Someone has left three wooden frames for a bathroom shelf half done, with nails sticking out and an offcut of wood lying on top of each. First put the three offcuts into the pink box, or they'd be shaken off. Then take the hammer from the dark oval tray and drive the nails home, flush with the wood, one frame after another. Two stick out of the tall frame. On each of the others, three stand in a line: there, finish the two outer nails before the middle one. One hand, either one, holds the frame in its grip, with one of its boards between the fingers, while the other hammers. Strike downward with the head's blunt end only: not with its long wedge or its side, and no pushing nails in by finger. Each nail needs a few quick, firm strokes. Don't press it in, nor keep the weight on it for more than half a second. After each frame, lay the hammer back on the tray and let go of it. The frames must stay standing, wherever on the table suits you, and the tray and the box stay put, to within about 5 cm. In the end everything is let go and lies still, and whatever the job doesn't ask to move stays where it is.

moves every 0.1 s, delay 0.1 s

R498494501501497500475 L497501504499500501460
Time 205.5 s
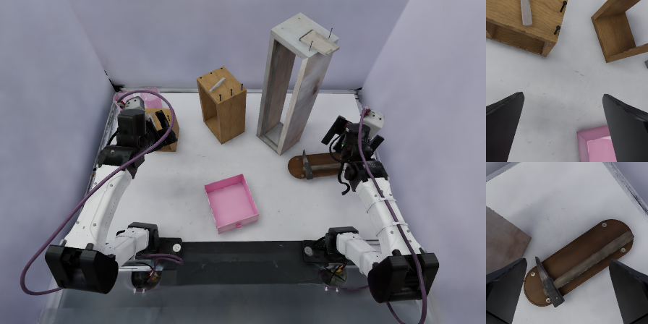C560 R589687379532545584589516457092 L436685378499559581593470523091

R496487502502495499475 L495502508497499502460
R492473505505489499482 L490504517495499504462
R490458507507484498500 L484503525493498506489
R491454507508485498500 L484495524496498506493
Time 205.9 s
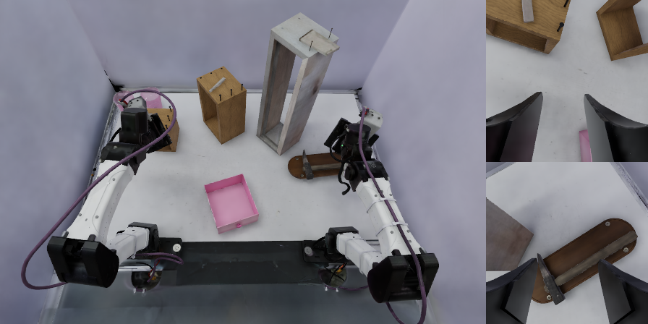C560 R588687379528546585591516461067 L435689380497564577593473526046

R488444508511482498500 L483491526496498507500
R485444508511480497500 L482492526496498508500
R485448506510480497500 L480492526495498509500
R484444507511479497500 L478496527494497510500
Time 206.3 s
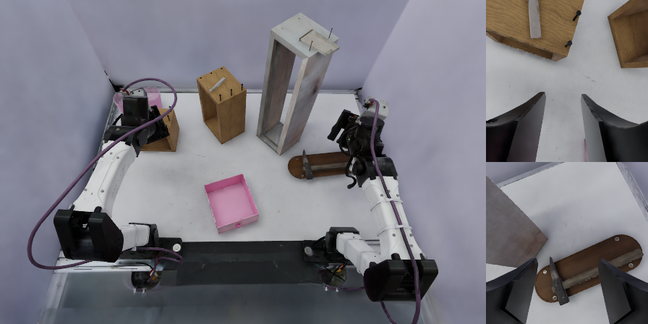C560 R586673382514538591596518478067 L432690389493569572593480529043

R482444507510478497500 L476498526493497510500
R483451507509479497500 L478496524494497509500
R482449507509478497500 L477498524493497509500
R481449506509477497500 L478499522492497510500
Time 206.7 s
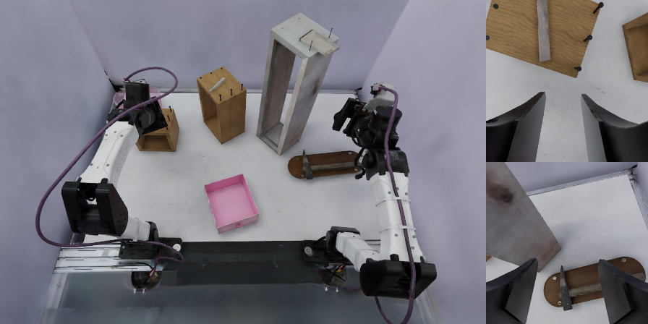C560 R583660384498531595598518496067 L428693397487574566594488532043

R483452505509479497500 L480498520493497509500
R482448505510478496500 L482499515494497509500
R480448504510477496500 L484498509496498508500
R482452503509479497500 L486495507497498507500
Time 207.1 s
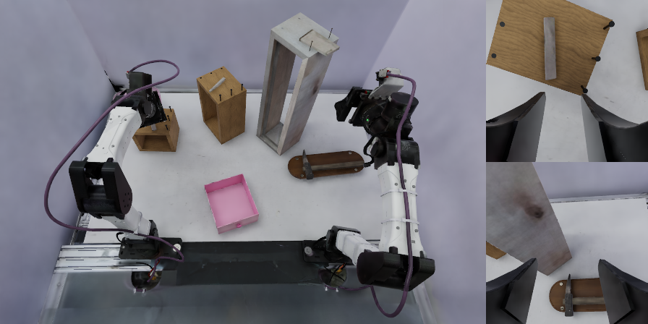C560 R579648387482525595598517514067 L425695403482578560594496534043

R481450503510478497500 L488493505499498505500
R480451501510477497500 L489492504500498504500
R482453501510478497500 L490492502500499504500
R481451500510478497500 L491491501500499503500
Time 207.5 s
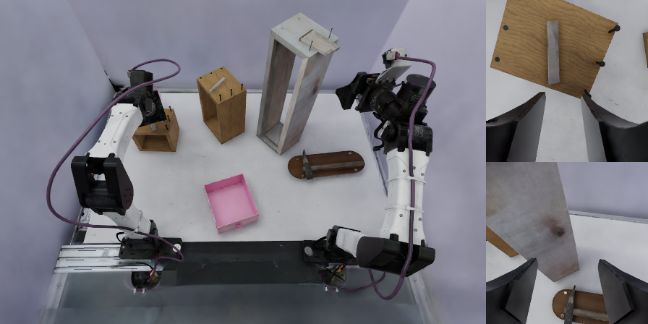C560 R576635390465518592593514533067 L424696404480578559594498534043

R481452499510478497500 L491491501500499503500
R482455498509479497500 L491491502500498503500
R484459498508480497500 L492492502501498503500
R485467496507483497500 L495496501
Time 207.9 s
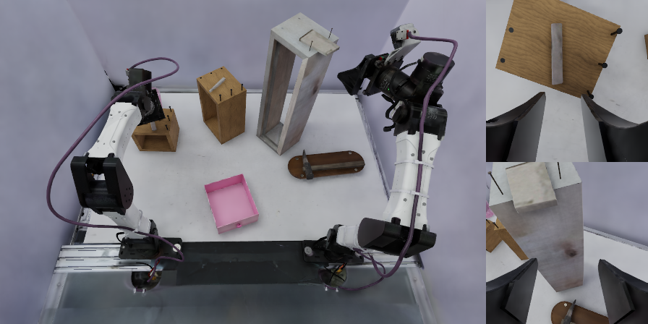C560 R572623392450512586586509550067 L422693404478578559594499535043

R487471496506485497500 L498500499
R488476495505487498500
R491479495504489498500
R493483495504491498500
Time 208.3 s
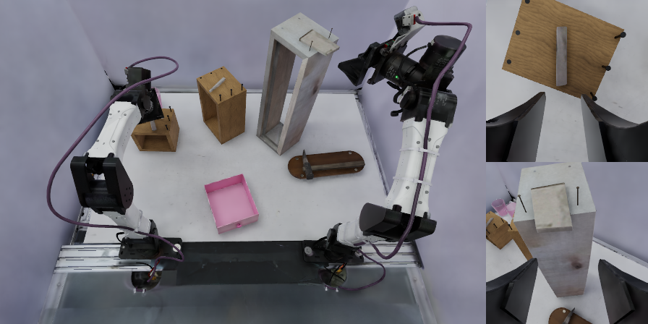C560 R570616393440509579580506560067 L422693404477578559593501536043

R494486495503493498500
R494487495503494499500
R494485495503494499500
R495485496504494499500
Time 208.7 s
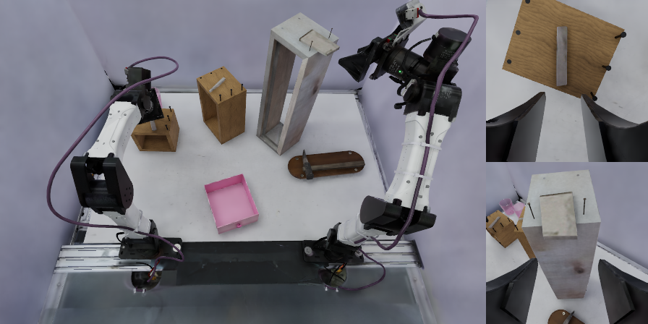C560 R569613393436508576577505564067 L422693404477578559593501536043

R495486496503494499500
R497490496503496499500
R498493496502497499500
R498495496502498499500
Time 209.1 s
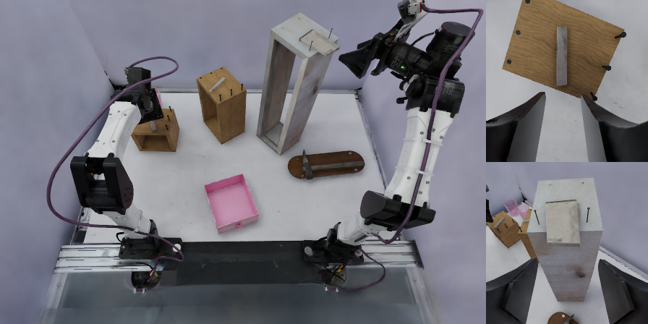C560 R568611393433507574575504566067 L422693404477578559593501536043

R498495496502498499500
R498495496
R499495496
R499495497
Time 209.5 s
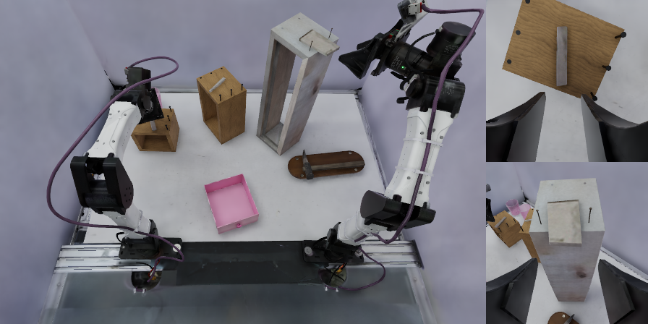C560 R568610392432506573574503567067 L422693404477578559593501536043

R500497499
hold
R500502501
R501502502
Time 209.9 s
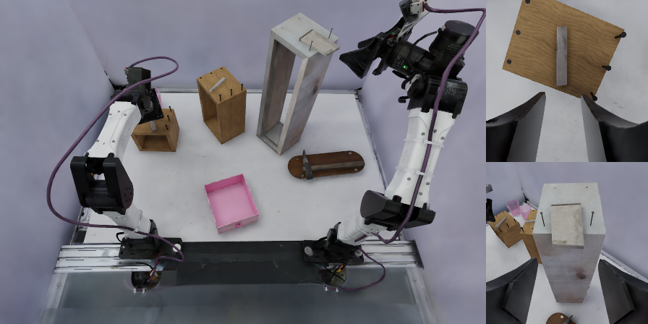C560 R567609392432506573573502568067 L422693404477578559593501536043

R501502501
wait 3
R497503504500499500500 L498504503
R494505507500498500500 L496507506500501500500
R488508514500497500500 L493514512500502500500
R483512521499496500500 L489521517
R484511519500496500500 L491520515
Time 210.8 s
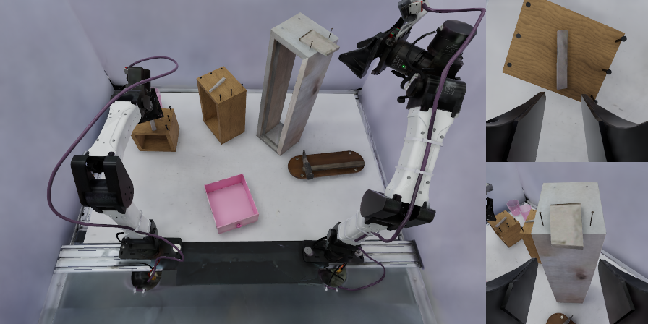C560 R565610393430506571571502570067 L420695406476577559593501536043

R486510520 L493520515499503499500
R489507518 L496518514500503499500
R487503517 L496517514500503499500
R490502514 L497515511
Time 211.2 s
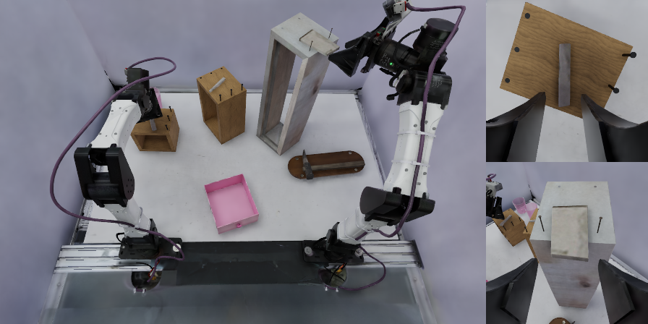C560 R561613397427507568569503573067 L418700411477577559593501536043

R493503515 L498513508
R494504514500503500500 L498512506
R493505514 L498512506
R492504513 L498514505
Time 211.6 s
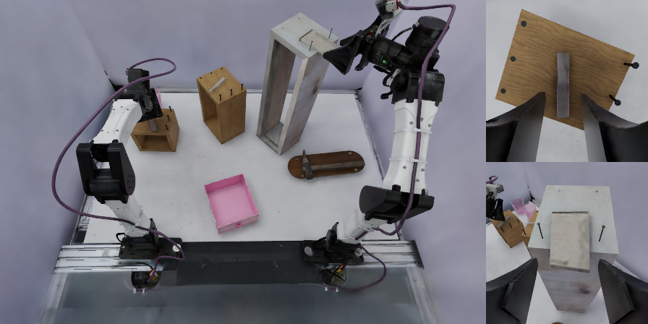C560 R559614400427507569569502573067 L418701413477577559594500535043

R494502511 L498515503
R495502511 L499515502
R494501511 L499515501
R495501509 L499513501
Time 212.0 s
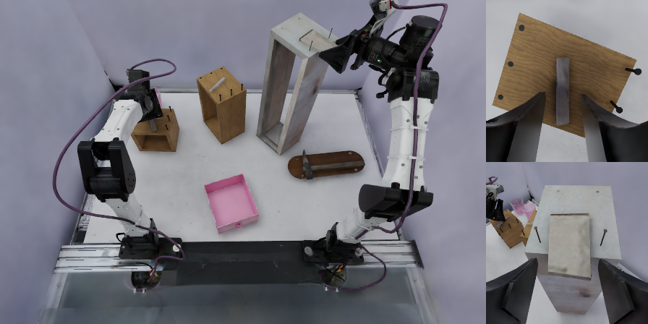C560 R557615402428507569569502572067 L417704414477577560594500535043

R496501508 L499511500
R498500506 L499510499
R499500505 L499509499
R498500505 L499509499
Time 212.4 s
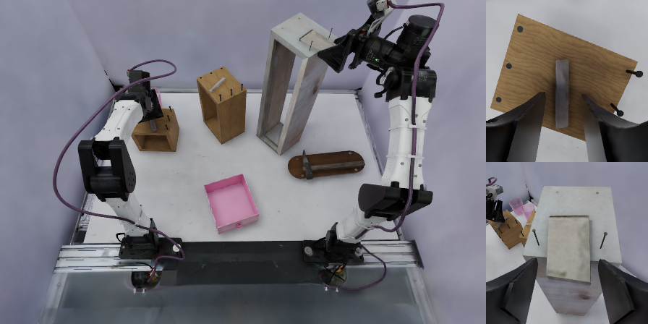C560 R557615402428507569569502572067 L417704414477577560594500535043

R498500505 L499509498
R498500504 L499508498
R499500503 L500506499
R499501503 L501502500
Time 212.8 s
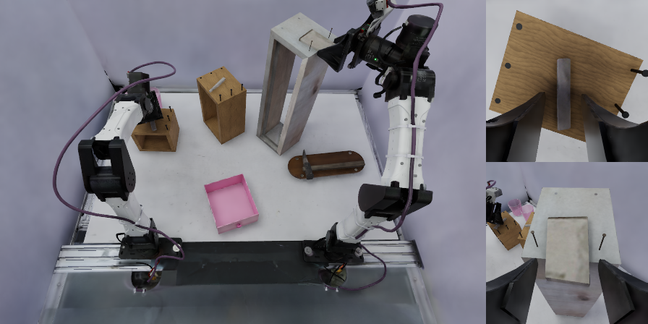C560 R556615403429507570570502572067 L417707414478578559594500534043

R500501502
R500501502
hold
hold
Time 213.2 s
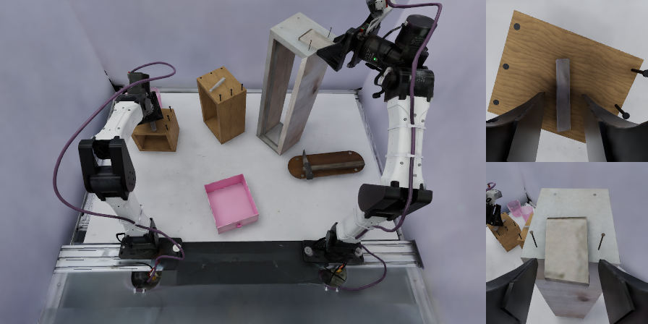C560 R556615404429506570570502571067 L417707414479578559594500534043

hold
R500501500500500500460 L500499500500500500460
R500501500500500500460 L500499500500500500460
R499501499500499500460 L500499500500500500472
R498500497500498500460 L500499500500500500488
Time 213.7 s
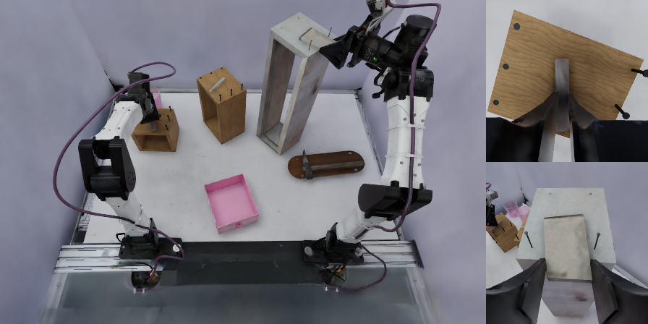C560 R557615405430507571572502570048 L417707414479578559594500534014

R498500497500499500460 L500499500500500500488
R498500498500499500460 L500499500500500500488
R498500497
R499500497
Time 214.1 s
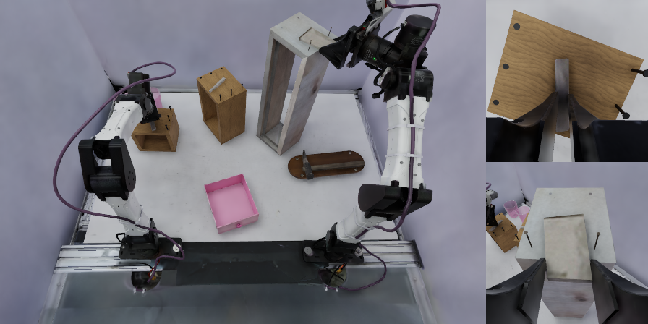C560 R557615405430506571572501570048 L417707414479578559594500534014

R499495497 L501492498
R500491496 L502484495
R504483492 L506471488500502500490
R508475488 L510458481500504501490
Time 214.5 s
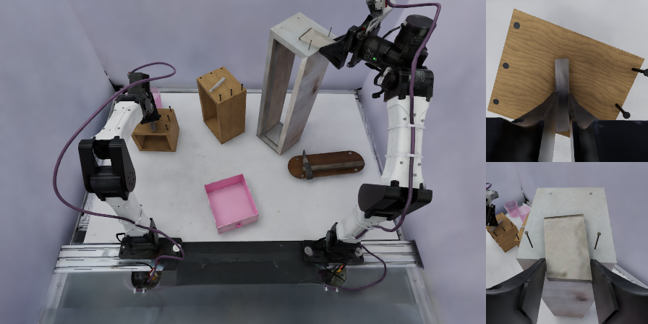C560 R557615404430507571571503570048 L417707413479579558594501534014

R516472482 L518452473501508501490
R523474475 L524449469503513501490
R529483470 L532457465503517501490
R529489468 L535469463501520502490
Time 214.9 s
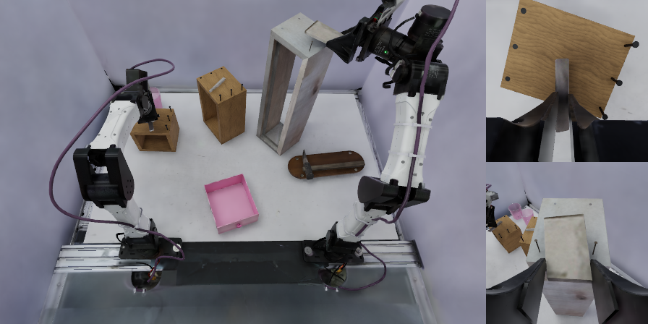C560 R560607400430506571571502570048 L420697407481578559596502528014

R521495464501496500490 L536485459498521502490
R513494456504493501490 L536495457496522502490
R499492446509489501490 L536500458495522502490
R490487441513486501490 L537499459496523502490
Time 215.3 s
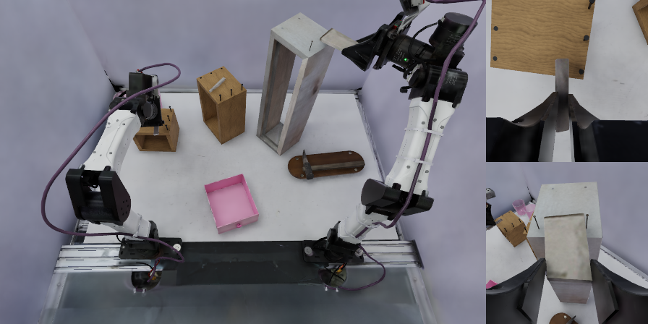C560 R568611392428507569569508572048 L431692396493578562600504507014

R481486442516484500490 L537500461497523502490
R478489447516484499490 L537502460497523502490
R475498455513484498490 L536504461497522502490
R475504462510485497490 L536506461497522502490
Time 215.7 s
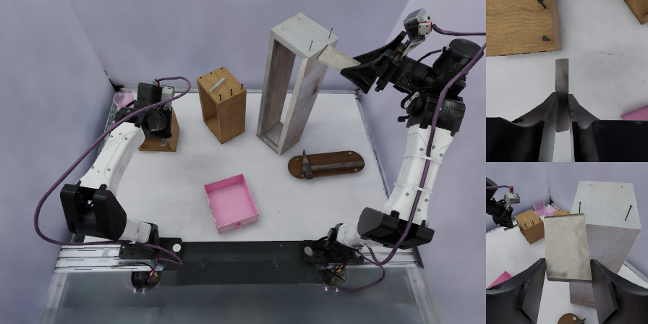C560 R562611377419499558558500581048 L441693385504580560599506485014

R472511470507486496490 L536508462497521502490
R470517475504486496490 L535509462496521501490
R470522481503488495490 L534510462496521501490
R471526485502490495490 L534510463496520501490
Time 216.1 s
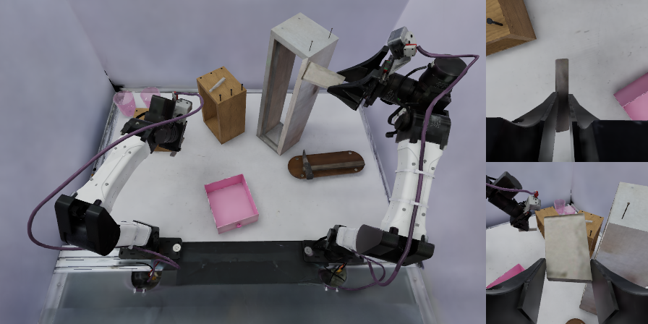C560 R552616369410499544544496590048 L452695376515581556594507465014

R472530489500492494490 L534511462496521501490
R473532491499493493490 L534511462496520501490
R474533495499495493490 L533511462496520501490
R475535497498496493490 L532511463496520501490
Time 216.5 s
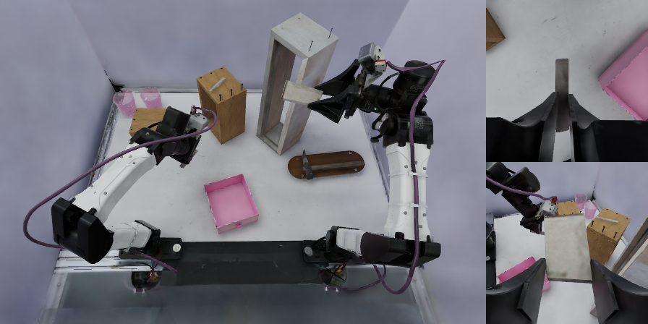C560 R541625365405504530530495595048 L463699366525583550584507447014

R475537500497496493490 L532512463496520501490
R476535500498496492490 L531512463496520502490
R476533501499496492490 L532513463496520501490
R475535503498496492490 L532512465496520501490
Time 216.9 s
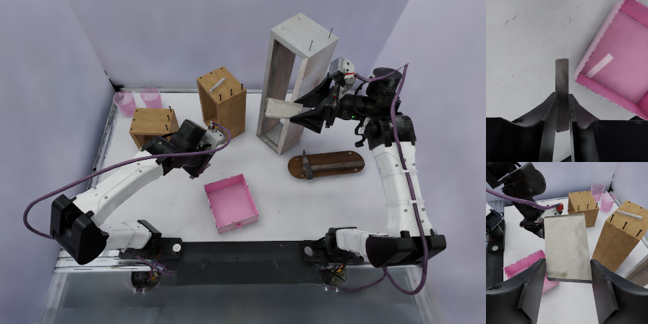C560 R531635363403510522521496598048 L473703356532586541571506430014

R475538505497497492490 L532514466496519501490
R475538505497497492490 L533514468496519501490
R475537504497496492490 L534517468496519501490
R475534503499496492490 L534519469495520501490
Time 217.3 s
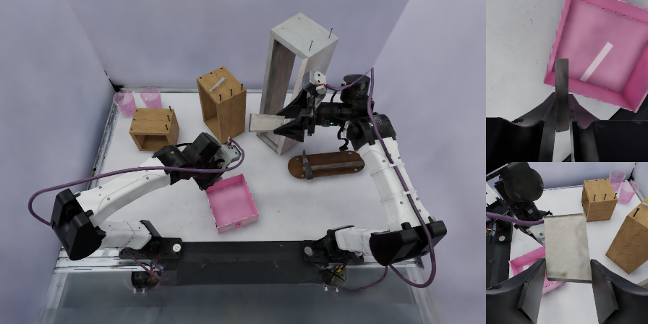C560 R522647362402518513513501599048 L482707346538587531556505418014

R475532503499496493490 L533521471495519500490
R476531502500496493490 L533522473496519500490
R482523504501497495490 L528526479497515499490
R487516505503498496490 L524530483497512499490
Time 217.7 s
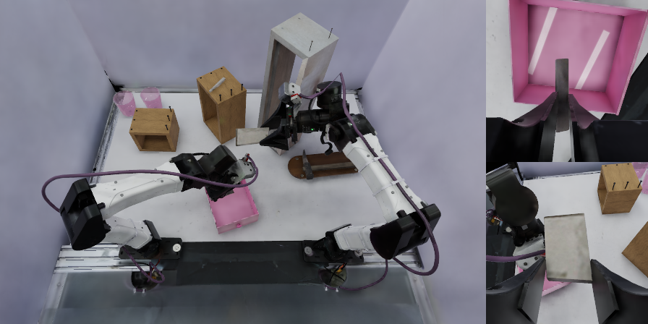C560 R514656360403524505506505600048 L490712339540589521543502410014

R495508507504500498490 L517533490498508499490
R499502507504501499490 L513532495499505498490
R501499507504501499490 L511525497500503497490
R501499506503501499490 L510520498500503497490
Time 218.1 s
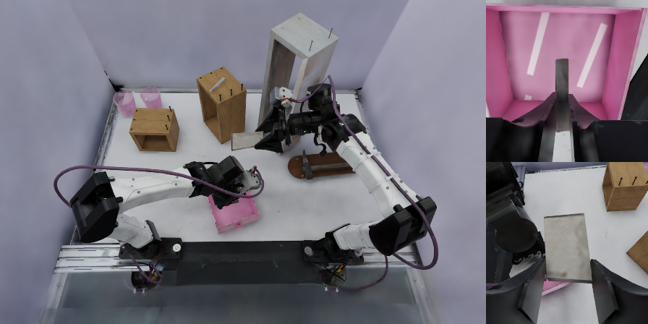C560 R512660360404527503504505600048 L493724337540590516537501407014

R501498506503501500490 L511516499501502497490
R501498506503502500490 L510515498500502497490
R501497505 L507514496500502498490
R501497504 L506512496
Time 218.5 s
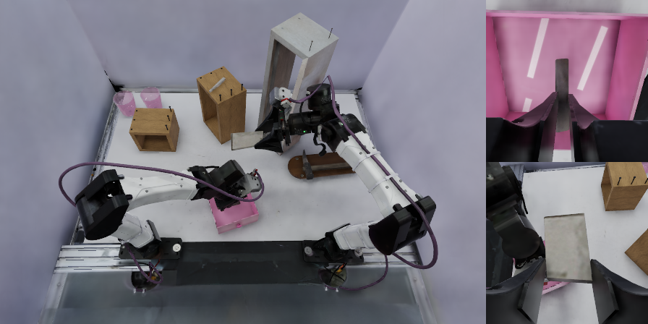C560 R512660361404527504505504600048 L495728337541589517536501407014

R501497503 L506509496
R501497502 L505509496
R501497501 L504510495
R501497500 L504511495
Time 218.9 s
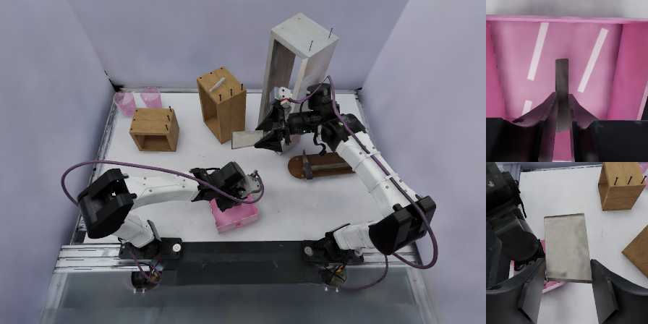C560 R512660361404527505505502600048 L496730338542589518536501407014

R500498500 L503509494
R500498500 L503506495
R500498500 L503504495
L502503495
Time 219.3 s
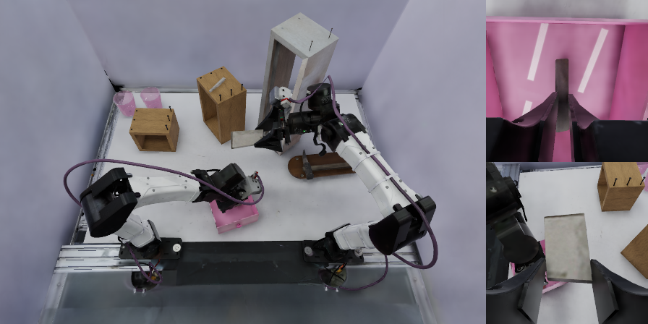C560 R512660361404527505506502600048 L496732338543589518536501407014

L502503494
L501504494
L501503495
L500503496
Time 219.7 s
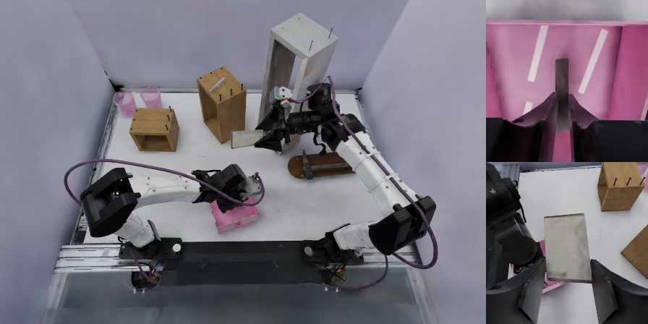C560 R512660361404527505506502600048 L496732337543589517535501406014

L500501498
hold
hold
hold
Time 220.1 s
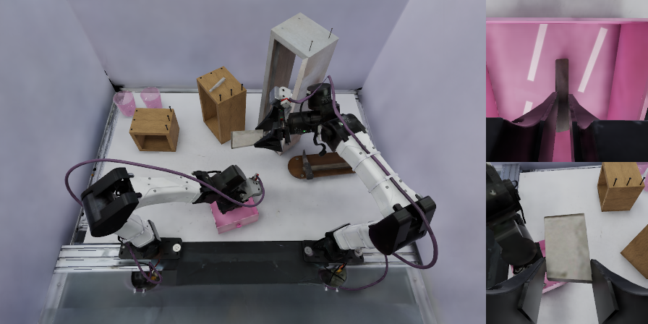C560 R512660361404527505506502600048 L496733336543589516534501406014

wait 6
L500500500500500500520
L500500500500500500520
L500499500500500500518
hold
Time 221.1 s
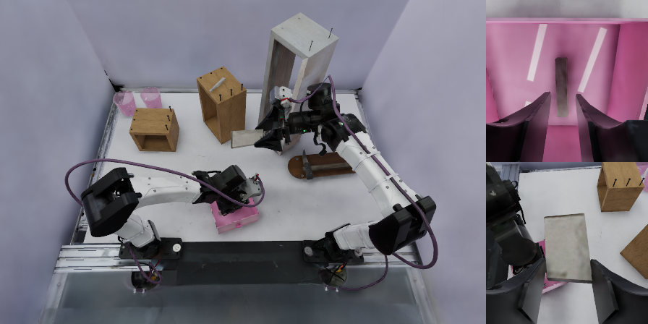C560 R512660361404527505506502600048 L496733336543589516534501406032

hold
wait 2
L499492500
L497484499
L494465498
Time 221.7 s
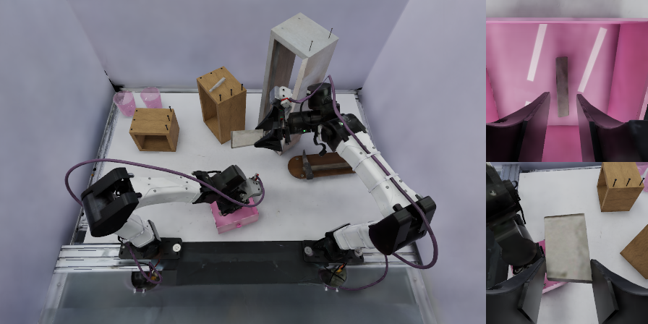C560 R512660361404527505506502600048 L496733336542589516534500406032

L492445499501501497500
L491429504504503491500
L486426506505505488500
L479432512506508485540
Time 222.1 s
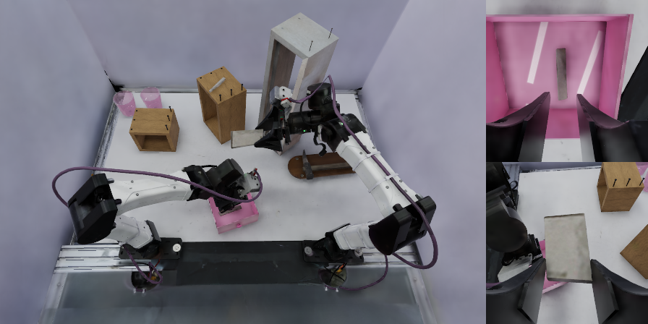C560 R512660361404527505506502600048 L495716336549585517533500406032

L477437516506511484540
L482436521506515482532
L488433523506518480506
L495429525505520479500
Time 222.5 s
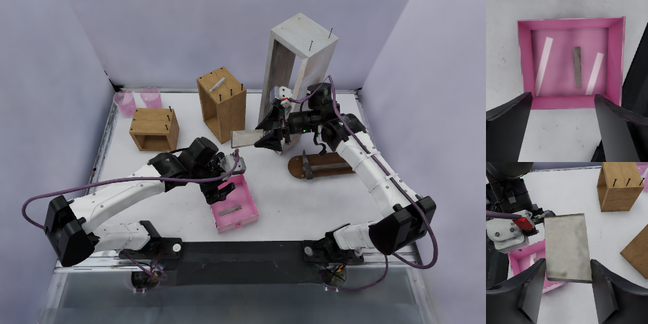C560 R512660361404527505506502600048 L488699344563575519529500404075

L498428524504522479500
L502429523503523480500
L504432522501523481500
L504437518500521481500
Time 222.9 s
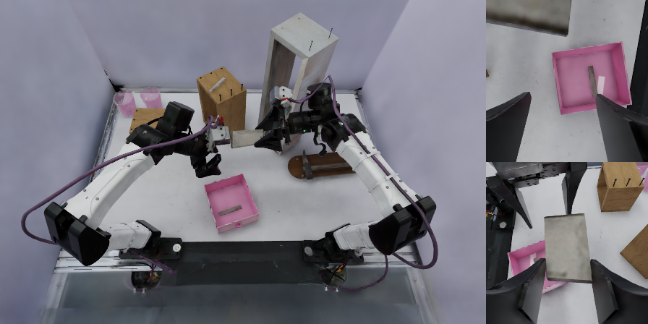C560 R512660361404527505506502600048 L487677357579560513516500401075

L503438516500520481500
L502450508500517484500
L501460502499514487500
L500477493498511491500
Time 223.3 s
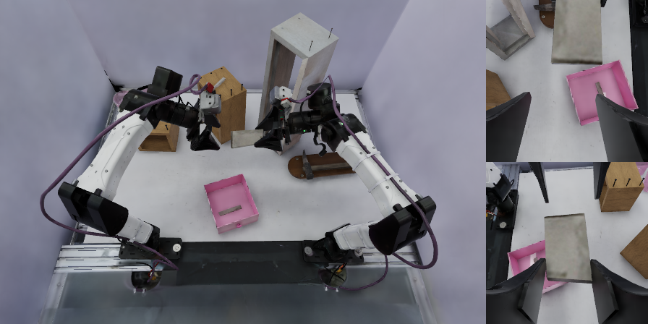C560 R512660361404527505506502600048 L488662365588548503503501400075

L499486491498507494500
L499492491498505496500
L499493494499503497500
L499493496500502497500
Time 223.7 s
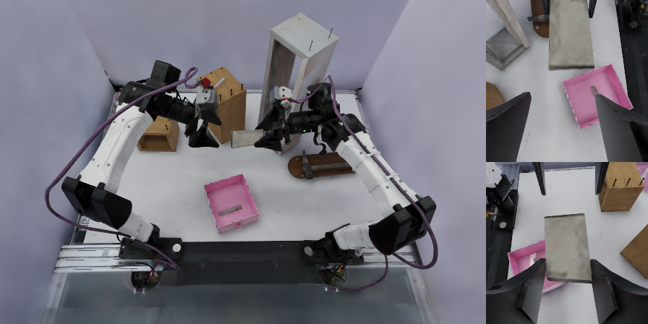C560 R512660361404527505506502600048 L488660363589546498498499400075

L499493497500502497500
L499493498500502497500
L499495499
L500498499
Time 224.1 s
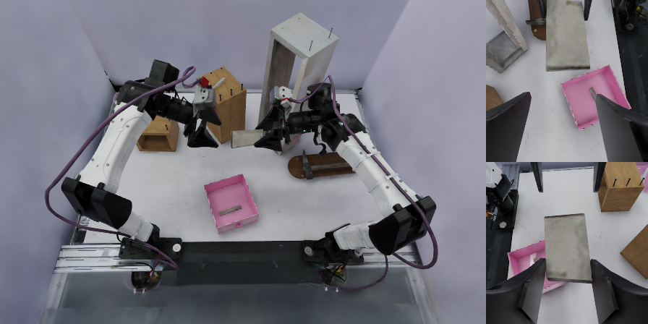C560 R512660361404527505506502600048 L487658363590543496496499400075

hold
hold
hold
hold
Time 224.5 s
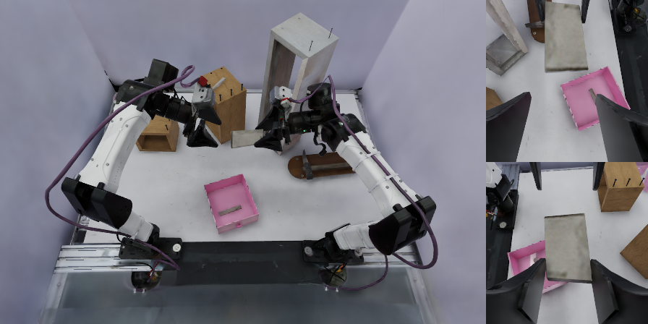C560 R512660361404527505506502600048 L487658363590543496496499400075

L502501500500498501500
L504500498500496501500
L512500497500495501500
L517500496500493501500
L522500495502494501500
L522500499503494501500
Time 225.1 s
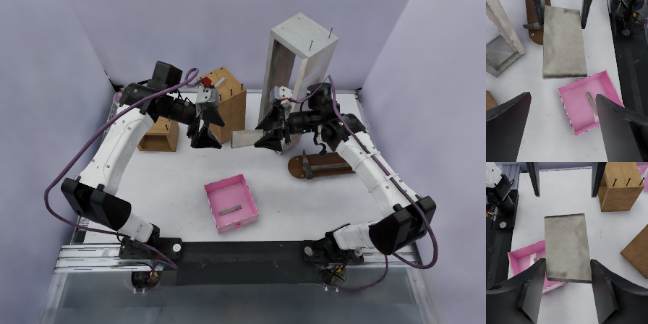C560 R512660361404527505506502600048 L492659361591542496497496400075

L518500504503494501500
L515501507503494502500
L513502506503494502500
L512504506502495502500
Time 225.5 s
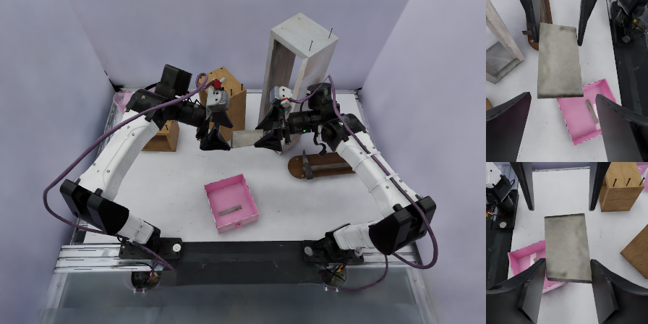C560 R512660361404527505506502600048 L496658360591542497498497400075

L509504505502495502500
L508505506502495502500
L509506506502495502500
L509506505501496502500
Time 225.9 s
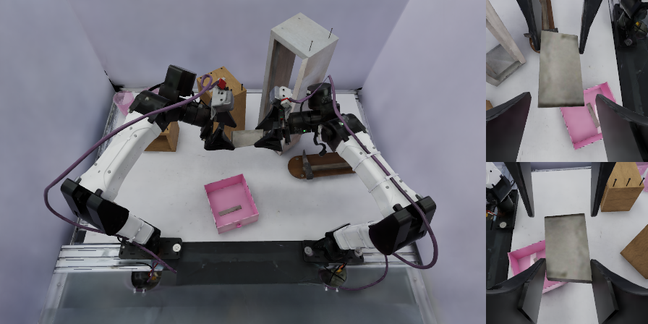C560 R512660361404527505506502600048 L499658361591542498499498400075

L508506505501496502500
L506505506501496502500
L505506506501496502500
L504506506501496502500
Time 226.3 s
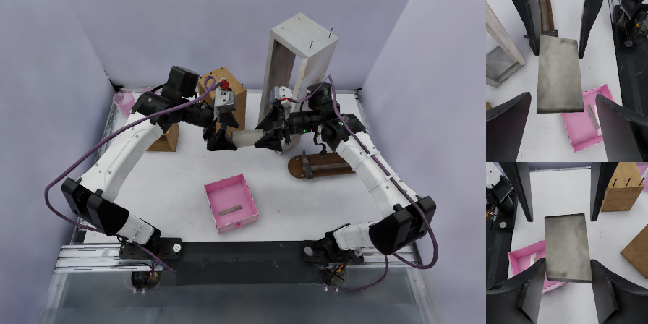C560 R512660361404527505506502600048 L500658360591542498499498400076

L504506506501496502500
L503506506501496502460
L503506505501496502460
L503506504501497501460
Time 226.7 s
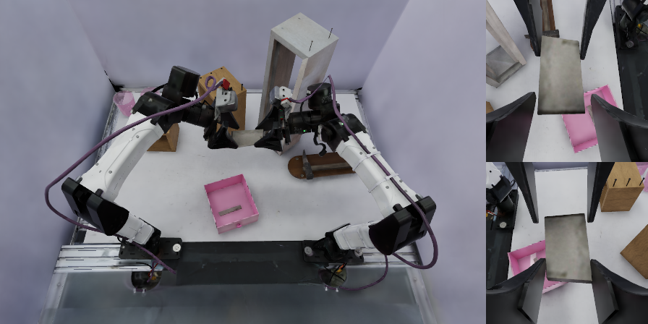C560 R512660361404527505506502600048 L501659361590543500501498400038

L501504503501498501463
L500502502501499501468
R499498501 L499500498500500501485
R499498501 L499499498
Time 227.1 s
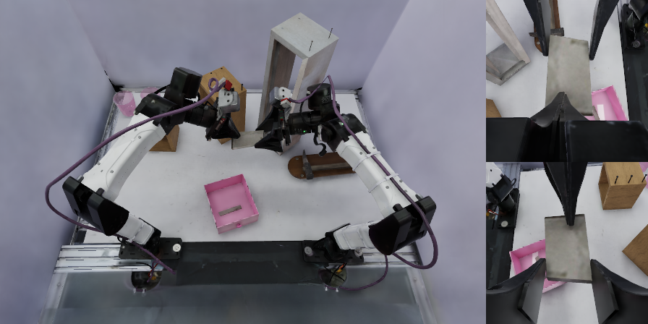C560 R512660361404528505506503600048 L502660362590543502503499400000

R499498501 L499499498
R500498501 L499499498
R500497501 L499499498
R499498501 L499499498
R499498500 L499499498
R499498500 L499499498
R500498501 L499499498
R500498501 L499499497
L500500498
hold
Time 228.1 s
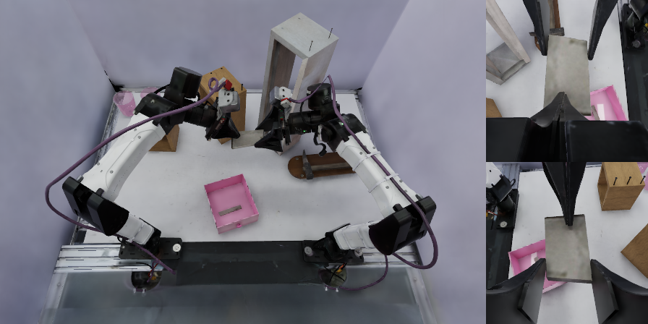C560 R512660361404527505506502600048 L501660362590544502503499400000

hold
L500500499500500500540
L500500499500500499540
L500500499500500499540
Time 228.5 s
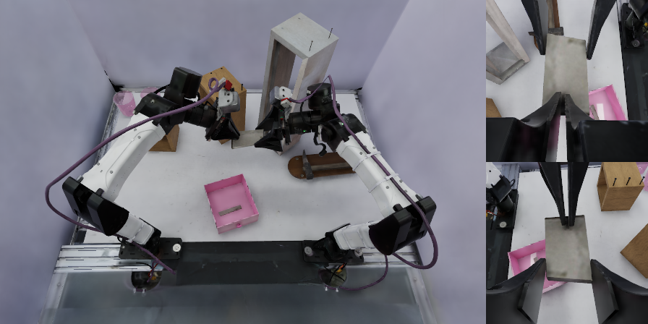C560 R512660362404527506506501600048 L501660362590544501502498400022

R500502497 L500499503501499499539
R500502497 L499499504501499499535
R500503496497499499490 L499499504501499499521
R500505497497499498490 L500499503
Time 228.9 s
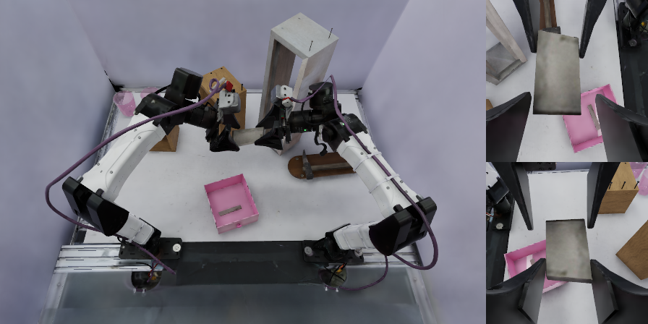C560 R512658362403525506506499600048 L502660361590544501502498400076

R500507499496500498490 L501499502
R500507499496500498490 L501499502
R500507500497500498490 L500498502
R500506500497500498490 L501499501
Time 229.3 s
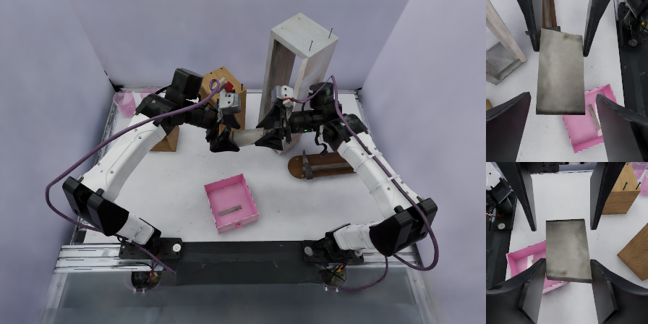C560 R512658361403526505506500600048 L502660361590544501502498400076

R499505501 L501500500503499499500
R499503502 L503503499504499500500
R499502502 L504503498506499500500
R499500502 L504501499506499500500
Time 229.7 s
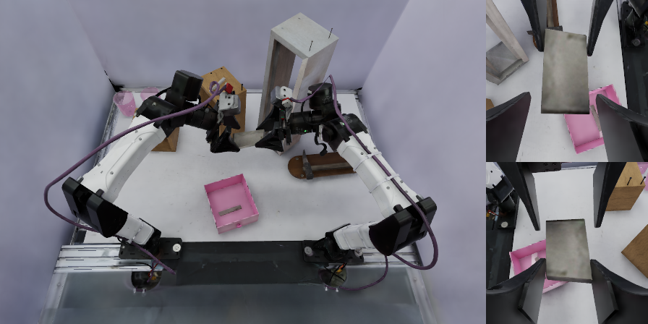C560 R512660361404527505506503600048 L502662362590544503503500400076

L504501499505499499500
L503500500505499499500
L503499500503499499500
L503497500
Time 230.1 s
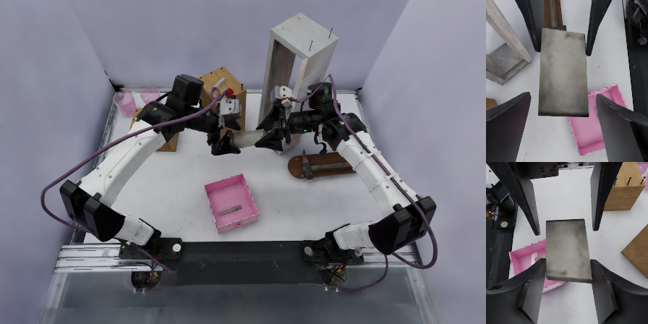C560 R512659361404527505505502600048 L502663361590544505504504400076

L503497500502500500460
L502498499501500500460
L502498499501500500460
L502498500501500500460
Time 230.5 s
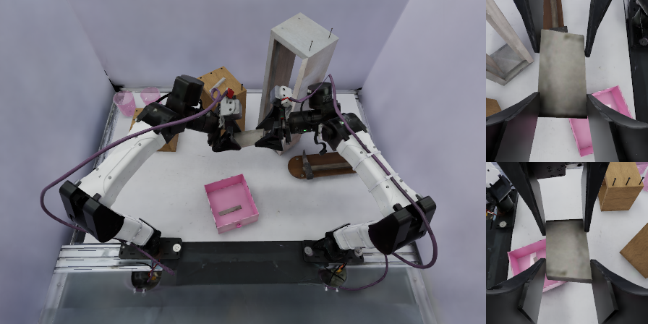C560 R512659362404527505506502600048 L503663361590543505504504400054

L502498499501500500460
L501498500501500500460
L501497500
L501498500
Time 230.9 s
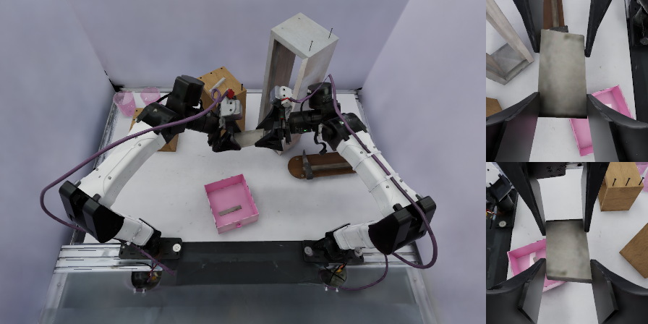C560 R512659362404527505505501600048 L503663361590544506504505400054

L501497500
L501497500
L501497500
L501497500
L501497500
L501497500
L501497500
L501497500
L501497500
L501497500
L501498500
L501498500
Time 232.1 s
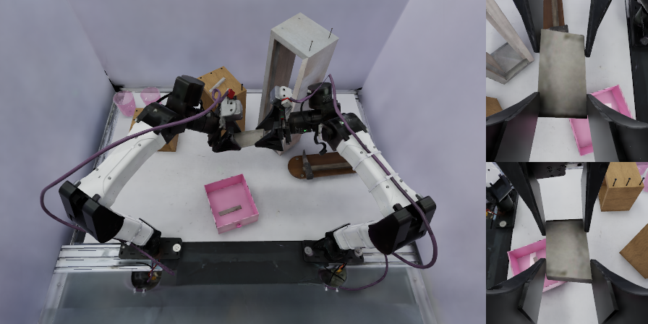C560 R512659361404527505505501600048 L503663361589544506505505400054

L501498501
L501498501
L501498500
R500500500500500500520 L501498500
R500500500500500500520 L501498500
R500500500500500500519 L501498500
L498502500
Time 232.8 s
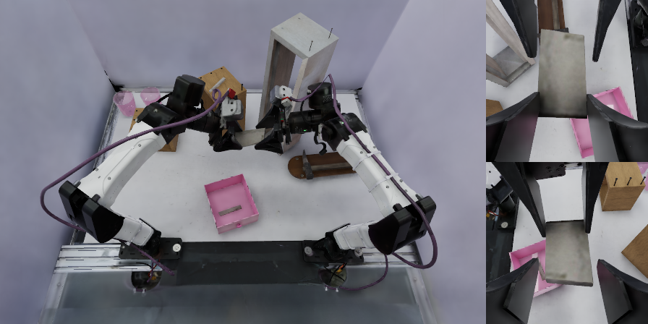C560 R512659361404527505506503600066 L504661361590542506503508400054

L496505500
L496506499497499501490
L496506499497499501490
R505501501 L492506498497500501490
R510501501 L488506497497500501490
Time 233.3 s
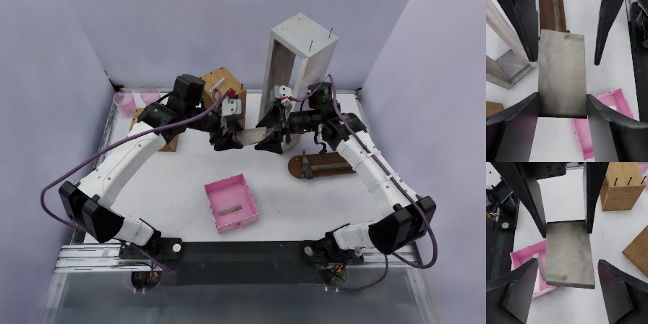C560 R512659361404527505506503600066 L504661361590542506503508400054

R521504501 L480511495497499504490
R530508499500500499500 L473515491497498506490
R537514499499501497474 L473527485496497511490
R538520497498500496474 L475538481494495515490
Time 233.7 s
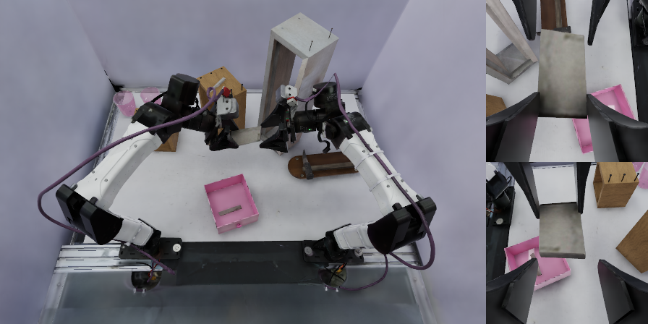C560 R518661364404528508508501600060 L499661360589544508506507400054

R537525494498499496481 L480548480493494519490
R536528494498498496500 L483555482493492523490
R534532495497498496500 L486557482493491524490
R533536495496498496500 L486557482493490525490
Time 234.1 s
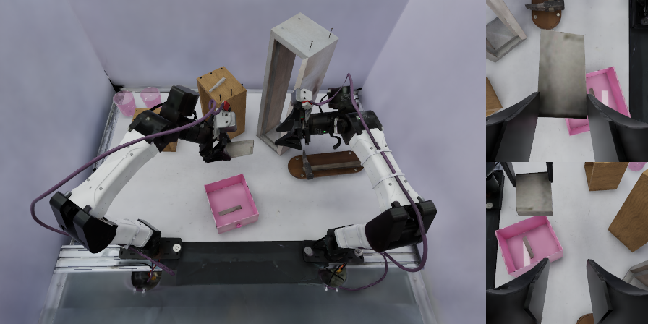C560 R530667367406533511511498599041 L496672354582557508509503400054

R532539496495498496500 L484555483493488525490
R532539495494498496500 L484554484494487525490
R531539494494498497500 L483553484494487525490
R530539493494498497500 L482553484494486525490
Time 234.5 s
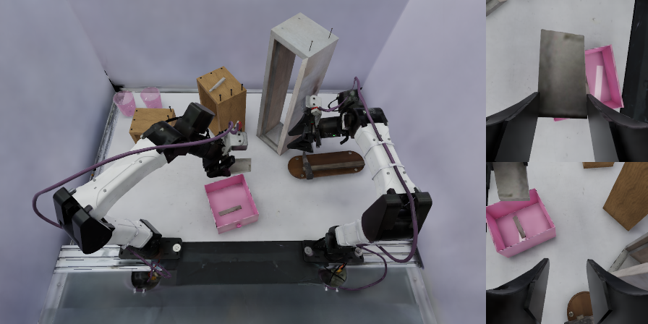C560 R540676370409539513513498599041 L494686348568573510515499401054

R530537493494499498500 L482553485495486525490
R530537493494499498500 L482554486494486525490
R530537494494500497500 L483556488494487525490
R530538493494500497500 L483557490494487525490
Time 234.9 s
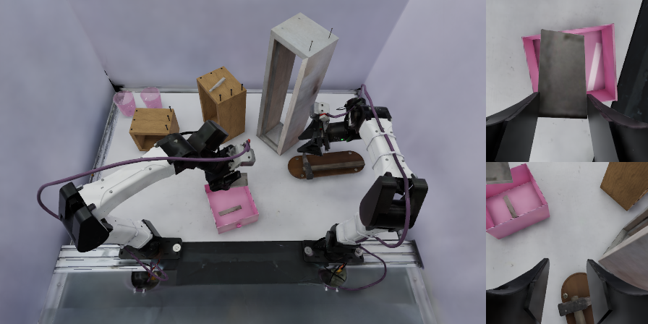C560 R550686373410541514514497599041 L493697343553584511523498403054

R530539493494500496500 L485558493496489521490
R531539493494500495500 L488555496498491517490
R531539493494500495500 L492552501500493511490
R531539492493500495500 L497549504501495507490
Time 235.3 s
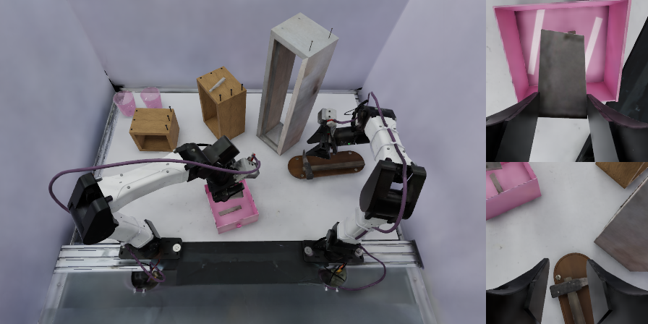C560 R560695376412545516516496599041 L490712340538592510530497405054

R531538492493500495500 L499547506502497505490
R530538492492500496500 L500545506502498504490
R529536491492500496500 L500536505503499504490
R526532490493500497500 L499528504503499503490
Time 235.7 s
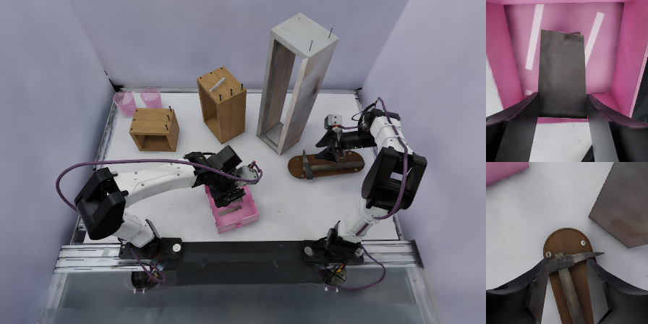C560 R569704378415550517518496598041 L491722340537593510532497405054

R520525489493500497500 L498520503502499503490
R516520489494500498500 L497516503502499503490
R512517489494500498500 L494515501501498505490
R511516490494500499500 L492515500500498506490
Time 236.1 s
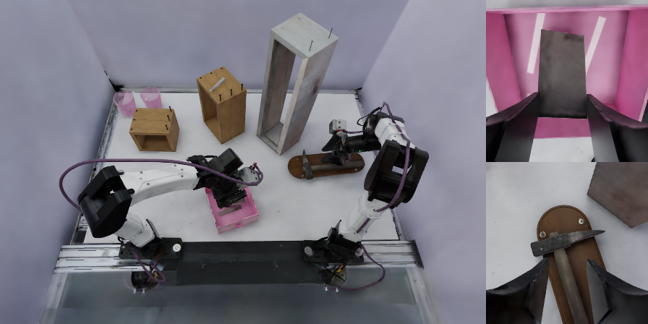C560 R576711379417553517518497598041 L492725341539591511532498405054

R510514490494500499500 L491514499500498506490
R509512490495501500500 L490514499500499506490
R507509490495501500500 L490513499500499506490
R506508490495501500500 L491512498500499506490
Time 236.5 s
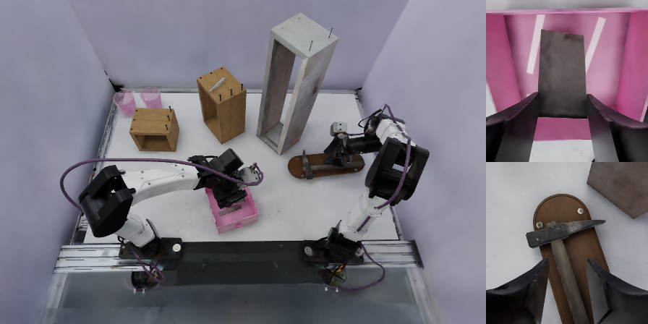C560 R579715379418555518519496598041 L492726341537592512533499405054

R505509490494500500500 L494508499500500504490
R506510490494500501500 L497504499
R505509489494500501500 L498501500
R503505489495501501500
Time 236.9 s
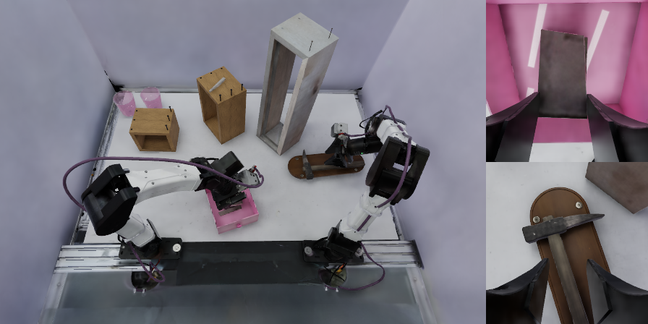C560 R580717380419556517519497598041 L490728341534593512533500406054

R501502490495500501500
R500501489495500501500
R499500489495500502500
R499500489495501502500
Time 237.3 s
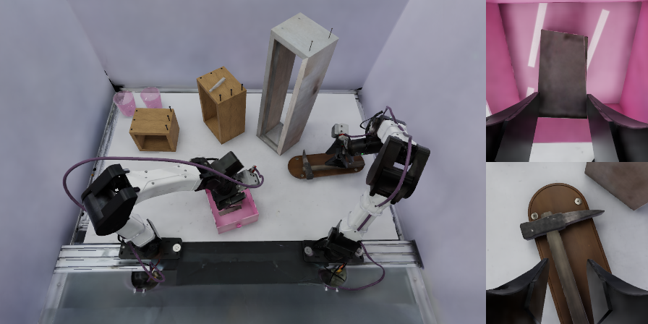C560 R581718380419556517519497598041 L490728341534593512533500406054

R499500489495501502500
R498500489495500502500
R498500491495500501500
R497501493497500501500
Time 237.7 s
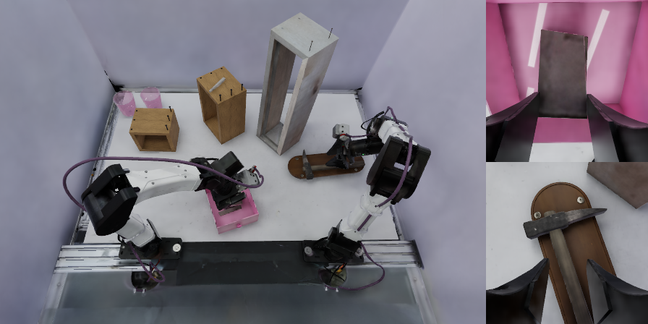C560 R581717378419556516519500598041 L490728341534593512533500406054

R498501496
R499501498
hold
hold
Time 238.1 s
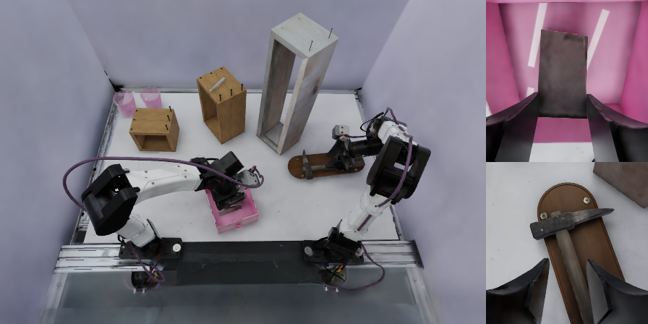C560 R581718377418556515519502598041 L490728341534593512533500406054

hold
L500499500500500500520
L500499500500500500520
L500499500500500500519
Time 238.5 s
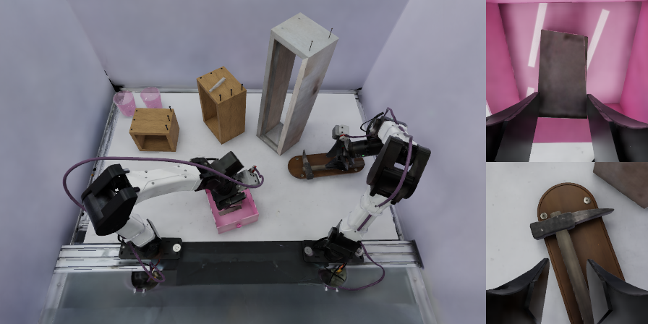C560 R581718377418556515519502598041 L490728341534593512533500406070

hold
hold
hold
hold
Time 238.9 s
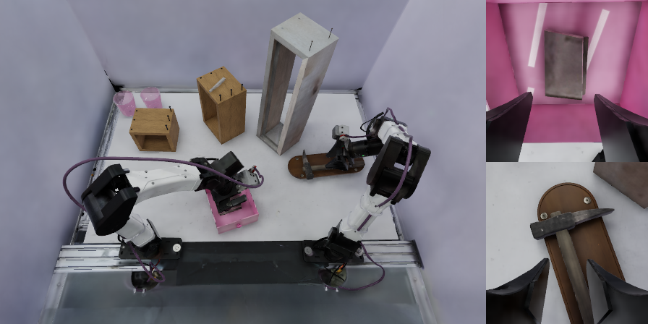C560 R581718377418556515519502598041 L490728341534593512533500406072

L499492499
L497484499
L494465499
L494447502502499498500
L496437511503497496470
L493439517503495495470
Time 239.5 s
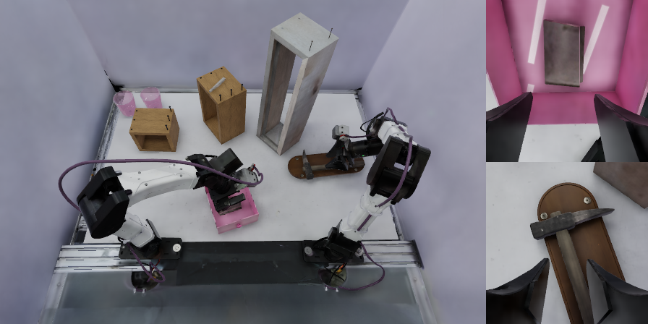C560 R581718377418556515519502598041 L489721340533594512533500405068

L489453525502493496478
L488463528501492497500
L491467531502492495500
L495466533502492493500
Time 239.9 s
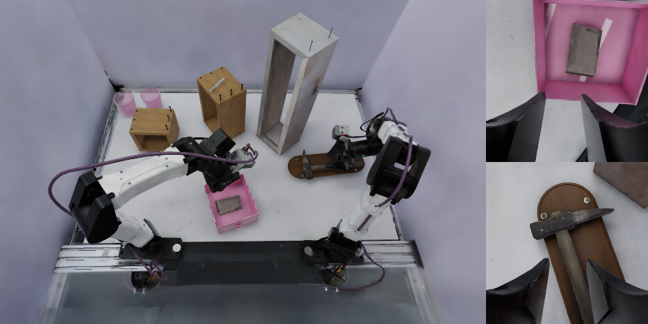C560 R581718377419556515519501598041 L486705350536591520542503409043

L497468535502493492500
L498470536502493491500
L499472537502494491500
L500472537501494490500
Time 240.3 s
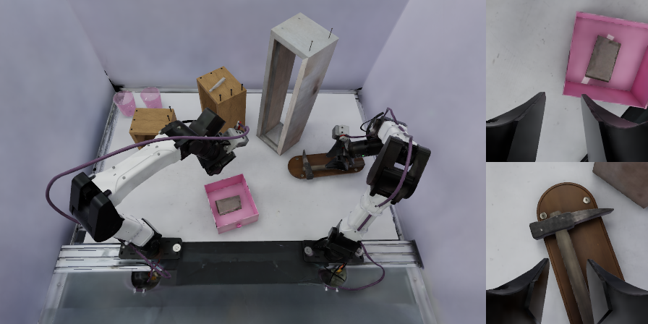C560 R581718377419556515519501598041 L483697360540588527550504413043

L501471538502494490500
L501470539502494489500
L500471539502494489500
L500470539502495489500
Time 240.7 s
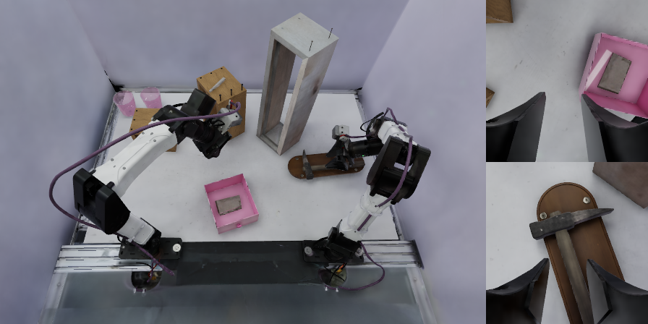C560 R581718377419556515519501598041 L481689373544583534558502419043

L500470539502495489500
L500470538502495489500
L500470538502495489500
L499470538502494488500
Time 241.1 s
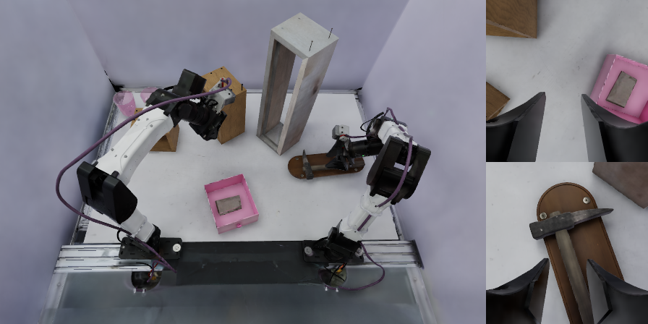C560 R581718377419556515519501598041 L480681385548578540564500423043

L499470538502494488500
L499470538502493488500
L499470538502493488500
L499470538502493488500
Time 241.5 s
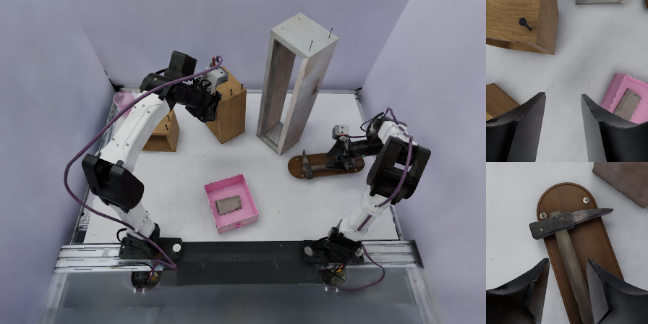C560 R581718377419556515519501598041 L478674396550573546568499427042

L498472539502492489500
L497473540502492490500
L497477539503492491500
L498482536503492492500
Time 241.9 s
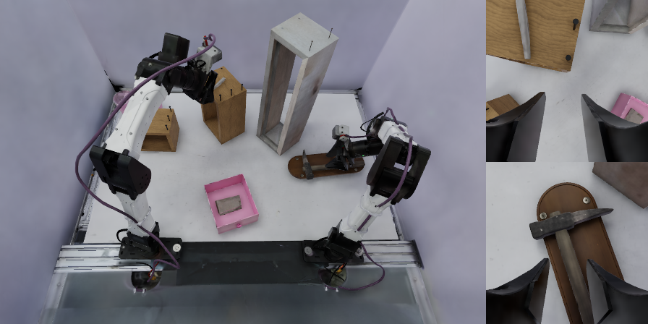C560 R581718377419556515519501598041 L476665410551567554574497433042

L498487529502494493500
L499492526503494495500
L499495523504494496500
L498496522504494497500
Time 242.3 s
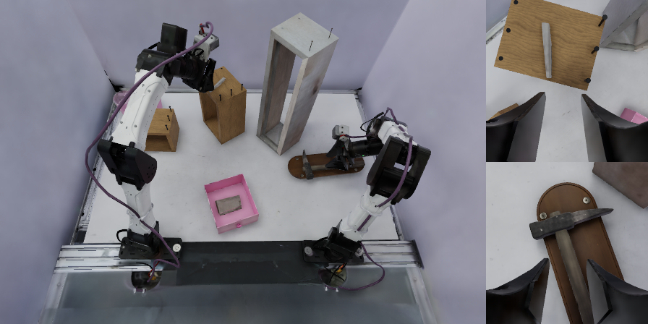C560 R581718377419556515519501598041 L476664417551564557577496436042

L498495524505494497500
L498496524505495497500
L498494522506495497500
L498492521507495497500
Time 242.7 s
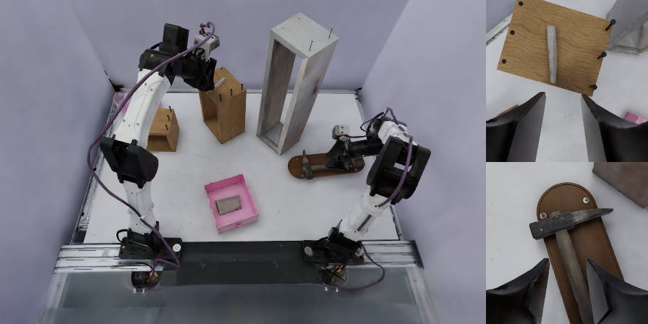C560 R581718377419556515519501598041 L476665419549564559578497438042

L498491521507495498500
L498494522507495498500
L498497519505495498500
L499497518505496498500
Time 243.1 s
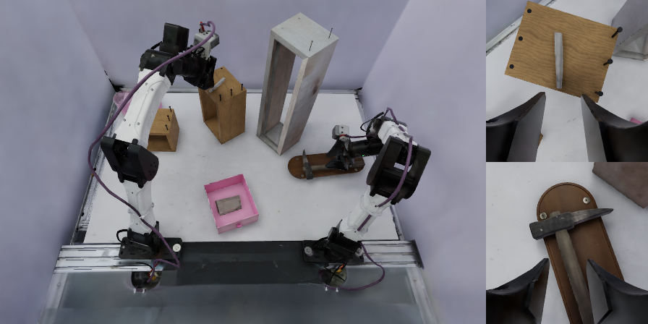C560 R581718377419556515519501598041 L475664422548562562580500439042

L499498515504497497500
L500499513503497497500
L500500512502497497500
L499499511502497498500
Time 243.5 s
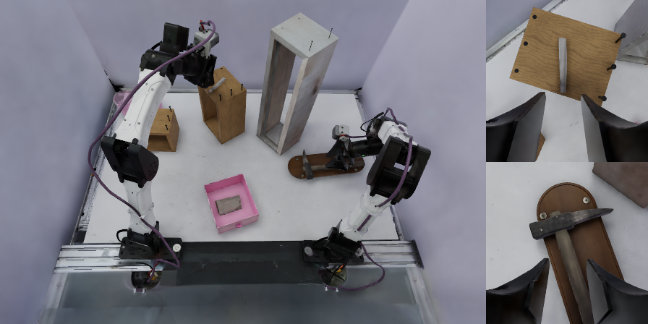C560 R581718377419556515519501598041 L475664423548561564580500440042

L499500510501498498500
L499501508
L499499505
L500494501
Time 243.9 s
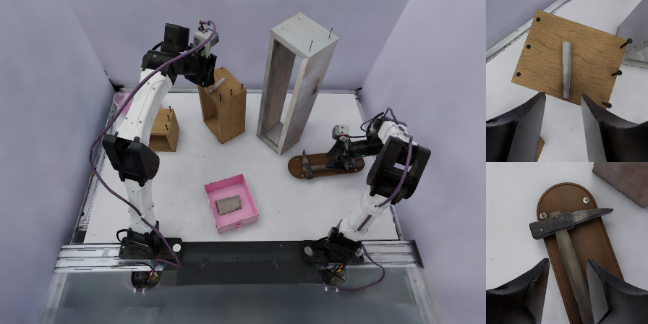C560 R581718377419556515519501598041 L475666426547561564581499442042

L501490499
L501490499
L501492498
L501495498
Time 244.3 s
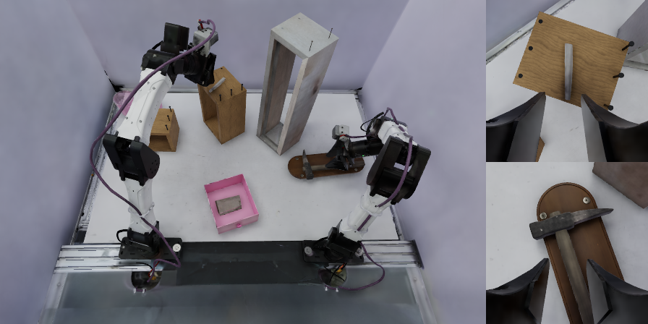C560 R581718377419556515519501598041 L475664426547559565581499442042

L501498498
L500498498
L500498498
L500498498
L500498498
L500499498
L500500498
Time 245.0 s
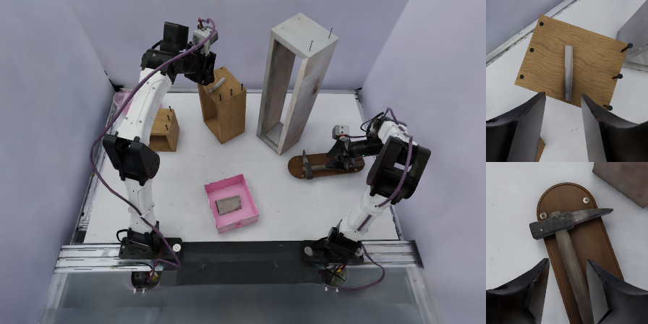C560 R581718377419556515519501598041 L475664426547559566581500442042

L500500498
L500500498
L500500498
L500500498
L500500498
L503503500
L505506501
L510513506
L514519511500501500500
L513519511
L514524514
L515527515
L515530517
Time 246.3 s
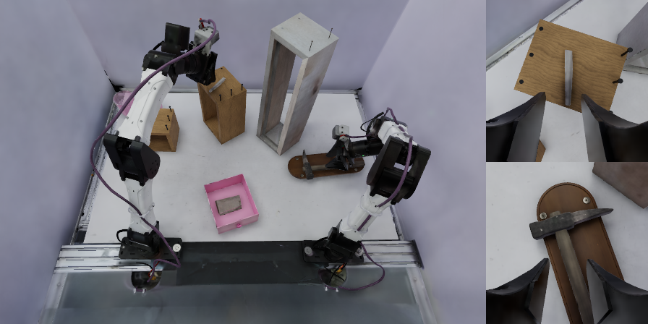C560 R581718377419556515519501598041 L477664428548557567581500441042

L513531516497500501500
L512532514497500501500
L510530512497499501500
L510528511
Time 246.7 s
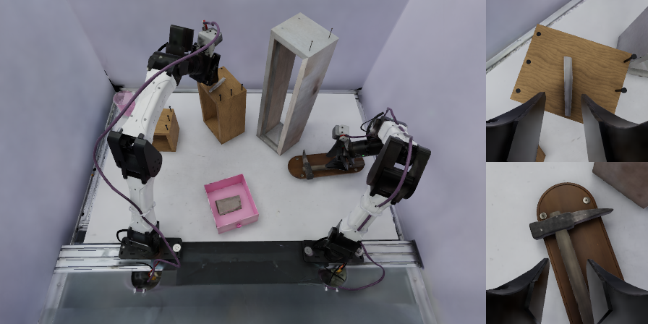C560 R581718377419556515519501598041 L478668430548557566581500441042

L510527510
L509526510
L508526509497499501500
L508526509497499501500
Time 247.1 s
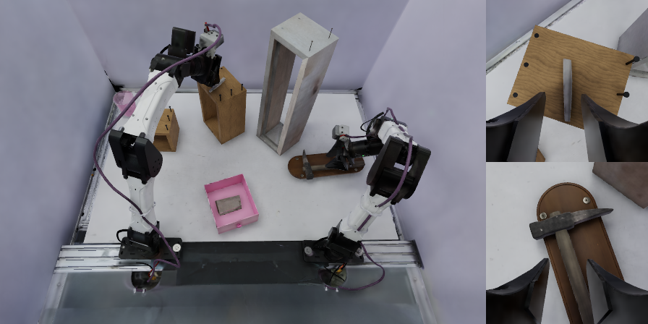C560 R581718377419556515519501598041 L479669431549557566580501440042

L507527508497499501500
L507527507496499501500
L507526506496499501500
L507522506497499501500
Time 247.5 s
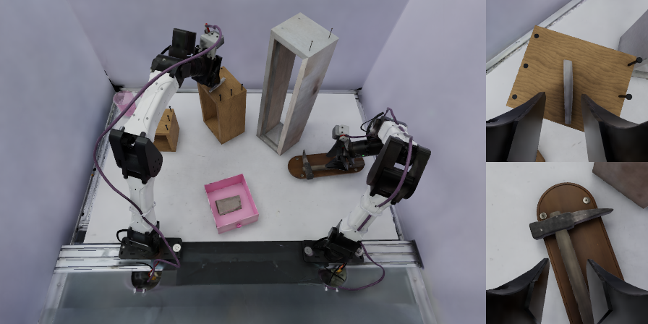C560 R581718377419556515519501598041 L479670432549557566580500440042

L507522506497499501500
L507522506497499501500
L506521505497499501500
L503516504
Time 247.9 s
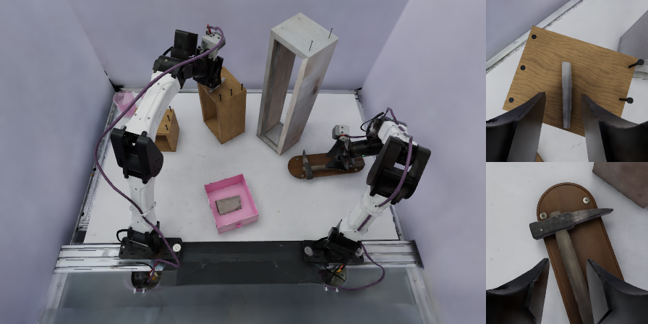C560 R581718377419556515519501598041 L481674433549558565580500440042

L500507502
L499498502
L499494501
L499495500
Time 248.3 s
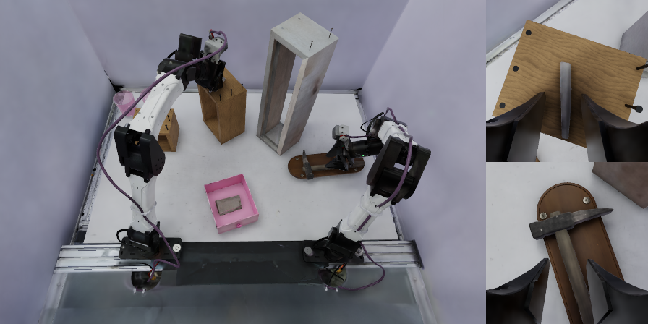C560 R581718377419556515519501598041 L481677433548559565581499441042

L499496499
L499496499
L499496499
L499496499
L499496499
L499496499
L499496499
L499496499
L499496499
L500496499
L500496499
L500496499
L500496499
L500496499500500500460
L500496499500500500460
L500497499500500500472
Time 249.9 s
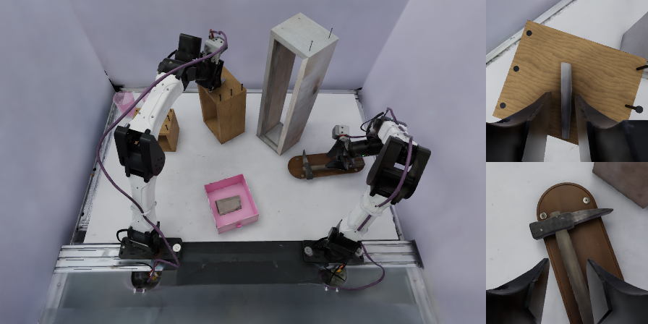C560 R581718377419556515519501598041 L481676433548559565581499441010

L500498499500500500491
L500501499500500500491
L500501499500500500491
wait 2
L498494497
L496486495
L495472487
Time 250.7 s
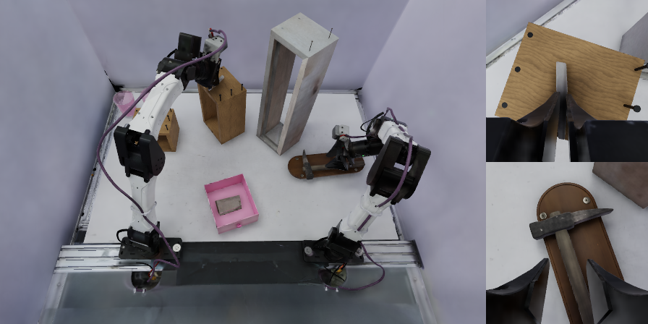C560 R581718377419556515519501598041 L481676433548559565581499441010

L494458481
L497459471501502499491
L498466462500503500491
L501479454498504500491
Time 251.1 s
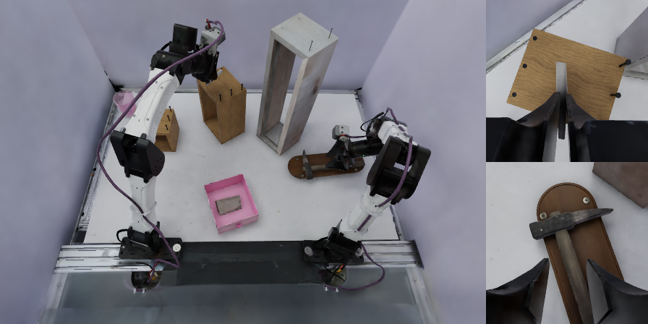C560 R581718377419556515519501598041 L480665429548557566581500441010

L505489451498506501491
L511503451496507502491
L514511454496508503491
L515517457496508504491
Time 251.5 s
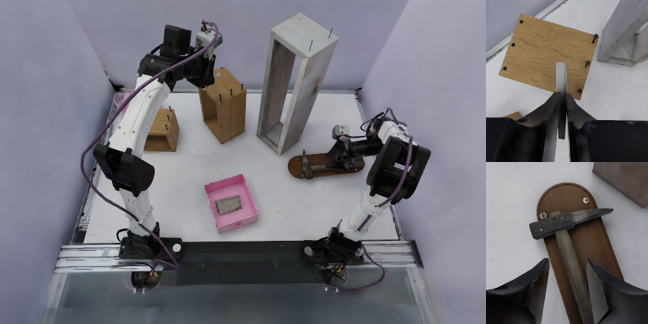C560 R581718377419556515519501598041 L480658414550557565579500438010

L513520459496508505491
L512521461497509506491
L511522464498509507491
L510525465498508508491
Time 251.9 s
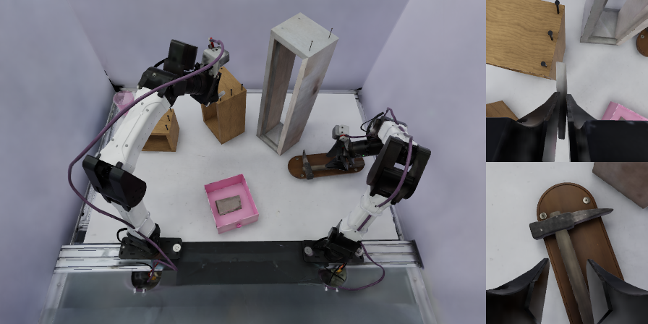C560 R581718377419556515519501598041 L484663398554563556573499431010

L509528466498508509491
L508531468497508509491
L507532469497509510491
L506534470497509510491
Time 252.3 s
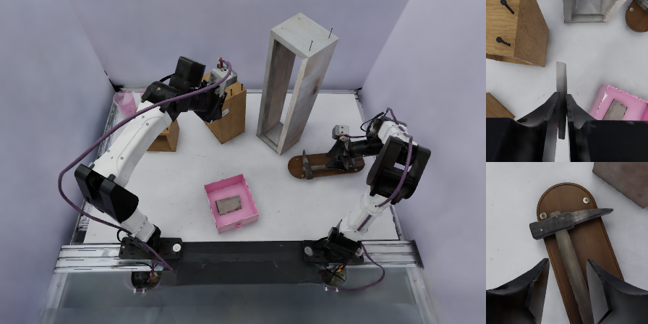C560 R581718377419556515519501598041 L487670386554569549567501425010

L506536469496509510491
L505538468496509510491
L504537469496509510491
L504538470496510510491
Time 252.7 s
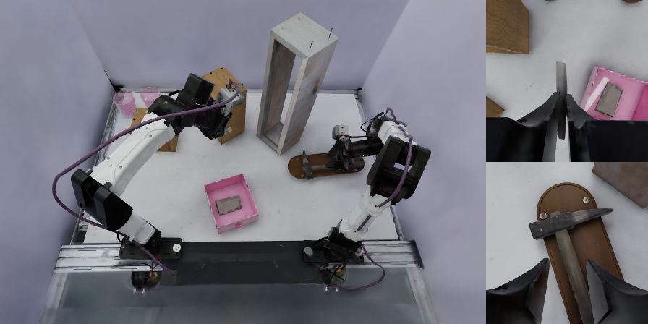C560 R581718377419556515519501598041 L489679375552575541559503420010

L504538471496510510491
L504539471495510510491
L503540471495510509491
L504539471496510509491
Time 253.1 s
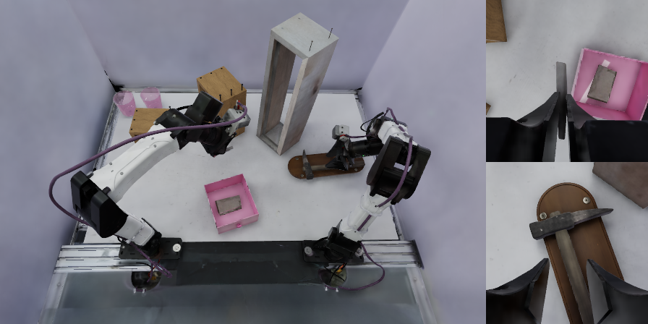C560 R581718377419556515519501598041 L490689365549581531551502414010

L503539471496510508491
L505538471497510508491
L505539472497510507491
L506540473497509506491
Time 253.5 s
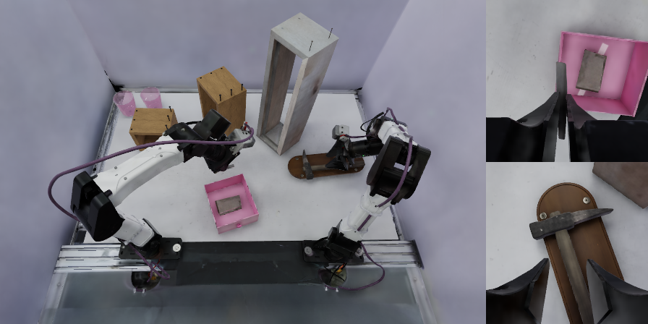C560 R581718377419556515519501598041 L491698356546586523544501410010

L507540475497509505491
L507541482498507504491
L507541487499505503491
L506543495500503502491
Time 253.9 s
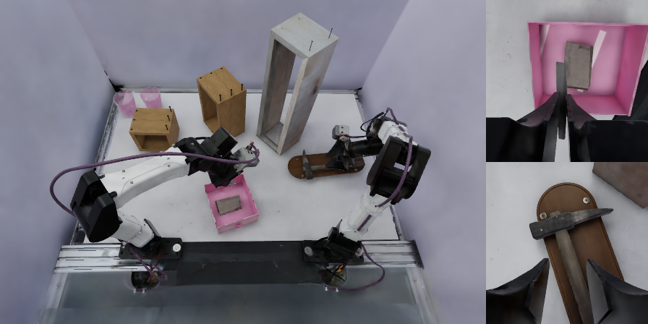C560 R581718377419556515519501598041 L493710347544588516535499406010

L506542499
L505537503
L505534503
L504532502
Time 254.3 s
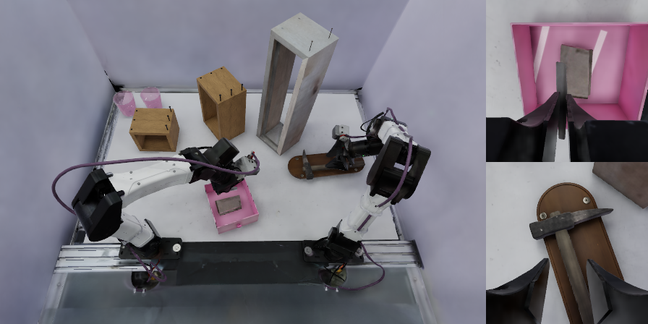C560 R581718377419556515519501598041 L493717347545588516534500406010

L503530501
L502528500498500503491
L501527499498500503491
L499524498498500504491
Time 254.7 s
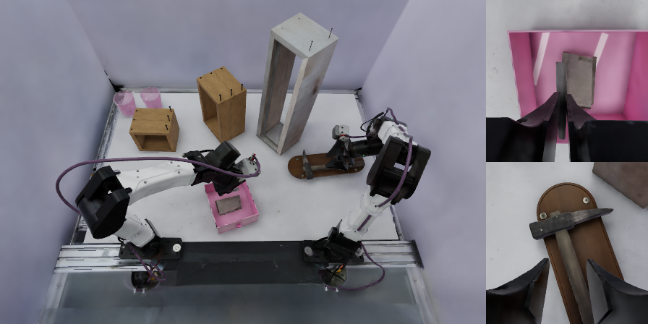C560 R581718377419556515519501598041 L495721348546587517534501406010

L498525497498500504491
L498525497498500504491
L498526496497500504491
L497524496497500505491
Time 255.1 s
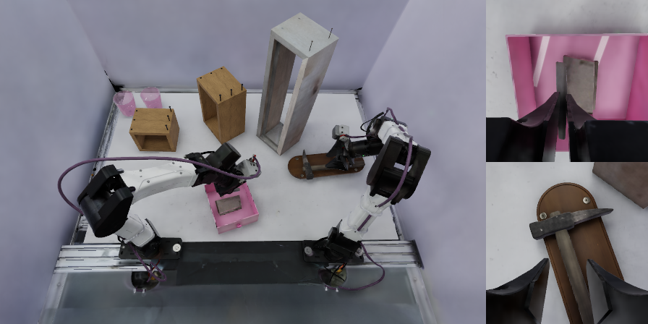C560 R581718377419556515519501598041 L496724348546587517534501406010

L497521496497500504491
L497519496497500504491
L496518495497500504491
L496518495497500505491
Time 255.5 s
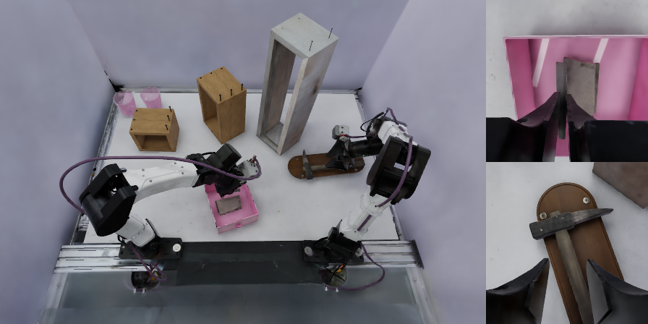C560 R581718377419556515519501598041 L496725348547587518534501406010

L495518495497500505491
L495516495497500504491
L496510497498499503491
L499503499
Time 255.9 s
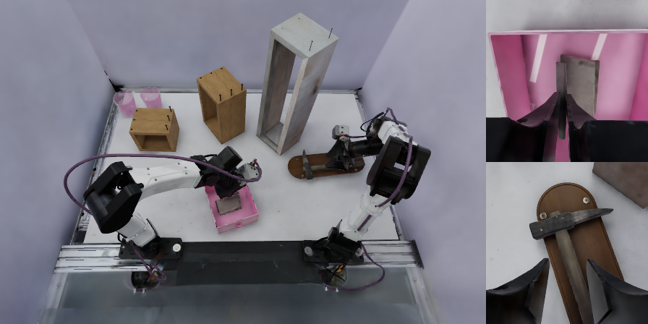C560 R581718377419556515519501598041 L494729347543589515533500406010

hold
hold
hold
hold
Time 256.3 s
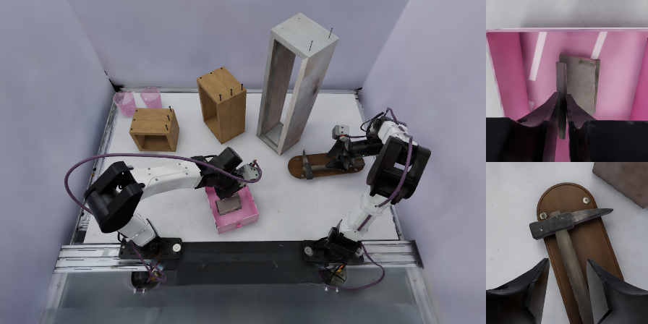C560 R581718377419556515519501598041 L495729347543589515534500406010

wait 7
L501499501500500500520
L501499501500500500520
L501499501500500500518
L501498501
L501497501
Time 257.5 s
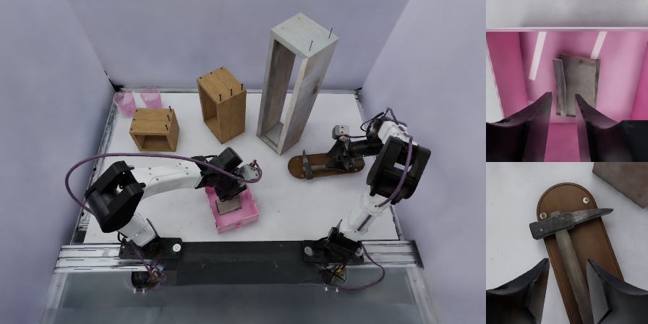C560 R581718377419556515519501598041 L494730347542589515534500406028

L501497501
L501497501
L499491500
L497484499
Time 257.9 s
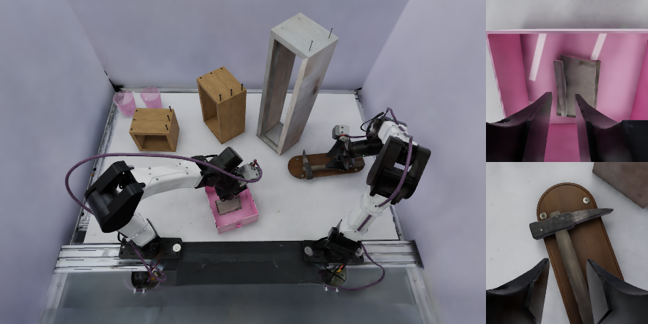C560 R581718377419556515519501598041 L495729347543589515534500406028

L493469498500500499500
L489454498
L484448505502499496500
L480450511503499494500
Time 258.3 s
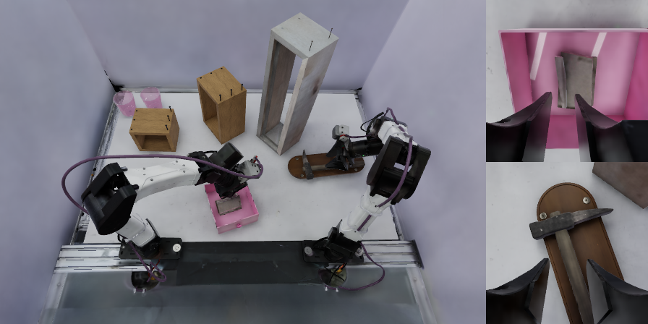C560 R581718377419556515519501598041 L495719348544588517534501406028

L474466520503499493522
L473478524503499492522
L476484528504501490515
L480484531506502488500
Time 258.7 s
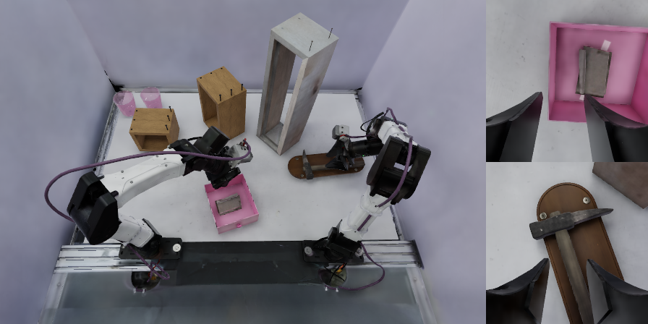C560 R581718377419556515519501598041 L488711355548585523541502409050

L483483533508503486500
L487482535509503485500
L488482536510504484500
L489482537511504484500
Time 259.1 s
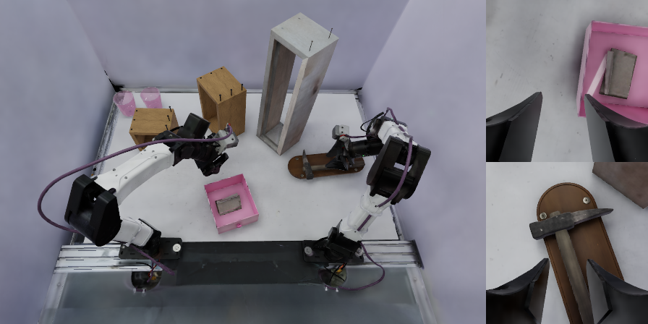C560 R581718377419556515519501598041 L480707368555578529545502411050

L490482538511504485500
L490484539511504485500
L491485540510504485500
L490483542511504485500
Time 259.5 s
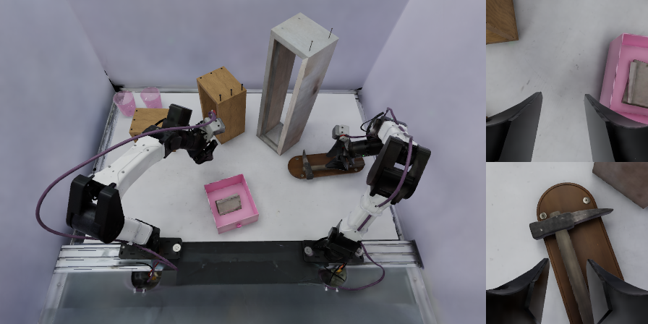C560 R581718377419556515519501598041 L474704379562569536548502413050

L490480543512504484500
L490479543513504484500
L490480542513504484500
L489480542513503485500
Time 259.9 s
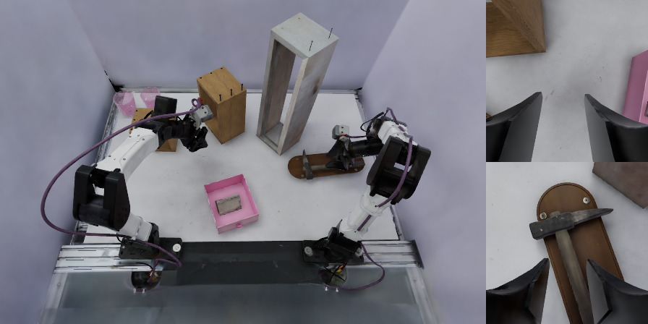C560 R581718377419556515519501598041 L469702392569559542551502414050

L488480542513503484500
L487479542513503484500
L486479542513503484500
L485479541513502483500
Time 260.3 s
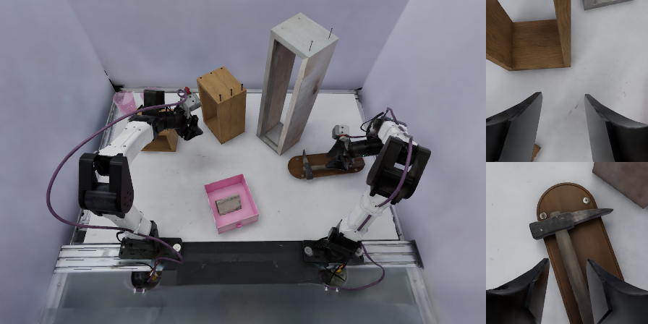C560 R581718377419556515519501598041 L464700405574547548553503415050

L485480540512502483500
L484480540512501482500
L484481539512501482500
L485482535511501483500
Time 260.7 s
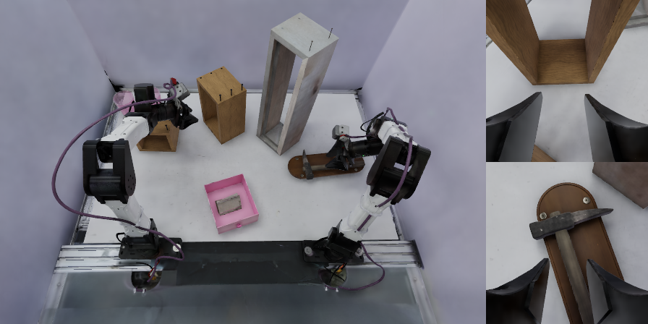C560 R581718377419556515519501598041 L458699417578532554556501417050

L488483527510502486500
L490482522510502488500
L492483518509502490500
L492485515509502491500
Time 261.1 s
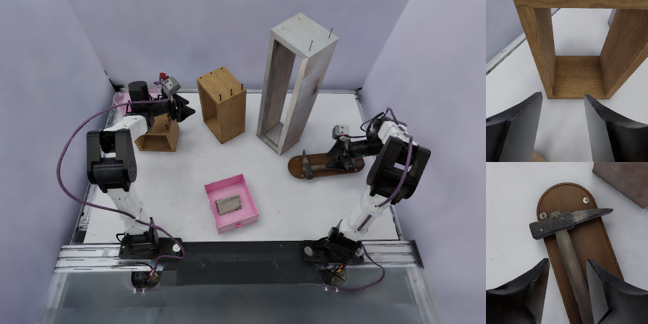C560 R581718377419556515519501598041 L455698425580520556558498418050

L492489513507501492500
L491491510506501494500
L492491507505501495500
L492491507505501496500
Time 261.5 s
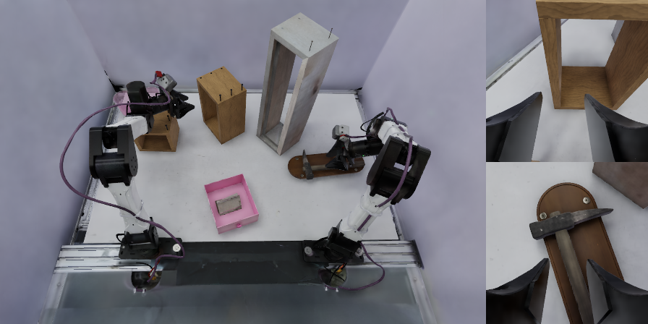C560 R581718377419556515519501598041 L454697429581513558558497419050

L492492507505501496500
L491494508505501496500
L492496505504501496500
L492496502503501498500
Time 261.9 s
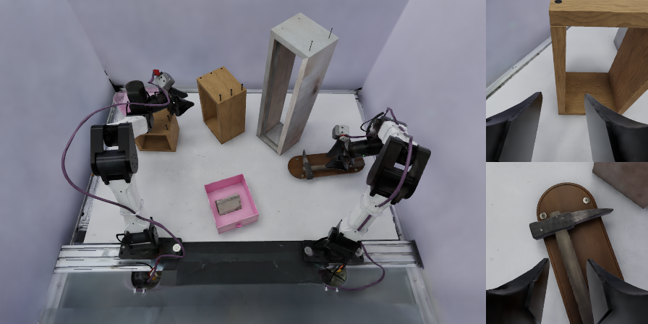C560 R581718377419556515519501598041 L454696431581509558558497419050

L493494500503501499500
L494494499
L494495499
L494495499
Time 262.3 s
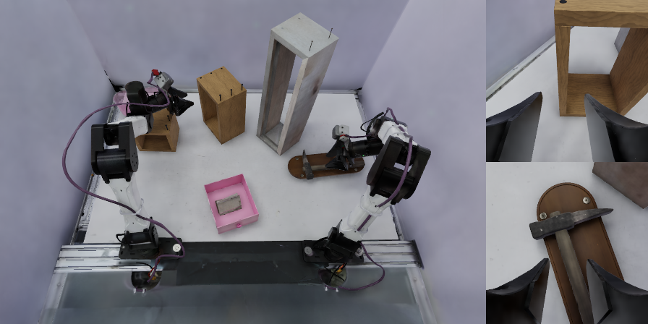C560 R581718377419556515519501598041 L453696432581508558558497419050

L494496499
L497497499
hold
hold
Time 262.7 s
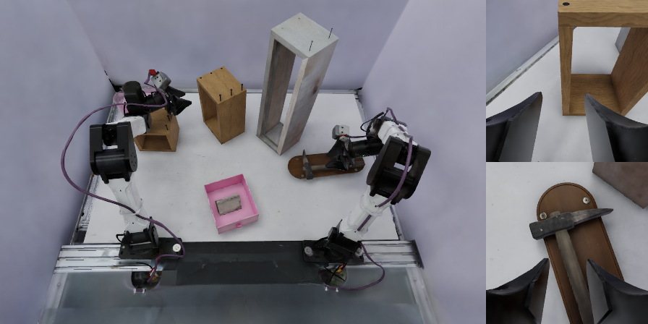C560 R581718377419556515519501598041 L452695432581506558558499418050

hold
hold
R498504500500499500507 L504501502498500502500
R497509500500498500507 L506501503497500503500
R493518501499497500505 L513502507495500506500
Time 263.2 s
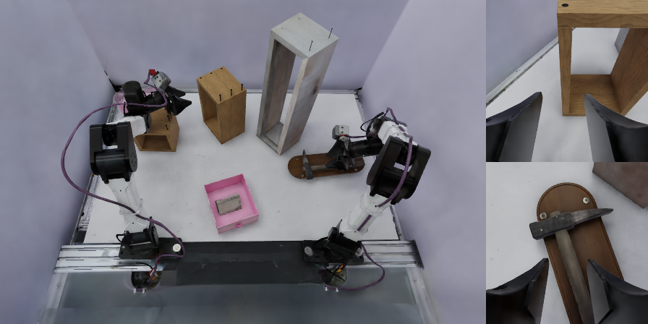C560 R581718377419556515519501598044 L452695432582506557558499418050

R490528501499495500500 L518505510494499508500
R485535501499493500500 L526508513494499508500
R482537502499491500500 L529511514494499506500
R486530502500493500500 L520516511494498505500
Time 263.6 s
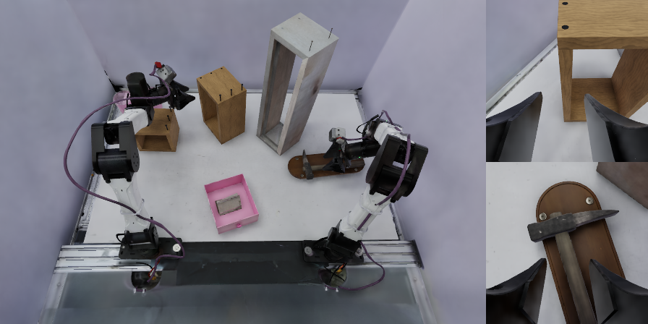C560 R578723377418556513516502599047 L457691435582511556556500417050

R490524503501494499500 L515520511494497504500
R494521501500496499500 L511519511495497503500
R494521500500496500500 L512515512496497503500
R494520499499497500500 L512511509498498502500
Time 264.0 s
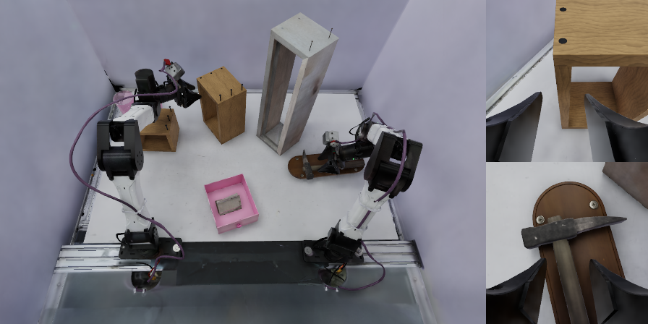C560 R576727378418556510512500599047 L461693438581514556557499418050

R495518498499497500500 L512510507498498502500
R495515499 L511510507498498502500
R496514499 L510509508498498502500
R496514498 L511509508498499502500
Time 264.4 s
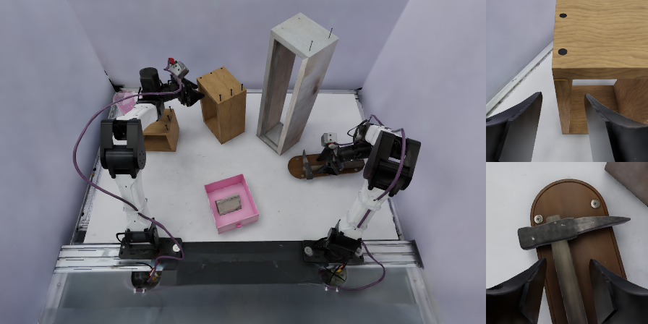C560 R575730378418556509511499599047 L464693441581514557557500418050

R496513497498498500500 L510510506497499501500
R496512497498498500500 L510511506497499501500
R496511497498498500500 L508511504497498501500
R496511497498498500500 L506511503497498501500
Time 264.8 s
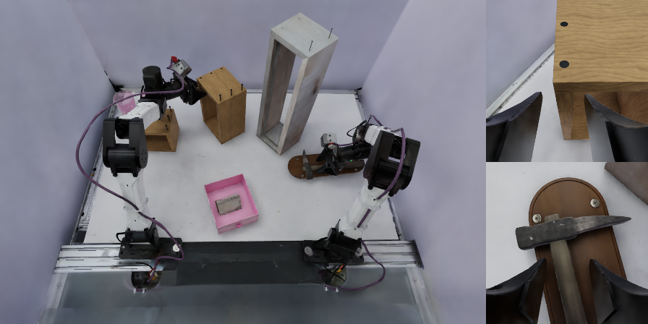C560 R575730379418556509511499599047 L466694442581514556557500418050

R496511496497498500500 L505509502497498501500
R496509497498498500500 L504509501497498501500
R498506498 L504509501497499501500
R500502499 L504509501497499501500
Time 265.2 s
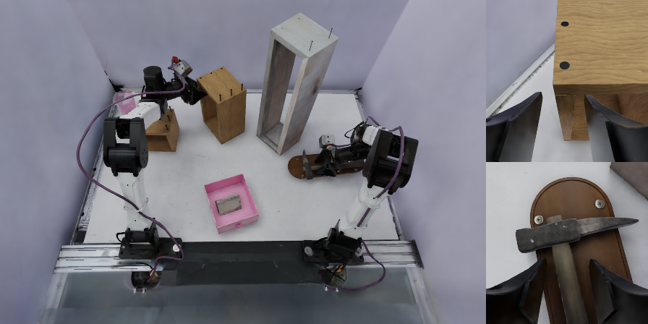C560 R574732378417555507510501600047 L466694442581515557557500418050

R501502499 L504508501497499501500
R501502499 L503507501
R501502499 L501504500
R501502499
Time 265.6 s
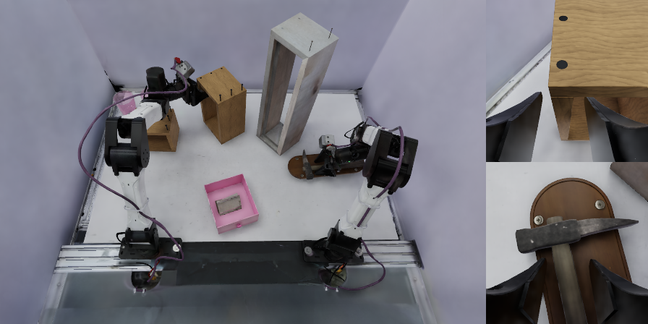C560 R574732378417555507509501600047 L467696442580517557558498419050

R501502499
R501502499 L499498500
R501502499 L499498500
R501502499 L500498500
R501502499 L500498500
R501502499 L500498500
R501502499 L499498500
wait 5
R501502499
R501502499
hold
R501502499499500499460 L501498500500500500460
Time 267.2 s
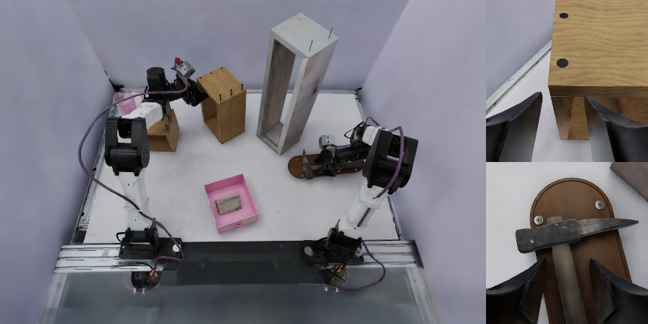C560 R574732378417555507509501600047 L467697442580517557558498419050

R501502499499500499460 L501498500500500500460
R501502498498500499466 L501498500500500500462
R501501498498500499482 L499499501500500500486
R501501498498500499482 L499499501499499499486
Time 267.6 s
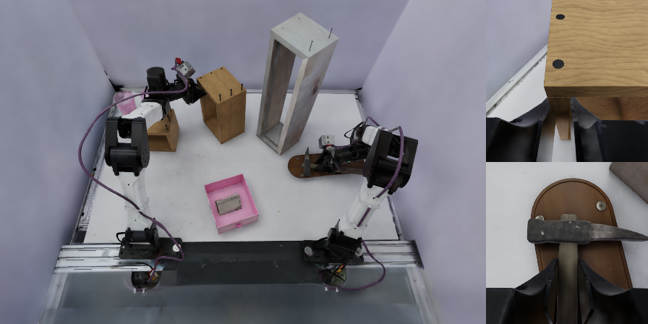C560 R574733378417555508509499600019 L468696442581517556557499418015

R501501498498500499482 L499499501499499499486
R501501498
R501501498
R499493498498502500490
R497486499498504502490
R495471497498507503490
R493457495499510505490
R491447494500512506490
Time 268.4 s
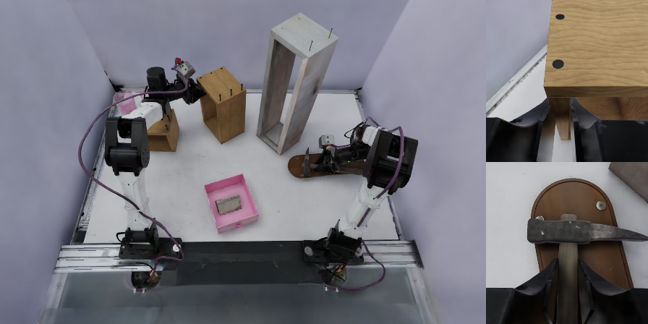C560 R574732377417556508511502599019 L468696442581517556557499418015

R490434495503514507490
R488427495506515508490
R487429494507514509490
R479433492511513508490
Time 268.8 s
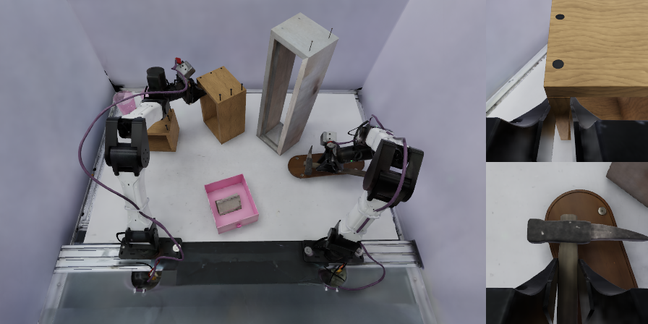C560 R573720373421558517521500598019 L467696442580517557558498418015

R472436491515513507490
R473448495513510508490
R469447497518508506490
R468449501521508503490
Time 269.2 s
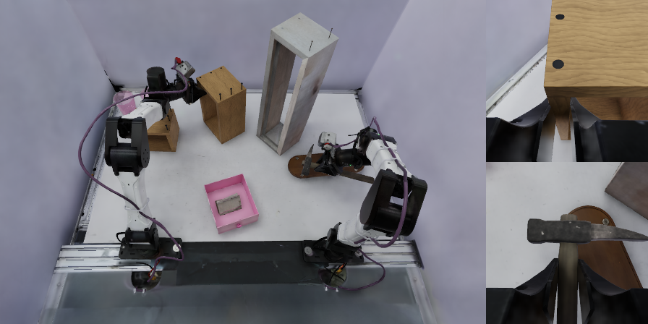C560 R567711368424559528530493595019 L467696442580517557558498419015

R463450499525509500490
R460445498527509497490
R462442506529511496490
R465443513530512495490
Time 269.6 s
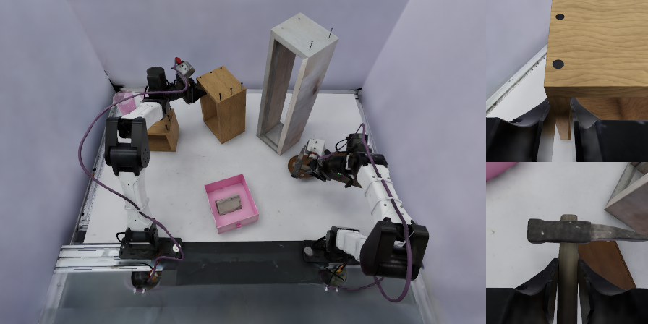C560 R557705361429560538531479593019 L467696442580517557558498419015

R466444518530514494490
R467442523531515494490
R468437529533517494490
R468431535535518495490
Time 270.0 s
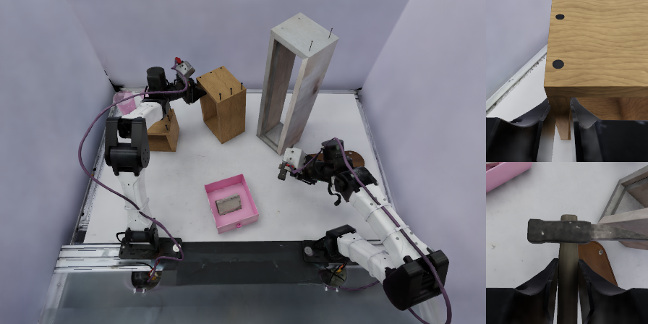C560 R543702357441565548526459587019 L467696442580517557558498419015

R480432537532517501490
R489431538528516508490
R496429537525513514490
R495429534524511516490
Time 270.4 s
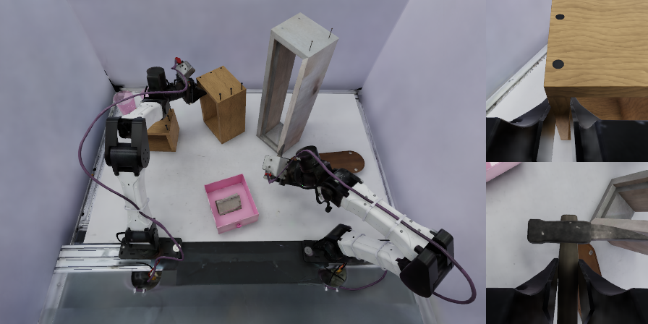C560 R540702359453568557523447582019 L467696442580517557558498419015

R490430529522506517490
R488431527521505517490
R476426529525505512490
R476434526523504511490
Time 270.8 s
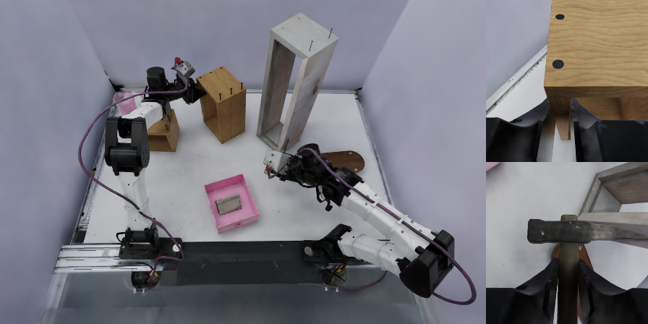C560 R540697362455563563528444578019 L467696442580517557558498419015

R468442525524505504490
R464456524522505499490
R461461527521508494490
R460457530523509493490
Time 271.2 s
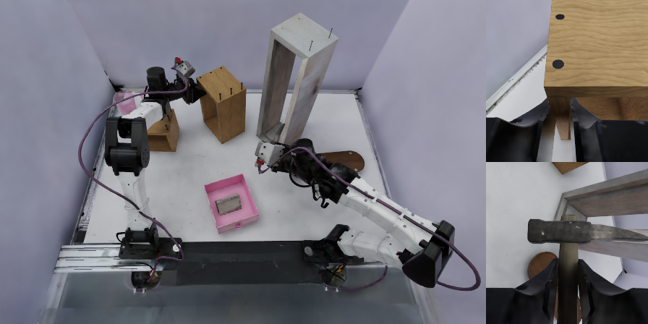C560 R530686367458553573527430566019 L467696442580517557558498419015

R463450534525510494490
R465446535527511495490
R467447535527510494490
R467449534526510493490
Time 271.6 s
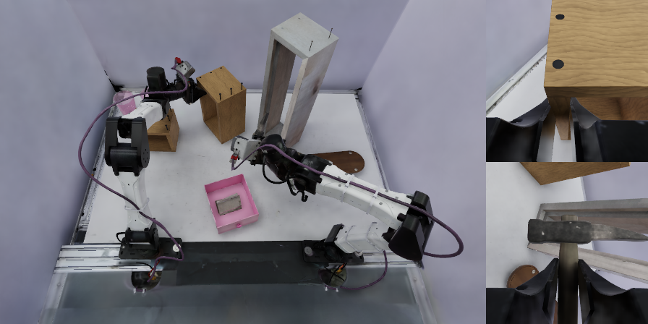C560 R519678375468545583522418552019 L467696442580517557558498419015

R468452533525510493490
R468453531524510493490
R468453530524510492490
R468453528523509492490
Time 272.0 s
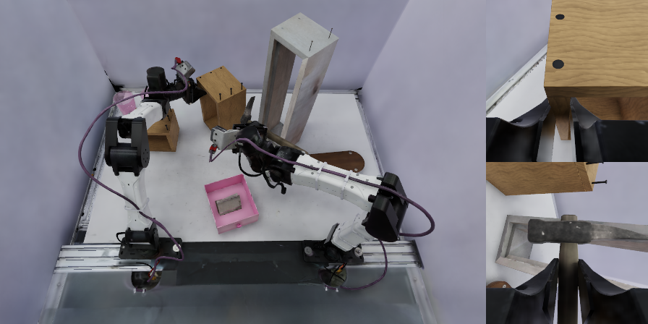C560 R508672384477533592514408537019 L467696442580517557558498419015

R468454527523509492490
R469456525523509492490
R472459522521509493490
R478463516518508494490
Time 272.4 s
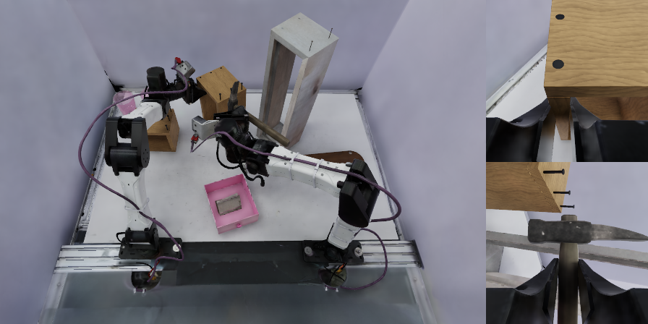C560 R497665393485519597504402520019 L467696442580517557558498419015

R482466511516507496490
R486468508514506497490
R487470506513505498490
R488474504512504499490
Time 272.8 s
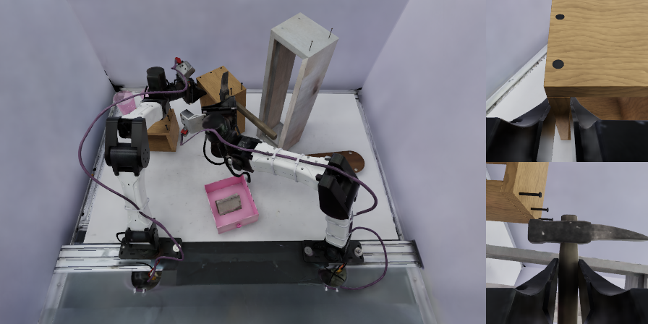C560 R492660398491510599498401510019 L467696442580517557558498419015

R489478502510503499490
R490481501508502500490
R490481501508501501490
R490481501508501501490
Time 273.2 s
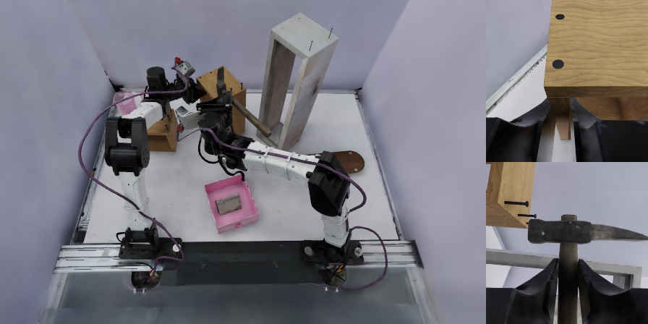C560 R490658399495505600494400505019 L467696442580517557558498419015

R489481501508501501490
R489483500507501501490
R491485499506500501490
R493486497505499502490
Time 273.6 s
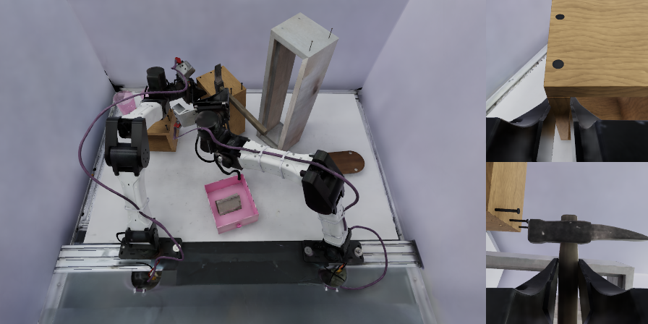C560 R488657401497501600492400501019 L467696442580517557558498419015

R494487496504498502490
R494487496504498503490
R494488496503498503490
R494489496503498503490
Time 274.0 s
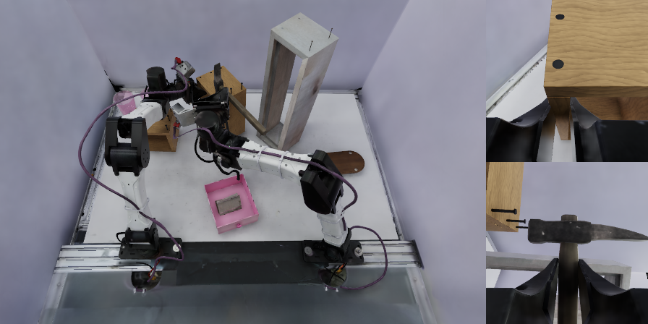C560 R488655400497500600492400500019 L467696442580517557558498419015

R496492498502498502490
R498497499
hold
R499502501
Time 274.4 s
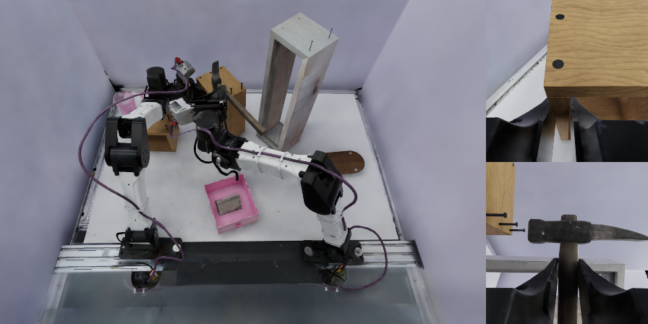C560 R487653399496497600495400497019 L467696442580517557558498419015

R499503501
R500503501
R500503501
R500503501
R500502501
R500502501
R500502501
R500502501
R500502501
R500502501
R500502501
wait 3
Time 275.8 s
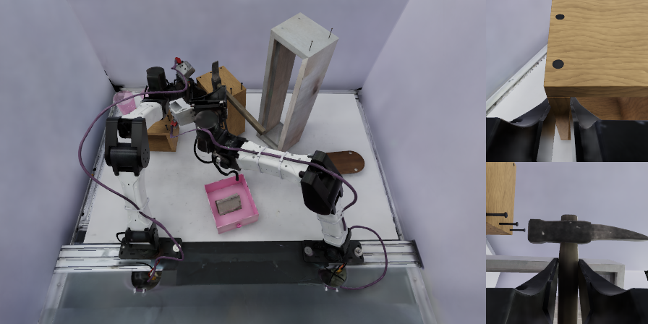C560 R487653399496498600494400498019 L467696442580517557558498419015

hold
R500501505500501500490
R501502510500502499490
R501502516500502498490
R502501522500503498490
R503497523501503498490
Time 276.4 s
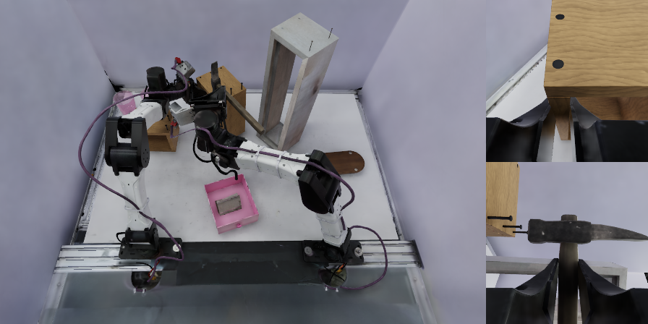C560 R486656403496499600492400499019 L467696442580517557558498419015

R504494520501503499490
R503491513501507502490
R502490508500511505490
R501505503499510503490
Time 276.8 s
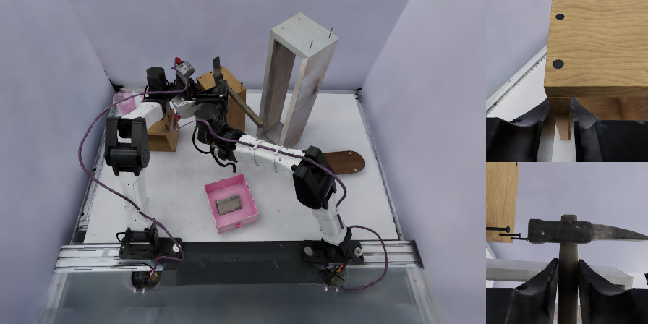C560 R487655409501499600491400499019 L467696442580517557558498419015

R505524500496508499490
R506541497498497497490
R504552497501488497490
R504516497504491499490
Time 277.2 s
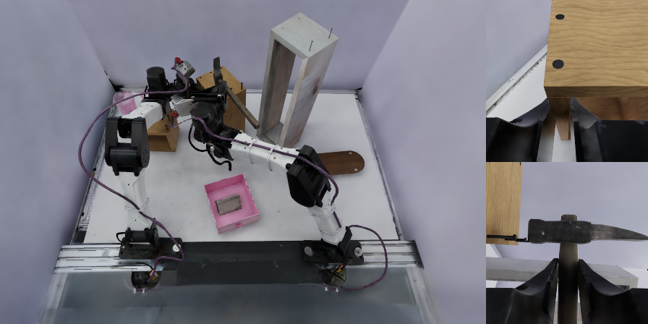C560 R487663409502499600491400499019 L468696442581517556557498418015

R501471497506497500490
R499468498500507499490
R502468497497513503490
R504492496496512503490
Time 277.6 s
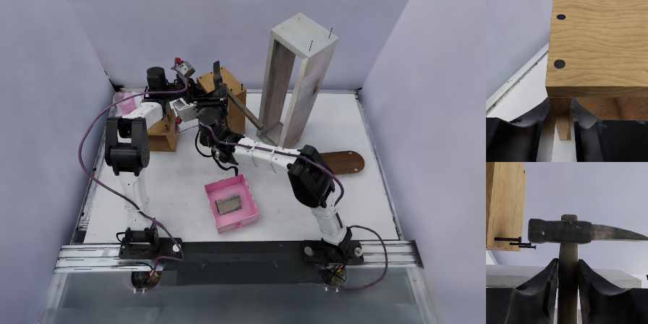C560 R487657410500496600493400496019 L468696442581517556557498418015

R505523494493509498490
R502550494495497494490
R499563496498487493490
R500524496502491496490
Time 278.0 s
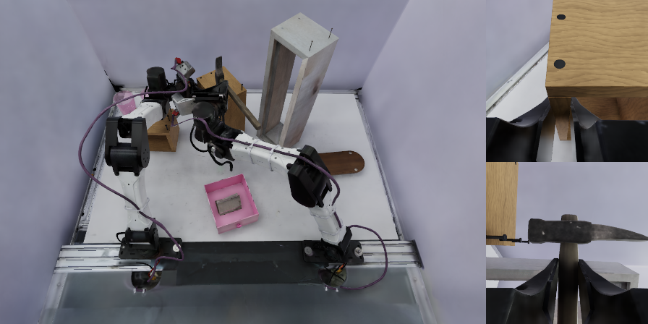C560 R488664409503499600492400499020 L468696442581517556557498418016

R500471496505497499490
R498469497500506499490
R500468497497512503490
R501492496496511502490
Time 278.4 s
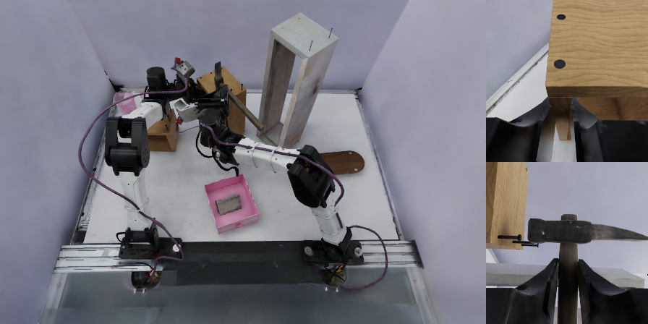C560 R487658410500496600493400496019 L468696442581517556557498418016

R503523495493508497490
R502551495495497494490
R500563497498488493490
R500549496500488496490
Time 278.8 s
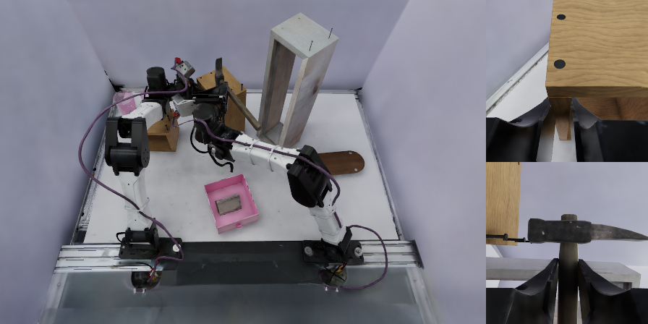C560 R488662409504499600493400499020 L468696442581517556557498418016

R499497497503493499490
R497471498502502495490
R498470498499503494490
R499470497498503496490
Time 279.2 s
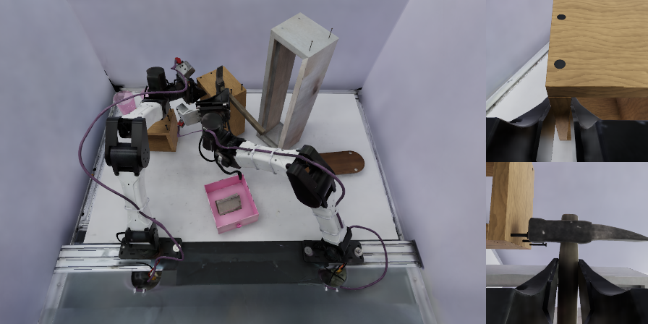C560 R488662410497496600492400496019 L468696442581517556557498418016

R501481496498502498490
R502491495498502498490
R503491494
R503488494500502502490
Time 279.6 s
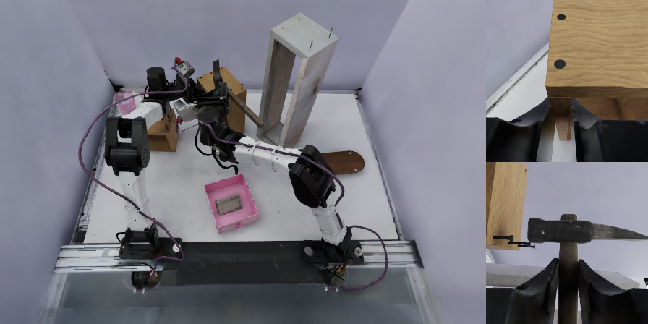C560 R487661410497499600488401499019 L468696442581517556557498418016

R503486494501502504490
R503485494502502504490
R503484494502502505490
R504486496502502505490
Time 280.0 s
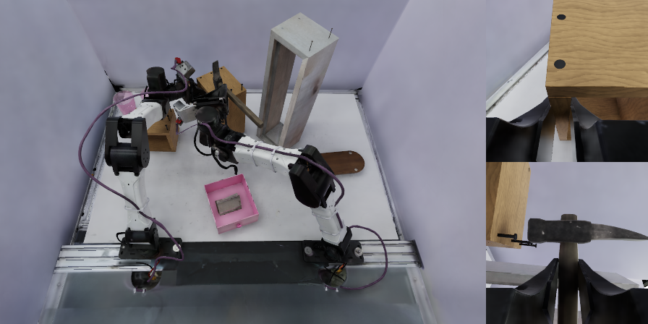C560 R487661409497500600487401500019 L468696442581517556557498418016

R504488497502502504490
R505491499502501503490
R504494499
R503494500
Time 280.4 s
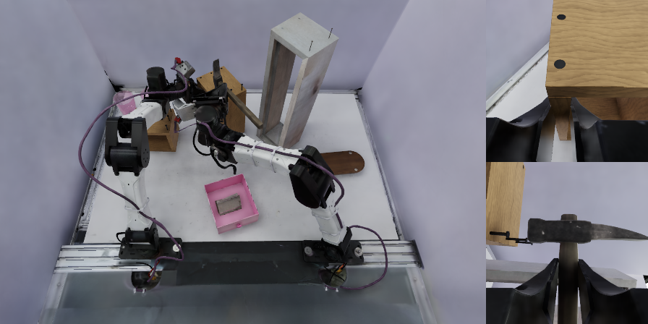C560 R487659409499499600489401499019 L468696442581517556558498418016

R502495500
R502495499
R502496500
R502497500
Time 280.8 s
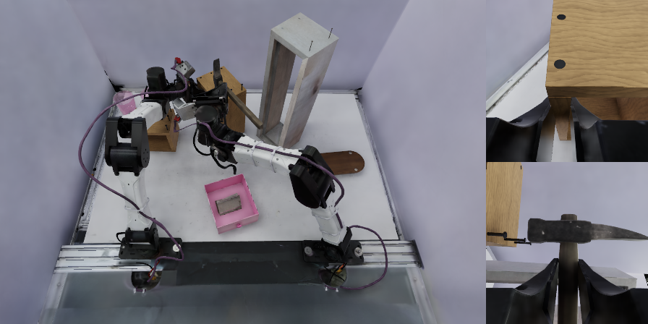C560 R487658409499498600490400498019 L468696442581517556558498418016

R502498500
hold
R500503501
R499506501
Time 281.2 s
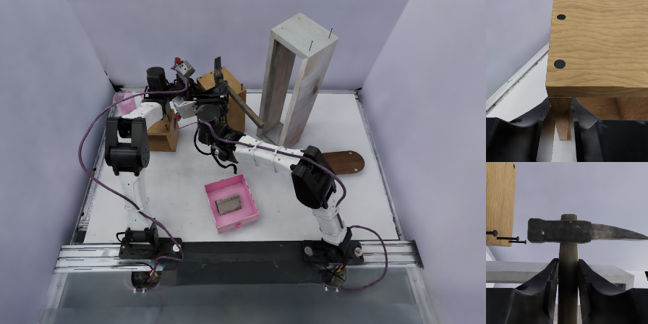C560 R488656408499497600492400497019 L468696442581517556558498418016

R499507501498500497490
R499507501
R499507501
R499507501
R499506501
R499506501
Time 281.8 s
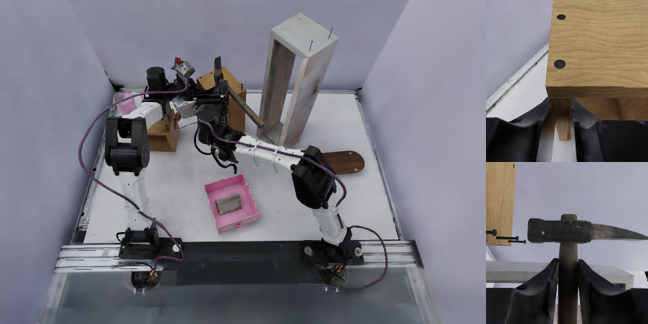C560 R488656408499497600491400497019 L468696442581517556558498418016

R499505500
R499504500
R499503500
R499502501
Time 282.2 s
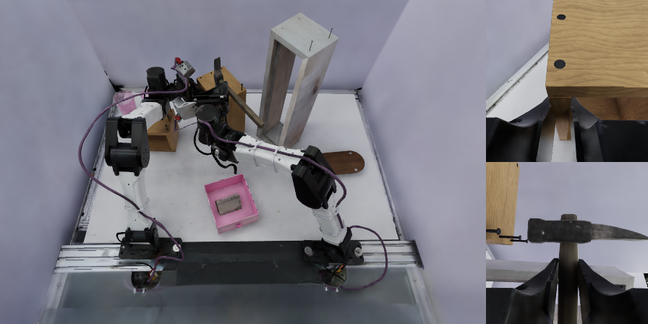C560 R488657408499498600490401498019 L468696442581517556558498418016

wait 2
R500499499500505503490
R502496497499510506490
R501511498498509504490
R499527498496507501490
R495547498498495498490
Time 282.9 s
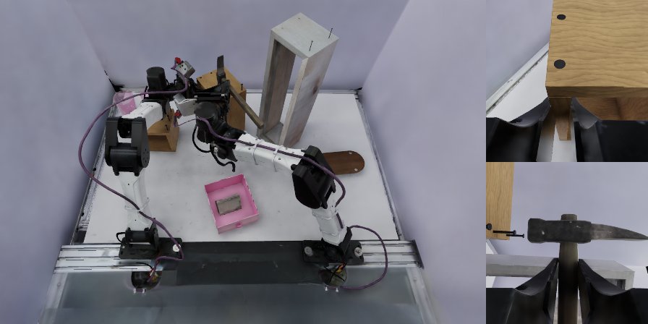C560 R490655408506498600493400499019 L468696442581517556558498418016

R491562499500486496490
R491529499503489496490
R491473501507495501490
R489468501501504500490
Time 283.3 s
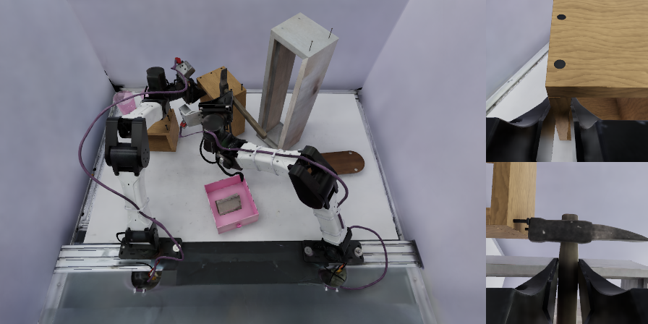C560 R491666407501497600492400498019 L468696442581517556558498418016

R490466501498509504490
R492494500496508502490
R493532499492505496490
R491565501494495491490
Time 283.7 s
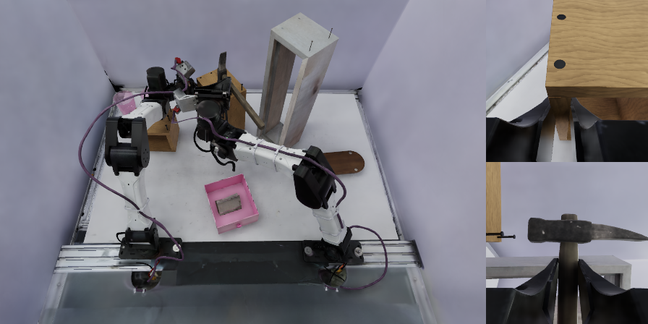C560 R491652407506495600499400495019 L468696442581517556558498418016

R489578502497485490490
R490536502501489493490
R490476502506495499490
R488468502501503499490
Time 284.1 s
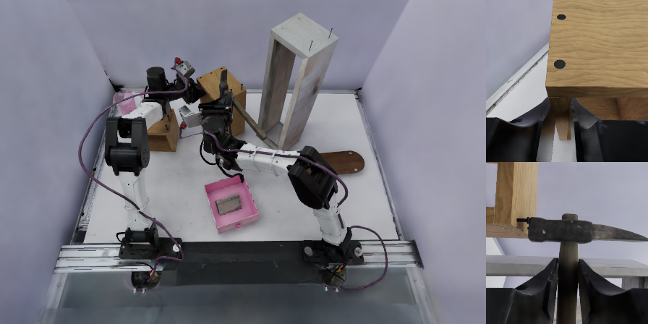C560 R491666407501497600492400497019 L468696442581517556558498418016

R490467502498509504490
R492494501496508502490
R493532500492506496490
R491565500493495491490
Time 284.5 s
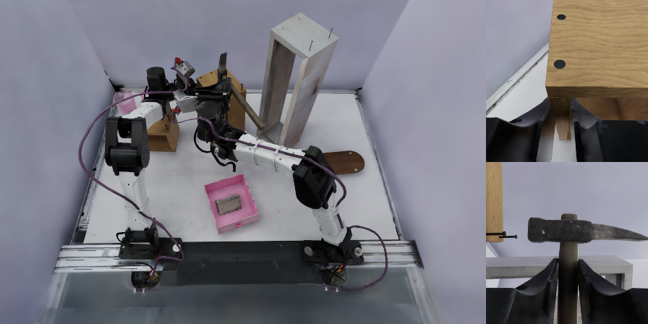C560 R491653407506495600499400495019 L468696442581517556558498418016

R489578502497485490490
R489539502501489493490
R490477502506495499490
R488468502501503499490
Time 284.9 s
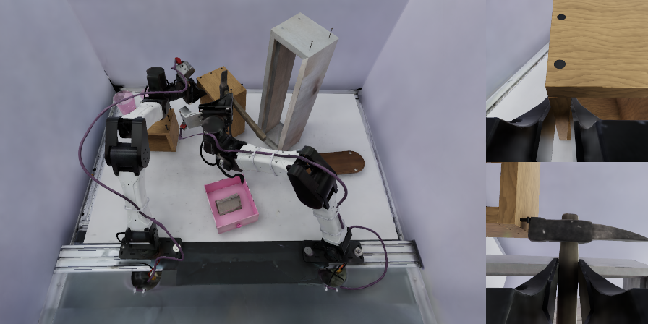C560 R491667407501497600493400498020 L468696442581517556558498418016

R490467502498509504490
R492495501496508502490
R492532500492505496490
R490565501494494491490
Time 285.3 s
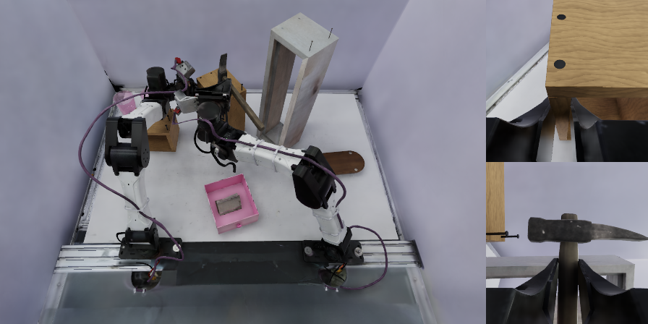C560 R491654407507495600499400495019 L468696442581517556558498418016

R488578502497485490490
R489539502501489493490
R490478502506495499490
R488468502501503499490
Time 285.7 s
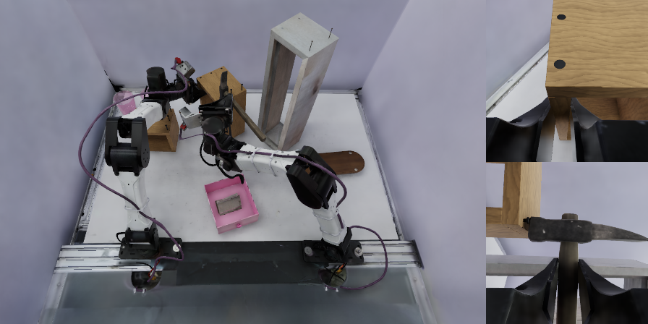C560 R491668407501497600492400497019 L468696442581517556558498418016

R490467502498509503490
R492493501496508502490
R493531500492506496490
R491564501494495491490
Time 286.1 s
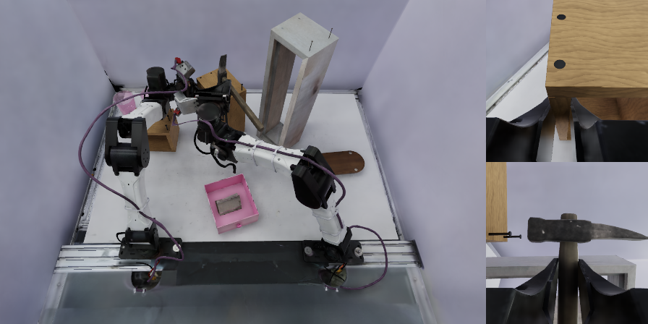C560 R491654407506495600499400495019 L468696442581517556558498418016

R489578502497485490490
R489539502501489493490
R490479502506495499490
R488468502501500498490
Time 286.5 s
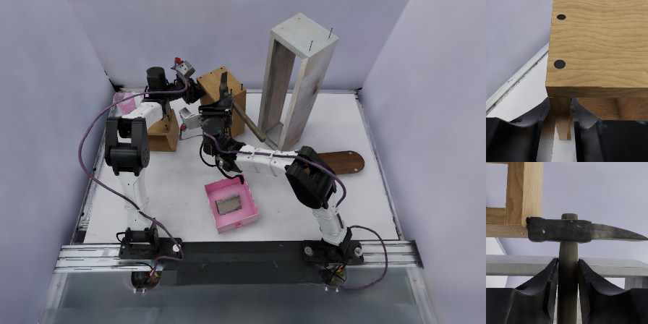C560 R491669407501497600493400497019 L468696442581517556558498418016

R491467503499503500490
R493493501498503500490
R494525500496502497490
R494550500496498496490
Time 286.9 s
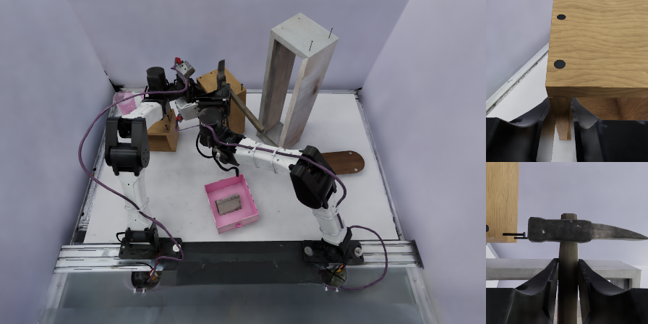C560 R490659408502496600494400496019 L468696442581517556558498418016

R492563500498493496490
R492527500500495498490
R491482501503497501490
R489470503500500500490
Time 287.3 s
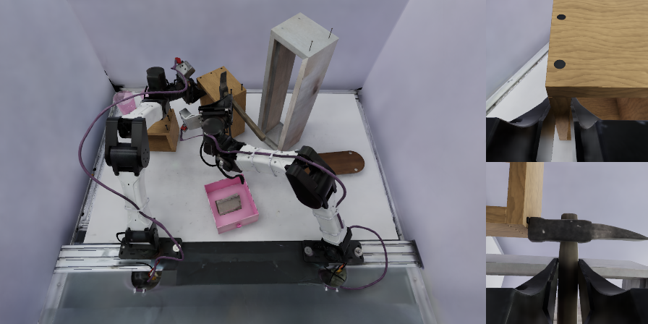C560 R491669407501498600491400498019 L468696442581517556558498418016

R490468503499503502490
R492491501499502502490
R493522500497502499490
R493549499497497496490
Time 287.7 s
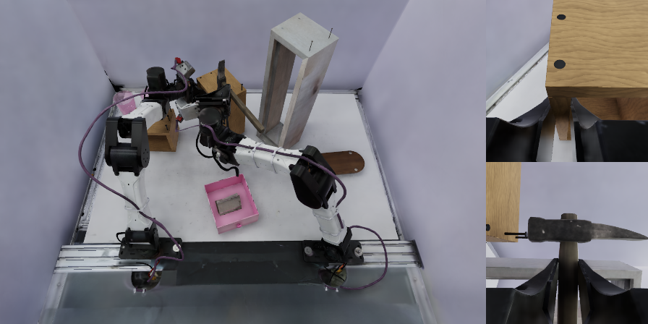C560 R490660408502496600494400497019 L468696442581517556558498418016

R493562500498493496490
R491553500499493498490
R490506501502496500490
R489474502501498498490
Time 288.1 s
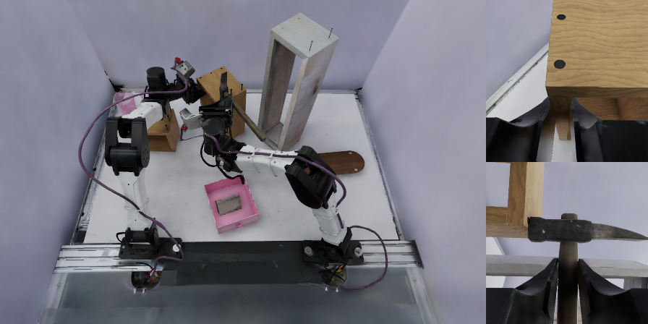C560 R491669407501497600493400497019 L468696442581517556558498418016

R488470503500499497490
R489468502499499498490
R492477501
R493490500
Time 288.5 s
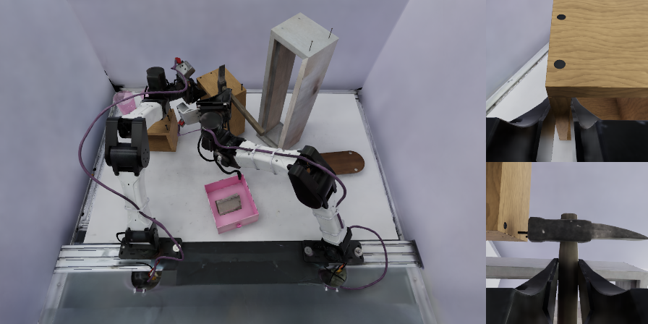C560 R490663408501497600492400497019 L468696442581517556558498418016

R494495499
R495492499
R495490499
R495489499502499503490
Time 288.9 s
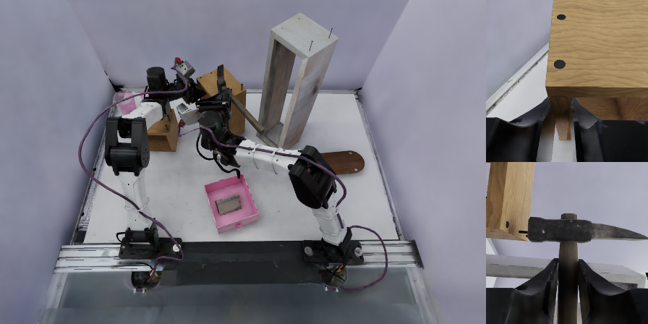C560 R490664408501500600488401500019 L468696442581517556558498418016

R495489499502499503490
R496492499502499502490
R496497499
R497501499
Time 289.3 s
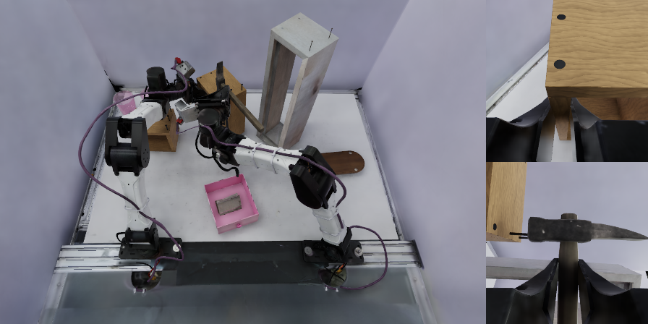C560 R489661408500498600490401498019 L468696442581517556558498418016

R499502500
R499502501
R500502501
R500503501
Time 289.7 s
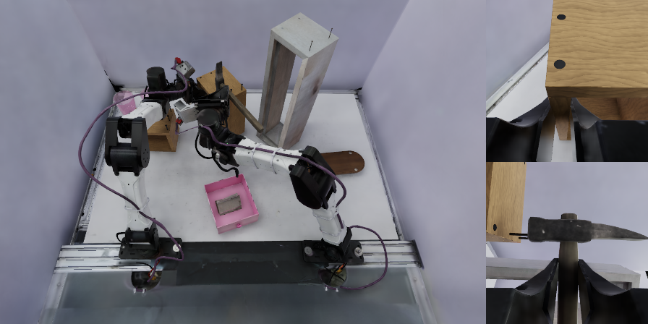C560 R489660407500498600490400498019 L468696442581517556558498418016

R500503501
R499504501
R499504501
R499505501
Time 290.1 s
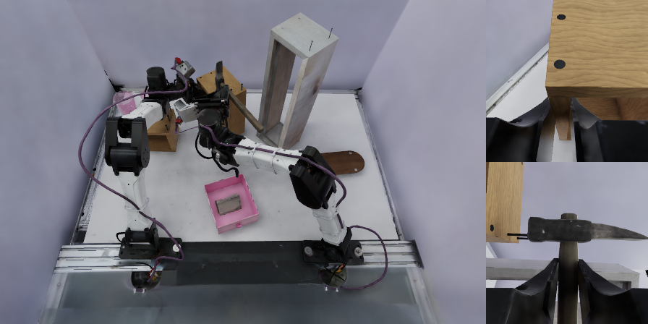C560 R488660407500497600491400497019 L468696442581517557558498418016

R499505501
R499505501
R499504501
R500504501
R500504501
R500504501
R500504501
R501501502499503500490
R503498503498507500490
R508491506498513500490
R514483508498519501490
R526479513498521502490
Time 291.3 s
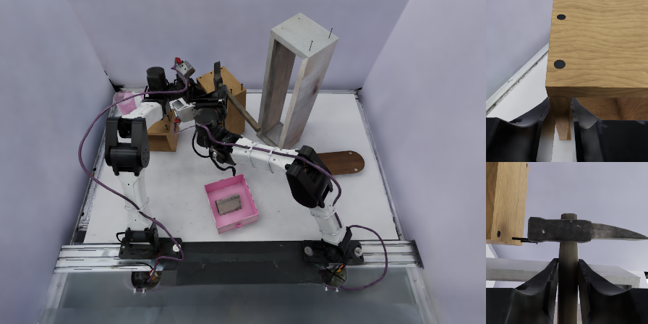C560 R487660409505498600489401499019 L468696442581517557558498418016

R536481516498522501490
R543487520497521500490
R548492525497521500490
R541496522497517500490
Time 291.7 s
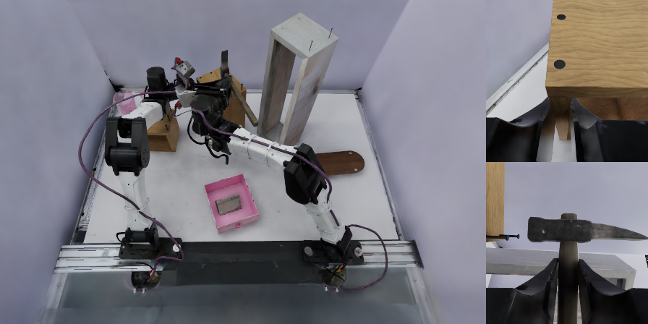C560 R493655414519498598491400500019 L468696442581517557558498418016

R531498515497513499490
R519497506495511501490
R511495501493511504490
R506509497495510503490
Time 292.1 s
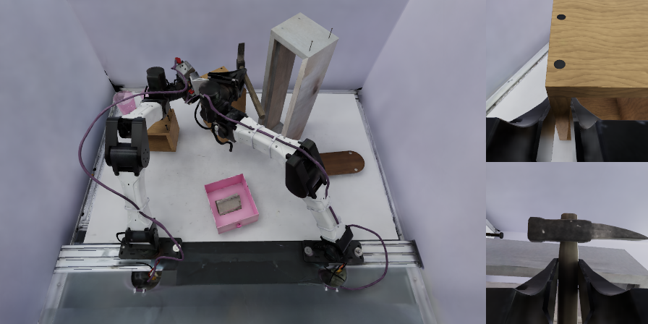C560 R503654421531501595492400503019 L468696442581517557558498418015

R508528494497510500490
R509549493499502493490
R508554493502492491490
R509502492503494495490
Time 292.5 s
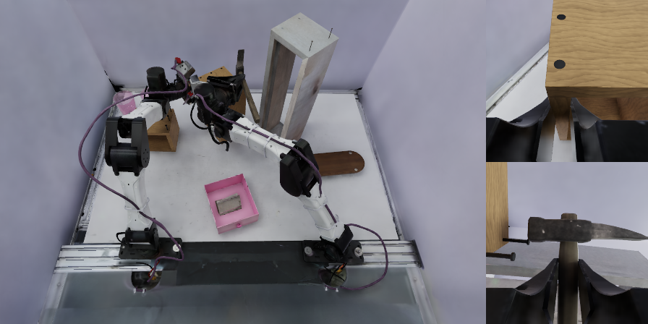C560 R503664421532501595493400503019 L468696442581517556558498418016

R507466494499500495490
R504465497494508498490
R504466496493511503490
R507496493494512503490
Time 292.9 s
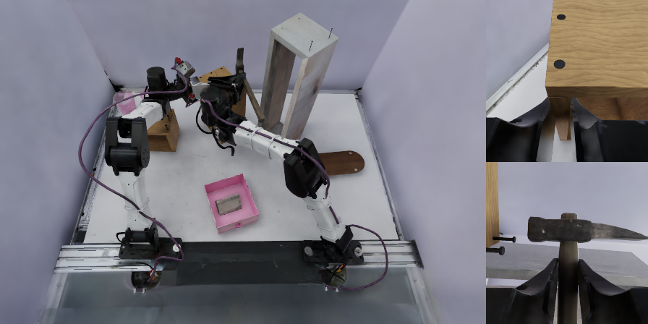C560 R502654422530500595494400501019 L468696442581517557558498418015

R507531492494512498490
R504560493496502490490
R500570495499492487490
R501522495500493490490
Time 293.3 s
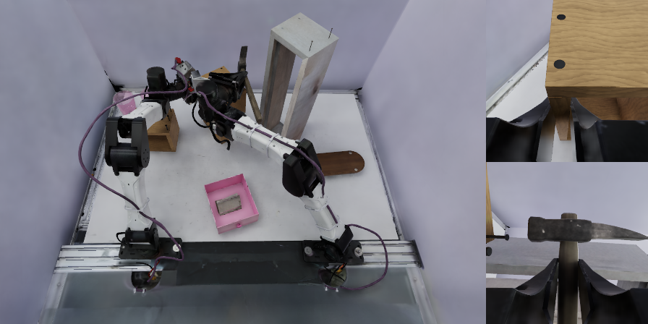C560 R504662421535501594495400503020 L468696442581517557558498418016

R503464495500498496490
R501463497494506498490
R502464496493510504490
R505495494495511503490
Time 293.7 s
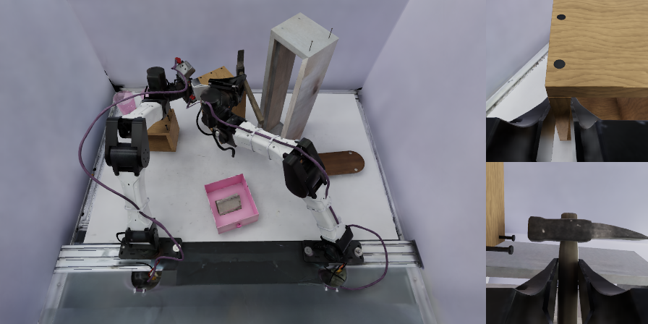C560 R503655422531500595495400502019 L468696442581517557558498418015

R506532493494511498490
R504562494496501490490
R500569495499492487490
R501520495500493491490
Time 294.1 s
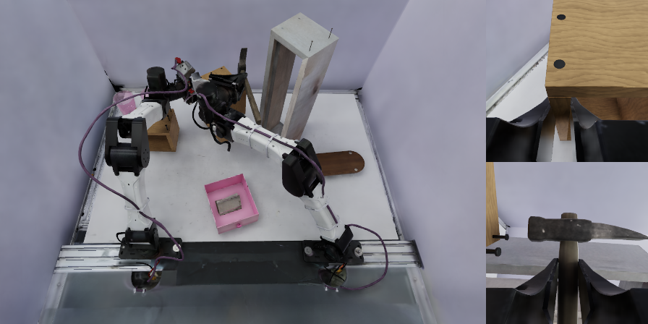C560 R504667421534501594492400504020 L468696442581517557558498418016

R502463495500498496490
R501461497494505498490
R502462496493509504490
R504493494495510504490
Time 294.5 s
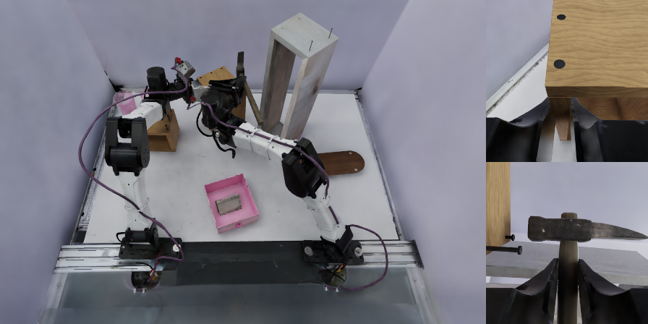C560 R503657422531500595494400502019 L468696442581517557558498418015

R506531493495511498490
R503563493496502490490
R500572495499492487490
R500522495500493490490
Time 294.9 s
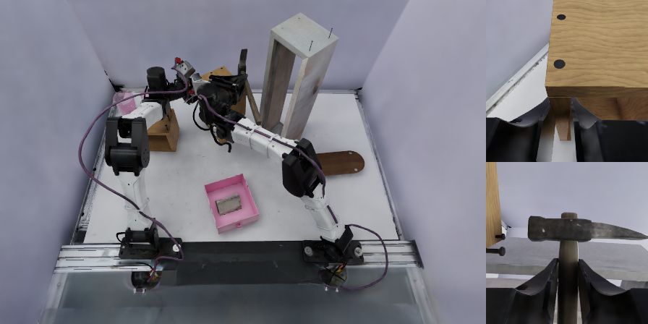C560 R504669421535501594492400504020 L468696442581517557558498418016

R502462495500498496490
R500460497494505498490
R501461496493509504490
R504493494496510504490
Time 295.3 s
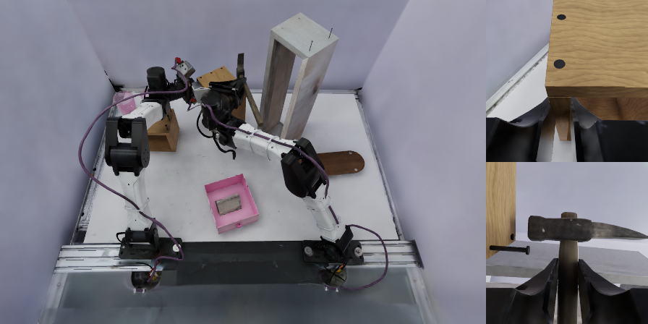C560 R503658421532500595494400502019 L468696442581517557558498418015

R505532492495511499490
R503564493496501490490
R500570495499492488490
R500522495500493491490
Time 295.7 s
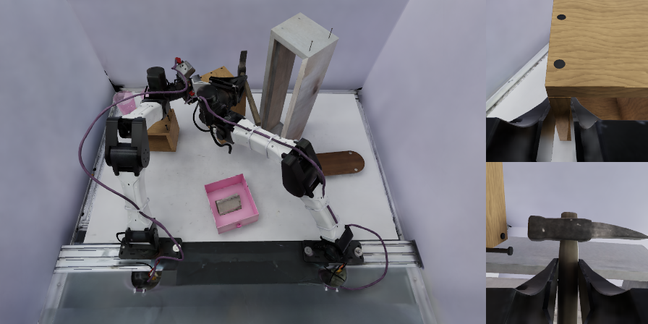C560 R504666421536501593494400504020 L468696442581517557558498418015

R500464497500497496481
R499464498495503496482
R501464497496505500482
R503494495497505501482
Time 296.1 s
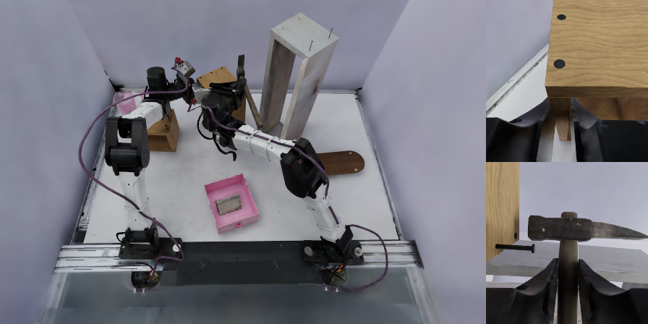C560 R503660421531499595493400501019 L468696442581517557558498418015

R503527495496505499490
R502550495496502496490
R501559496498499495490
R501521496499500496490
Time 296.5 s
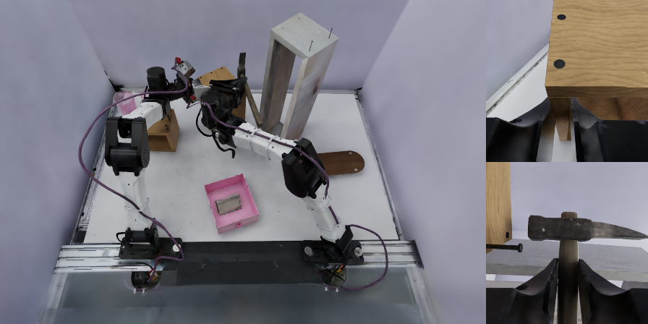C560 R504669420532501595491400504019 L468696442581517557558498418015

R500473497500501499490
R499467498496502497490
R500466498496503499490
R502492496497504500490
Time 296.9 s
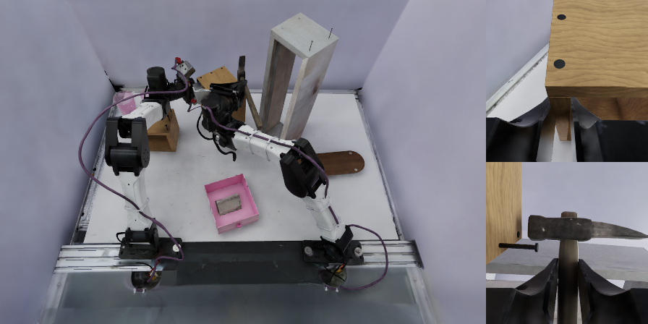C560 R504662421533499595493400502019 L468696442581517557558498418015

R502523496497504498490
R502545496497501496490
R502557496498499495490
R501520496498500496490
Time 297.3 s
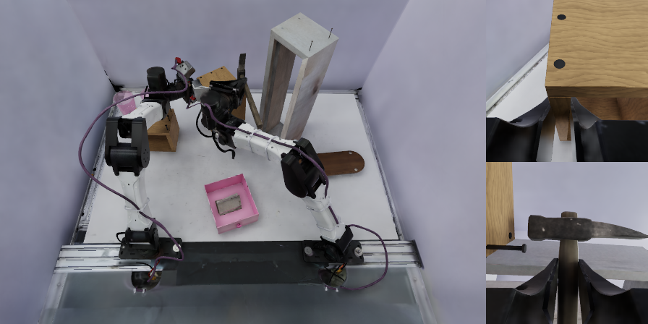C560 R504667420533500594493400503020 L468696442581517557558498418015

R501473497
R499466498496501496490
R500461498497501497490
R501471497
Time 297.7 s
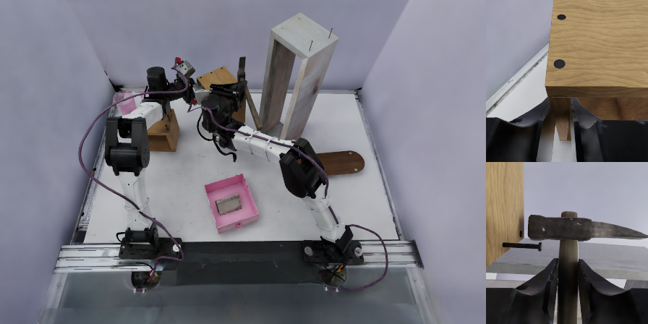C560 R504665420533499594492400502019 L468696442581517557558498418015

R502485496497501498490
R502493496497501497490
R502493496
R503491496
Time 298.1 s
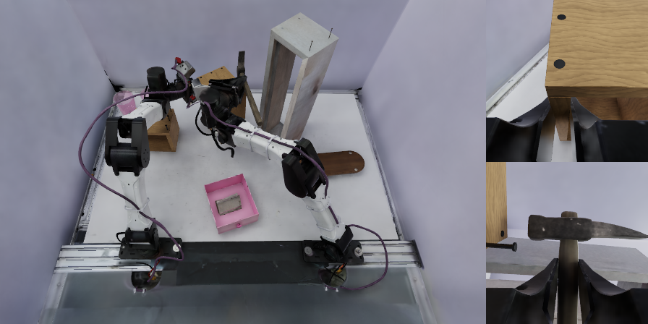C560 R503662421533500594490401504019 L468696442581517557558498418015

R503490496
R503490496
R502490496
R502491496
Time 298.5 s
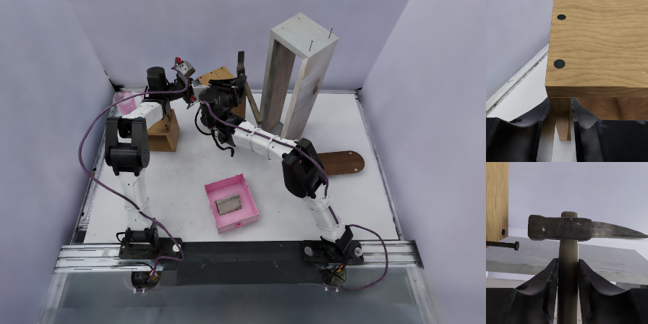C560 R503662421533501594488401505019 L468696442581517557558498418015

R502492496
R502493497
R503493498
R504493498
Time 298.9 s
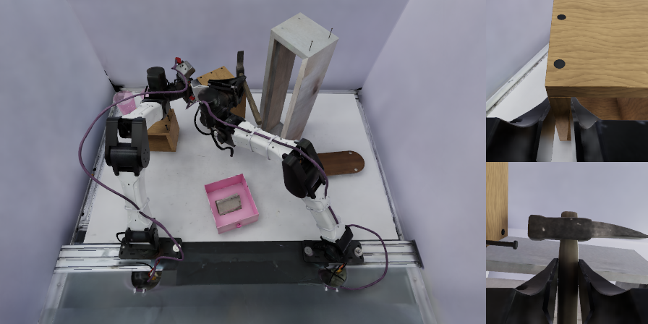C560 R503661420532501595489401505019 L468696442581517557558498418015

R504493498
R504493498
R504493498
R503494498
R502496499
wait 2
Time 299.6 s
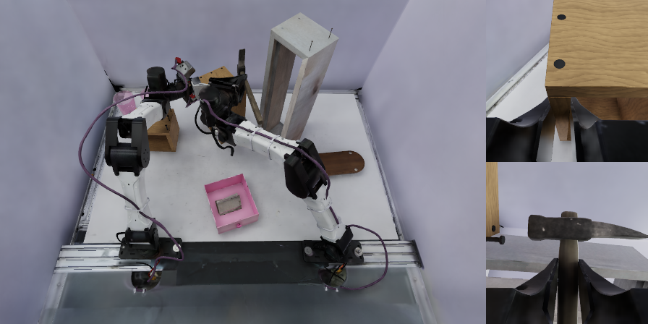C560 R504659419533501594490401504019 L468696442581517557558498418015

R499502501
R499502501
R499502501
R499502501
R499502501
R500504499500503502490
R500505496499506504490
R500520496499506501490
R498540498497505497490
R495563500496500492490
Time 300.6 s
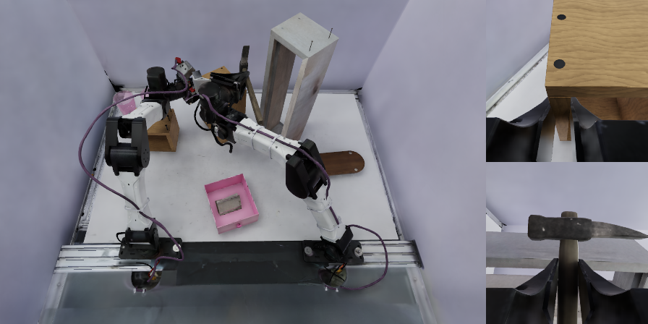C560 R506656418538499593498400500019 L468696442581517557558498418015

R493575502496496490490
R493563503497496491490
R492516503498497495490
R492474504499498498490
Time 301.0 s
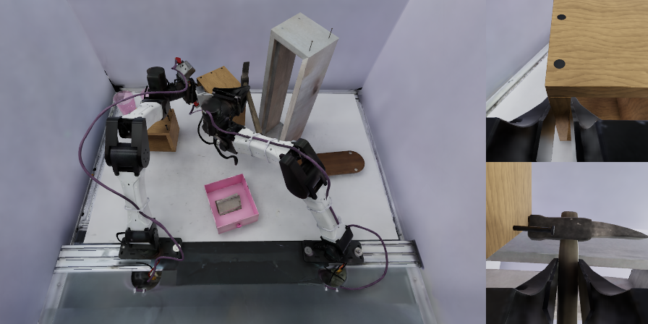C560 R507669417538499592494400502019 L468696442581517557558498418015

R491472504497499497490
R492478504497499496490
R493500503495499494490
R493518503493498491490
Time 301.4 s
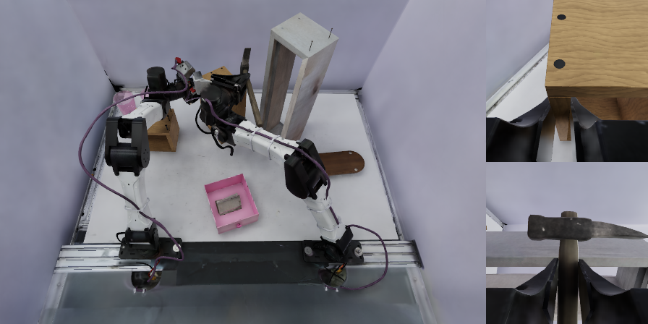C560 R506656418538498592498400498019 L468696442581517557558498418015

R492521503493498491490
R492519503495498493490
R493518503495498494490
R493517503496498495490
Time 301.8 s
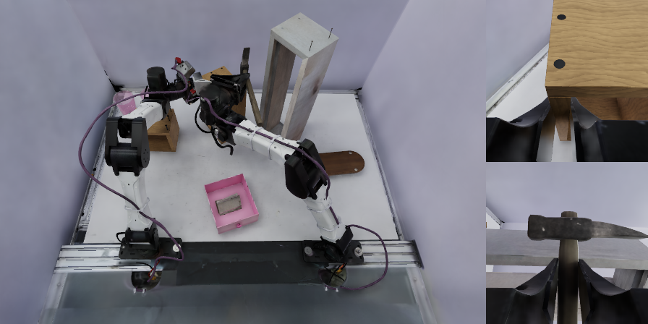C560 R506656418538499592495400501019 L468696442581517557558498418015

R493517503496499495490
R494515502497499496490
R495514502497499497490
R495514503498499497490
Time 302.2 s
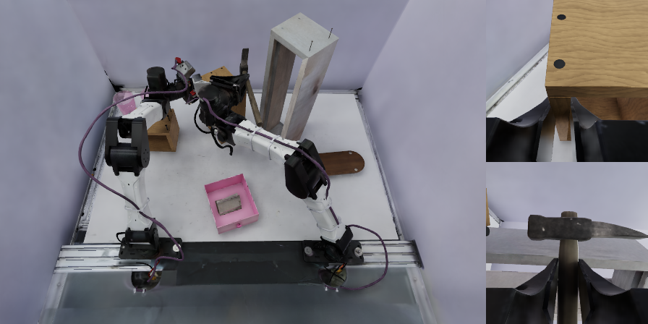C560 R505657417538500593493400503019 L468696442581517557558498418015

R496513503498500498490
R497512503
R498509502
R499503501
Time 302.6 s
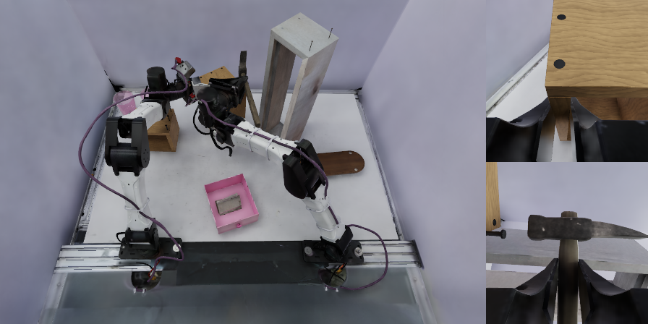C560 R504661418537501593491401505019 L468696442581517557558498418015

R501498500
R502496499
R502496499
R502496500
R502496499
R502496499
R502496500
R501497500
R501497500
R501497500
R501497500
R499492498501497500490
R496486496502494500490
R488481490503491500490
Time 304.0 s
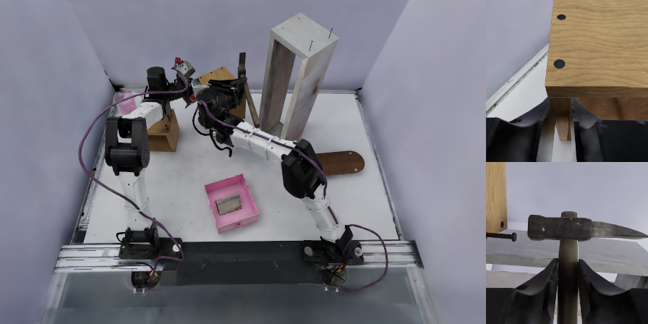C560 R503662418536501593490401505019 L468696442581517557558498418015

R481474482504488500490
R480469478505488501490
R482465477505490502490
R492465482505499507490
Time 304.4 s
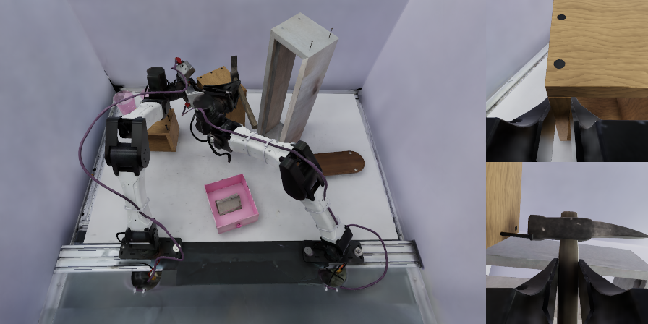C560 R498663416528501596485401505019 L468696442581517556557498418016

R496465485504506511490
R496480485503506508490
R495503487501504503490
R498540493500496495490
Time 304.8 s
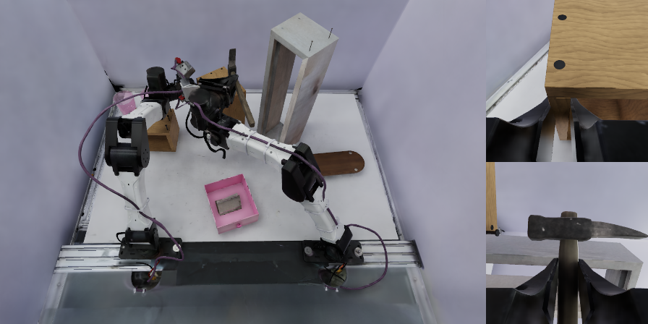C560 R496654412530499595495400501019 L468696442581517556557498418016

R500557499502488491490
R502513500503491497490
R500469500503496501490
R500467503498506501490
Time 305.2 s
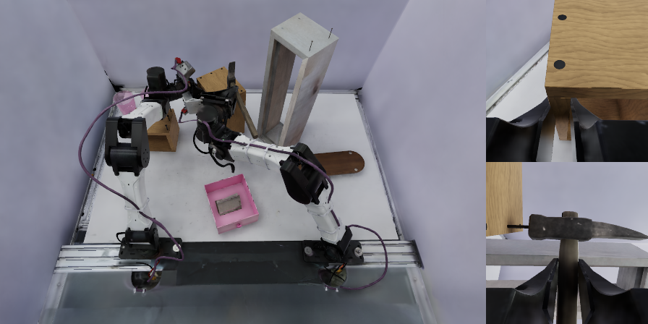C560 R496663411523497597492400499019 L468696442581517556557498418016

R503467503497512504490
R503498502496511500490
R502535502492508492490
R499564503494497486490
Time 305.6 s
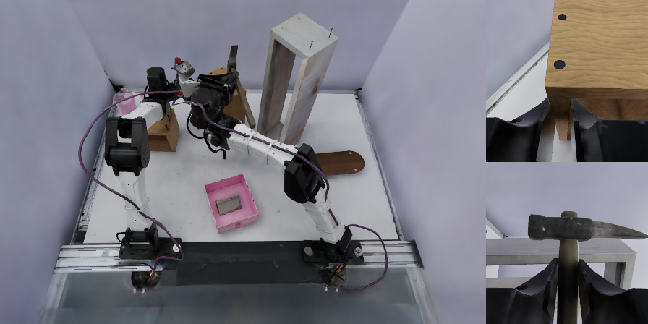C560 R497651411531497595500400497019 L468696442581517556557498418016

R496574504498488485490
R496529504501489492490
R497468503503494501490
R495465504498504501490
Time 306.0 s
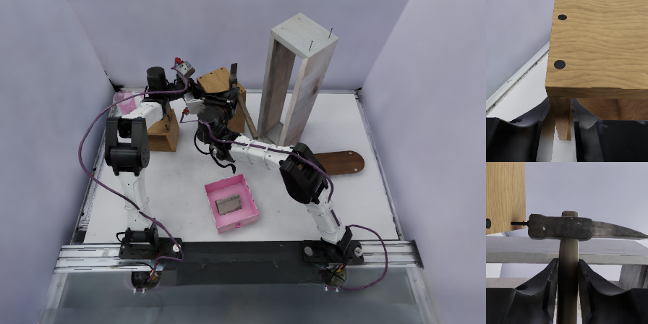C560 R497665411525497597492400499019 L468696442581517556557498418016

R497465503497510504490
R500496501496510501490
R500535500493508492490
R497565501494497486490
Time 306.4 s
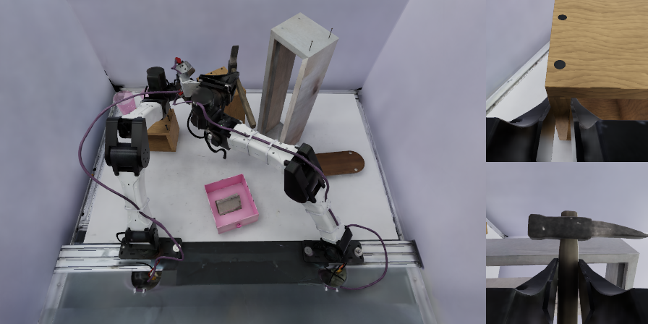C560 R497651412530497595501400497019 L468696442581517556558498418016

R494575502498487485490
R494528502501489492490
R495468502503493501490
R494464502498504501490
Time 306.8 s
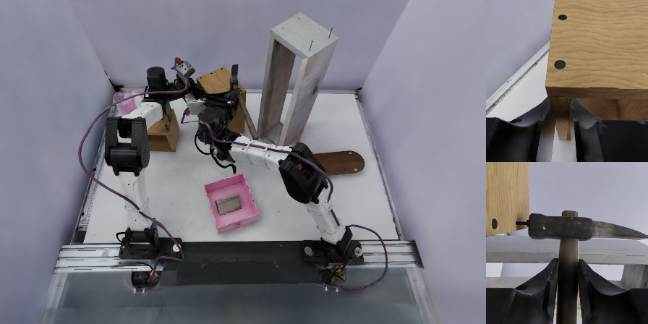C560 R498666412525497597492400499019 L468696442581517556557498418016

R496465502498510504490
R498495500497509501490
R498535499493507492490
R495565500494496486490
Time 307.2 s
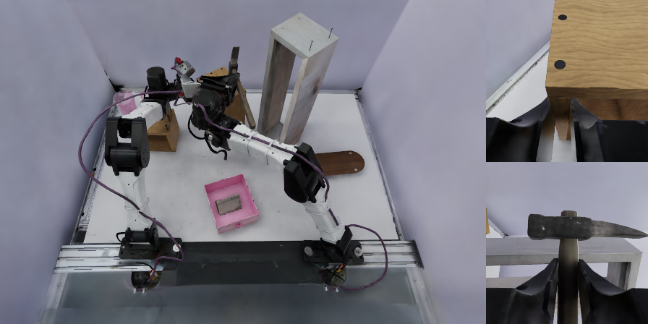C560 R498652412531497595500400496019 L468696442581517556557498418016

R493574501498486485490
R493529501501488492490
R500500500500500500490
R500500500500500500490
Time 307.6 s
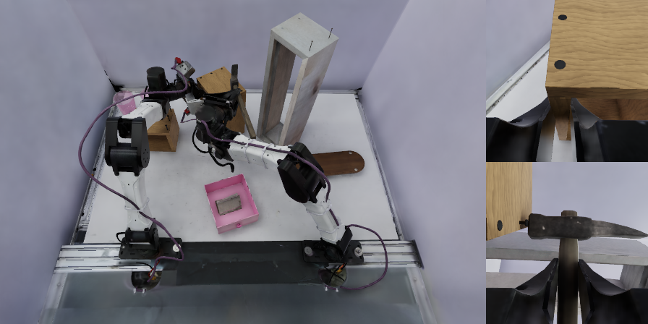C560 R498667412528498596491400501019 L468696442581517556557498418016

R502499499
hold
hold
R497483500500498499490
R494467501501495499490
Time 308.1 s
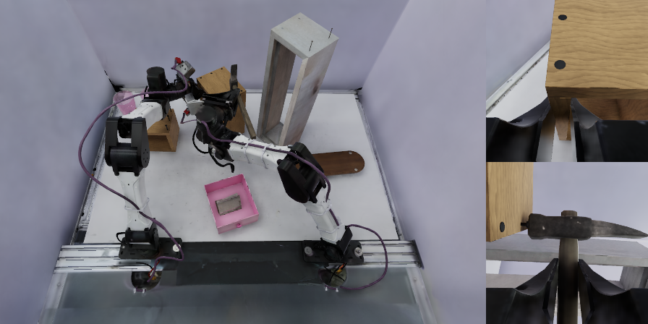C560 R498667412528498596491400501019 L468696442581517556557498418016

R494468501501495499490
R496471500502496501490
R497478499502497501490
R499481498502497500490
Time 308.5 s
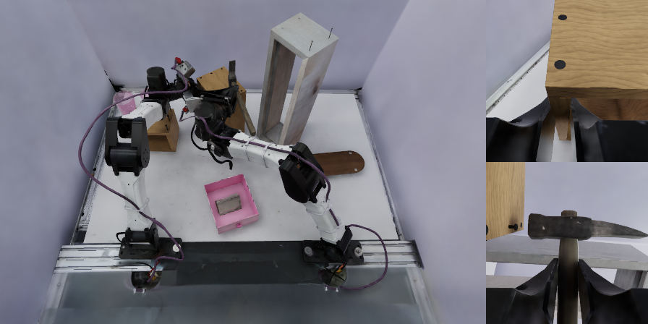C560 R497665413527499596489401502019 L468696442581517556557498418016

R499480498502498501490
R499480498502498502490
R500480498502498502490
R500483498502498502490
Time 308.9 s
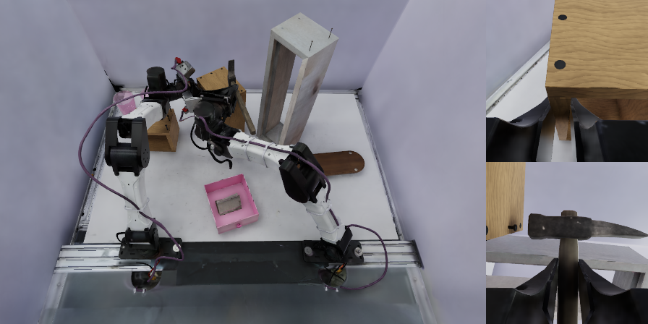C560 R496663413526499597488401502019 L468696442581517556557498418016

R501487497
R501491497
R501494498
R501498499
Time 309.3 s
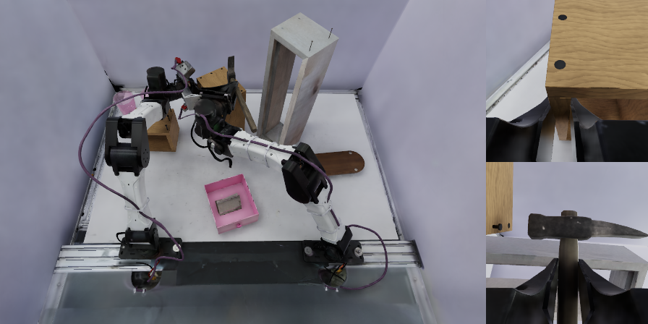C560 R496659412524498597490401500019 L468696442581517556557498418016

hold
R500503501
R500503501
R500503501
R500503501
R500503501
R500503501
R500503501
R500503501
R500503501
R500503501
R500502501
R500503501
R501502499499506503490
R501501498499512507490
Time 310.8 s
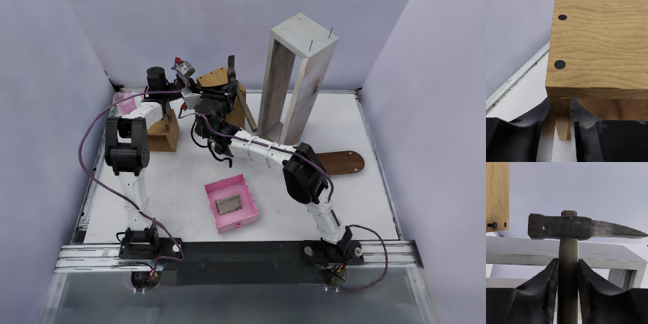C560 R496659412524498597490401500019 L468696442581517556557498418016

R501515498497511503490
R499538499496509497490
R497566499496498490490
R494580501499489487490
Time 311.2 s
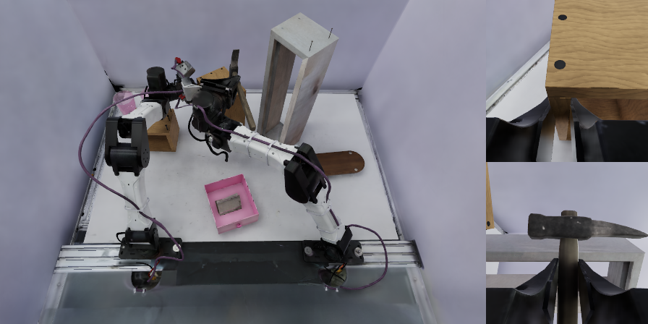C560 R498658411531498595496400499019 L468696442581517556557498418016

R494539501500491492490
R495477500503496502490
R500500500500500500490
R500500500
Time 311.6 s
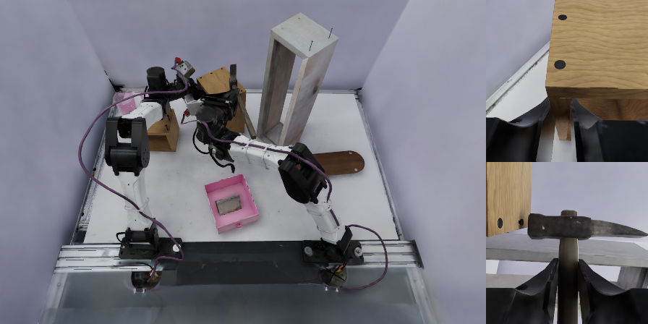C560 R497665412526498596491400500019 L468696442581517556557498418016

R501506499
R501505499
R501505499
R499495499499500497490
R497484500498498496490
R497485500498498497490
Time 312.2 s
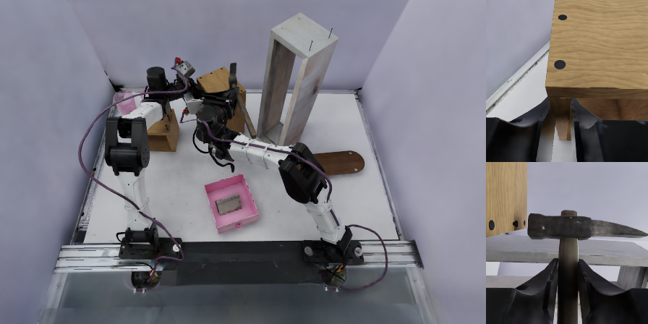C560 R497666412526498596491400500019 L468696442581517556557498418016

R497485499
R499487499
R500489498
R501488497
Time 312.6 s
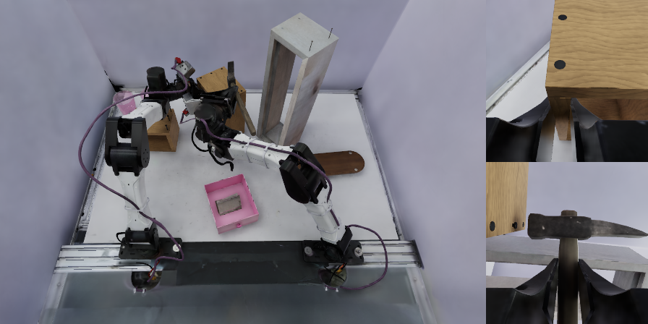C560 R496665412524499597486401503019 L468696442581517556557498418016

R501487497
R502488497
R501489497502501502490
R501493498
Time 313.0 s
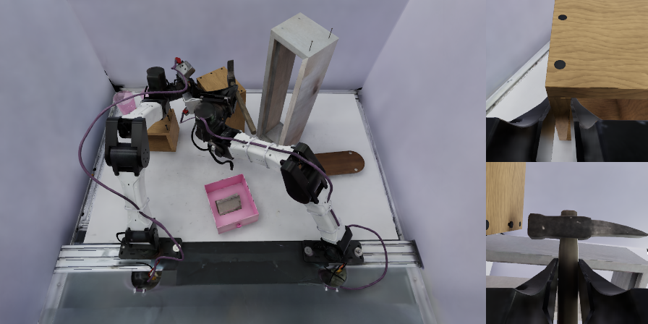C560 R497662412524499597487401502019 L468696442581517556557498418016

R500498499
R500502499
R500503499
R500503500
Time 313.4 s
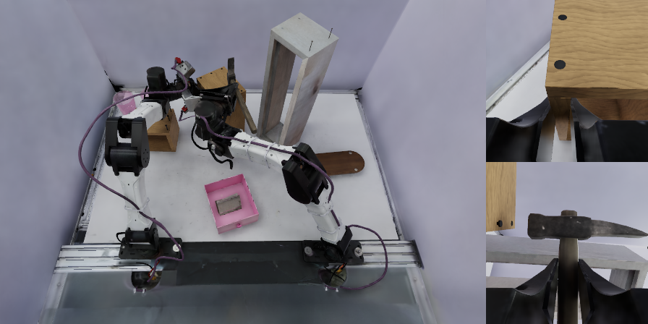C560 R496661412524498597488401501019 L468696442581517556558498418016

R500503500
R500504501
R500504501
R500505501
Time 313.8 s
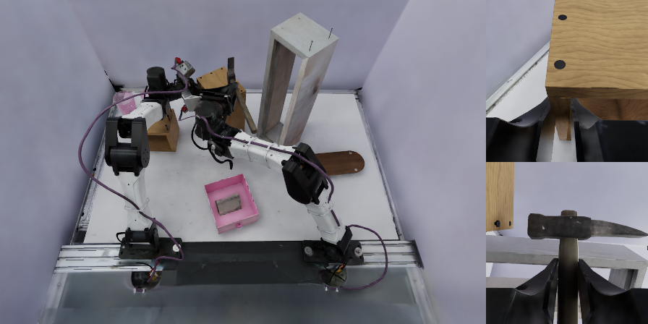C560 R496660411524498597489401500019 L468696442581517556558498418016

R500505501
R499505501
R499505501
R499505501
R499505501
R499505501
R499505501
R499505501
R500504500499505503490
R500503499498511506490
R500518499496510503490
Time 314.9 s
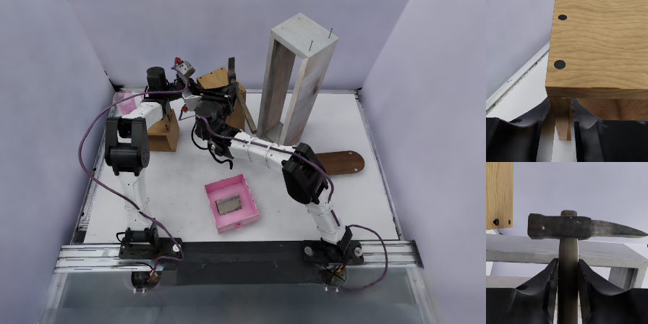C560 R497660411528498596491400501019 L468696442581517556558498418016

R498536500495507497490
R497557499497495491490
R495568500499487489490
R494556501500486491490
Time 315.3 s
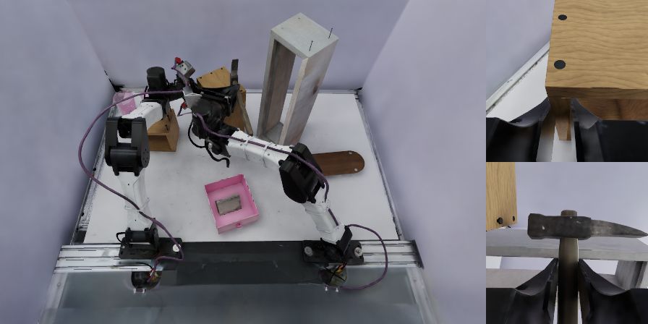C560 R498669410531499595490401502020 L468696442581517556557498418016

R494500502502491498490
R492474503498497497490
R492473504496498495490
R493474503496498495490
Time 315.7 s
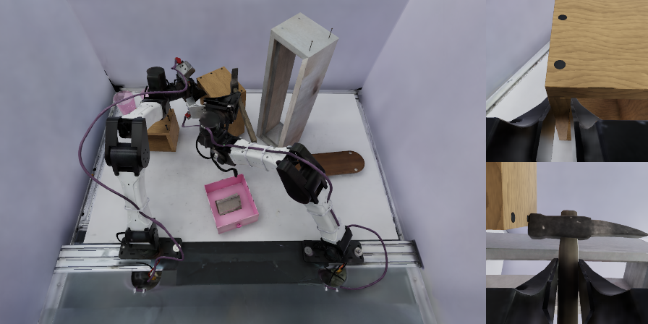C560 R498666411526496596491400499019 L468696442581517556558498418016

R496486501497498497490
R497496500497498496490
R498495500
R498492499
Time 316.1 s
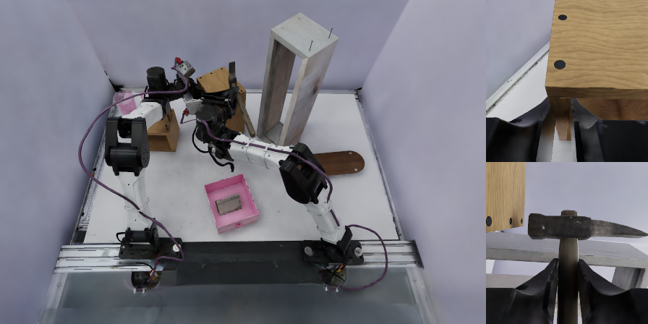C560 R497665411526498597487401501019 L468696442581517556558498418016

R498492499
R498492499
R498491499
R498491499501498502490
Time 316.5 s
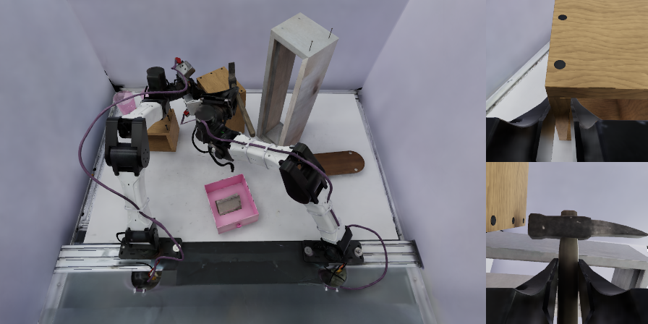C560 R497665411526499597486401502019 L468696442581517556558498418016

R499491499501499503490
R500492499501499503490
R502493499
R502495499
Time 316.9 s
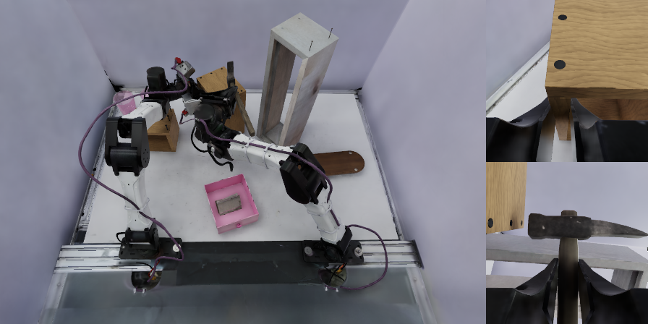C560 R496664411524499597487401502019 L468696442581517556558498418016

R503496499
R502497500
hold
hold
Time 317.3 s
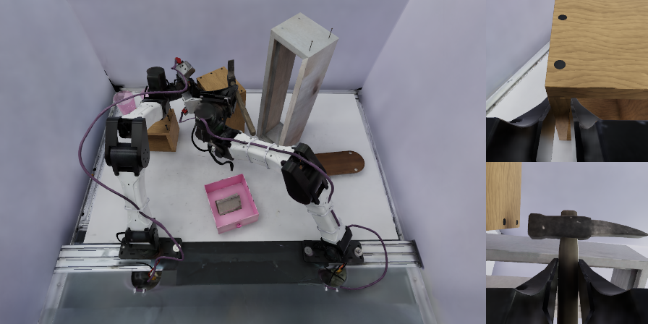C560 R496662411524498597489401501019 L468696442581517556558498418016

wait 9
R500496500498502502490
R499491501496504505490
R499506500496504503490
R499529500496505499490
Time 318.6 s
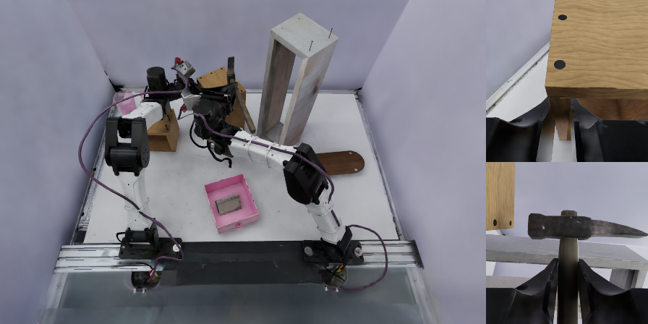C560 R496656411524499597495400500019 L468696442581517556558498418016

R499561500496501493490
R498575501497496490490
R497566501498496491490
R497515501499497495490
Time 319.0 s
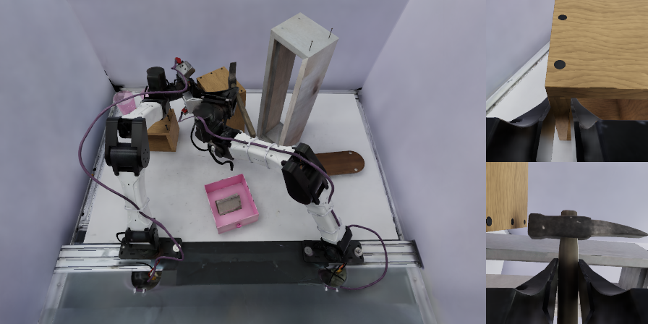C560 R497669410524500597492400502020 L468696442581517556558498418016

R496472502499499497490
R497472502498500496490
R498474502
R500492500498501497490
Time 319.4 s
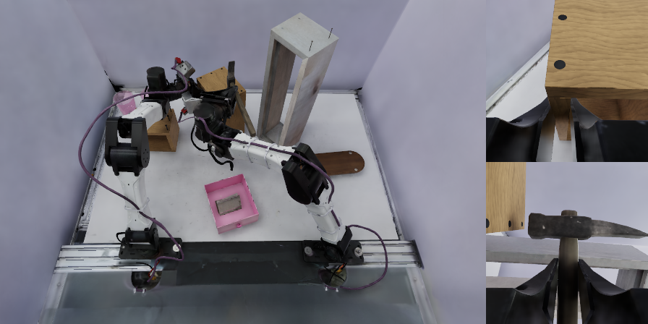C560 R496660411524499597494400500019 L468696442581517556558498418016

R500505500497501495490
R500507500497501495490
R500504500498501497490
R500504500
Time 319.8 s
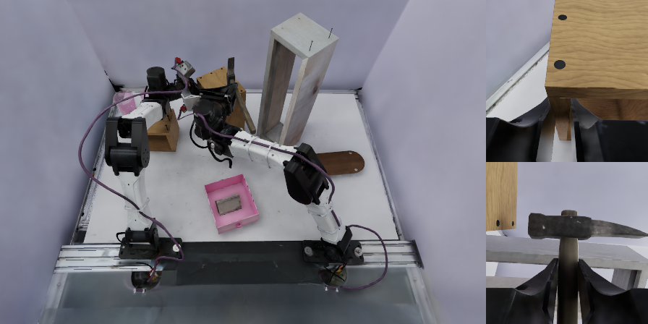C560 R496661411524500597491400502019 L468696442581517556558498418016

R500503500
R500502500
hold
hold
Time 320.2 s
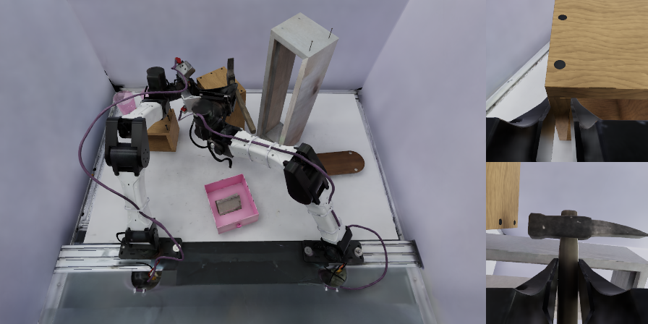C560 R496661411524501597489401504019 L468696442581517556558498418016

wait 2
R499502500
R499502500
R499502500
R500503500
R500503500
R499503500
R500503500
R500503500
R500503501
R500503500
R500503500
R500503500
R499503500
R499503501
R502504497499499501490 L500500500500500500526
R506505494497498502490 L500500500500500500526
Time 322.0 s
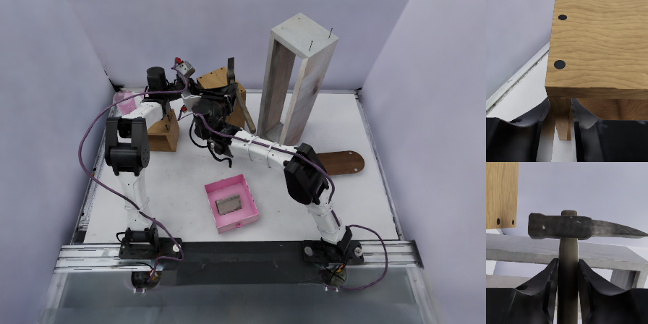C560 R496661411524501597490401503019 L468696442581517557558498418016

R514509486494495505490 L500500500500500500523
R522511478491492507490 L501504497
R530505469489490511490 L501506496498502501500
R534496465490489516490 L501506496498502501500
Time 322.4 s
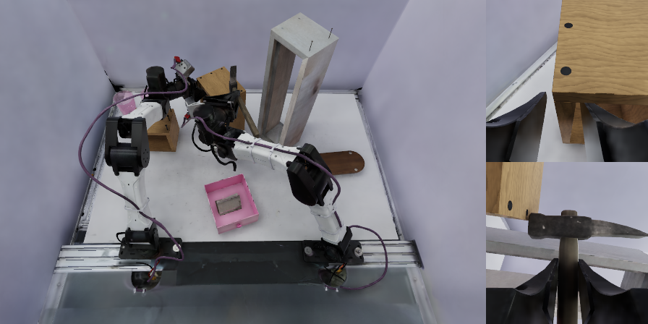C560 R500668408520509598492401511019 L467695443580515558559499419040

R535498462489489517490 L501506496498502501500
R533507463488489516490 L501506496498502501500
R530517464486488515490 L497505493
R528523465485488514490 L494504491
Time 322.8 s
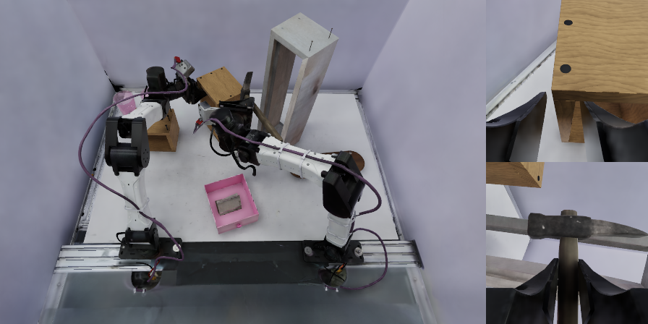C560 R510665398510519598505402519019 L467696443580516558559498419040

R528526465485488514490 L484502485
R529524465485489514490 L474502478
R530523466486489515490 L466498472500499501500
R530522467486490515490 L464494469501498501500
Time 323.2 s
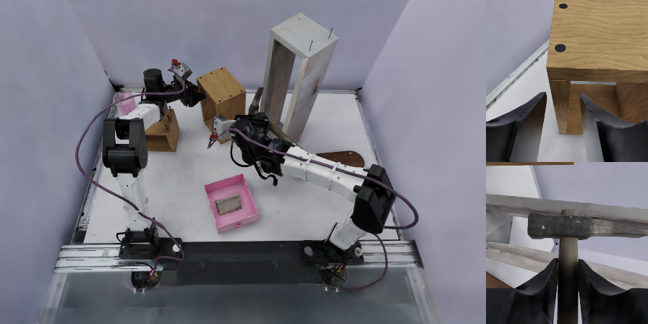C560 R518672388495533594513407533019 L464697440580517557558497419040

R529524468486490515490 L469489465501495503510
R529526470485490515490 L474488463501494504510
R528529471485489515490 L476489461500491504507
R527531471485489515490 L474492463500489505500
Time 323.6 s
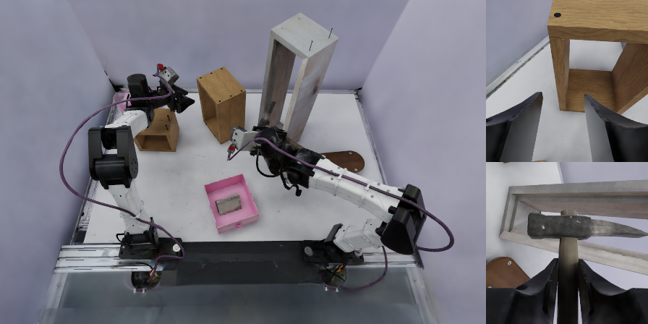C560 R527677378480543588522414547019 L454692430577518561562500422049

R526533473485488515490 L470499464498486505500
R523533474484487516490 L468503466498485505500
R522534478484486516490 L467509466497484504500
R520534480483485517490 L466512466497484503500
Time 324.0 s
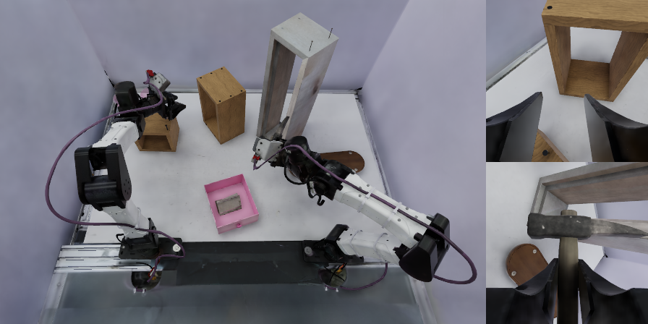C560 R540686370465552578530427562019 L446686416568519571571504430049

R518535484483483517490 L466515467497485503500
R516535487482481517490 L466517467497485502500
R513534492482479517490 L466520468497485501500
R510533494483476517490 L467524468497485500500
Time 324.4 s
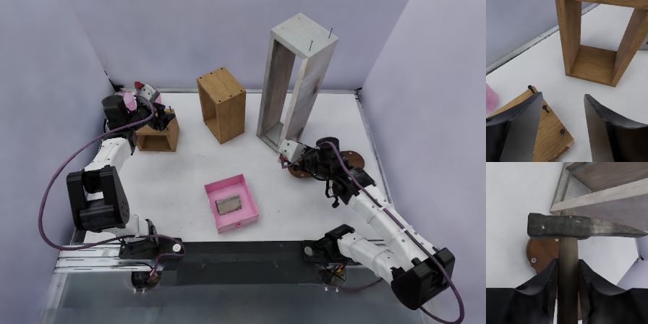C560 R554695368455558568538444574019 L437687405558521579580506440049

R507532498483474518490 L467527470497485499500
R505533501482473519490 L467527472498485499500
R503530503482474520490 L467528475499485498500
R502519507485475521490 L468528476500485497500
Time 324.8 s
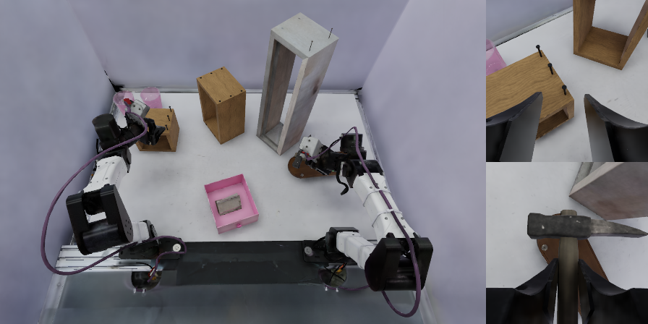C560 R564709370442566548537468587019 L428694395547523585587504451049

R501510511488476523490 L468531480500484497500
R501509512488478524490 L469532482500484496500
R499513507486480525490 L469533487501483496500
R497516502484483525490 L468533490501482497500
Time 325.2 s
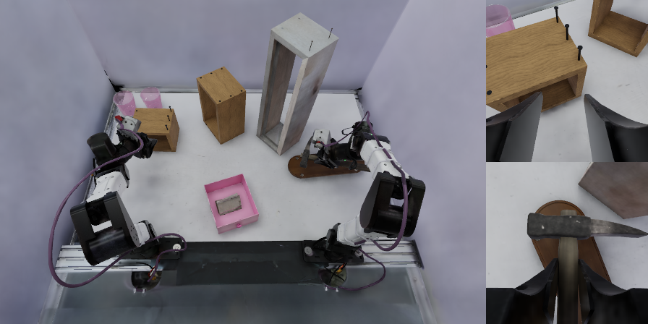C560 R572717379430565530525483595019 L420703389535523591593501464049

R491516495486485523490 L467534495501482497500
R485515492488487522490 L466537498501482498500
R481512488491490520490 L465537500501482498500
R479509487492492519490 L468533501501483499500
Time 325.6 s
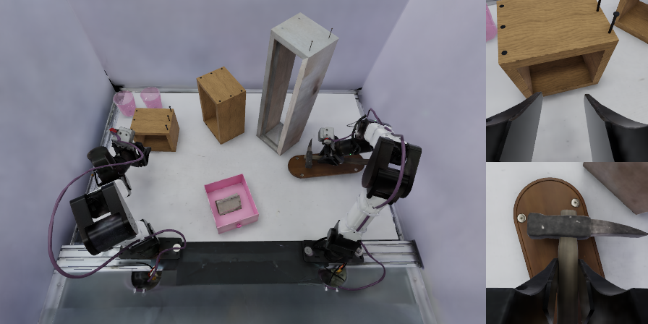C560 R576727384425564515512492599019 L411715387522524595598498478049

R479504487493495519490 L473522502503485500500
R480500487492498518490 L476516502504487501500
R481497487492500518490 L479513501503489501500
R481496487491502517490 L481514500502490500500
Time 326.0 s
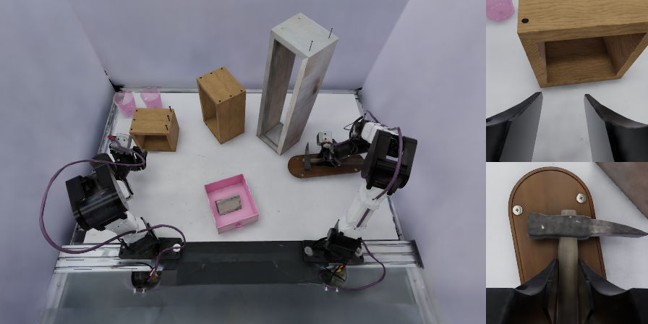C560 R576732384423563511506491599019 L406721388513523596599499487049

R482498486491502517490 L484513499501491500500
R483499486490502516490 L487512498501492500500
R484499486490502515490 L489511497501493499500
R485501486490502514490 L490512496500493499500
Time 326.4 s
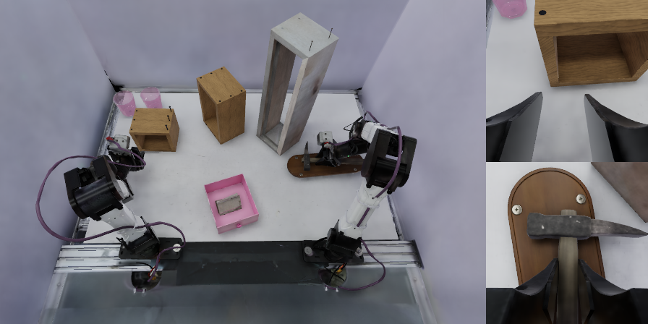C560 R576732385421560511506490599019 L402723389507522597600501493049

R485502485490502513490 L490513495500493498500
R486503485490502513490 L490515495499493498500
R486504485490502513490 L491513495499494498500
R487503485490502512490 L493511495499495498500
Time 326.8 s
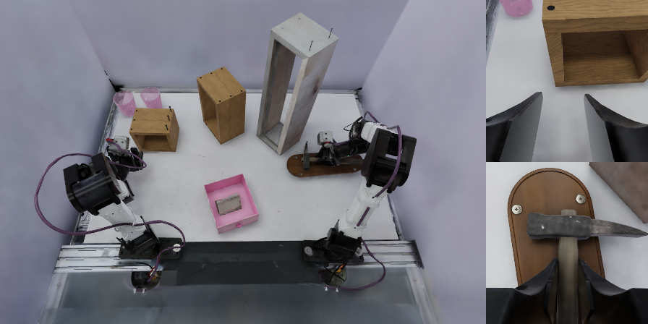C560 R575732385420559511507490599019 L401725389505522597600501495049

R487503484490501512490 L495508495499496498500
R487503484490501511490 L496507495499496498500
R487503484490501511490 L496508494499496498500
R487503484490501511490 L496508494499496498500
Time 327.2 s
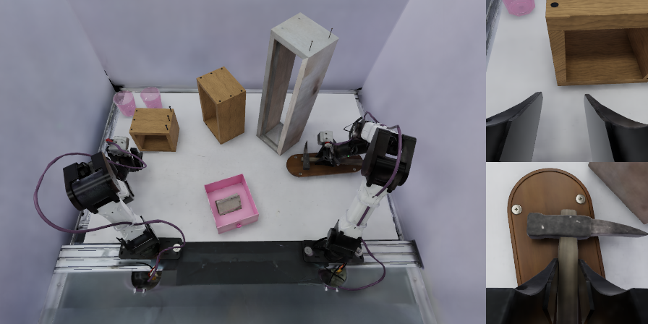C560 R575732386419558511507490599019 L400725389504521598600501496049

R488502484490501510490 L497508495499496498500
R489502484491501509490 L499506496499498498500
R490503484491500507490
R490503484491500506490
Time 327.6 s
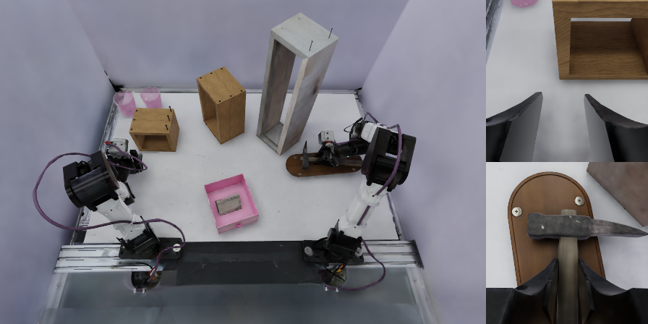C560 R574732386417555512508491599019 L399727388501522597600499499049

R491503484491500505490
R493503484491500504490
R494503485492500503490
R495503486493500502490
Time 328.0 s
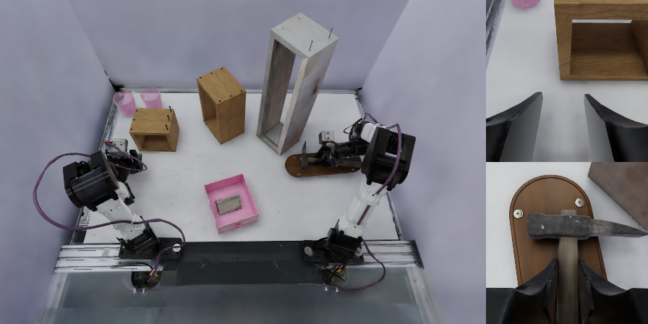C560 R573732385415551511509494599019 L399727388501522598600499499049

R496502489494500501490
R498502490495500500490
R498502492496499499490
R499502494497499499490
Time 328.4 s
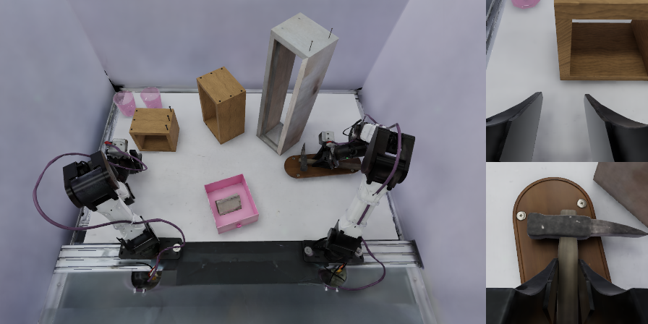C560 R572732383414550509509497600019 L399727388501522598600499499049

R500502495
R500502496
R500502497
R501502498
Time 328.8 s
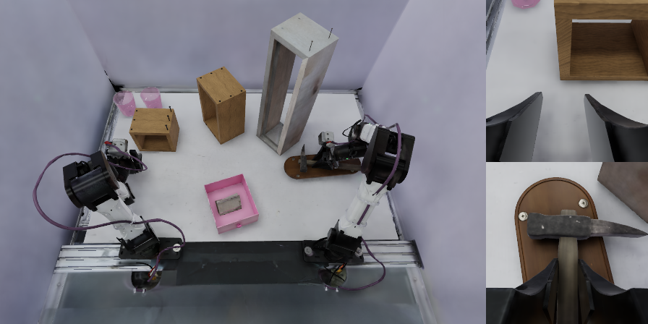C560 R572732382414550508509499600019 L399727388501522598600499499049

R501502499
R501502499
R501502499500500499522
R501502499500500499522
R501501499500500499521
R503502504503500498500
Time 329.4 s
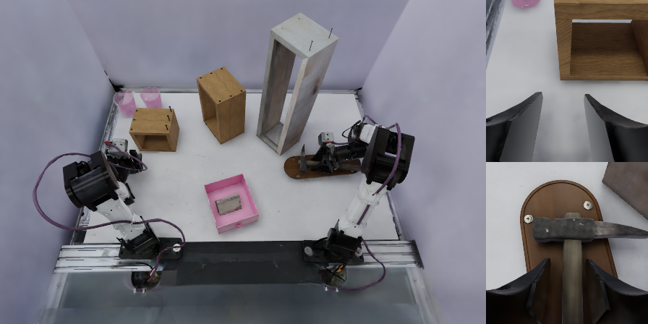C560 R571732381413549507509502600040 L399727388501522598600499499049

R504502505503500497500
R504502505503500497500
R504502506503499497500
R506496505503500497500
R508491505503500496500
R512479505502501496500
R516468505501502495500
R518463507502503495500
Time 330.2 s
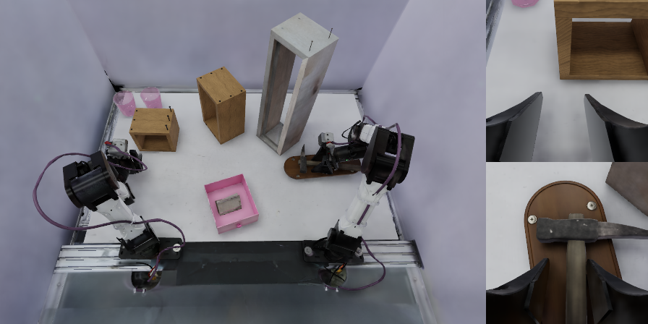C560 R571732379414550504508505600041 L399727388501522597600499499049

R517459511504503495500
R514463511506504497500
R511469512507504498500
R509475512507504499500
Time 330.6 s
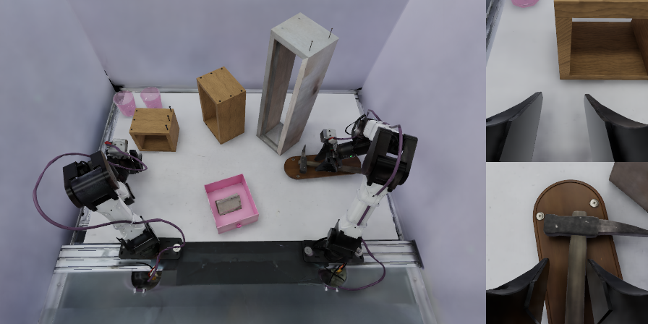C560 R573727378415553502507508599041 L399727388501522597600499499049

R508478514508503499500
R508479515508503499500
R508479516509503499500
R508481515508503499500
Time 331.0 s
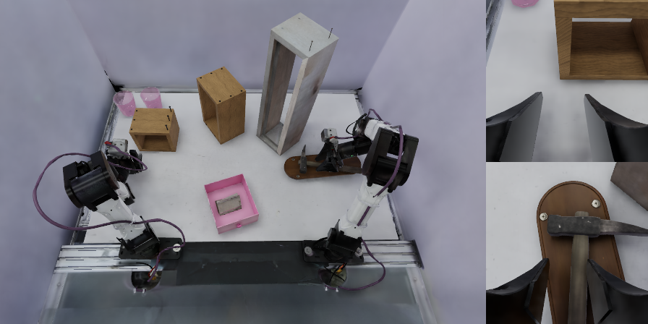C560 R574726378415553503508508599041 L399727388501522597600499499049

R504486510506503499500
R501492506503502501500
R498499502
R498502502
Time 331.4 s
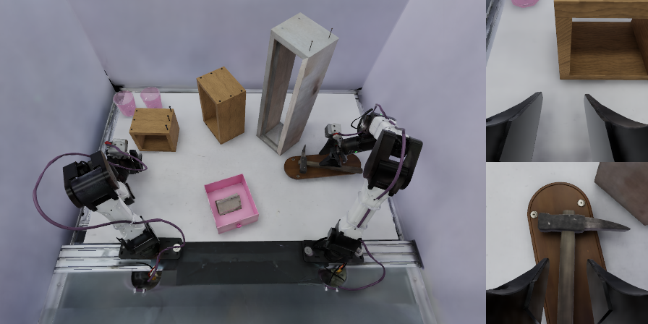C560 R576721381417555508510501599041 L399727388501522597600499499049

R498502502
R498502502
R499502502
R499503501
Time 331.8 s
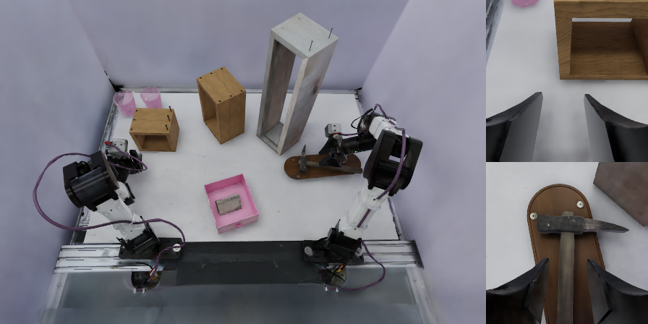C560 R576721381416554509511501599041 L399727388501522597600499499049

R500503501
R500504501
R500504500
R500504500
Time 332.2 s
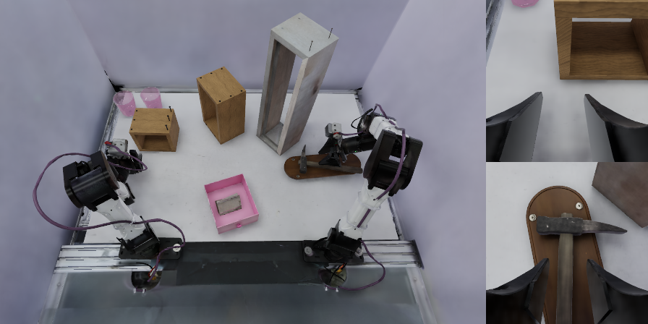C560 R576721382416553509511500599041 L399727388501522597600499499049

R500503499
R500502499
hold
hold
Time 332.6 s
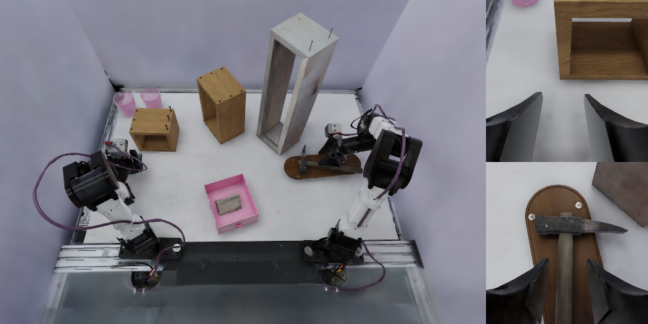C560 R576721382416553509511501599041 L399727388501522597600499499049

hold
R498504499 L500500504
R496507498499501499500 L500500508
R492514498 L501500517
R489520497499503500500 L500499526
R485523499 L499496535
R483521501 L498495537
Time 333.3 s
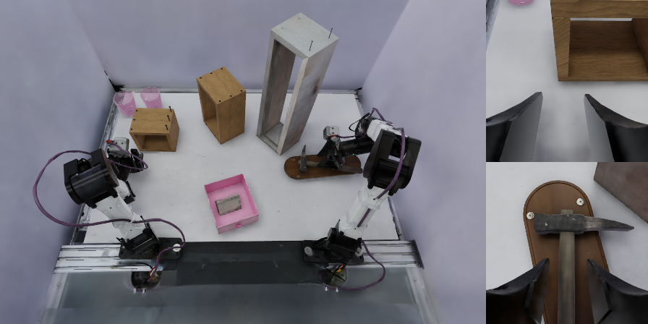C560 R574727381416553510513503599041 L400728392503523597600499498049

R487513504 L498496529
R490510505 L498497524
R493508504 L498497521
R493509501 L498497522
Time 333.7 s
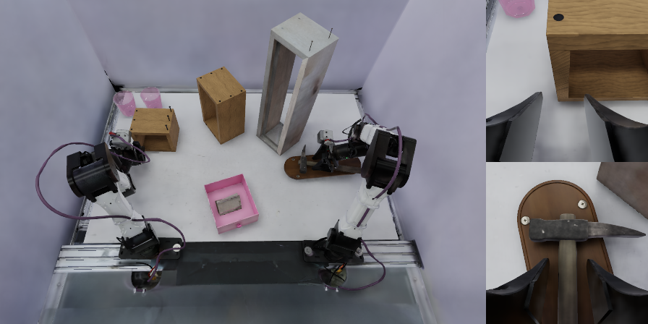C560 R572731382417554511514501599041 L400728399502523597600499498049

R493508499 L498496519
R493507499 L499497517
R494506498 L499496516
R494505498 L500496518
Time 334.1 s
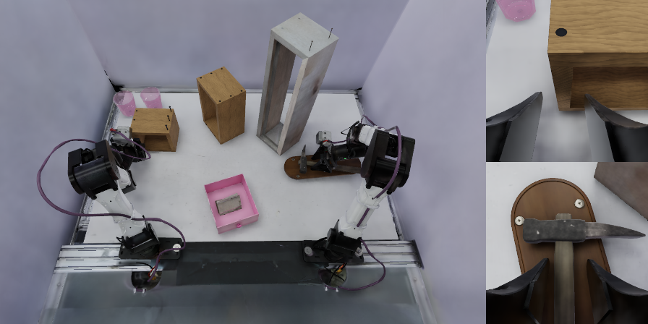C560 R571732383417554512514500599041 L399729402502523597600499498049

R494505496 L500495517
R495505496 L500495516
R495505496 L500495514
R495505495 L500495512
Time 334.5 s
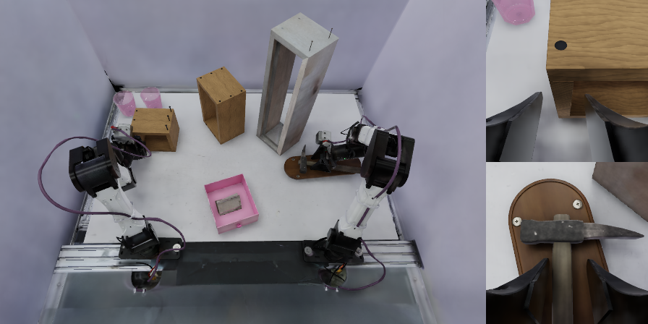C560 R571732383417554513515499599041 L399729404502524597600499498049

R495505495 L500495511
R495505495 L500495510
R496504495 L500495510
R498504496 L500495510
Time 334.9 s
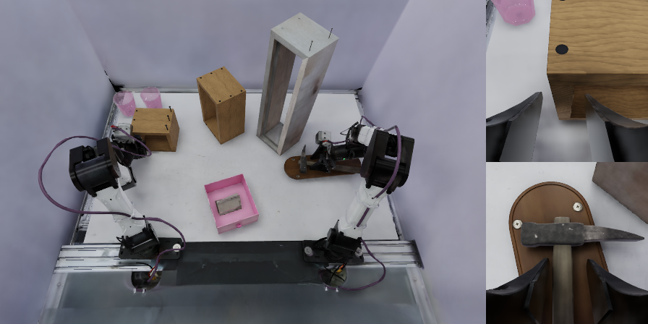C560 R570732383415552513515499599041 L399729405501524597600499499049

R500505496498499498500 L500495508
R501504496498499498500 L500497504
R502504496498500497500
R502504496498500497500
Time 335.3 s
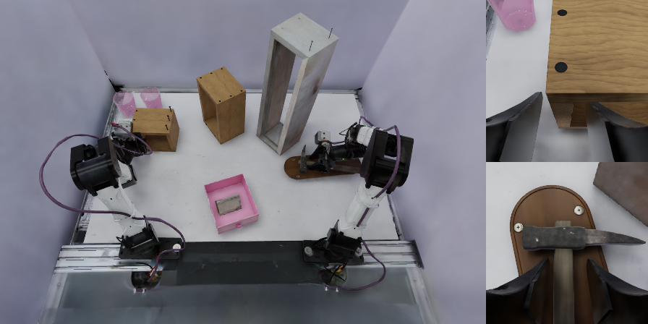C560 R569732383415552513515499599041 L399728407501522597600499499049

R502504496498500498500
R502504496498499497500
R502504496498499497500
R503504496498499497460 L500499500500501500460
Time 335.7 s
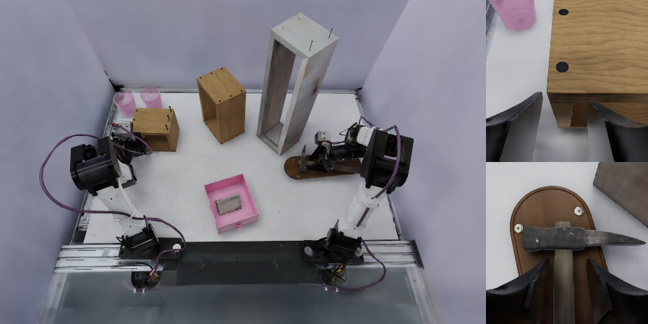C560 R569732383415551513515499599041 L399728407501523597600499500049

R503504496498499497460 L500499500500501500460
R503504496498499497474 L500499500500501500463
R503504498499499497482 L499499500501500501486
R503504498499499497482 L499499500500500500486
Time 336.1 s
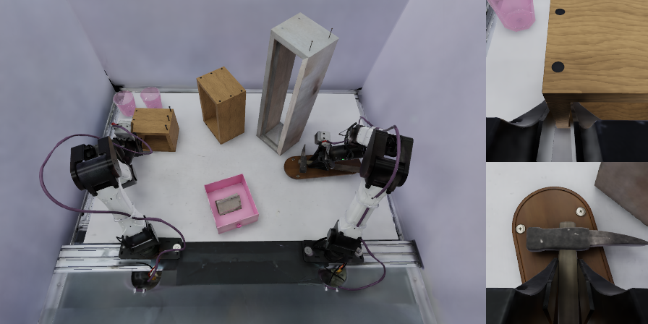C560 R569732382415551512515500599019 L400728407501523597600499499015

R503504498499499497482 L499499500501500500486
R504504498499499497490
R504504498499499497490
R501497498499501498490 L500499500
R499490499499503499490 L502499500500502500490
R497475497499506500490 L504499501500504500490
R495461495499509502490 L506499501500506500490
R495453495500510503490 L508499501500507500490
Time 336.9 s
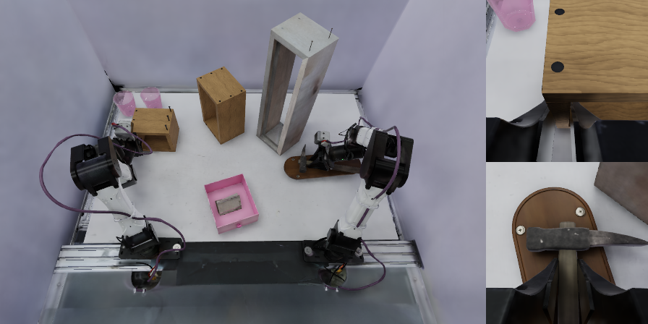C560 R568732380416553513518504598019 L400728407501523597600500499015

R494441496504511504490 L512499501500510500490
R493431499509513506490 L515499501501512499490
R492433498511512506490 L516499500501513499490
R485437494515512504490 L518499500501515499490
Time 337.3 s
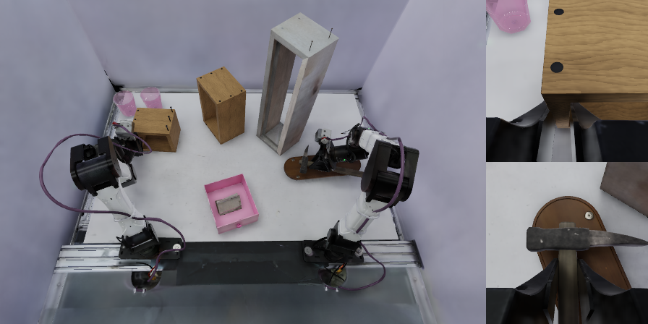C560 R568723377419555519527506596019 L401728407505523597600500495015

R480442492518511502490 L521499500501517499490
R472449489522510499490 L523499501500519499490
R469451491525510497490 L525499500500520499490
R467454498528509495490 L526499500500521499490
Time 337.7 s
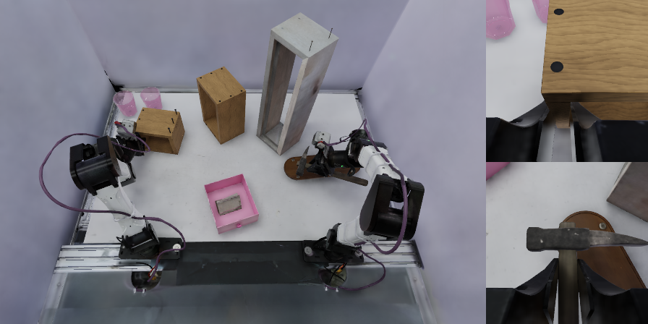C560 R560714366424557532536496593019 L405728408517523596598500483015

R467455503529509494490 L526499499500520499490
R466455510530509494490 L526499499501520499490
R466455514532509494490 L526499498501520499490
R465453518533510494490 L527499498501520499490
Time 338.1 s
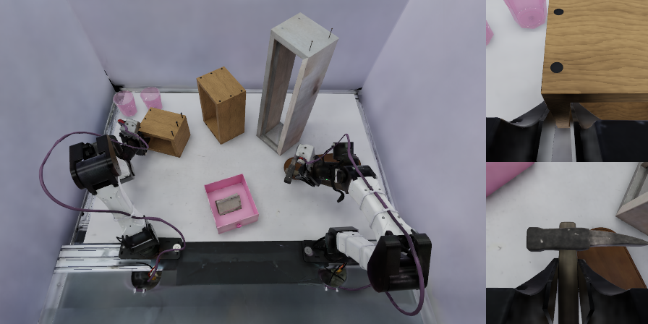C560 R548712358431560541535479591019 L409728409529523593595500470015

R464450522534510495490 L527499497500520499490
R463446527536511497490 L528499497500520499490
R462442532537512499490 L528499497500520499490
R460439535538512501490 L529499497500520498490
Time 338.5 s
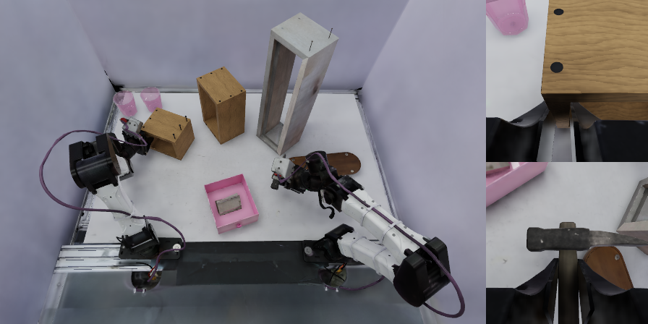C560 R536712354440564548527460587019 L413728409540523589591500459015

R471440537533512506490 L526499496501517498490
R482440537527511510490 L522499495501513498490
R490437536524510515490 L518499494501510498490
R478434534527509513490 L521499495500512498490
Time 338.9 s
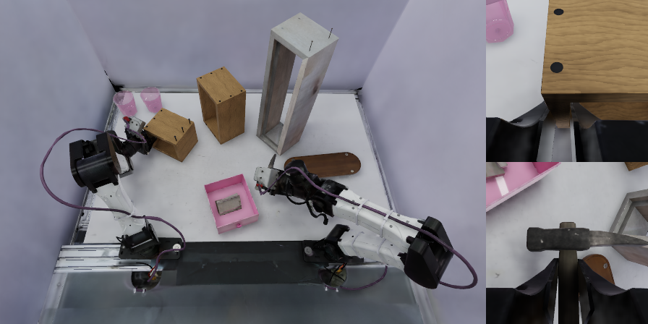C560 R532712355448564556524448582019 L415728410546523586588500453015

R474436530525506514490 L520499495500512498490
R475437528523505514490 L520499495500512498490
R479435527521504517490 L518499495500510498490
R484433529521505518490 L516499495500509498490
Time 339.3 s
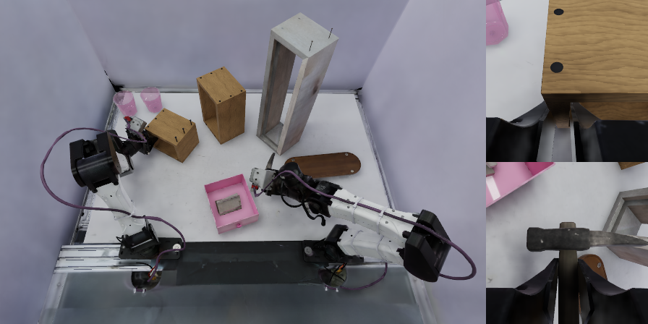C560 R530713356451564559522443579019 L417728410549523584587500450015

R483433528520505519490 L515499496500508498490
R482434527519504518490 L515499496500508498490
R469433526523503515490 L518499496500511498490
R469438523522502514490 L515499496500509498490
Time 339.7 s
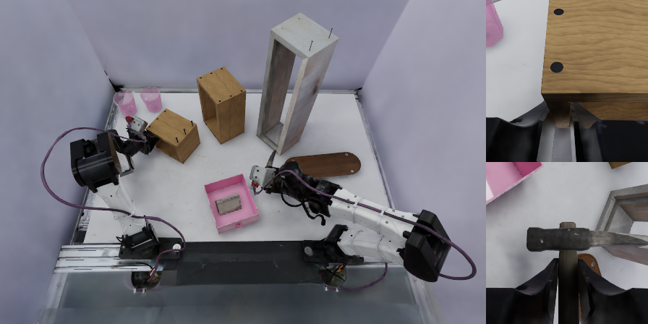C560 R529708359451558565526439575019 L419728409553523582584500446015

R460448519523501509490 L515499498500510499490
R456463515521501503490 L514499498500509499490
R452471515521502499490 L515499499500510499490
R449468516523502499490 L514499499500510499490
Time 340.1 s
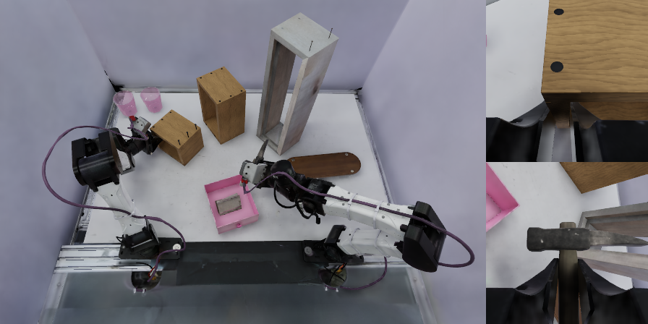C560 R518702361451549572523428565019 L423728409560523577579500439015

R450462518524503501490 L513499499500509499490
R451457520526504502490 L510499498500507499490
R451457519525504502490 L508499498500506499490
R452459517525505501490 L505499498500504499490
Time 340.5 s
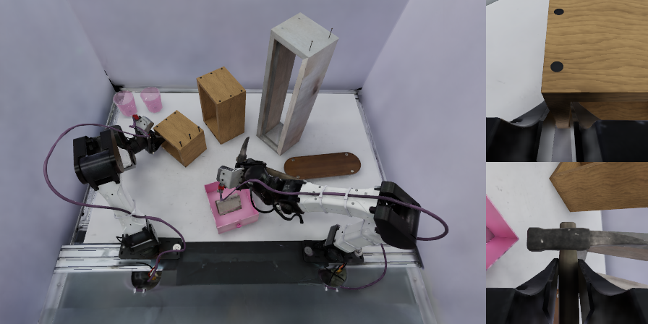C560 R503699364453541578516417553019 L426728409565523573575500434015

R453462516524505500490 L504499498500503499490
R454464514523505499490 L502499498
R455465513522505499490 L502499498
R456466512522505499490 L502499498
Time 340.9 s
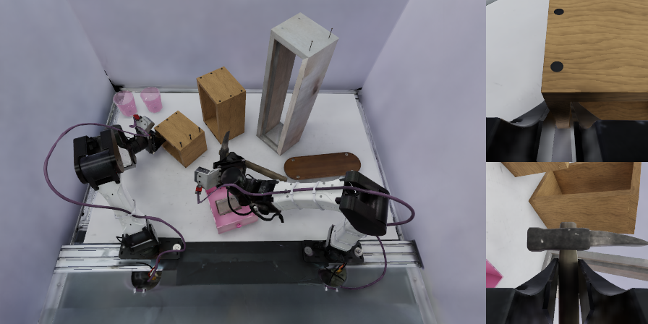C560 R489695368457531585508408537019 L426728409566522572574500433015

R456467510522505499490 L502499498
R457469508521505498490 L501499499
R457470506521505497490
R459471504520504497490
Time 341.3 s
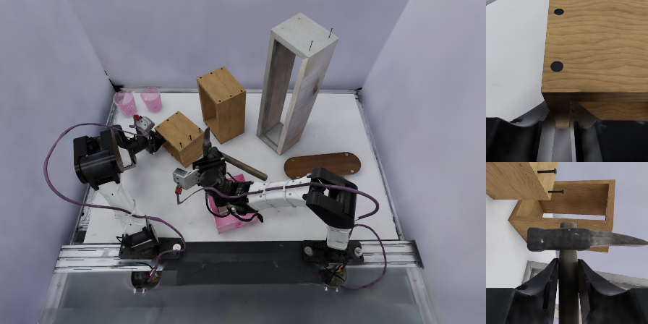C560 R476693370460521589502403523019 L427728409566522571573500432015

R463472503518504498490
R472474502515504499490
R478476501513504500490
R482478500511503501490
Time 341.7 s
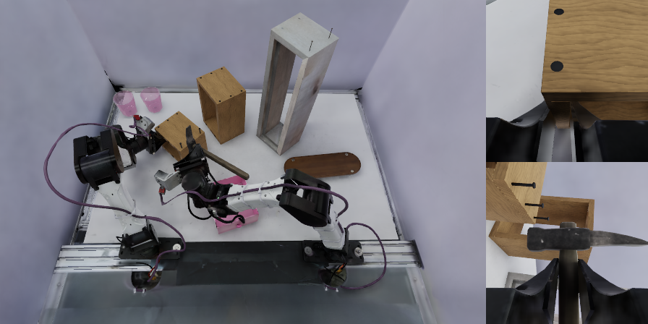C560 R464690371463511592494401510019 L427728409567522571573500432015

R484480499510503502490
R485483498508501502490
R486485498507501502490
R489485498506500503490
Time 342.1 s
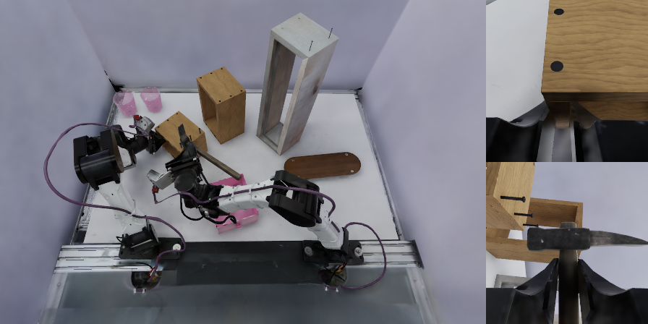C560 R460688372466505594490400502019 L427728409567522571573499432015

R489485498506500503490
R489486497506500503490
R487487497506499503490
R488488497505499503490
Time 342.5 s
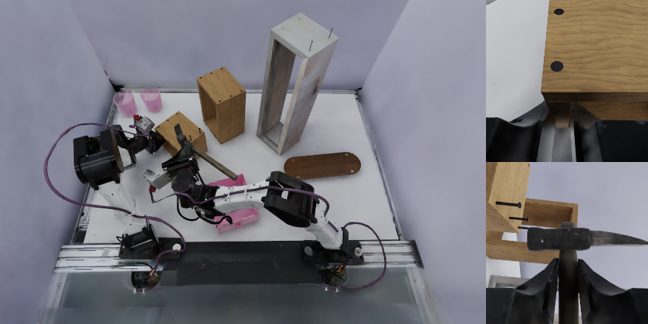C560 R457687372468503595489401499019 L427728409567522571573499432015

R491489497504498503490
R494489497503498504490
R495488497503498505490
R495488497502498505490
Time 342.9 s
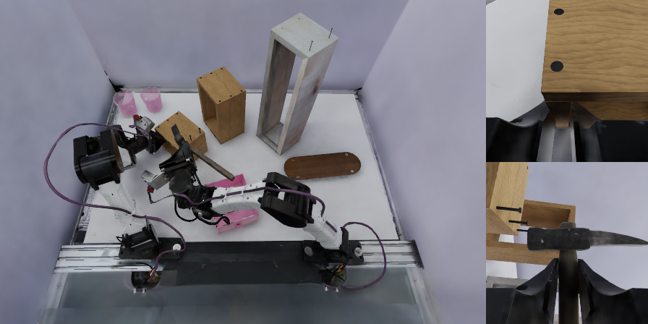C560 R456687372468502595487401498019 L427728409567522571573499432015

R495489497502498505490
R495490497502498505490
R496493498502498504490
R497496499501498502490
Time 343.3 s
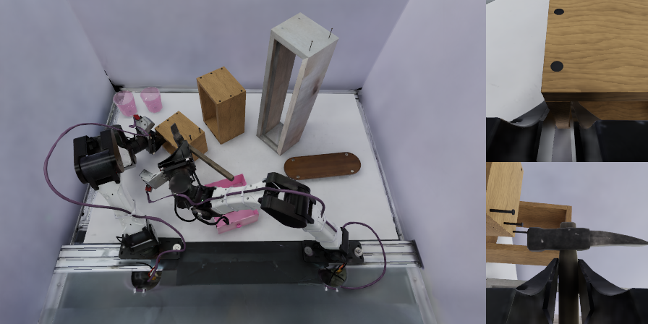C560 R456684371467499594491400496019 L427728409567522571573499432015

R498500500
R498502501
R499502501
R499502501
R499502501
R499502501
R499502501
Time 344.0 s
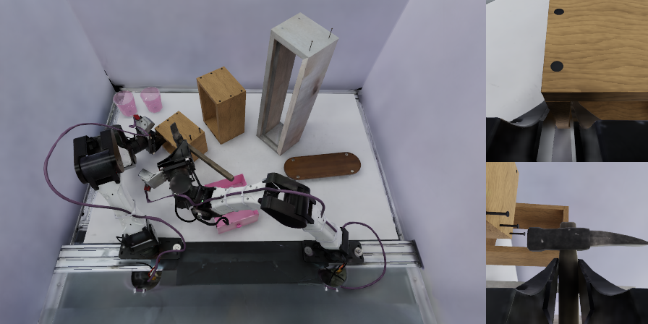C560 R455684371467498594493400495019 L427728409567522571573499432015

R500502501
R500502501
R500502501
R501502501
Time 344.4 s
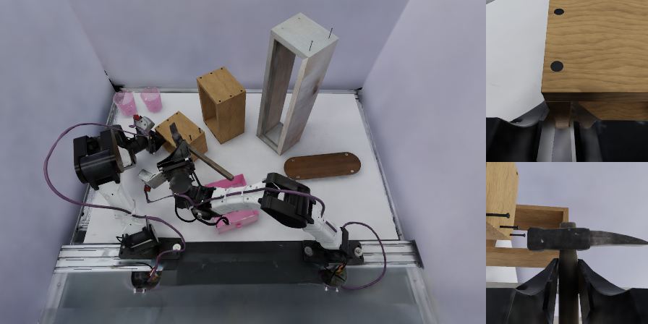C560 R455684371466498594493400495019 L427728409567522571573499432015

R501502501
hold
hold
hold
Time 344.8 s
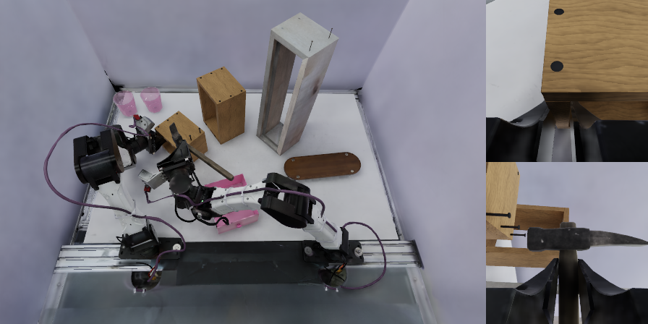C560 R455684371466498594492400495019 L427728409567522571573499432015

R499501505 L500500500
R497501510500500501490 L500501500
R495501517499500502490
R493500522499500503490
R494498524499501504490
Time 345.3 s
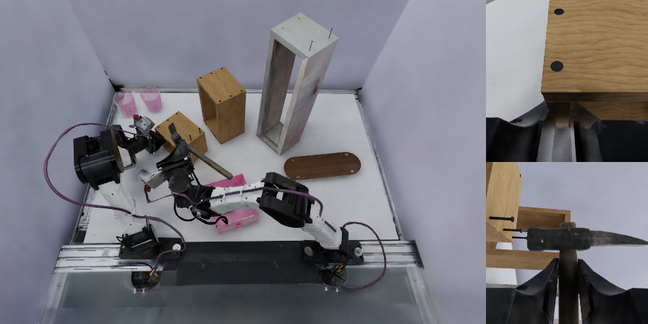C560 R454686374465499594491401496019 L427728409567522571573499432015

R495497522499500505490
R496497515500507507490
R497497508501513509490
R498512503499510506490
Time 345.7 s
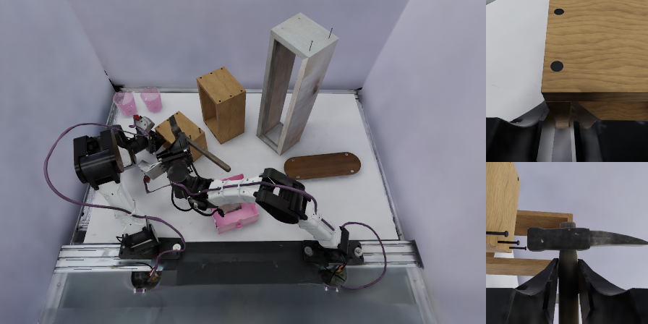C560 R452686381469498595494400496019 L427728409567522571573499431015

R504528500496505501490
R506540497494493499490
R505548496494485499490
R504522497498488500490
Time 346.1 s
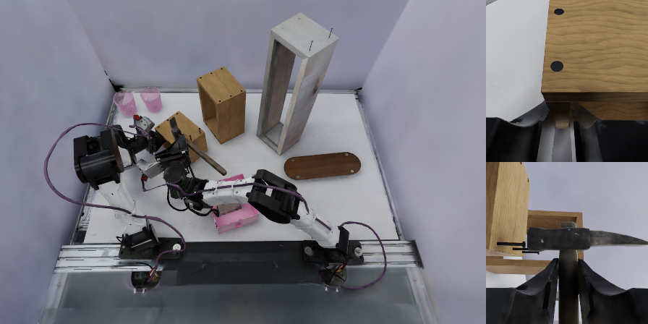C560 R452693381469499595497400498019 L427728409567522571573499431015

R501498496500494499490
R500483497502502497490
R501479498503503497490
R502475497502510499490
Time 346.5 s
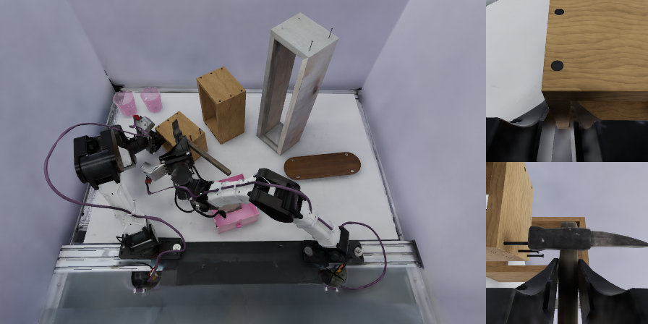C560 R452693381465498594497400497019 L427728409567522571573499431015

R504473495502515504490
R504492495499512502490
R505518494495505498490
R505543495493493493490
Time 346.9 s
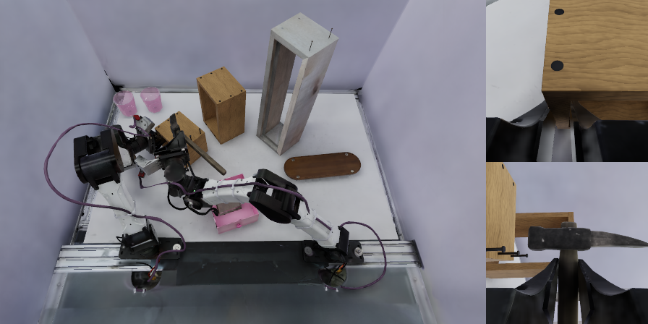C560 R451686381473496596500400496019 L427728409567522571573499431015

R504556496493484493490
R504529497497488496490
R501498496500494498490
R500483496502502497490
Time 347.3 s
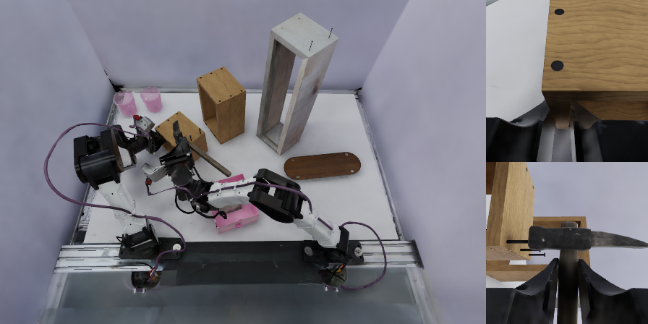C560 R453693380464498593500400497019 L427728409567522571573499431015

R501479498503504497490
R502476498502510499490
R503473498502516503490
R504493497499512502490
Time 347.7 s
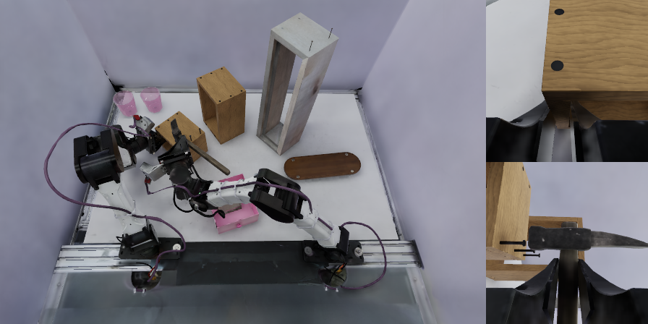C560 R452689381469497595498400496019 L427728409567522571573499431015

R505519496495505497490
R505544495493493493490
R504557496493484493490
R503544496495485495490
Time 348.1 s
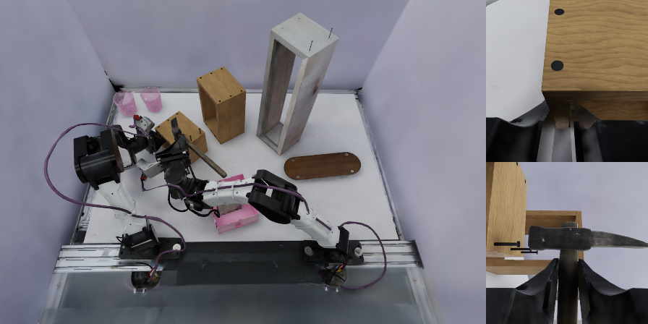C560 R452694380469499595498400498019 L427728409567521571573499431015

R501517496497491497490
R500507496499498495490
R501499497500501494490
R501493497500502495490
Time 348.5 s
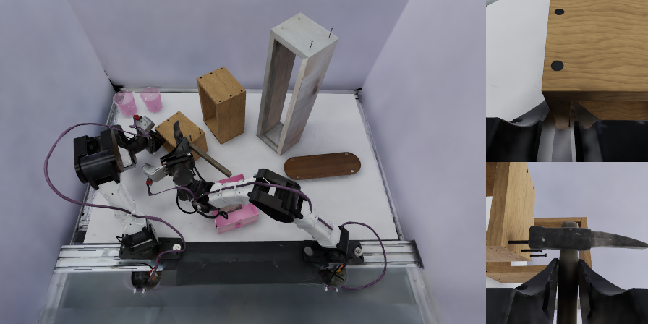C560 R453694381464497593501400497019 L427728409567522571573499431015

R501489498501503495490
R501485498502504496490
R501483497502504498490
R502480497503504500490
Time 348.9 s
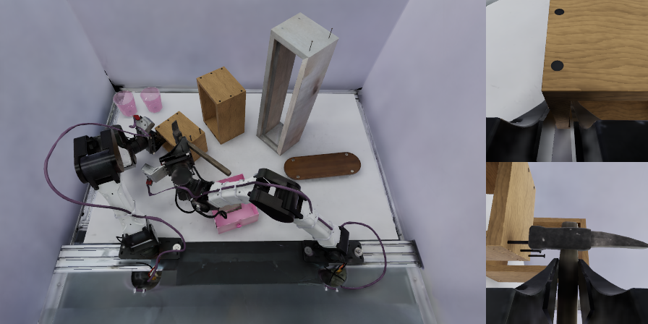C560 R452693381464499593496400497019 L427728409567522571573499431015

R502479497502503501490
R502479496500502501490
R502478496499502500490
R503477496
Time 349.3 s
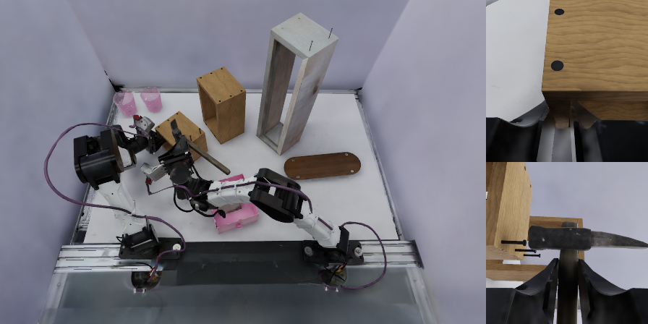C560 R452693381465500594492400497019 L427728409567522571573499431015

R503474496500501503490
R504473495501501505490
R504473495501501506490
R504473495501501506490
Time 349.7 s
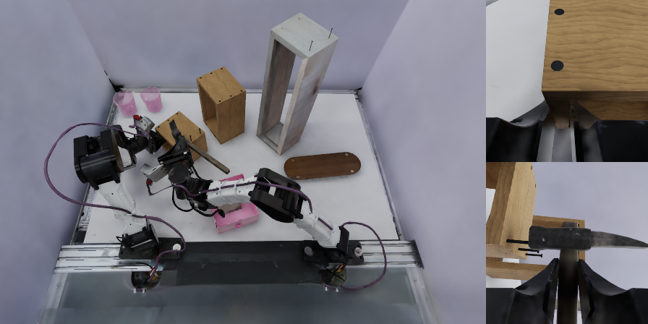C560 R452693381465502594490401498019 L427728409567522571573499431015

R504473495501501506490
R504473496501501506490
R504474496501501506490
R505478498501502506490
R504485500501502505490
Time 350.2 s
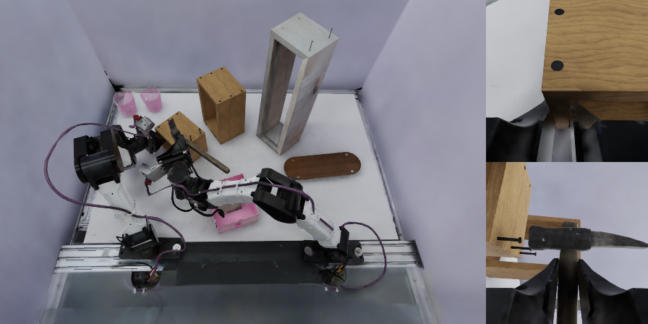C560 R452689380464501593491400498019 L427728409567522571573499431015

R502496502501502503490
R500504502
R499507502
R498507501
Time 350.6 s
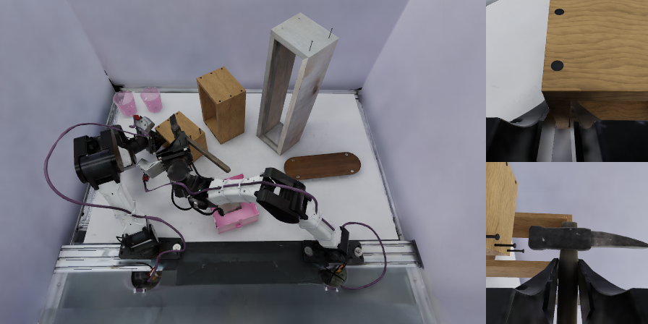C560 R453685380466498594495400497019 L427728409567522571573499431015

R498508501
R498508501
R498509501
R498509501
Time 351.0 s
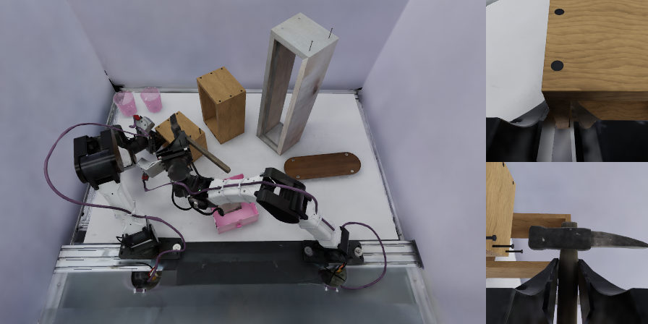C560 R453684380466497594497400496019 L427728409567522571573499431015

R498510501499499497490
R498510501499499497490
R498510501499499497490
R499509501499500497490
R499509501499500497490
R499508501
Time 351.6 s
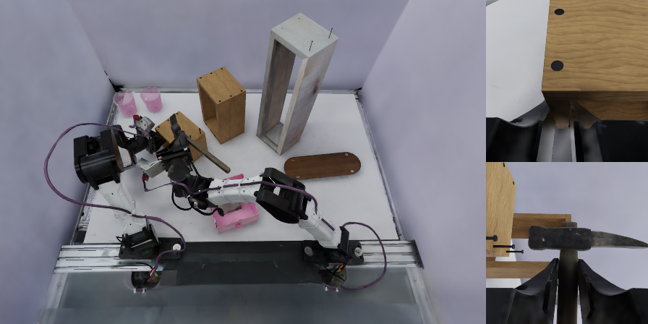C560 R453685380466498594497400496019 L427728409567522571573499431015

R500505501
R500502500
hold
hold
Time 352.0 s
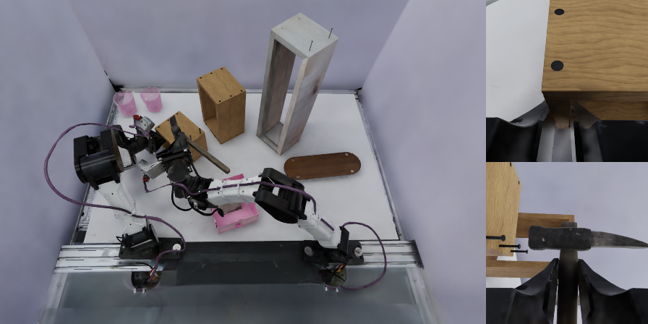C560 R453686380466499594495400497019 L427728409567522571573499431015

hold
hold
hold
R501497500497506498490
R503496500494512496490
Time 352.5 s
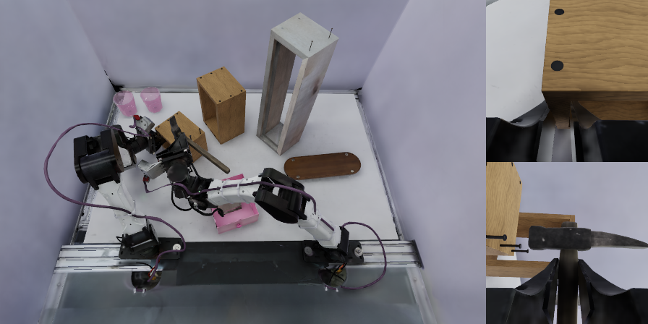C560 R452687380466500594494400497019 L427728409567522571573499431015

R502510501494509495490
R503528499495504494490
R504549496503496494490
R503562496511491495490
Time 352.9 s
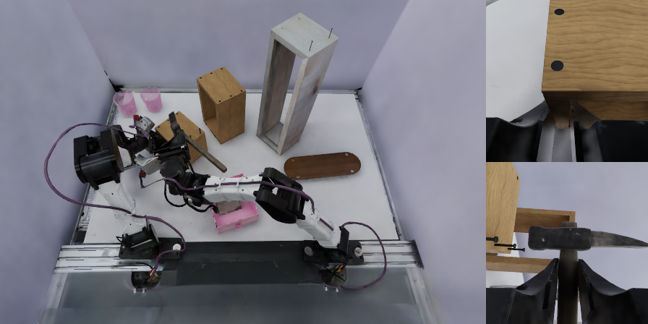C560 R452686381472503596494400501019 L427728409567522571573499431015

R501528497504491497490
R498482498495493500490
R496473497491501496490
R497470497493509496490
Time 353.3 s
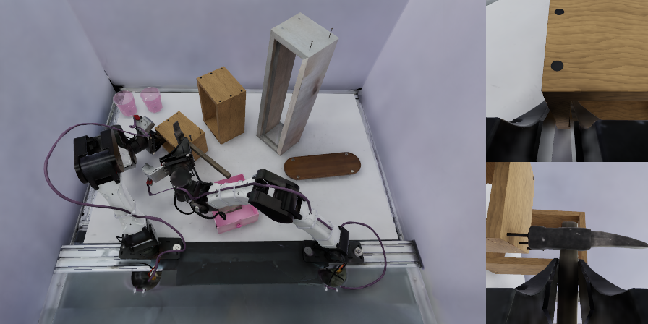C560 R454693380468501595492400498019 L427728409567522571573499431015

R501487498496508497490
R504510496498504497490
R505540495505497496490
R504556495512492496490
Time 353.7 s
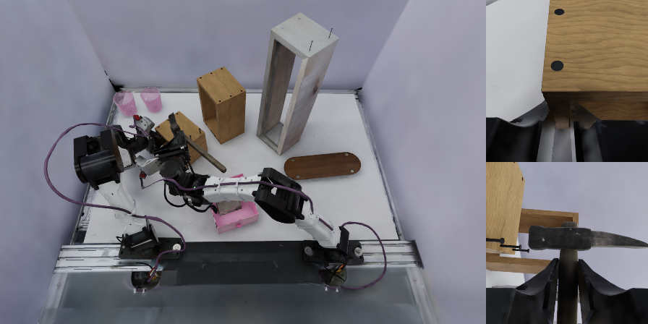C560 R452689381471504596492400502019 L427728409567522571573499431015

R502522496505491499490
R500479497495493501490
R498473497491501496490
R499470497492509496490
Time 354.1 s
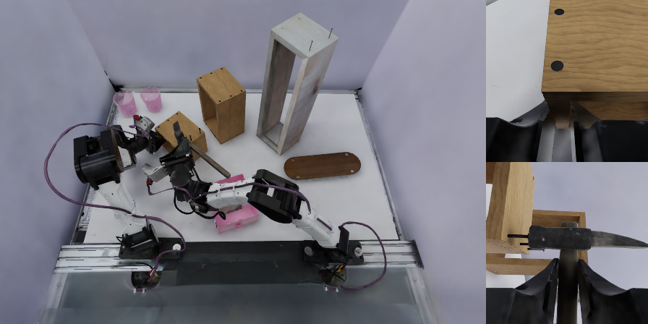C560 R453693381468503595491400500019 L427728409567522571573499432015

R500487497496508497490
R504510496498504497490
R505539495505497496490
R505556495512492496490
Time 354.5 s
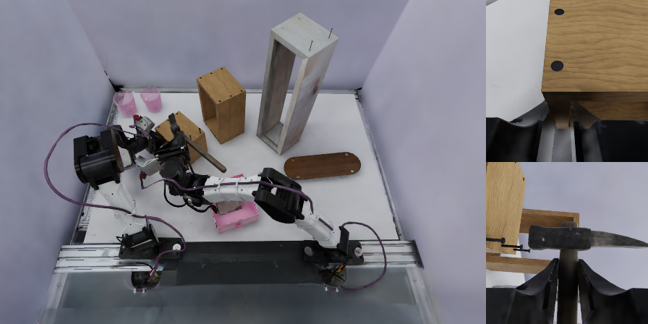C560 R452689381471504596492400502019 L427728409567522571573499432015

R502521496505491499490
R500478497495493501490
R498473497491501496490
R498471497493510496490
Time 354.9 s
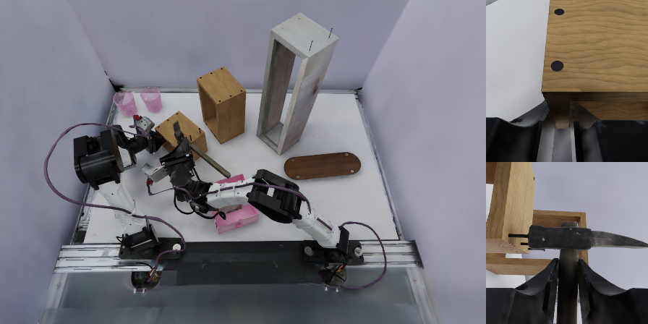C560 R453694381468503595491400500019 L427728409567522571573499432015

R500488497497508498490
R504511496498504497490
R505543495505496495490
R505559495511492495490
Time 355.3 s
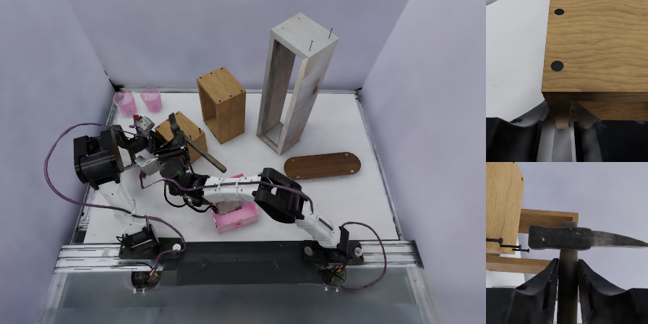C560 R452688381471504596493400502019 L427728409567522571573499432015

R502522496505492499490
R499478498495493501490
R497474498491501496490
R498471497493509496490
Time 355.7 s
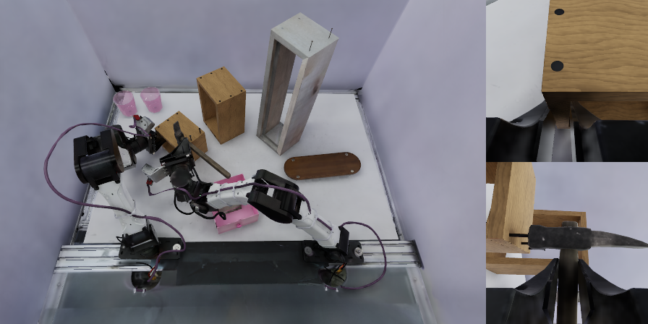C560 R454694380468501595492400498019 L427728409567522571573499432015

R500488498496508497490
R504511496498504497490
R505541495505497496490
R505557495512492496490
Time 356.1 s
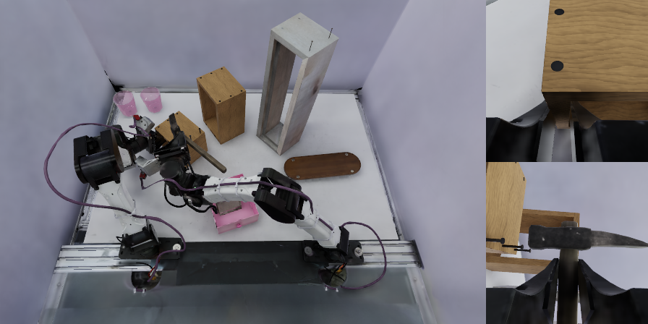C560 R452689381471504596492400502019 L427728409567522571573499432015

R502523496505492498490
R500479497495493501490
R498474497491501496490
R499472497492509496490
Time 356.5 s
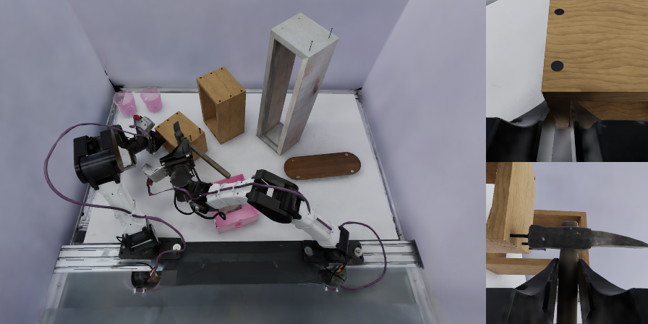C560 R453694381468503595491400500019 L427728409567522571573499432015

R500489498496508497490
R503510496498504497490
R505540495505496496490
R504556495512492496490
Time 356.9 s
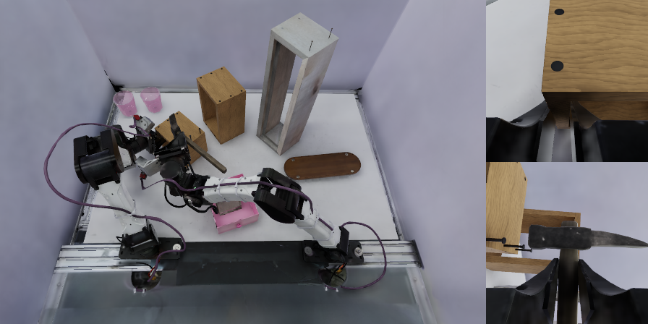C560 R452690381471504596492400502019 L427728409567522571573499432015

R502523496505492498490
R499479498495493501490
R498474497491501495490
R499472497492509496490
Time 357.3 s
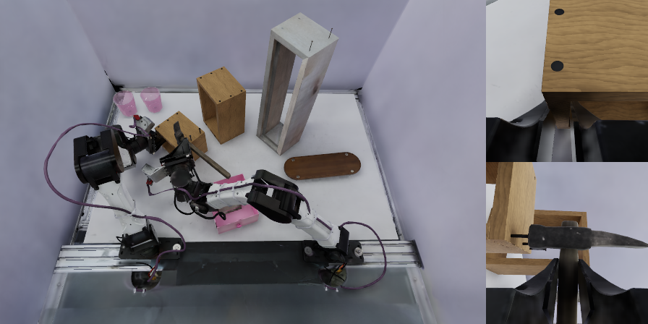C560 R453694381468503595491400500019 L427728409567522571573499432015

R500489497496508497490
R503510496498504497490
R505540495505496496490
R505556495512492496490
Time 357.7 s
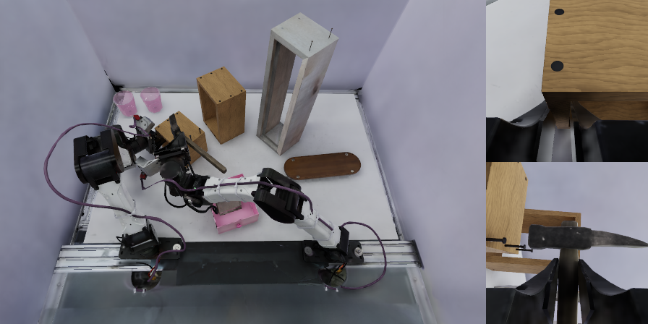C560 R452689381471504596493400502019 L427728409567522571573499432015

R502523496505492498490
R500480498495493501490
R498475497491501496490
R498472497492509496490
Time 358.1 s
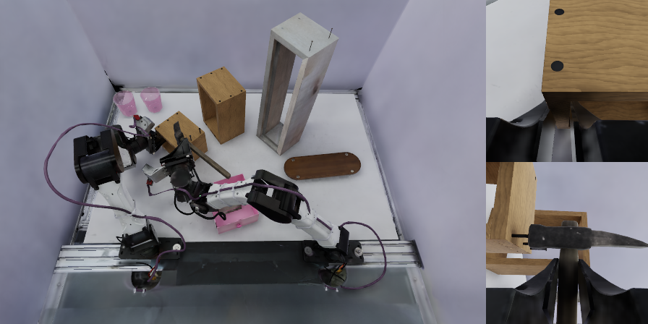C560 R453694381468503595491400500019 L427728409567522571573499432015

R500489498496508497490
R503511496498504496490
R505541495505497495490
R505557495512492495490
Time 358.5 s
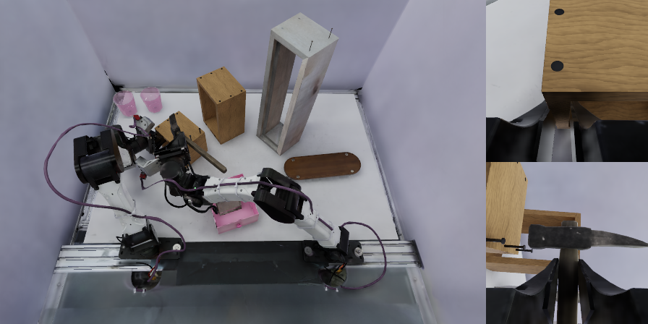C560 R452690381471504596492400502019 L427728409567522571573499432015

R502548496512492497490
R500504497502493500490
R497478497490494496490
R496476497490495493490
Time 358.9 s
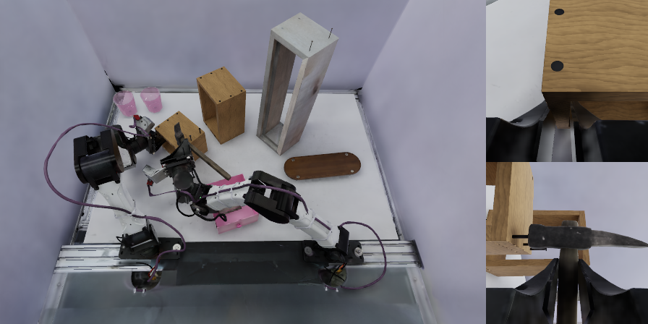C560 R454695380469495595496400494019 L427728409567522571573499432015

R497474497495497494490
R499476498
R500478498
R501477498502500502490
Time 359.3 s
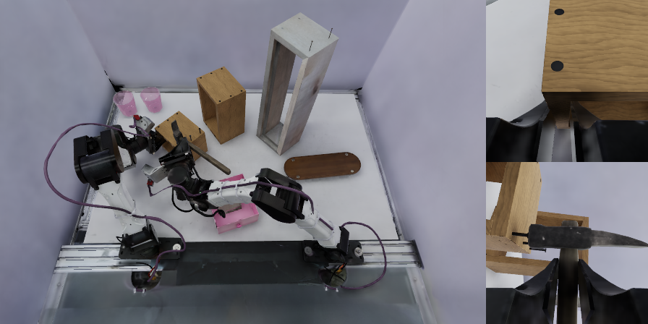C560 R453695380466505594488401501019 L427728409567522571573499432015

R501476498502500503490
R501477498502500503490
R501478498502500504490
R501479498502500504490
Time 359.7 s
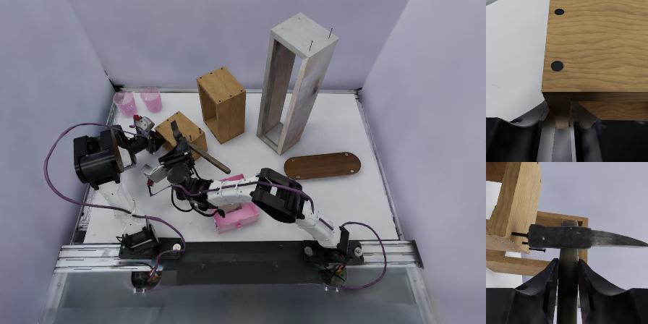C560 R453693381466505594487401500019 L427728409567522571573499432015

R501483498501500503490
R500491498
hold
R499507499
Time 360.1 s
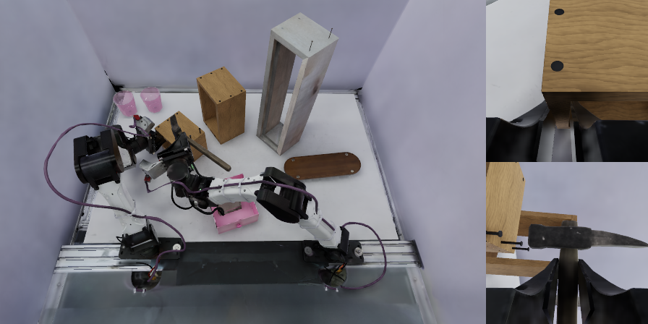C560 R453686380466502594492400499019 L427728409567522571573499432015

R499509499
R500510500
R500509500
R500509501
R500509501
R500509501
R500508501
R500508501
R500508500
R500507501
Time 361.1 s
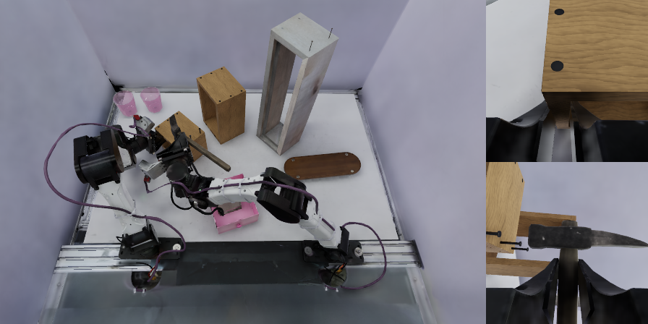C560 R453687380466502594491400499019 L427728409567522571573499432015

R500507501
R500507501
R500507500
R500507500
R501507500501505500490
R501506500503509501490
R502503499504513502490
R501495498505515505490
R502501497503508505490
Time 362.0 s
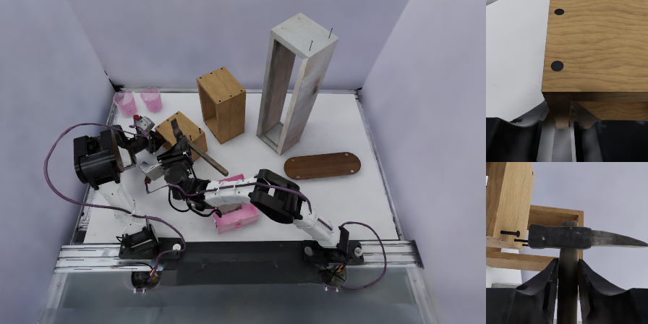C560 R453693380475502597487401498019 L427728409567522571573499432015

R503511497499501505490
R503525498497490503490
R502540499495482501490
R500507500499488502490
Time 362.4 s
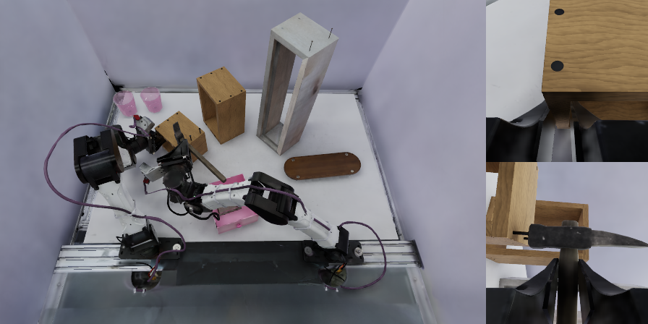C560 R454695380474498597495400497019 L427728409567522571573499432015

R498480500502498499490
R497476499502508496490
R498473499502513496490
R498492499500508497490
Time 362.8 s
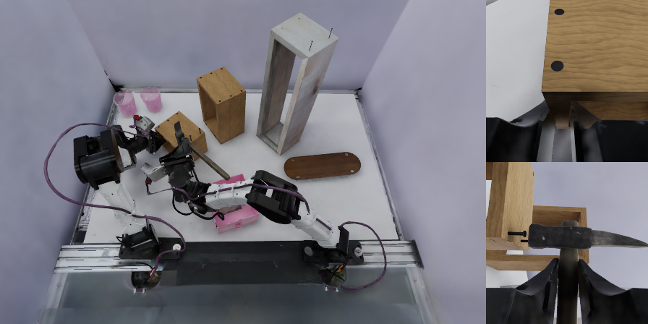C560 R454691380476497597496400496019 L427728409567522571573499432015

R499519498496501495490
R499544498494489492490
R498557499493480493490
R497521499498487496490
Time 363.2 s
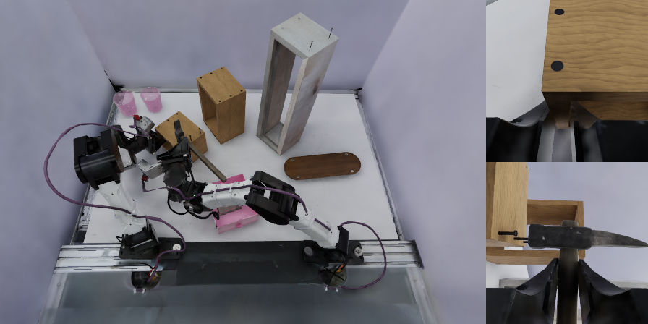C560 R455696379475498597496400497020 L427728409567522571573499431015

R495479500503497499490
R495475500502507496490
R496472500502512496490
R497493499499507497490
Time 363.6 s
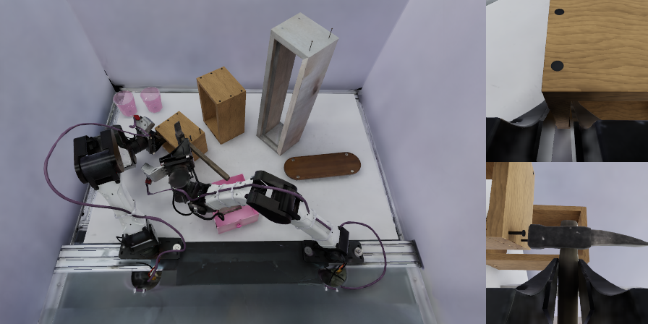C560 R454693380474497597496400496019 L427728409567522571573499431015

R499519498496500495490
R499544498494489493490
R497557499493480493490
R497519499498487497490
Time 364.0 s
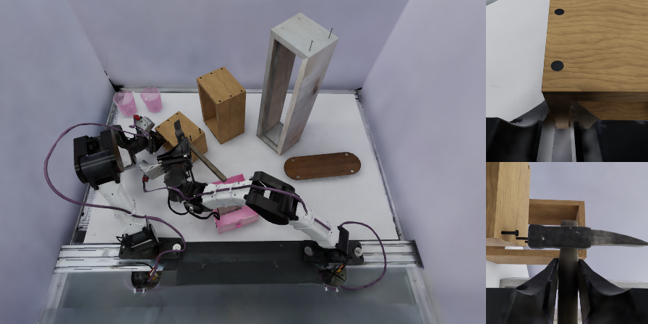C560 R455696379476498597496400497020 L427728409567522571573499431015

R494479499503496499490
R494475499502506495490
R495471500502512495490
R496492499499507497490
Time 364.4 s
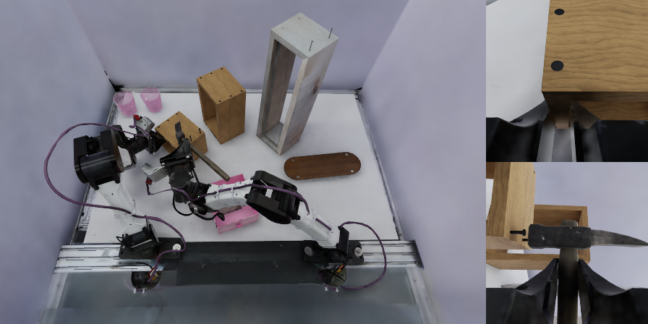C560 R454692380476497597496400496019 L427728409567522571573499431015

R499519498496500495490
R499545498494489493490
R498557499493480493490
R497518499498487497490
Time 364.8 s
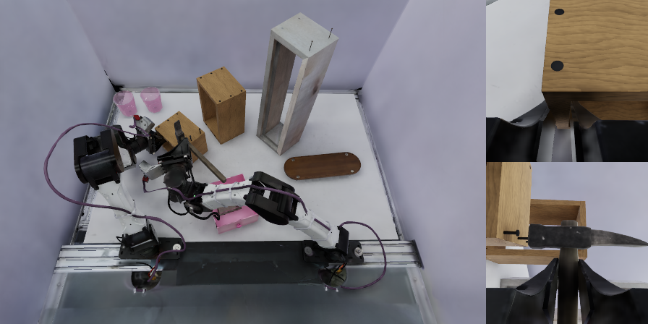C560 R455696379476498597495400497020 L427728409567522571573499431015

R495479499503496499490
R494475499502506496490
R496471500502512496490
R496491500500507497490
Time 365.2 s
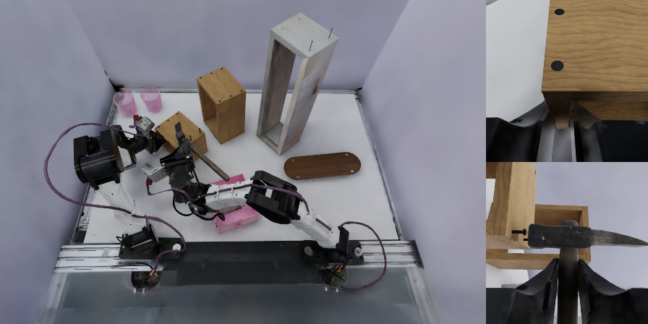C560 R454692380476497597496400496019 L427728409567522571573499431015

R499519498496500495490
R499544498494489492490
R498558499493480492490
R497519499498487496490
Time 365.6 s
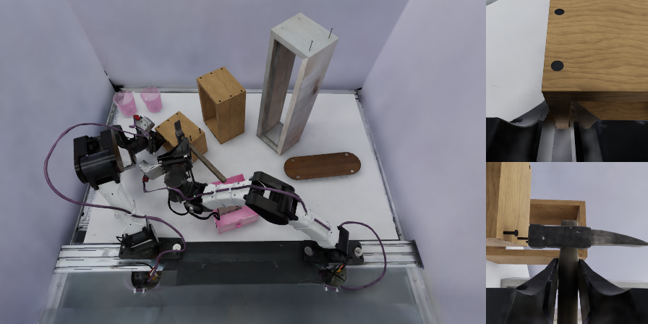C560 R455695379477498597495400497019 L427728409567522571573499431015

R494479499503496499490
R494474499502506496490
R495471500502512496490
R496491499500507497490
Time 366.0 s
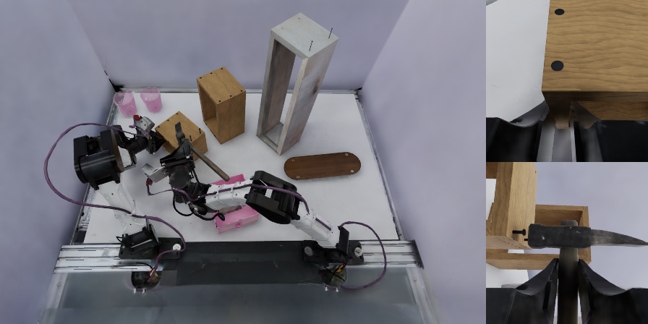C560 R454692380476497597496400496019 L427728409567522571573499431015

R499519498496500495490
R499545498494489492490
R498558499493480492490
R497518500498487497490
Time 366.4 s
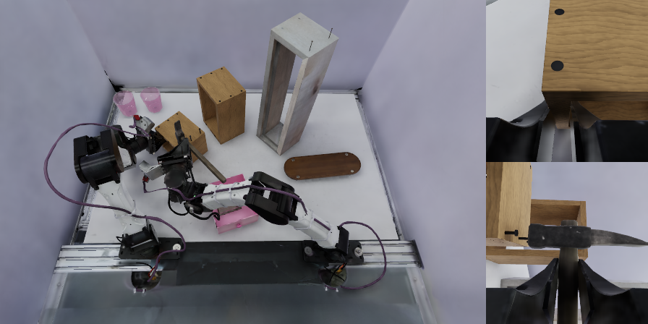C560 R455697379476499597495400497020 L427728409567522571573499431015

R495478500503496499490
R494474499502506496490
R496470500502512496490
R496490499500507498490
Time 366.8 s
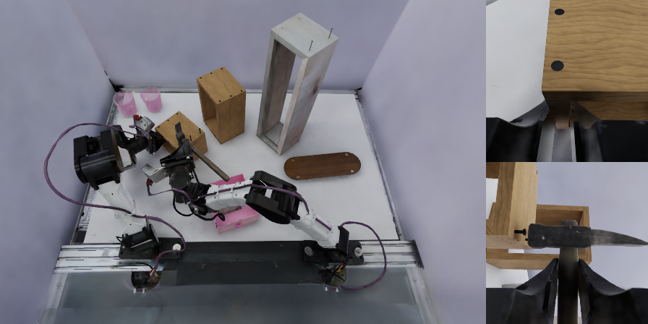C560 R454692380476497597496400496019 L427728409567522571573499431015

R498518498496500496490
R499545498494489493490
R498558499493480492490
R497521499498487496490
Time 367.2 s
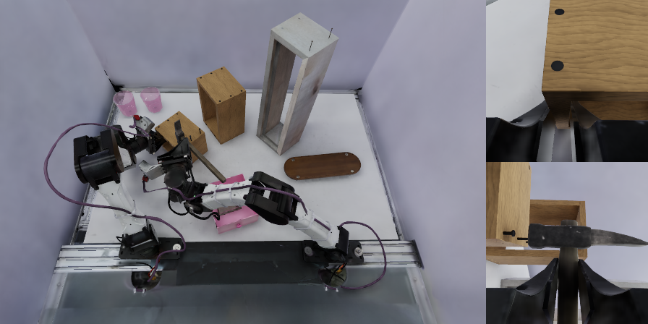C560 R455697379475499597495400497020 L427728409567522571573499431015

R495477500503496500490
R494473499502506496490
R496470501502512496490
R496490500500507498490
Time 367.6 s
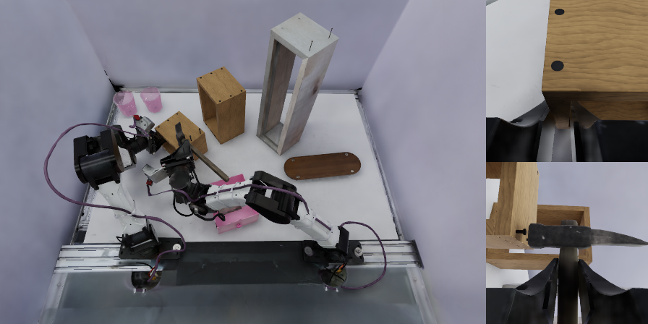C560 R454693380476497597496400496019 L427728409567522571573499431015

R498518498496500496490
R499545498494489493490
R498559498493480492490
R497521499498487496490
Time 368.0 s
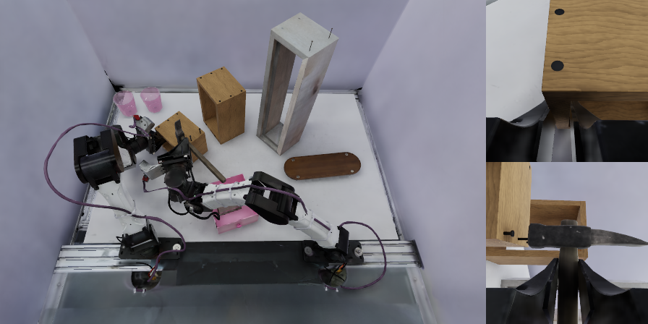C560 R455698379475499597495400498020 L427728409567522571573499431015

R495477499503496500490
R494472499502499495490
R494467500502498494490
R495470499501497497490
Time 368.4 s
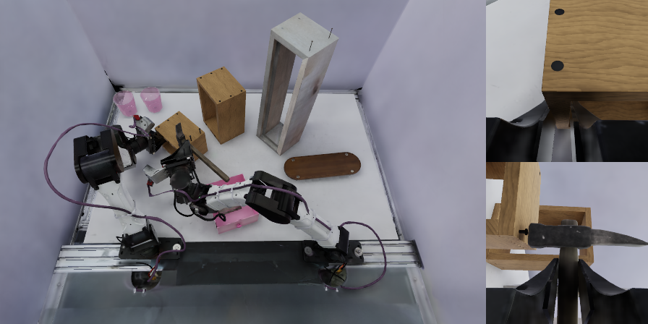C560 R454697380472499596494400497019 L427728409567522571573499431015

R497473499501497499490
R497470499501497502490
R498470498501497502490
R498470498502497502490
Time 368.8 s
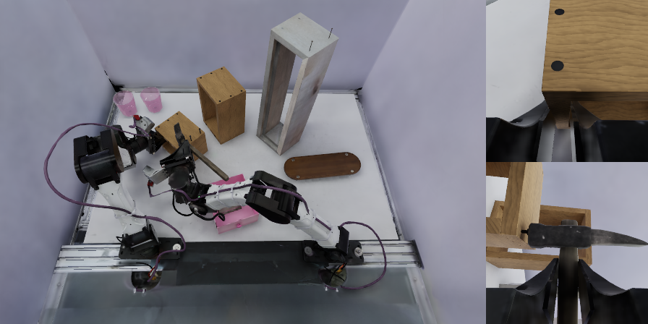C560 R454697380472500596490401497019 L427728409567522571573499431015

R498470499502497502490
R498471499502498503490
R499473499502498505490
R499478499502499505490
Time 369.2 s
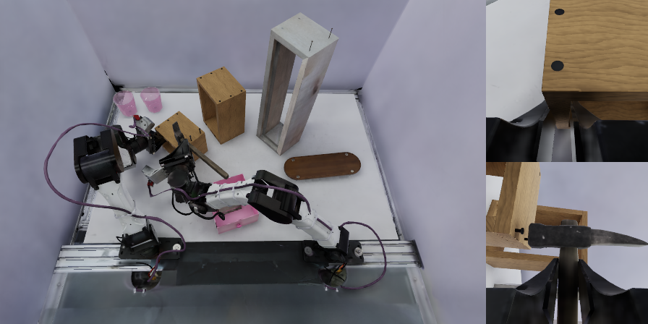C560 R454693380470501596488401497019 L427728409567522571573499431015

R499487499501499504490
R499497500
R499504500
R499506500
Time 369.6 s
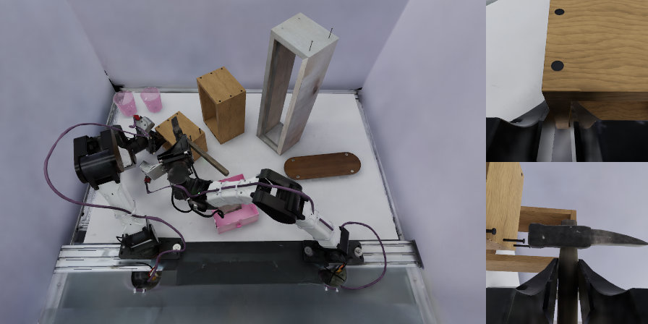C560 R454688380470499595491400496019 L427728409567522571573499431015

R499505500
R500506500
R500505500
R500505500
R500506500
R500506500
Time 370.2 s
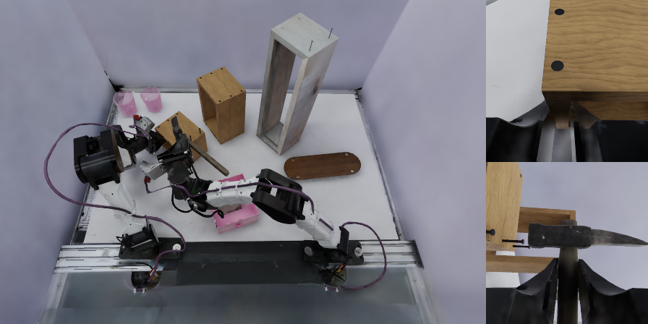C560 R454688380470498595492400495019 L427728409567522571573499431015

R500506500
R500506500
R500507500
R500506500
R500506500
R500506500
R500509500500507500490
R501512500501514501490
R500526500498511500490
R501539499496505498490
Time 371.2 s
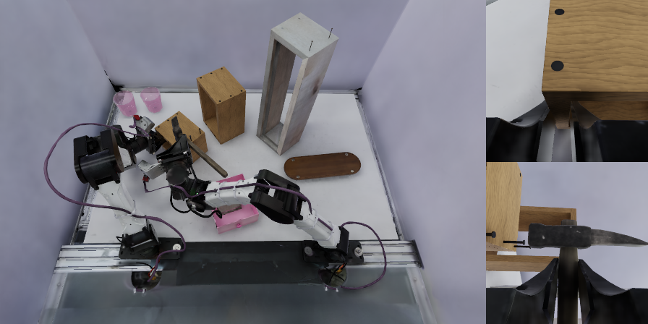C560 R453690380475497597495400495019 L427728409567522571573499431015

R503549499494493496490
R503555500494485496490
R502520501498492498490
R500481501503501499490
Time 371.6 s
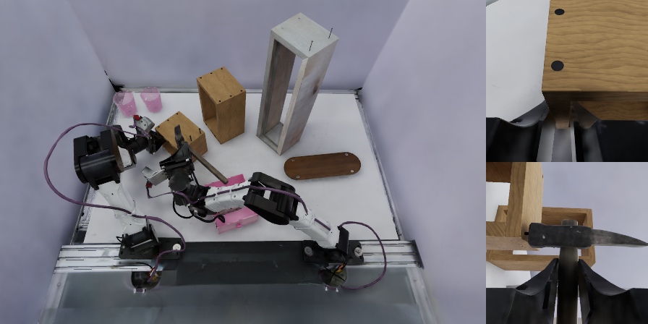C560 R454698379468497595498400497019 L427728409567522571573499431015

R499476501502511495490
R500473502502516495490
R501494502499511496490
R502527500495504492490
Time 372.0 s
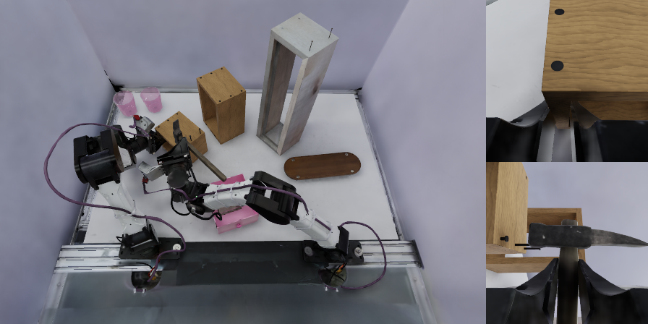C560 R453690379474494596500400494019 L427728409567522571573499431015

R502557500493493488490
R501570500492484488490
R501532501497491492490
R499480502503501500490
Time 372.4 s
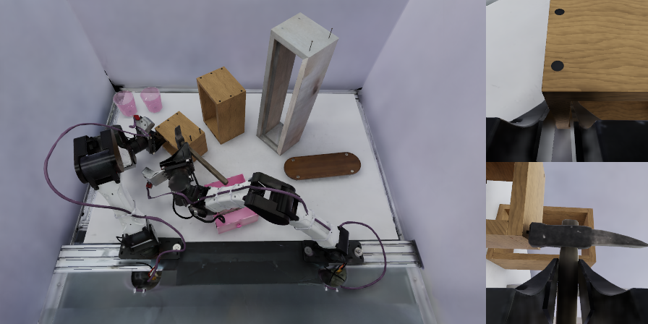C560 R454698378469498595498400497020 L427728409567522571573499431015

R498476502502510496490
R500472504502516495490
R501495503499511496490
R502527500496504492490
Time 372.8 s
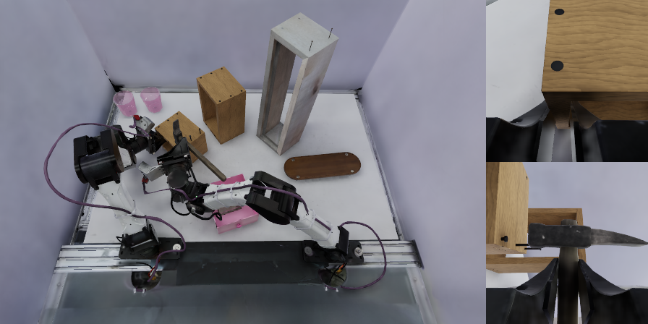C560 R453688380476494597502400494019 L427728409567522571573499431015

R502557499493492488490
R500571499492484488490
R499533500497491492490
R498480502503501499490
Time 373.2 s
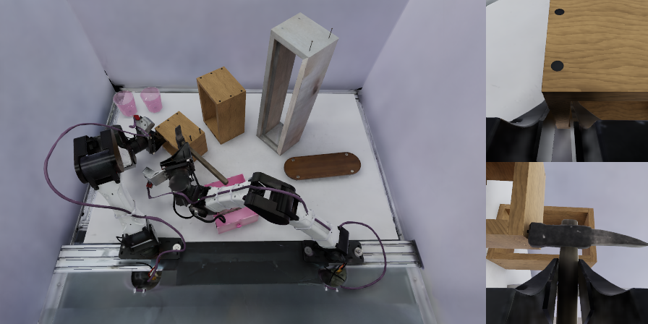C560 R454699379469498595498400497019 L427728409567522571573499432015

R497476501502509495490
R499472503502515495490
R500494502500511496490
R502526501496504493490
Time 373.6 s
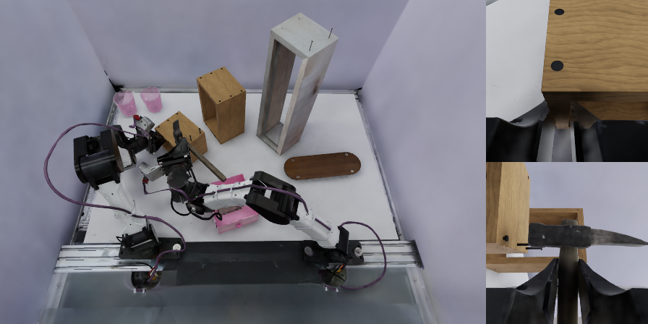C560 R453688379476494597502400494019 L427728409567522571573499432015

R502557500493493488490
R501572500492484488490
R500534501497491491490
R498481502503501499490
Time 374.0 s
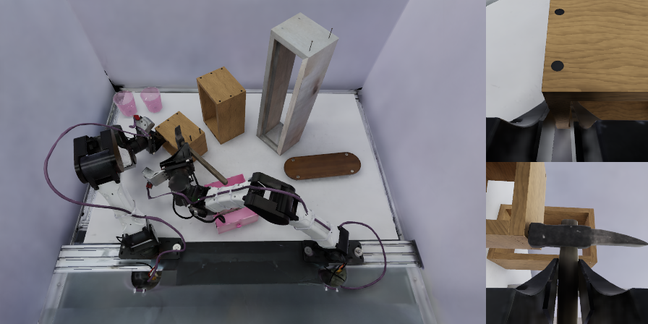C560 R454699378469498595498400497019 L427728409567522571573499432015

R497475502503509495490
R500472504502515496490
R501495503499511496490
R502528501495505492490
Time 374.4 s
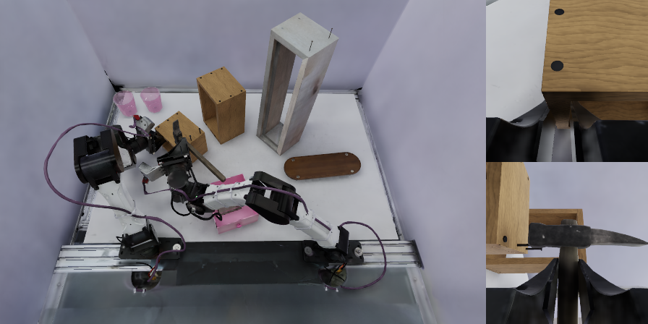C560 R453691379474495596500400495019 L427728409567522571573499432015

R502557499493493488490
R500571499493484488490
R500535500497491491490
R498482502503501499490
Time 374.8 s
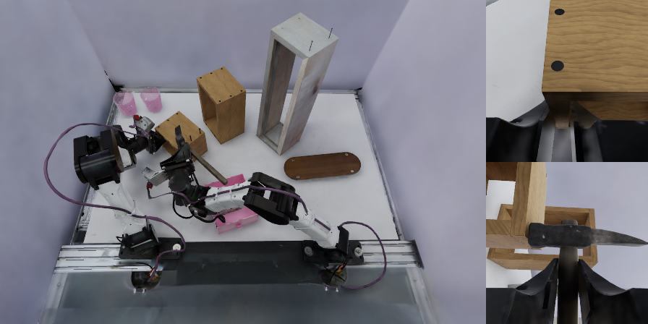C560 R454699379471499596496400498019 L427728409567522571573499432015

R497475501502509496490
R499471503502515496490
R501494502500510496490
R502527501496504492490
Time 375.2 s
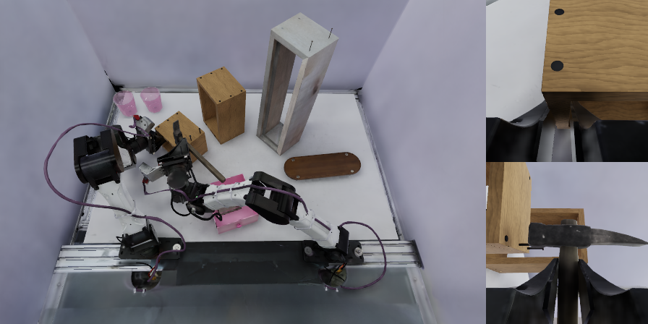C560 R453691379474495596500400495019 L427728409567522571573499432015

R502557500494493488490
R501571500493485488490
R500534501497491492490
R499483502503501499490
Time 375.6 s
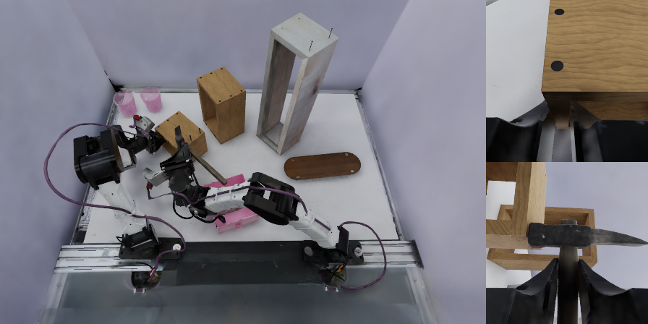C560 R454700378469498595497400497019 L427728409567522571573500432015

R497475502502505495490
R498472504501507495490
R500492503500505496490
R503516502498503495490
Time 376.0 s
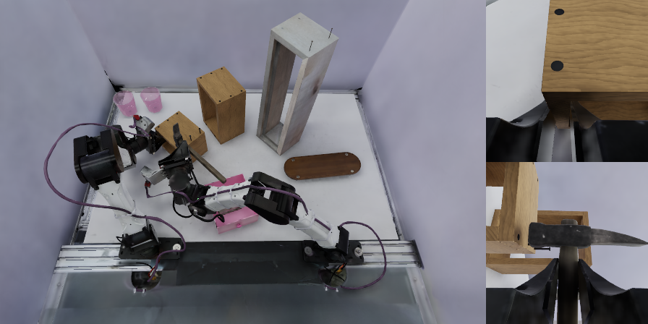C560 R452695379470497595497400496019 L427728409567522571573499432015

R503537502497498494490
R503551501497495494490
R503523502499498495490
R502487503501502497490
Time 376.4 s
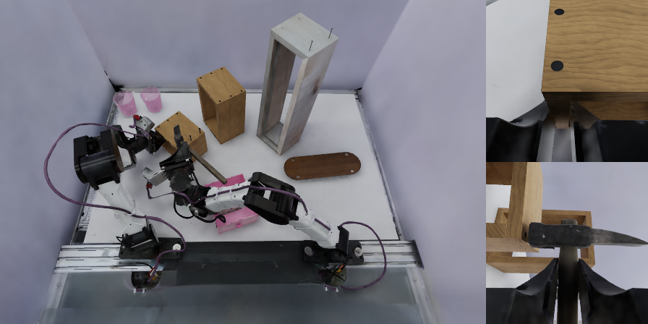C560 R453699378469498595496400496019 L427728409567522571573499432015

R500477503501505496490
R501473504501508496490
R501489504500506497490
R503509503499503498490
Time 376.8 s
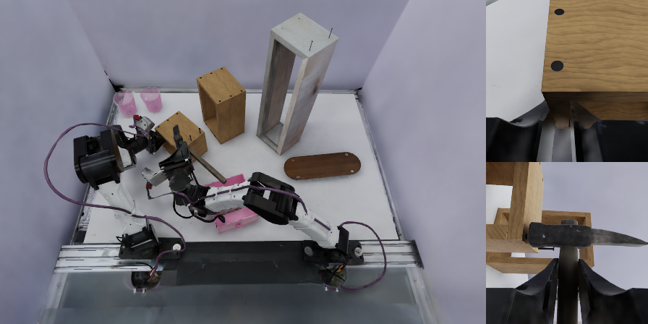C560 R452696379471497596495400496019 L427728409567522571573499432015

R504532502498498496490
R503547501497495496490
R504519502499498497490
R501484503501502498490
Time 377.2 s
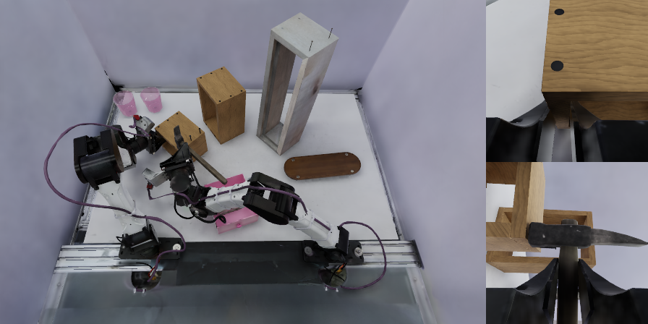C560 R453700378469497595496400496019 L427728409567522571573499432015

R500476503500502496490
R501471503500501495490
R501472503500501497490
R502472503
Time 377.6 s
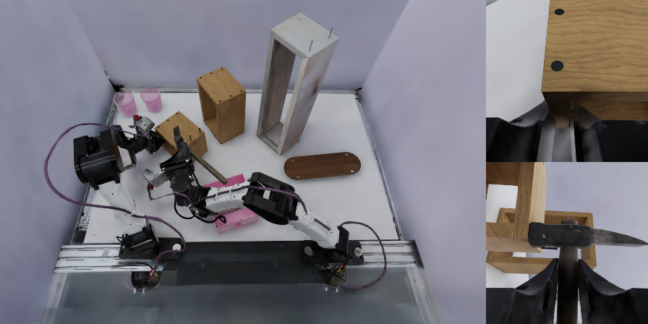C560 R453699379469499595492400497019 L427728409567522571573499432015

R502473503
R502473503
R502473503
R502473503
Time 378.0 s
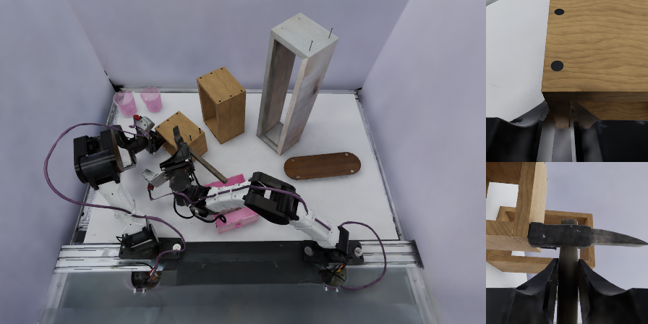C560 R453699379469500595490401497019 L427728409567522571573499432015

R503474503
R502477502502501503490
R502485501
R501496500
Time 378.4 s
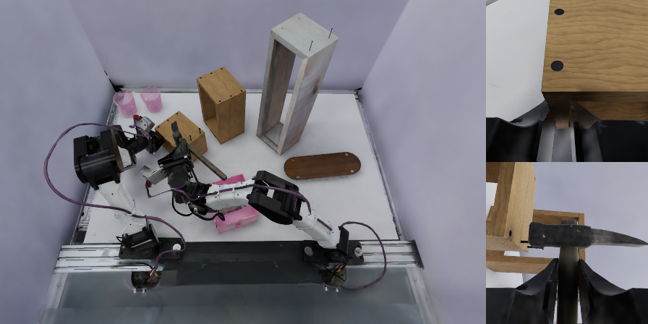C560 R453691379469499595492400496019 L427728409567522571573499432015

R501505501
R500508501
R500508500
R500508500
R500508500
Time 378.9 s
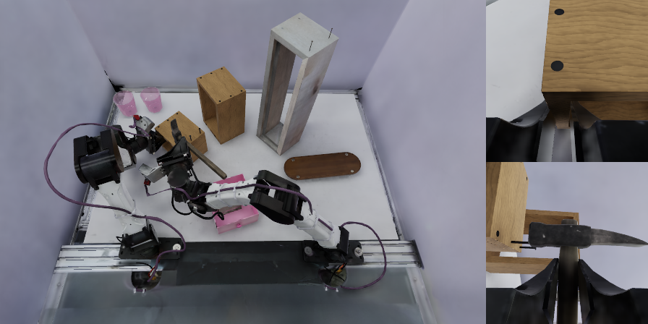C560 R453690379469498595492400495019 L427728409567522571573499432015

R500508500
R500508500
R500509500
R500509500
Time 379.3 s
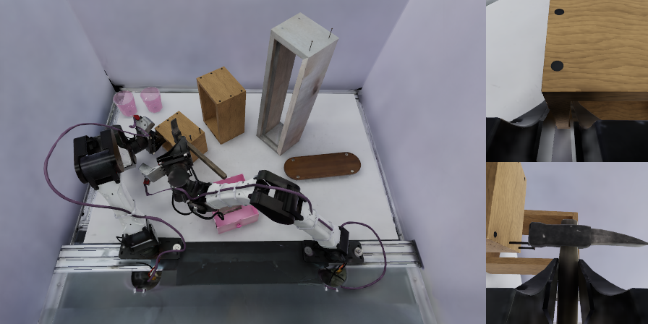C560 R453690379469497595494400495019 L427728409567522571573499432015

R500510500
R500509500
R500509500
R500509500
R500509500
R500509500
R499508500
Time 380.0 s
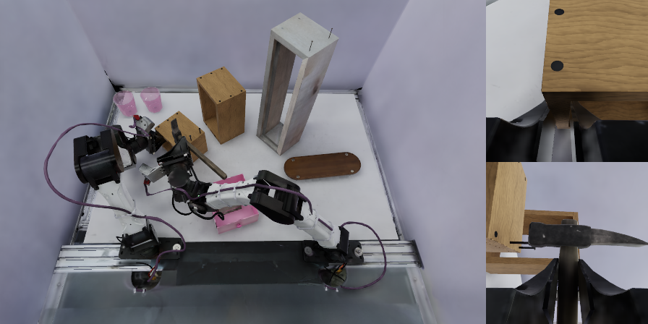C560 R453690379469497595494400495019 L427728409567522571573499432015

R499505500
R500502500
hold
R500498500
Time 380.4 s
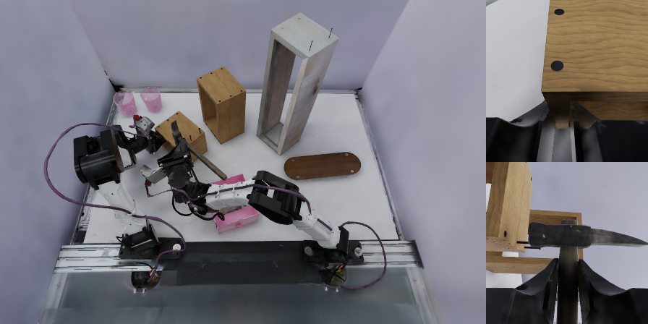C560 R453693379469498595492400496019 L427728409567522571573499432015

R500498500
R500498500
R501499500498505501490
R502500500496510501490
R502515501496509500490
R502527502496506500490
R501540500496499499490
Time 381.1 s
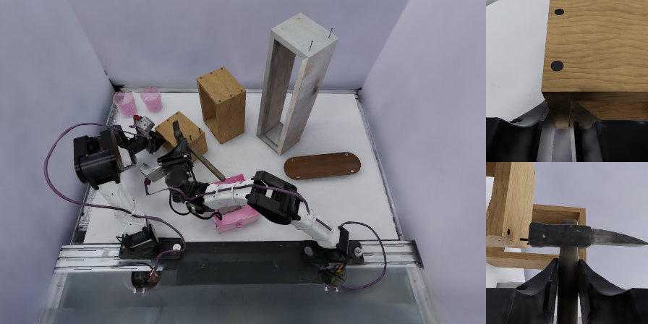C560 R453695379474501597491400498019 L427728409567522571573499432015

R500548500496494499490
R500513499499496500490
R499481499501500499490
R498476499500503497490
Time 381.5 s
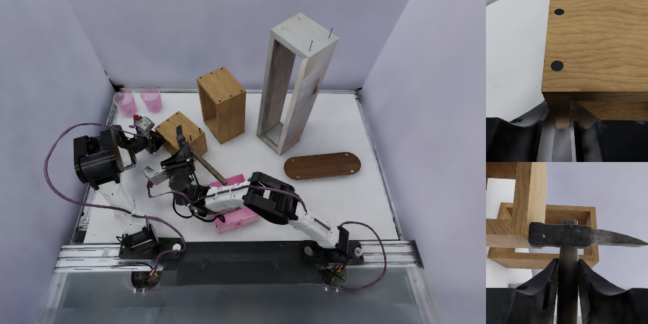C560 R454699379473500596495400498019 L427728409567522571573499432015

R499473500499506498490
R499489500498504498490
R499505499498502499490
R500523499498497500490
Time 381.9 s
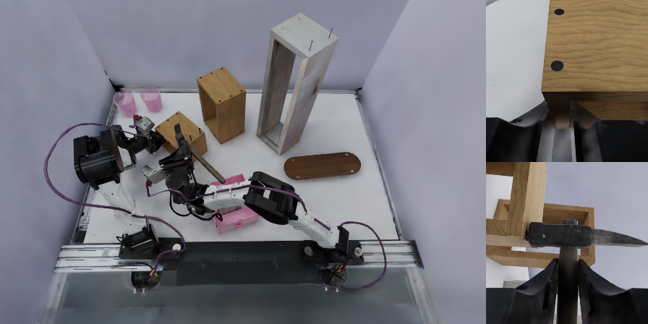C560 R454698380475502597490400499019 L427728409567522571573499432015

R500537498497494500490
R500510498499496500490
R499482499501499498490
R498477499500503496490
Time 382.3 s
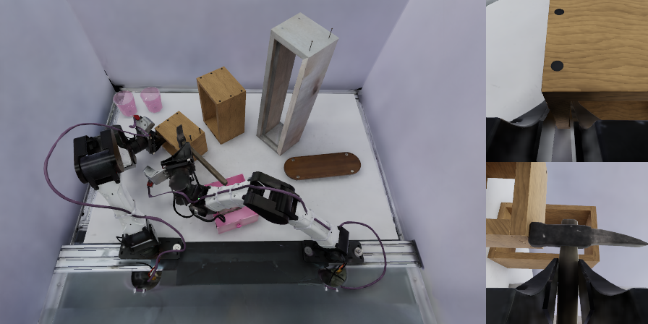C560 R455700380473500596495400498019 L427728409567522571573499432015

R498473499499506497490
R498489499498504497490
R499505499498502498490
R499524497498497499490
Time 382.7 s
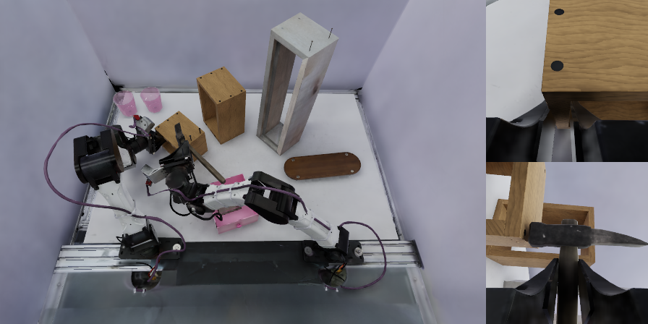C560 R454698380475502597491400499019 L427728409567522571573499432015

R499538497497493499490
R499512497499496500490
R498482498501499498490
R496476498499500495490
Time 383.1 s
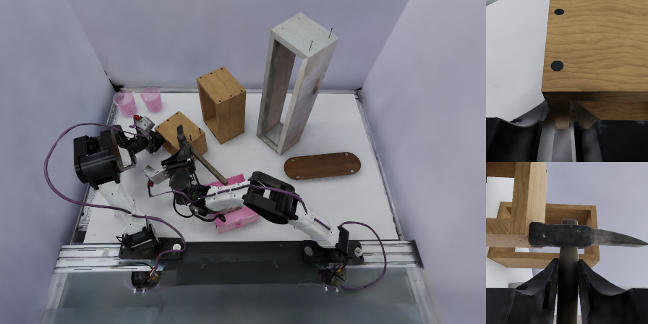C560 R455700380474500596495400498019 L427728409567522571573499432015

R496470498499499495490
R497471498499499496490
R498472498
R498473498
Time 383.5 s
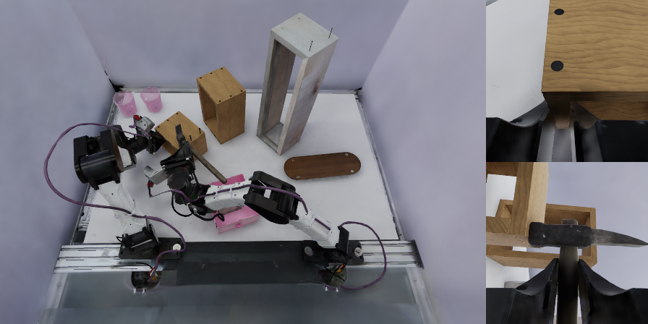C560 R454699380473502596490401499019 L427728409567522571573499432015

R498473498
R498473498
R498474498
R498475498501500504490
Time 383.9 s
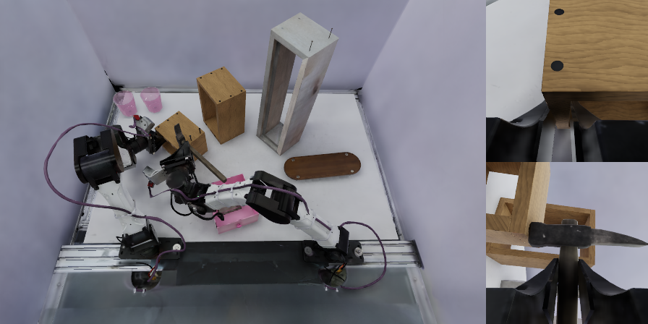C560 R454698380473504596486401501019 L427728409567522571573499432015

R498478498501500505490
R499485498501500505490
R500495498
R500503499
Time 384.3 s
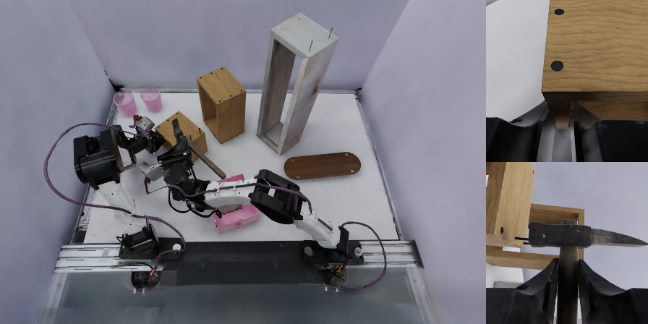C560 R454691379473502596490401499019 L427728409567522571573499432015

R500507500
R501507501
R501506501
R501507500
R501506501
R501507501
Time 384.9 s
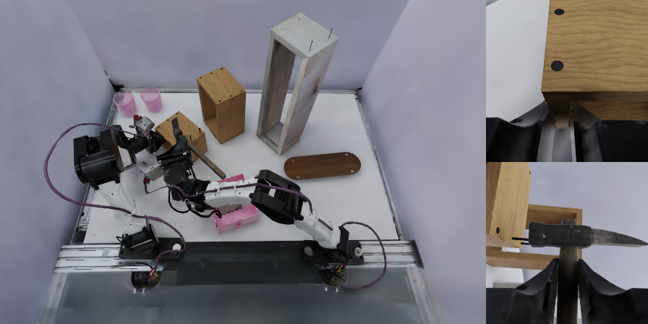C560 R453690379472501596491400499019 L427728409567522571573499432015

R501507501
R500508500
R500508500
R500508500
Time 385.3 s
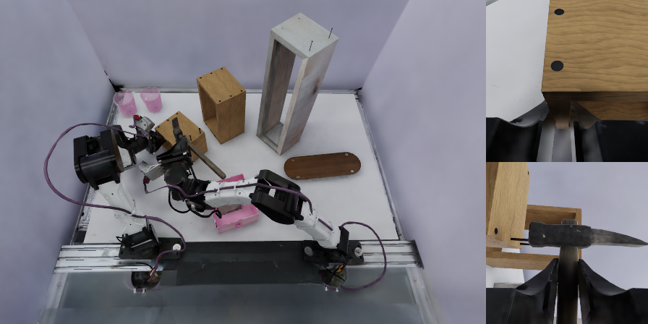C560 R454690379473501596492400499019 L427728409567522571573499432015

R500508500
R500508500
R501507501
R500507501
R502504502499503498490
R503501503499507498490
R507495508499513498490
R510488513500517498490
R517484521500517499490
R525484527500517499490
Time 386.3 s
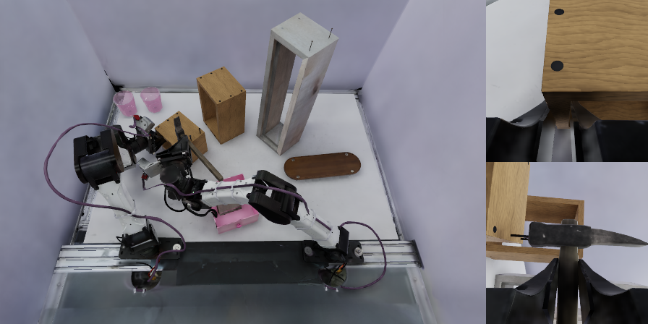C560 R455690380482501598492400500019 L427728409567522571573499432015

R530488532499516498490
R533490538499516497490
R528492533499513497490
R521493525499509497490
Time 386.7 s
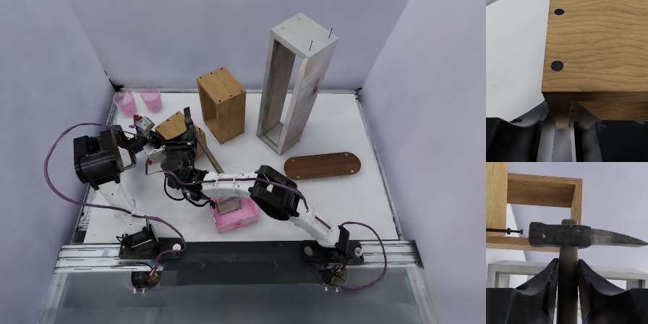C560 R464687390499501600493400501019 L427728409567522571573499432015

R512496515500510499490
R505498508501512501490
R500513503498508499490
R499530502495503495490
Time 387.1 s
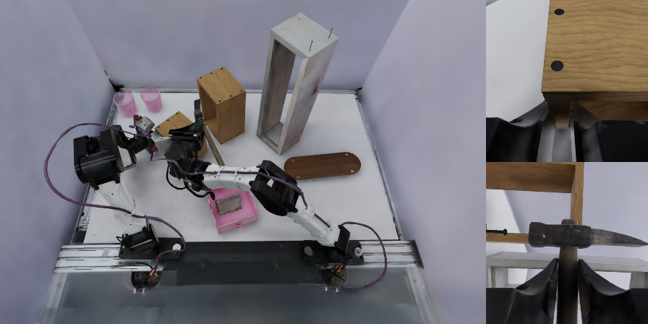C560 R467686395509500600496400500019 L427728409567522571573499432015

R500543501494492493490
R499551500495483494490
R499518501498488492490
R497479502501496490490
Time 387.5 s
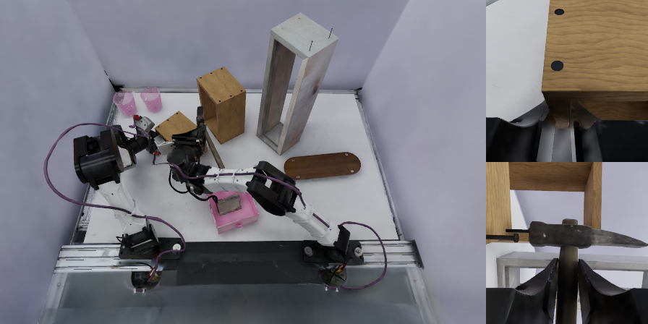C560 R469693394503500600500400500020 L427728409567522571573499432015

R494475501500506491490
R494473500500512495490
R495494499497508496490
R497522497493503492490
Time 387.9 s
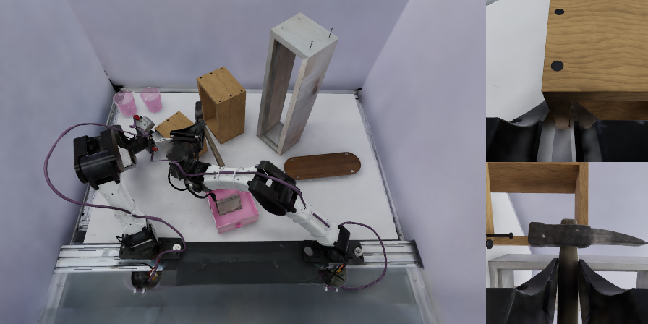C560 R467686395510498599501400498019 L427728409567522571573499432015

R498547497492491488490
R497558498494482489490
R497521499498487489490
R495478501501496490490
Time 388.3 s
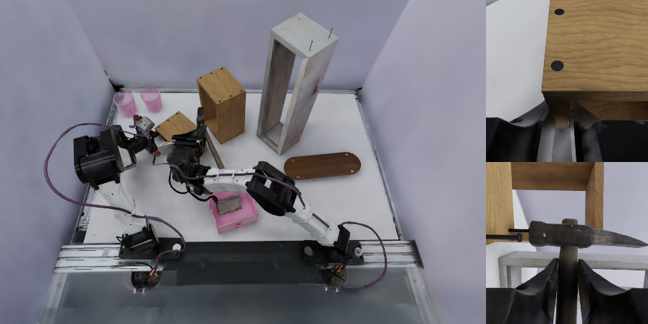C560 R469694394504500600501400500020 L427728409567522571573499432015

R493474501500505490490
R494472501500511495490
R496495500497508496490
R498523498493503491490
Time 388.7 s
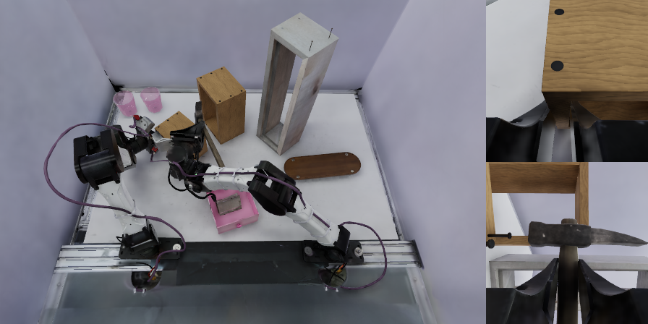C560 R468686395510498599502400498019 L427728409567522571573499432015

R498547498492491488490
R496559498494482488490
R497522499497487489490
R494477500501495490490
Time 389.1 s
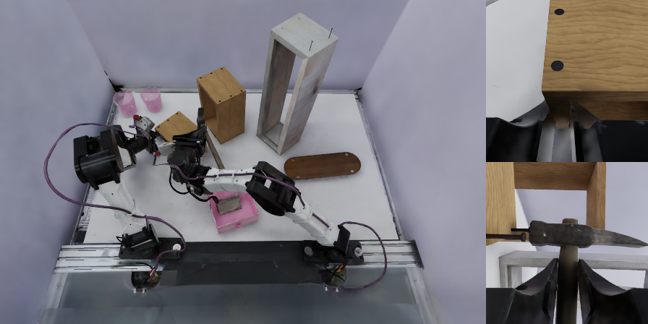C560 R470695394504500600501400500020 L427728409567522571573499432015

R493473500500505490490
R494471500500511495490
R494493500497508496490
R497522499493503491490
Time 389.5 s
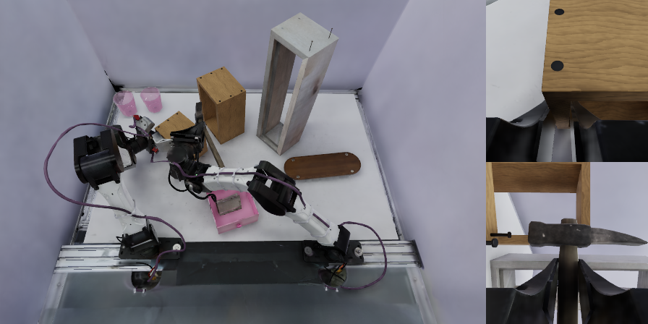C560 R468688395509498600500400498019 L427728409567522571573499432015

R498547499492491488490
R497560499494482488490
R497524499497487489490
R495476501501495491490
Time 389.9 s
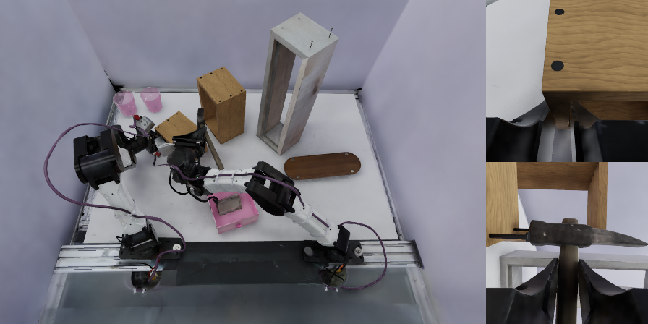C560 R469695394504500600500400500020 L427728409567522571573499432015

R493472501500505490490
R494470501500511495490
R495493500497508496490
R498522499493503491490
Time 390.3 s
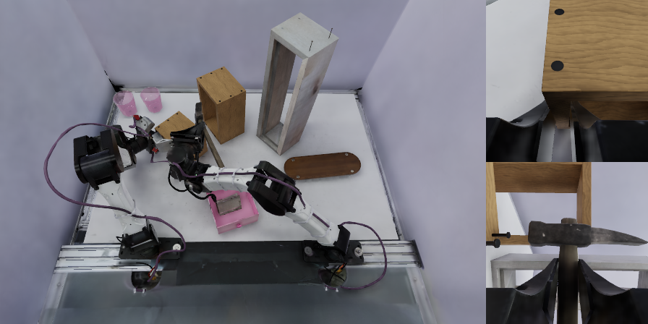C560 R468688395509498600500400498019 L427728409567522571573499432015

R498548498492491487490
R497560499494481488490
R497523499498487489490
R494475501501495491490
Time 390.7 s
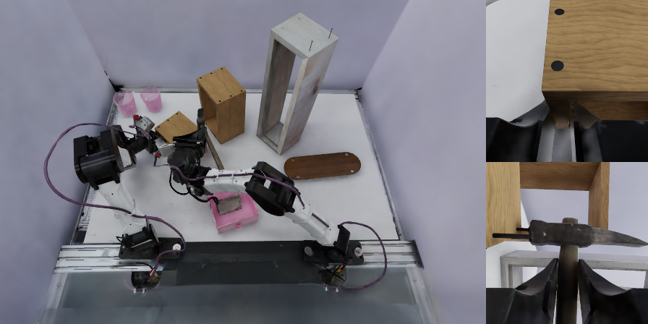C560 R470696394504500600500400500020 L427728409567522571573499432015

R492471501500505491490
R494469500500511496490
R495493500498508497490
R498523498493503491490
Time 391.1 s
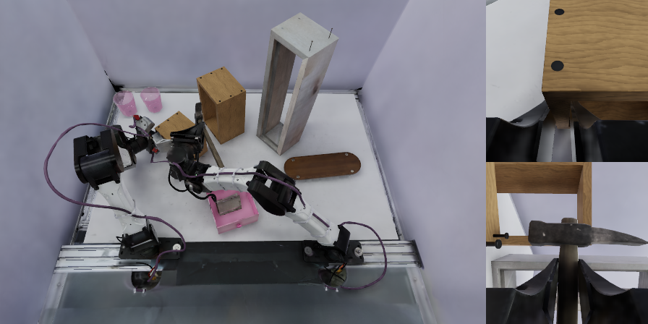C560 R468687395510498600502400498019 L427728409567522571573499432015

R498549498492491487490
R496561499493482488490
R497525499497488489490
R494474501501496492490
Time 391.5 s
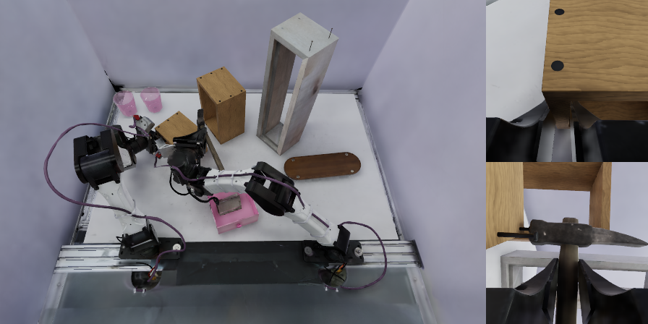C560 R469697394504501600499400501020 L427728409567522571573499432015

R493471501500505491490
R494468501501510496490
R496492500498507497490
R498522498494503492490
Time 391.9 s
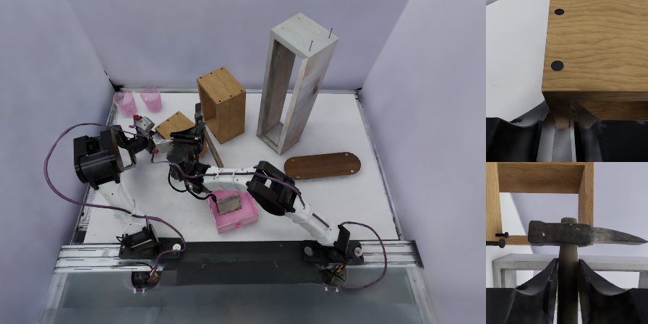C560 R468689395508499600500400499019 L427728409567522571573499432015

R498548498492492488490
R496560499494482488490
R496525499497487489490
R494474501502496492490
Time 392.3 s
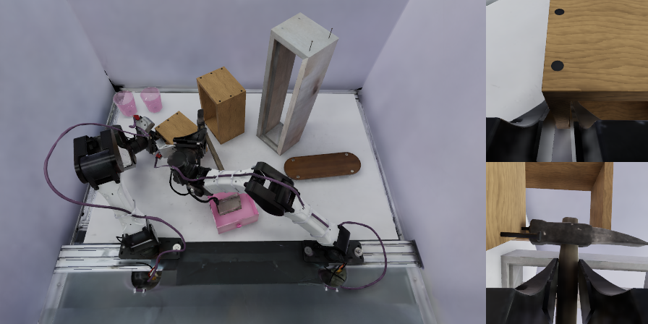C560 R470698394505501600500400501020 L427728409567522571573499432015

R492468501500500489490
R493464501499500492490
R495473500499499495490
R497482499498499494490
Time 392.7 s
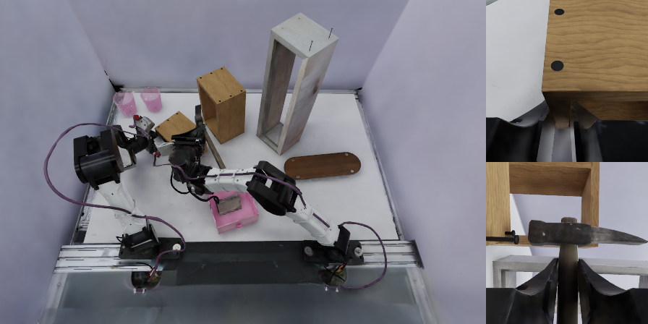C560 R468693395504500600494400501019 L427728409567522571573499432015

R498483499499499495490
R498481499
R498480499
R498480499
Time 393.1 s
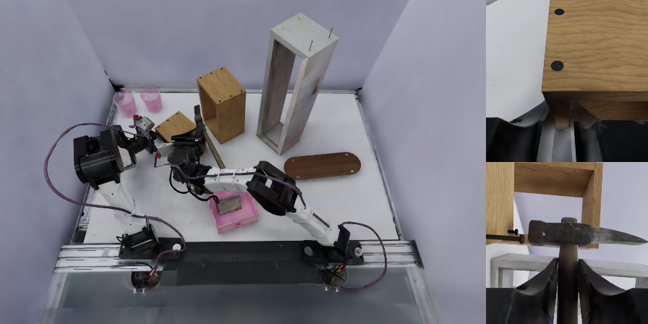C560 R468694395504502600491400502019 L427728409567522571573499432015

R498480499
R499480499
R499482498
R500485499
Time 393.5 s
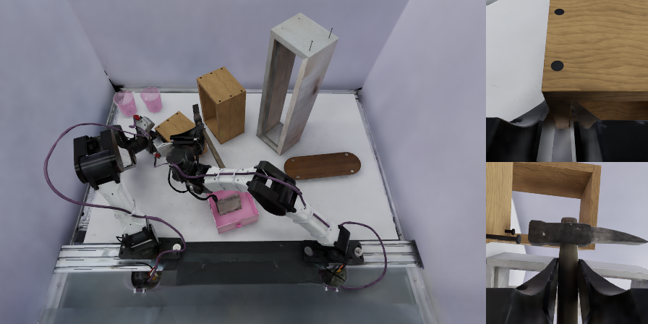C560 R467692395504502600488401502019 L427728409567522571573499432015

R501488500
R501493500
hold
R500504501
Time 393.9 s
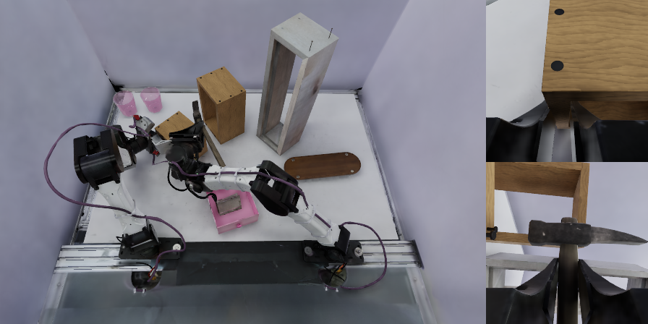C560 R467688394504501600490401501019 L427728409567522571573499432015

R499505501
R499505501
R499505501
R500505501
R500505501
R500505501
R500505500
R500505501
R500505501
R500505500
R500505500
R501509499500506502490
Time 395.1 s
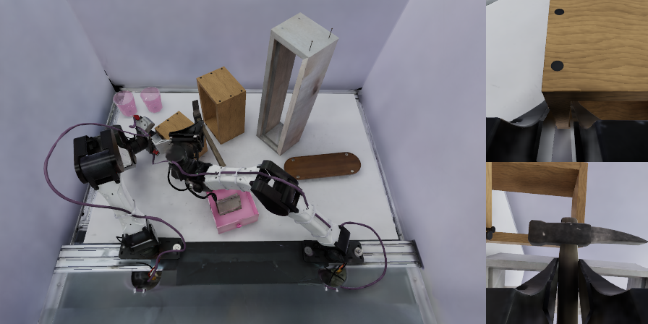C560 R467687394504501600491400501019 L427728409567522571573499432015

R502513498501511504490
R501528498498508501490
R501546498495504498490
R500561497494493495490
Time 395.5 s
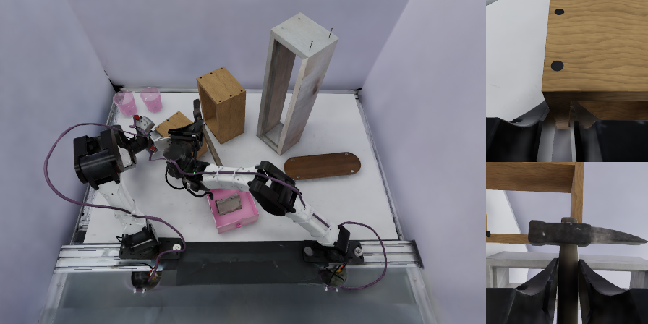C560 R467687395509500600497400500019 L427728409567522571573499432015

R499571497495484493490
R499537498498490491490
R498484499502498495490
R496476500501507495490
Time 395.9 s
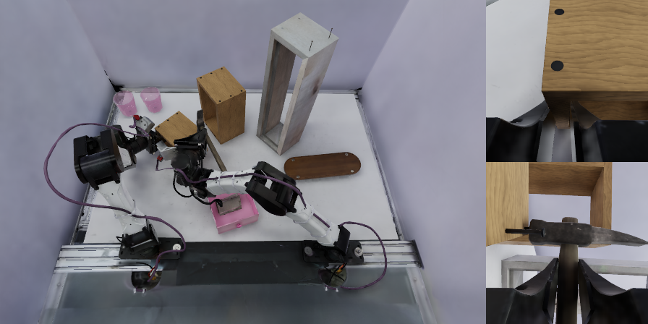C560 R469698394502501600494400501019 L427728409567522571573499432015

R497474499501513500490
R498498499498510500490
R501534497493505493490
R500568496492493487490
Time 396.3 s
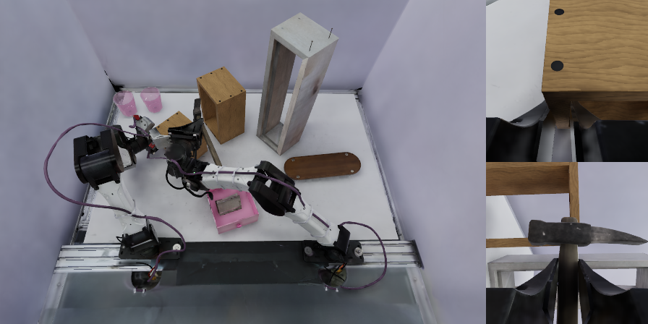C560 R467685395509498600503400498019 L427728409567522571573499432015

R498581496493483486490
R498543497497489488490
R496487498502498494490
R495476499501507495490
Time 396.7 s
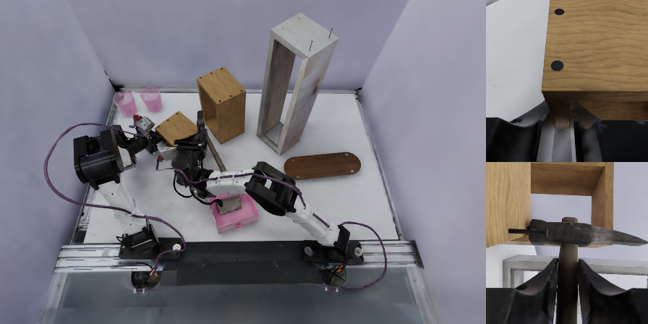C560 R469698394502501600495400501019 L427728409567522571573499432015

R497474499501512500490
R498500498498509499490
R501537497493505492490
R499569496491493487490
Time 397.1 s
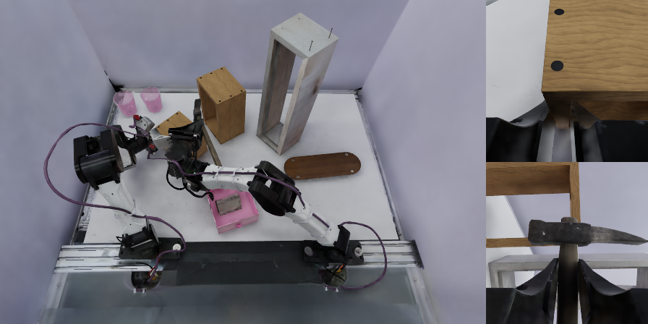C560 R468686395509498600503400498019 L427728409567522571573499432015

R497581497493484487490
R498544497496489487490
R497489498502498493490
R495476499501503494490
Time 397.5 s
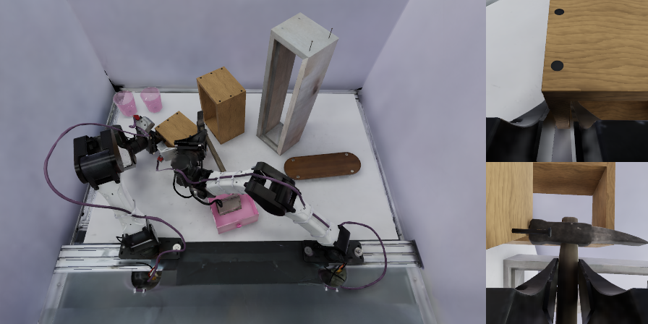C560 R469699394503501600495400501020 L427728409567522571573499432015

R496474499500506497490
R497498499499505498490
R500526497496503495490
R501551497496498493490
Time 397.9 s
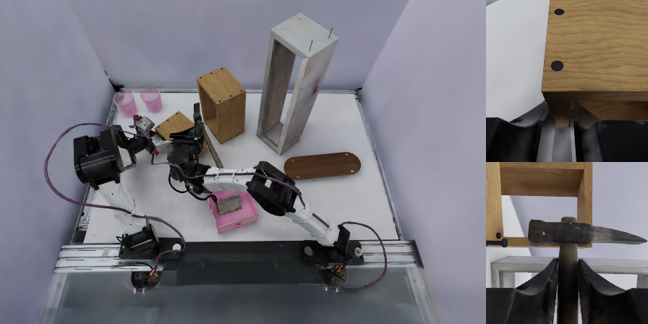C560 R467690395505499600497400499019 L427728409567522571573499432015

R500567497496494493490
R500538497497496492490
R498500498499499493490
R497478499500503497490
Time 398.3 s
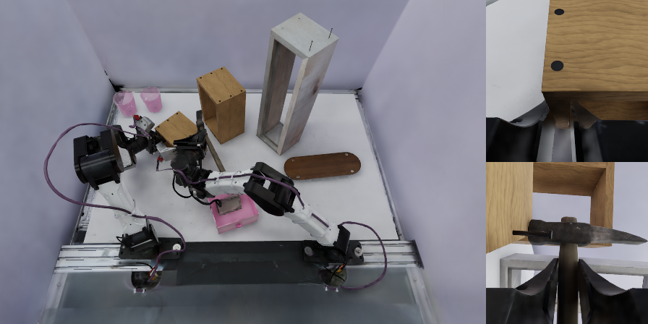C560 R468699394504501600493400501019 L427728409567522571573499432015

R497475499500505499490
R497493498499504499490
R500519497497502497490
R501544496496498494490
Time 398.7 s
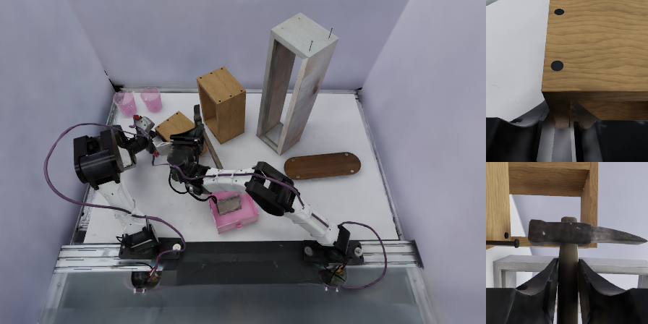C560 R467693395505499600496400500019 L427728409567522571573499432015

R501559497496493494490
R500531497497496493490
R498493497499499494490
R497479499500503497490
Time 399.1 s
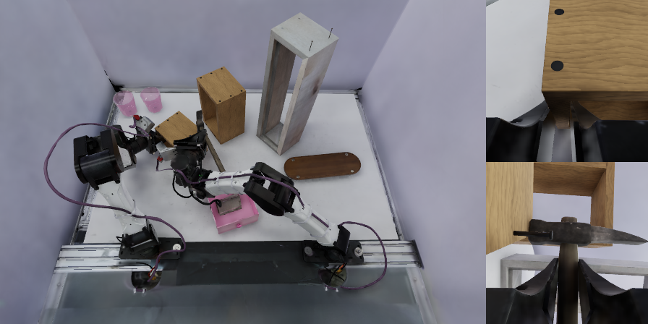C560 R468699394504501600493400501019 L427728409567522571573499432015

R497475499500505498490
R498494498499504499490
R501519497497502496490
R501544497496498494490
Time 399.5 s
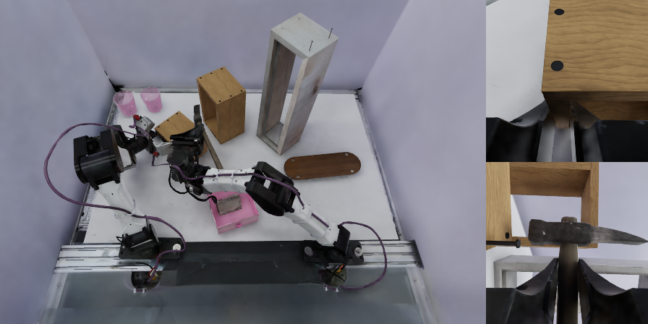C560 R467693395505500600496400500019 L427728409567522571573499432015

R501558497496493494490
R500530497498496493490
R499494497500499494490
R497477499500501496490
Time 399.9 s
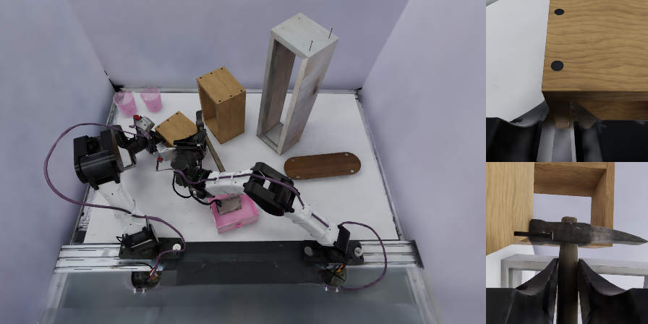C560 R468699394503501600493400501019 L427728409567522571573499432015

R498472499499501497490
R498475499
R499481498
R500483497
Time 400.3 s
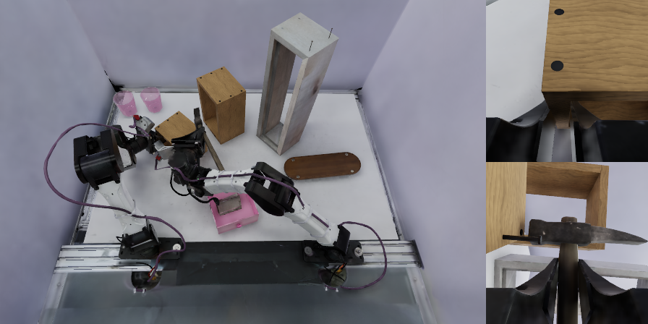C560 R467697394503502600489401502019 L427728409567522571573499432015

R501481497
R501480497
R501480497
R501480497501500503490
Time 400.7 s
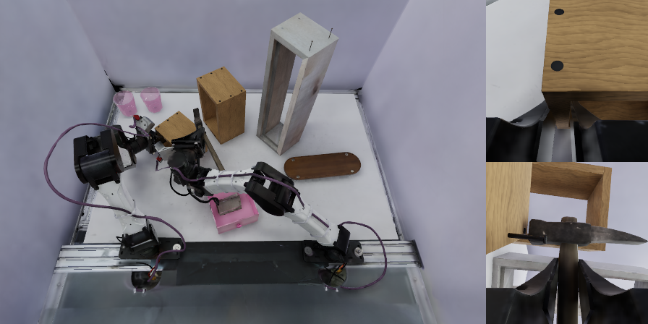C560 R467697394504503600487401503019 L427728409567522571573499432015

R500483498501500503490
R500490498
R500498499
R501506500
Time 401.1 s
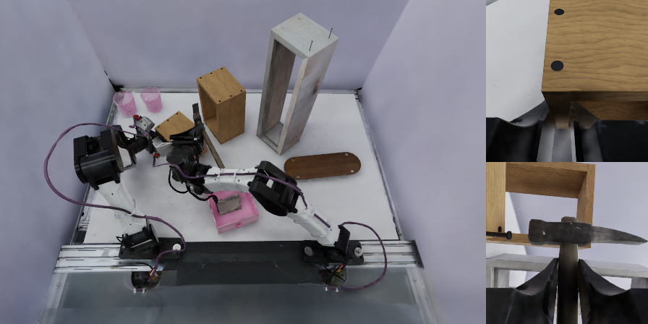C560 R467690394503501600491400501019 L427728409567522571573499432015

R501510500
R501509500
R501509501
R501509500
R501509500
R500508500
R500508500
R500508501
R500508501
R500508501
R500508500
R500507501
R500507501
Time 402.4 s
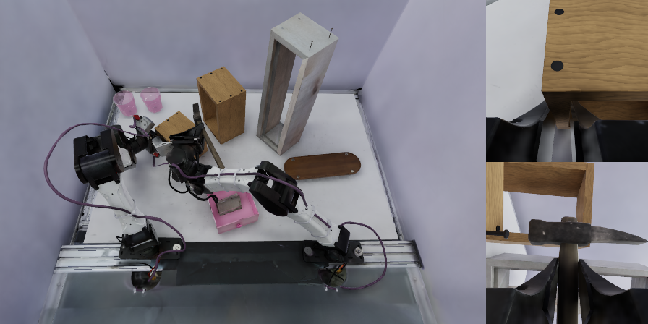C560 R467691394503501600491400502019 L427728409567522571573499432015

R499505501
R499505501
R500506500500503500490
R500507499501505501490
R500522500500504501490
R499531500499502501490
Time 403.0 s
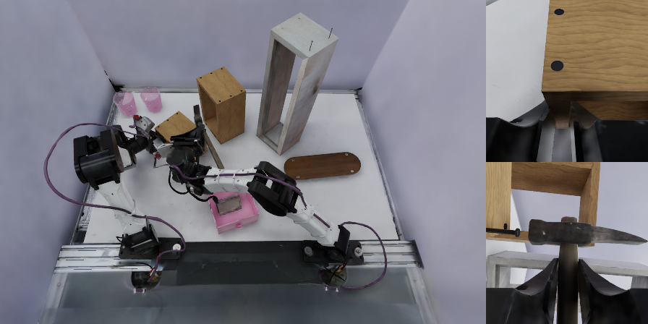C560 R468695393506502600488401503019 L427728409567522571573499432015

R498535500499497503490
R498538499500493504490
R498509499501495501490
R498482500500498496490
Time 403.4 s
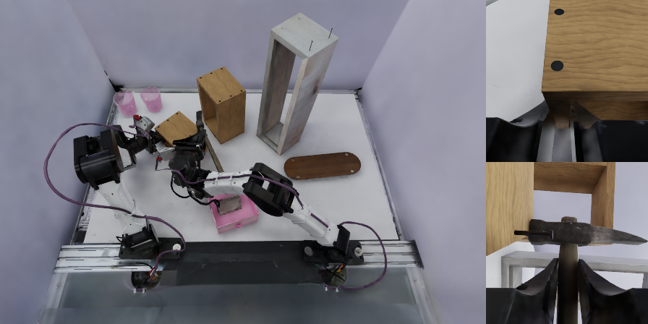C560 R469699393506500600498400500019 L427728409567522571573499432015

R496477500499501492490
R496474500499503494490
R496489500498502496490
R497506500498501498490
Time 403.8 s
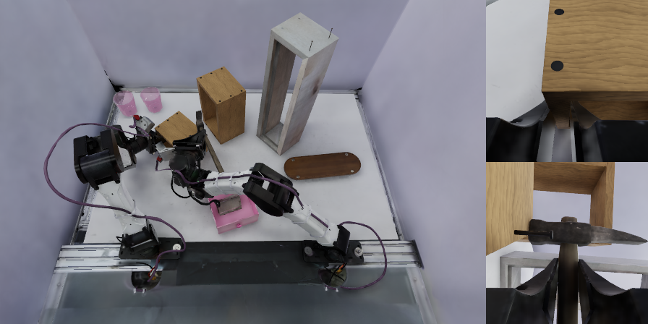C560 R468698393507501600492400502019 L427728409567522571573499432015

R497523500498496499490
R497537500499492500490
R497509500500494499490
R497483500500498495490
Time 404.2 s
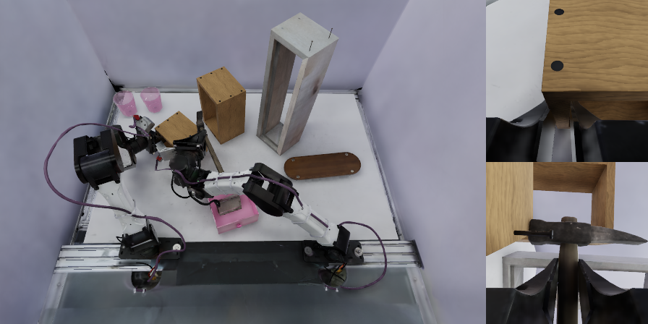C560 R469699393506499600499400499019 L427728409567522571573499432015

R495475500498498490490
R495470500497498491490
R496471500498498493490
R496472500499498496490
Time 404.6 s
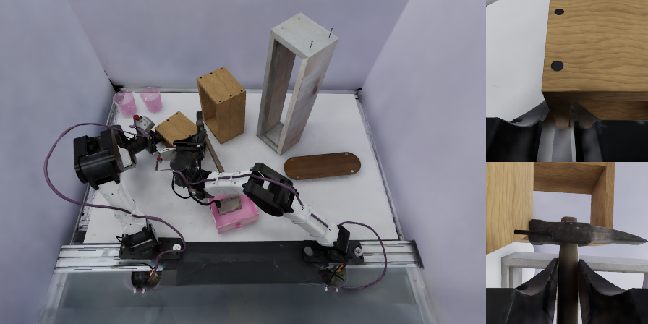C560 R468699393505501600491400502019 L427728409567522571573499432015

R497473500
R497473500
R497473500
R497473500
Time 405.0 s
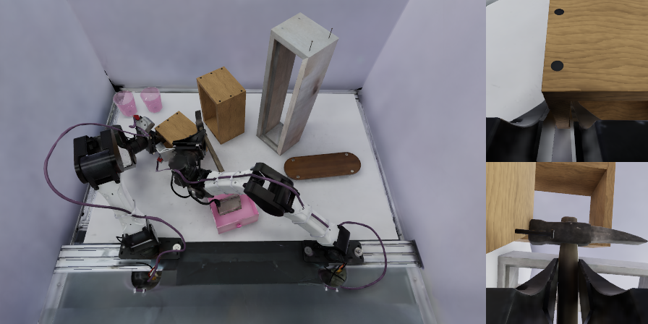C560 R468699393505502600489401503019 L427728409567522571573499432015

R498474500
R498475500502499503490
R499477500502499505490
R499482500502500505490
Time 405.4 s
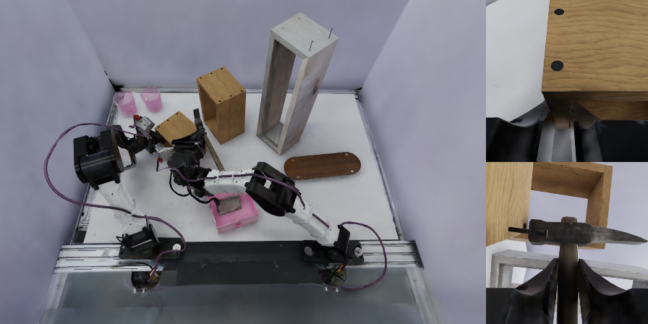C560 R468696394504503600486401503019 L427728409567522571573499432015

R500490499501500504490
hold
R500506499
R500508500
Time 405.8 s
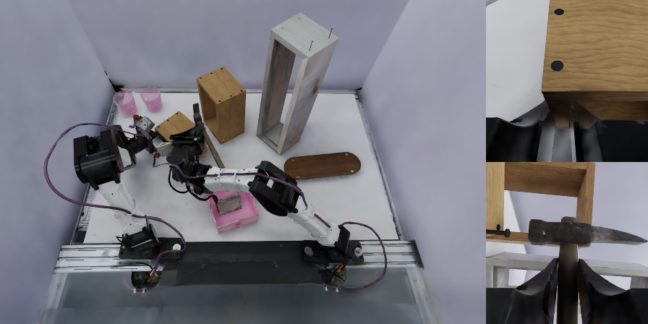C560 R467690394504501600490400502019 L427728409567522571573499432015

R500508500
R500508500
R500508500
R500508500
R500507500
R500507500
R500507500
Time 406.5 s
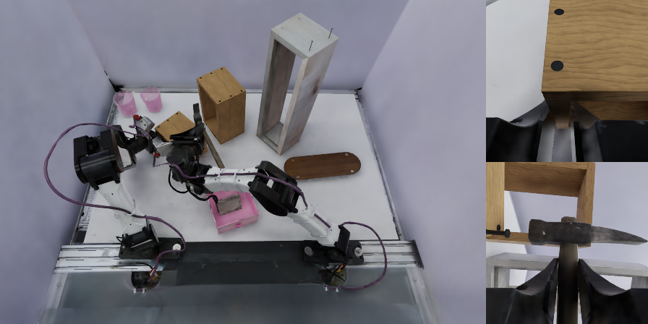C560 R467690394504501600491400502019 L427728409567522571573499432015

R500507500
R500507500
R500506500
R500506500
R497500497500498498490
R495493494500495498490
R488487486500493498490
R482480478500491499490
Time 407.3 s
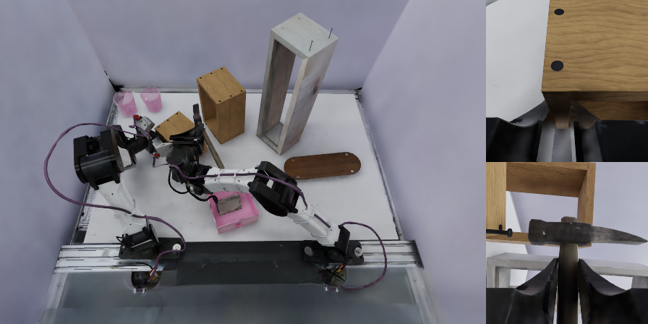C560 R467692392503502600490401502019 L427728409567522571573499432015

R480475477501491500490
R482472478501492501490
R490473487502500508490
R495476493502507513490
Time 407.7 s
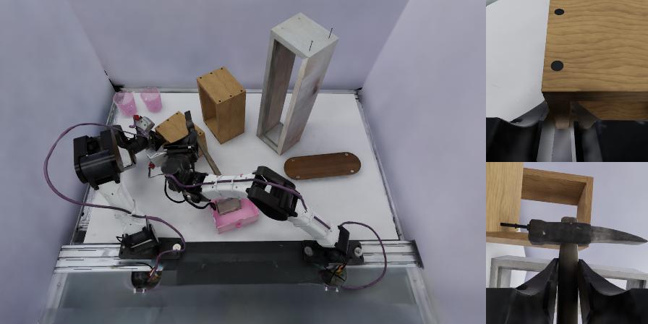C560 R461692386496503600488401502019 L427728409567522571573499432015

R497492498501505508490
R501515500498502499490
R502544501497492491490
R501560502497484488490
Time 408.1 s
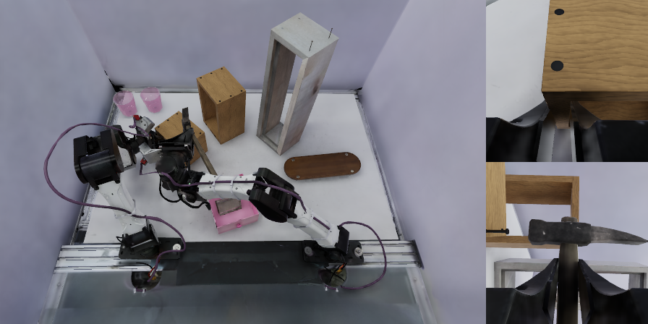C560 R460689384497501600495400501019 L427728409567522571573499432015

R500521502500490494490
R497479503502498497490
R497476505501508499490
R499473505500514505490
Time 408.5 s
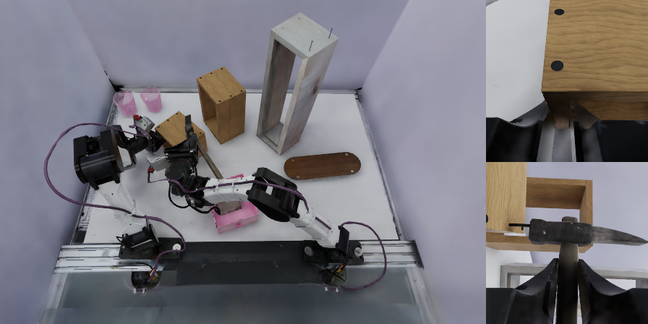C560 R461691384492501600494400500019 L427728409567522571573499432015

R500495505499510501490
R503526502496504491490
R502552501495492485490
R500565502496483484490
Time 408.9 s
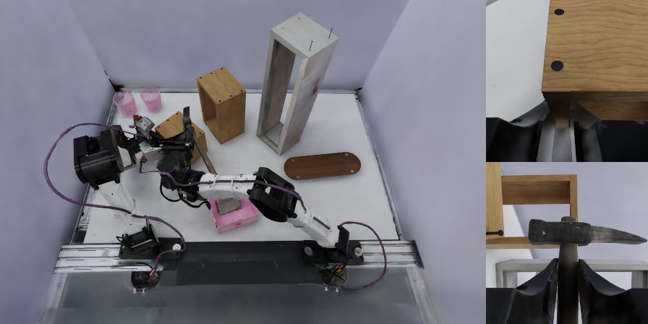C560 R461689385498501600497400501019 L427728409567522571573499432015

R499524502499489491490
R496479504502498497490
R495476503501507499490
R496474503500513505490
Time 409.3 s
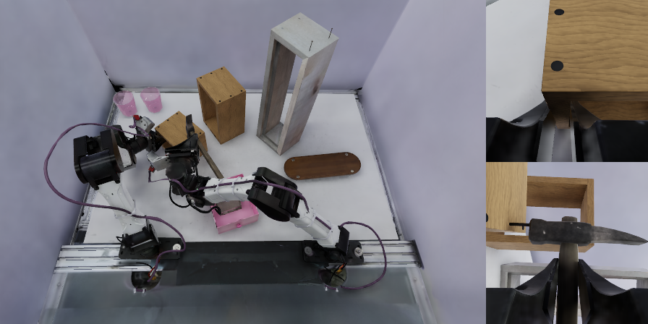C560 R461691385492501600495400500019 L427728409567522571573499432015

R499497502499509500490
R501527501496504491490
R501553500495492485490
R499565500496483485490
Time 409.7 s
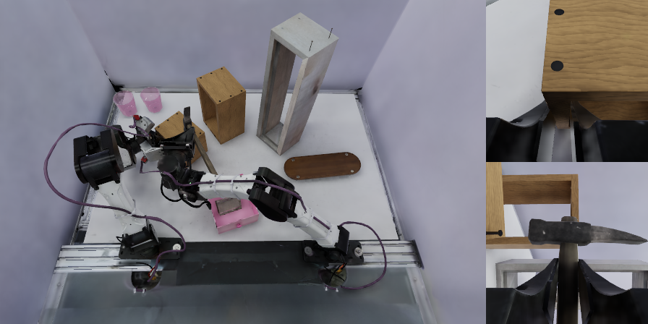C560 R461689385498501600497400500019 L427728409567522571573499432015

R498526501499489491490
R496479503502498497490
R495476502501507498490
R496473502500513504490
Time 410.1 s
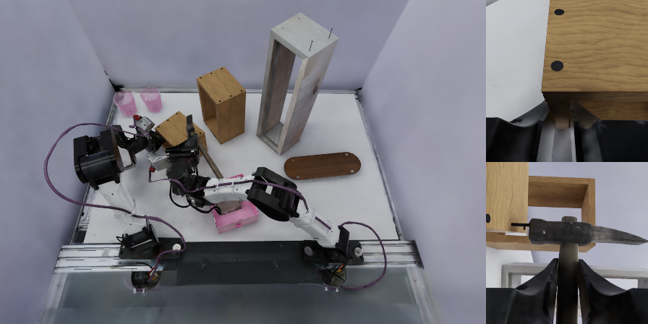C560 R462693385492501600495400500019 L427728409567522571573499432015

R498497501499509500490
R500526500496503491490
R501553500495492485490
R499565501496483485490
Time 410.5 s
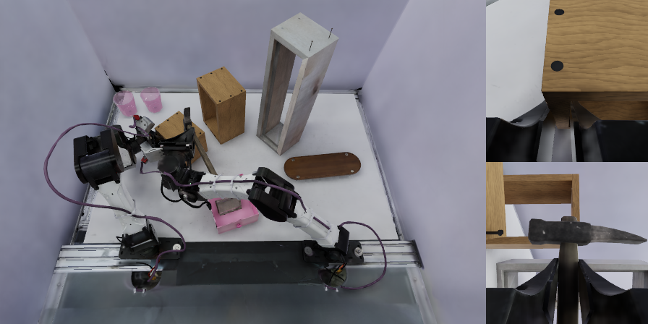C560 R461690385498501600497400501019 L427728409567522571573499432015

R498526501499489491490
R496479503502498497490
R495476503501507499490
R496474503500512505490
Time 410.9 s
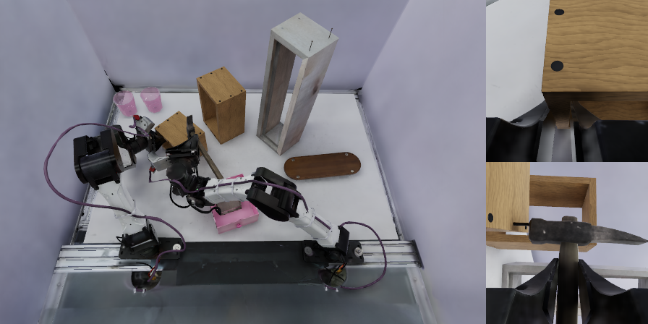C560 R461693385493501600495400500019 L427728409567522571573499432015

R497497502499509500490
R500527500496503491490
R500553500495492485490
R498566500496483484490
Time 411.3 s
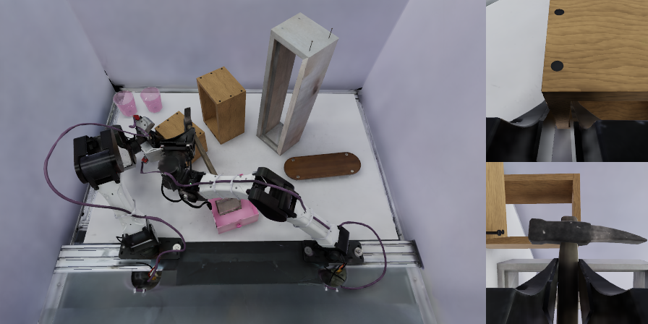C560 R461688385499500600499400500019 L427728409567522571573499432015

R498527501499489491490
R495479502502498497490
R494476502501507499490
R495474502500512504490
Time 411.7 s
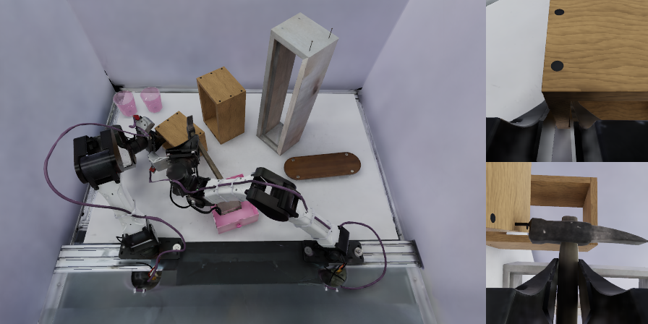C560 R461693385493501600495400500019 L427728409567522571573499432015

R497497501499508500490
R500527500496503491490
R501552500495492485490
R499565501496483485490
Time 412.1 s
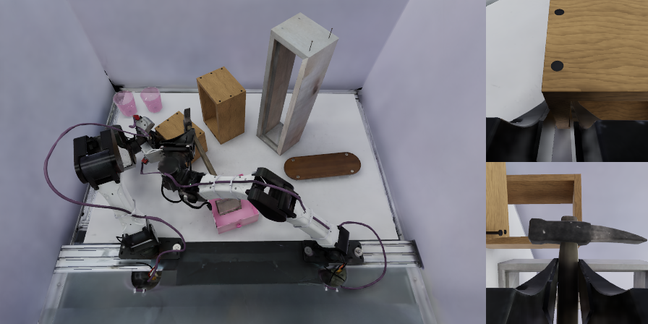C560 R461689385498500600499400500019 L427728409567522571573499432015

R499527501499489491490
R496480503502498497490
R495476503501507499490
R496474503500512504490
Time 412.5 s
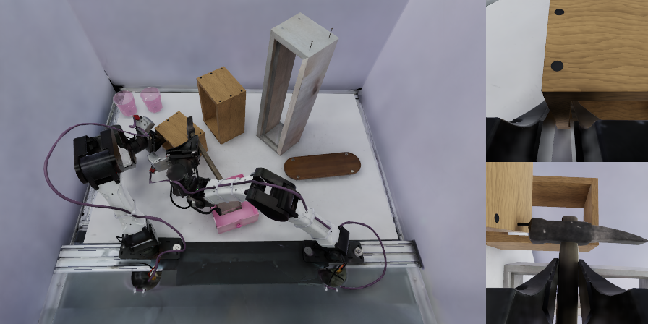C560 R461694385493501600495400500019 L427728409567522571573499432015

R498496502498509500490
R500526500496503491490
R500552500495492486490
R499565500496483485490
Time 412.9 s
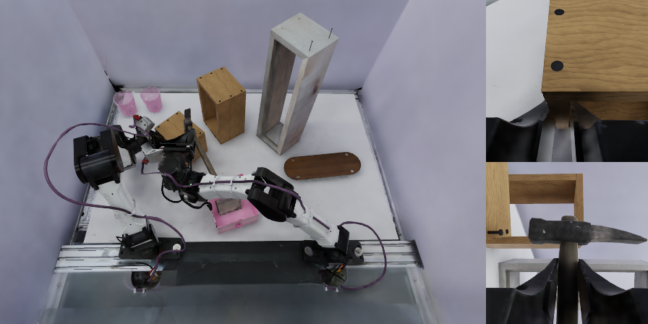C560 R461689385498500600499400500019 L427728409567522571573499432015

R498527501499489491490
R496480502502498497490
R495477502501507498490
R496474502500512504490
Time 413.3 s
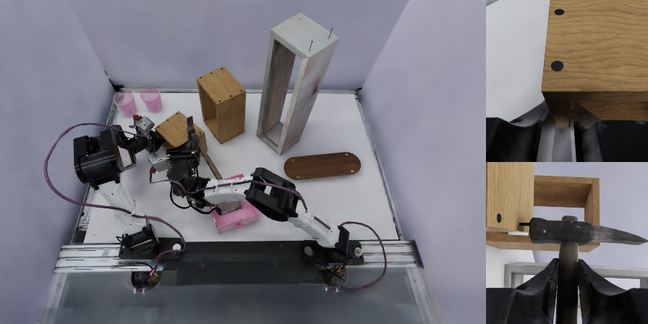C560 R462695385493501600494400500019 L427728409567522571573499432015

R497496502499509501490
R500525501496503491490
R501552500495492486490
R499565500496483485490
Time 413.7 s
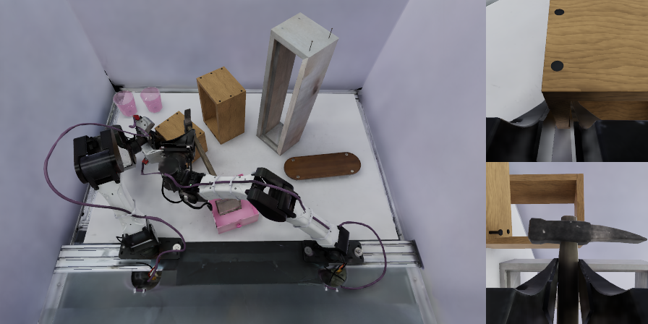C560 R461691385498501600497400501019 L427728409567522571573499432015

R498528501499489491490
R496480503502498497490
R494474503500502493490
R495470503500502493490
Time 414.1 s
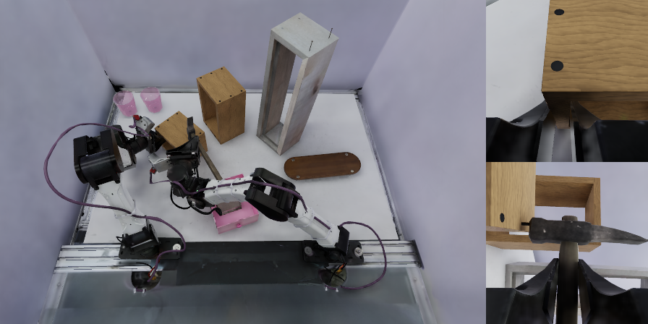C560 R461695385492501600494400501019 L427728409567522571573499432015

R497476502500501496490
R500484501500501496490
R500485501
R500483501
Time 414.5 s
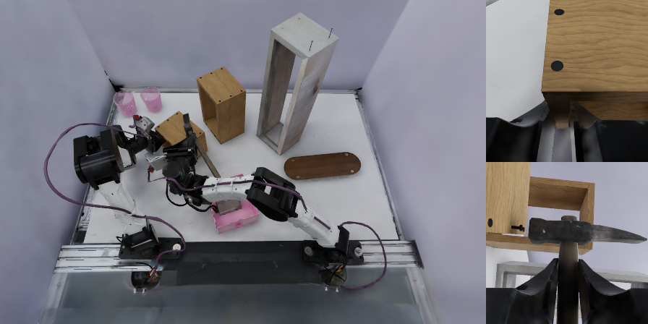C560 R460694385492502600490401502019 L427728409567522571573499432015

R500481501
R500481501
R501482501
R502485500
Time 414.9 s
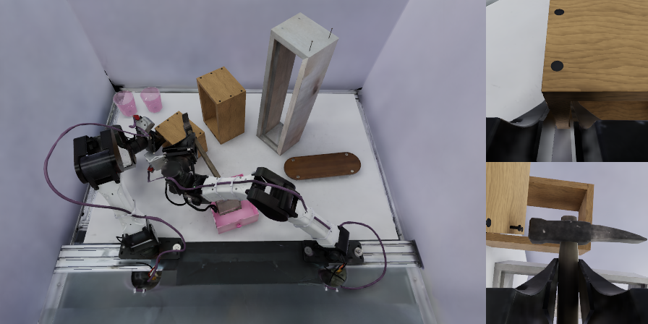C560 R460692386492502600489401501019 L427728409567522571573499432015

R502489500
R503491500
R502491500
R502492500
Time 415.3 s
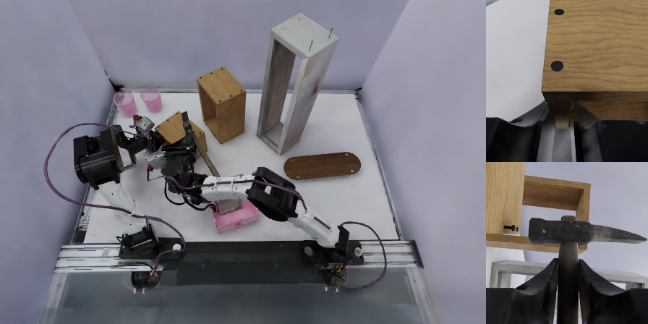C560 R460692386493502600488401501019 L427728409567522571573499432015

R501492500
R501494500
R501497500
hold
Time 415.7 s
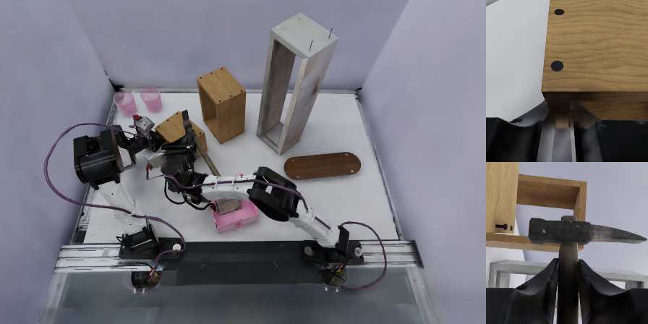C560 R460689385493501600490401501019 L427728409567522571573499432015

R499502500
R499503501
R499503500
R499503500
R499503500
R499503500
R499503500
R500503500
R499503500
R500504500500505505490
R501505499501510511490
R501521499499508505490
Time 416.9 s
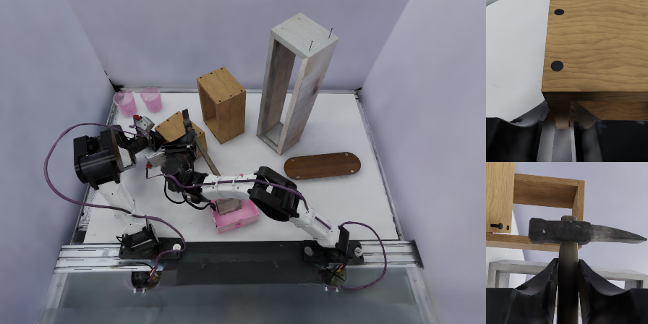C560 R461686386496500600494400500019 L427728409567522571573499432015

R499546499496502495490
R497574498495491487490
R495574499495490485490
R494579499496482485490
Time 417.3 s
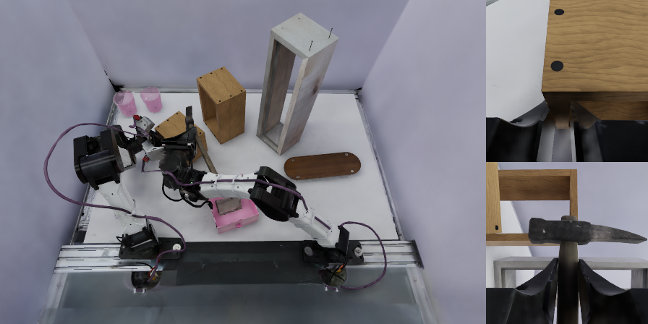C560 R463691385497501600495400501019 L427728409567522571573499432015

R493529500499490494490
R494488501503498500490
R495479501502507503490
R496477501501512508490
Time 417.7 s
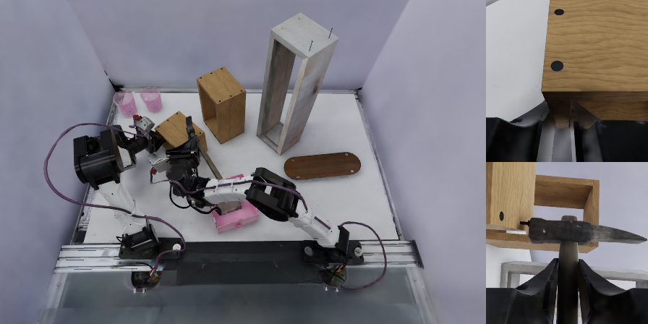C560 R461693385492501600493400500019 L427728409567522571573499432015

R498506500498509502490
R499546499494503489490
R497582498493491480490
R495581498494489480490
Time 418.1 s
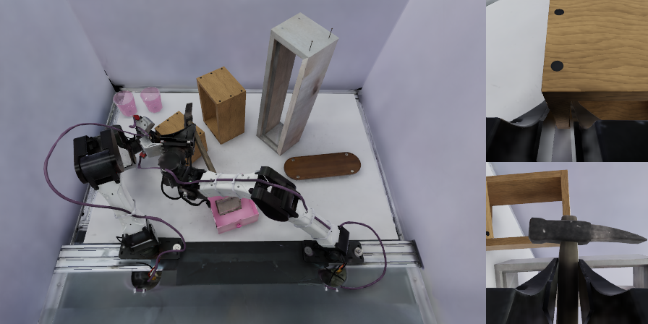C560 R462684385500498600503400498019 L427728409567522571573499432015

R494583499495482482490
R492529500499490493490
R493487501503498500490
R494481501502506503490
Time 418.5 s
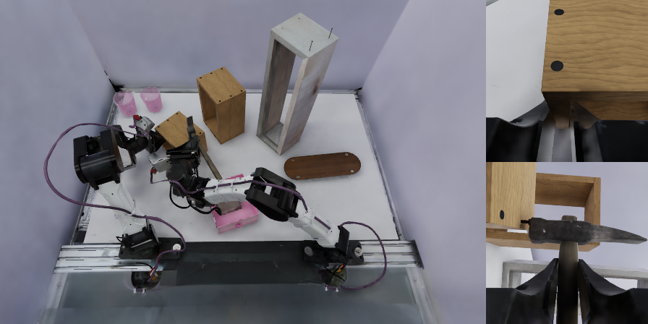C560 R462696385492502600493400501019 L427728409567522571573499432015

R495479501501512508490
R497507499498508501490
R499546498494503489490
R497583498493491480490
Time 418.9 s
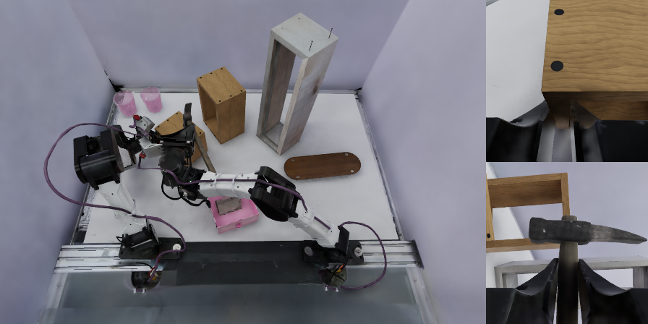C560 R461681386500497600507400497019 L427728409567522571573499432015

R495581498494490479490
R494582498495482483490
R492530500499490493490
R494489500503498499490
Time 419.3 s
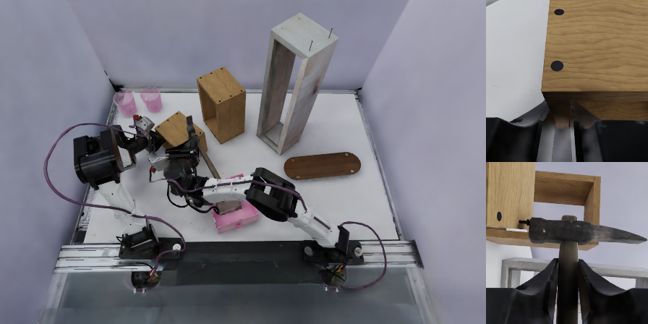C560 R462697385493501600494400501019 L427728409567522571573499432015

R494482501501506502490
R496480500501512507490
R497507500498508501490
R499546498495503489490
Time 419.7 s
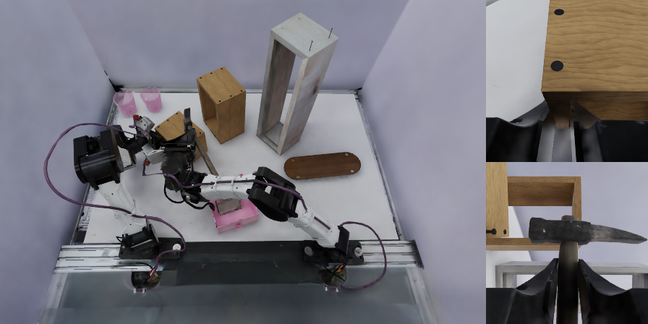C560 R461682386499497600506400497019 L427728409567522571573499432015

R497582498493491480490
R495581498494489480490
R494583499495482483490
R492531500499490493490
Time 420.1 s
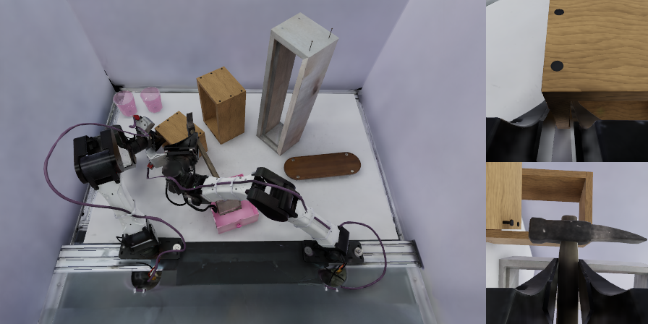C560 R462696385495502600491400502019 L427728409567522571573499432015

R493489501503498500490
R493484501501504500490
R495482501501509504490
R497509500498506499490
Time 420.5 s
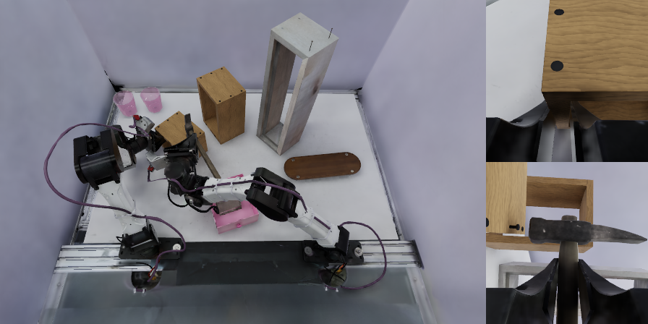C560 R461688385495499600499400498019 L427728409567522571573500432015

R499543498496502490490
R498575498494493484490
R496574498495492484490
R496579499496488486490
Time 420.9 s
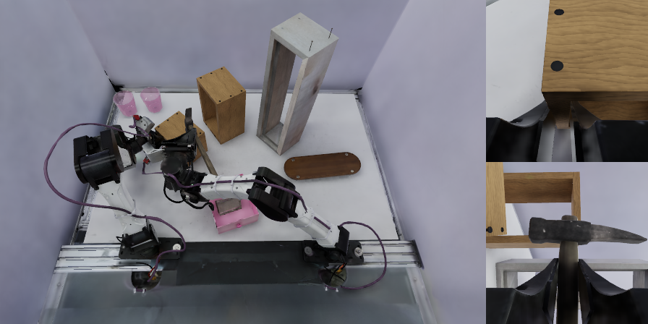C560 R462692385497500600495400500019 L427728409567522571573500432015

R493534500499493493490
R494495500501498498490
R495486500500503500490
R496483500500505502490
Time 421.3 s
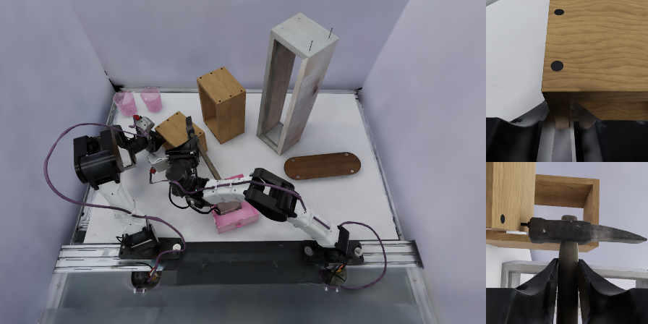C560 R461694385493500600493400500019 L427728409567522571573499432015

R498507500499503499490
R500535499497501493490
R499558498496496490490
R498573498497492490490
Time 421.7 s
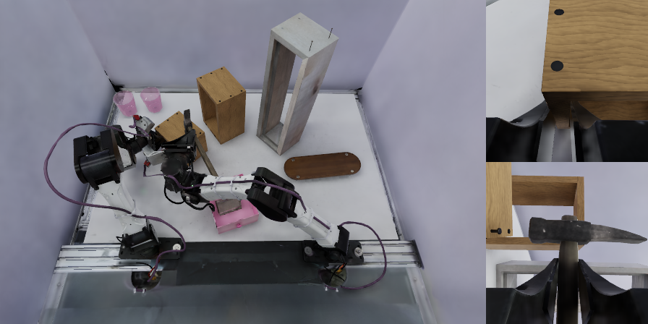C560 R461689386496499600497400499019 L427728409567522571573499432015

R498545498498494491490
R497508499499498495490
R496490500500501499490
R496483500500504502490
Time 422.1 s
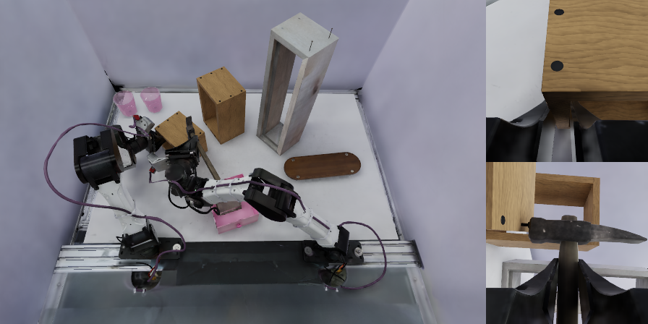C560 R462696385494501600493400500019 L427728409567522571573499432015

R497502499499502500490
R499527499498501495490
R499552498497496492490
R499566498497492491490
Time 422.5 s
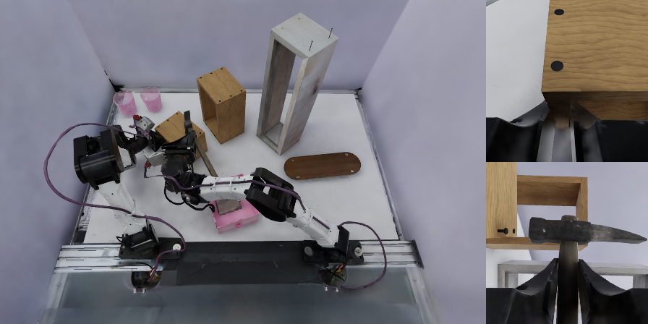C560 R461691386496499600497400499019 L427728409567522571573499432015

R499540498498494492490
R497504499499498494490
R496487500500501499490
R496484500500504502490
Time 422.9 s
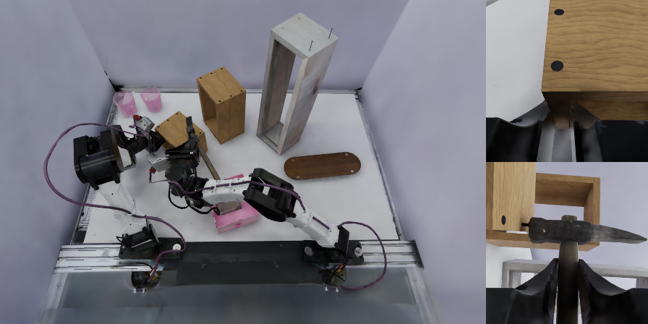C560 R461696385494501600493400500019 L427728409567522571573499432015

R497503499499502500490
R499528499498501495490
R499551498497496492490
R499566498497492491490
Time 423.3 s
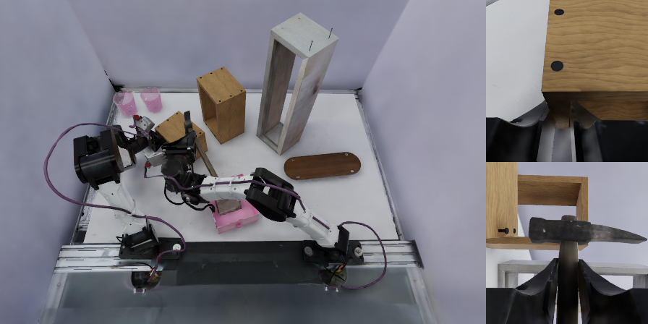C560 R461691386496499600497400499019 L427728409567522571573499432015

R499540498498494492490
R497505499499497494490
R495485500500499497490
R495479500499499497490
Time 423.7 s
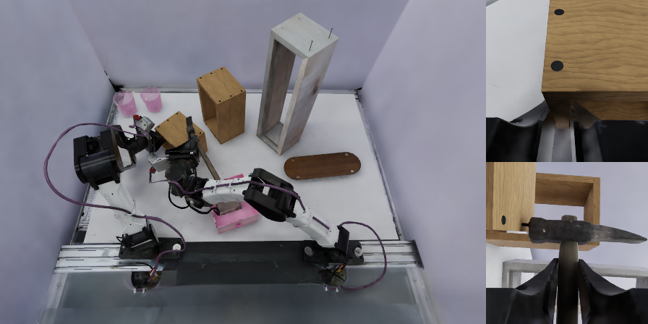C560 R462697385494501600493400500019 L427728409567522571573499432015

R496482499
R498488499
R499492499
R498494499
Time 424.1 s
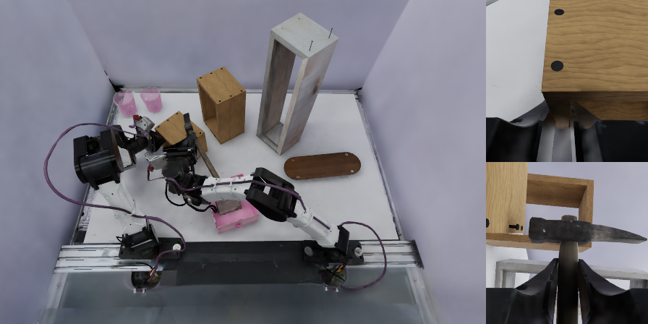C560 R461693385494502600490400501019 L427728409567522571573499432015

R498494499
R498493499
R498493499
R499493499
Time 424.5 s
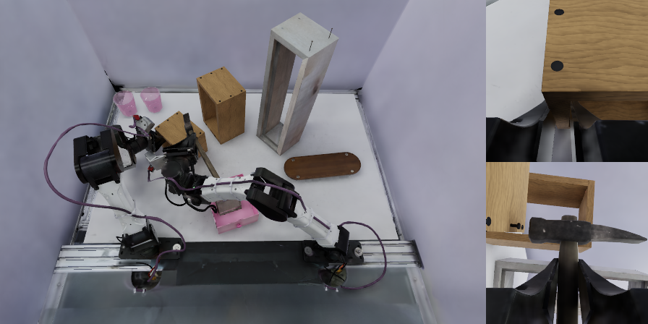C560 R461693385494502600489401501019 L427728409567522571573499432015

R499495499
R499498499
R499501499
R499504499
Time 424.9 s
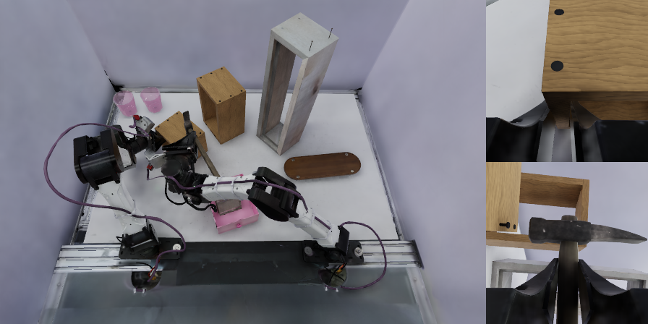C560 R461691385494502600490400501019 L427728409567522571573499432015

R499504500
R500504500
R500504500
R500504501
R500504501
R500504500
R500503500
R500503500
R500503500
R500503500
R500503500
R500503501
R500503501
R501501501501505505490
R502499502501511510490
R501514502499508504490
R502536501497503495490
R502562500496492487490
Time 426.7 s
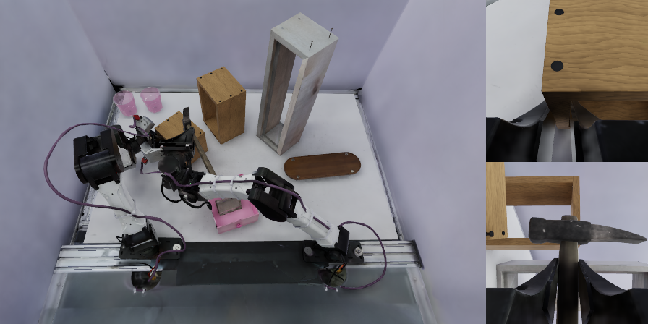C560 R460686385498499600502400499019 L427728409567522571573499432015

R501576500496484484490
R500538501499490489490
R498484502503500497490
R497477503501508499490
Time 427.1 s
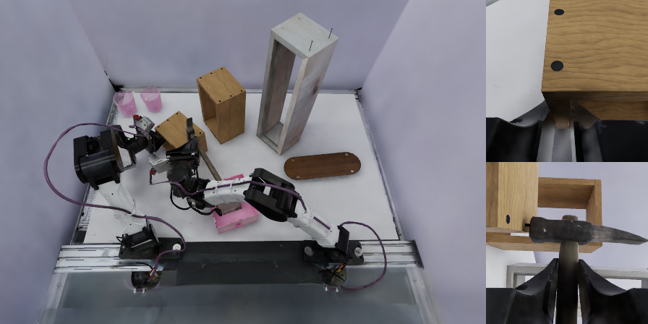C560 R461697385491501600495400500020 L427728409567522571573499432015

R499475503500514505490
R501501502498510500490
R503539500495504488490
R502573499494493480490
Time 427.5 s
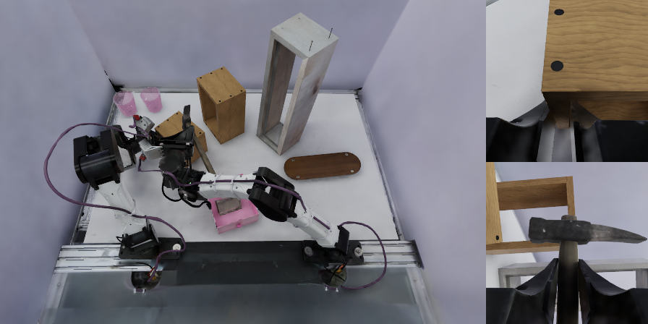C560 R460684386498497600507400497019 L427728409567522571573499432015

R501571500494492479490
R498570500496485483490
R497518502500493493490
R497483502502500497490
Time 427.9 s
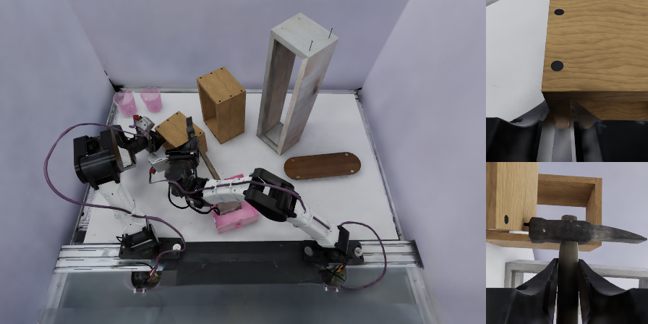C560 R462698385492500600497400500019 L427728409567522571573499432015

R496479502501507499490
R498476502500513504490
R500499501498509499490
R502536499495504488490
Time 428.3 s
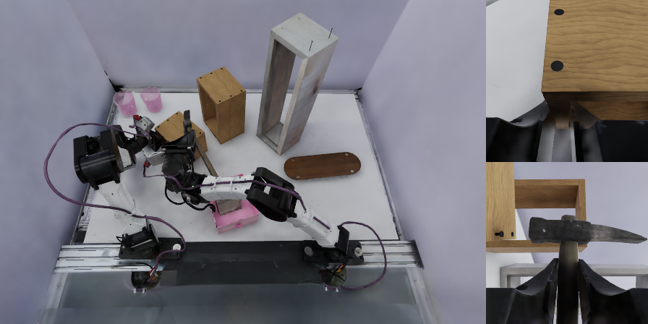C560 R460685386497497600506400497019 L427728409567522571573499432015

R501570499494493480490
R500583499495484479490
R499545499498490485490
R497492501502499495490
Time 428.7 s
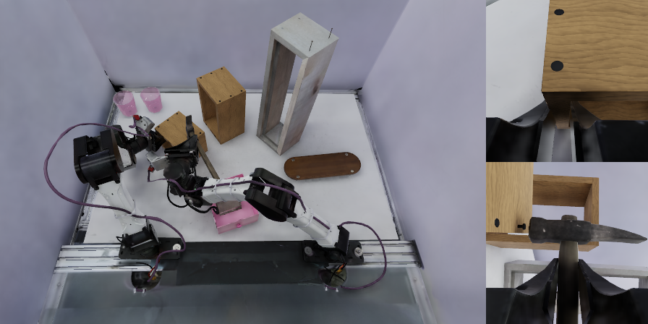C560 R462698385492501600496400500020 L427728409567522571573499432015

R497478502501508499490
R498475502500513505490
R500501501498510500490
R502538499495504488490
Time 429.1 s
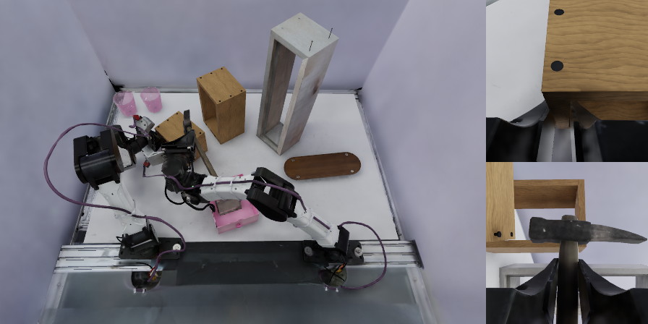C560 R460684386497497600507400497019 L427728409567522571573499432015

R501572499494493480490
R500571499494492479490
R498572499496484483490
R496521501500492492490
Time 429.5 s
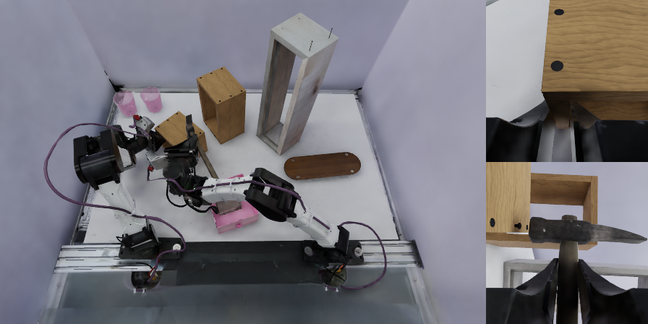C560 R462696385495501600495400501019 L427728409567522571573500432015

R496484501502500497490
R495479501501507499490
R497476501500513505490
R500502500498510499490
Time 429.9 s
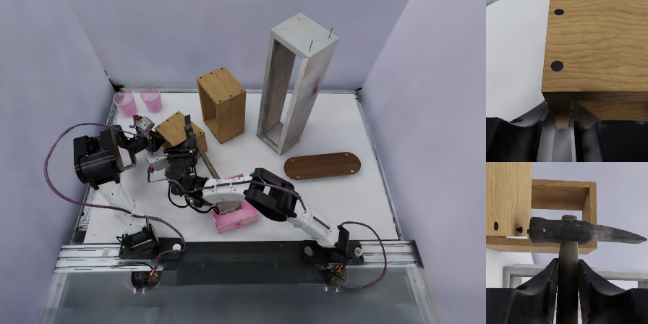C560 R460690386494498600501400498019 L427728409567522571573499432015

R502539499495505487490
R502572499494493479490
R500571499494492479490
R499573500496484482490
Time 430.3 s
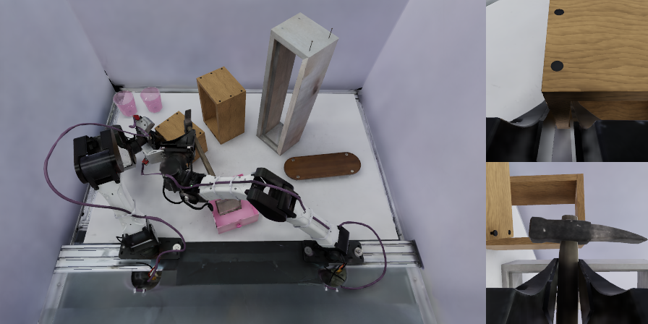C560 R461696385495501600496400501019 L427728409567522571573499432015

R497520501500493493490
R497484502502500496490
R496480502500507498490
R498477502500513504490
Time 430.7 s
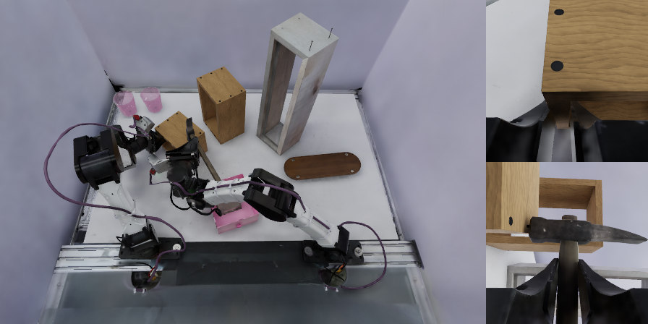C560 R461697385492500600496400500019 L427728409567522571573499432015

R500502501498509499490
R502537499495504489490
R501571499494493480490
R500584499495484479490
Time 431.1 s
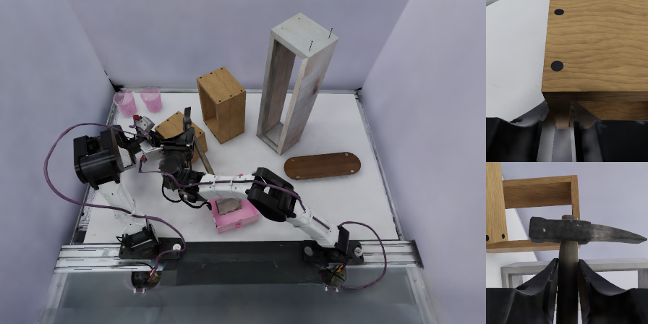C560 R461689385498499600503400499019 L427728409567522571573499432015

R499571499496485483490
R497518501500494492490
R496482502501503494490
R496479502500506495490
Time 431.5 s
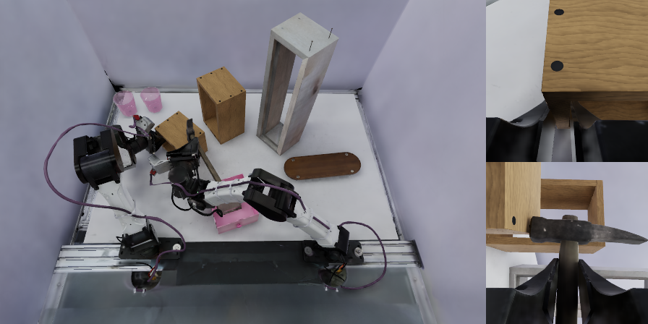C560 R461699385490500600497400500020 L427728409567522571573499432015

R498476502499508498490
R501503501498506495490
R503534499497504489490
R503555499497498488490
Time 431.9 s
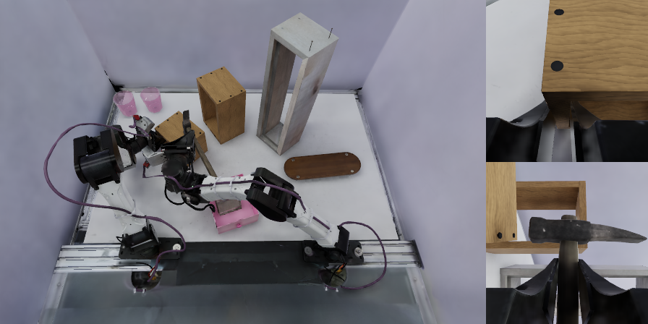C560 R460690386494499600499400499019 L427728409567522571573499432015

R502568499497494488490
R501539499498496490490
R499501500499500492490
R498480501500504498490
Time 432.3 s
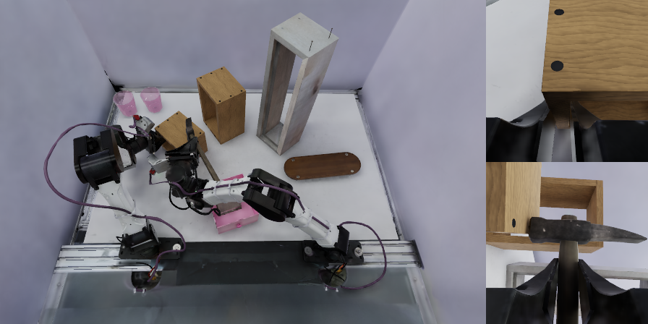C560 R461699385492501600495400500019 L427728409567522571573499432015

R499477501500506500490
R500496500499504498490
R503522499498503494490
R503545499497498491490
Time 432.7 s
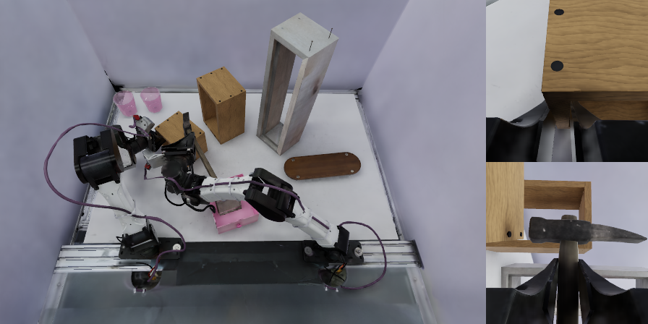C560 R459693386494500600497400499019 L427728409567522571573499432015

R503559499498494491490
R502532499499497492490
R501495500500500495490
R499478501500502495490
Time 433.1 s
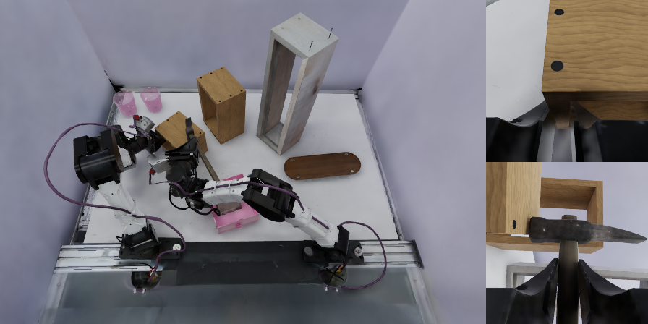C560 R461699385492501600495400500019 L427728409567522571573499432015

R499473501499502495490
R500475500500501496490
R502480500500501497490
R503483499
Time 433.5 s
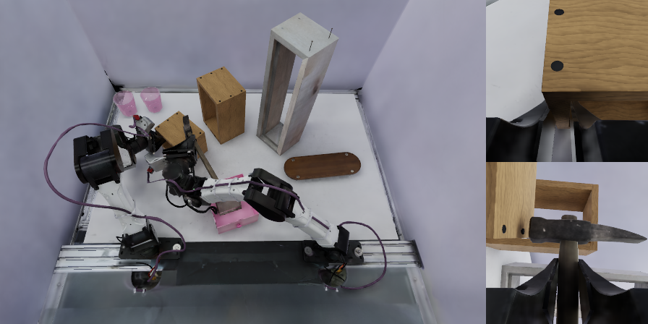C560 R460696385492502600492400501019 L427728409567522571573499432015

R503483499
R503482499
R503482499
R503483499
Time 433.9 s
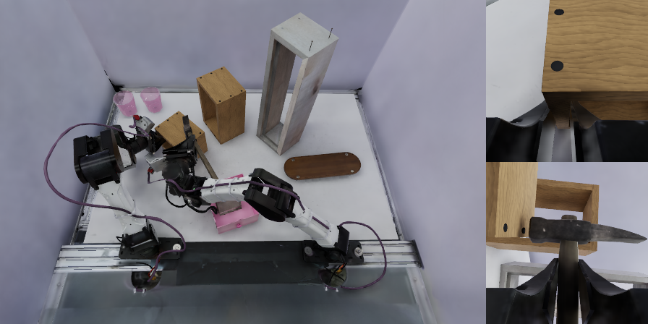C560 R460696385492502600490400501019 L427728409567522571573499432015

R502485499
R502491500
R501498500
R500504500
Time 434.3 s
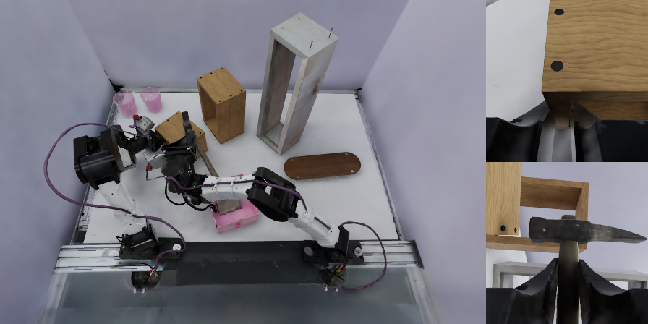C560 R460691385493501600492400500019 L427728409567522571573499432015

R500506500
R500506500
R499506500
R499505500
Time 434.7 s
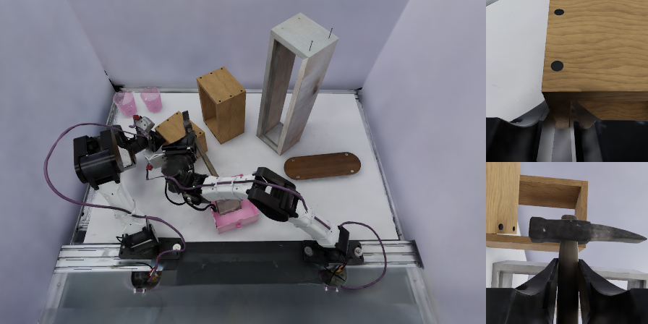C560 R460691385493501600491400500019 L427728409567522571573499432015

R499505500
R499505500
R499505500
R499505500
R499505500
R499505500
R499505500
R499505501
R499505501
R500505501
R501505501500503499490
R503506501501507499490
R503521500499505497490
R502537500496501494490
R501552499495490494490
R501562499495482494490
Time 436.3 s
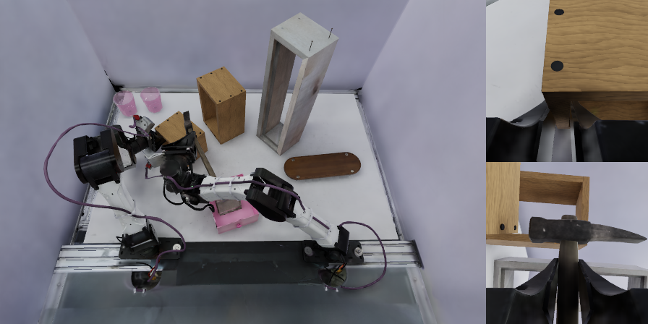C560 R461693385497501600491400501019 L427728409567522571573499432015

R501529500499488496490
R499481501504497500490
R498476502503506497490
R499473502502511500490
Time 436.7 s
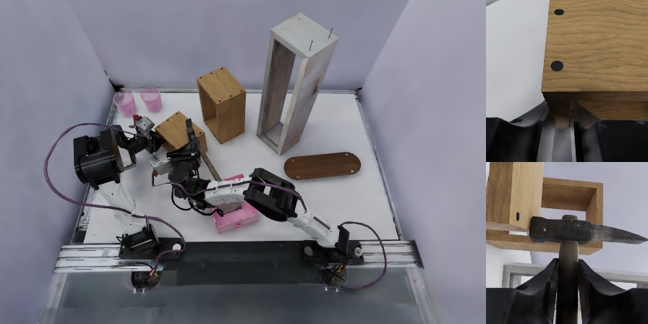C560 R461697385490501600489401500019 L427728409567522571573500432015

R500496501498508499490
R502528499494503494490
R502557499493491490490
R500570499494482490490
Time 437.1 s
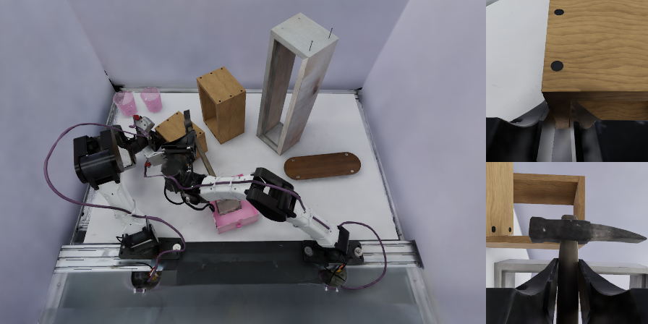C560 R461692385497500600494400500019 L427728409567522571573500432015

R500534499498488493490
R498481501504497500490
R498476502502504496490
R498473502501508498490
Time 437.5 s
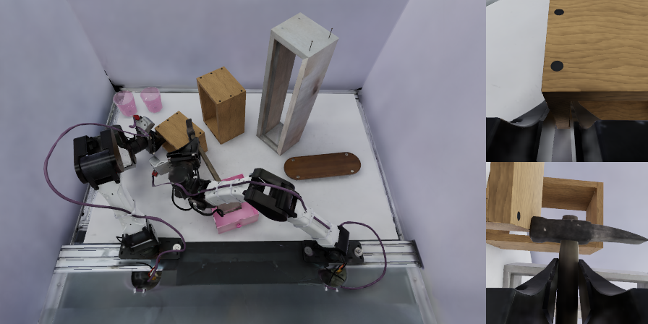C560 R461698385490501600490401500019 L427728409567522571573499432015

R499495501499506499490
R501524500496502495490
R502554499495494492490
R500569499495487491490
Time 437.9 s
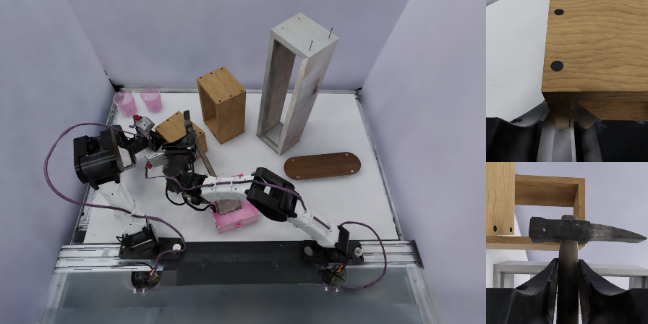C560 R461692385495500600493400499019 L427728409567522571573499432015

R500536500498491493490
R498490501502497498490
R497477502501502498490
R498474502501504499490
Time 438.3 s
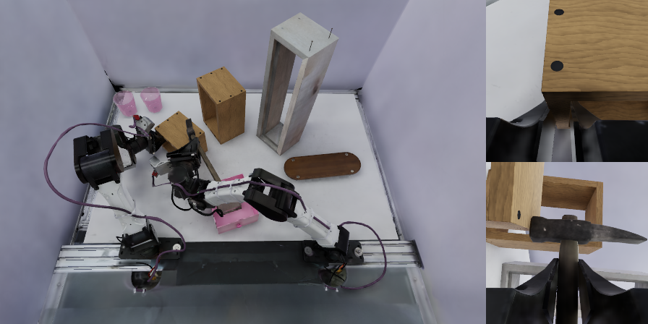C560 R462698385491501600488401500019 L427728409567522571573500432015

R498494502499503499490
R502519501498501497490
R502542500497496495490
R502556500497492496490
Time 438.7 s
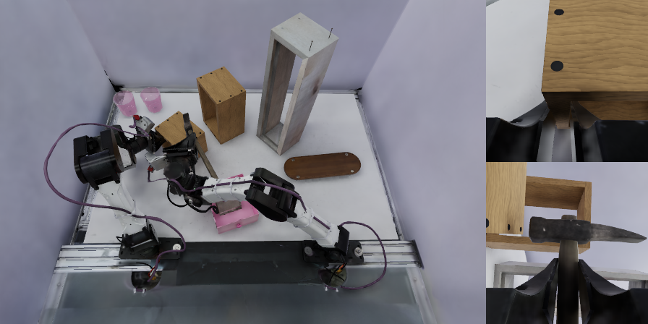C560 R461694385493500600490400499019 L427728409567522571573500432015

R501528500499495496490
R500492501501498498490
R499478502501502499490
R499475502500504500490
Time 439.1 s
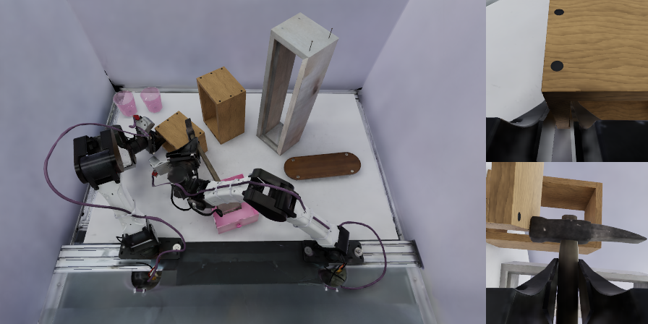C560 R461699385491501600488401500019 L427728409567522571573499432015

R499492502499502500490
R502515501498501499490
R503538500497496497490
R503552500497493497490
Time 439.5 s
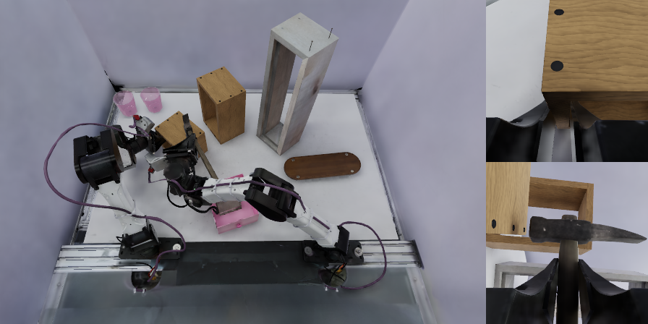C560 R460695385492501600490401500019 L427728409567522571573499432015

R503525500499495497490
R501488501501498499490
R500478502501502499490
R500475502500504499490
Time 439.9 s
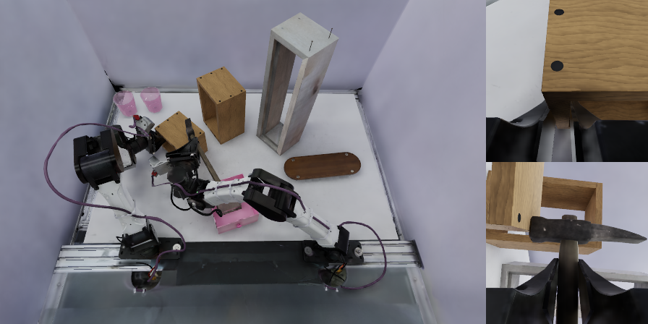C560 R461699385491501600488401500019 L427728409567522571573499432015

R500491502499503500490
R502512501498501499490
R503535500498496497490
R503550500497492497490
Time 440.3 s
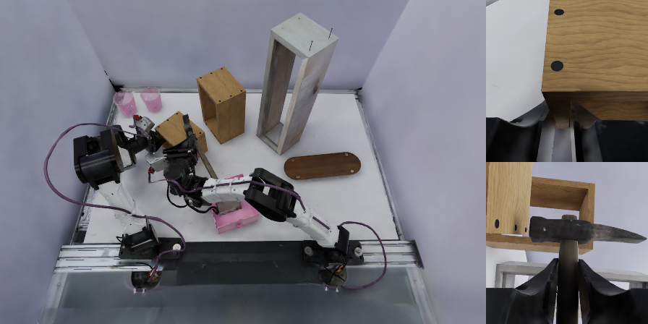C560 R460695385492501600489401500019 L427728409567522571573499432015

R503523500499495497490
R501487501501498499490
R500478502501502498490
R500475502500504499490
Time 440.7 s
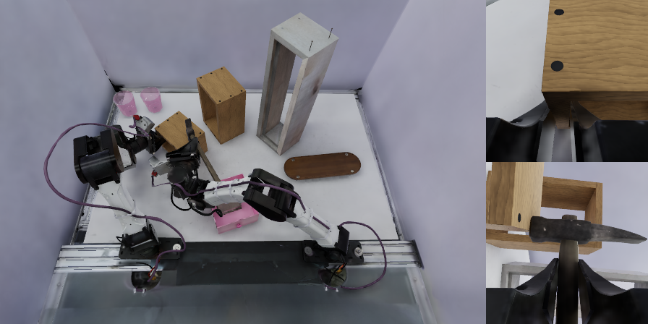C560 R461699385491501600488401500019 L427728409567522571573499432015

R500491502499503499490
R502513501498501499490
R503535500498496498490
R503550500497492498490
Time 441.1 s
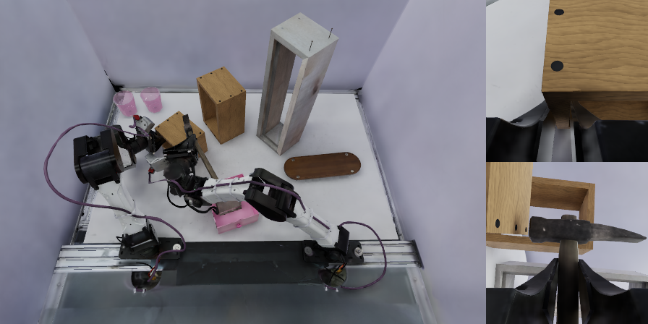C560 R460695385492501600489401500019 L427728409567522571573499432015

R502523500499495498490
R501487501501498499490
R499479502500502498490
R500475502500504499490
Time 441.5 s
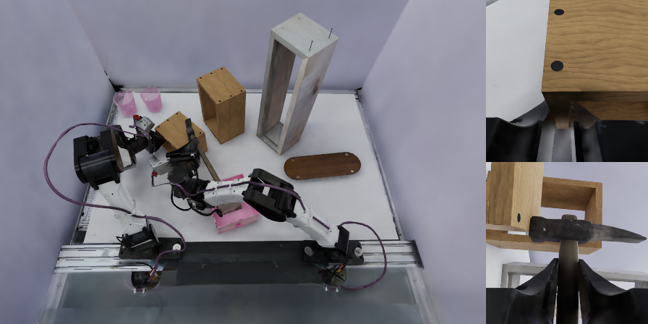C560 R461699385491501600489401500019 L427728409567522571573499432015

R500491502499503499490
R502513501498501499490
R503535500498497497490
R503550500497492497490
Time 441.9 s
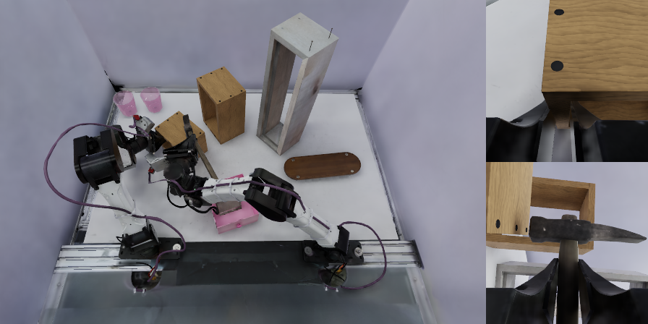C560 R460695385492501600490401500019 L427728409567522571573499432015

R503523500499495497490
R501489501501498498490
R500477502500499497490
R500472502500499497490
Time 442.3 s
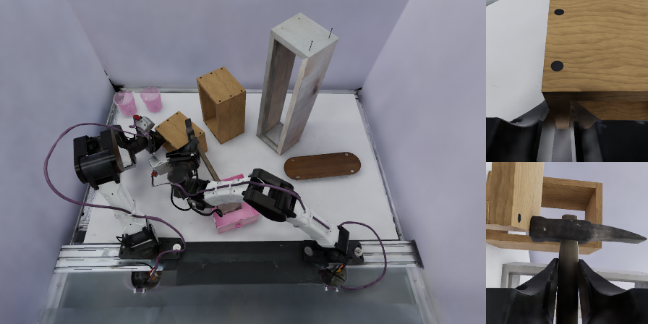C560 R461699385491501600489401500019 L427728409567522571573499432015

R500473502
R500474502
R501474502
R501474501
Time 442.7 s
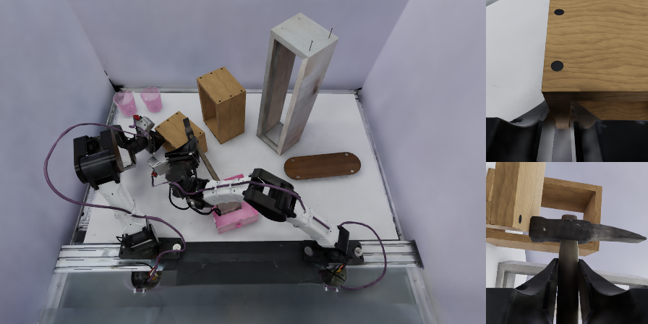C560 R461699385491503600485401501019 L427728409567522571573499432015

R501475501501499503490
R502474501501499503490
R502476501501499503490
R501479501501499504490
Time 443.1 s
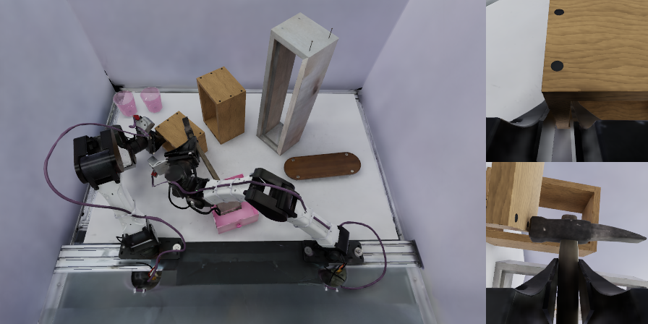C560 R461696385490503599484401501019 L427728409567522571573499432015

R501487502501500503490
R500498502
R500507502
R500510501
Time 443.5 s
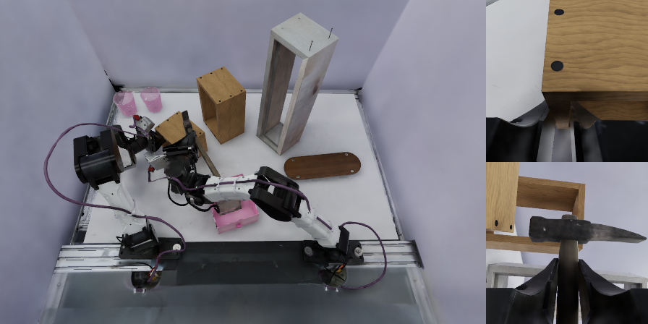C560 R461690385490501599489401500019 L427728409567522571573499432015

R500510500
R500510500
R500510500
R500510501
R499510500
R499509500
R499509500
R499509501
R499509500
R499509500
R499507500
R500504500
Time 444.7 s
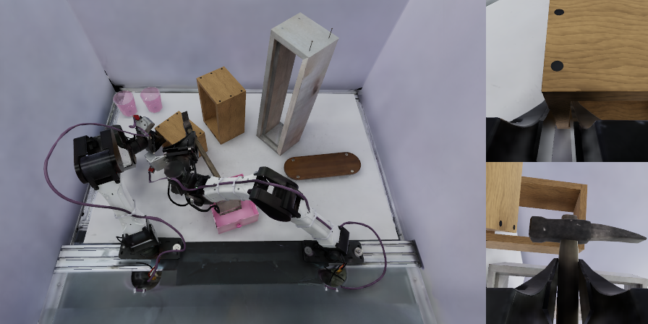C560 R461692385490501599487401500019 L427728409567522571573499432015

hold
hold
hold
R506499499499499502490 L500500500500500500526
R510500497497498503490 L500501500500500500526
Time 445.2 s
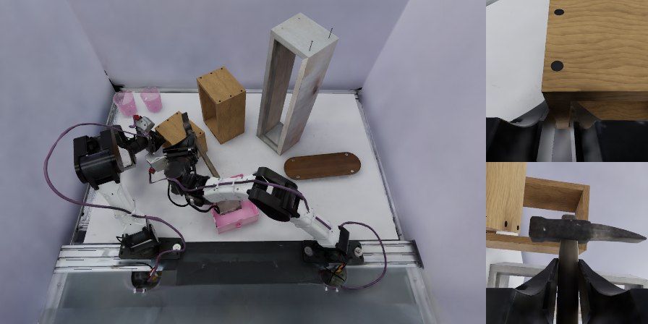C560 R460692385490502599487401500019 L427728409567522571573499432015

R521500494493496506490 L500500500500500500524
R531491490490495511490 L499498502503500502500
R540478488488494517490 L498497503504500503500
R546481488486495518490 L498497503505500503500
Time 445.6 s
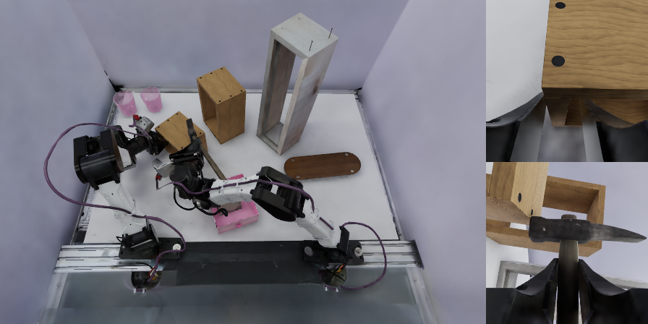C560 R467698382484510598487401508019 L427729408567523570573494432040

R547485490484495520490 L498497503504500503500
R547489490484495520490 L499497503504500503500
R546494490483495520490 L495497499503500502500
R546497489483495520490 L492498495503500502500
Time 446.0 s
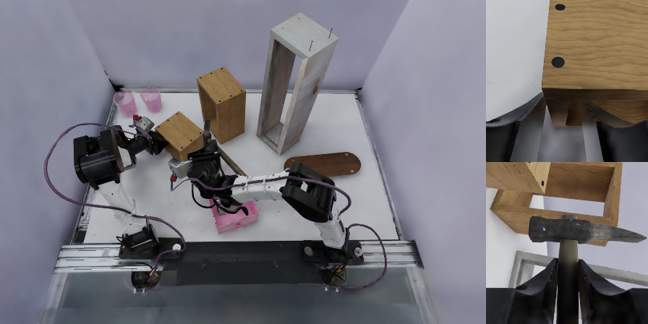C560 R481697379476523594499403523019 L427728408567522571573496432040

R544500489483495519490 L485498486
R544501488483495519490 L478497478
R543501488483495519490 L474488471
R542501488483496520490 L476478466
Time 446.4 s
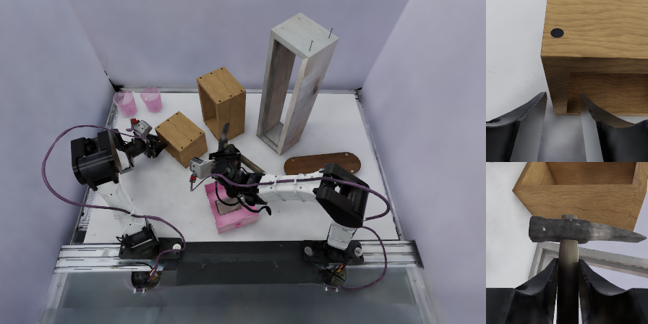C560 R495700376467535588510409540019 L422731404565523572575497434040

R538501489485496519490 L489463466503503500530
R533501489486497517490 L499456467503504500530
R526501490488497515490 L506459469501504499522
R523502489489497514490 L512461472500503498500
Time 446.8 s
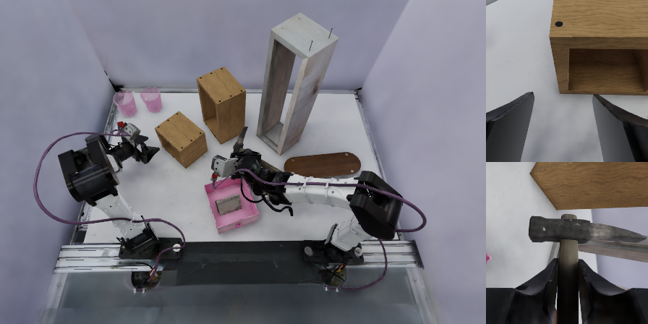C560 R507702373460542582519417552019 L418720397564522573575502434069

R524501489490496514490 L515463473498502497500
R525501490490497514490 L518464474497502496500
R527500490489497514490 L522462478497502496500
R527500489489496515490 L527462482497501496500
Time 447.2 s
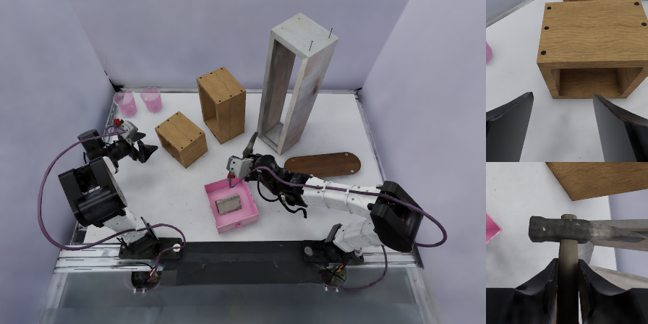C560 R517705370454548575525426563019 L421706391564521574574507433070

R521500489490496514490 L525470485496501495500
R524502487489495514490 L529473489495500495500
R526504486487494515490 L528476493493498496500
R531505485486492517490 L531476496493497496500
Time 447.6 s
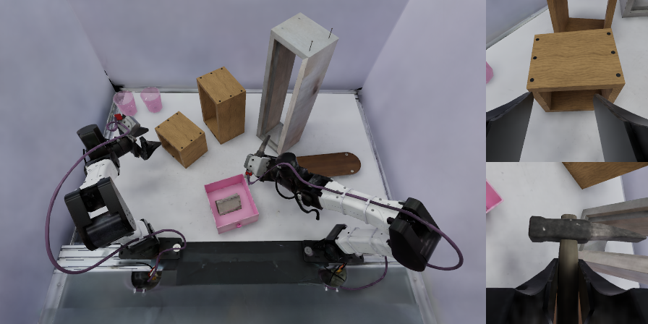C560 R527707368447550568530436571019 L429695388567519572572508431070

R534506485485491517490 L532473499494497497500
R530507484484489517490 L530472503495496497500
R525508483483485517490 L529471506495495498500
R523510484482482517490 L529468510497495498500
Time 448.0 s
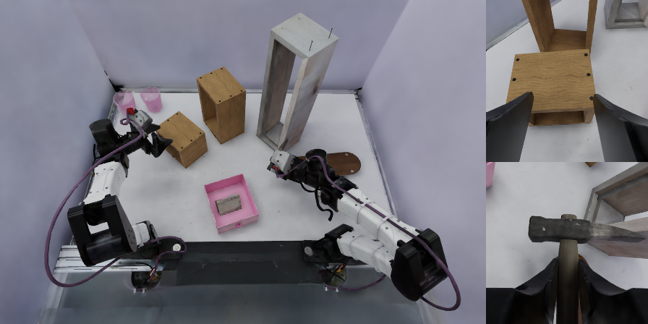C560 R541709367442551563540450577019 L440690387569520570570505429070

R522510485482479518490 L528465512498494499500
R518510491482477519490 L528465513499494499500
R513506496483475520490 L528466514499494499500
R508498507486474521490 L529467515500494498500
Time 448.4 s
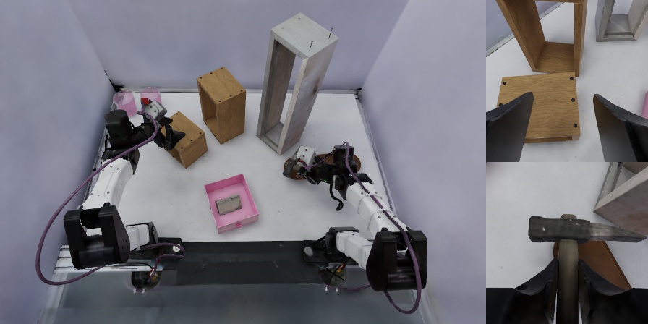C560 R557718367432556546541477588019 L453682389570521568569505428070

R505494512489474522490 L529468515500494498500
R499497510491476522490 L530471517499494498500
R495502505491479521490 L530472519499494498500
R488506495492482519490 L530475521499494497500
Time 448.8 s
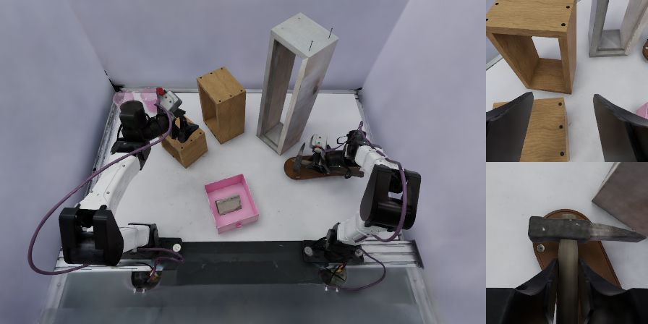C560 R565723377421554527525487596019 L465675392571520568568505427070

R485507492493485518490 L530476520499494497500
R486506490494490517490 L531476521500494497500
R489505491494493517490 L532474521501495497500
R493501492494497516490 L533474522501495496500
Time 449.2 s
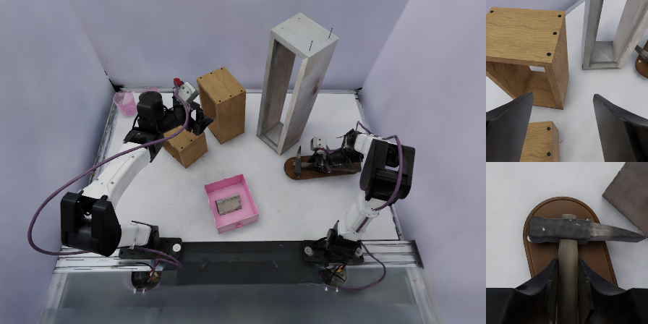C560 R565731378417553516512489599019 L475672396571520567568504427070

R497500494493499516490 L533475522502496496500
R498501492492500513490 L534476522502496495500
R499502492492500510490 L536476523503497494500
R498502490492500508490 L537475524505497493500
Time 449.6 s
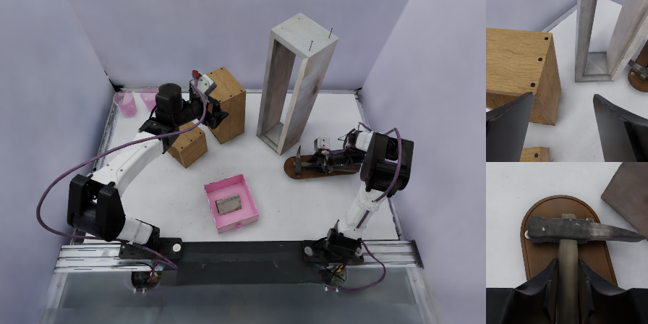C560 R566732380412546515511489599019 L489670400572521566567502426070

R497502489492500506490 L537474524506498492500
R496502488492500506490 L536475524506498492500
R496502488491500505490 L533475522506498492500
R496502488491501505490 L526475520507498492500
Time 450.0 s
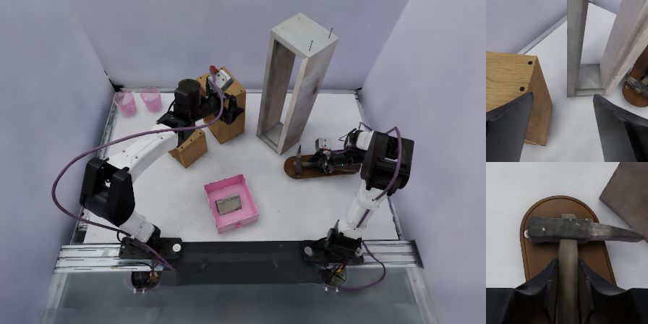C560 R566732380412545514510488599019 L501671406575519564565500424070

R496502488491501505490 L521477517507497492500
R496502488491501505490 L517477515506497492500
R496502488491500504490 L516477515506498492500
R496502488492500503490 L515476513506498493500
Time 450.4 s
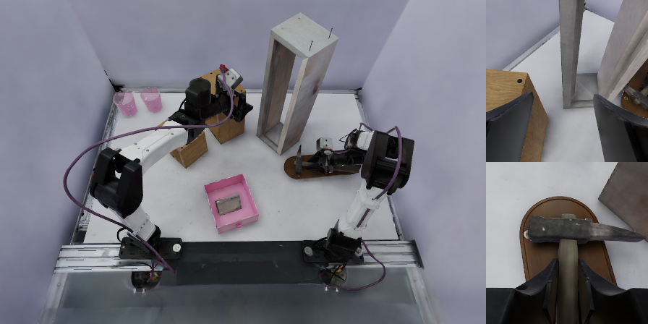C560 R567732380410542515512490599019 L507672408576516564564500423070

R496502488493499501490 L512476512506498493500
R497501489494499501490 L510476510505498494500
R498502489494500500490 L509477510505498494500
R498502491495500500490 L509477511505498494500
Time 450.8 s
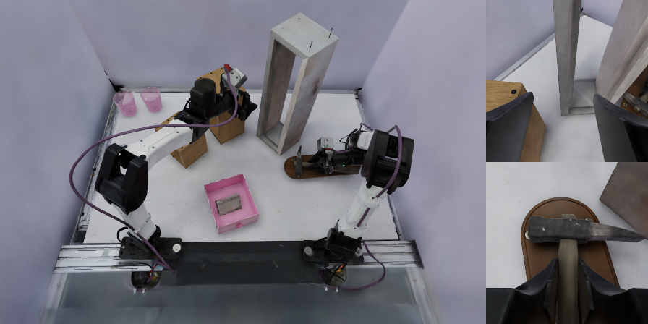C560 R567732379410541514512492599019 L510672409576514563564499423070

R499501494496500500490 L510479511505498494500
R499501495497500500490 L508480509504498494500
R499501495 L506479508504497494500
R499501496 L503477507504497495500
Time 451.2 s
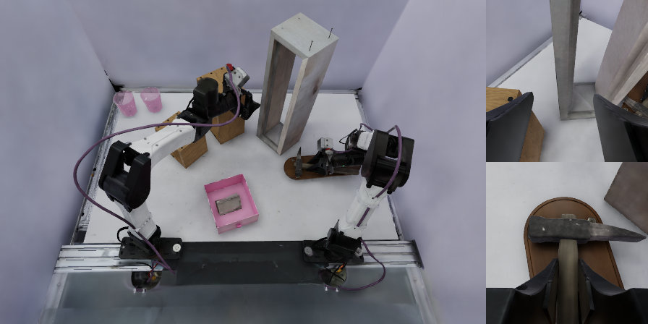C560 R566732378410541513512494599019 L512672411577513563563499423070

R499501497 L502477507505497495500
R499501498 L502478507504497495500
L502478506504497495500
L502481505504498496500
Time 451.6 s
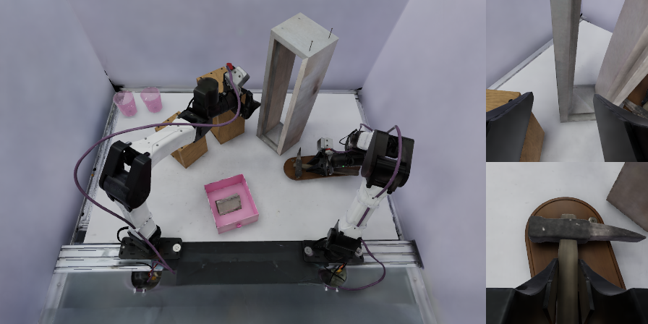C560 R566732378410541513512495599019 L512670411576510564564499423070

L501487504502498497500
L500495502
hold
L500503500
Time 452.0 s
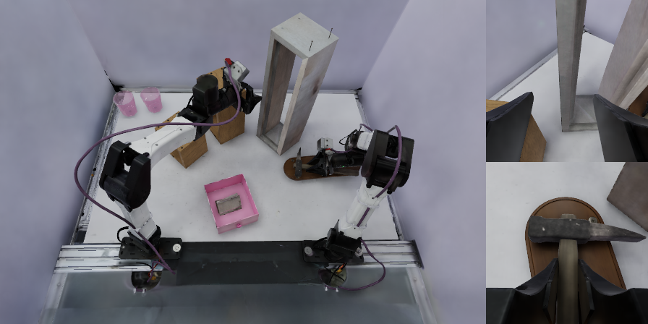C560 R566732377410541513512496599019 L513666413575506565566499425070

L500503500
L501503499
L500502499
L500502499
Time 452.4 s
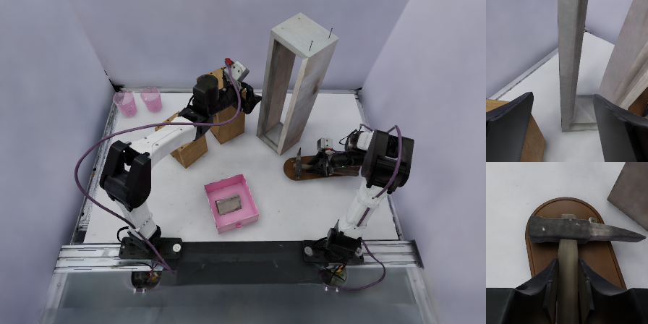C560 R566732377409541513512496599019 L513666412575507565566499425070

hold
hold
hold
hold
L500502499
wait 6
R500501501501500499522
R500501501501500499522
R500501501501499499521
R502501502
R502501503502499498500
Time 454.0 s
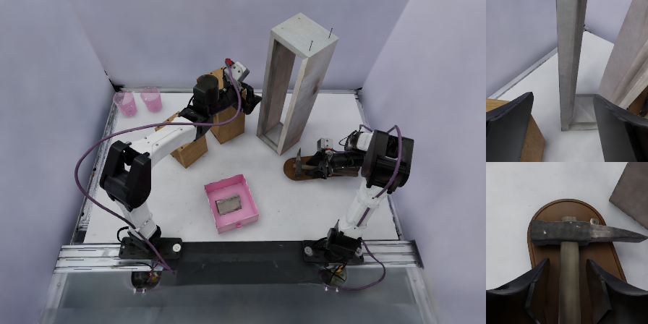C560 R566732377409540512513498599040 L513666412575507565566499425070

R502500503502499498500
R502500504502499498500
R505495503501499496500
R509489502500500494500
R515478502498501491500
R521467502497502488500
R521462502497503489500
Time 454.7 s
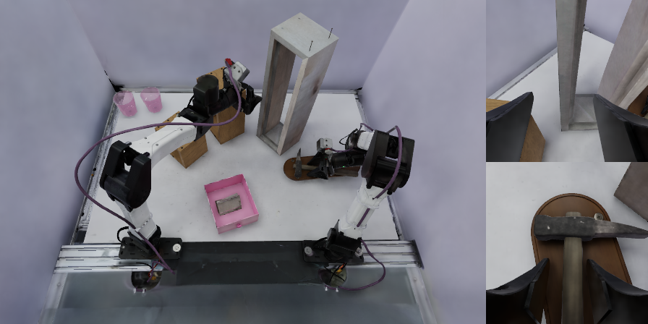C560 R567732375412546509511500599040 L513666412575507565566499425070

R517460503498504492500
R511469501498504497500
R505478501498504500500
R502483502500504502500
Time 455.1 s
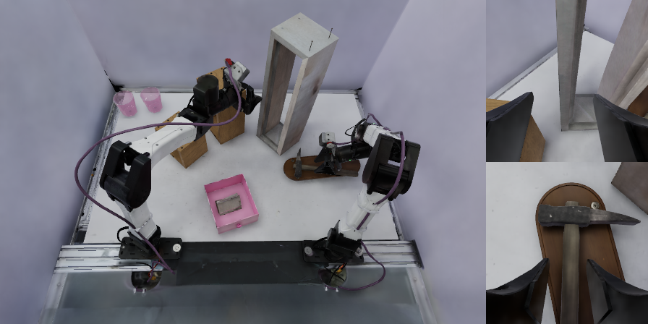C560 R572726375417556507510502599040 L513666412575507565566499425070

R501483505501504503500
R500483507503504503500
R500482507503504503500
R500483508504503503500
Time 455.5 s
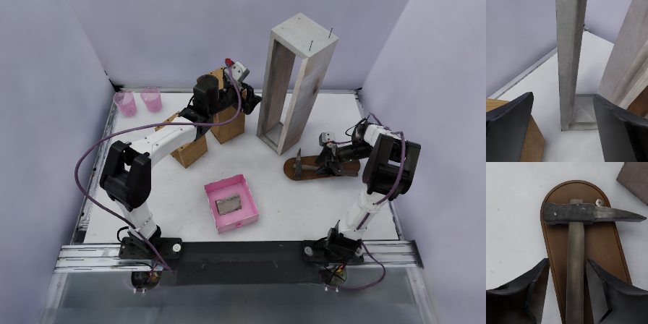C560 R573725374418556506511505599040 L513666412575507565566499425070

R499485507504503503500
R497490505503502504500
R496496502501501504500
R497499501
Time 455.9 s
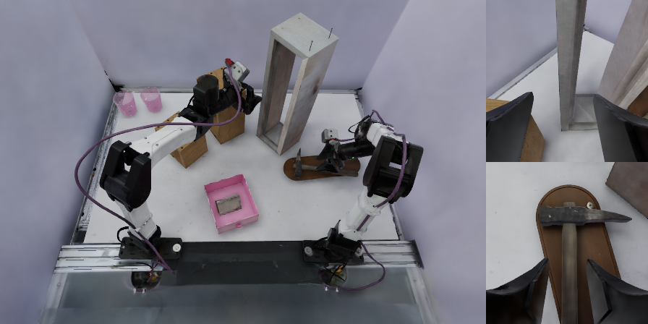C560 R573721376417555510513502599040 L513666412575507565566499425070

R498501500
R499502500
R500503500
R500503500
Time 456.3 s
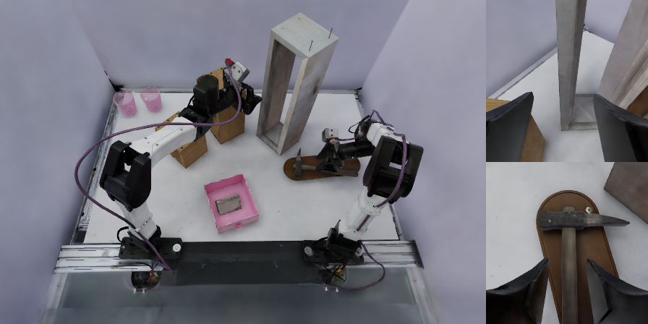C560 R572721376416553511514502599040 L513666412575507565566499425070

R501503500
R501503500
R501503500
R500503500
R500503500
R500503500
R500503500
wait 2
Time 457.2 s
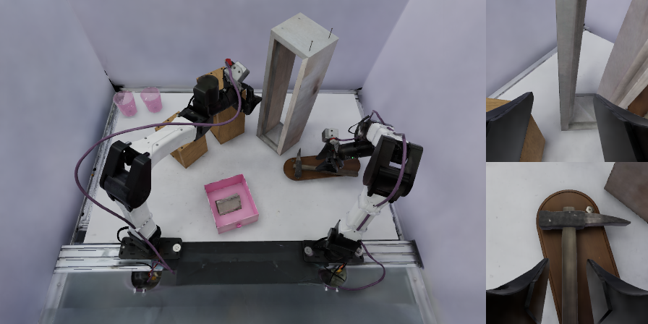C560 R572721376416553510514502599040 L513666412575507565566499425070

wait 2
R499503501 L503500501
R497507501 L507499501
R493514501 L515500505501498500500
R489520501500499499500 L521500510
R484526499 L524499519501497500500
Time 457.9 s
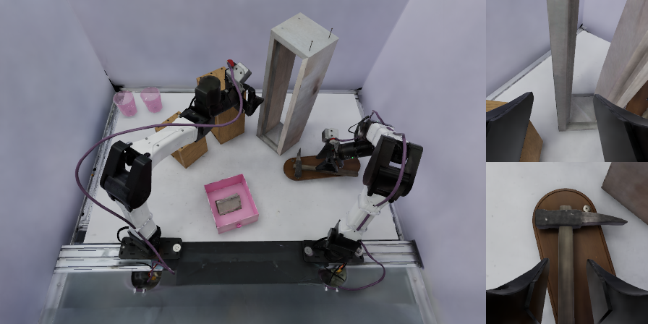C560 R572722377416554511514500599040 L515667411576507565565499424070

R481528499 L524497526501497500500
R486522499 L515495523501496500500
R490518500 L512495521501496500500
R493515500 L511496518
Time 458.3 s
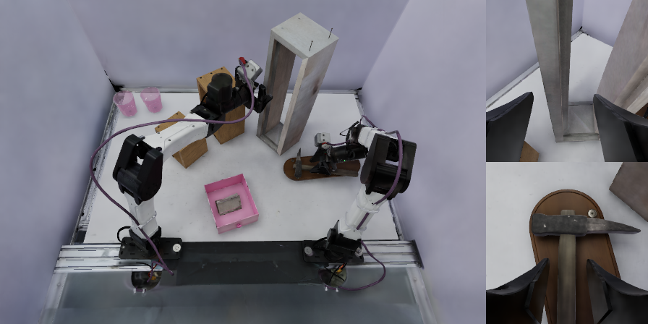C560 R568729377417554509511500599040 L522668415575508565565499424070

R493514498 L512495518
R493513496497501501500 L510498516
R493510496497501501500 L508500514
R494508496497501501500 L507498513
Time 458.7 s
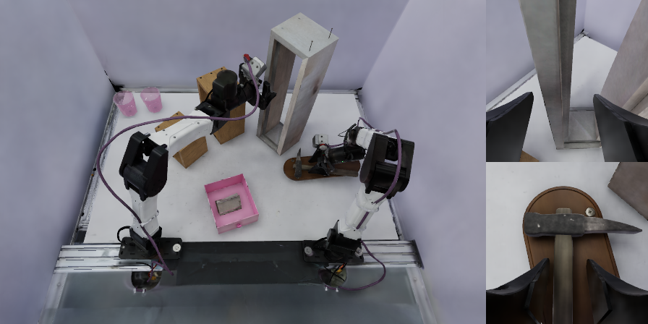C560 R568731378417555511512499599040 L525667419575508566566499425070

R494508495497501502500 L508497514
R494508494497501502500 L508497513
R494507493497501502500 L508497513
R494506493497501502500 L507498512
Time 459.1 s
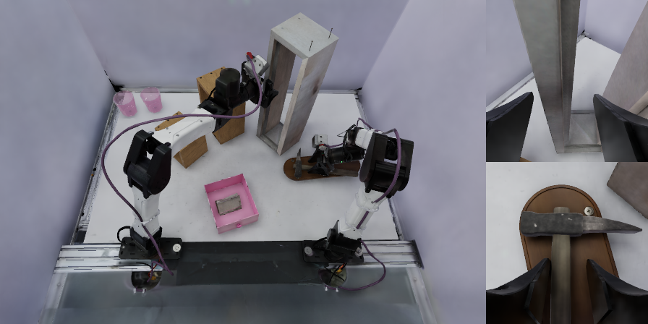C560 R568732378417555511512499599040 L527667421575507566566499425070

R494504494497501502500 L506498510
R494504494497500501500 L504498509
R495504494497500501500 L503498507
R495504494 L502497508
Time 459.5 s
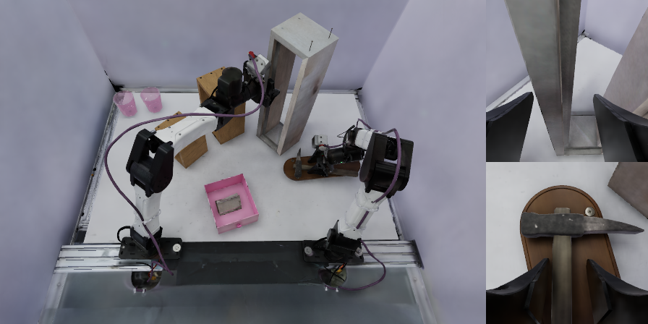C560 R567732378416554511513500599040 L528668421575508566566499425070

R497504495 L502497508
R499504495 L502497508
R500504496 L501498506
R501504496 L500500504
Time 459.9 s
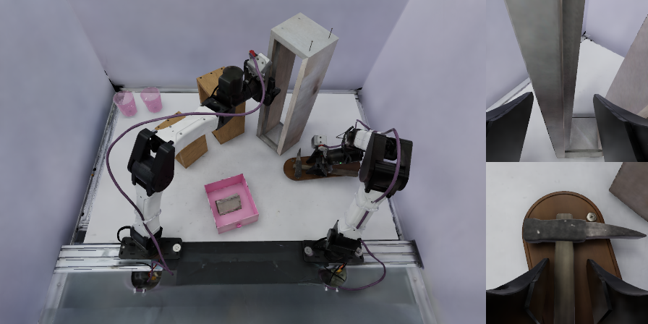C560 R566732378415552511513500599040 L529667423574507567567499426070

R501504496
R502504496
R502504496
R502504496
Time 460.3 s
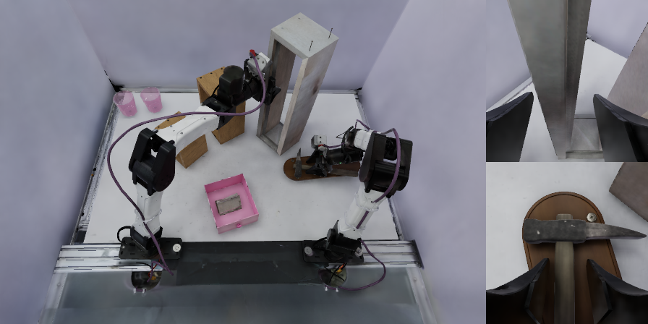C560 R566732378415552511513501599041 L529667423574507567567499426070

R502504496
R502504497498500498460 L500499500500501500460
R502504496498500498460 L500499500500501500460
R502504496498500498474 L500499500500501500460
R503504497499500498482 L500500500500501500468
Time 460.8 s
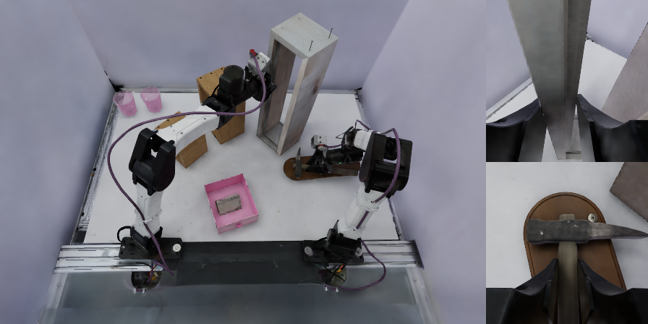C560 R566732378415552511513501599020 L529667423574507567567499426031

R502504497499500498482 L499500500500500500470
R502504497499500498482 L500500500500500500470
R502504497 L500500500500500500470
R503504497
R503504497
R500497498499501499490
R498489498499503500490
R496475497499506501490
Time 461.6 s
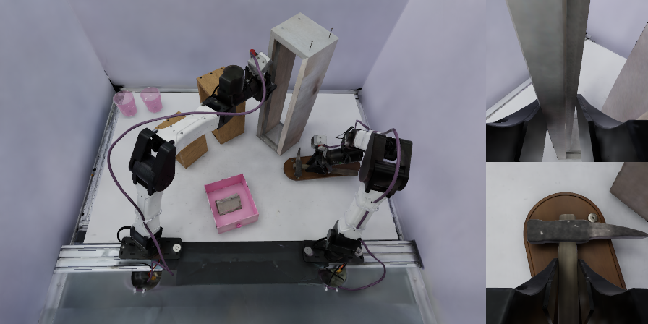C560 R565732378415552511514501599020 L529667423574507567567499426031

R494460495500509503490
R494452496501510504490
R494440499506511505490
R494432503509512506490
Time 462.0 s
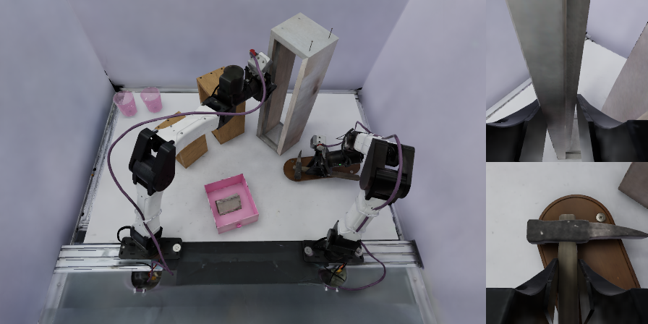C560 R565727374418555515522507597020 L529667423574507567567499426031

R493429501510512506490
R492428500513511504490
R491429500514511501490
R490434499515509499490
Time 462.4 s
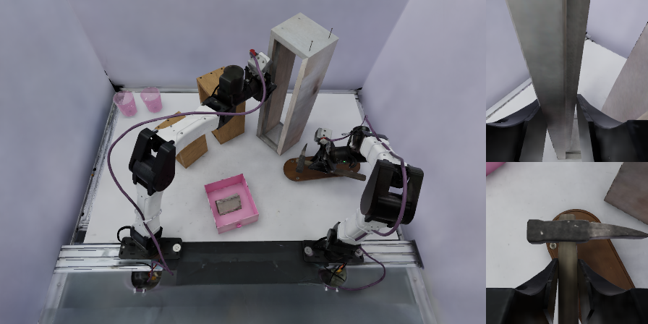C560 R564712371421556527533502594020 L529667423574507567567499426031

R491434501517509496490
R492434504519509494490
R494439507519508493490
R495435510522508492490
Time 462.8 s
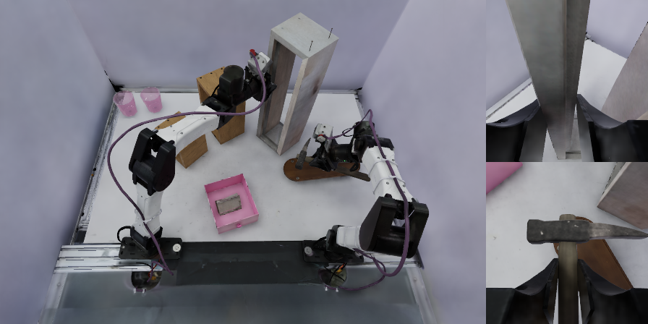C560 R561702367428560535539494592020 L529667423574507567567499426031

R496429515525508491490
R497427518526508491490
R497418520530508490490
R499430520526506494490
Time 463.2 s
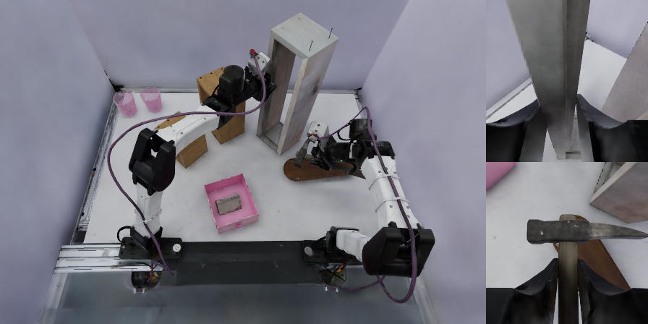C560 R559693366437565543543483589020 L529667423574507567567499426031

R499427519527506493490
R500430518526506494490
R497420518530506492490
R498425518529505495490
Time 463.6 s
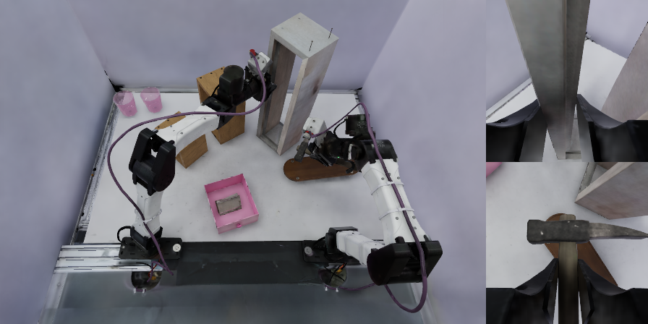C560 R558686366446568550544472585020 L529667423574507567567499426031

R498417518532506494490
R501427518528505497490
R500426518528505497490
R498417518531506497490
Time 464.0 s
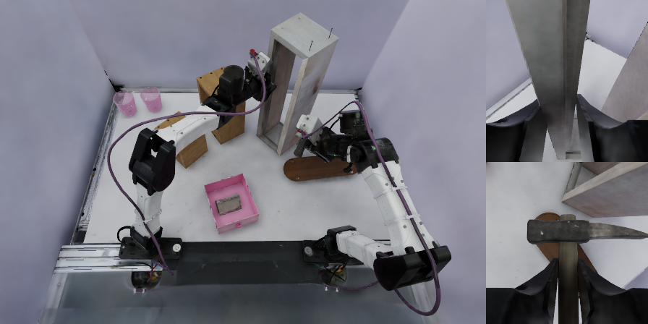C560 R557678366454568557542460582020 L529667423574507567567499426031

R499422518530505498490
R498428517528504501490
R500423518529506500490
R501428517527506501490
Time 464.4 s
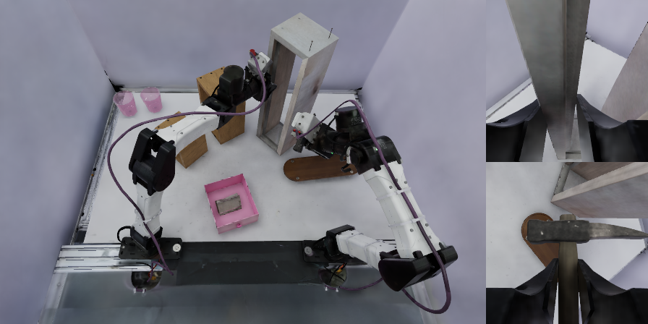C560 R556673367460568562540452578020 L529667423574507567567499426031

R499429517527504503490
R499426519528504503490
R498419519530506500490
R496419518530505501490
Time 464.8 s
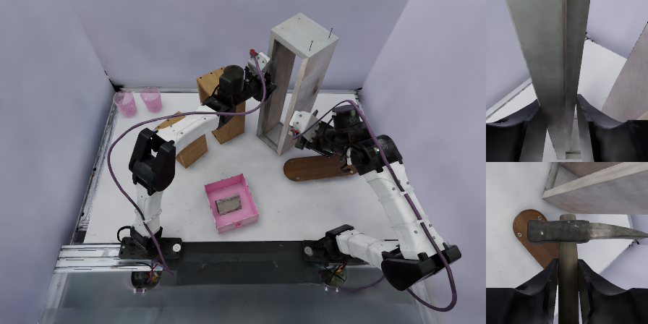C560 R555668367465567566538446575020 L529667423574507567567499426031

R497424518528504504490
R501420517529507503490
R502426517527507504490
R501428516526506505490
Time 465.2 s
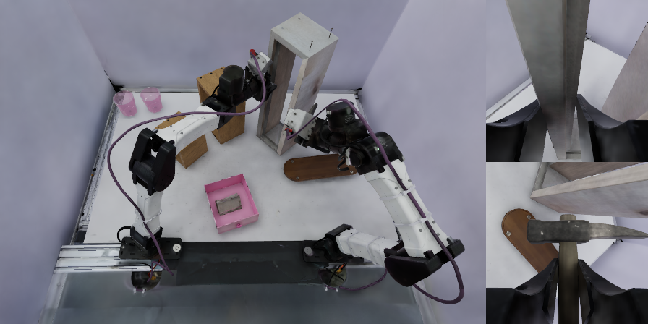C560 R553661367469564571533438571020 L529667423574507567567499426031

R500424516528506506490
R500415515530508502490
R498416515530507504490
R500422514527506506490
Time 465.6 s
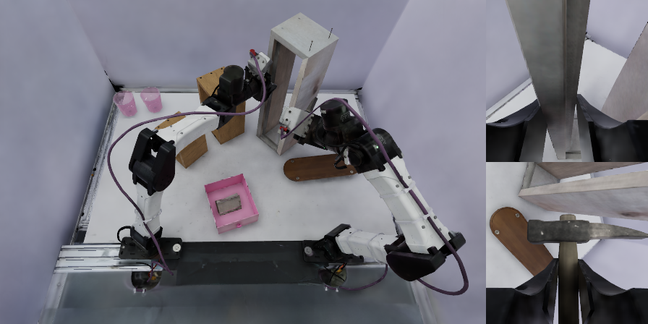C560 R550655368472560575530431566020 L529667423574507567567499426031

R505420513528508505490
R506426513526508505490
R505428512526507507490
R505425511527507506490
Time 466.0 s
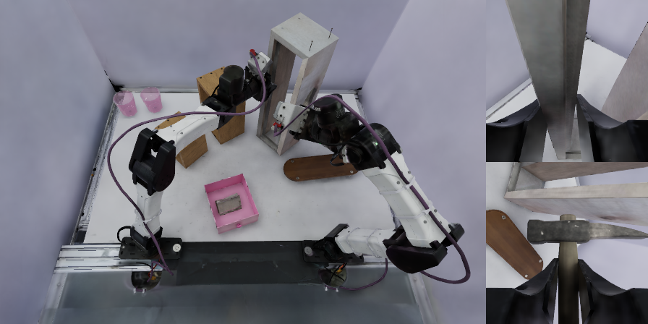C560 R549650369476557579529426561020 L529667423574507567567499426031

R507429510526507506490
R502415510529508504490
R504421510527507506490
R507427510525507507490
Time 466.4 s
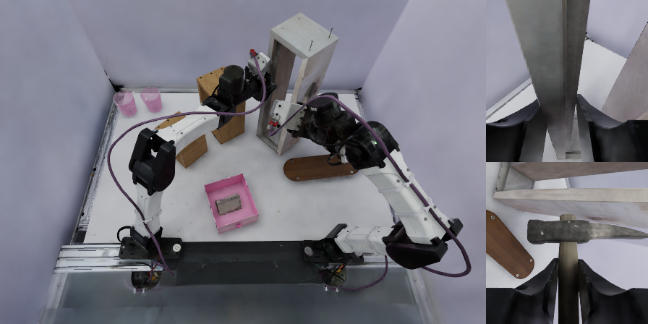C560 R547644370479552583525421556020 L529667423574507567567499426031

R509423508526509505490
R510427507525509506490
R506417507527509505490
R509427506525508507490
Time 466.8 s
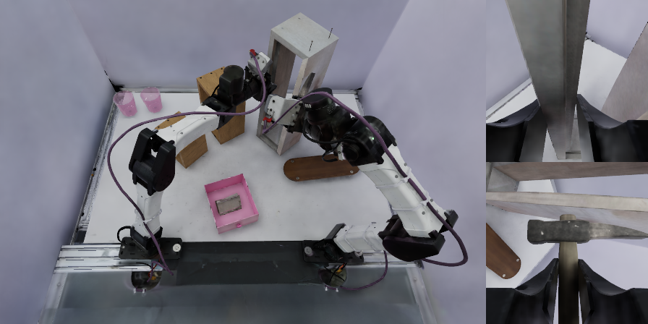C560 R545638371483547586522416550020 L529667423574507567567499426031

R510418507527510504490
R512427505524509506490
R510417505527511504490
R513427503524510506490
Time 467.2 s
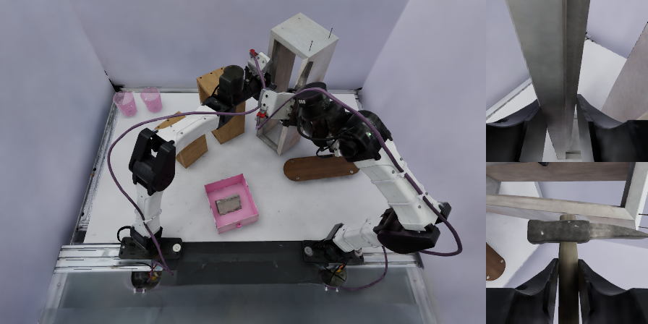C560 R543631372486542590518412544020 L529667423574507567567499426031

R514422502525511505490
R514417504526513503490
R516422503525512504490
R516419503525513502490
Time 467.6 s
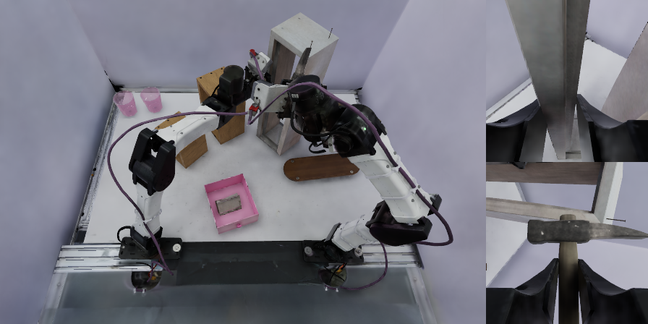C560 R539620375491532594512406533020 L529667423574507567567499426031

R519425501524513502490
R521429499522512505490
R522429502522513503490
R523429505522514502490
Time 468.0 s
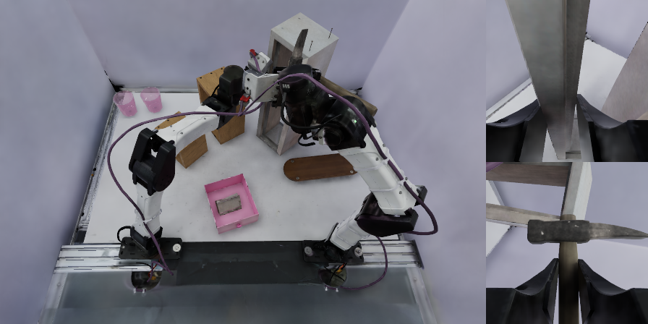C560 R538613377497524597504403524020 L529667423574507567567499426031

R523426507523515502490
R525433509522514502490
R528440507520514502490
R532444505519513504490
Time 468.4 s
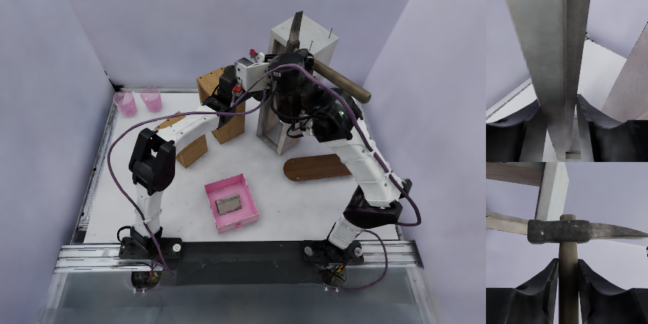C560 R535606383504516599493402516020 L529667423574507567567499426031

R533445502518512506490
R531447499517511508490
R529450496516509509490
R529452496516508510490
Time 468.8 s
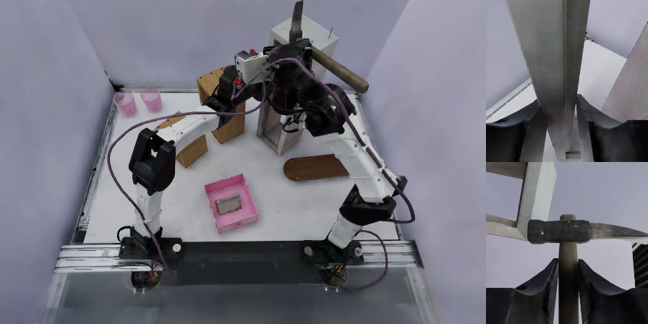C560 R536603386509512599488402513020 L529667423574507567567499426031

R530454496516508510490
R531454497516508510490
R529457495515508510490
R526461493514507510490
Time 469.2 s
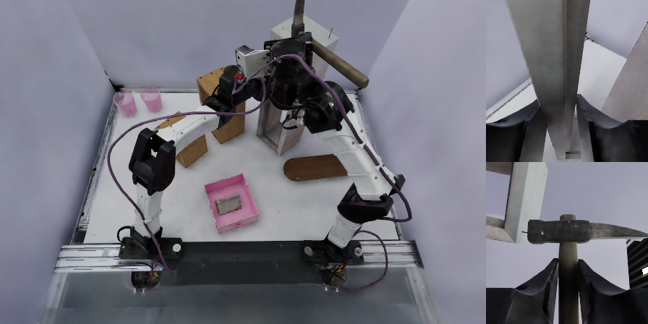C560 R537601389512508599486401510020 L529667423574507567567499426031

R524464492513506510490
R523466492512505510490
R524465491512505511490
R524464490512505511490
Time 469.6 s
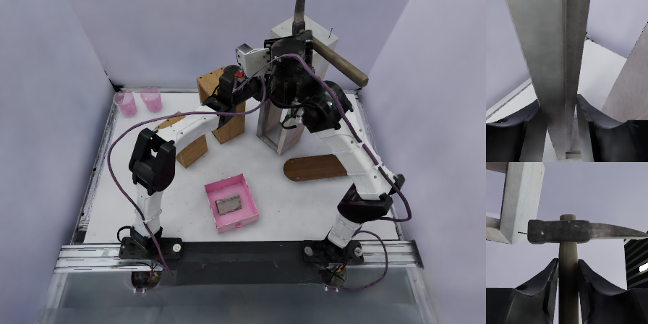C560 R537600389512507599485402509020 L529667423574507567567499426031

R523465490512505511490
R520467489511504512490
R516471489510502511490
R511478491508501510490
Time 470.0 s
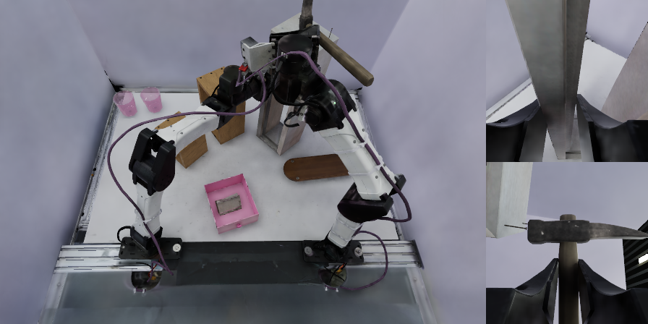C560 R542595388517502599489401504020 L529667423574507567567499426031

R505488495505499506490
R500496499502498503490
R497499501
R496502502
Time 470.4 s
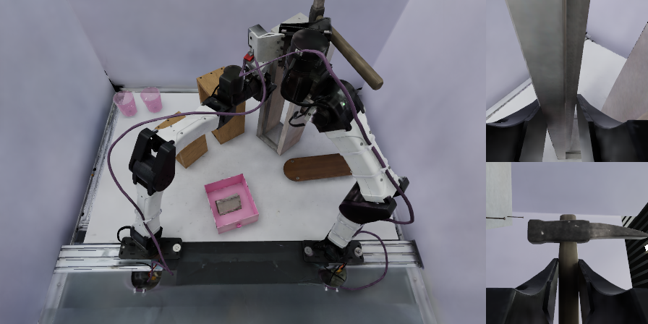C560 R544591386519498598495400498020 L529667423574507567567499426031

R496503502
R497503502
R497503502
R497503502
R497503501
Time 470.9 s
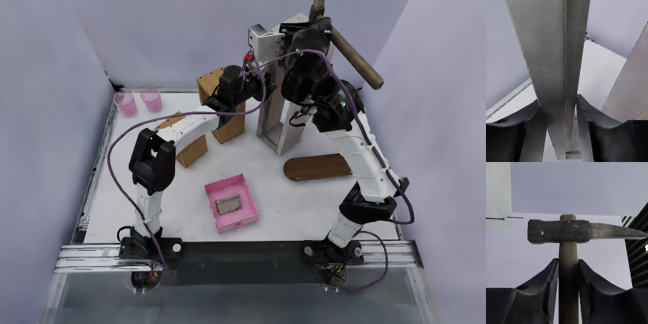C560 R544591386518498598495400498020 L529667423574507567567499426031

R498503501
R498503500
R499502500
R499502500
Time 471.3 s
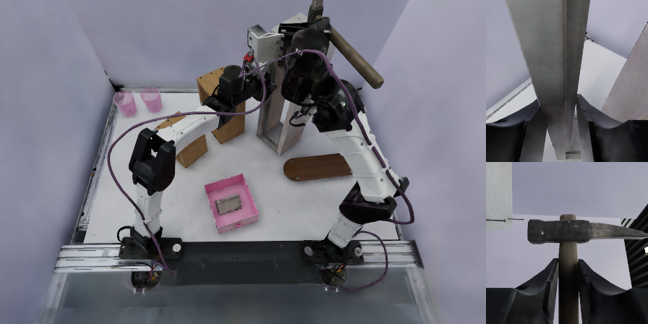C560 R544591387517498599494400499020 L529667423574507567567499426031

hold
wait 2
R502502503501504501490
R504503507502507502490
R506505512503512504490
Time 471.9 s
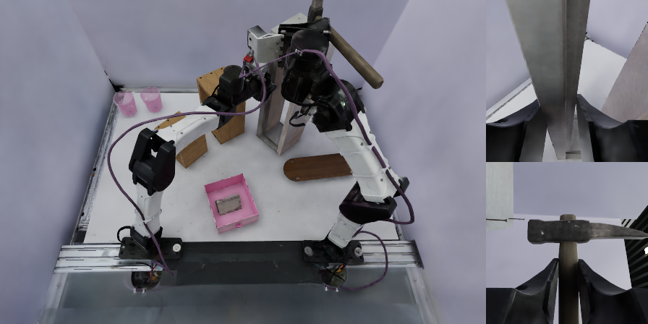C560 R543592387517498599494400499020 L529667423574507567567499426031

R508506515504516505490
R509506516505518505490
R504510518504518504490
R498509518503510504490
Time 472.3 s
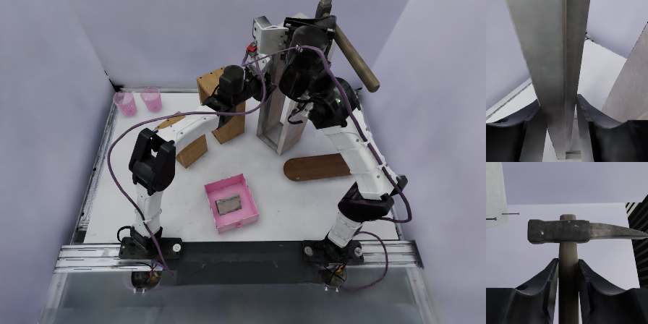C560 R549591389531494595501400494020 L529667423574507567567499426031

R494506516502503505490
R493520512498507501490
R494533509495513498490
R494546507498508493490
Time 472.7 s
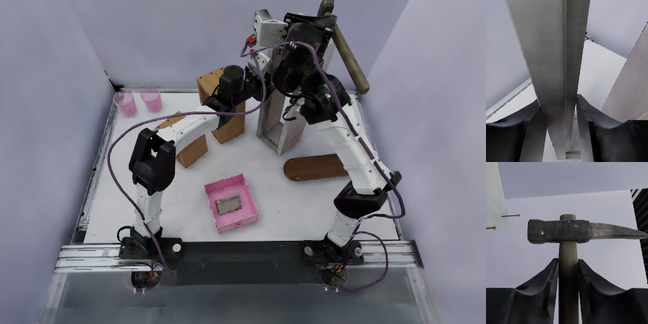C560 R549594391538495592504400493020 L529667423574507567567499426031

R494555507502499490490
R499510501503498495490
R500466500501502499490
R493465506497502501490
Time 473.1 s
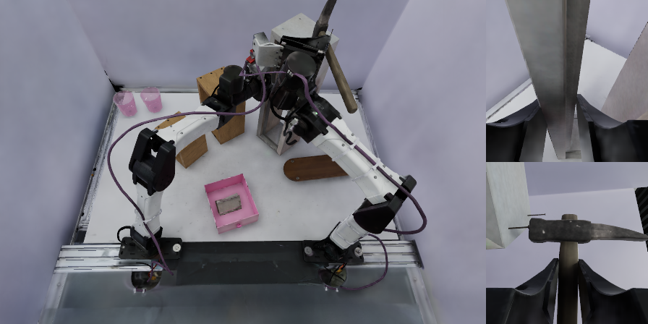C560 R550599390539491592502401489020 L529667423574507567567500426031

R488482508497494502490
R490524507490500495490
R488545509486508491490
R489553508493503489490
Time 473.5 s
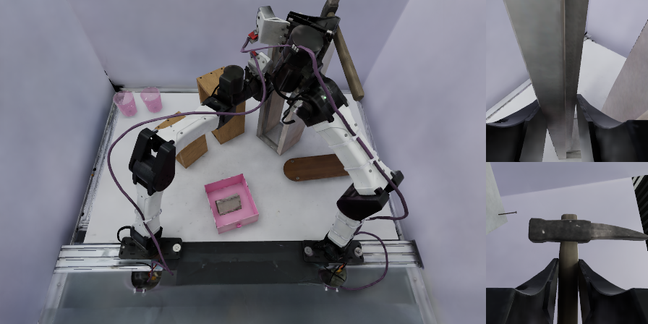C560 R550595391541493591506401490020 L529667423574507567567500426031

R491558505499497487490
R495514501501496492490
R497465500500500498490
R491464506497500500490
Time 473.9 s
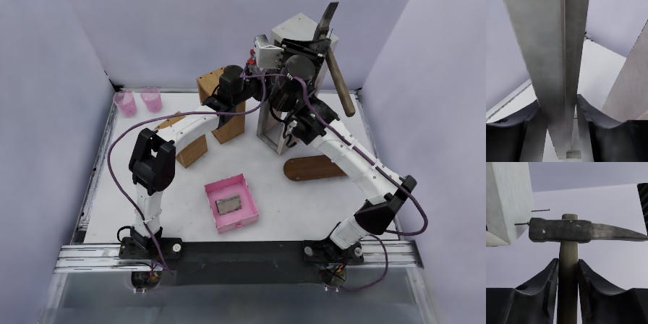C560 R550603390539491592501401489020 L529667423574507567567500425031

R487480508497493502490
R489523506491499496490
R486544509487506492490
R487553508493502489490
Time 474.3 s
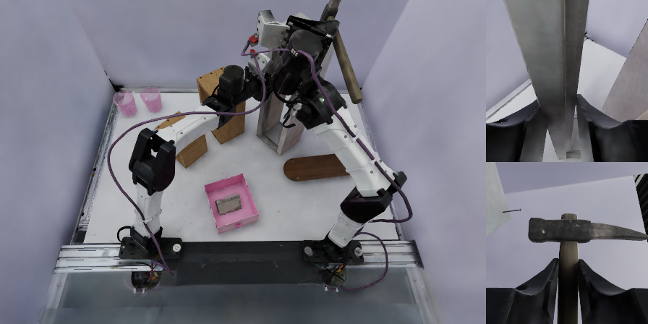C560 R550596391541493591506401489019 L529667423574507567567500426031

R489556506498496487490
R493540501502493490490
R495491500502497496490
R490464506495504496490
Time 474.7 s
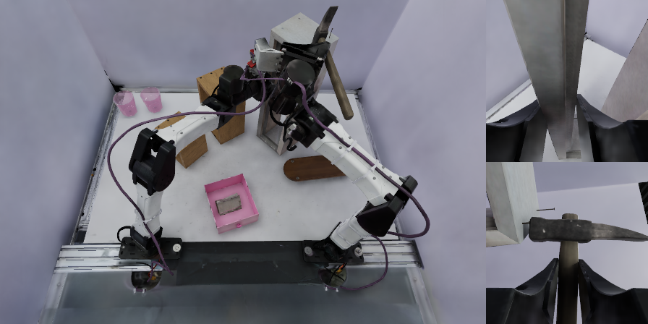C560 R551608389539490592501401488020 L529667423574507567567500426031

R486465510494501497490
R490481507494497497490
R493507504492497494490
R489515507492497493490
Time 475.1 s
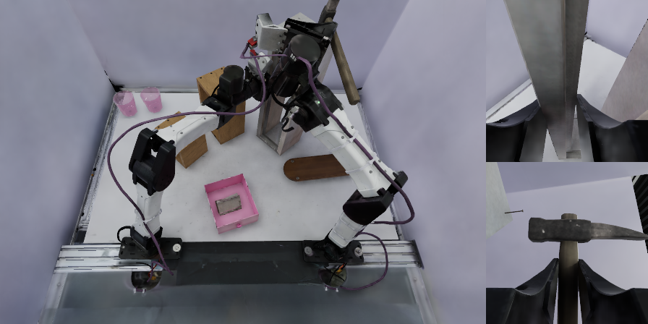C560 R550596391541491591504401488020 L529667423574507567567500426031

R489510507494497495490
R490507506496497496490
R491505505497497497490
R491503505499498498490
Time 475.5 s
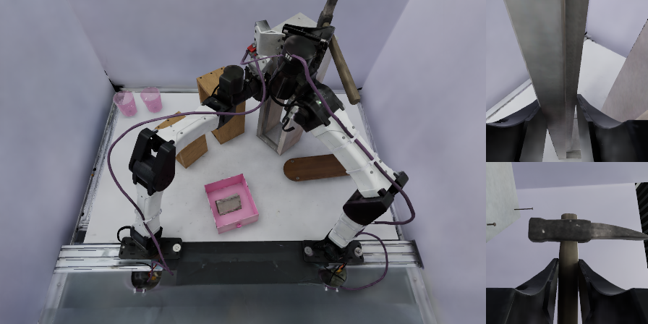C560 R550598391540494592500400493020 L529667423574507567567500426031

R492502505
R493501504
R495500502
R498499500
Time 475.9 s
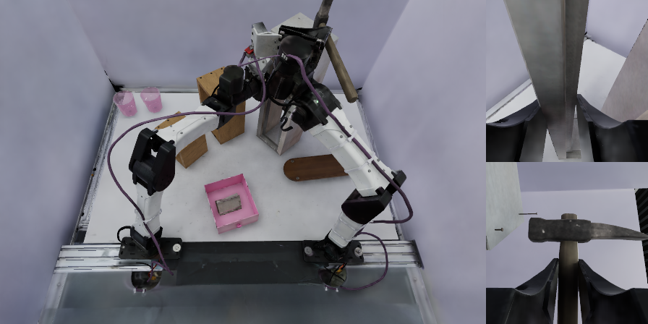C560 R547600393538495592499400495020 L529667423574507567567500426031

R501497498
R503497498
R503497498
R503497498
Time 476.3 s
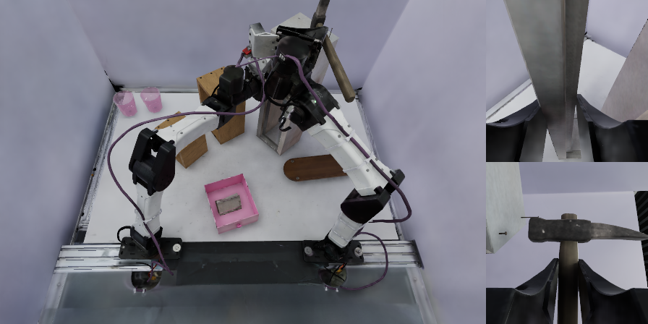C560 R547600393537494593499400494020 L529667423574507567567500426031

R503498498
R503499498
R503499499
R503499499
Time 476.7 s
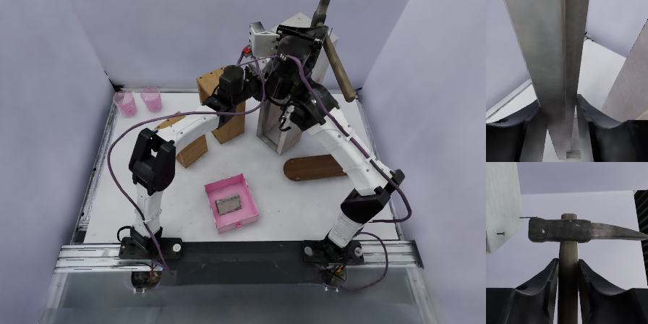C560 R547599393537494593499400494020 L529667423574507567567500426031

R502500499
R502500499
R502500499
R502500499
R502500499
R502499499
R502499499
R501498497501497503490
R500496495502495506490
R501511495499502503490
R501525495496510500490
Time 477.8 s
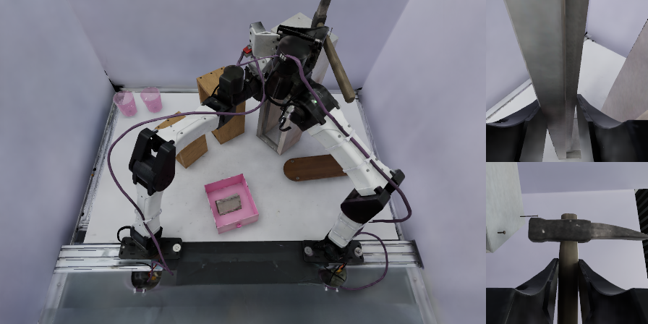C560 R547600393538494592501400494020 L529667423574507567567500426031

R501539495499504496490
R499550497504497493490
R499513498503496495490
R499470499501500500490
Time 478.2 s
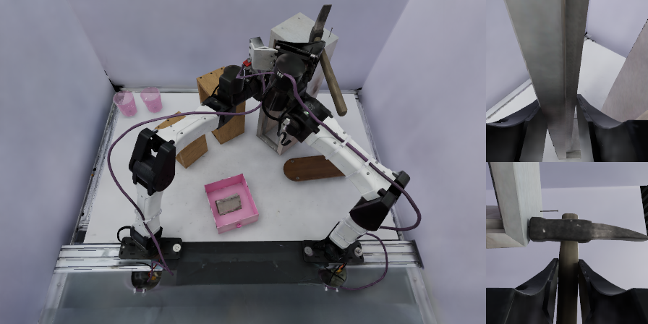C560 R548608391539492592499400492020 L529667423574507567567500426031

R494468505496501500490
R490481507496495500490
R490522506492496496490
R487546509491498493490
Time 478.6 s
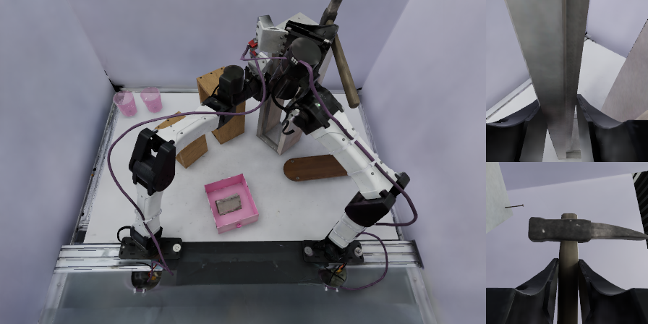C560 R550597389541491591504401488020 L529667423574507567567500426031

R487557509494497493490
R491559506497496495490
R496537501501496499490
R496499501500498499490
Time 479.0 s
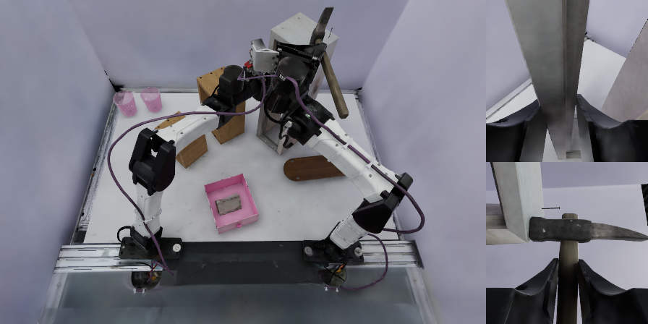C560 R549609390539492592501400491020 L529667423574507567567500426031

R492472506495501496490
R490470508495500496490
R491477506496498497490
R493501504494497494490
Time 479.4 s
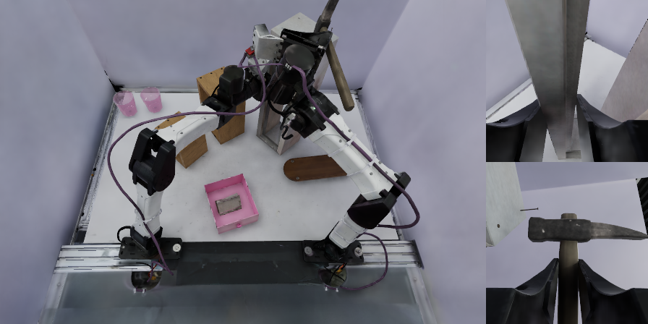C560 R550598389540491591505401488019 L529667423574507567567500426031

R489512507493497493490
R487515509494497494490
R488513508496498496490
R488511508497497497490
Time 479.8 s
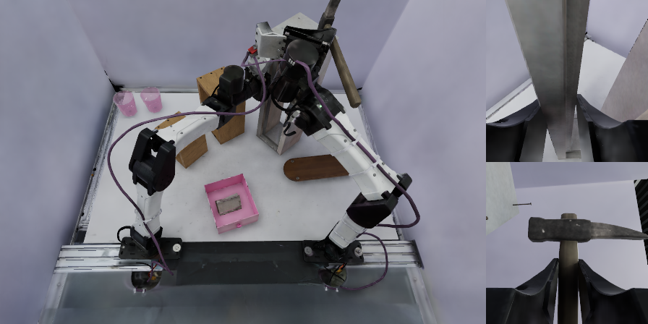C560 R550598389540493591501400492019 L529667423574507567567500426031

R488511508497497498490
R489510508497498498490
R489509507498498498490
R492505505
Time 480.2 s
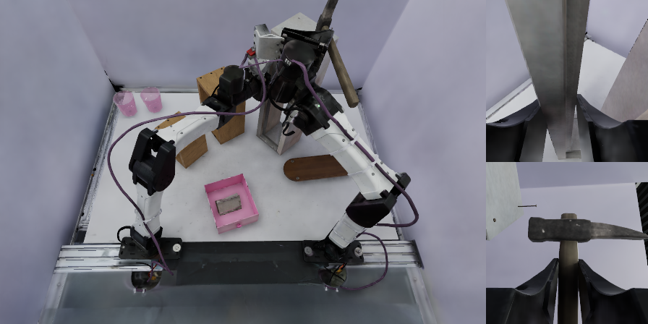C560 R548601391540494592499400494019 L529667423574507567567500426031

R497500501
R502497498
R504497498
R504497498
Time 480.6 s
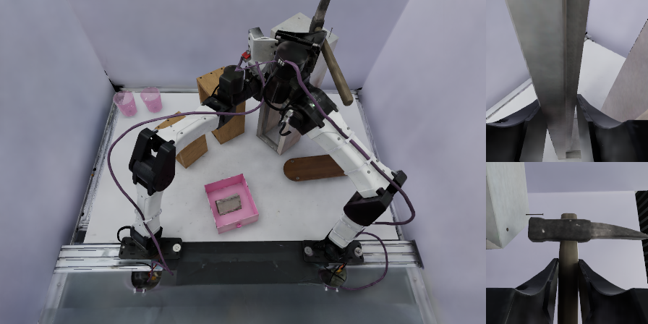C560 R546602392538494592498400495019 L529667423574507567567500426031

R504497498
R504497498
R503498498
R503498498
R503498498
R503499498
R503499498
R503499498
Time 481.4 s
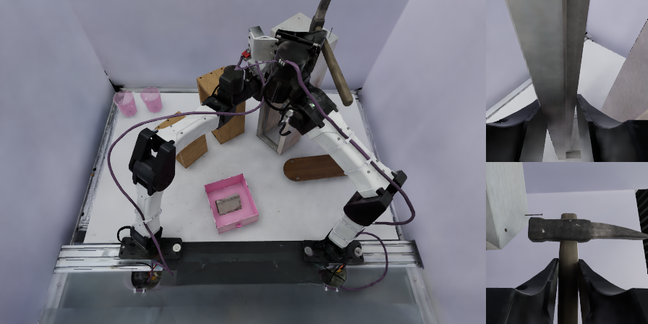C560 R546601392538494592499400494019 L529667423574507567567500426031

R503499498
R503498498
R503499498
R502499499
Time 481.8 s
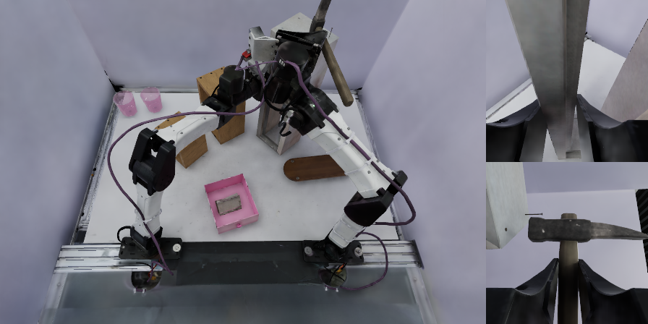C560 R547601391538494592500400494019 L529667423574507567567500426031

hold
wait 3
R503493504499501498490
R507485508498502497490
R516480517498502495490
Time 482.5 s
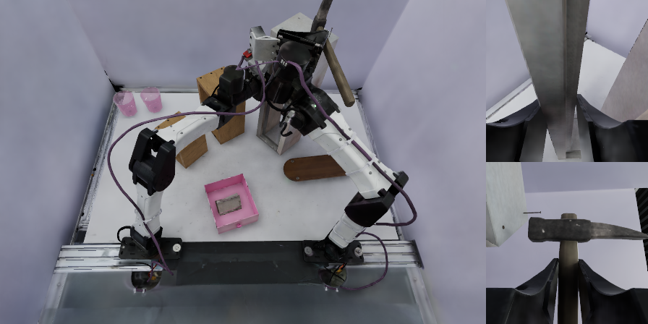C560 R548600391538494592499400494019 L529667423574507567567500426031

R521480526498502495490
R522492536496501493490
R517500542495499491490
R507506541494496491490
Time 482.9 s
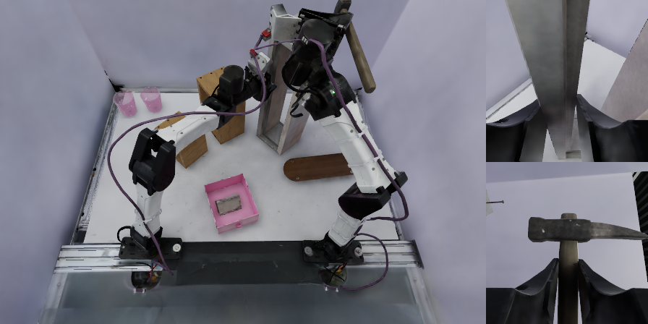C560 R561591396546492589499400491019 L529667423574507567567500426031

R501508537494494492490
R494503528495489495490
R491498520497485498490
R490512513498495501490
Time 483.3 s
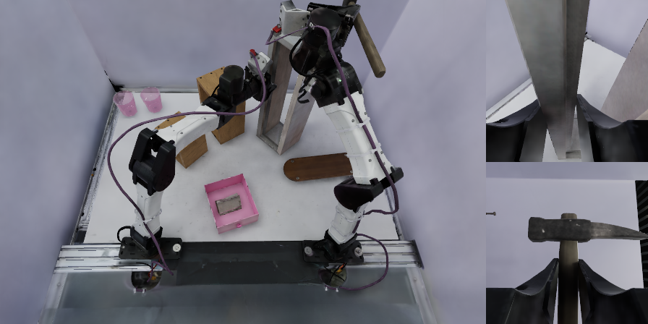C560 R564592403542494591493400497019 L529667423574507567567500426031

R492529510498507504490
R491546509500505501490
R495550505504500497490
R499505498509499500490
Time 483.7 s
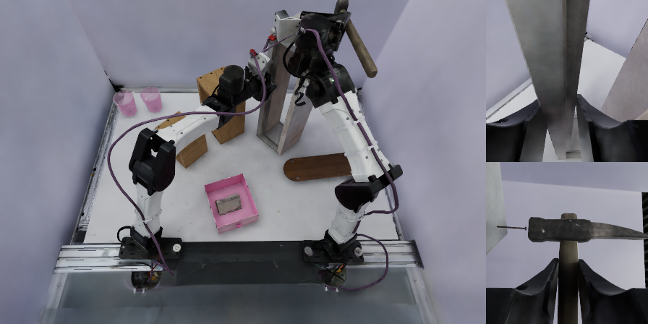C560 R563602406542494590492400497019 L529667423574507567567500426031

R498468499506501500490
R492466509498498500490
R488477510494489501490
R491514505489496501490
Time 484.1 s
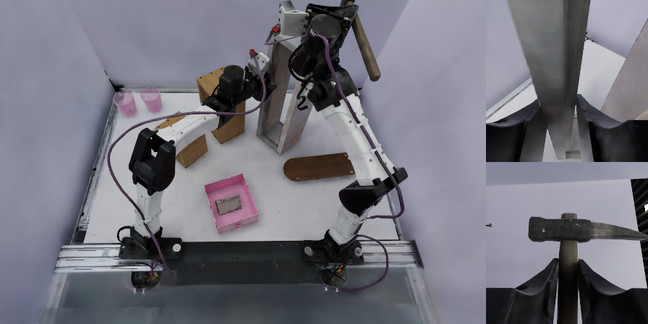C560 R564591404542489590495401490020 L529667423574507567567499426031

R491539506489506502490
R489557512494505498490
R488564512498500493490
R493517505504498496490
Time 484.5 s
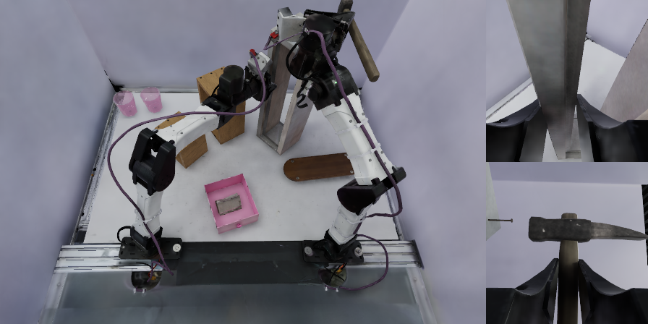C560 R563604405544495590492400498020 L529667423574507567567499426031

R497466500506501500490
R492465508498497500490
R490475509495489502490
R492514505491496501490
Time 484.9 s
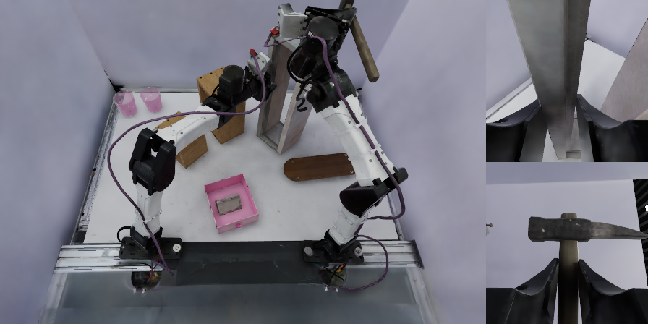C560 R564592403542490590495401491019 L529667423574507567567499426031

R492539507490506502490
R489556511494504498490
R491561509499499494490
R494514503505498497490
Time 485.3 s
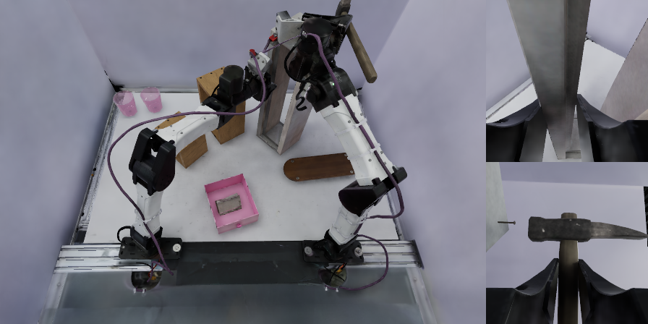C560 R563605405543495590493400498020 L529667423574507567567499426031

R497467499506501500490
R492465509498497500490
R490474511495489501490
R493512506491496501490
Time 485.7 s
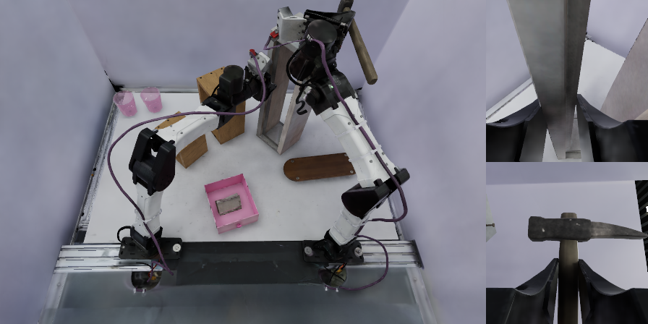C560 R564594404542490590495401491019 L529667423574507567567499426031

R493538508490507502490
R490555511495505498490
R492561510500500494490
R493518506504499496490
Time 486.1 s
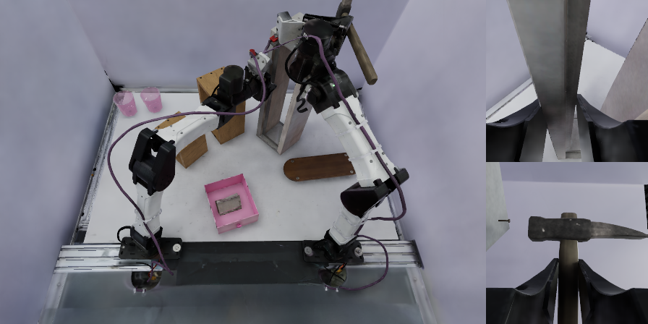C560 R563607405544495590492400498020 L529667424574507567567499426031

R497466501507500500490
R493465509498499499490
R491474510495493501490
R493510506492496500490
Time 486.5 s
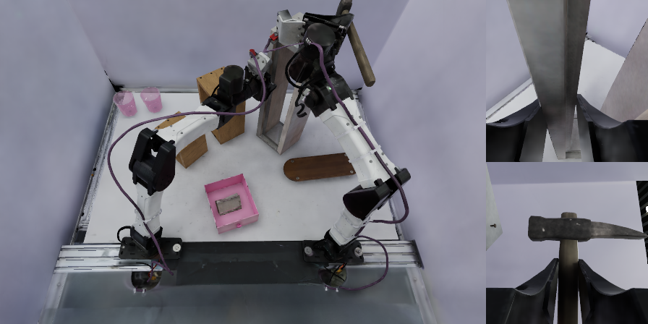C560 R564596404543490590494401491019 L529667424574507567567499426031

R492537507492501500490
R490556512494500498490
R492560510498499497490
R496508502505499501490
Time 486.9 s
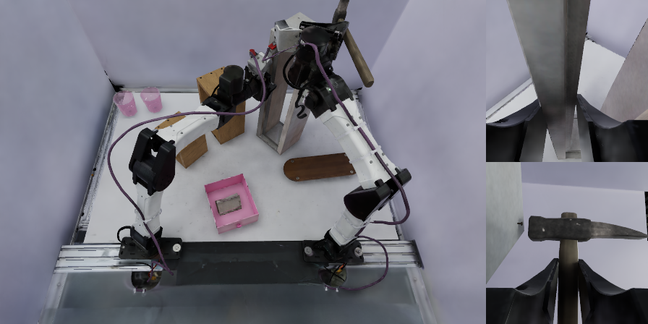C560 R563608406542494591492400497020 L529667424574507567568499426031

R496470502
R493466507497499499490
R493470507497495501490
R495506503495498500490
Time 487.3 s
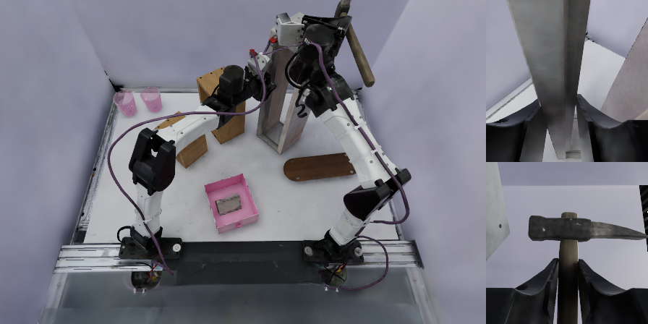C560 R564597404542491590494400493020 L529667424574507567567500426031

R493535506494502500490
R490554510495501498490
R492557508499499498490
R496530501505498502490
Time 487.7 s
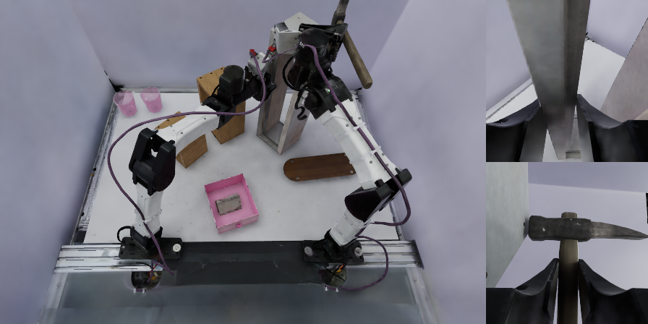C560 R563608405542494591493400497020 L529667424573507567568500426031

R496497502
R493470509496502497490
R492465510495502497490
R494469507496500499490
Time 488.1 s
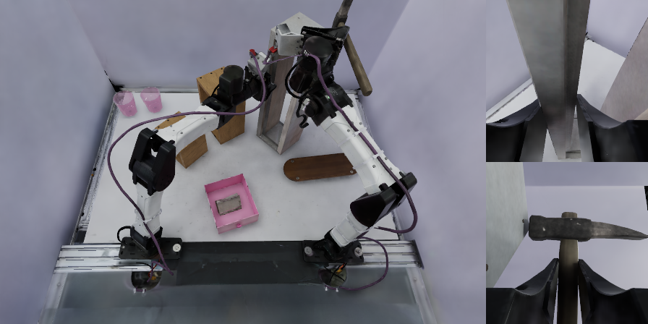C560 R563601406542491591495400493020 L529667424574507567567500426031

R496490502495499498490
R495503504494499498490
R492510508495499498490
R491510509496499499490
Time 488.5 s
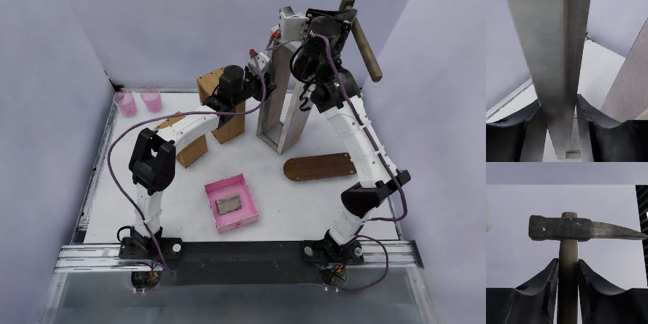C560 R564597404541494591492400496020 L529667424574507567567500426031

R491506508
R492504507
R493503506
R495501503
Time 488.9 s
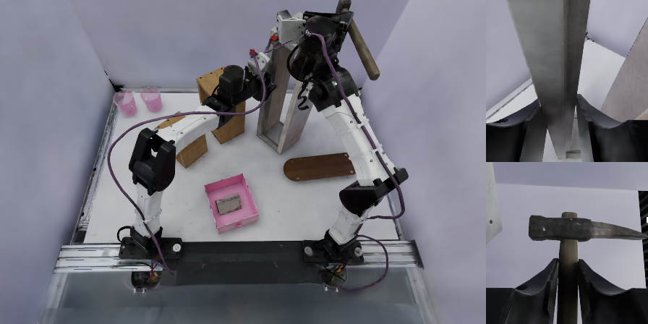C560 R563599406541495591492400499020 L529667424574507567567500426031

R498498500
R500496498
R502496497
R501497498
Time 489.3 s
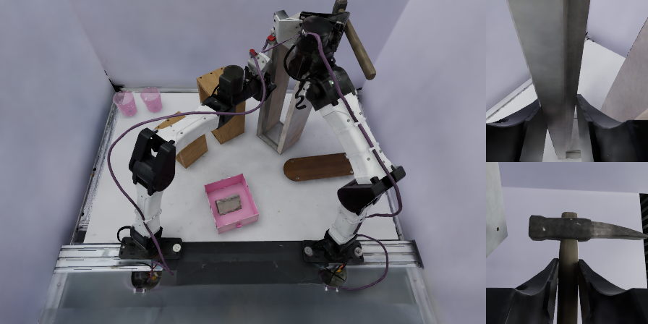C560 R562599406541496591492400498020 L529667424574507567567500426031

R501498499
R501498499
R501498499
R501498499
R501498499
R501498499
R501498499
R501498499
R501498499
R501498499
R501498499
R501498499
hold
R504499495500500501490 L500500500500500500530
R506500491499499502490 L500501500500500500530
R513504482497498505490 L500500500500500500528
R520507472495496508490 L500497500
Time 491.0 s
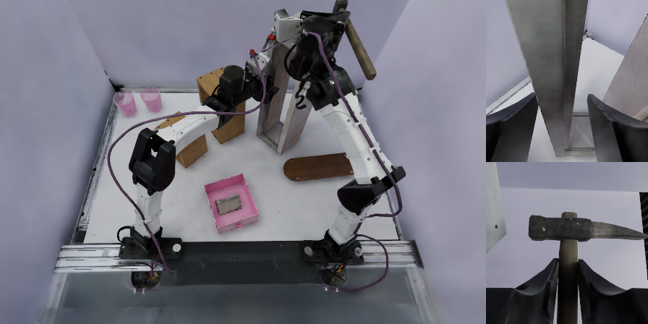C560 R562599406541496591494400498020 L529668423574509567567498426059

R525514464491494511490 L500495501
R528523461489493513490 L500495501
R523538467485491513490 L500494501503500499500
R517553477482490513490 L500494501503500499500
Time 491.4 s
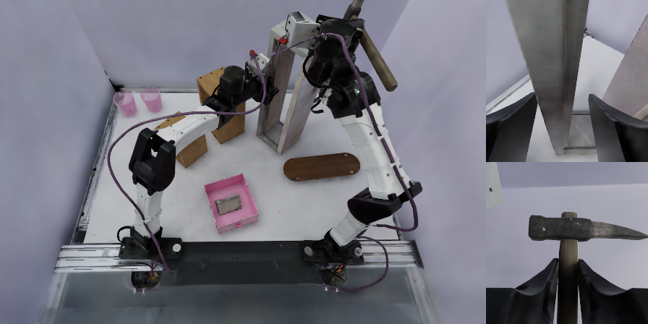C560 R568597395535501594506400499020 L529668423574510567567498426059

R508566488479489511490 L497494498
R501574495477488511490 L494494495
R496576498477487511490 L485494487
R495573498478487512490 L477488481
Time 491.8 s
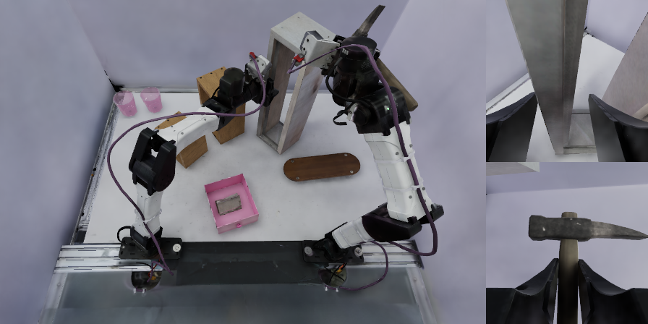C560 R573609388523517596519403513020 L528671423574510567567498426059

R496568496480488513490 L470479475504500498500
R497563494482489513490 L468472472506501497500
R497560494483489514490 L467474475506501497500
R496559495484489514490 L467480478505500497500
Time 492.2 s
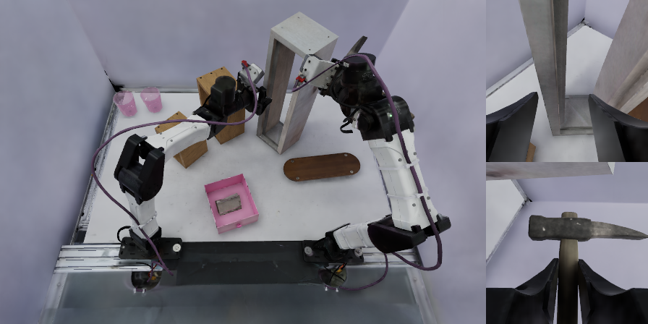C560 R573629387507538592528411535020 L520670412574511567567497426059

R495559496484489514490 L474487484504500498500
R493559497484489513490 L481491489503500499500
R492558497484488513490 L488492495
R492557497484488514490 L492493499
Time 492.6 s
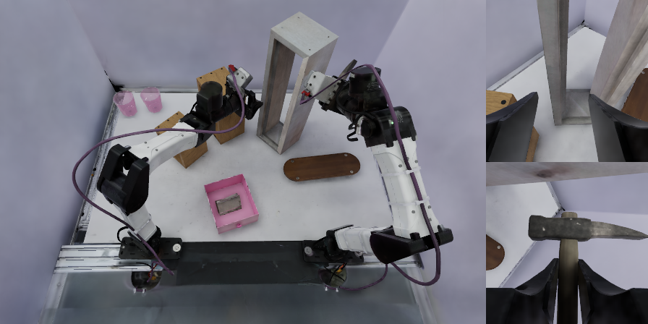C560 R573644385492552585535421551020 L514668408574509567567498426059

R492556496485488514490 L494493501
R491555496485488515490 L494493502
R490553495486487515490 L494493502
R489551496486486516490 L494493502
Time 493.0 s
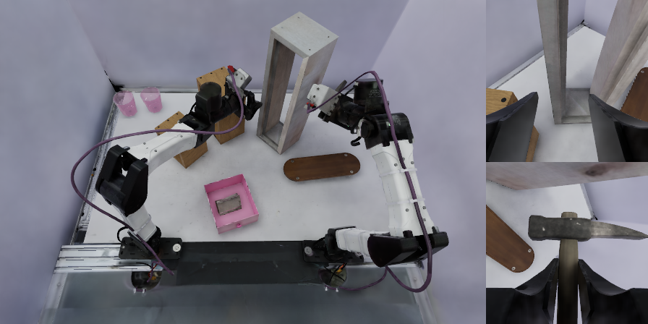C560 R573660383478563575540436566020 L514668407574509567567498426059

R489550495487485516490 L495493502
R488550495487484516490 L497494500
R487552494487483516490 L500497500
R486554493486483516490 L501499500
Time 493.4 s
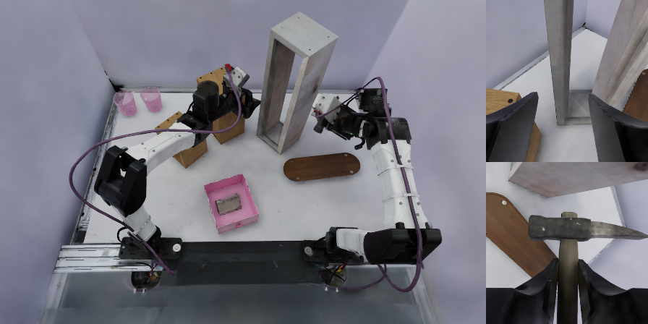C560 R573672381463567565542450576020 L512666408574507567567499426059

R486558493485482517490
R486560492483482518490
R486561490483482519490
R485559486483482521490
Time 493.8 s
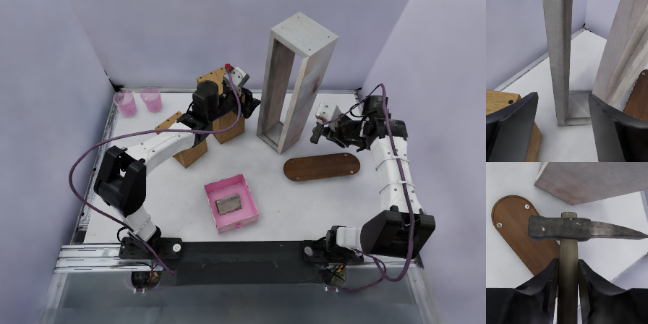C560 R573684381451569554539462584020 L512666408574507567567499426059

R483559482483482522490
R481557480483482523490
R479556477482482525490
R478555475481482526490
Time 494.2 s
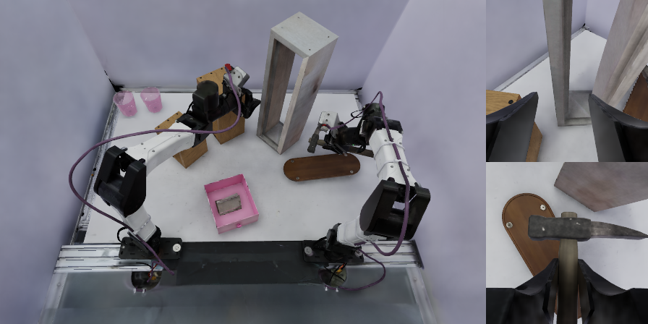C560 R574701383436567538530476592020 L512666408574507567567499426059

R477553473481483527490
R476550471481484527490
R476542472483486524490
R476534474486488522490
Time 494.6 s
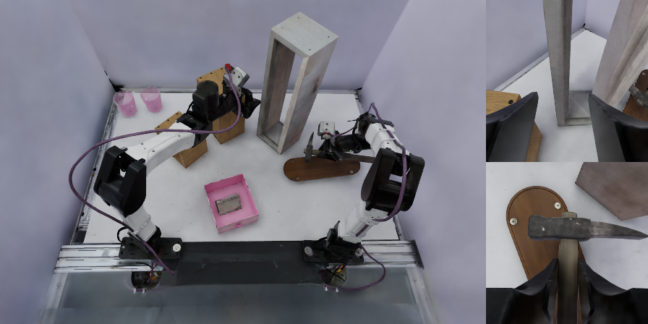C560 R573719383425563521517488598020 L512666408574507567567499426059

R478517475488492519490
R480510478489495518490
R482507480489497517490
R483507481488498517490
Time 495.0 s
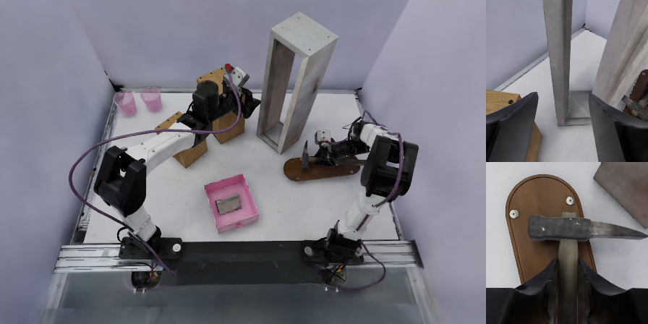C560 R572727383422561514508488599020 L512666408574507567567499426059

R485508480487499516490
R486505479487500516490
R487502479487501516490
R487501480487502515490
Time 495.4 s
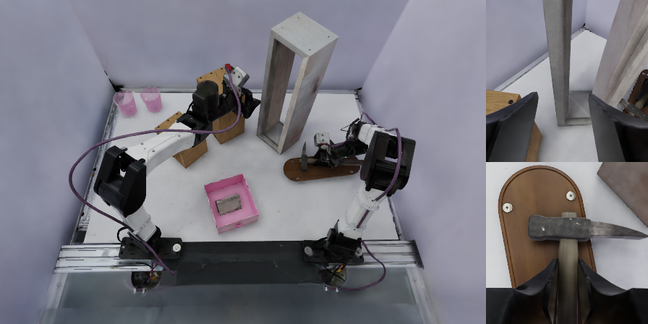C560 R573731384421560512506489599020 L512666408574507567567499426059

R487502479486502515490
R488504478486502514490
R489506478486501513490
R489506477486501512490
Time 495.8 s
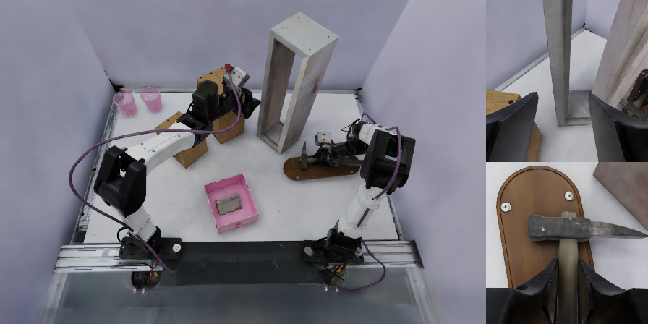C560 R573732385419558512507489599020 L512666408574507567567499426059

R489505476486501511490
R489504475487501511490
R489504475487501510490
R489504475487501510490
R489504475486501510490
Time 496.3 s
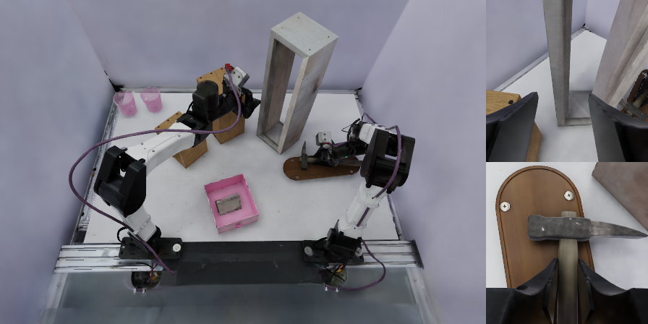C560 R573732385419557512507489599019 L512666408574507567567499426059

R489504475486501510490
R489504475487500508490
R490504476487500506490
R491504476487499504490
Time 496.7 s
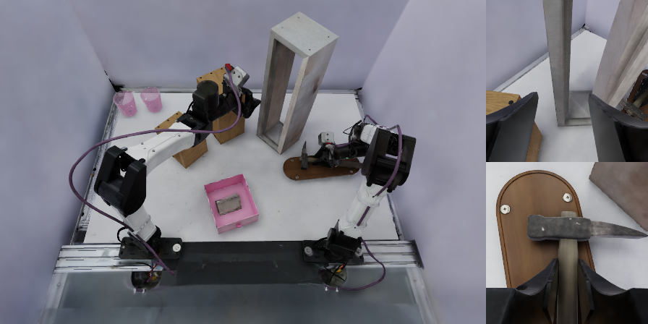C560 R573732385415551513509490599019 L512666408574507567567499426059

R493504477487499502490
R495504480489499501490
R497503485491499500490
R499503490494499498490
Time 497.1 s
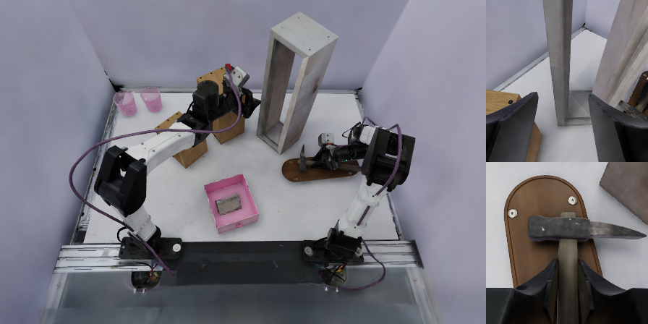C560 R571732381413548510510496599019 L512666408574507567567499426059

R501503494496499498490
R501503495496499497490
R502503496497499497490
R502503497497500497490
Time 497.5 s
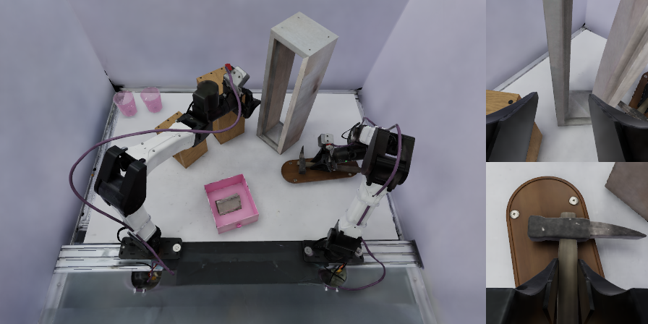C560 R570732380413548508509499600019 L512666408574507567567499426059

R502503498
R503503499
R502502499
R502502499499500498522
R502502499499500498522
R502502500499500498520
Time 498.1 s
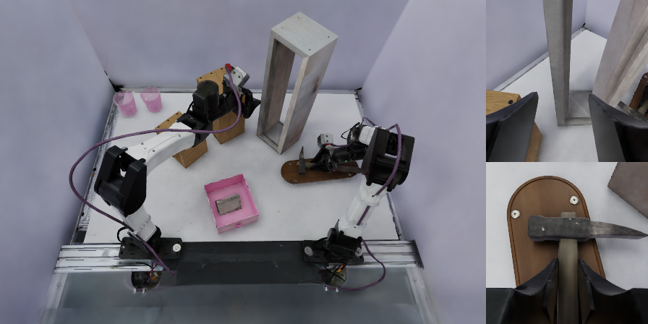C560 R570732379413549507509502600029 L512666408574507567567499426059

R504503506504500498500
R504503507505500498500
R504502507505500498500
R504502507505500498500
R505495507504501498500
R506487507504501498500
R511468507504503497500
R515449506503505496500
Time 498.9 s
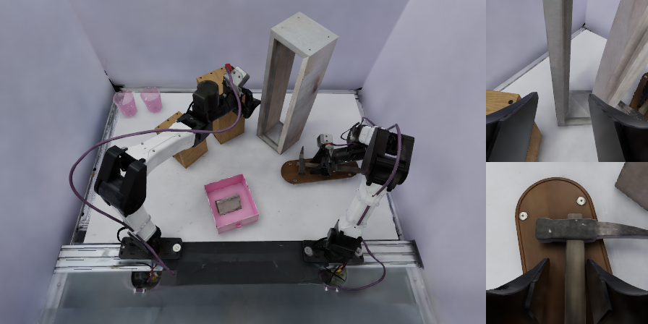C560 R570732378413549505509505600040 L512666408574507567567499426059

R518432507504506496500
R517417508505508497500
R512431507506507500500
R508444504504506501500
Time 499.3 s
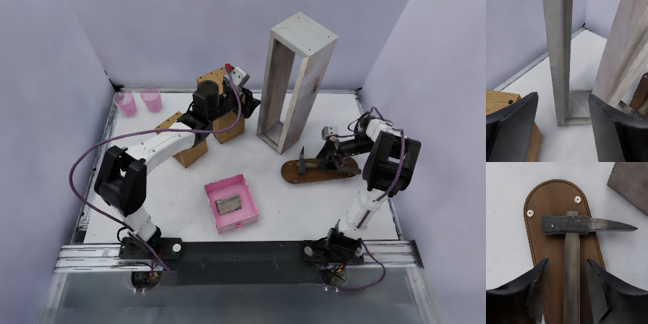C560 R575718379417556508512504599040 L512666408574507567567499426059

R505456501503505502500
R504464504504504503500
R503468507506503502500
R502472508508503502500
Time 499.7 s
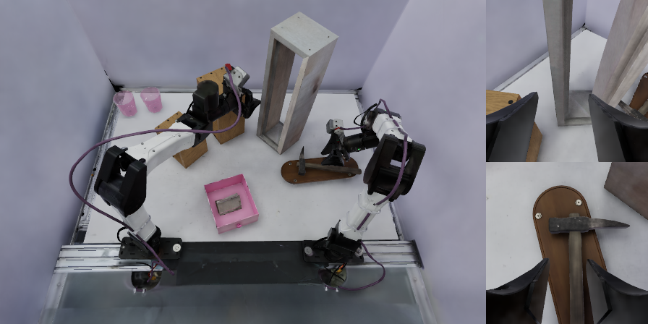C560 R576713377417556507514509599040 L512666408574507567567499426059

R502474508508503502500
R502475509509503502500
R502475509509503502500
R501476509509502502500
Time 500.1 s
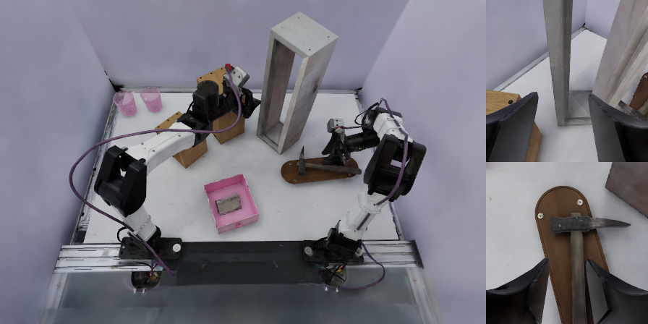C560 R576711377418557508515508599040 L512666408574507567567499426059

R499481508507502503500
R497489505504501504500
R496497503502501504500
R498501502
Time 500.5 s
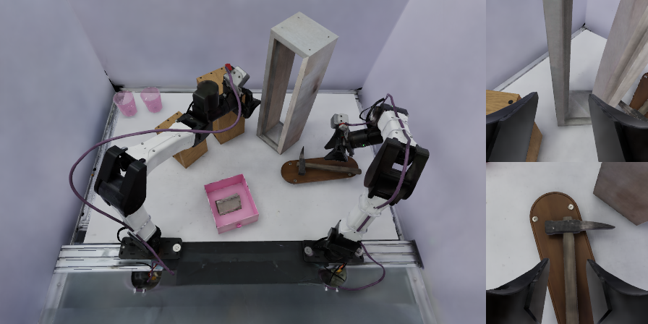C560 R576706379418555512516503599040 L512666408574507567567499426059

R499502501
R500503501
R500504500
R500504500
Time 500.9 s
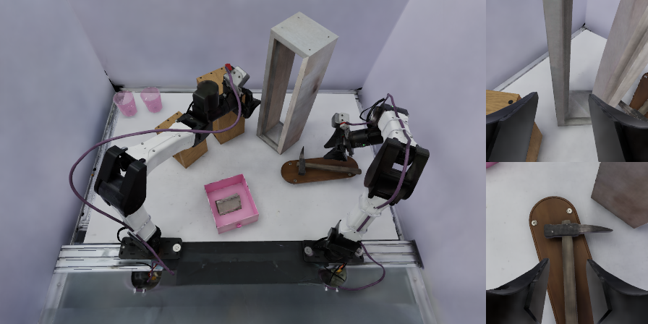C560 R576705379417554513517502599040 L512666408574507567567499426059

R500504500
R500504500
R500504500
R500504499
R500504499
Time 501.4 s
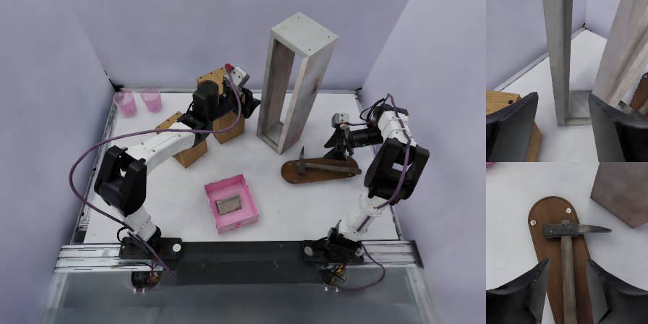C560 R576706379417554514517501599040 L512666408574507567567499426059

R500503499
R500502499
hold
hold
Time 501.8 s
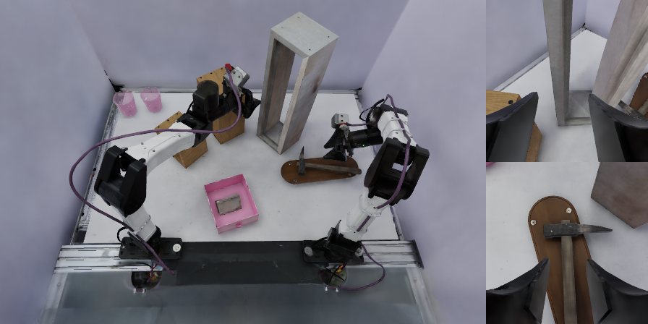C560 R576706379417554513517502599040 L512666408574507567567499426059

hold
hold
hold
hold
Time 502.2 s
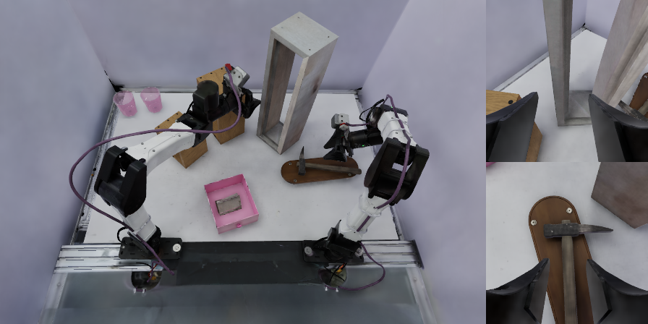C560 R576706379417554513517502599040 L512666408574507567567499426059

hold
hold
hold
hold
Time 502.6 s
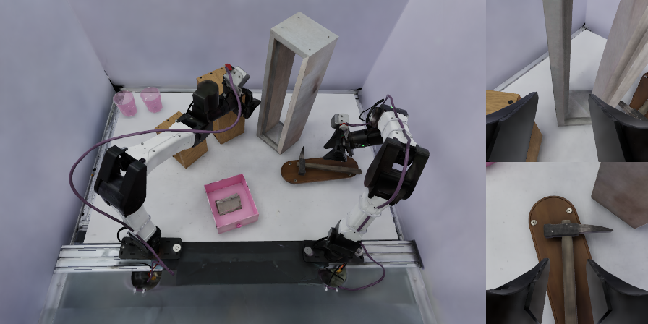C560 R576706379417554513517502599040 L512666408574507567567499426059

hold
hold
hold
hold
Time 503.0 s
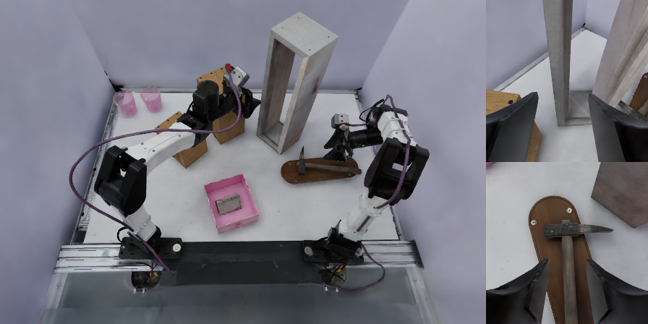C560 R576706379417554513517502599040 L512666408574507567567499426059

done
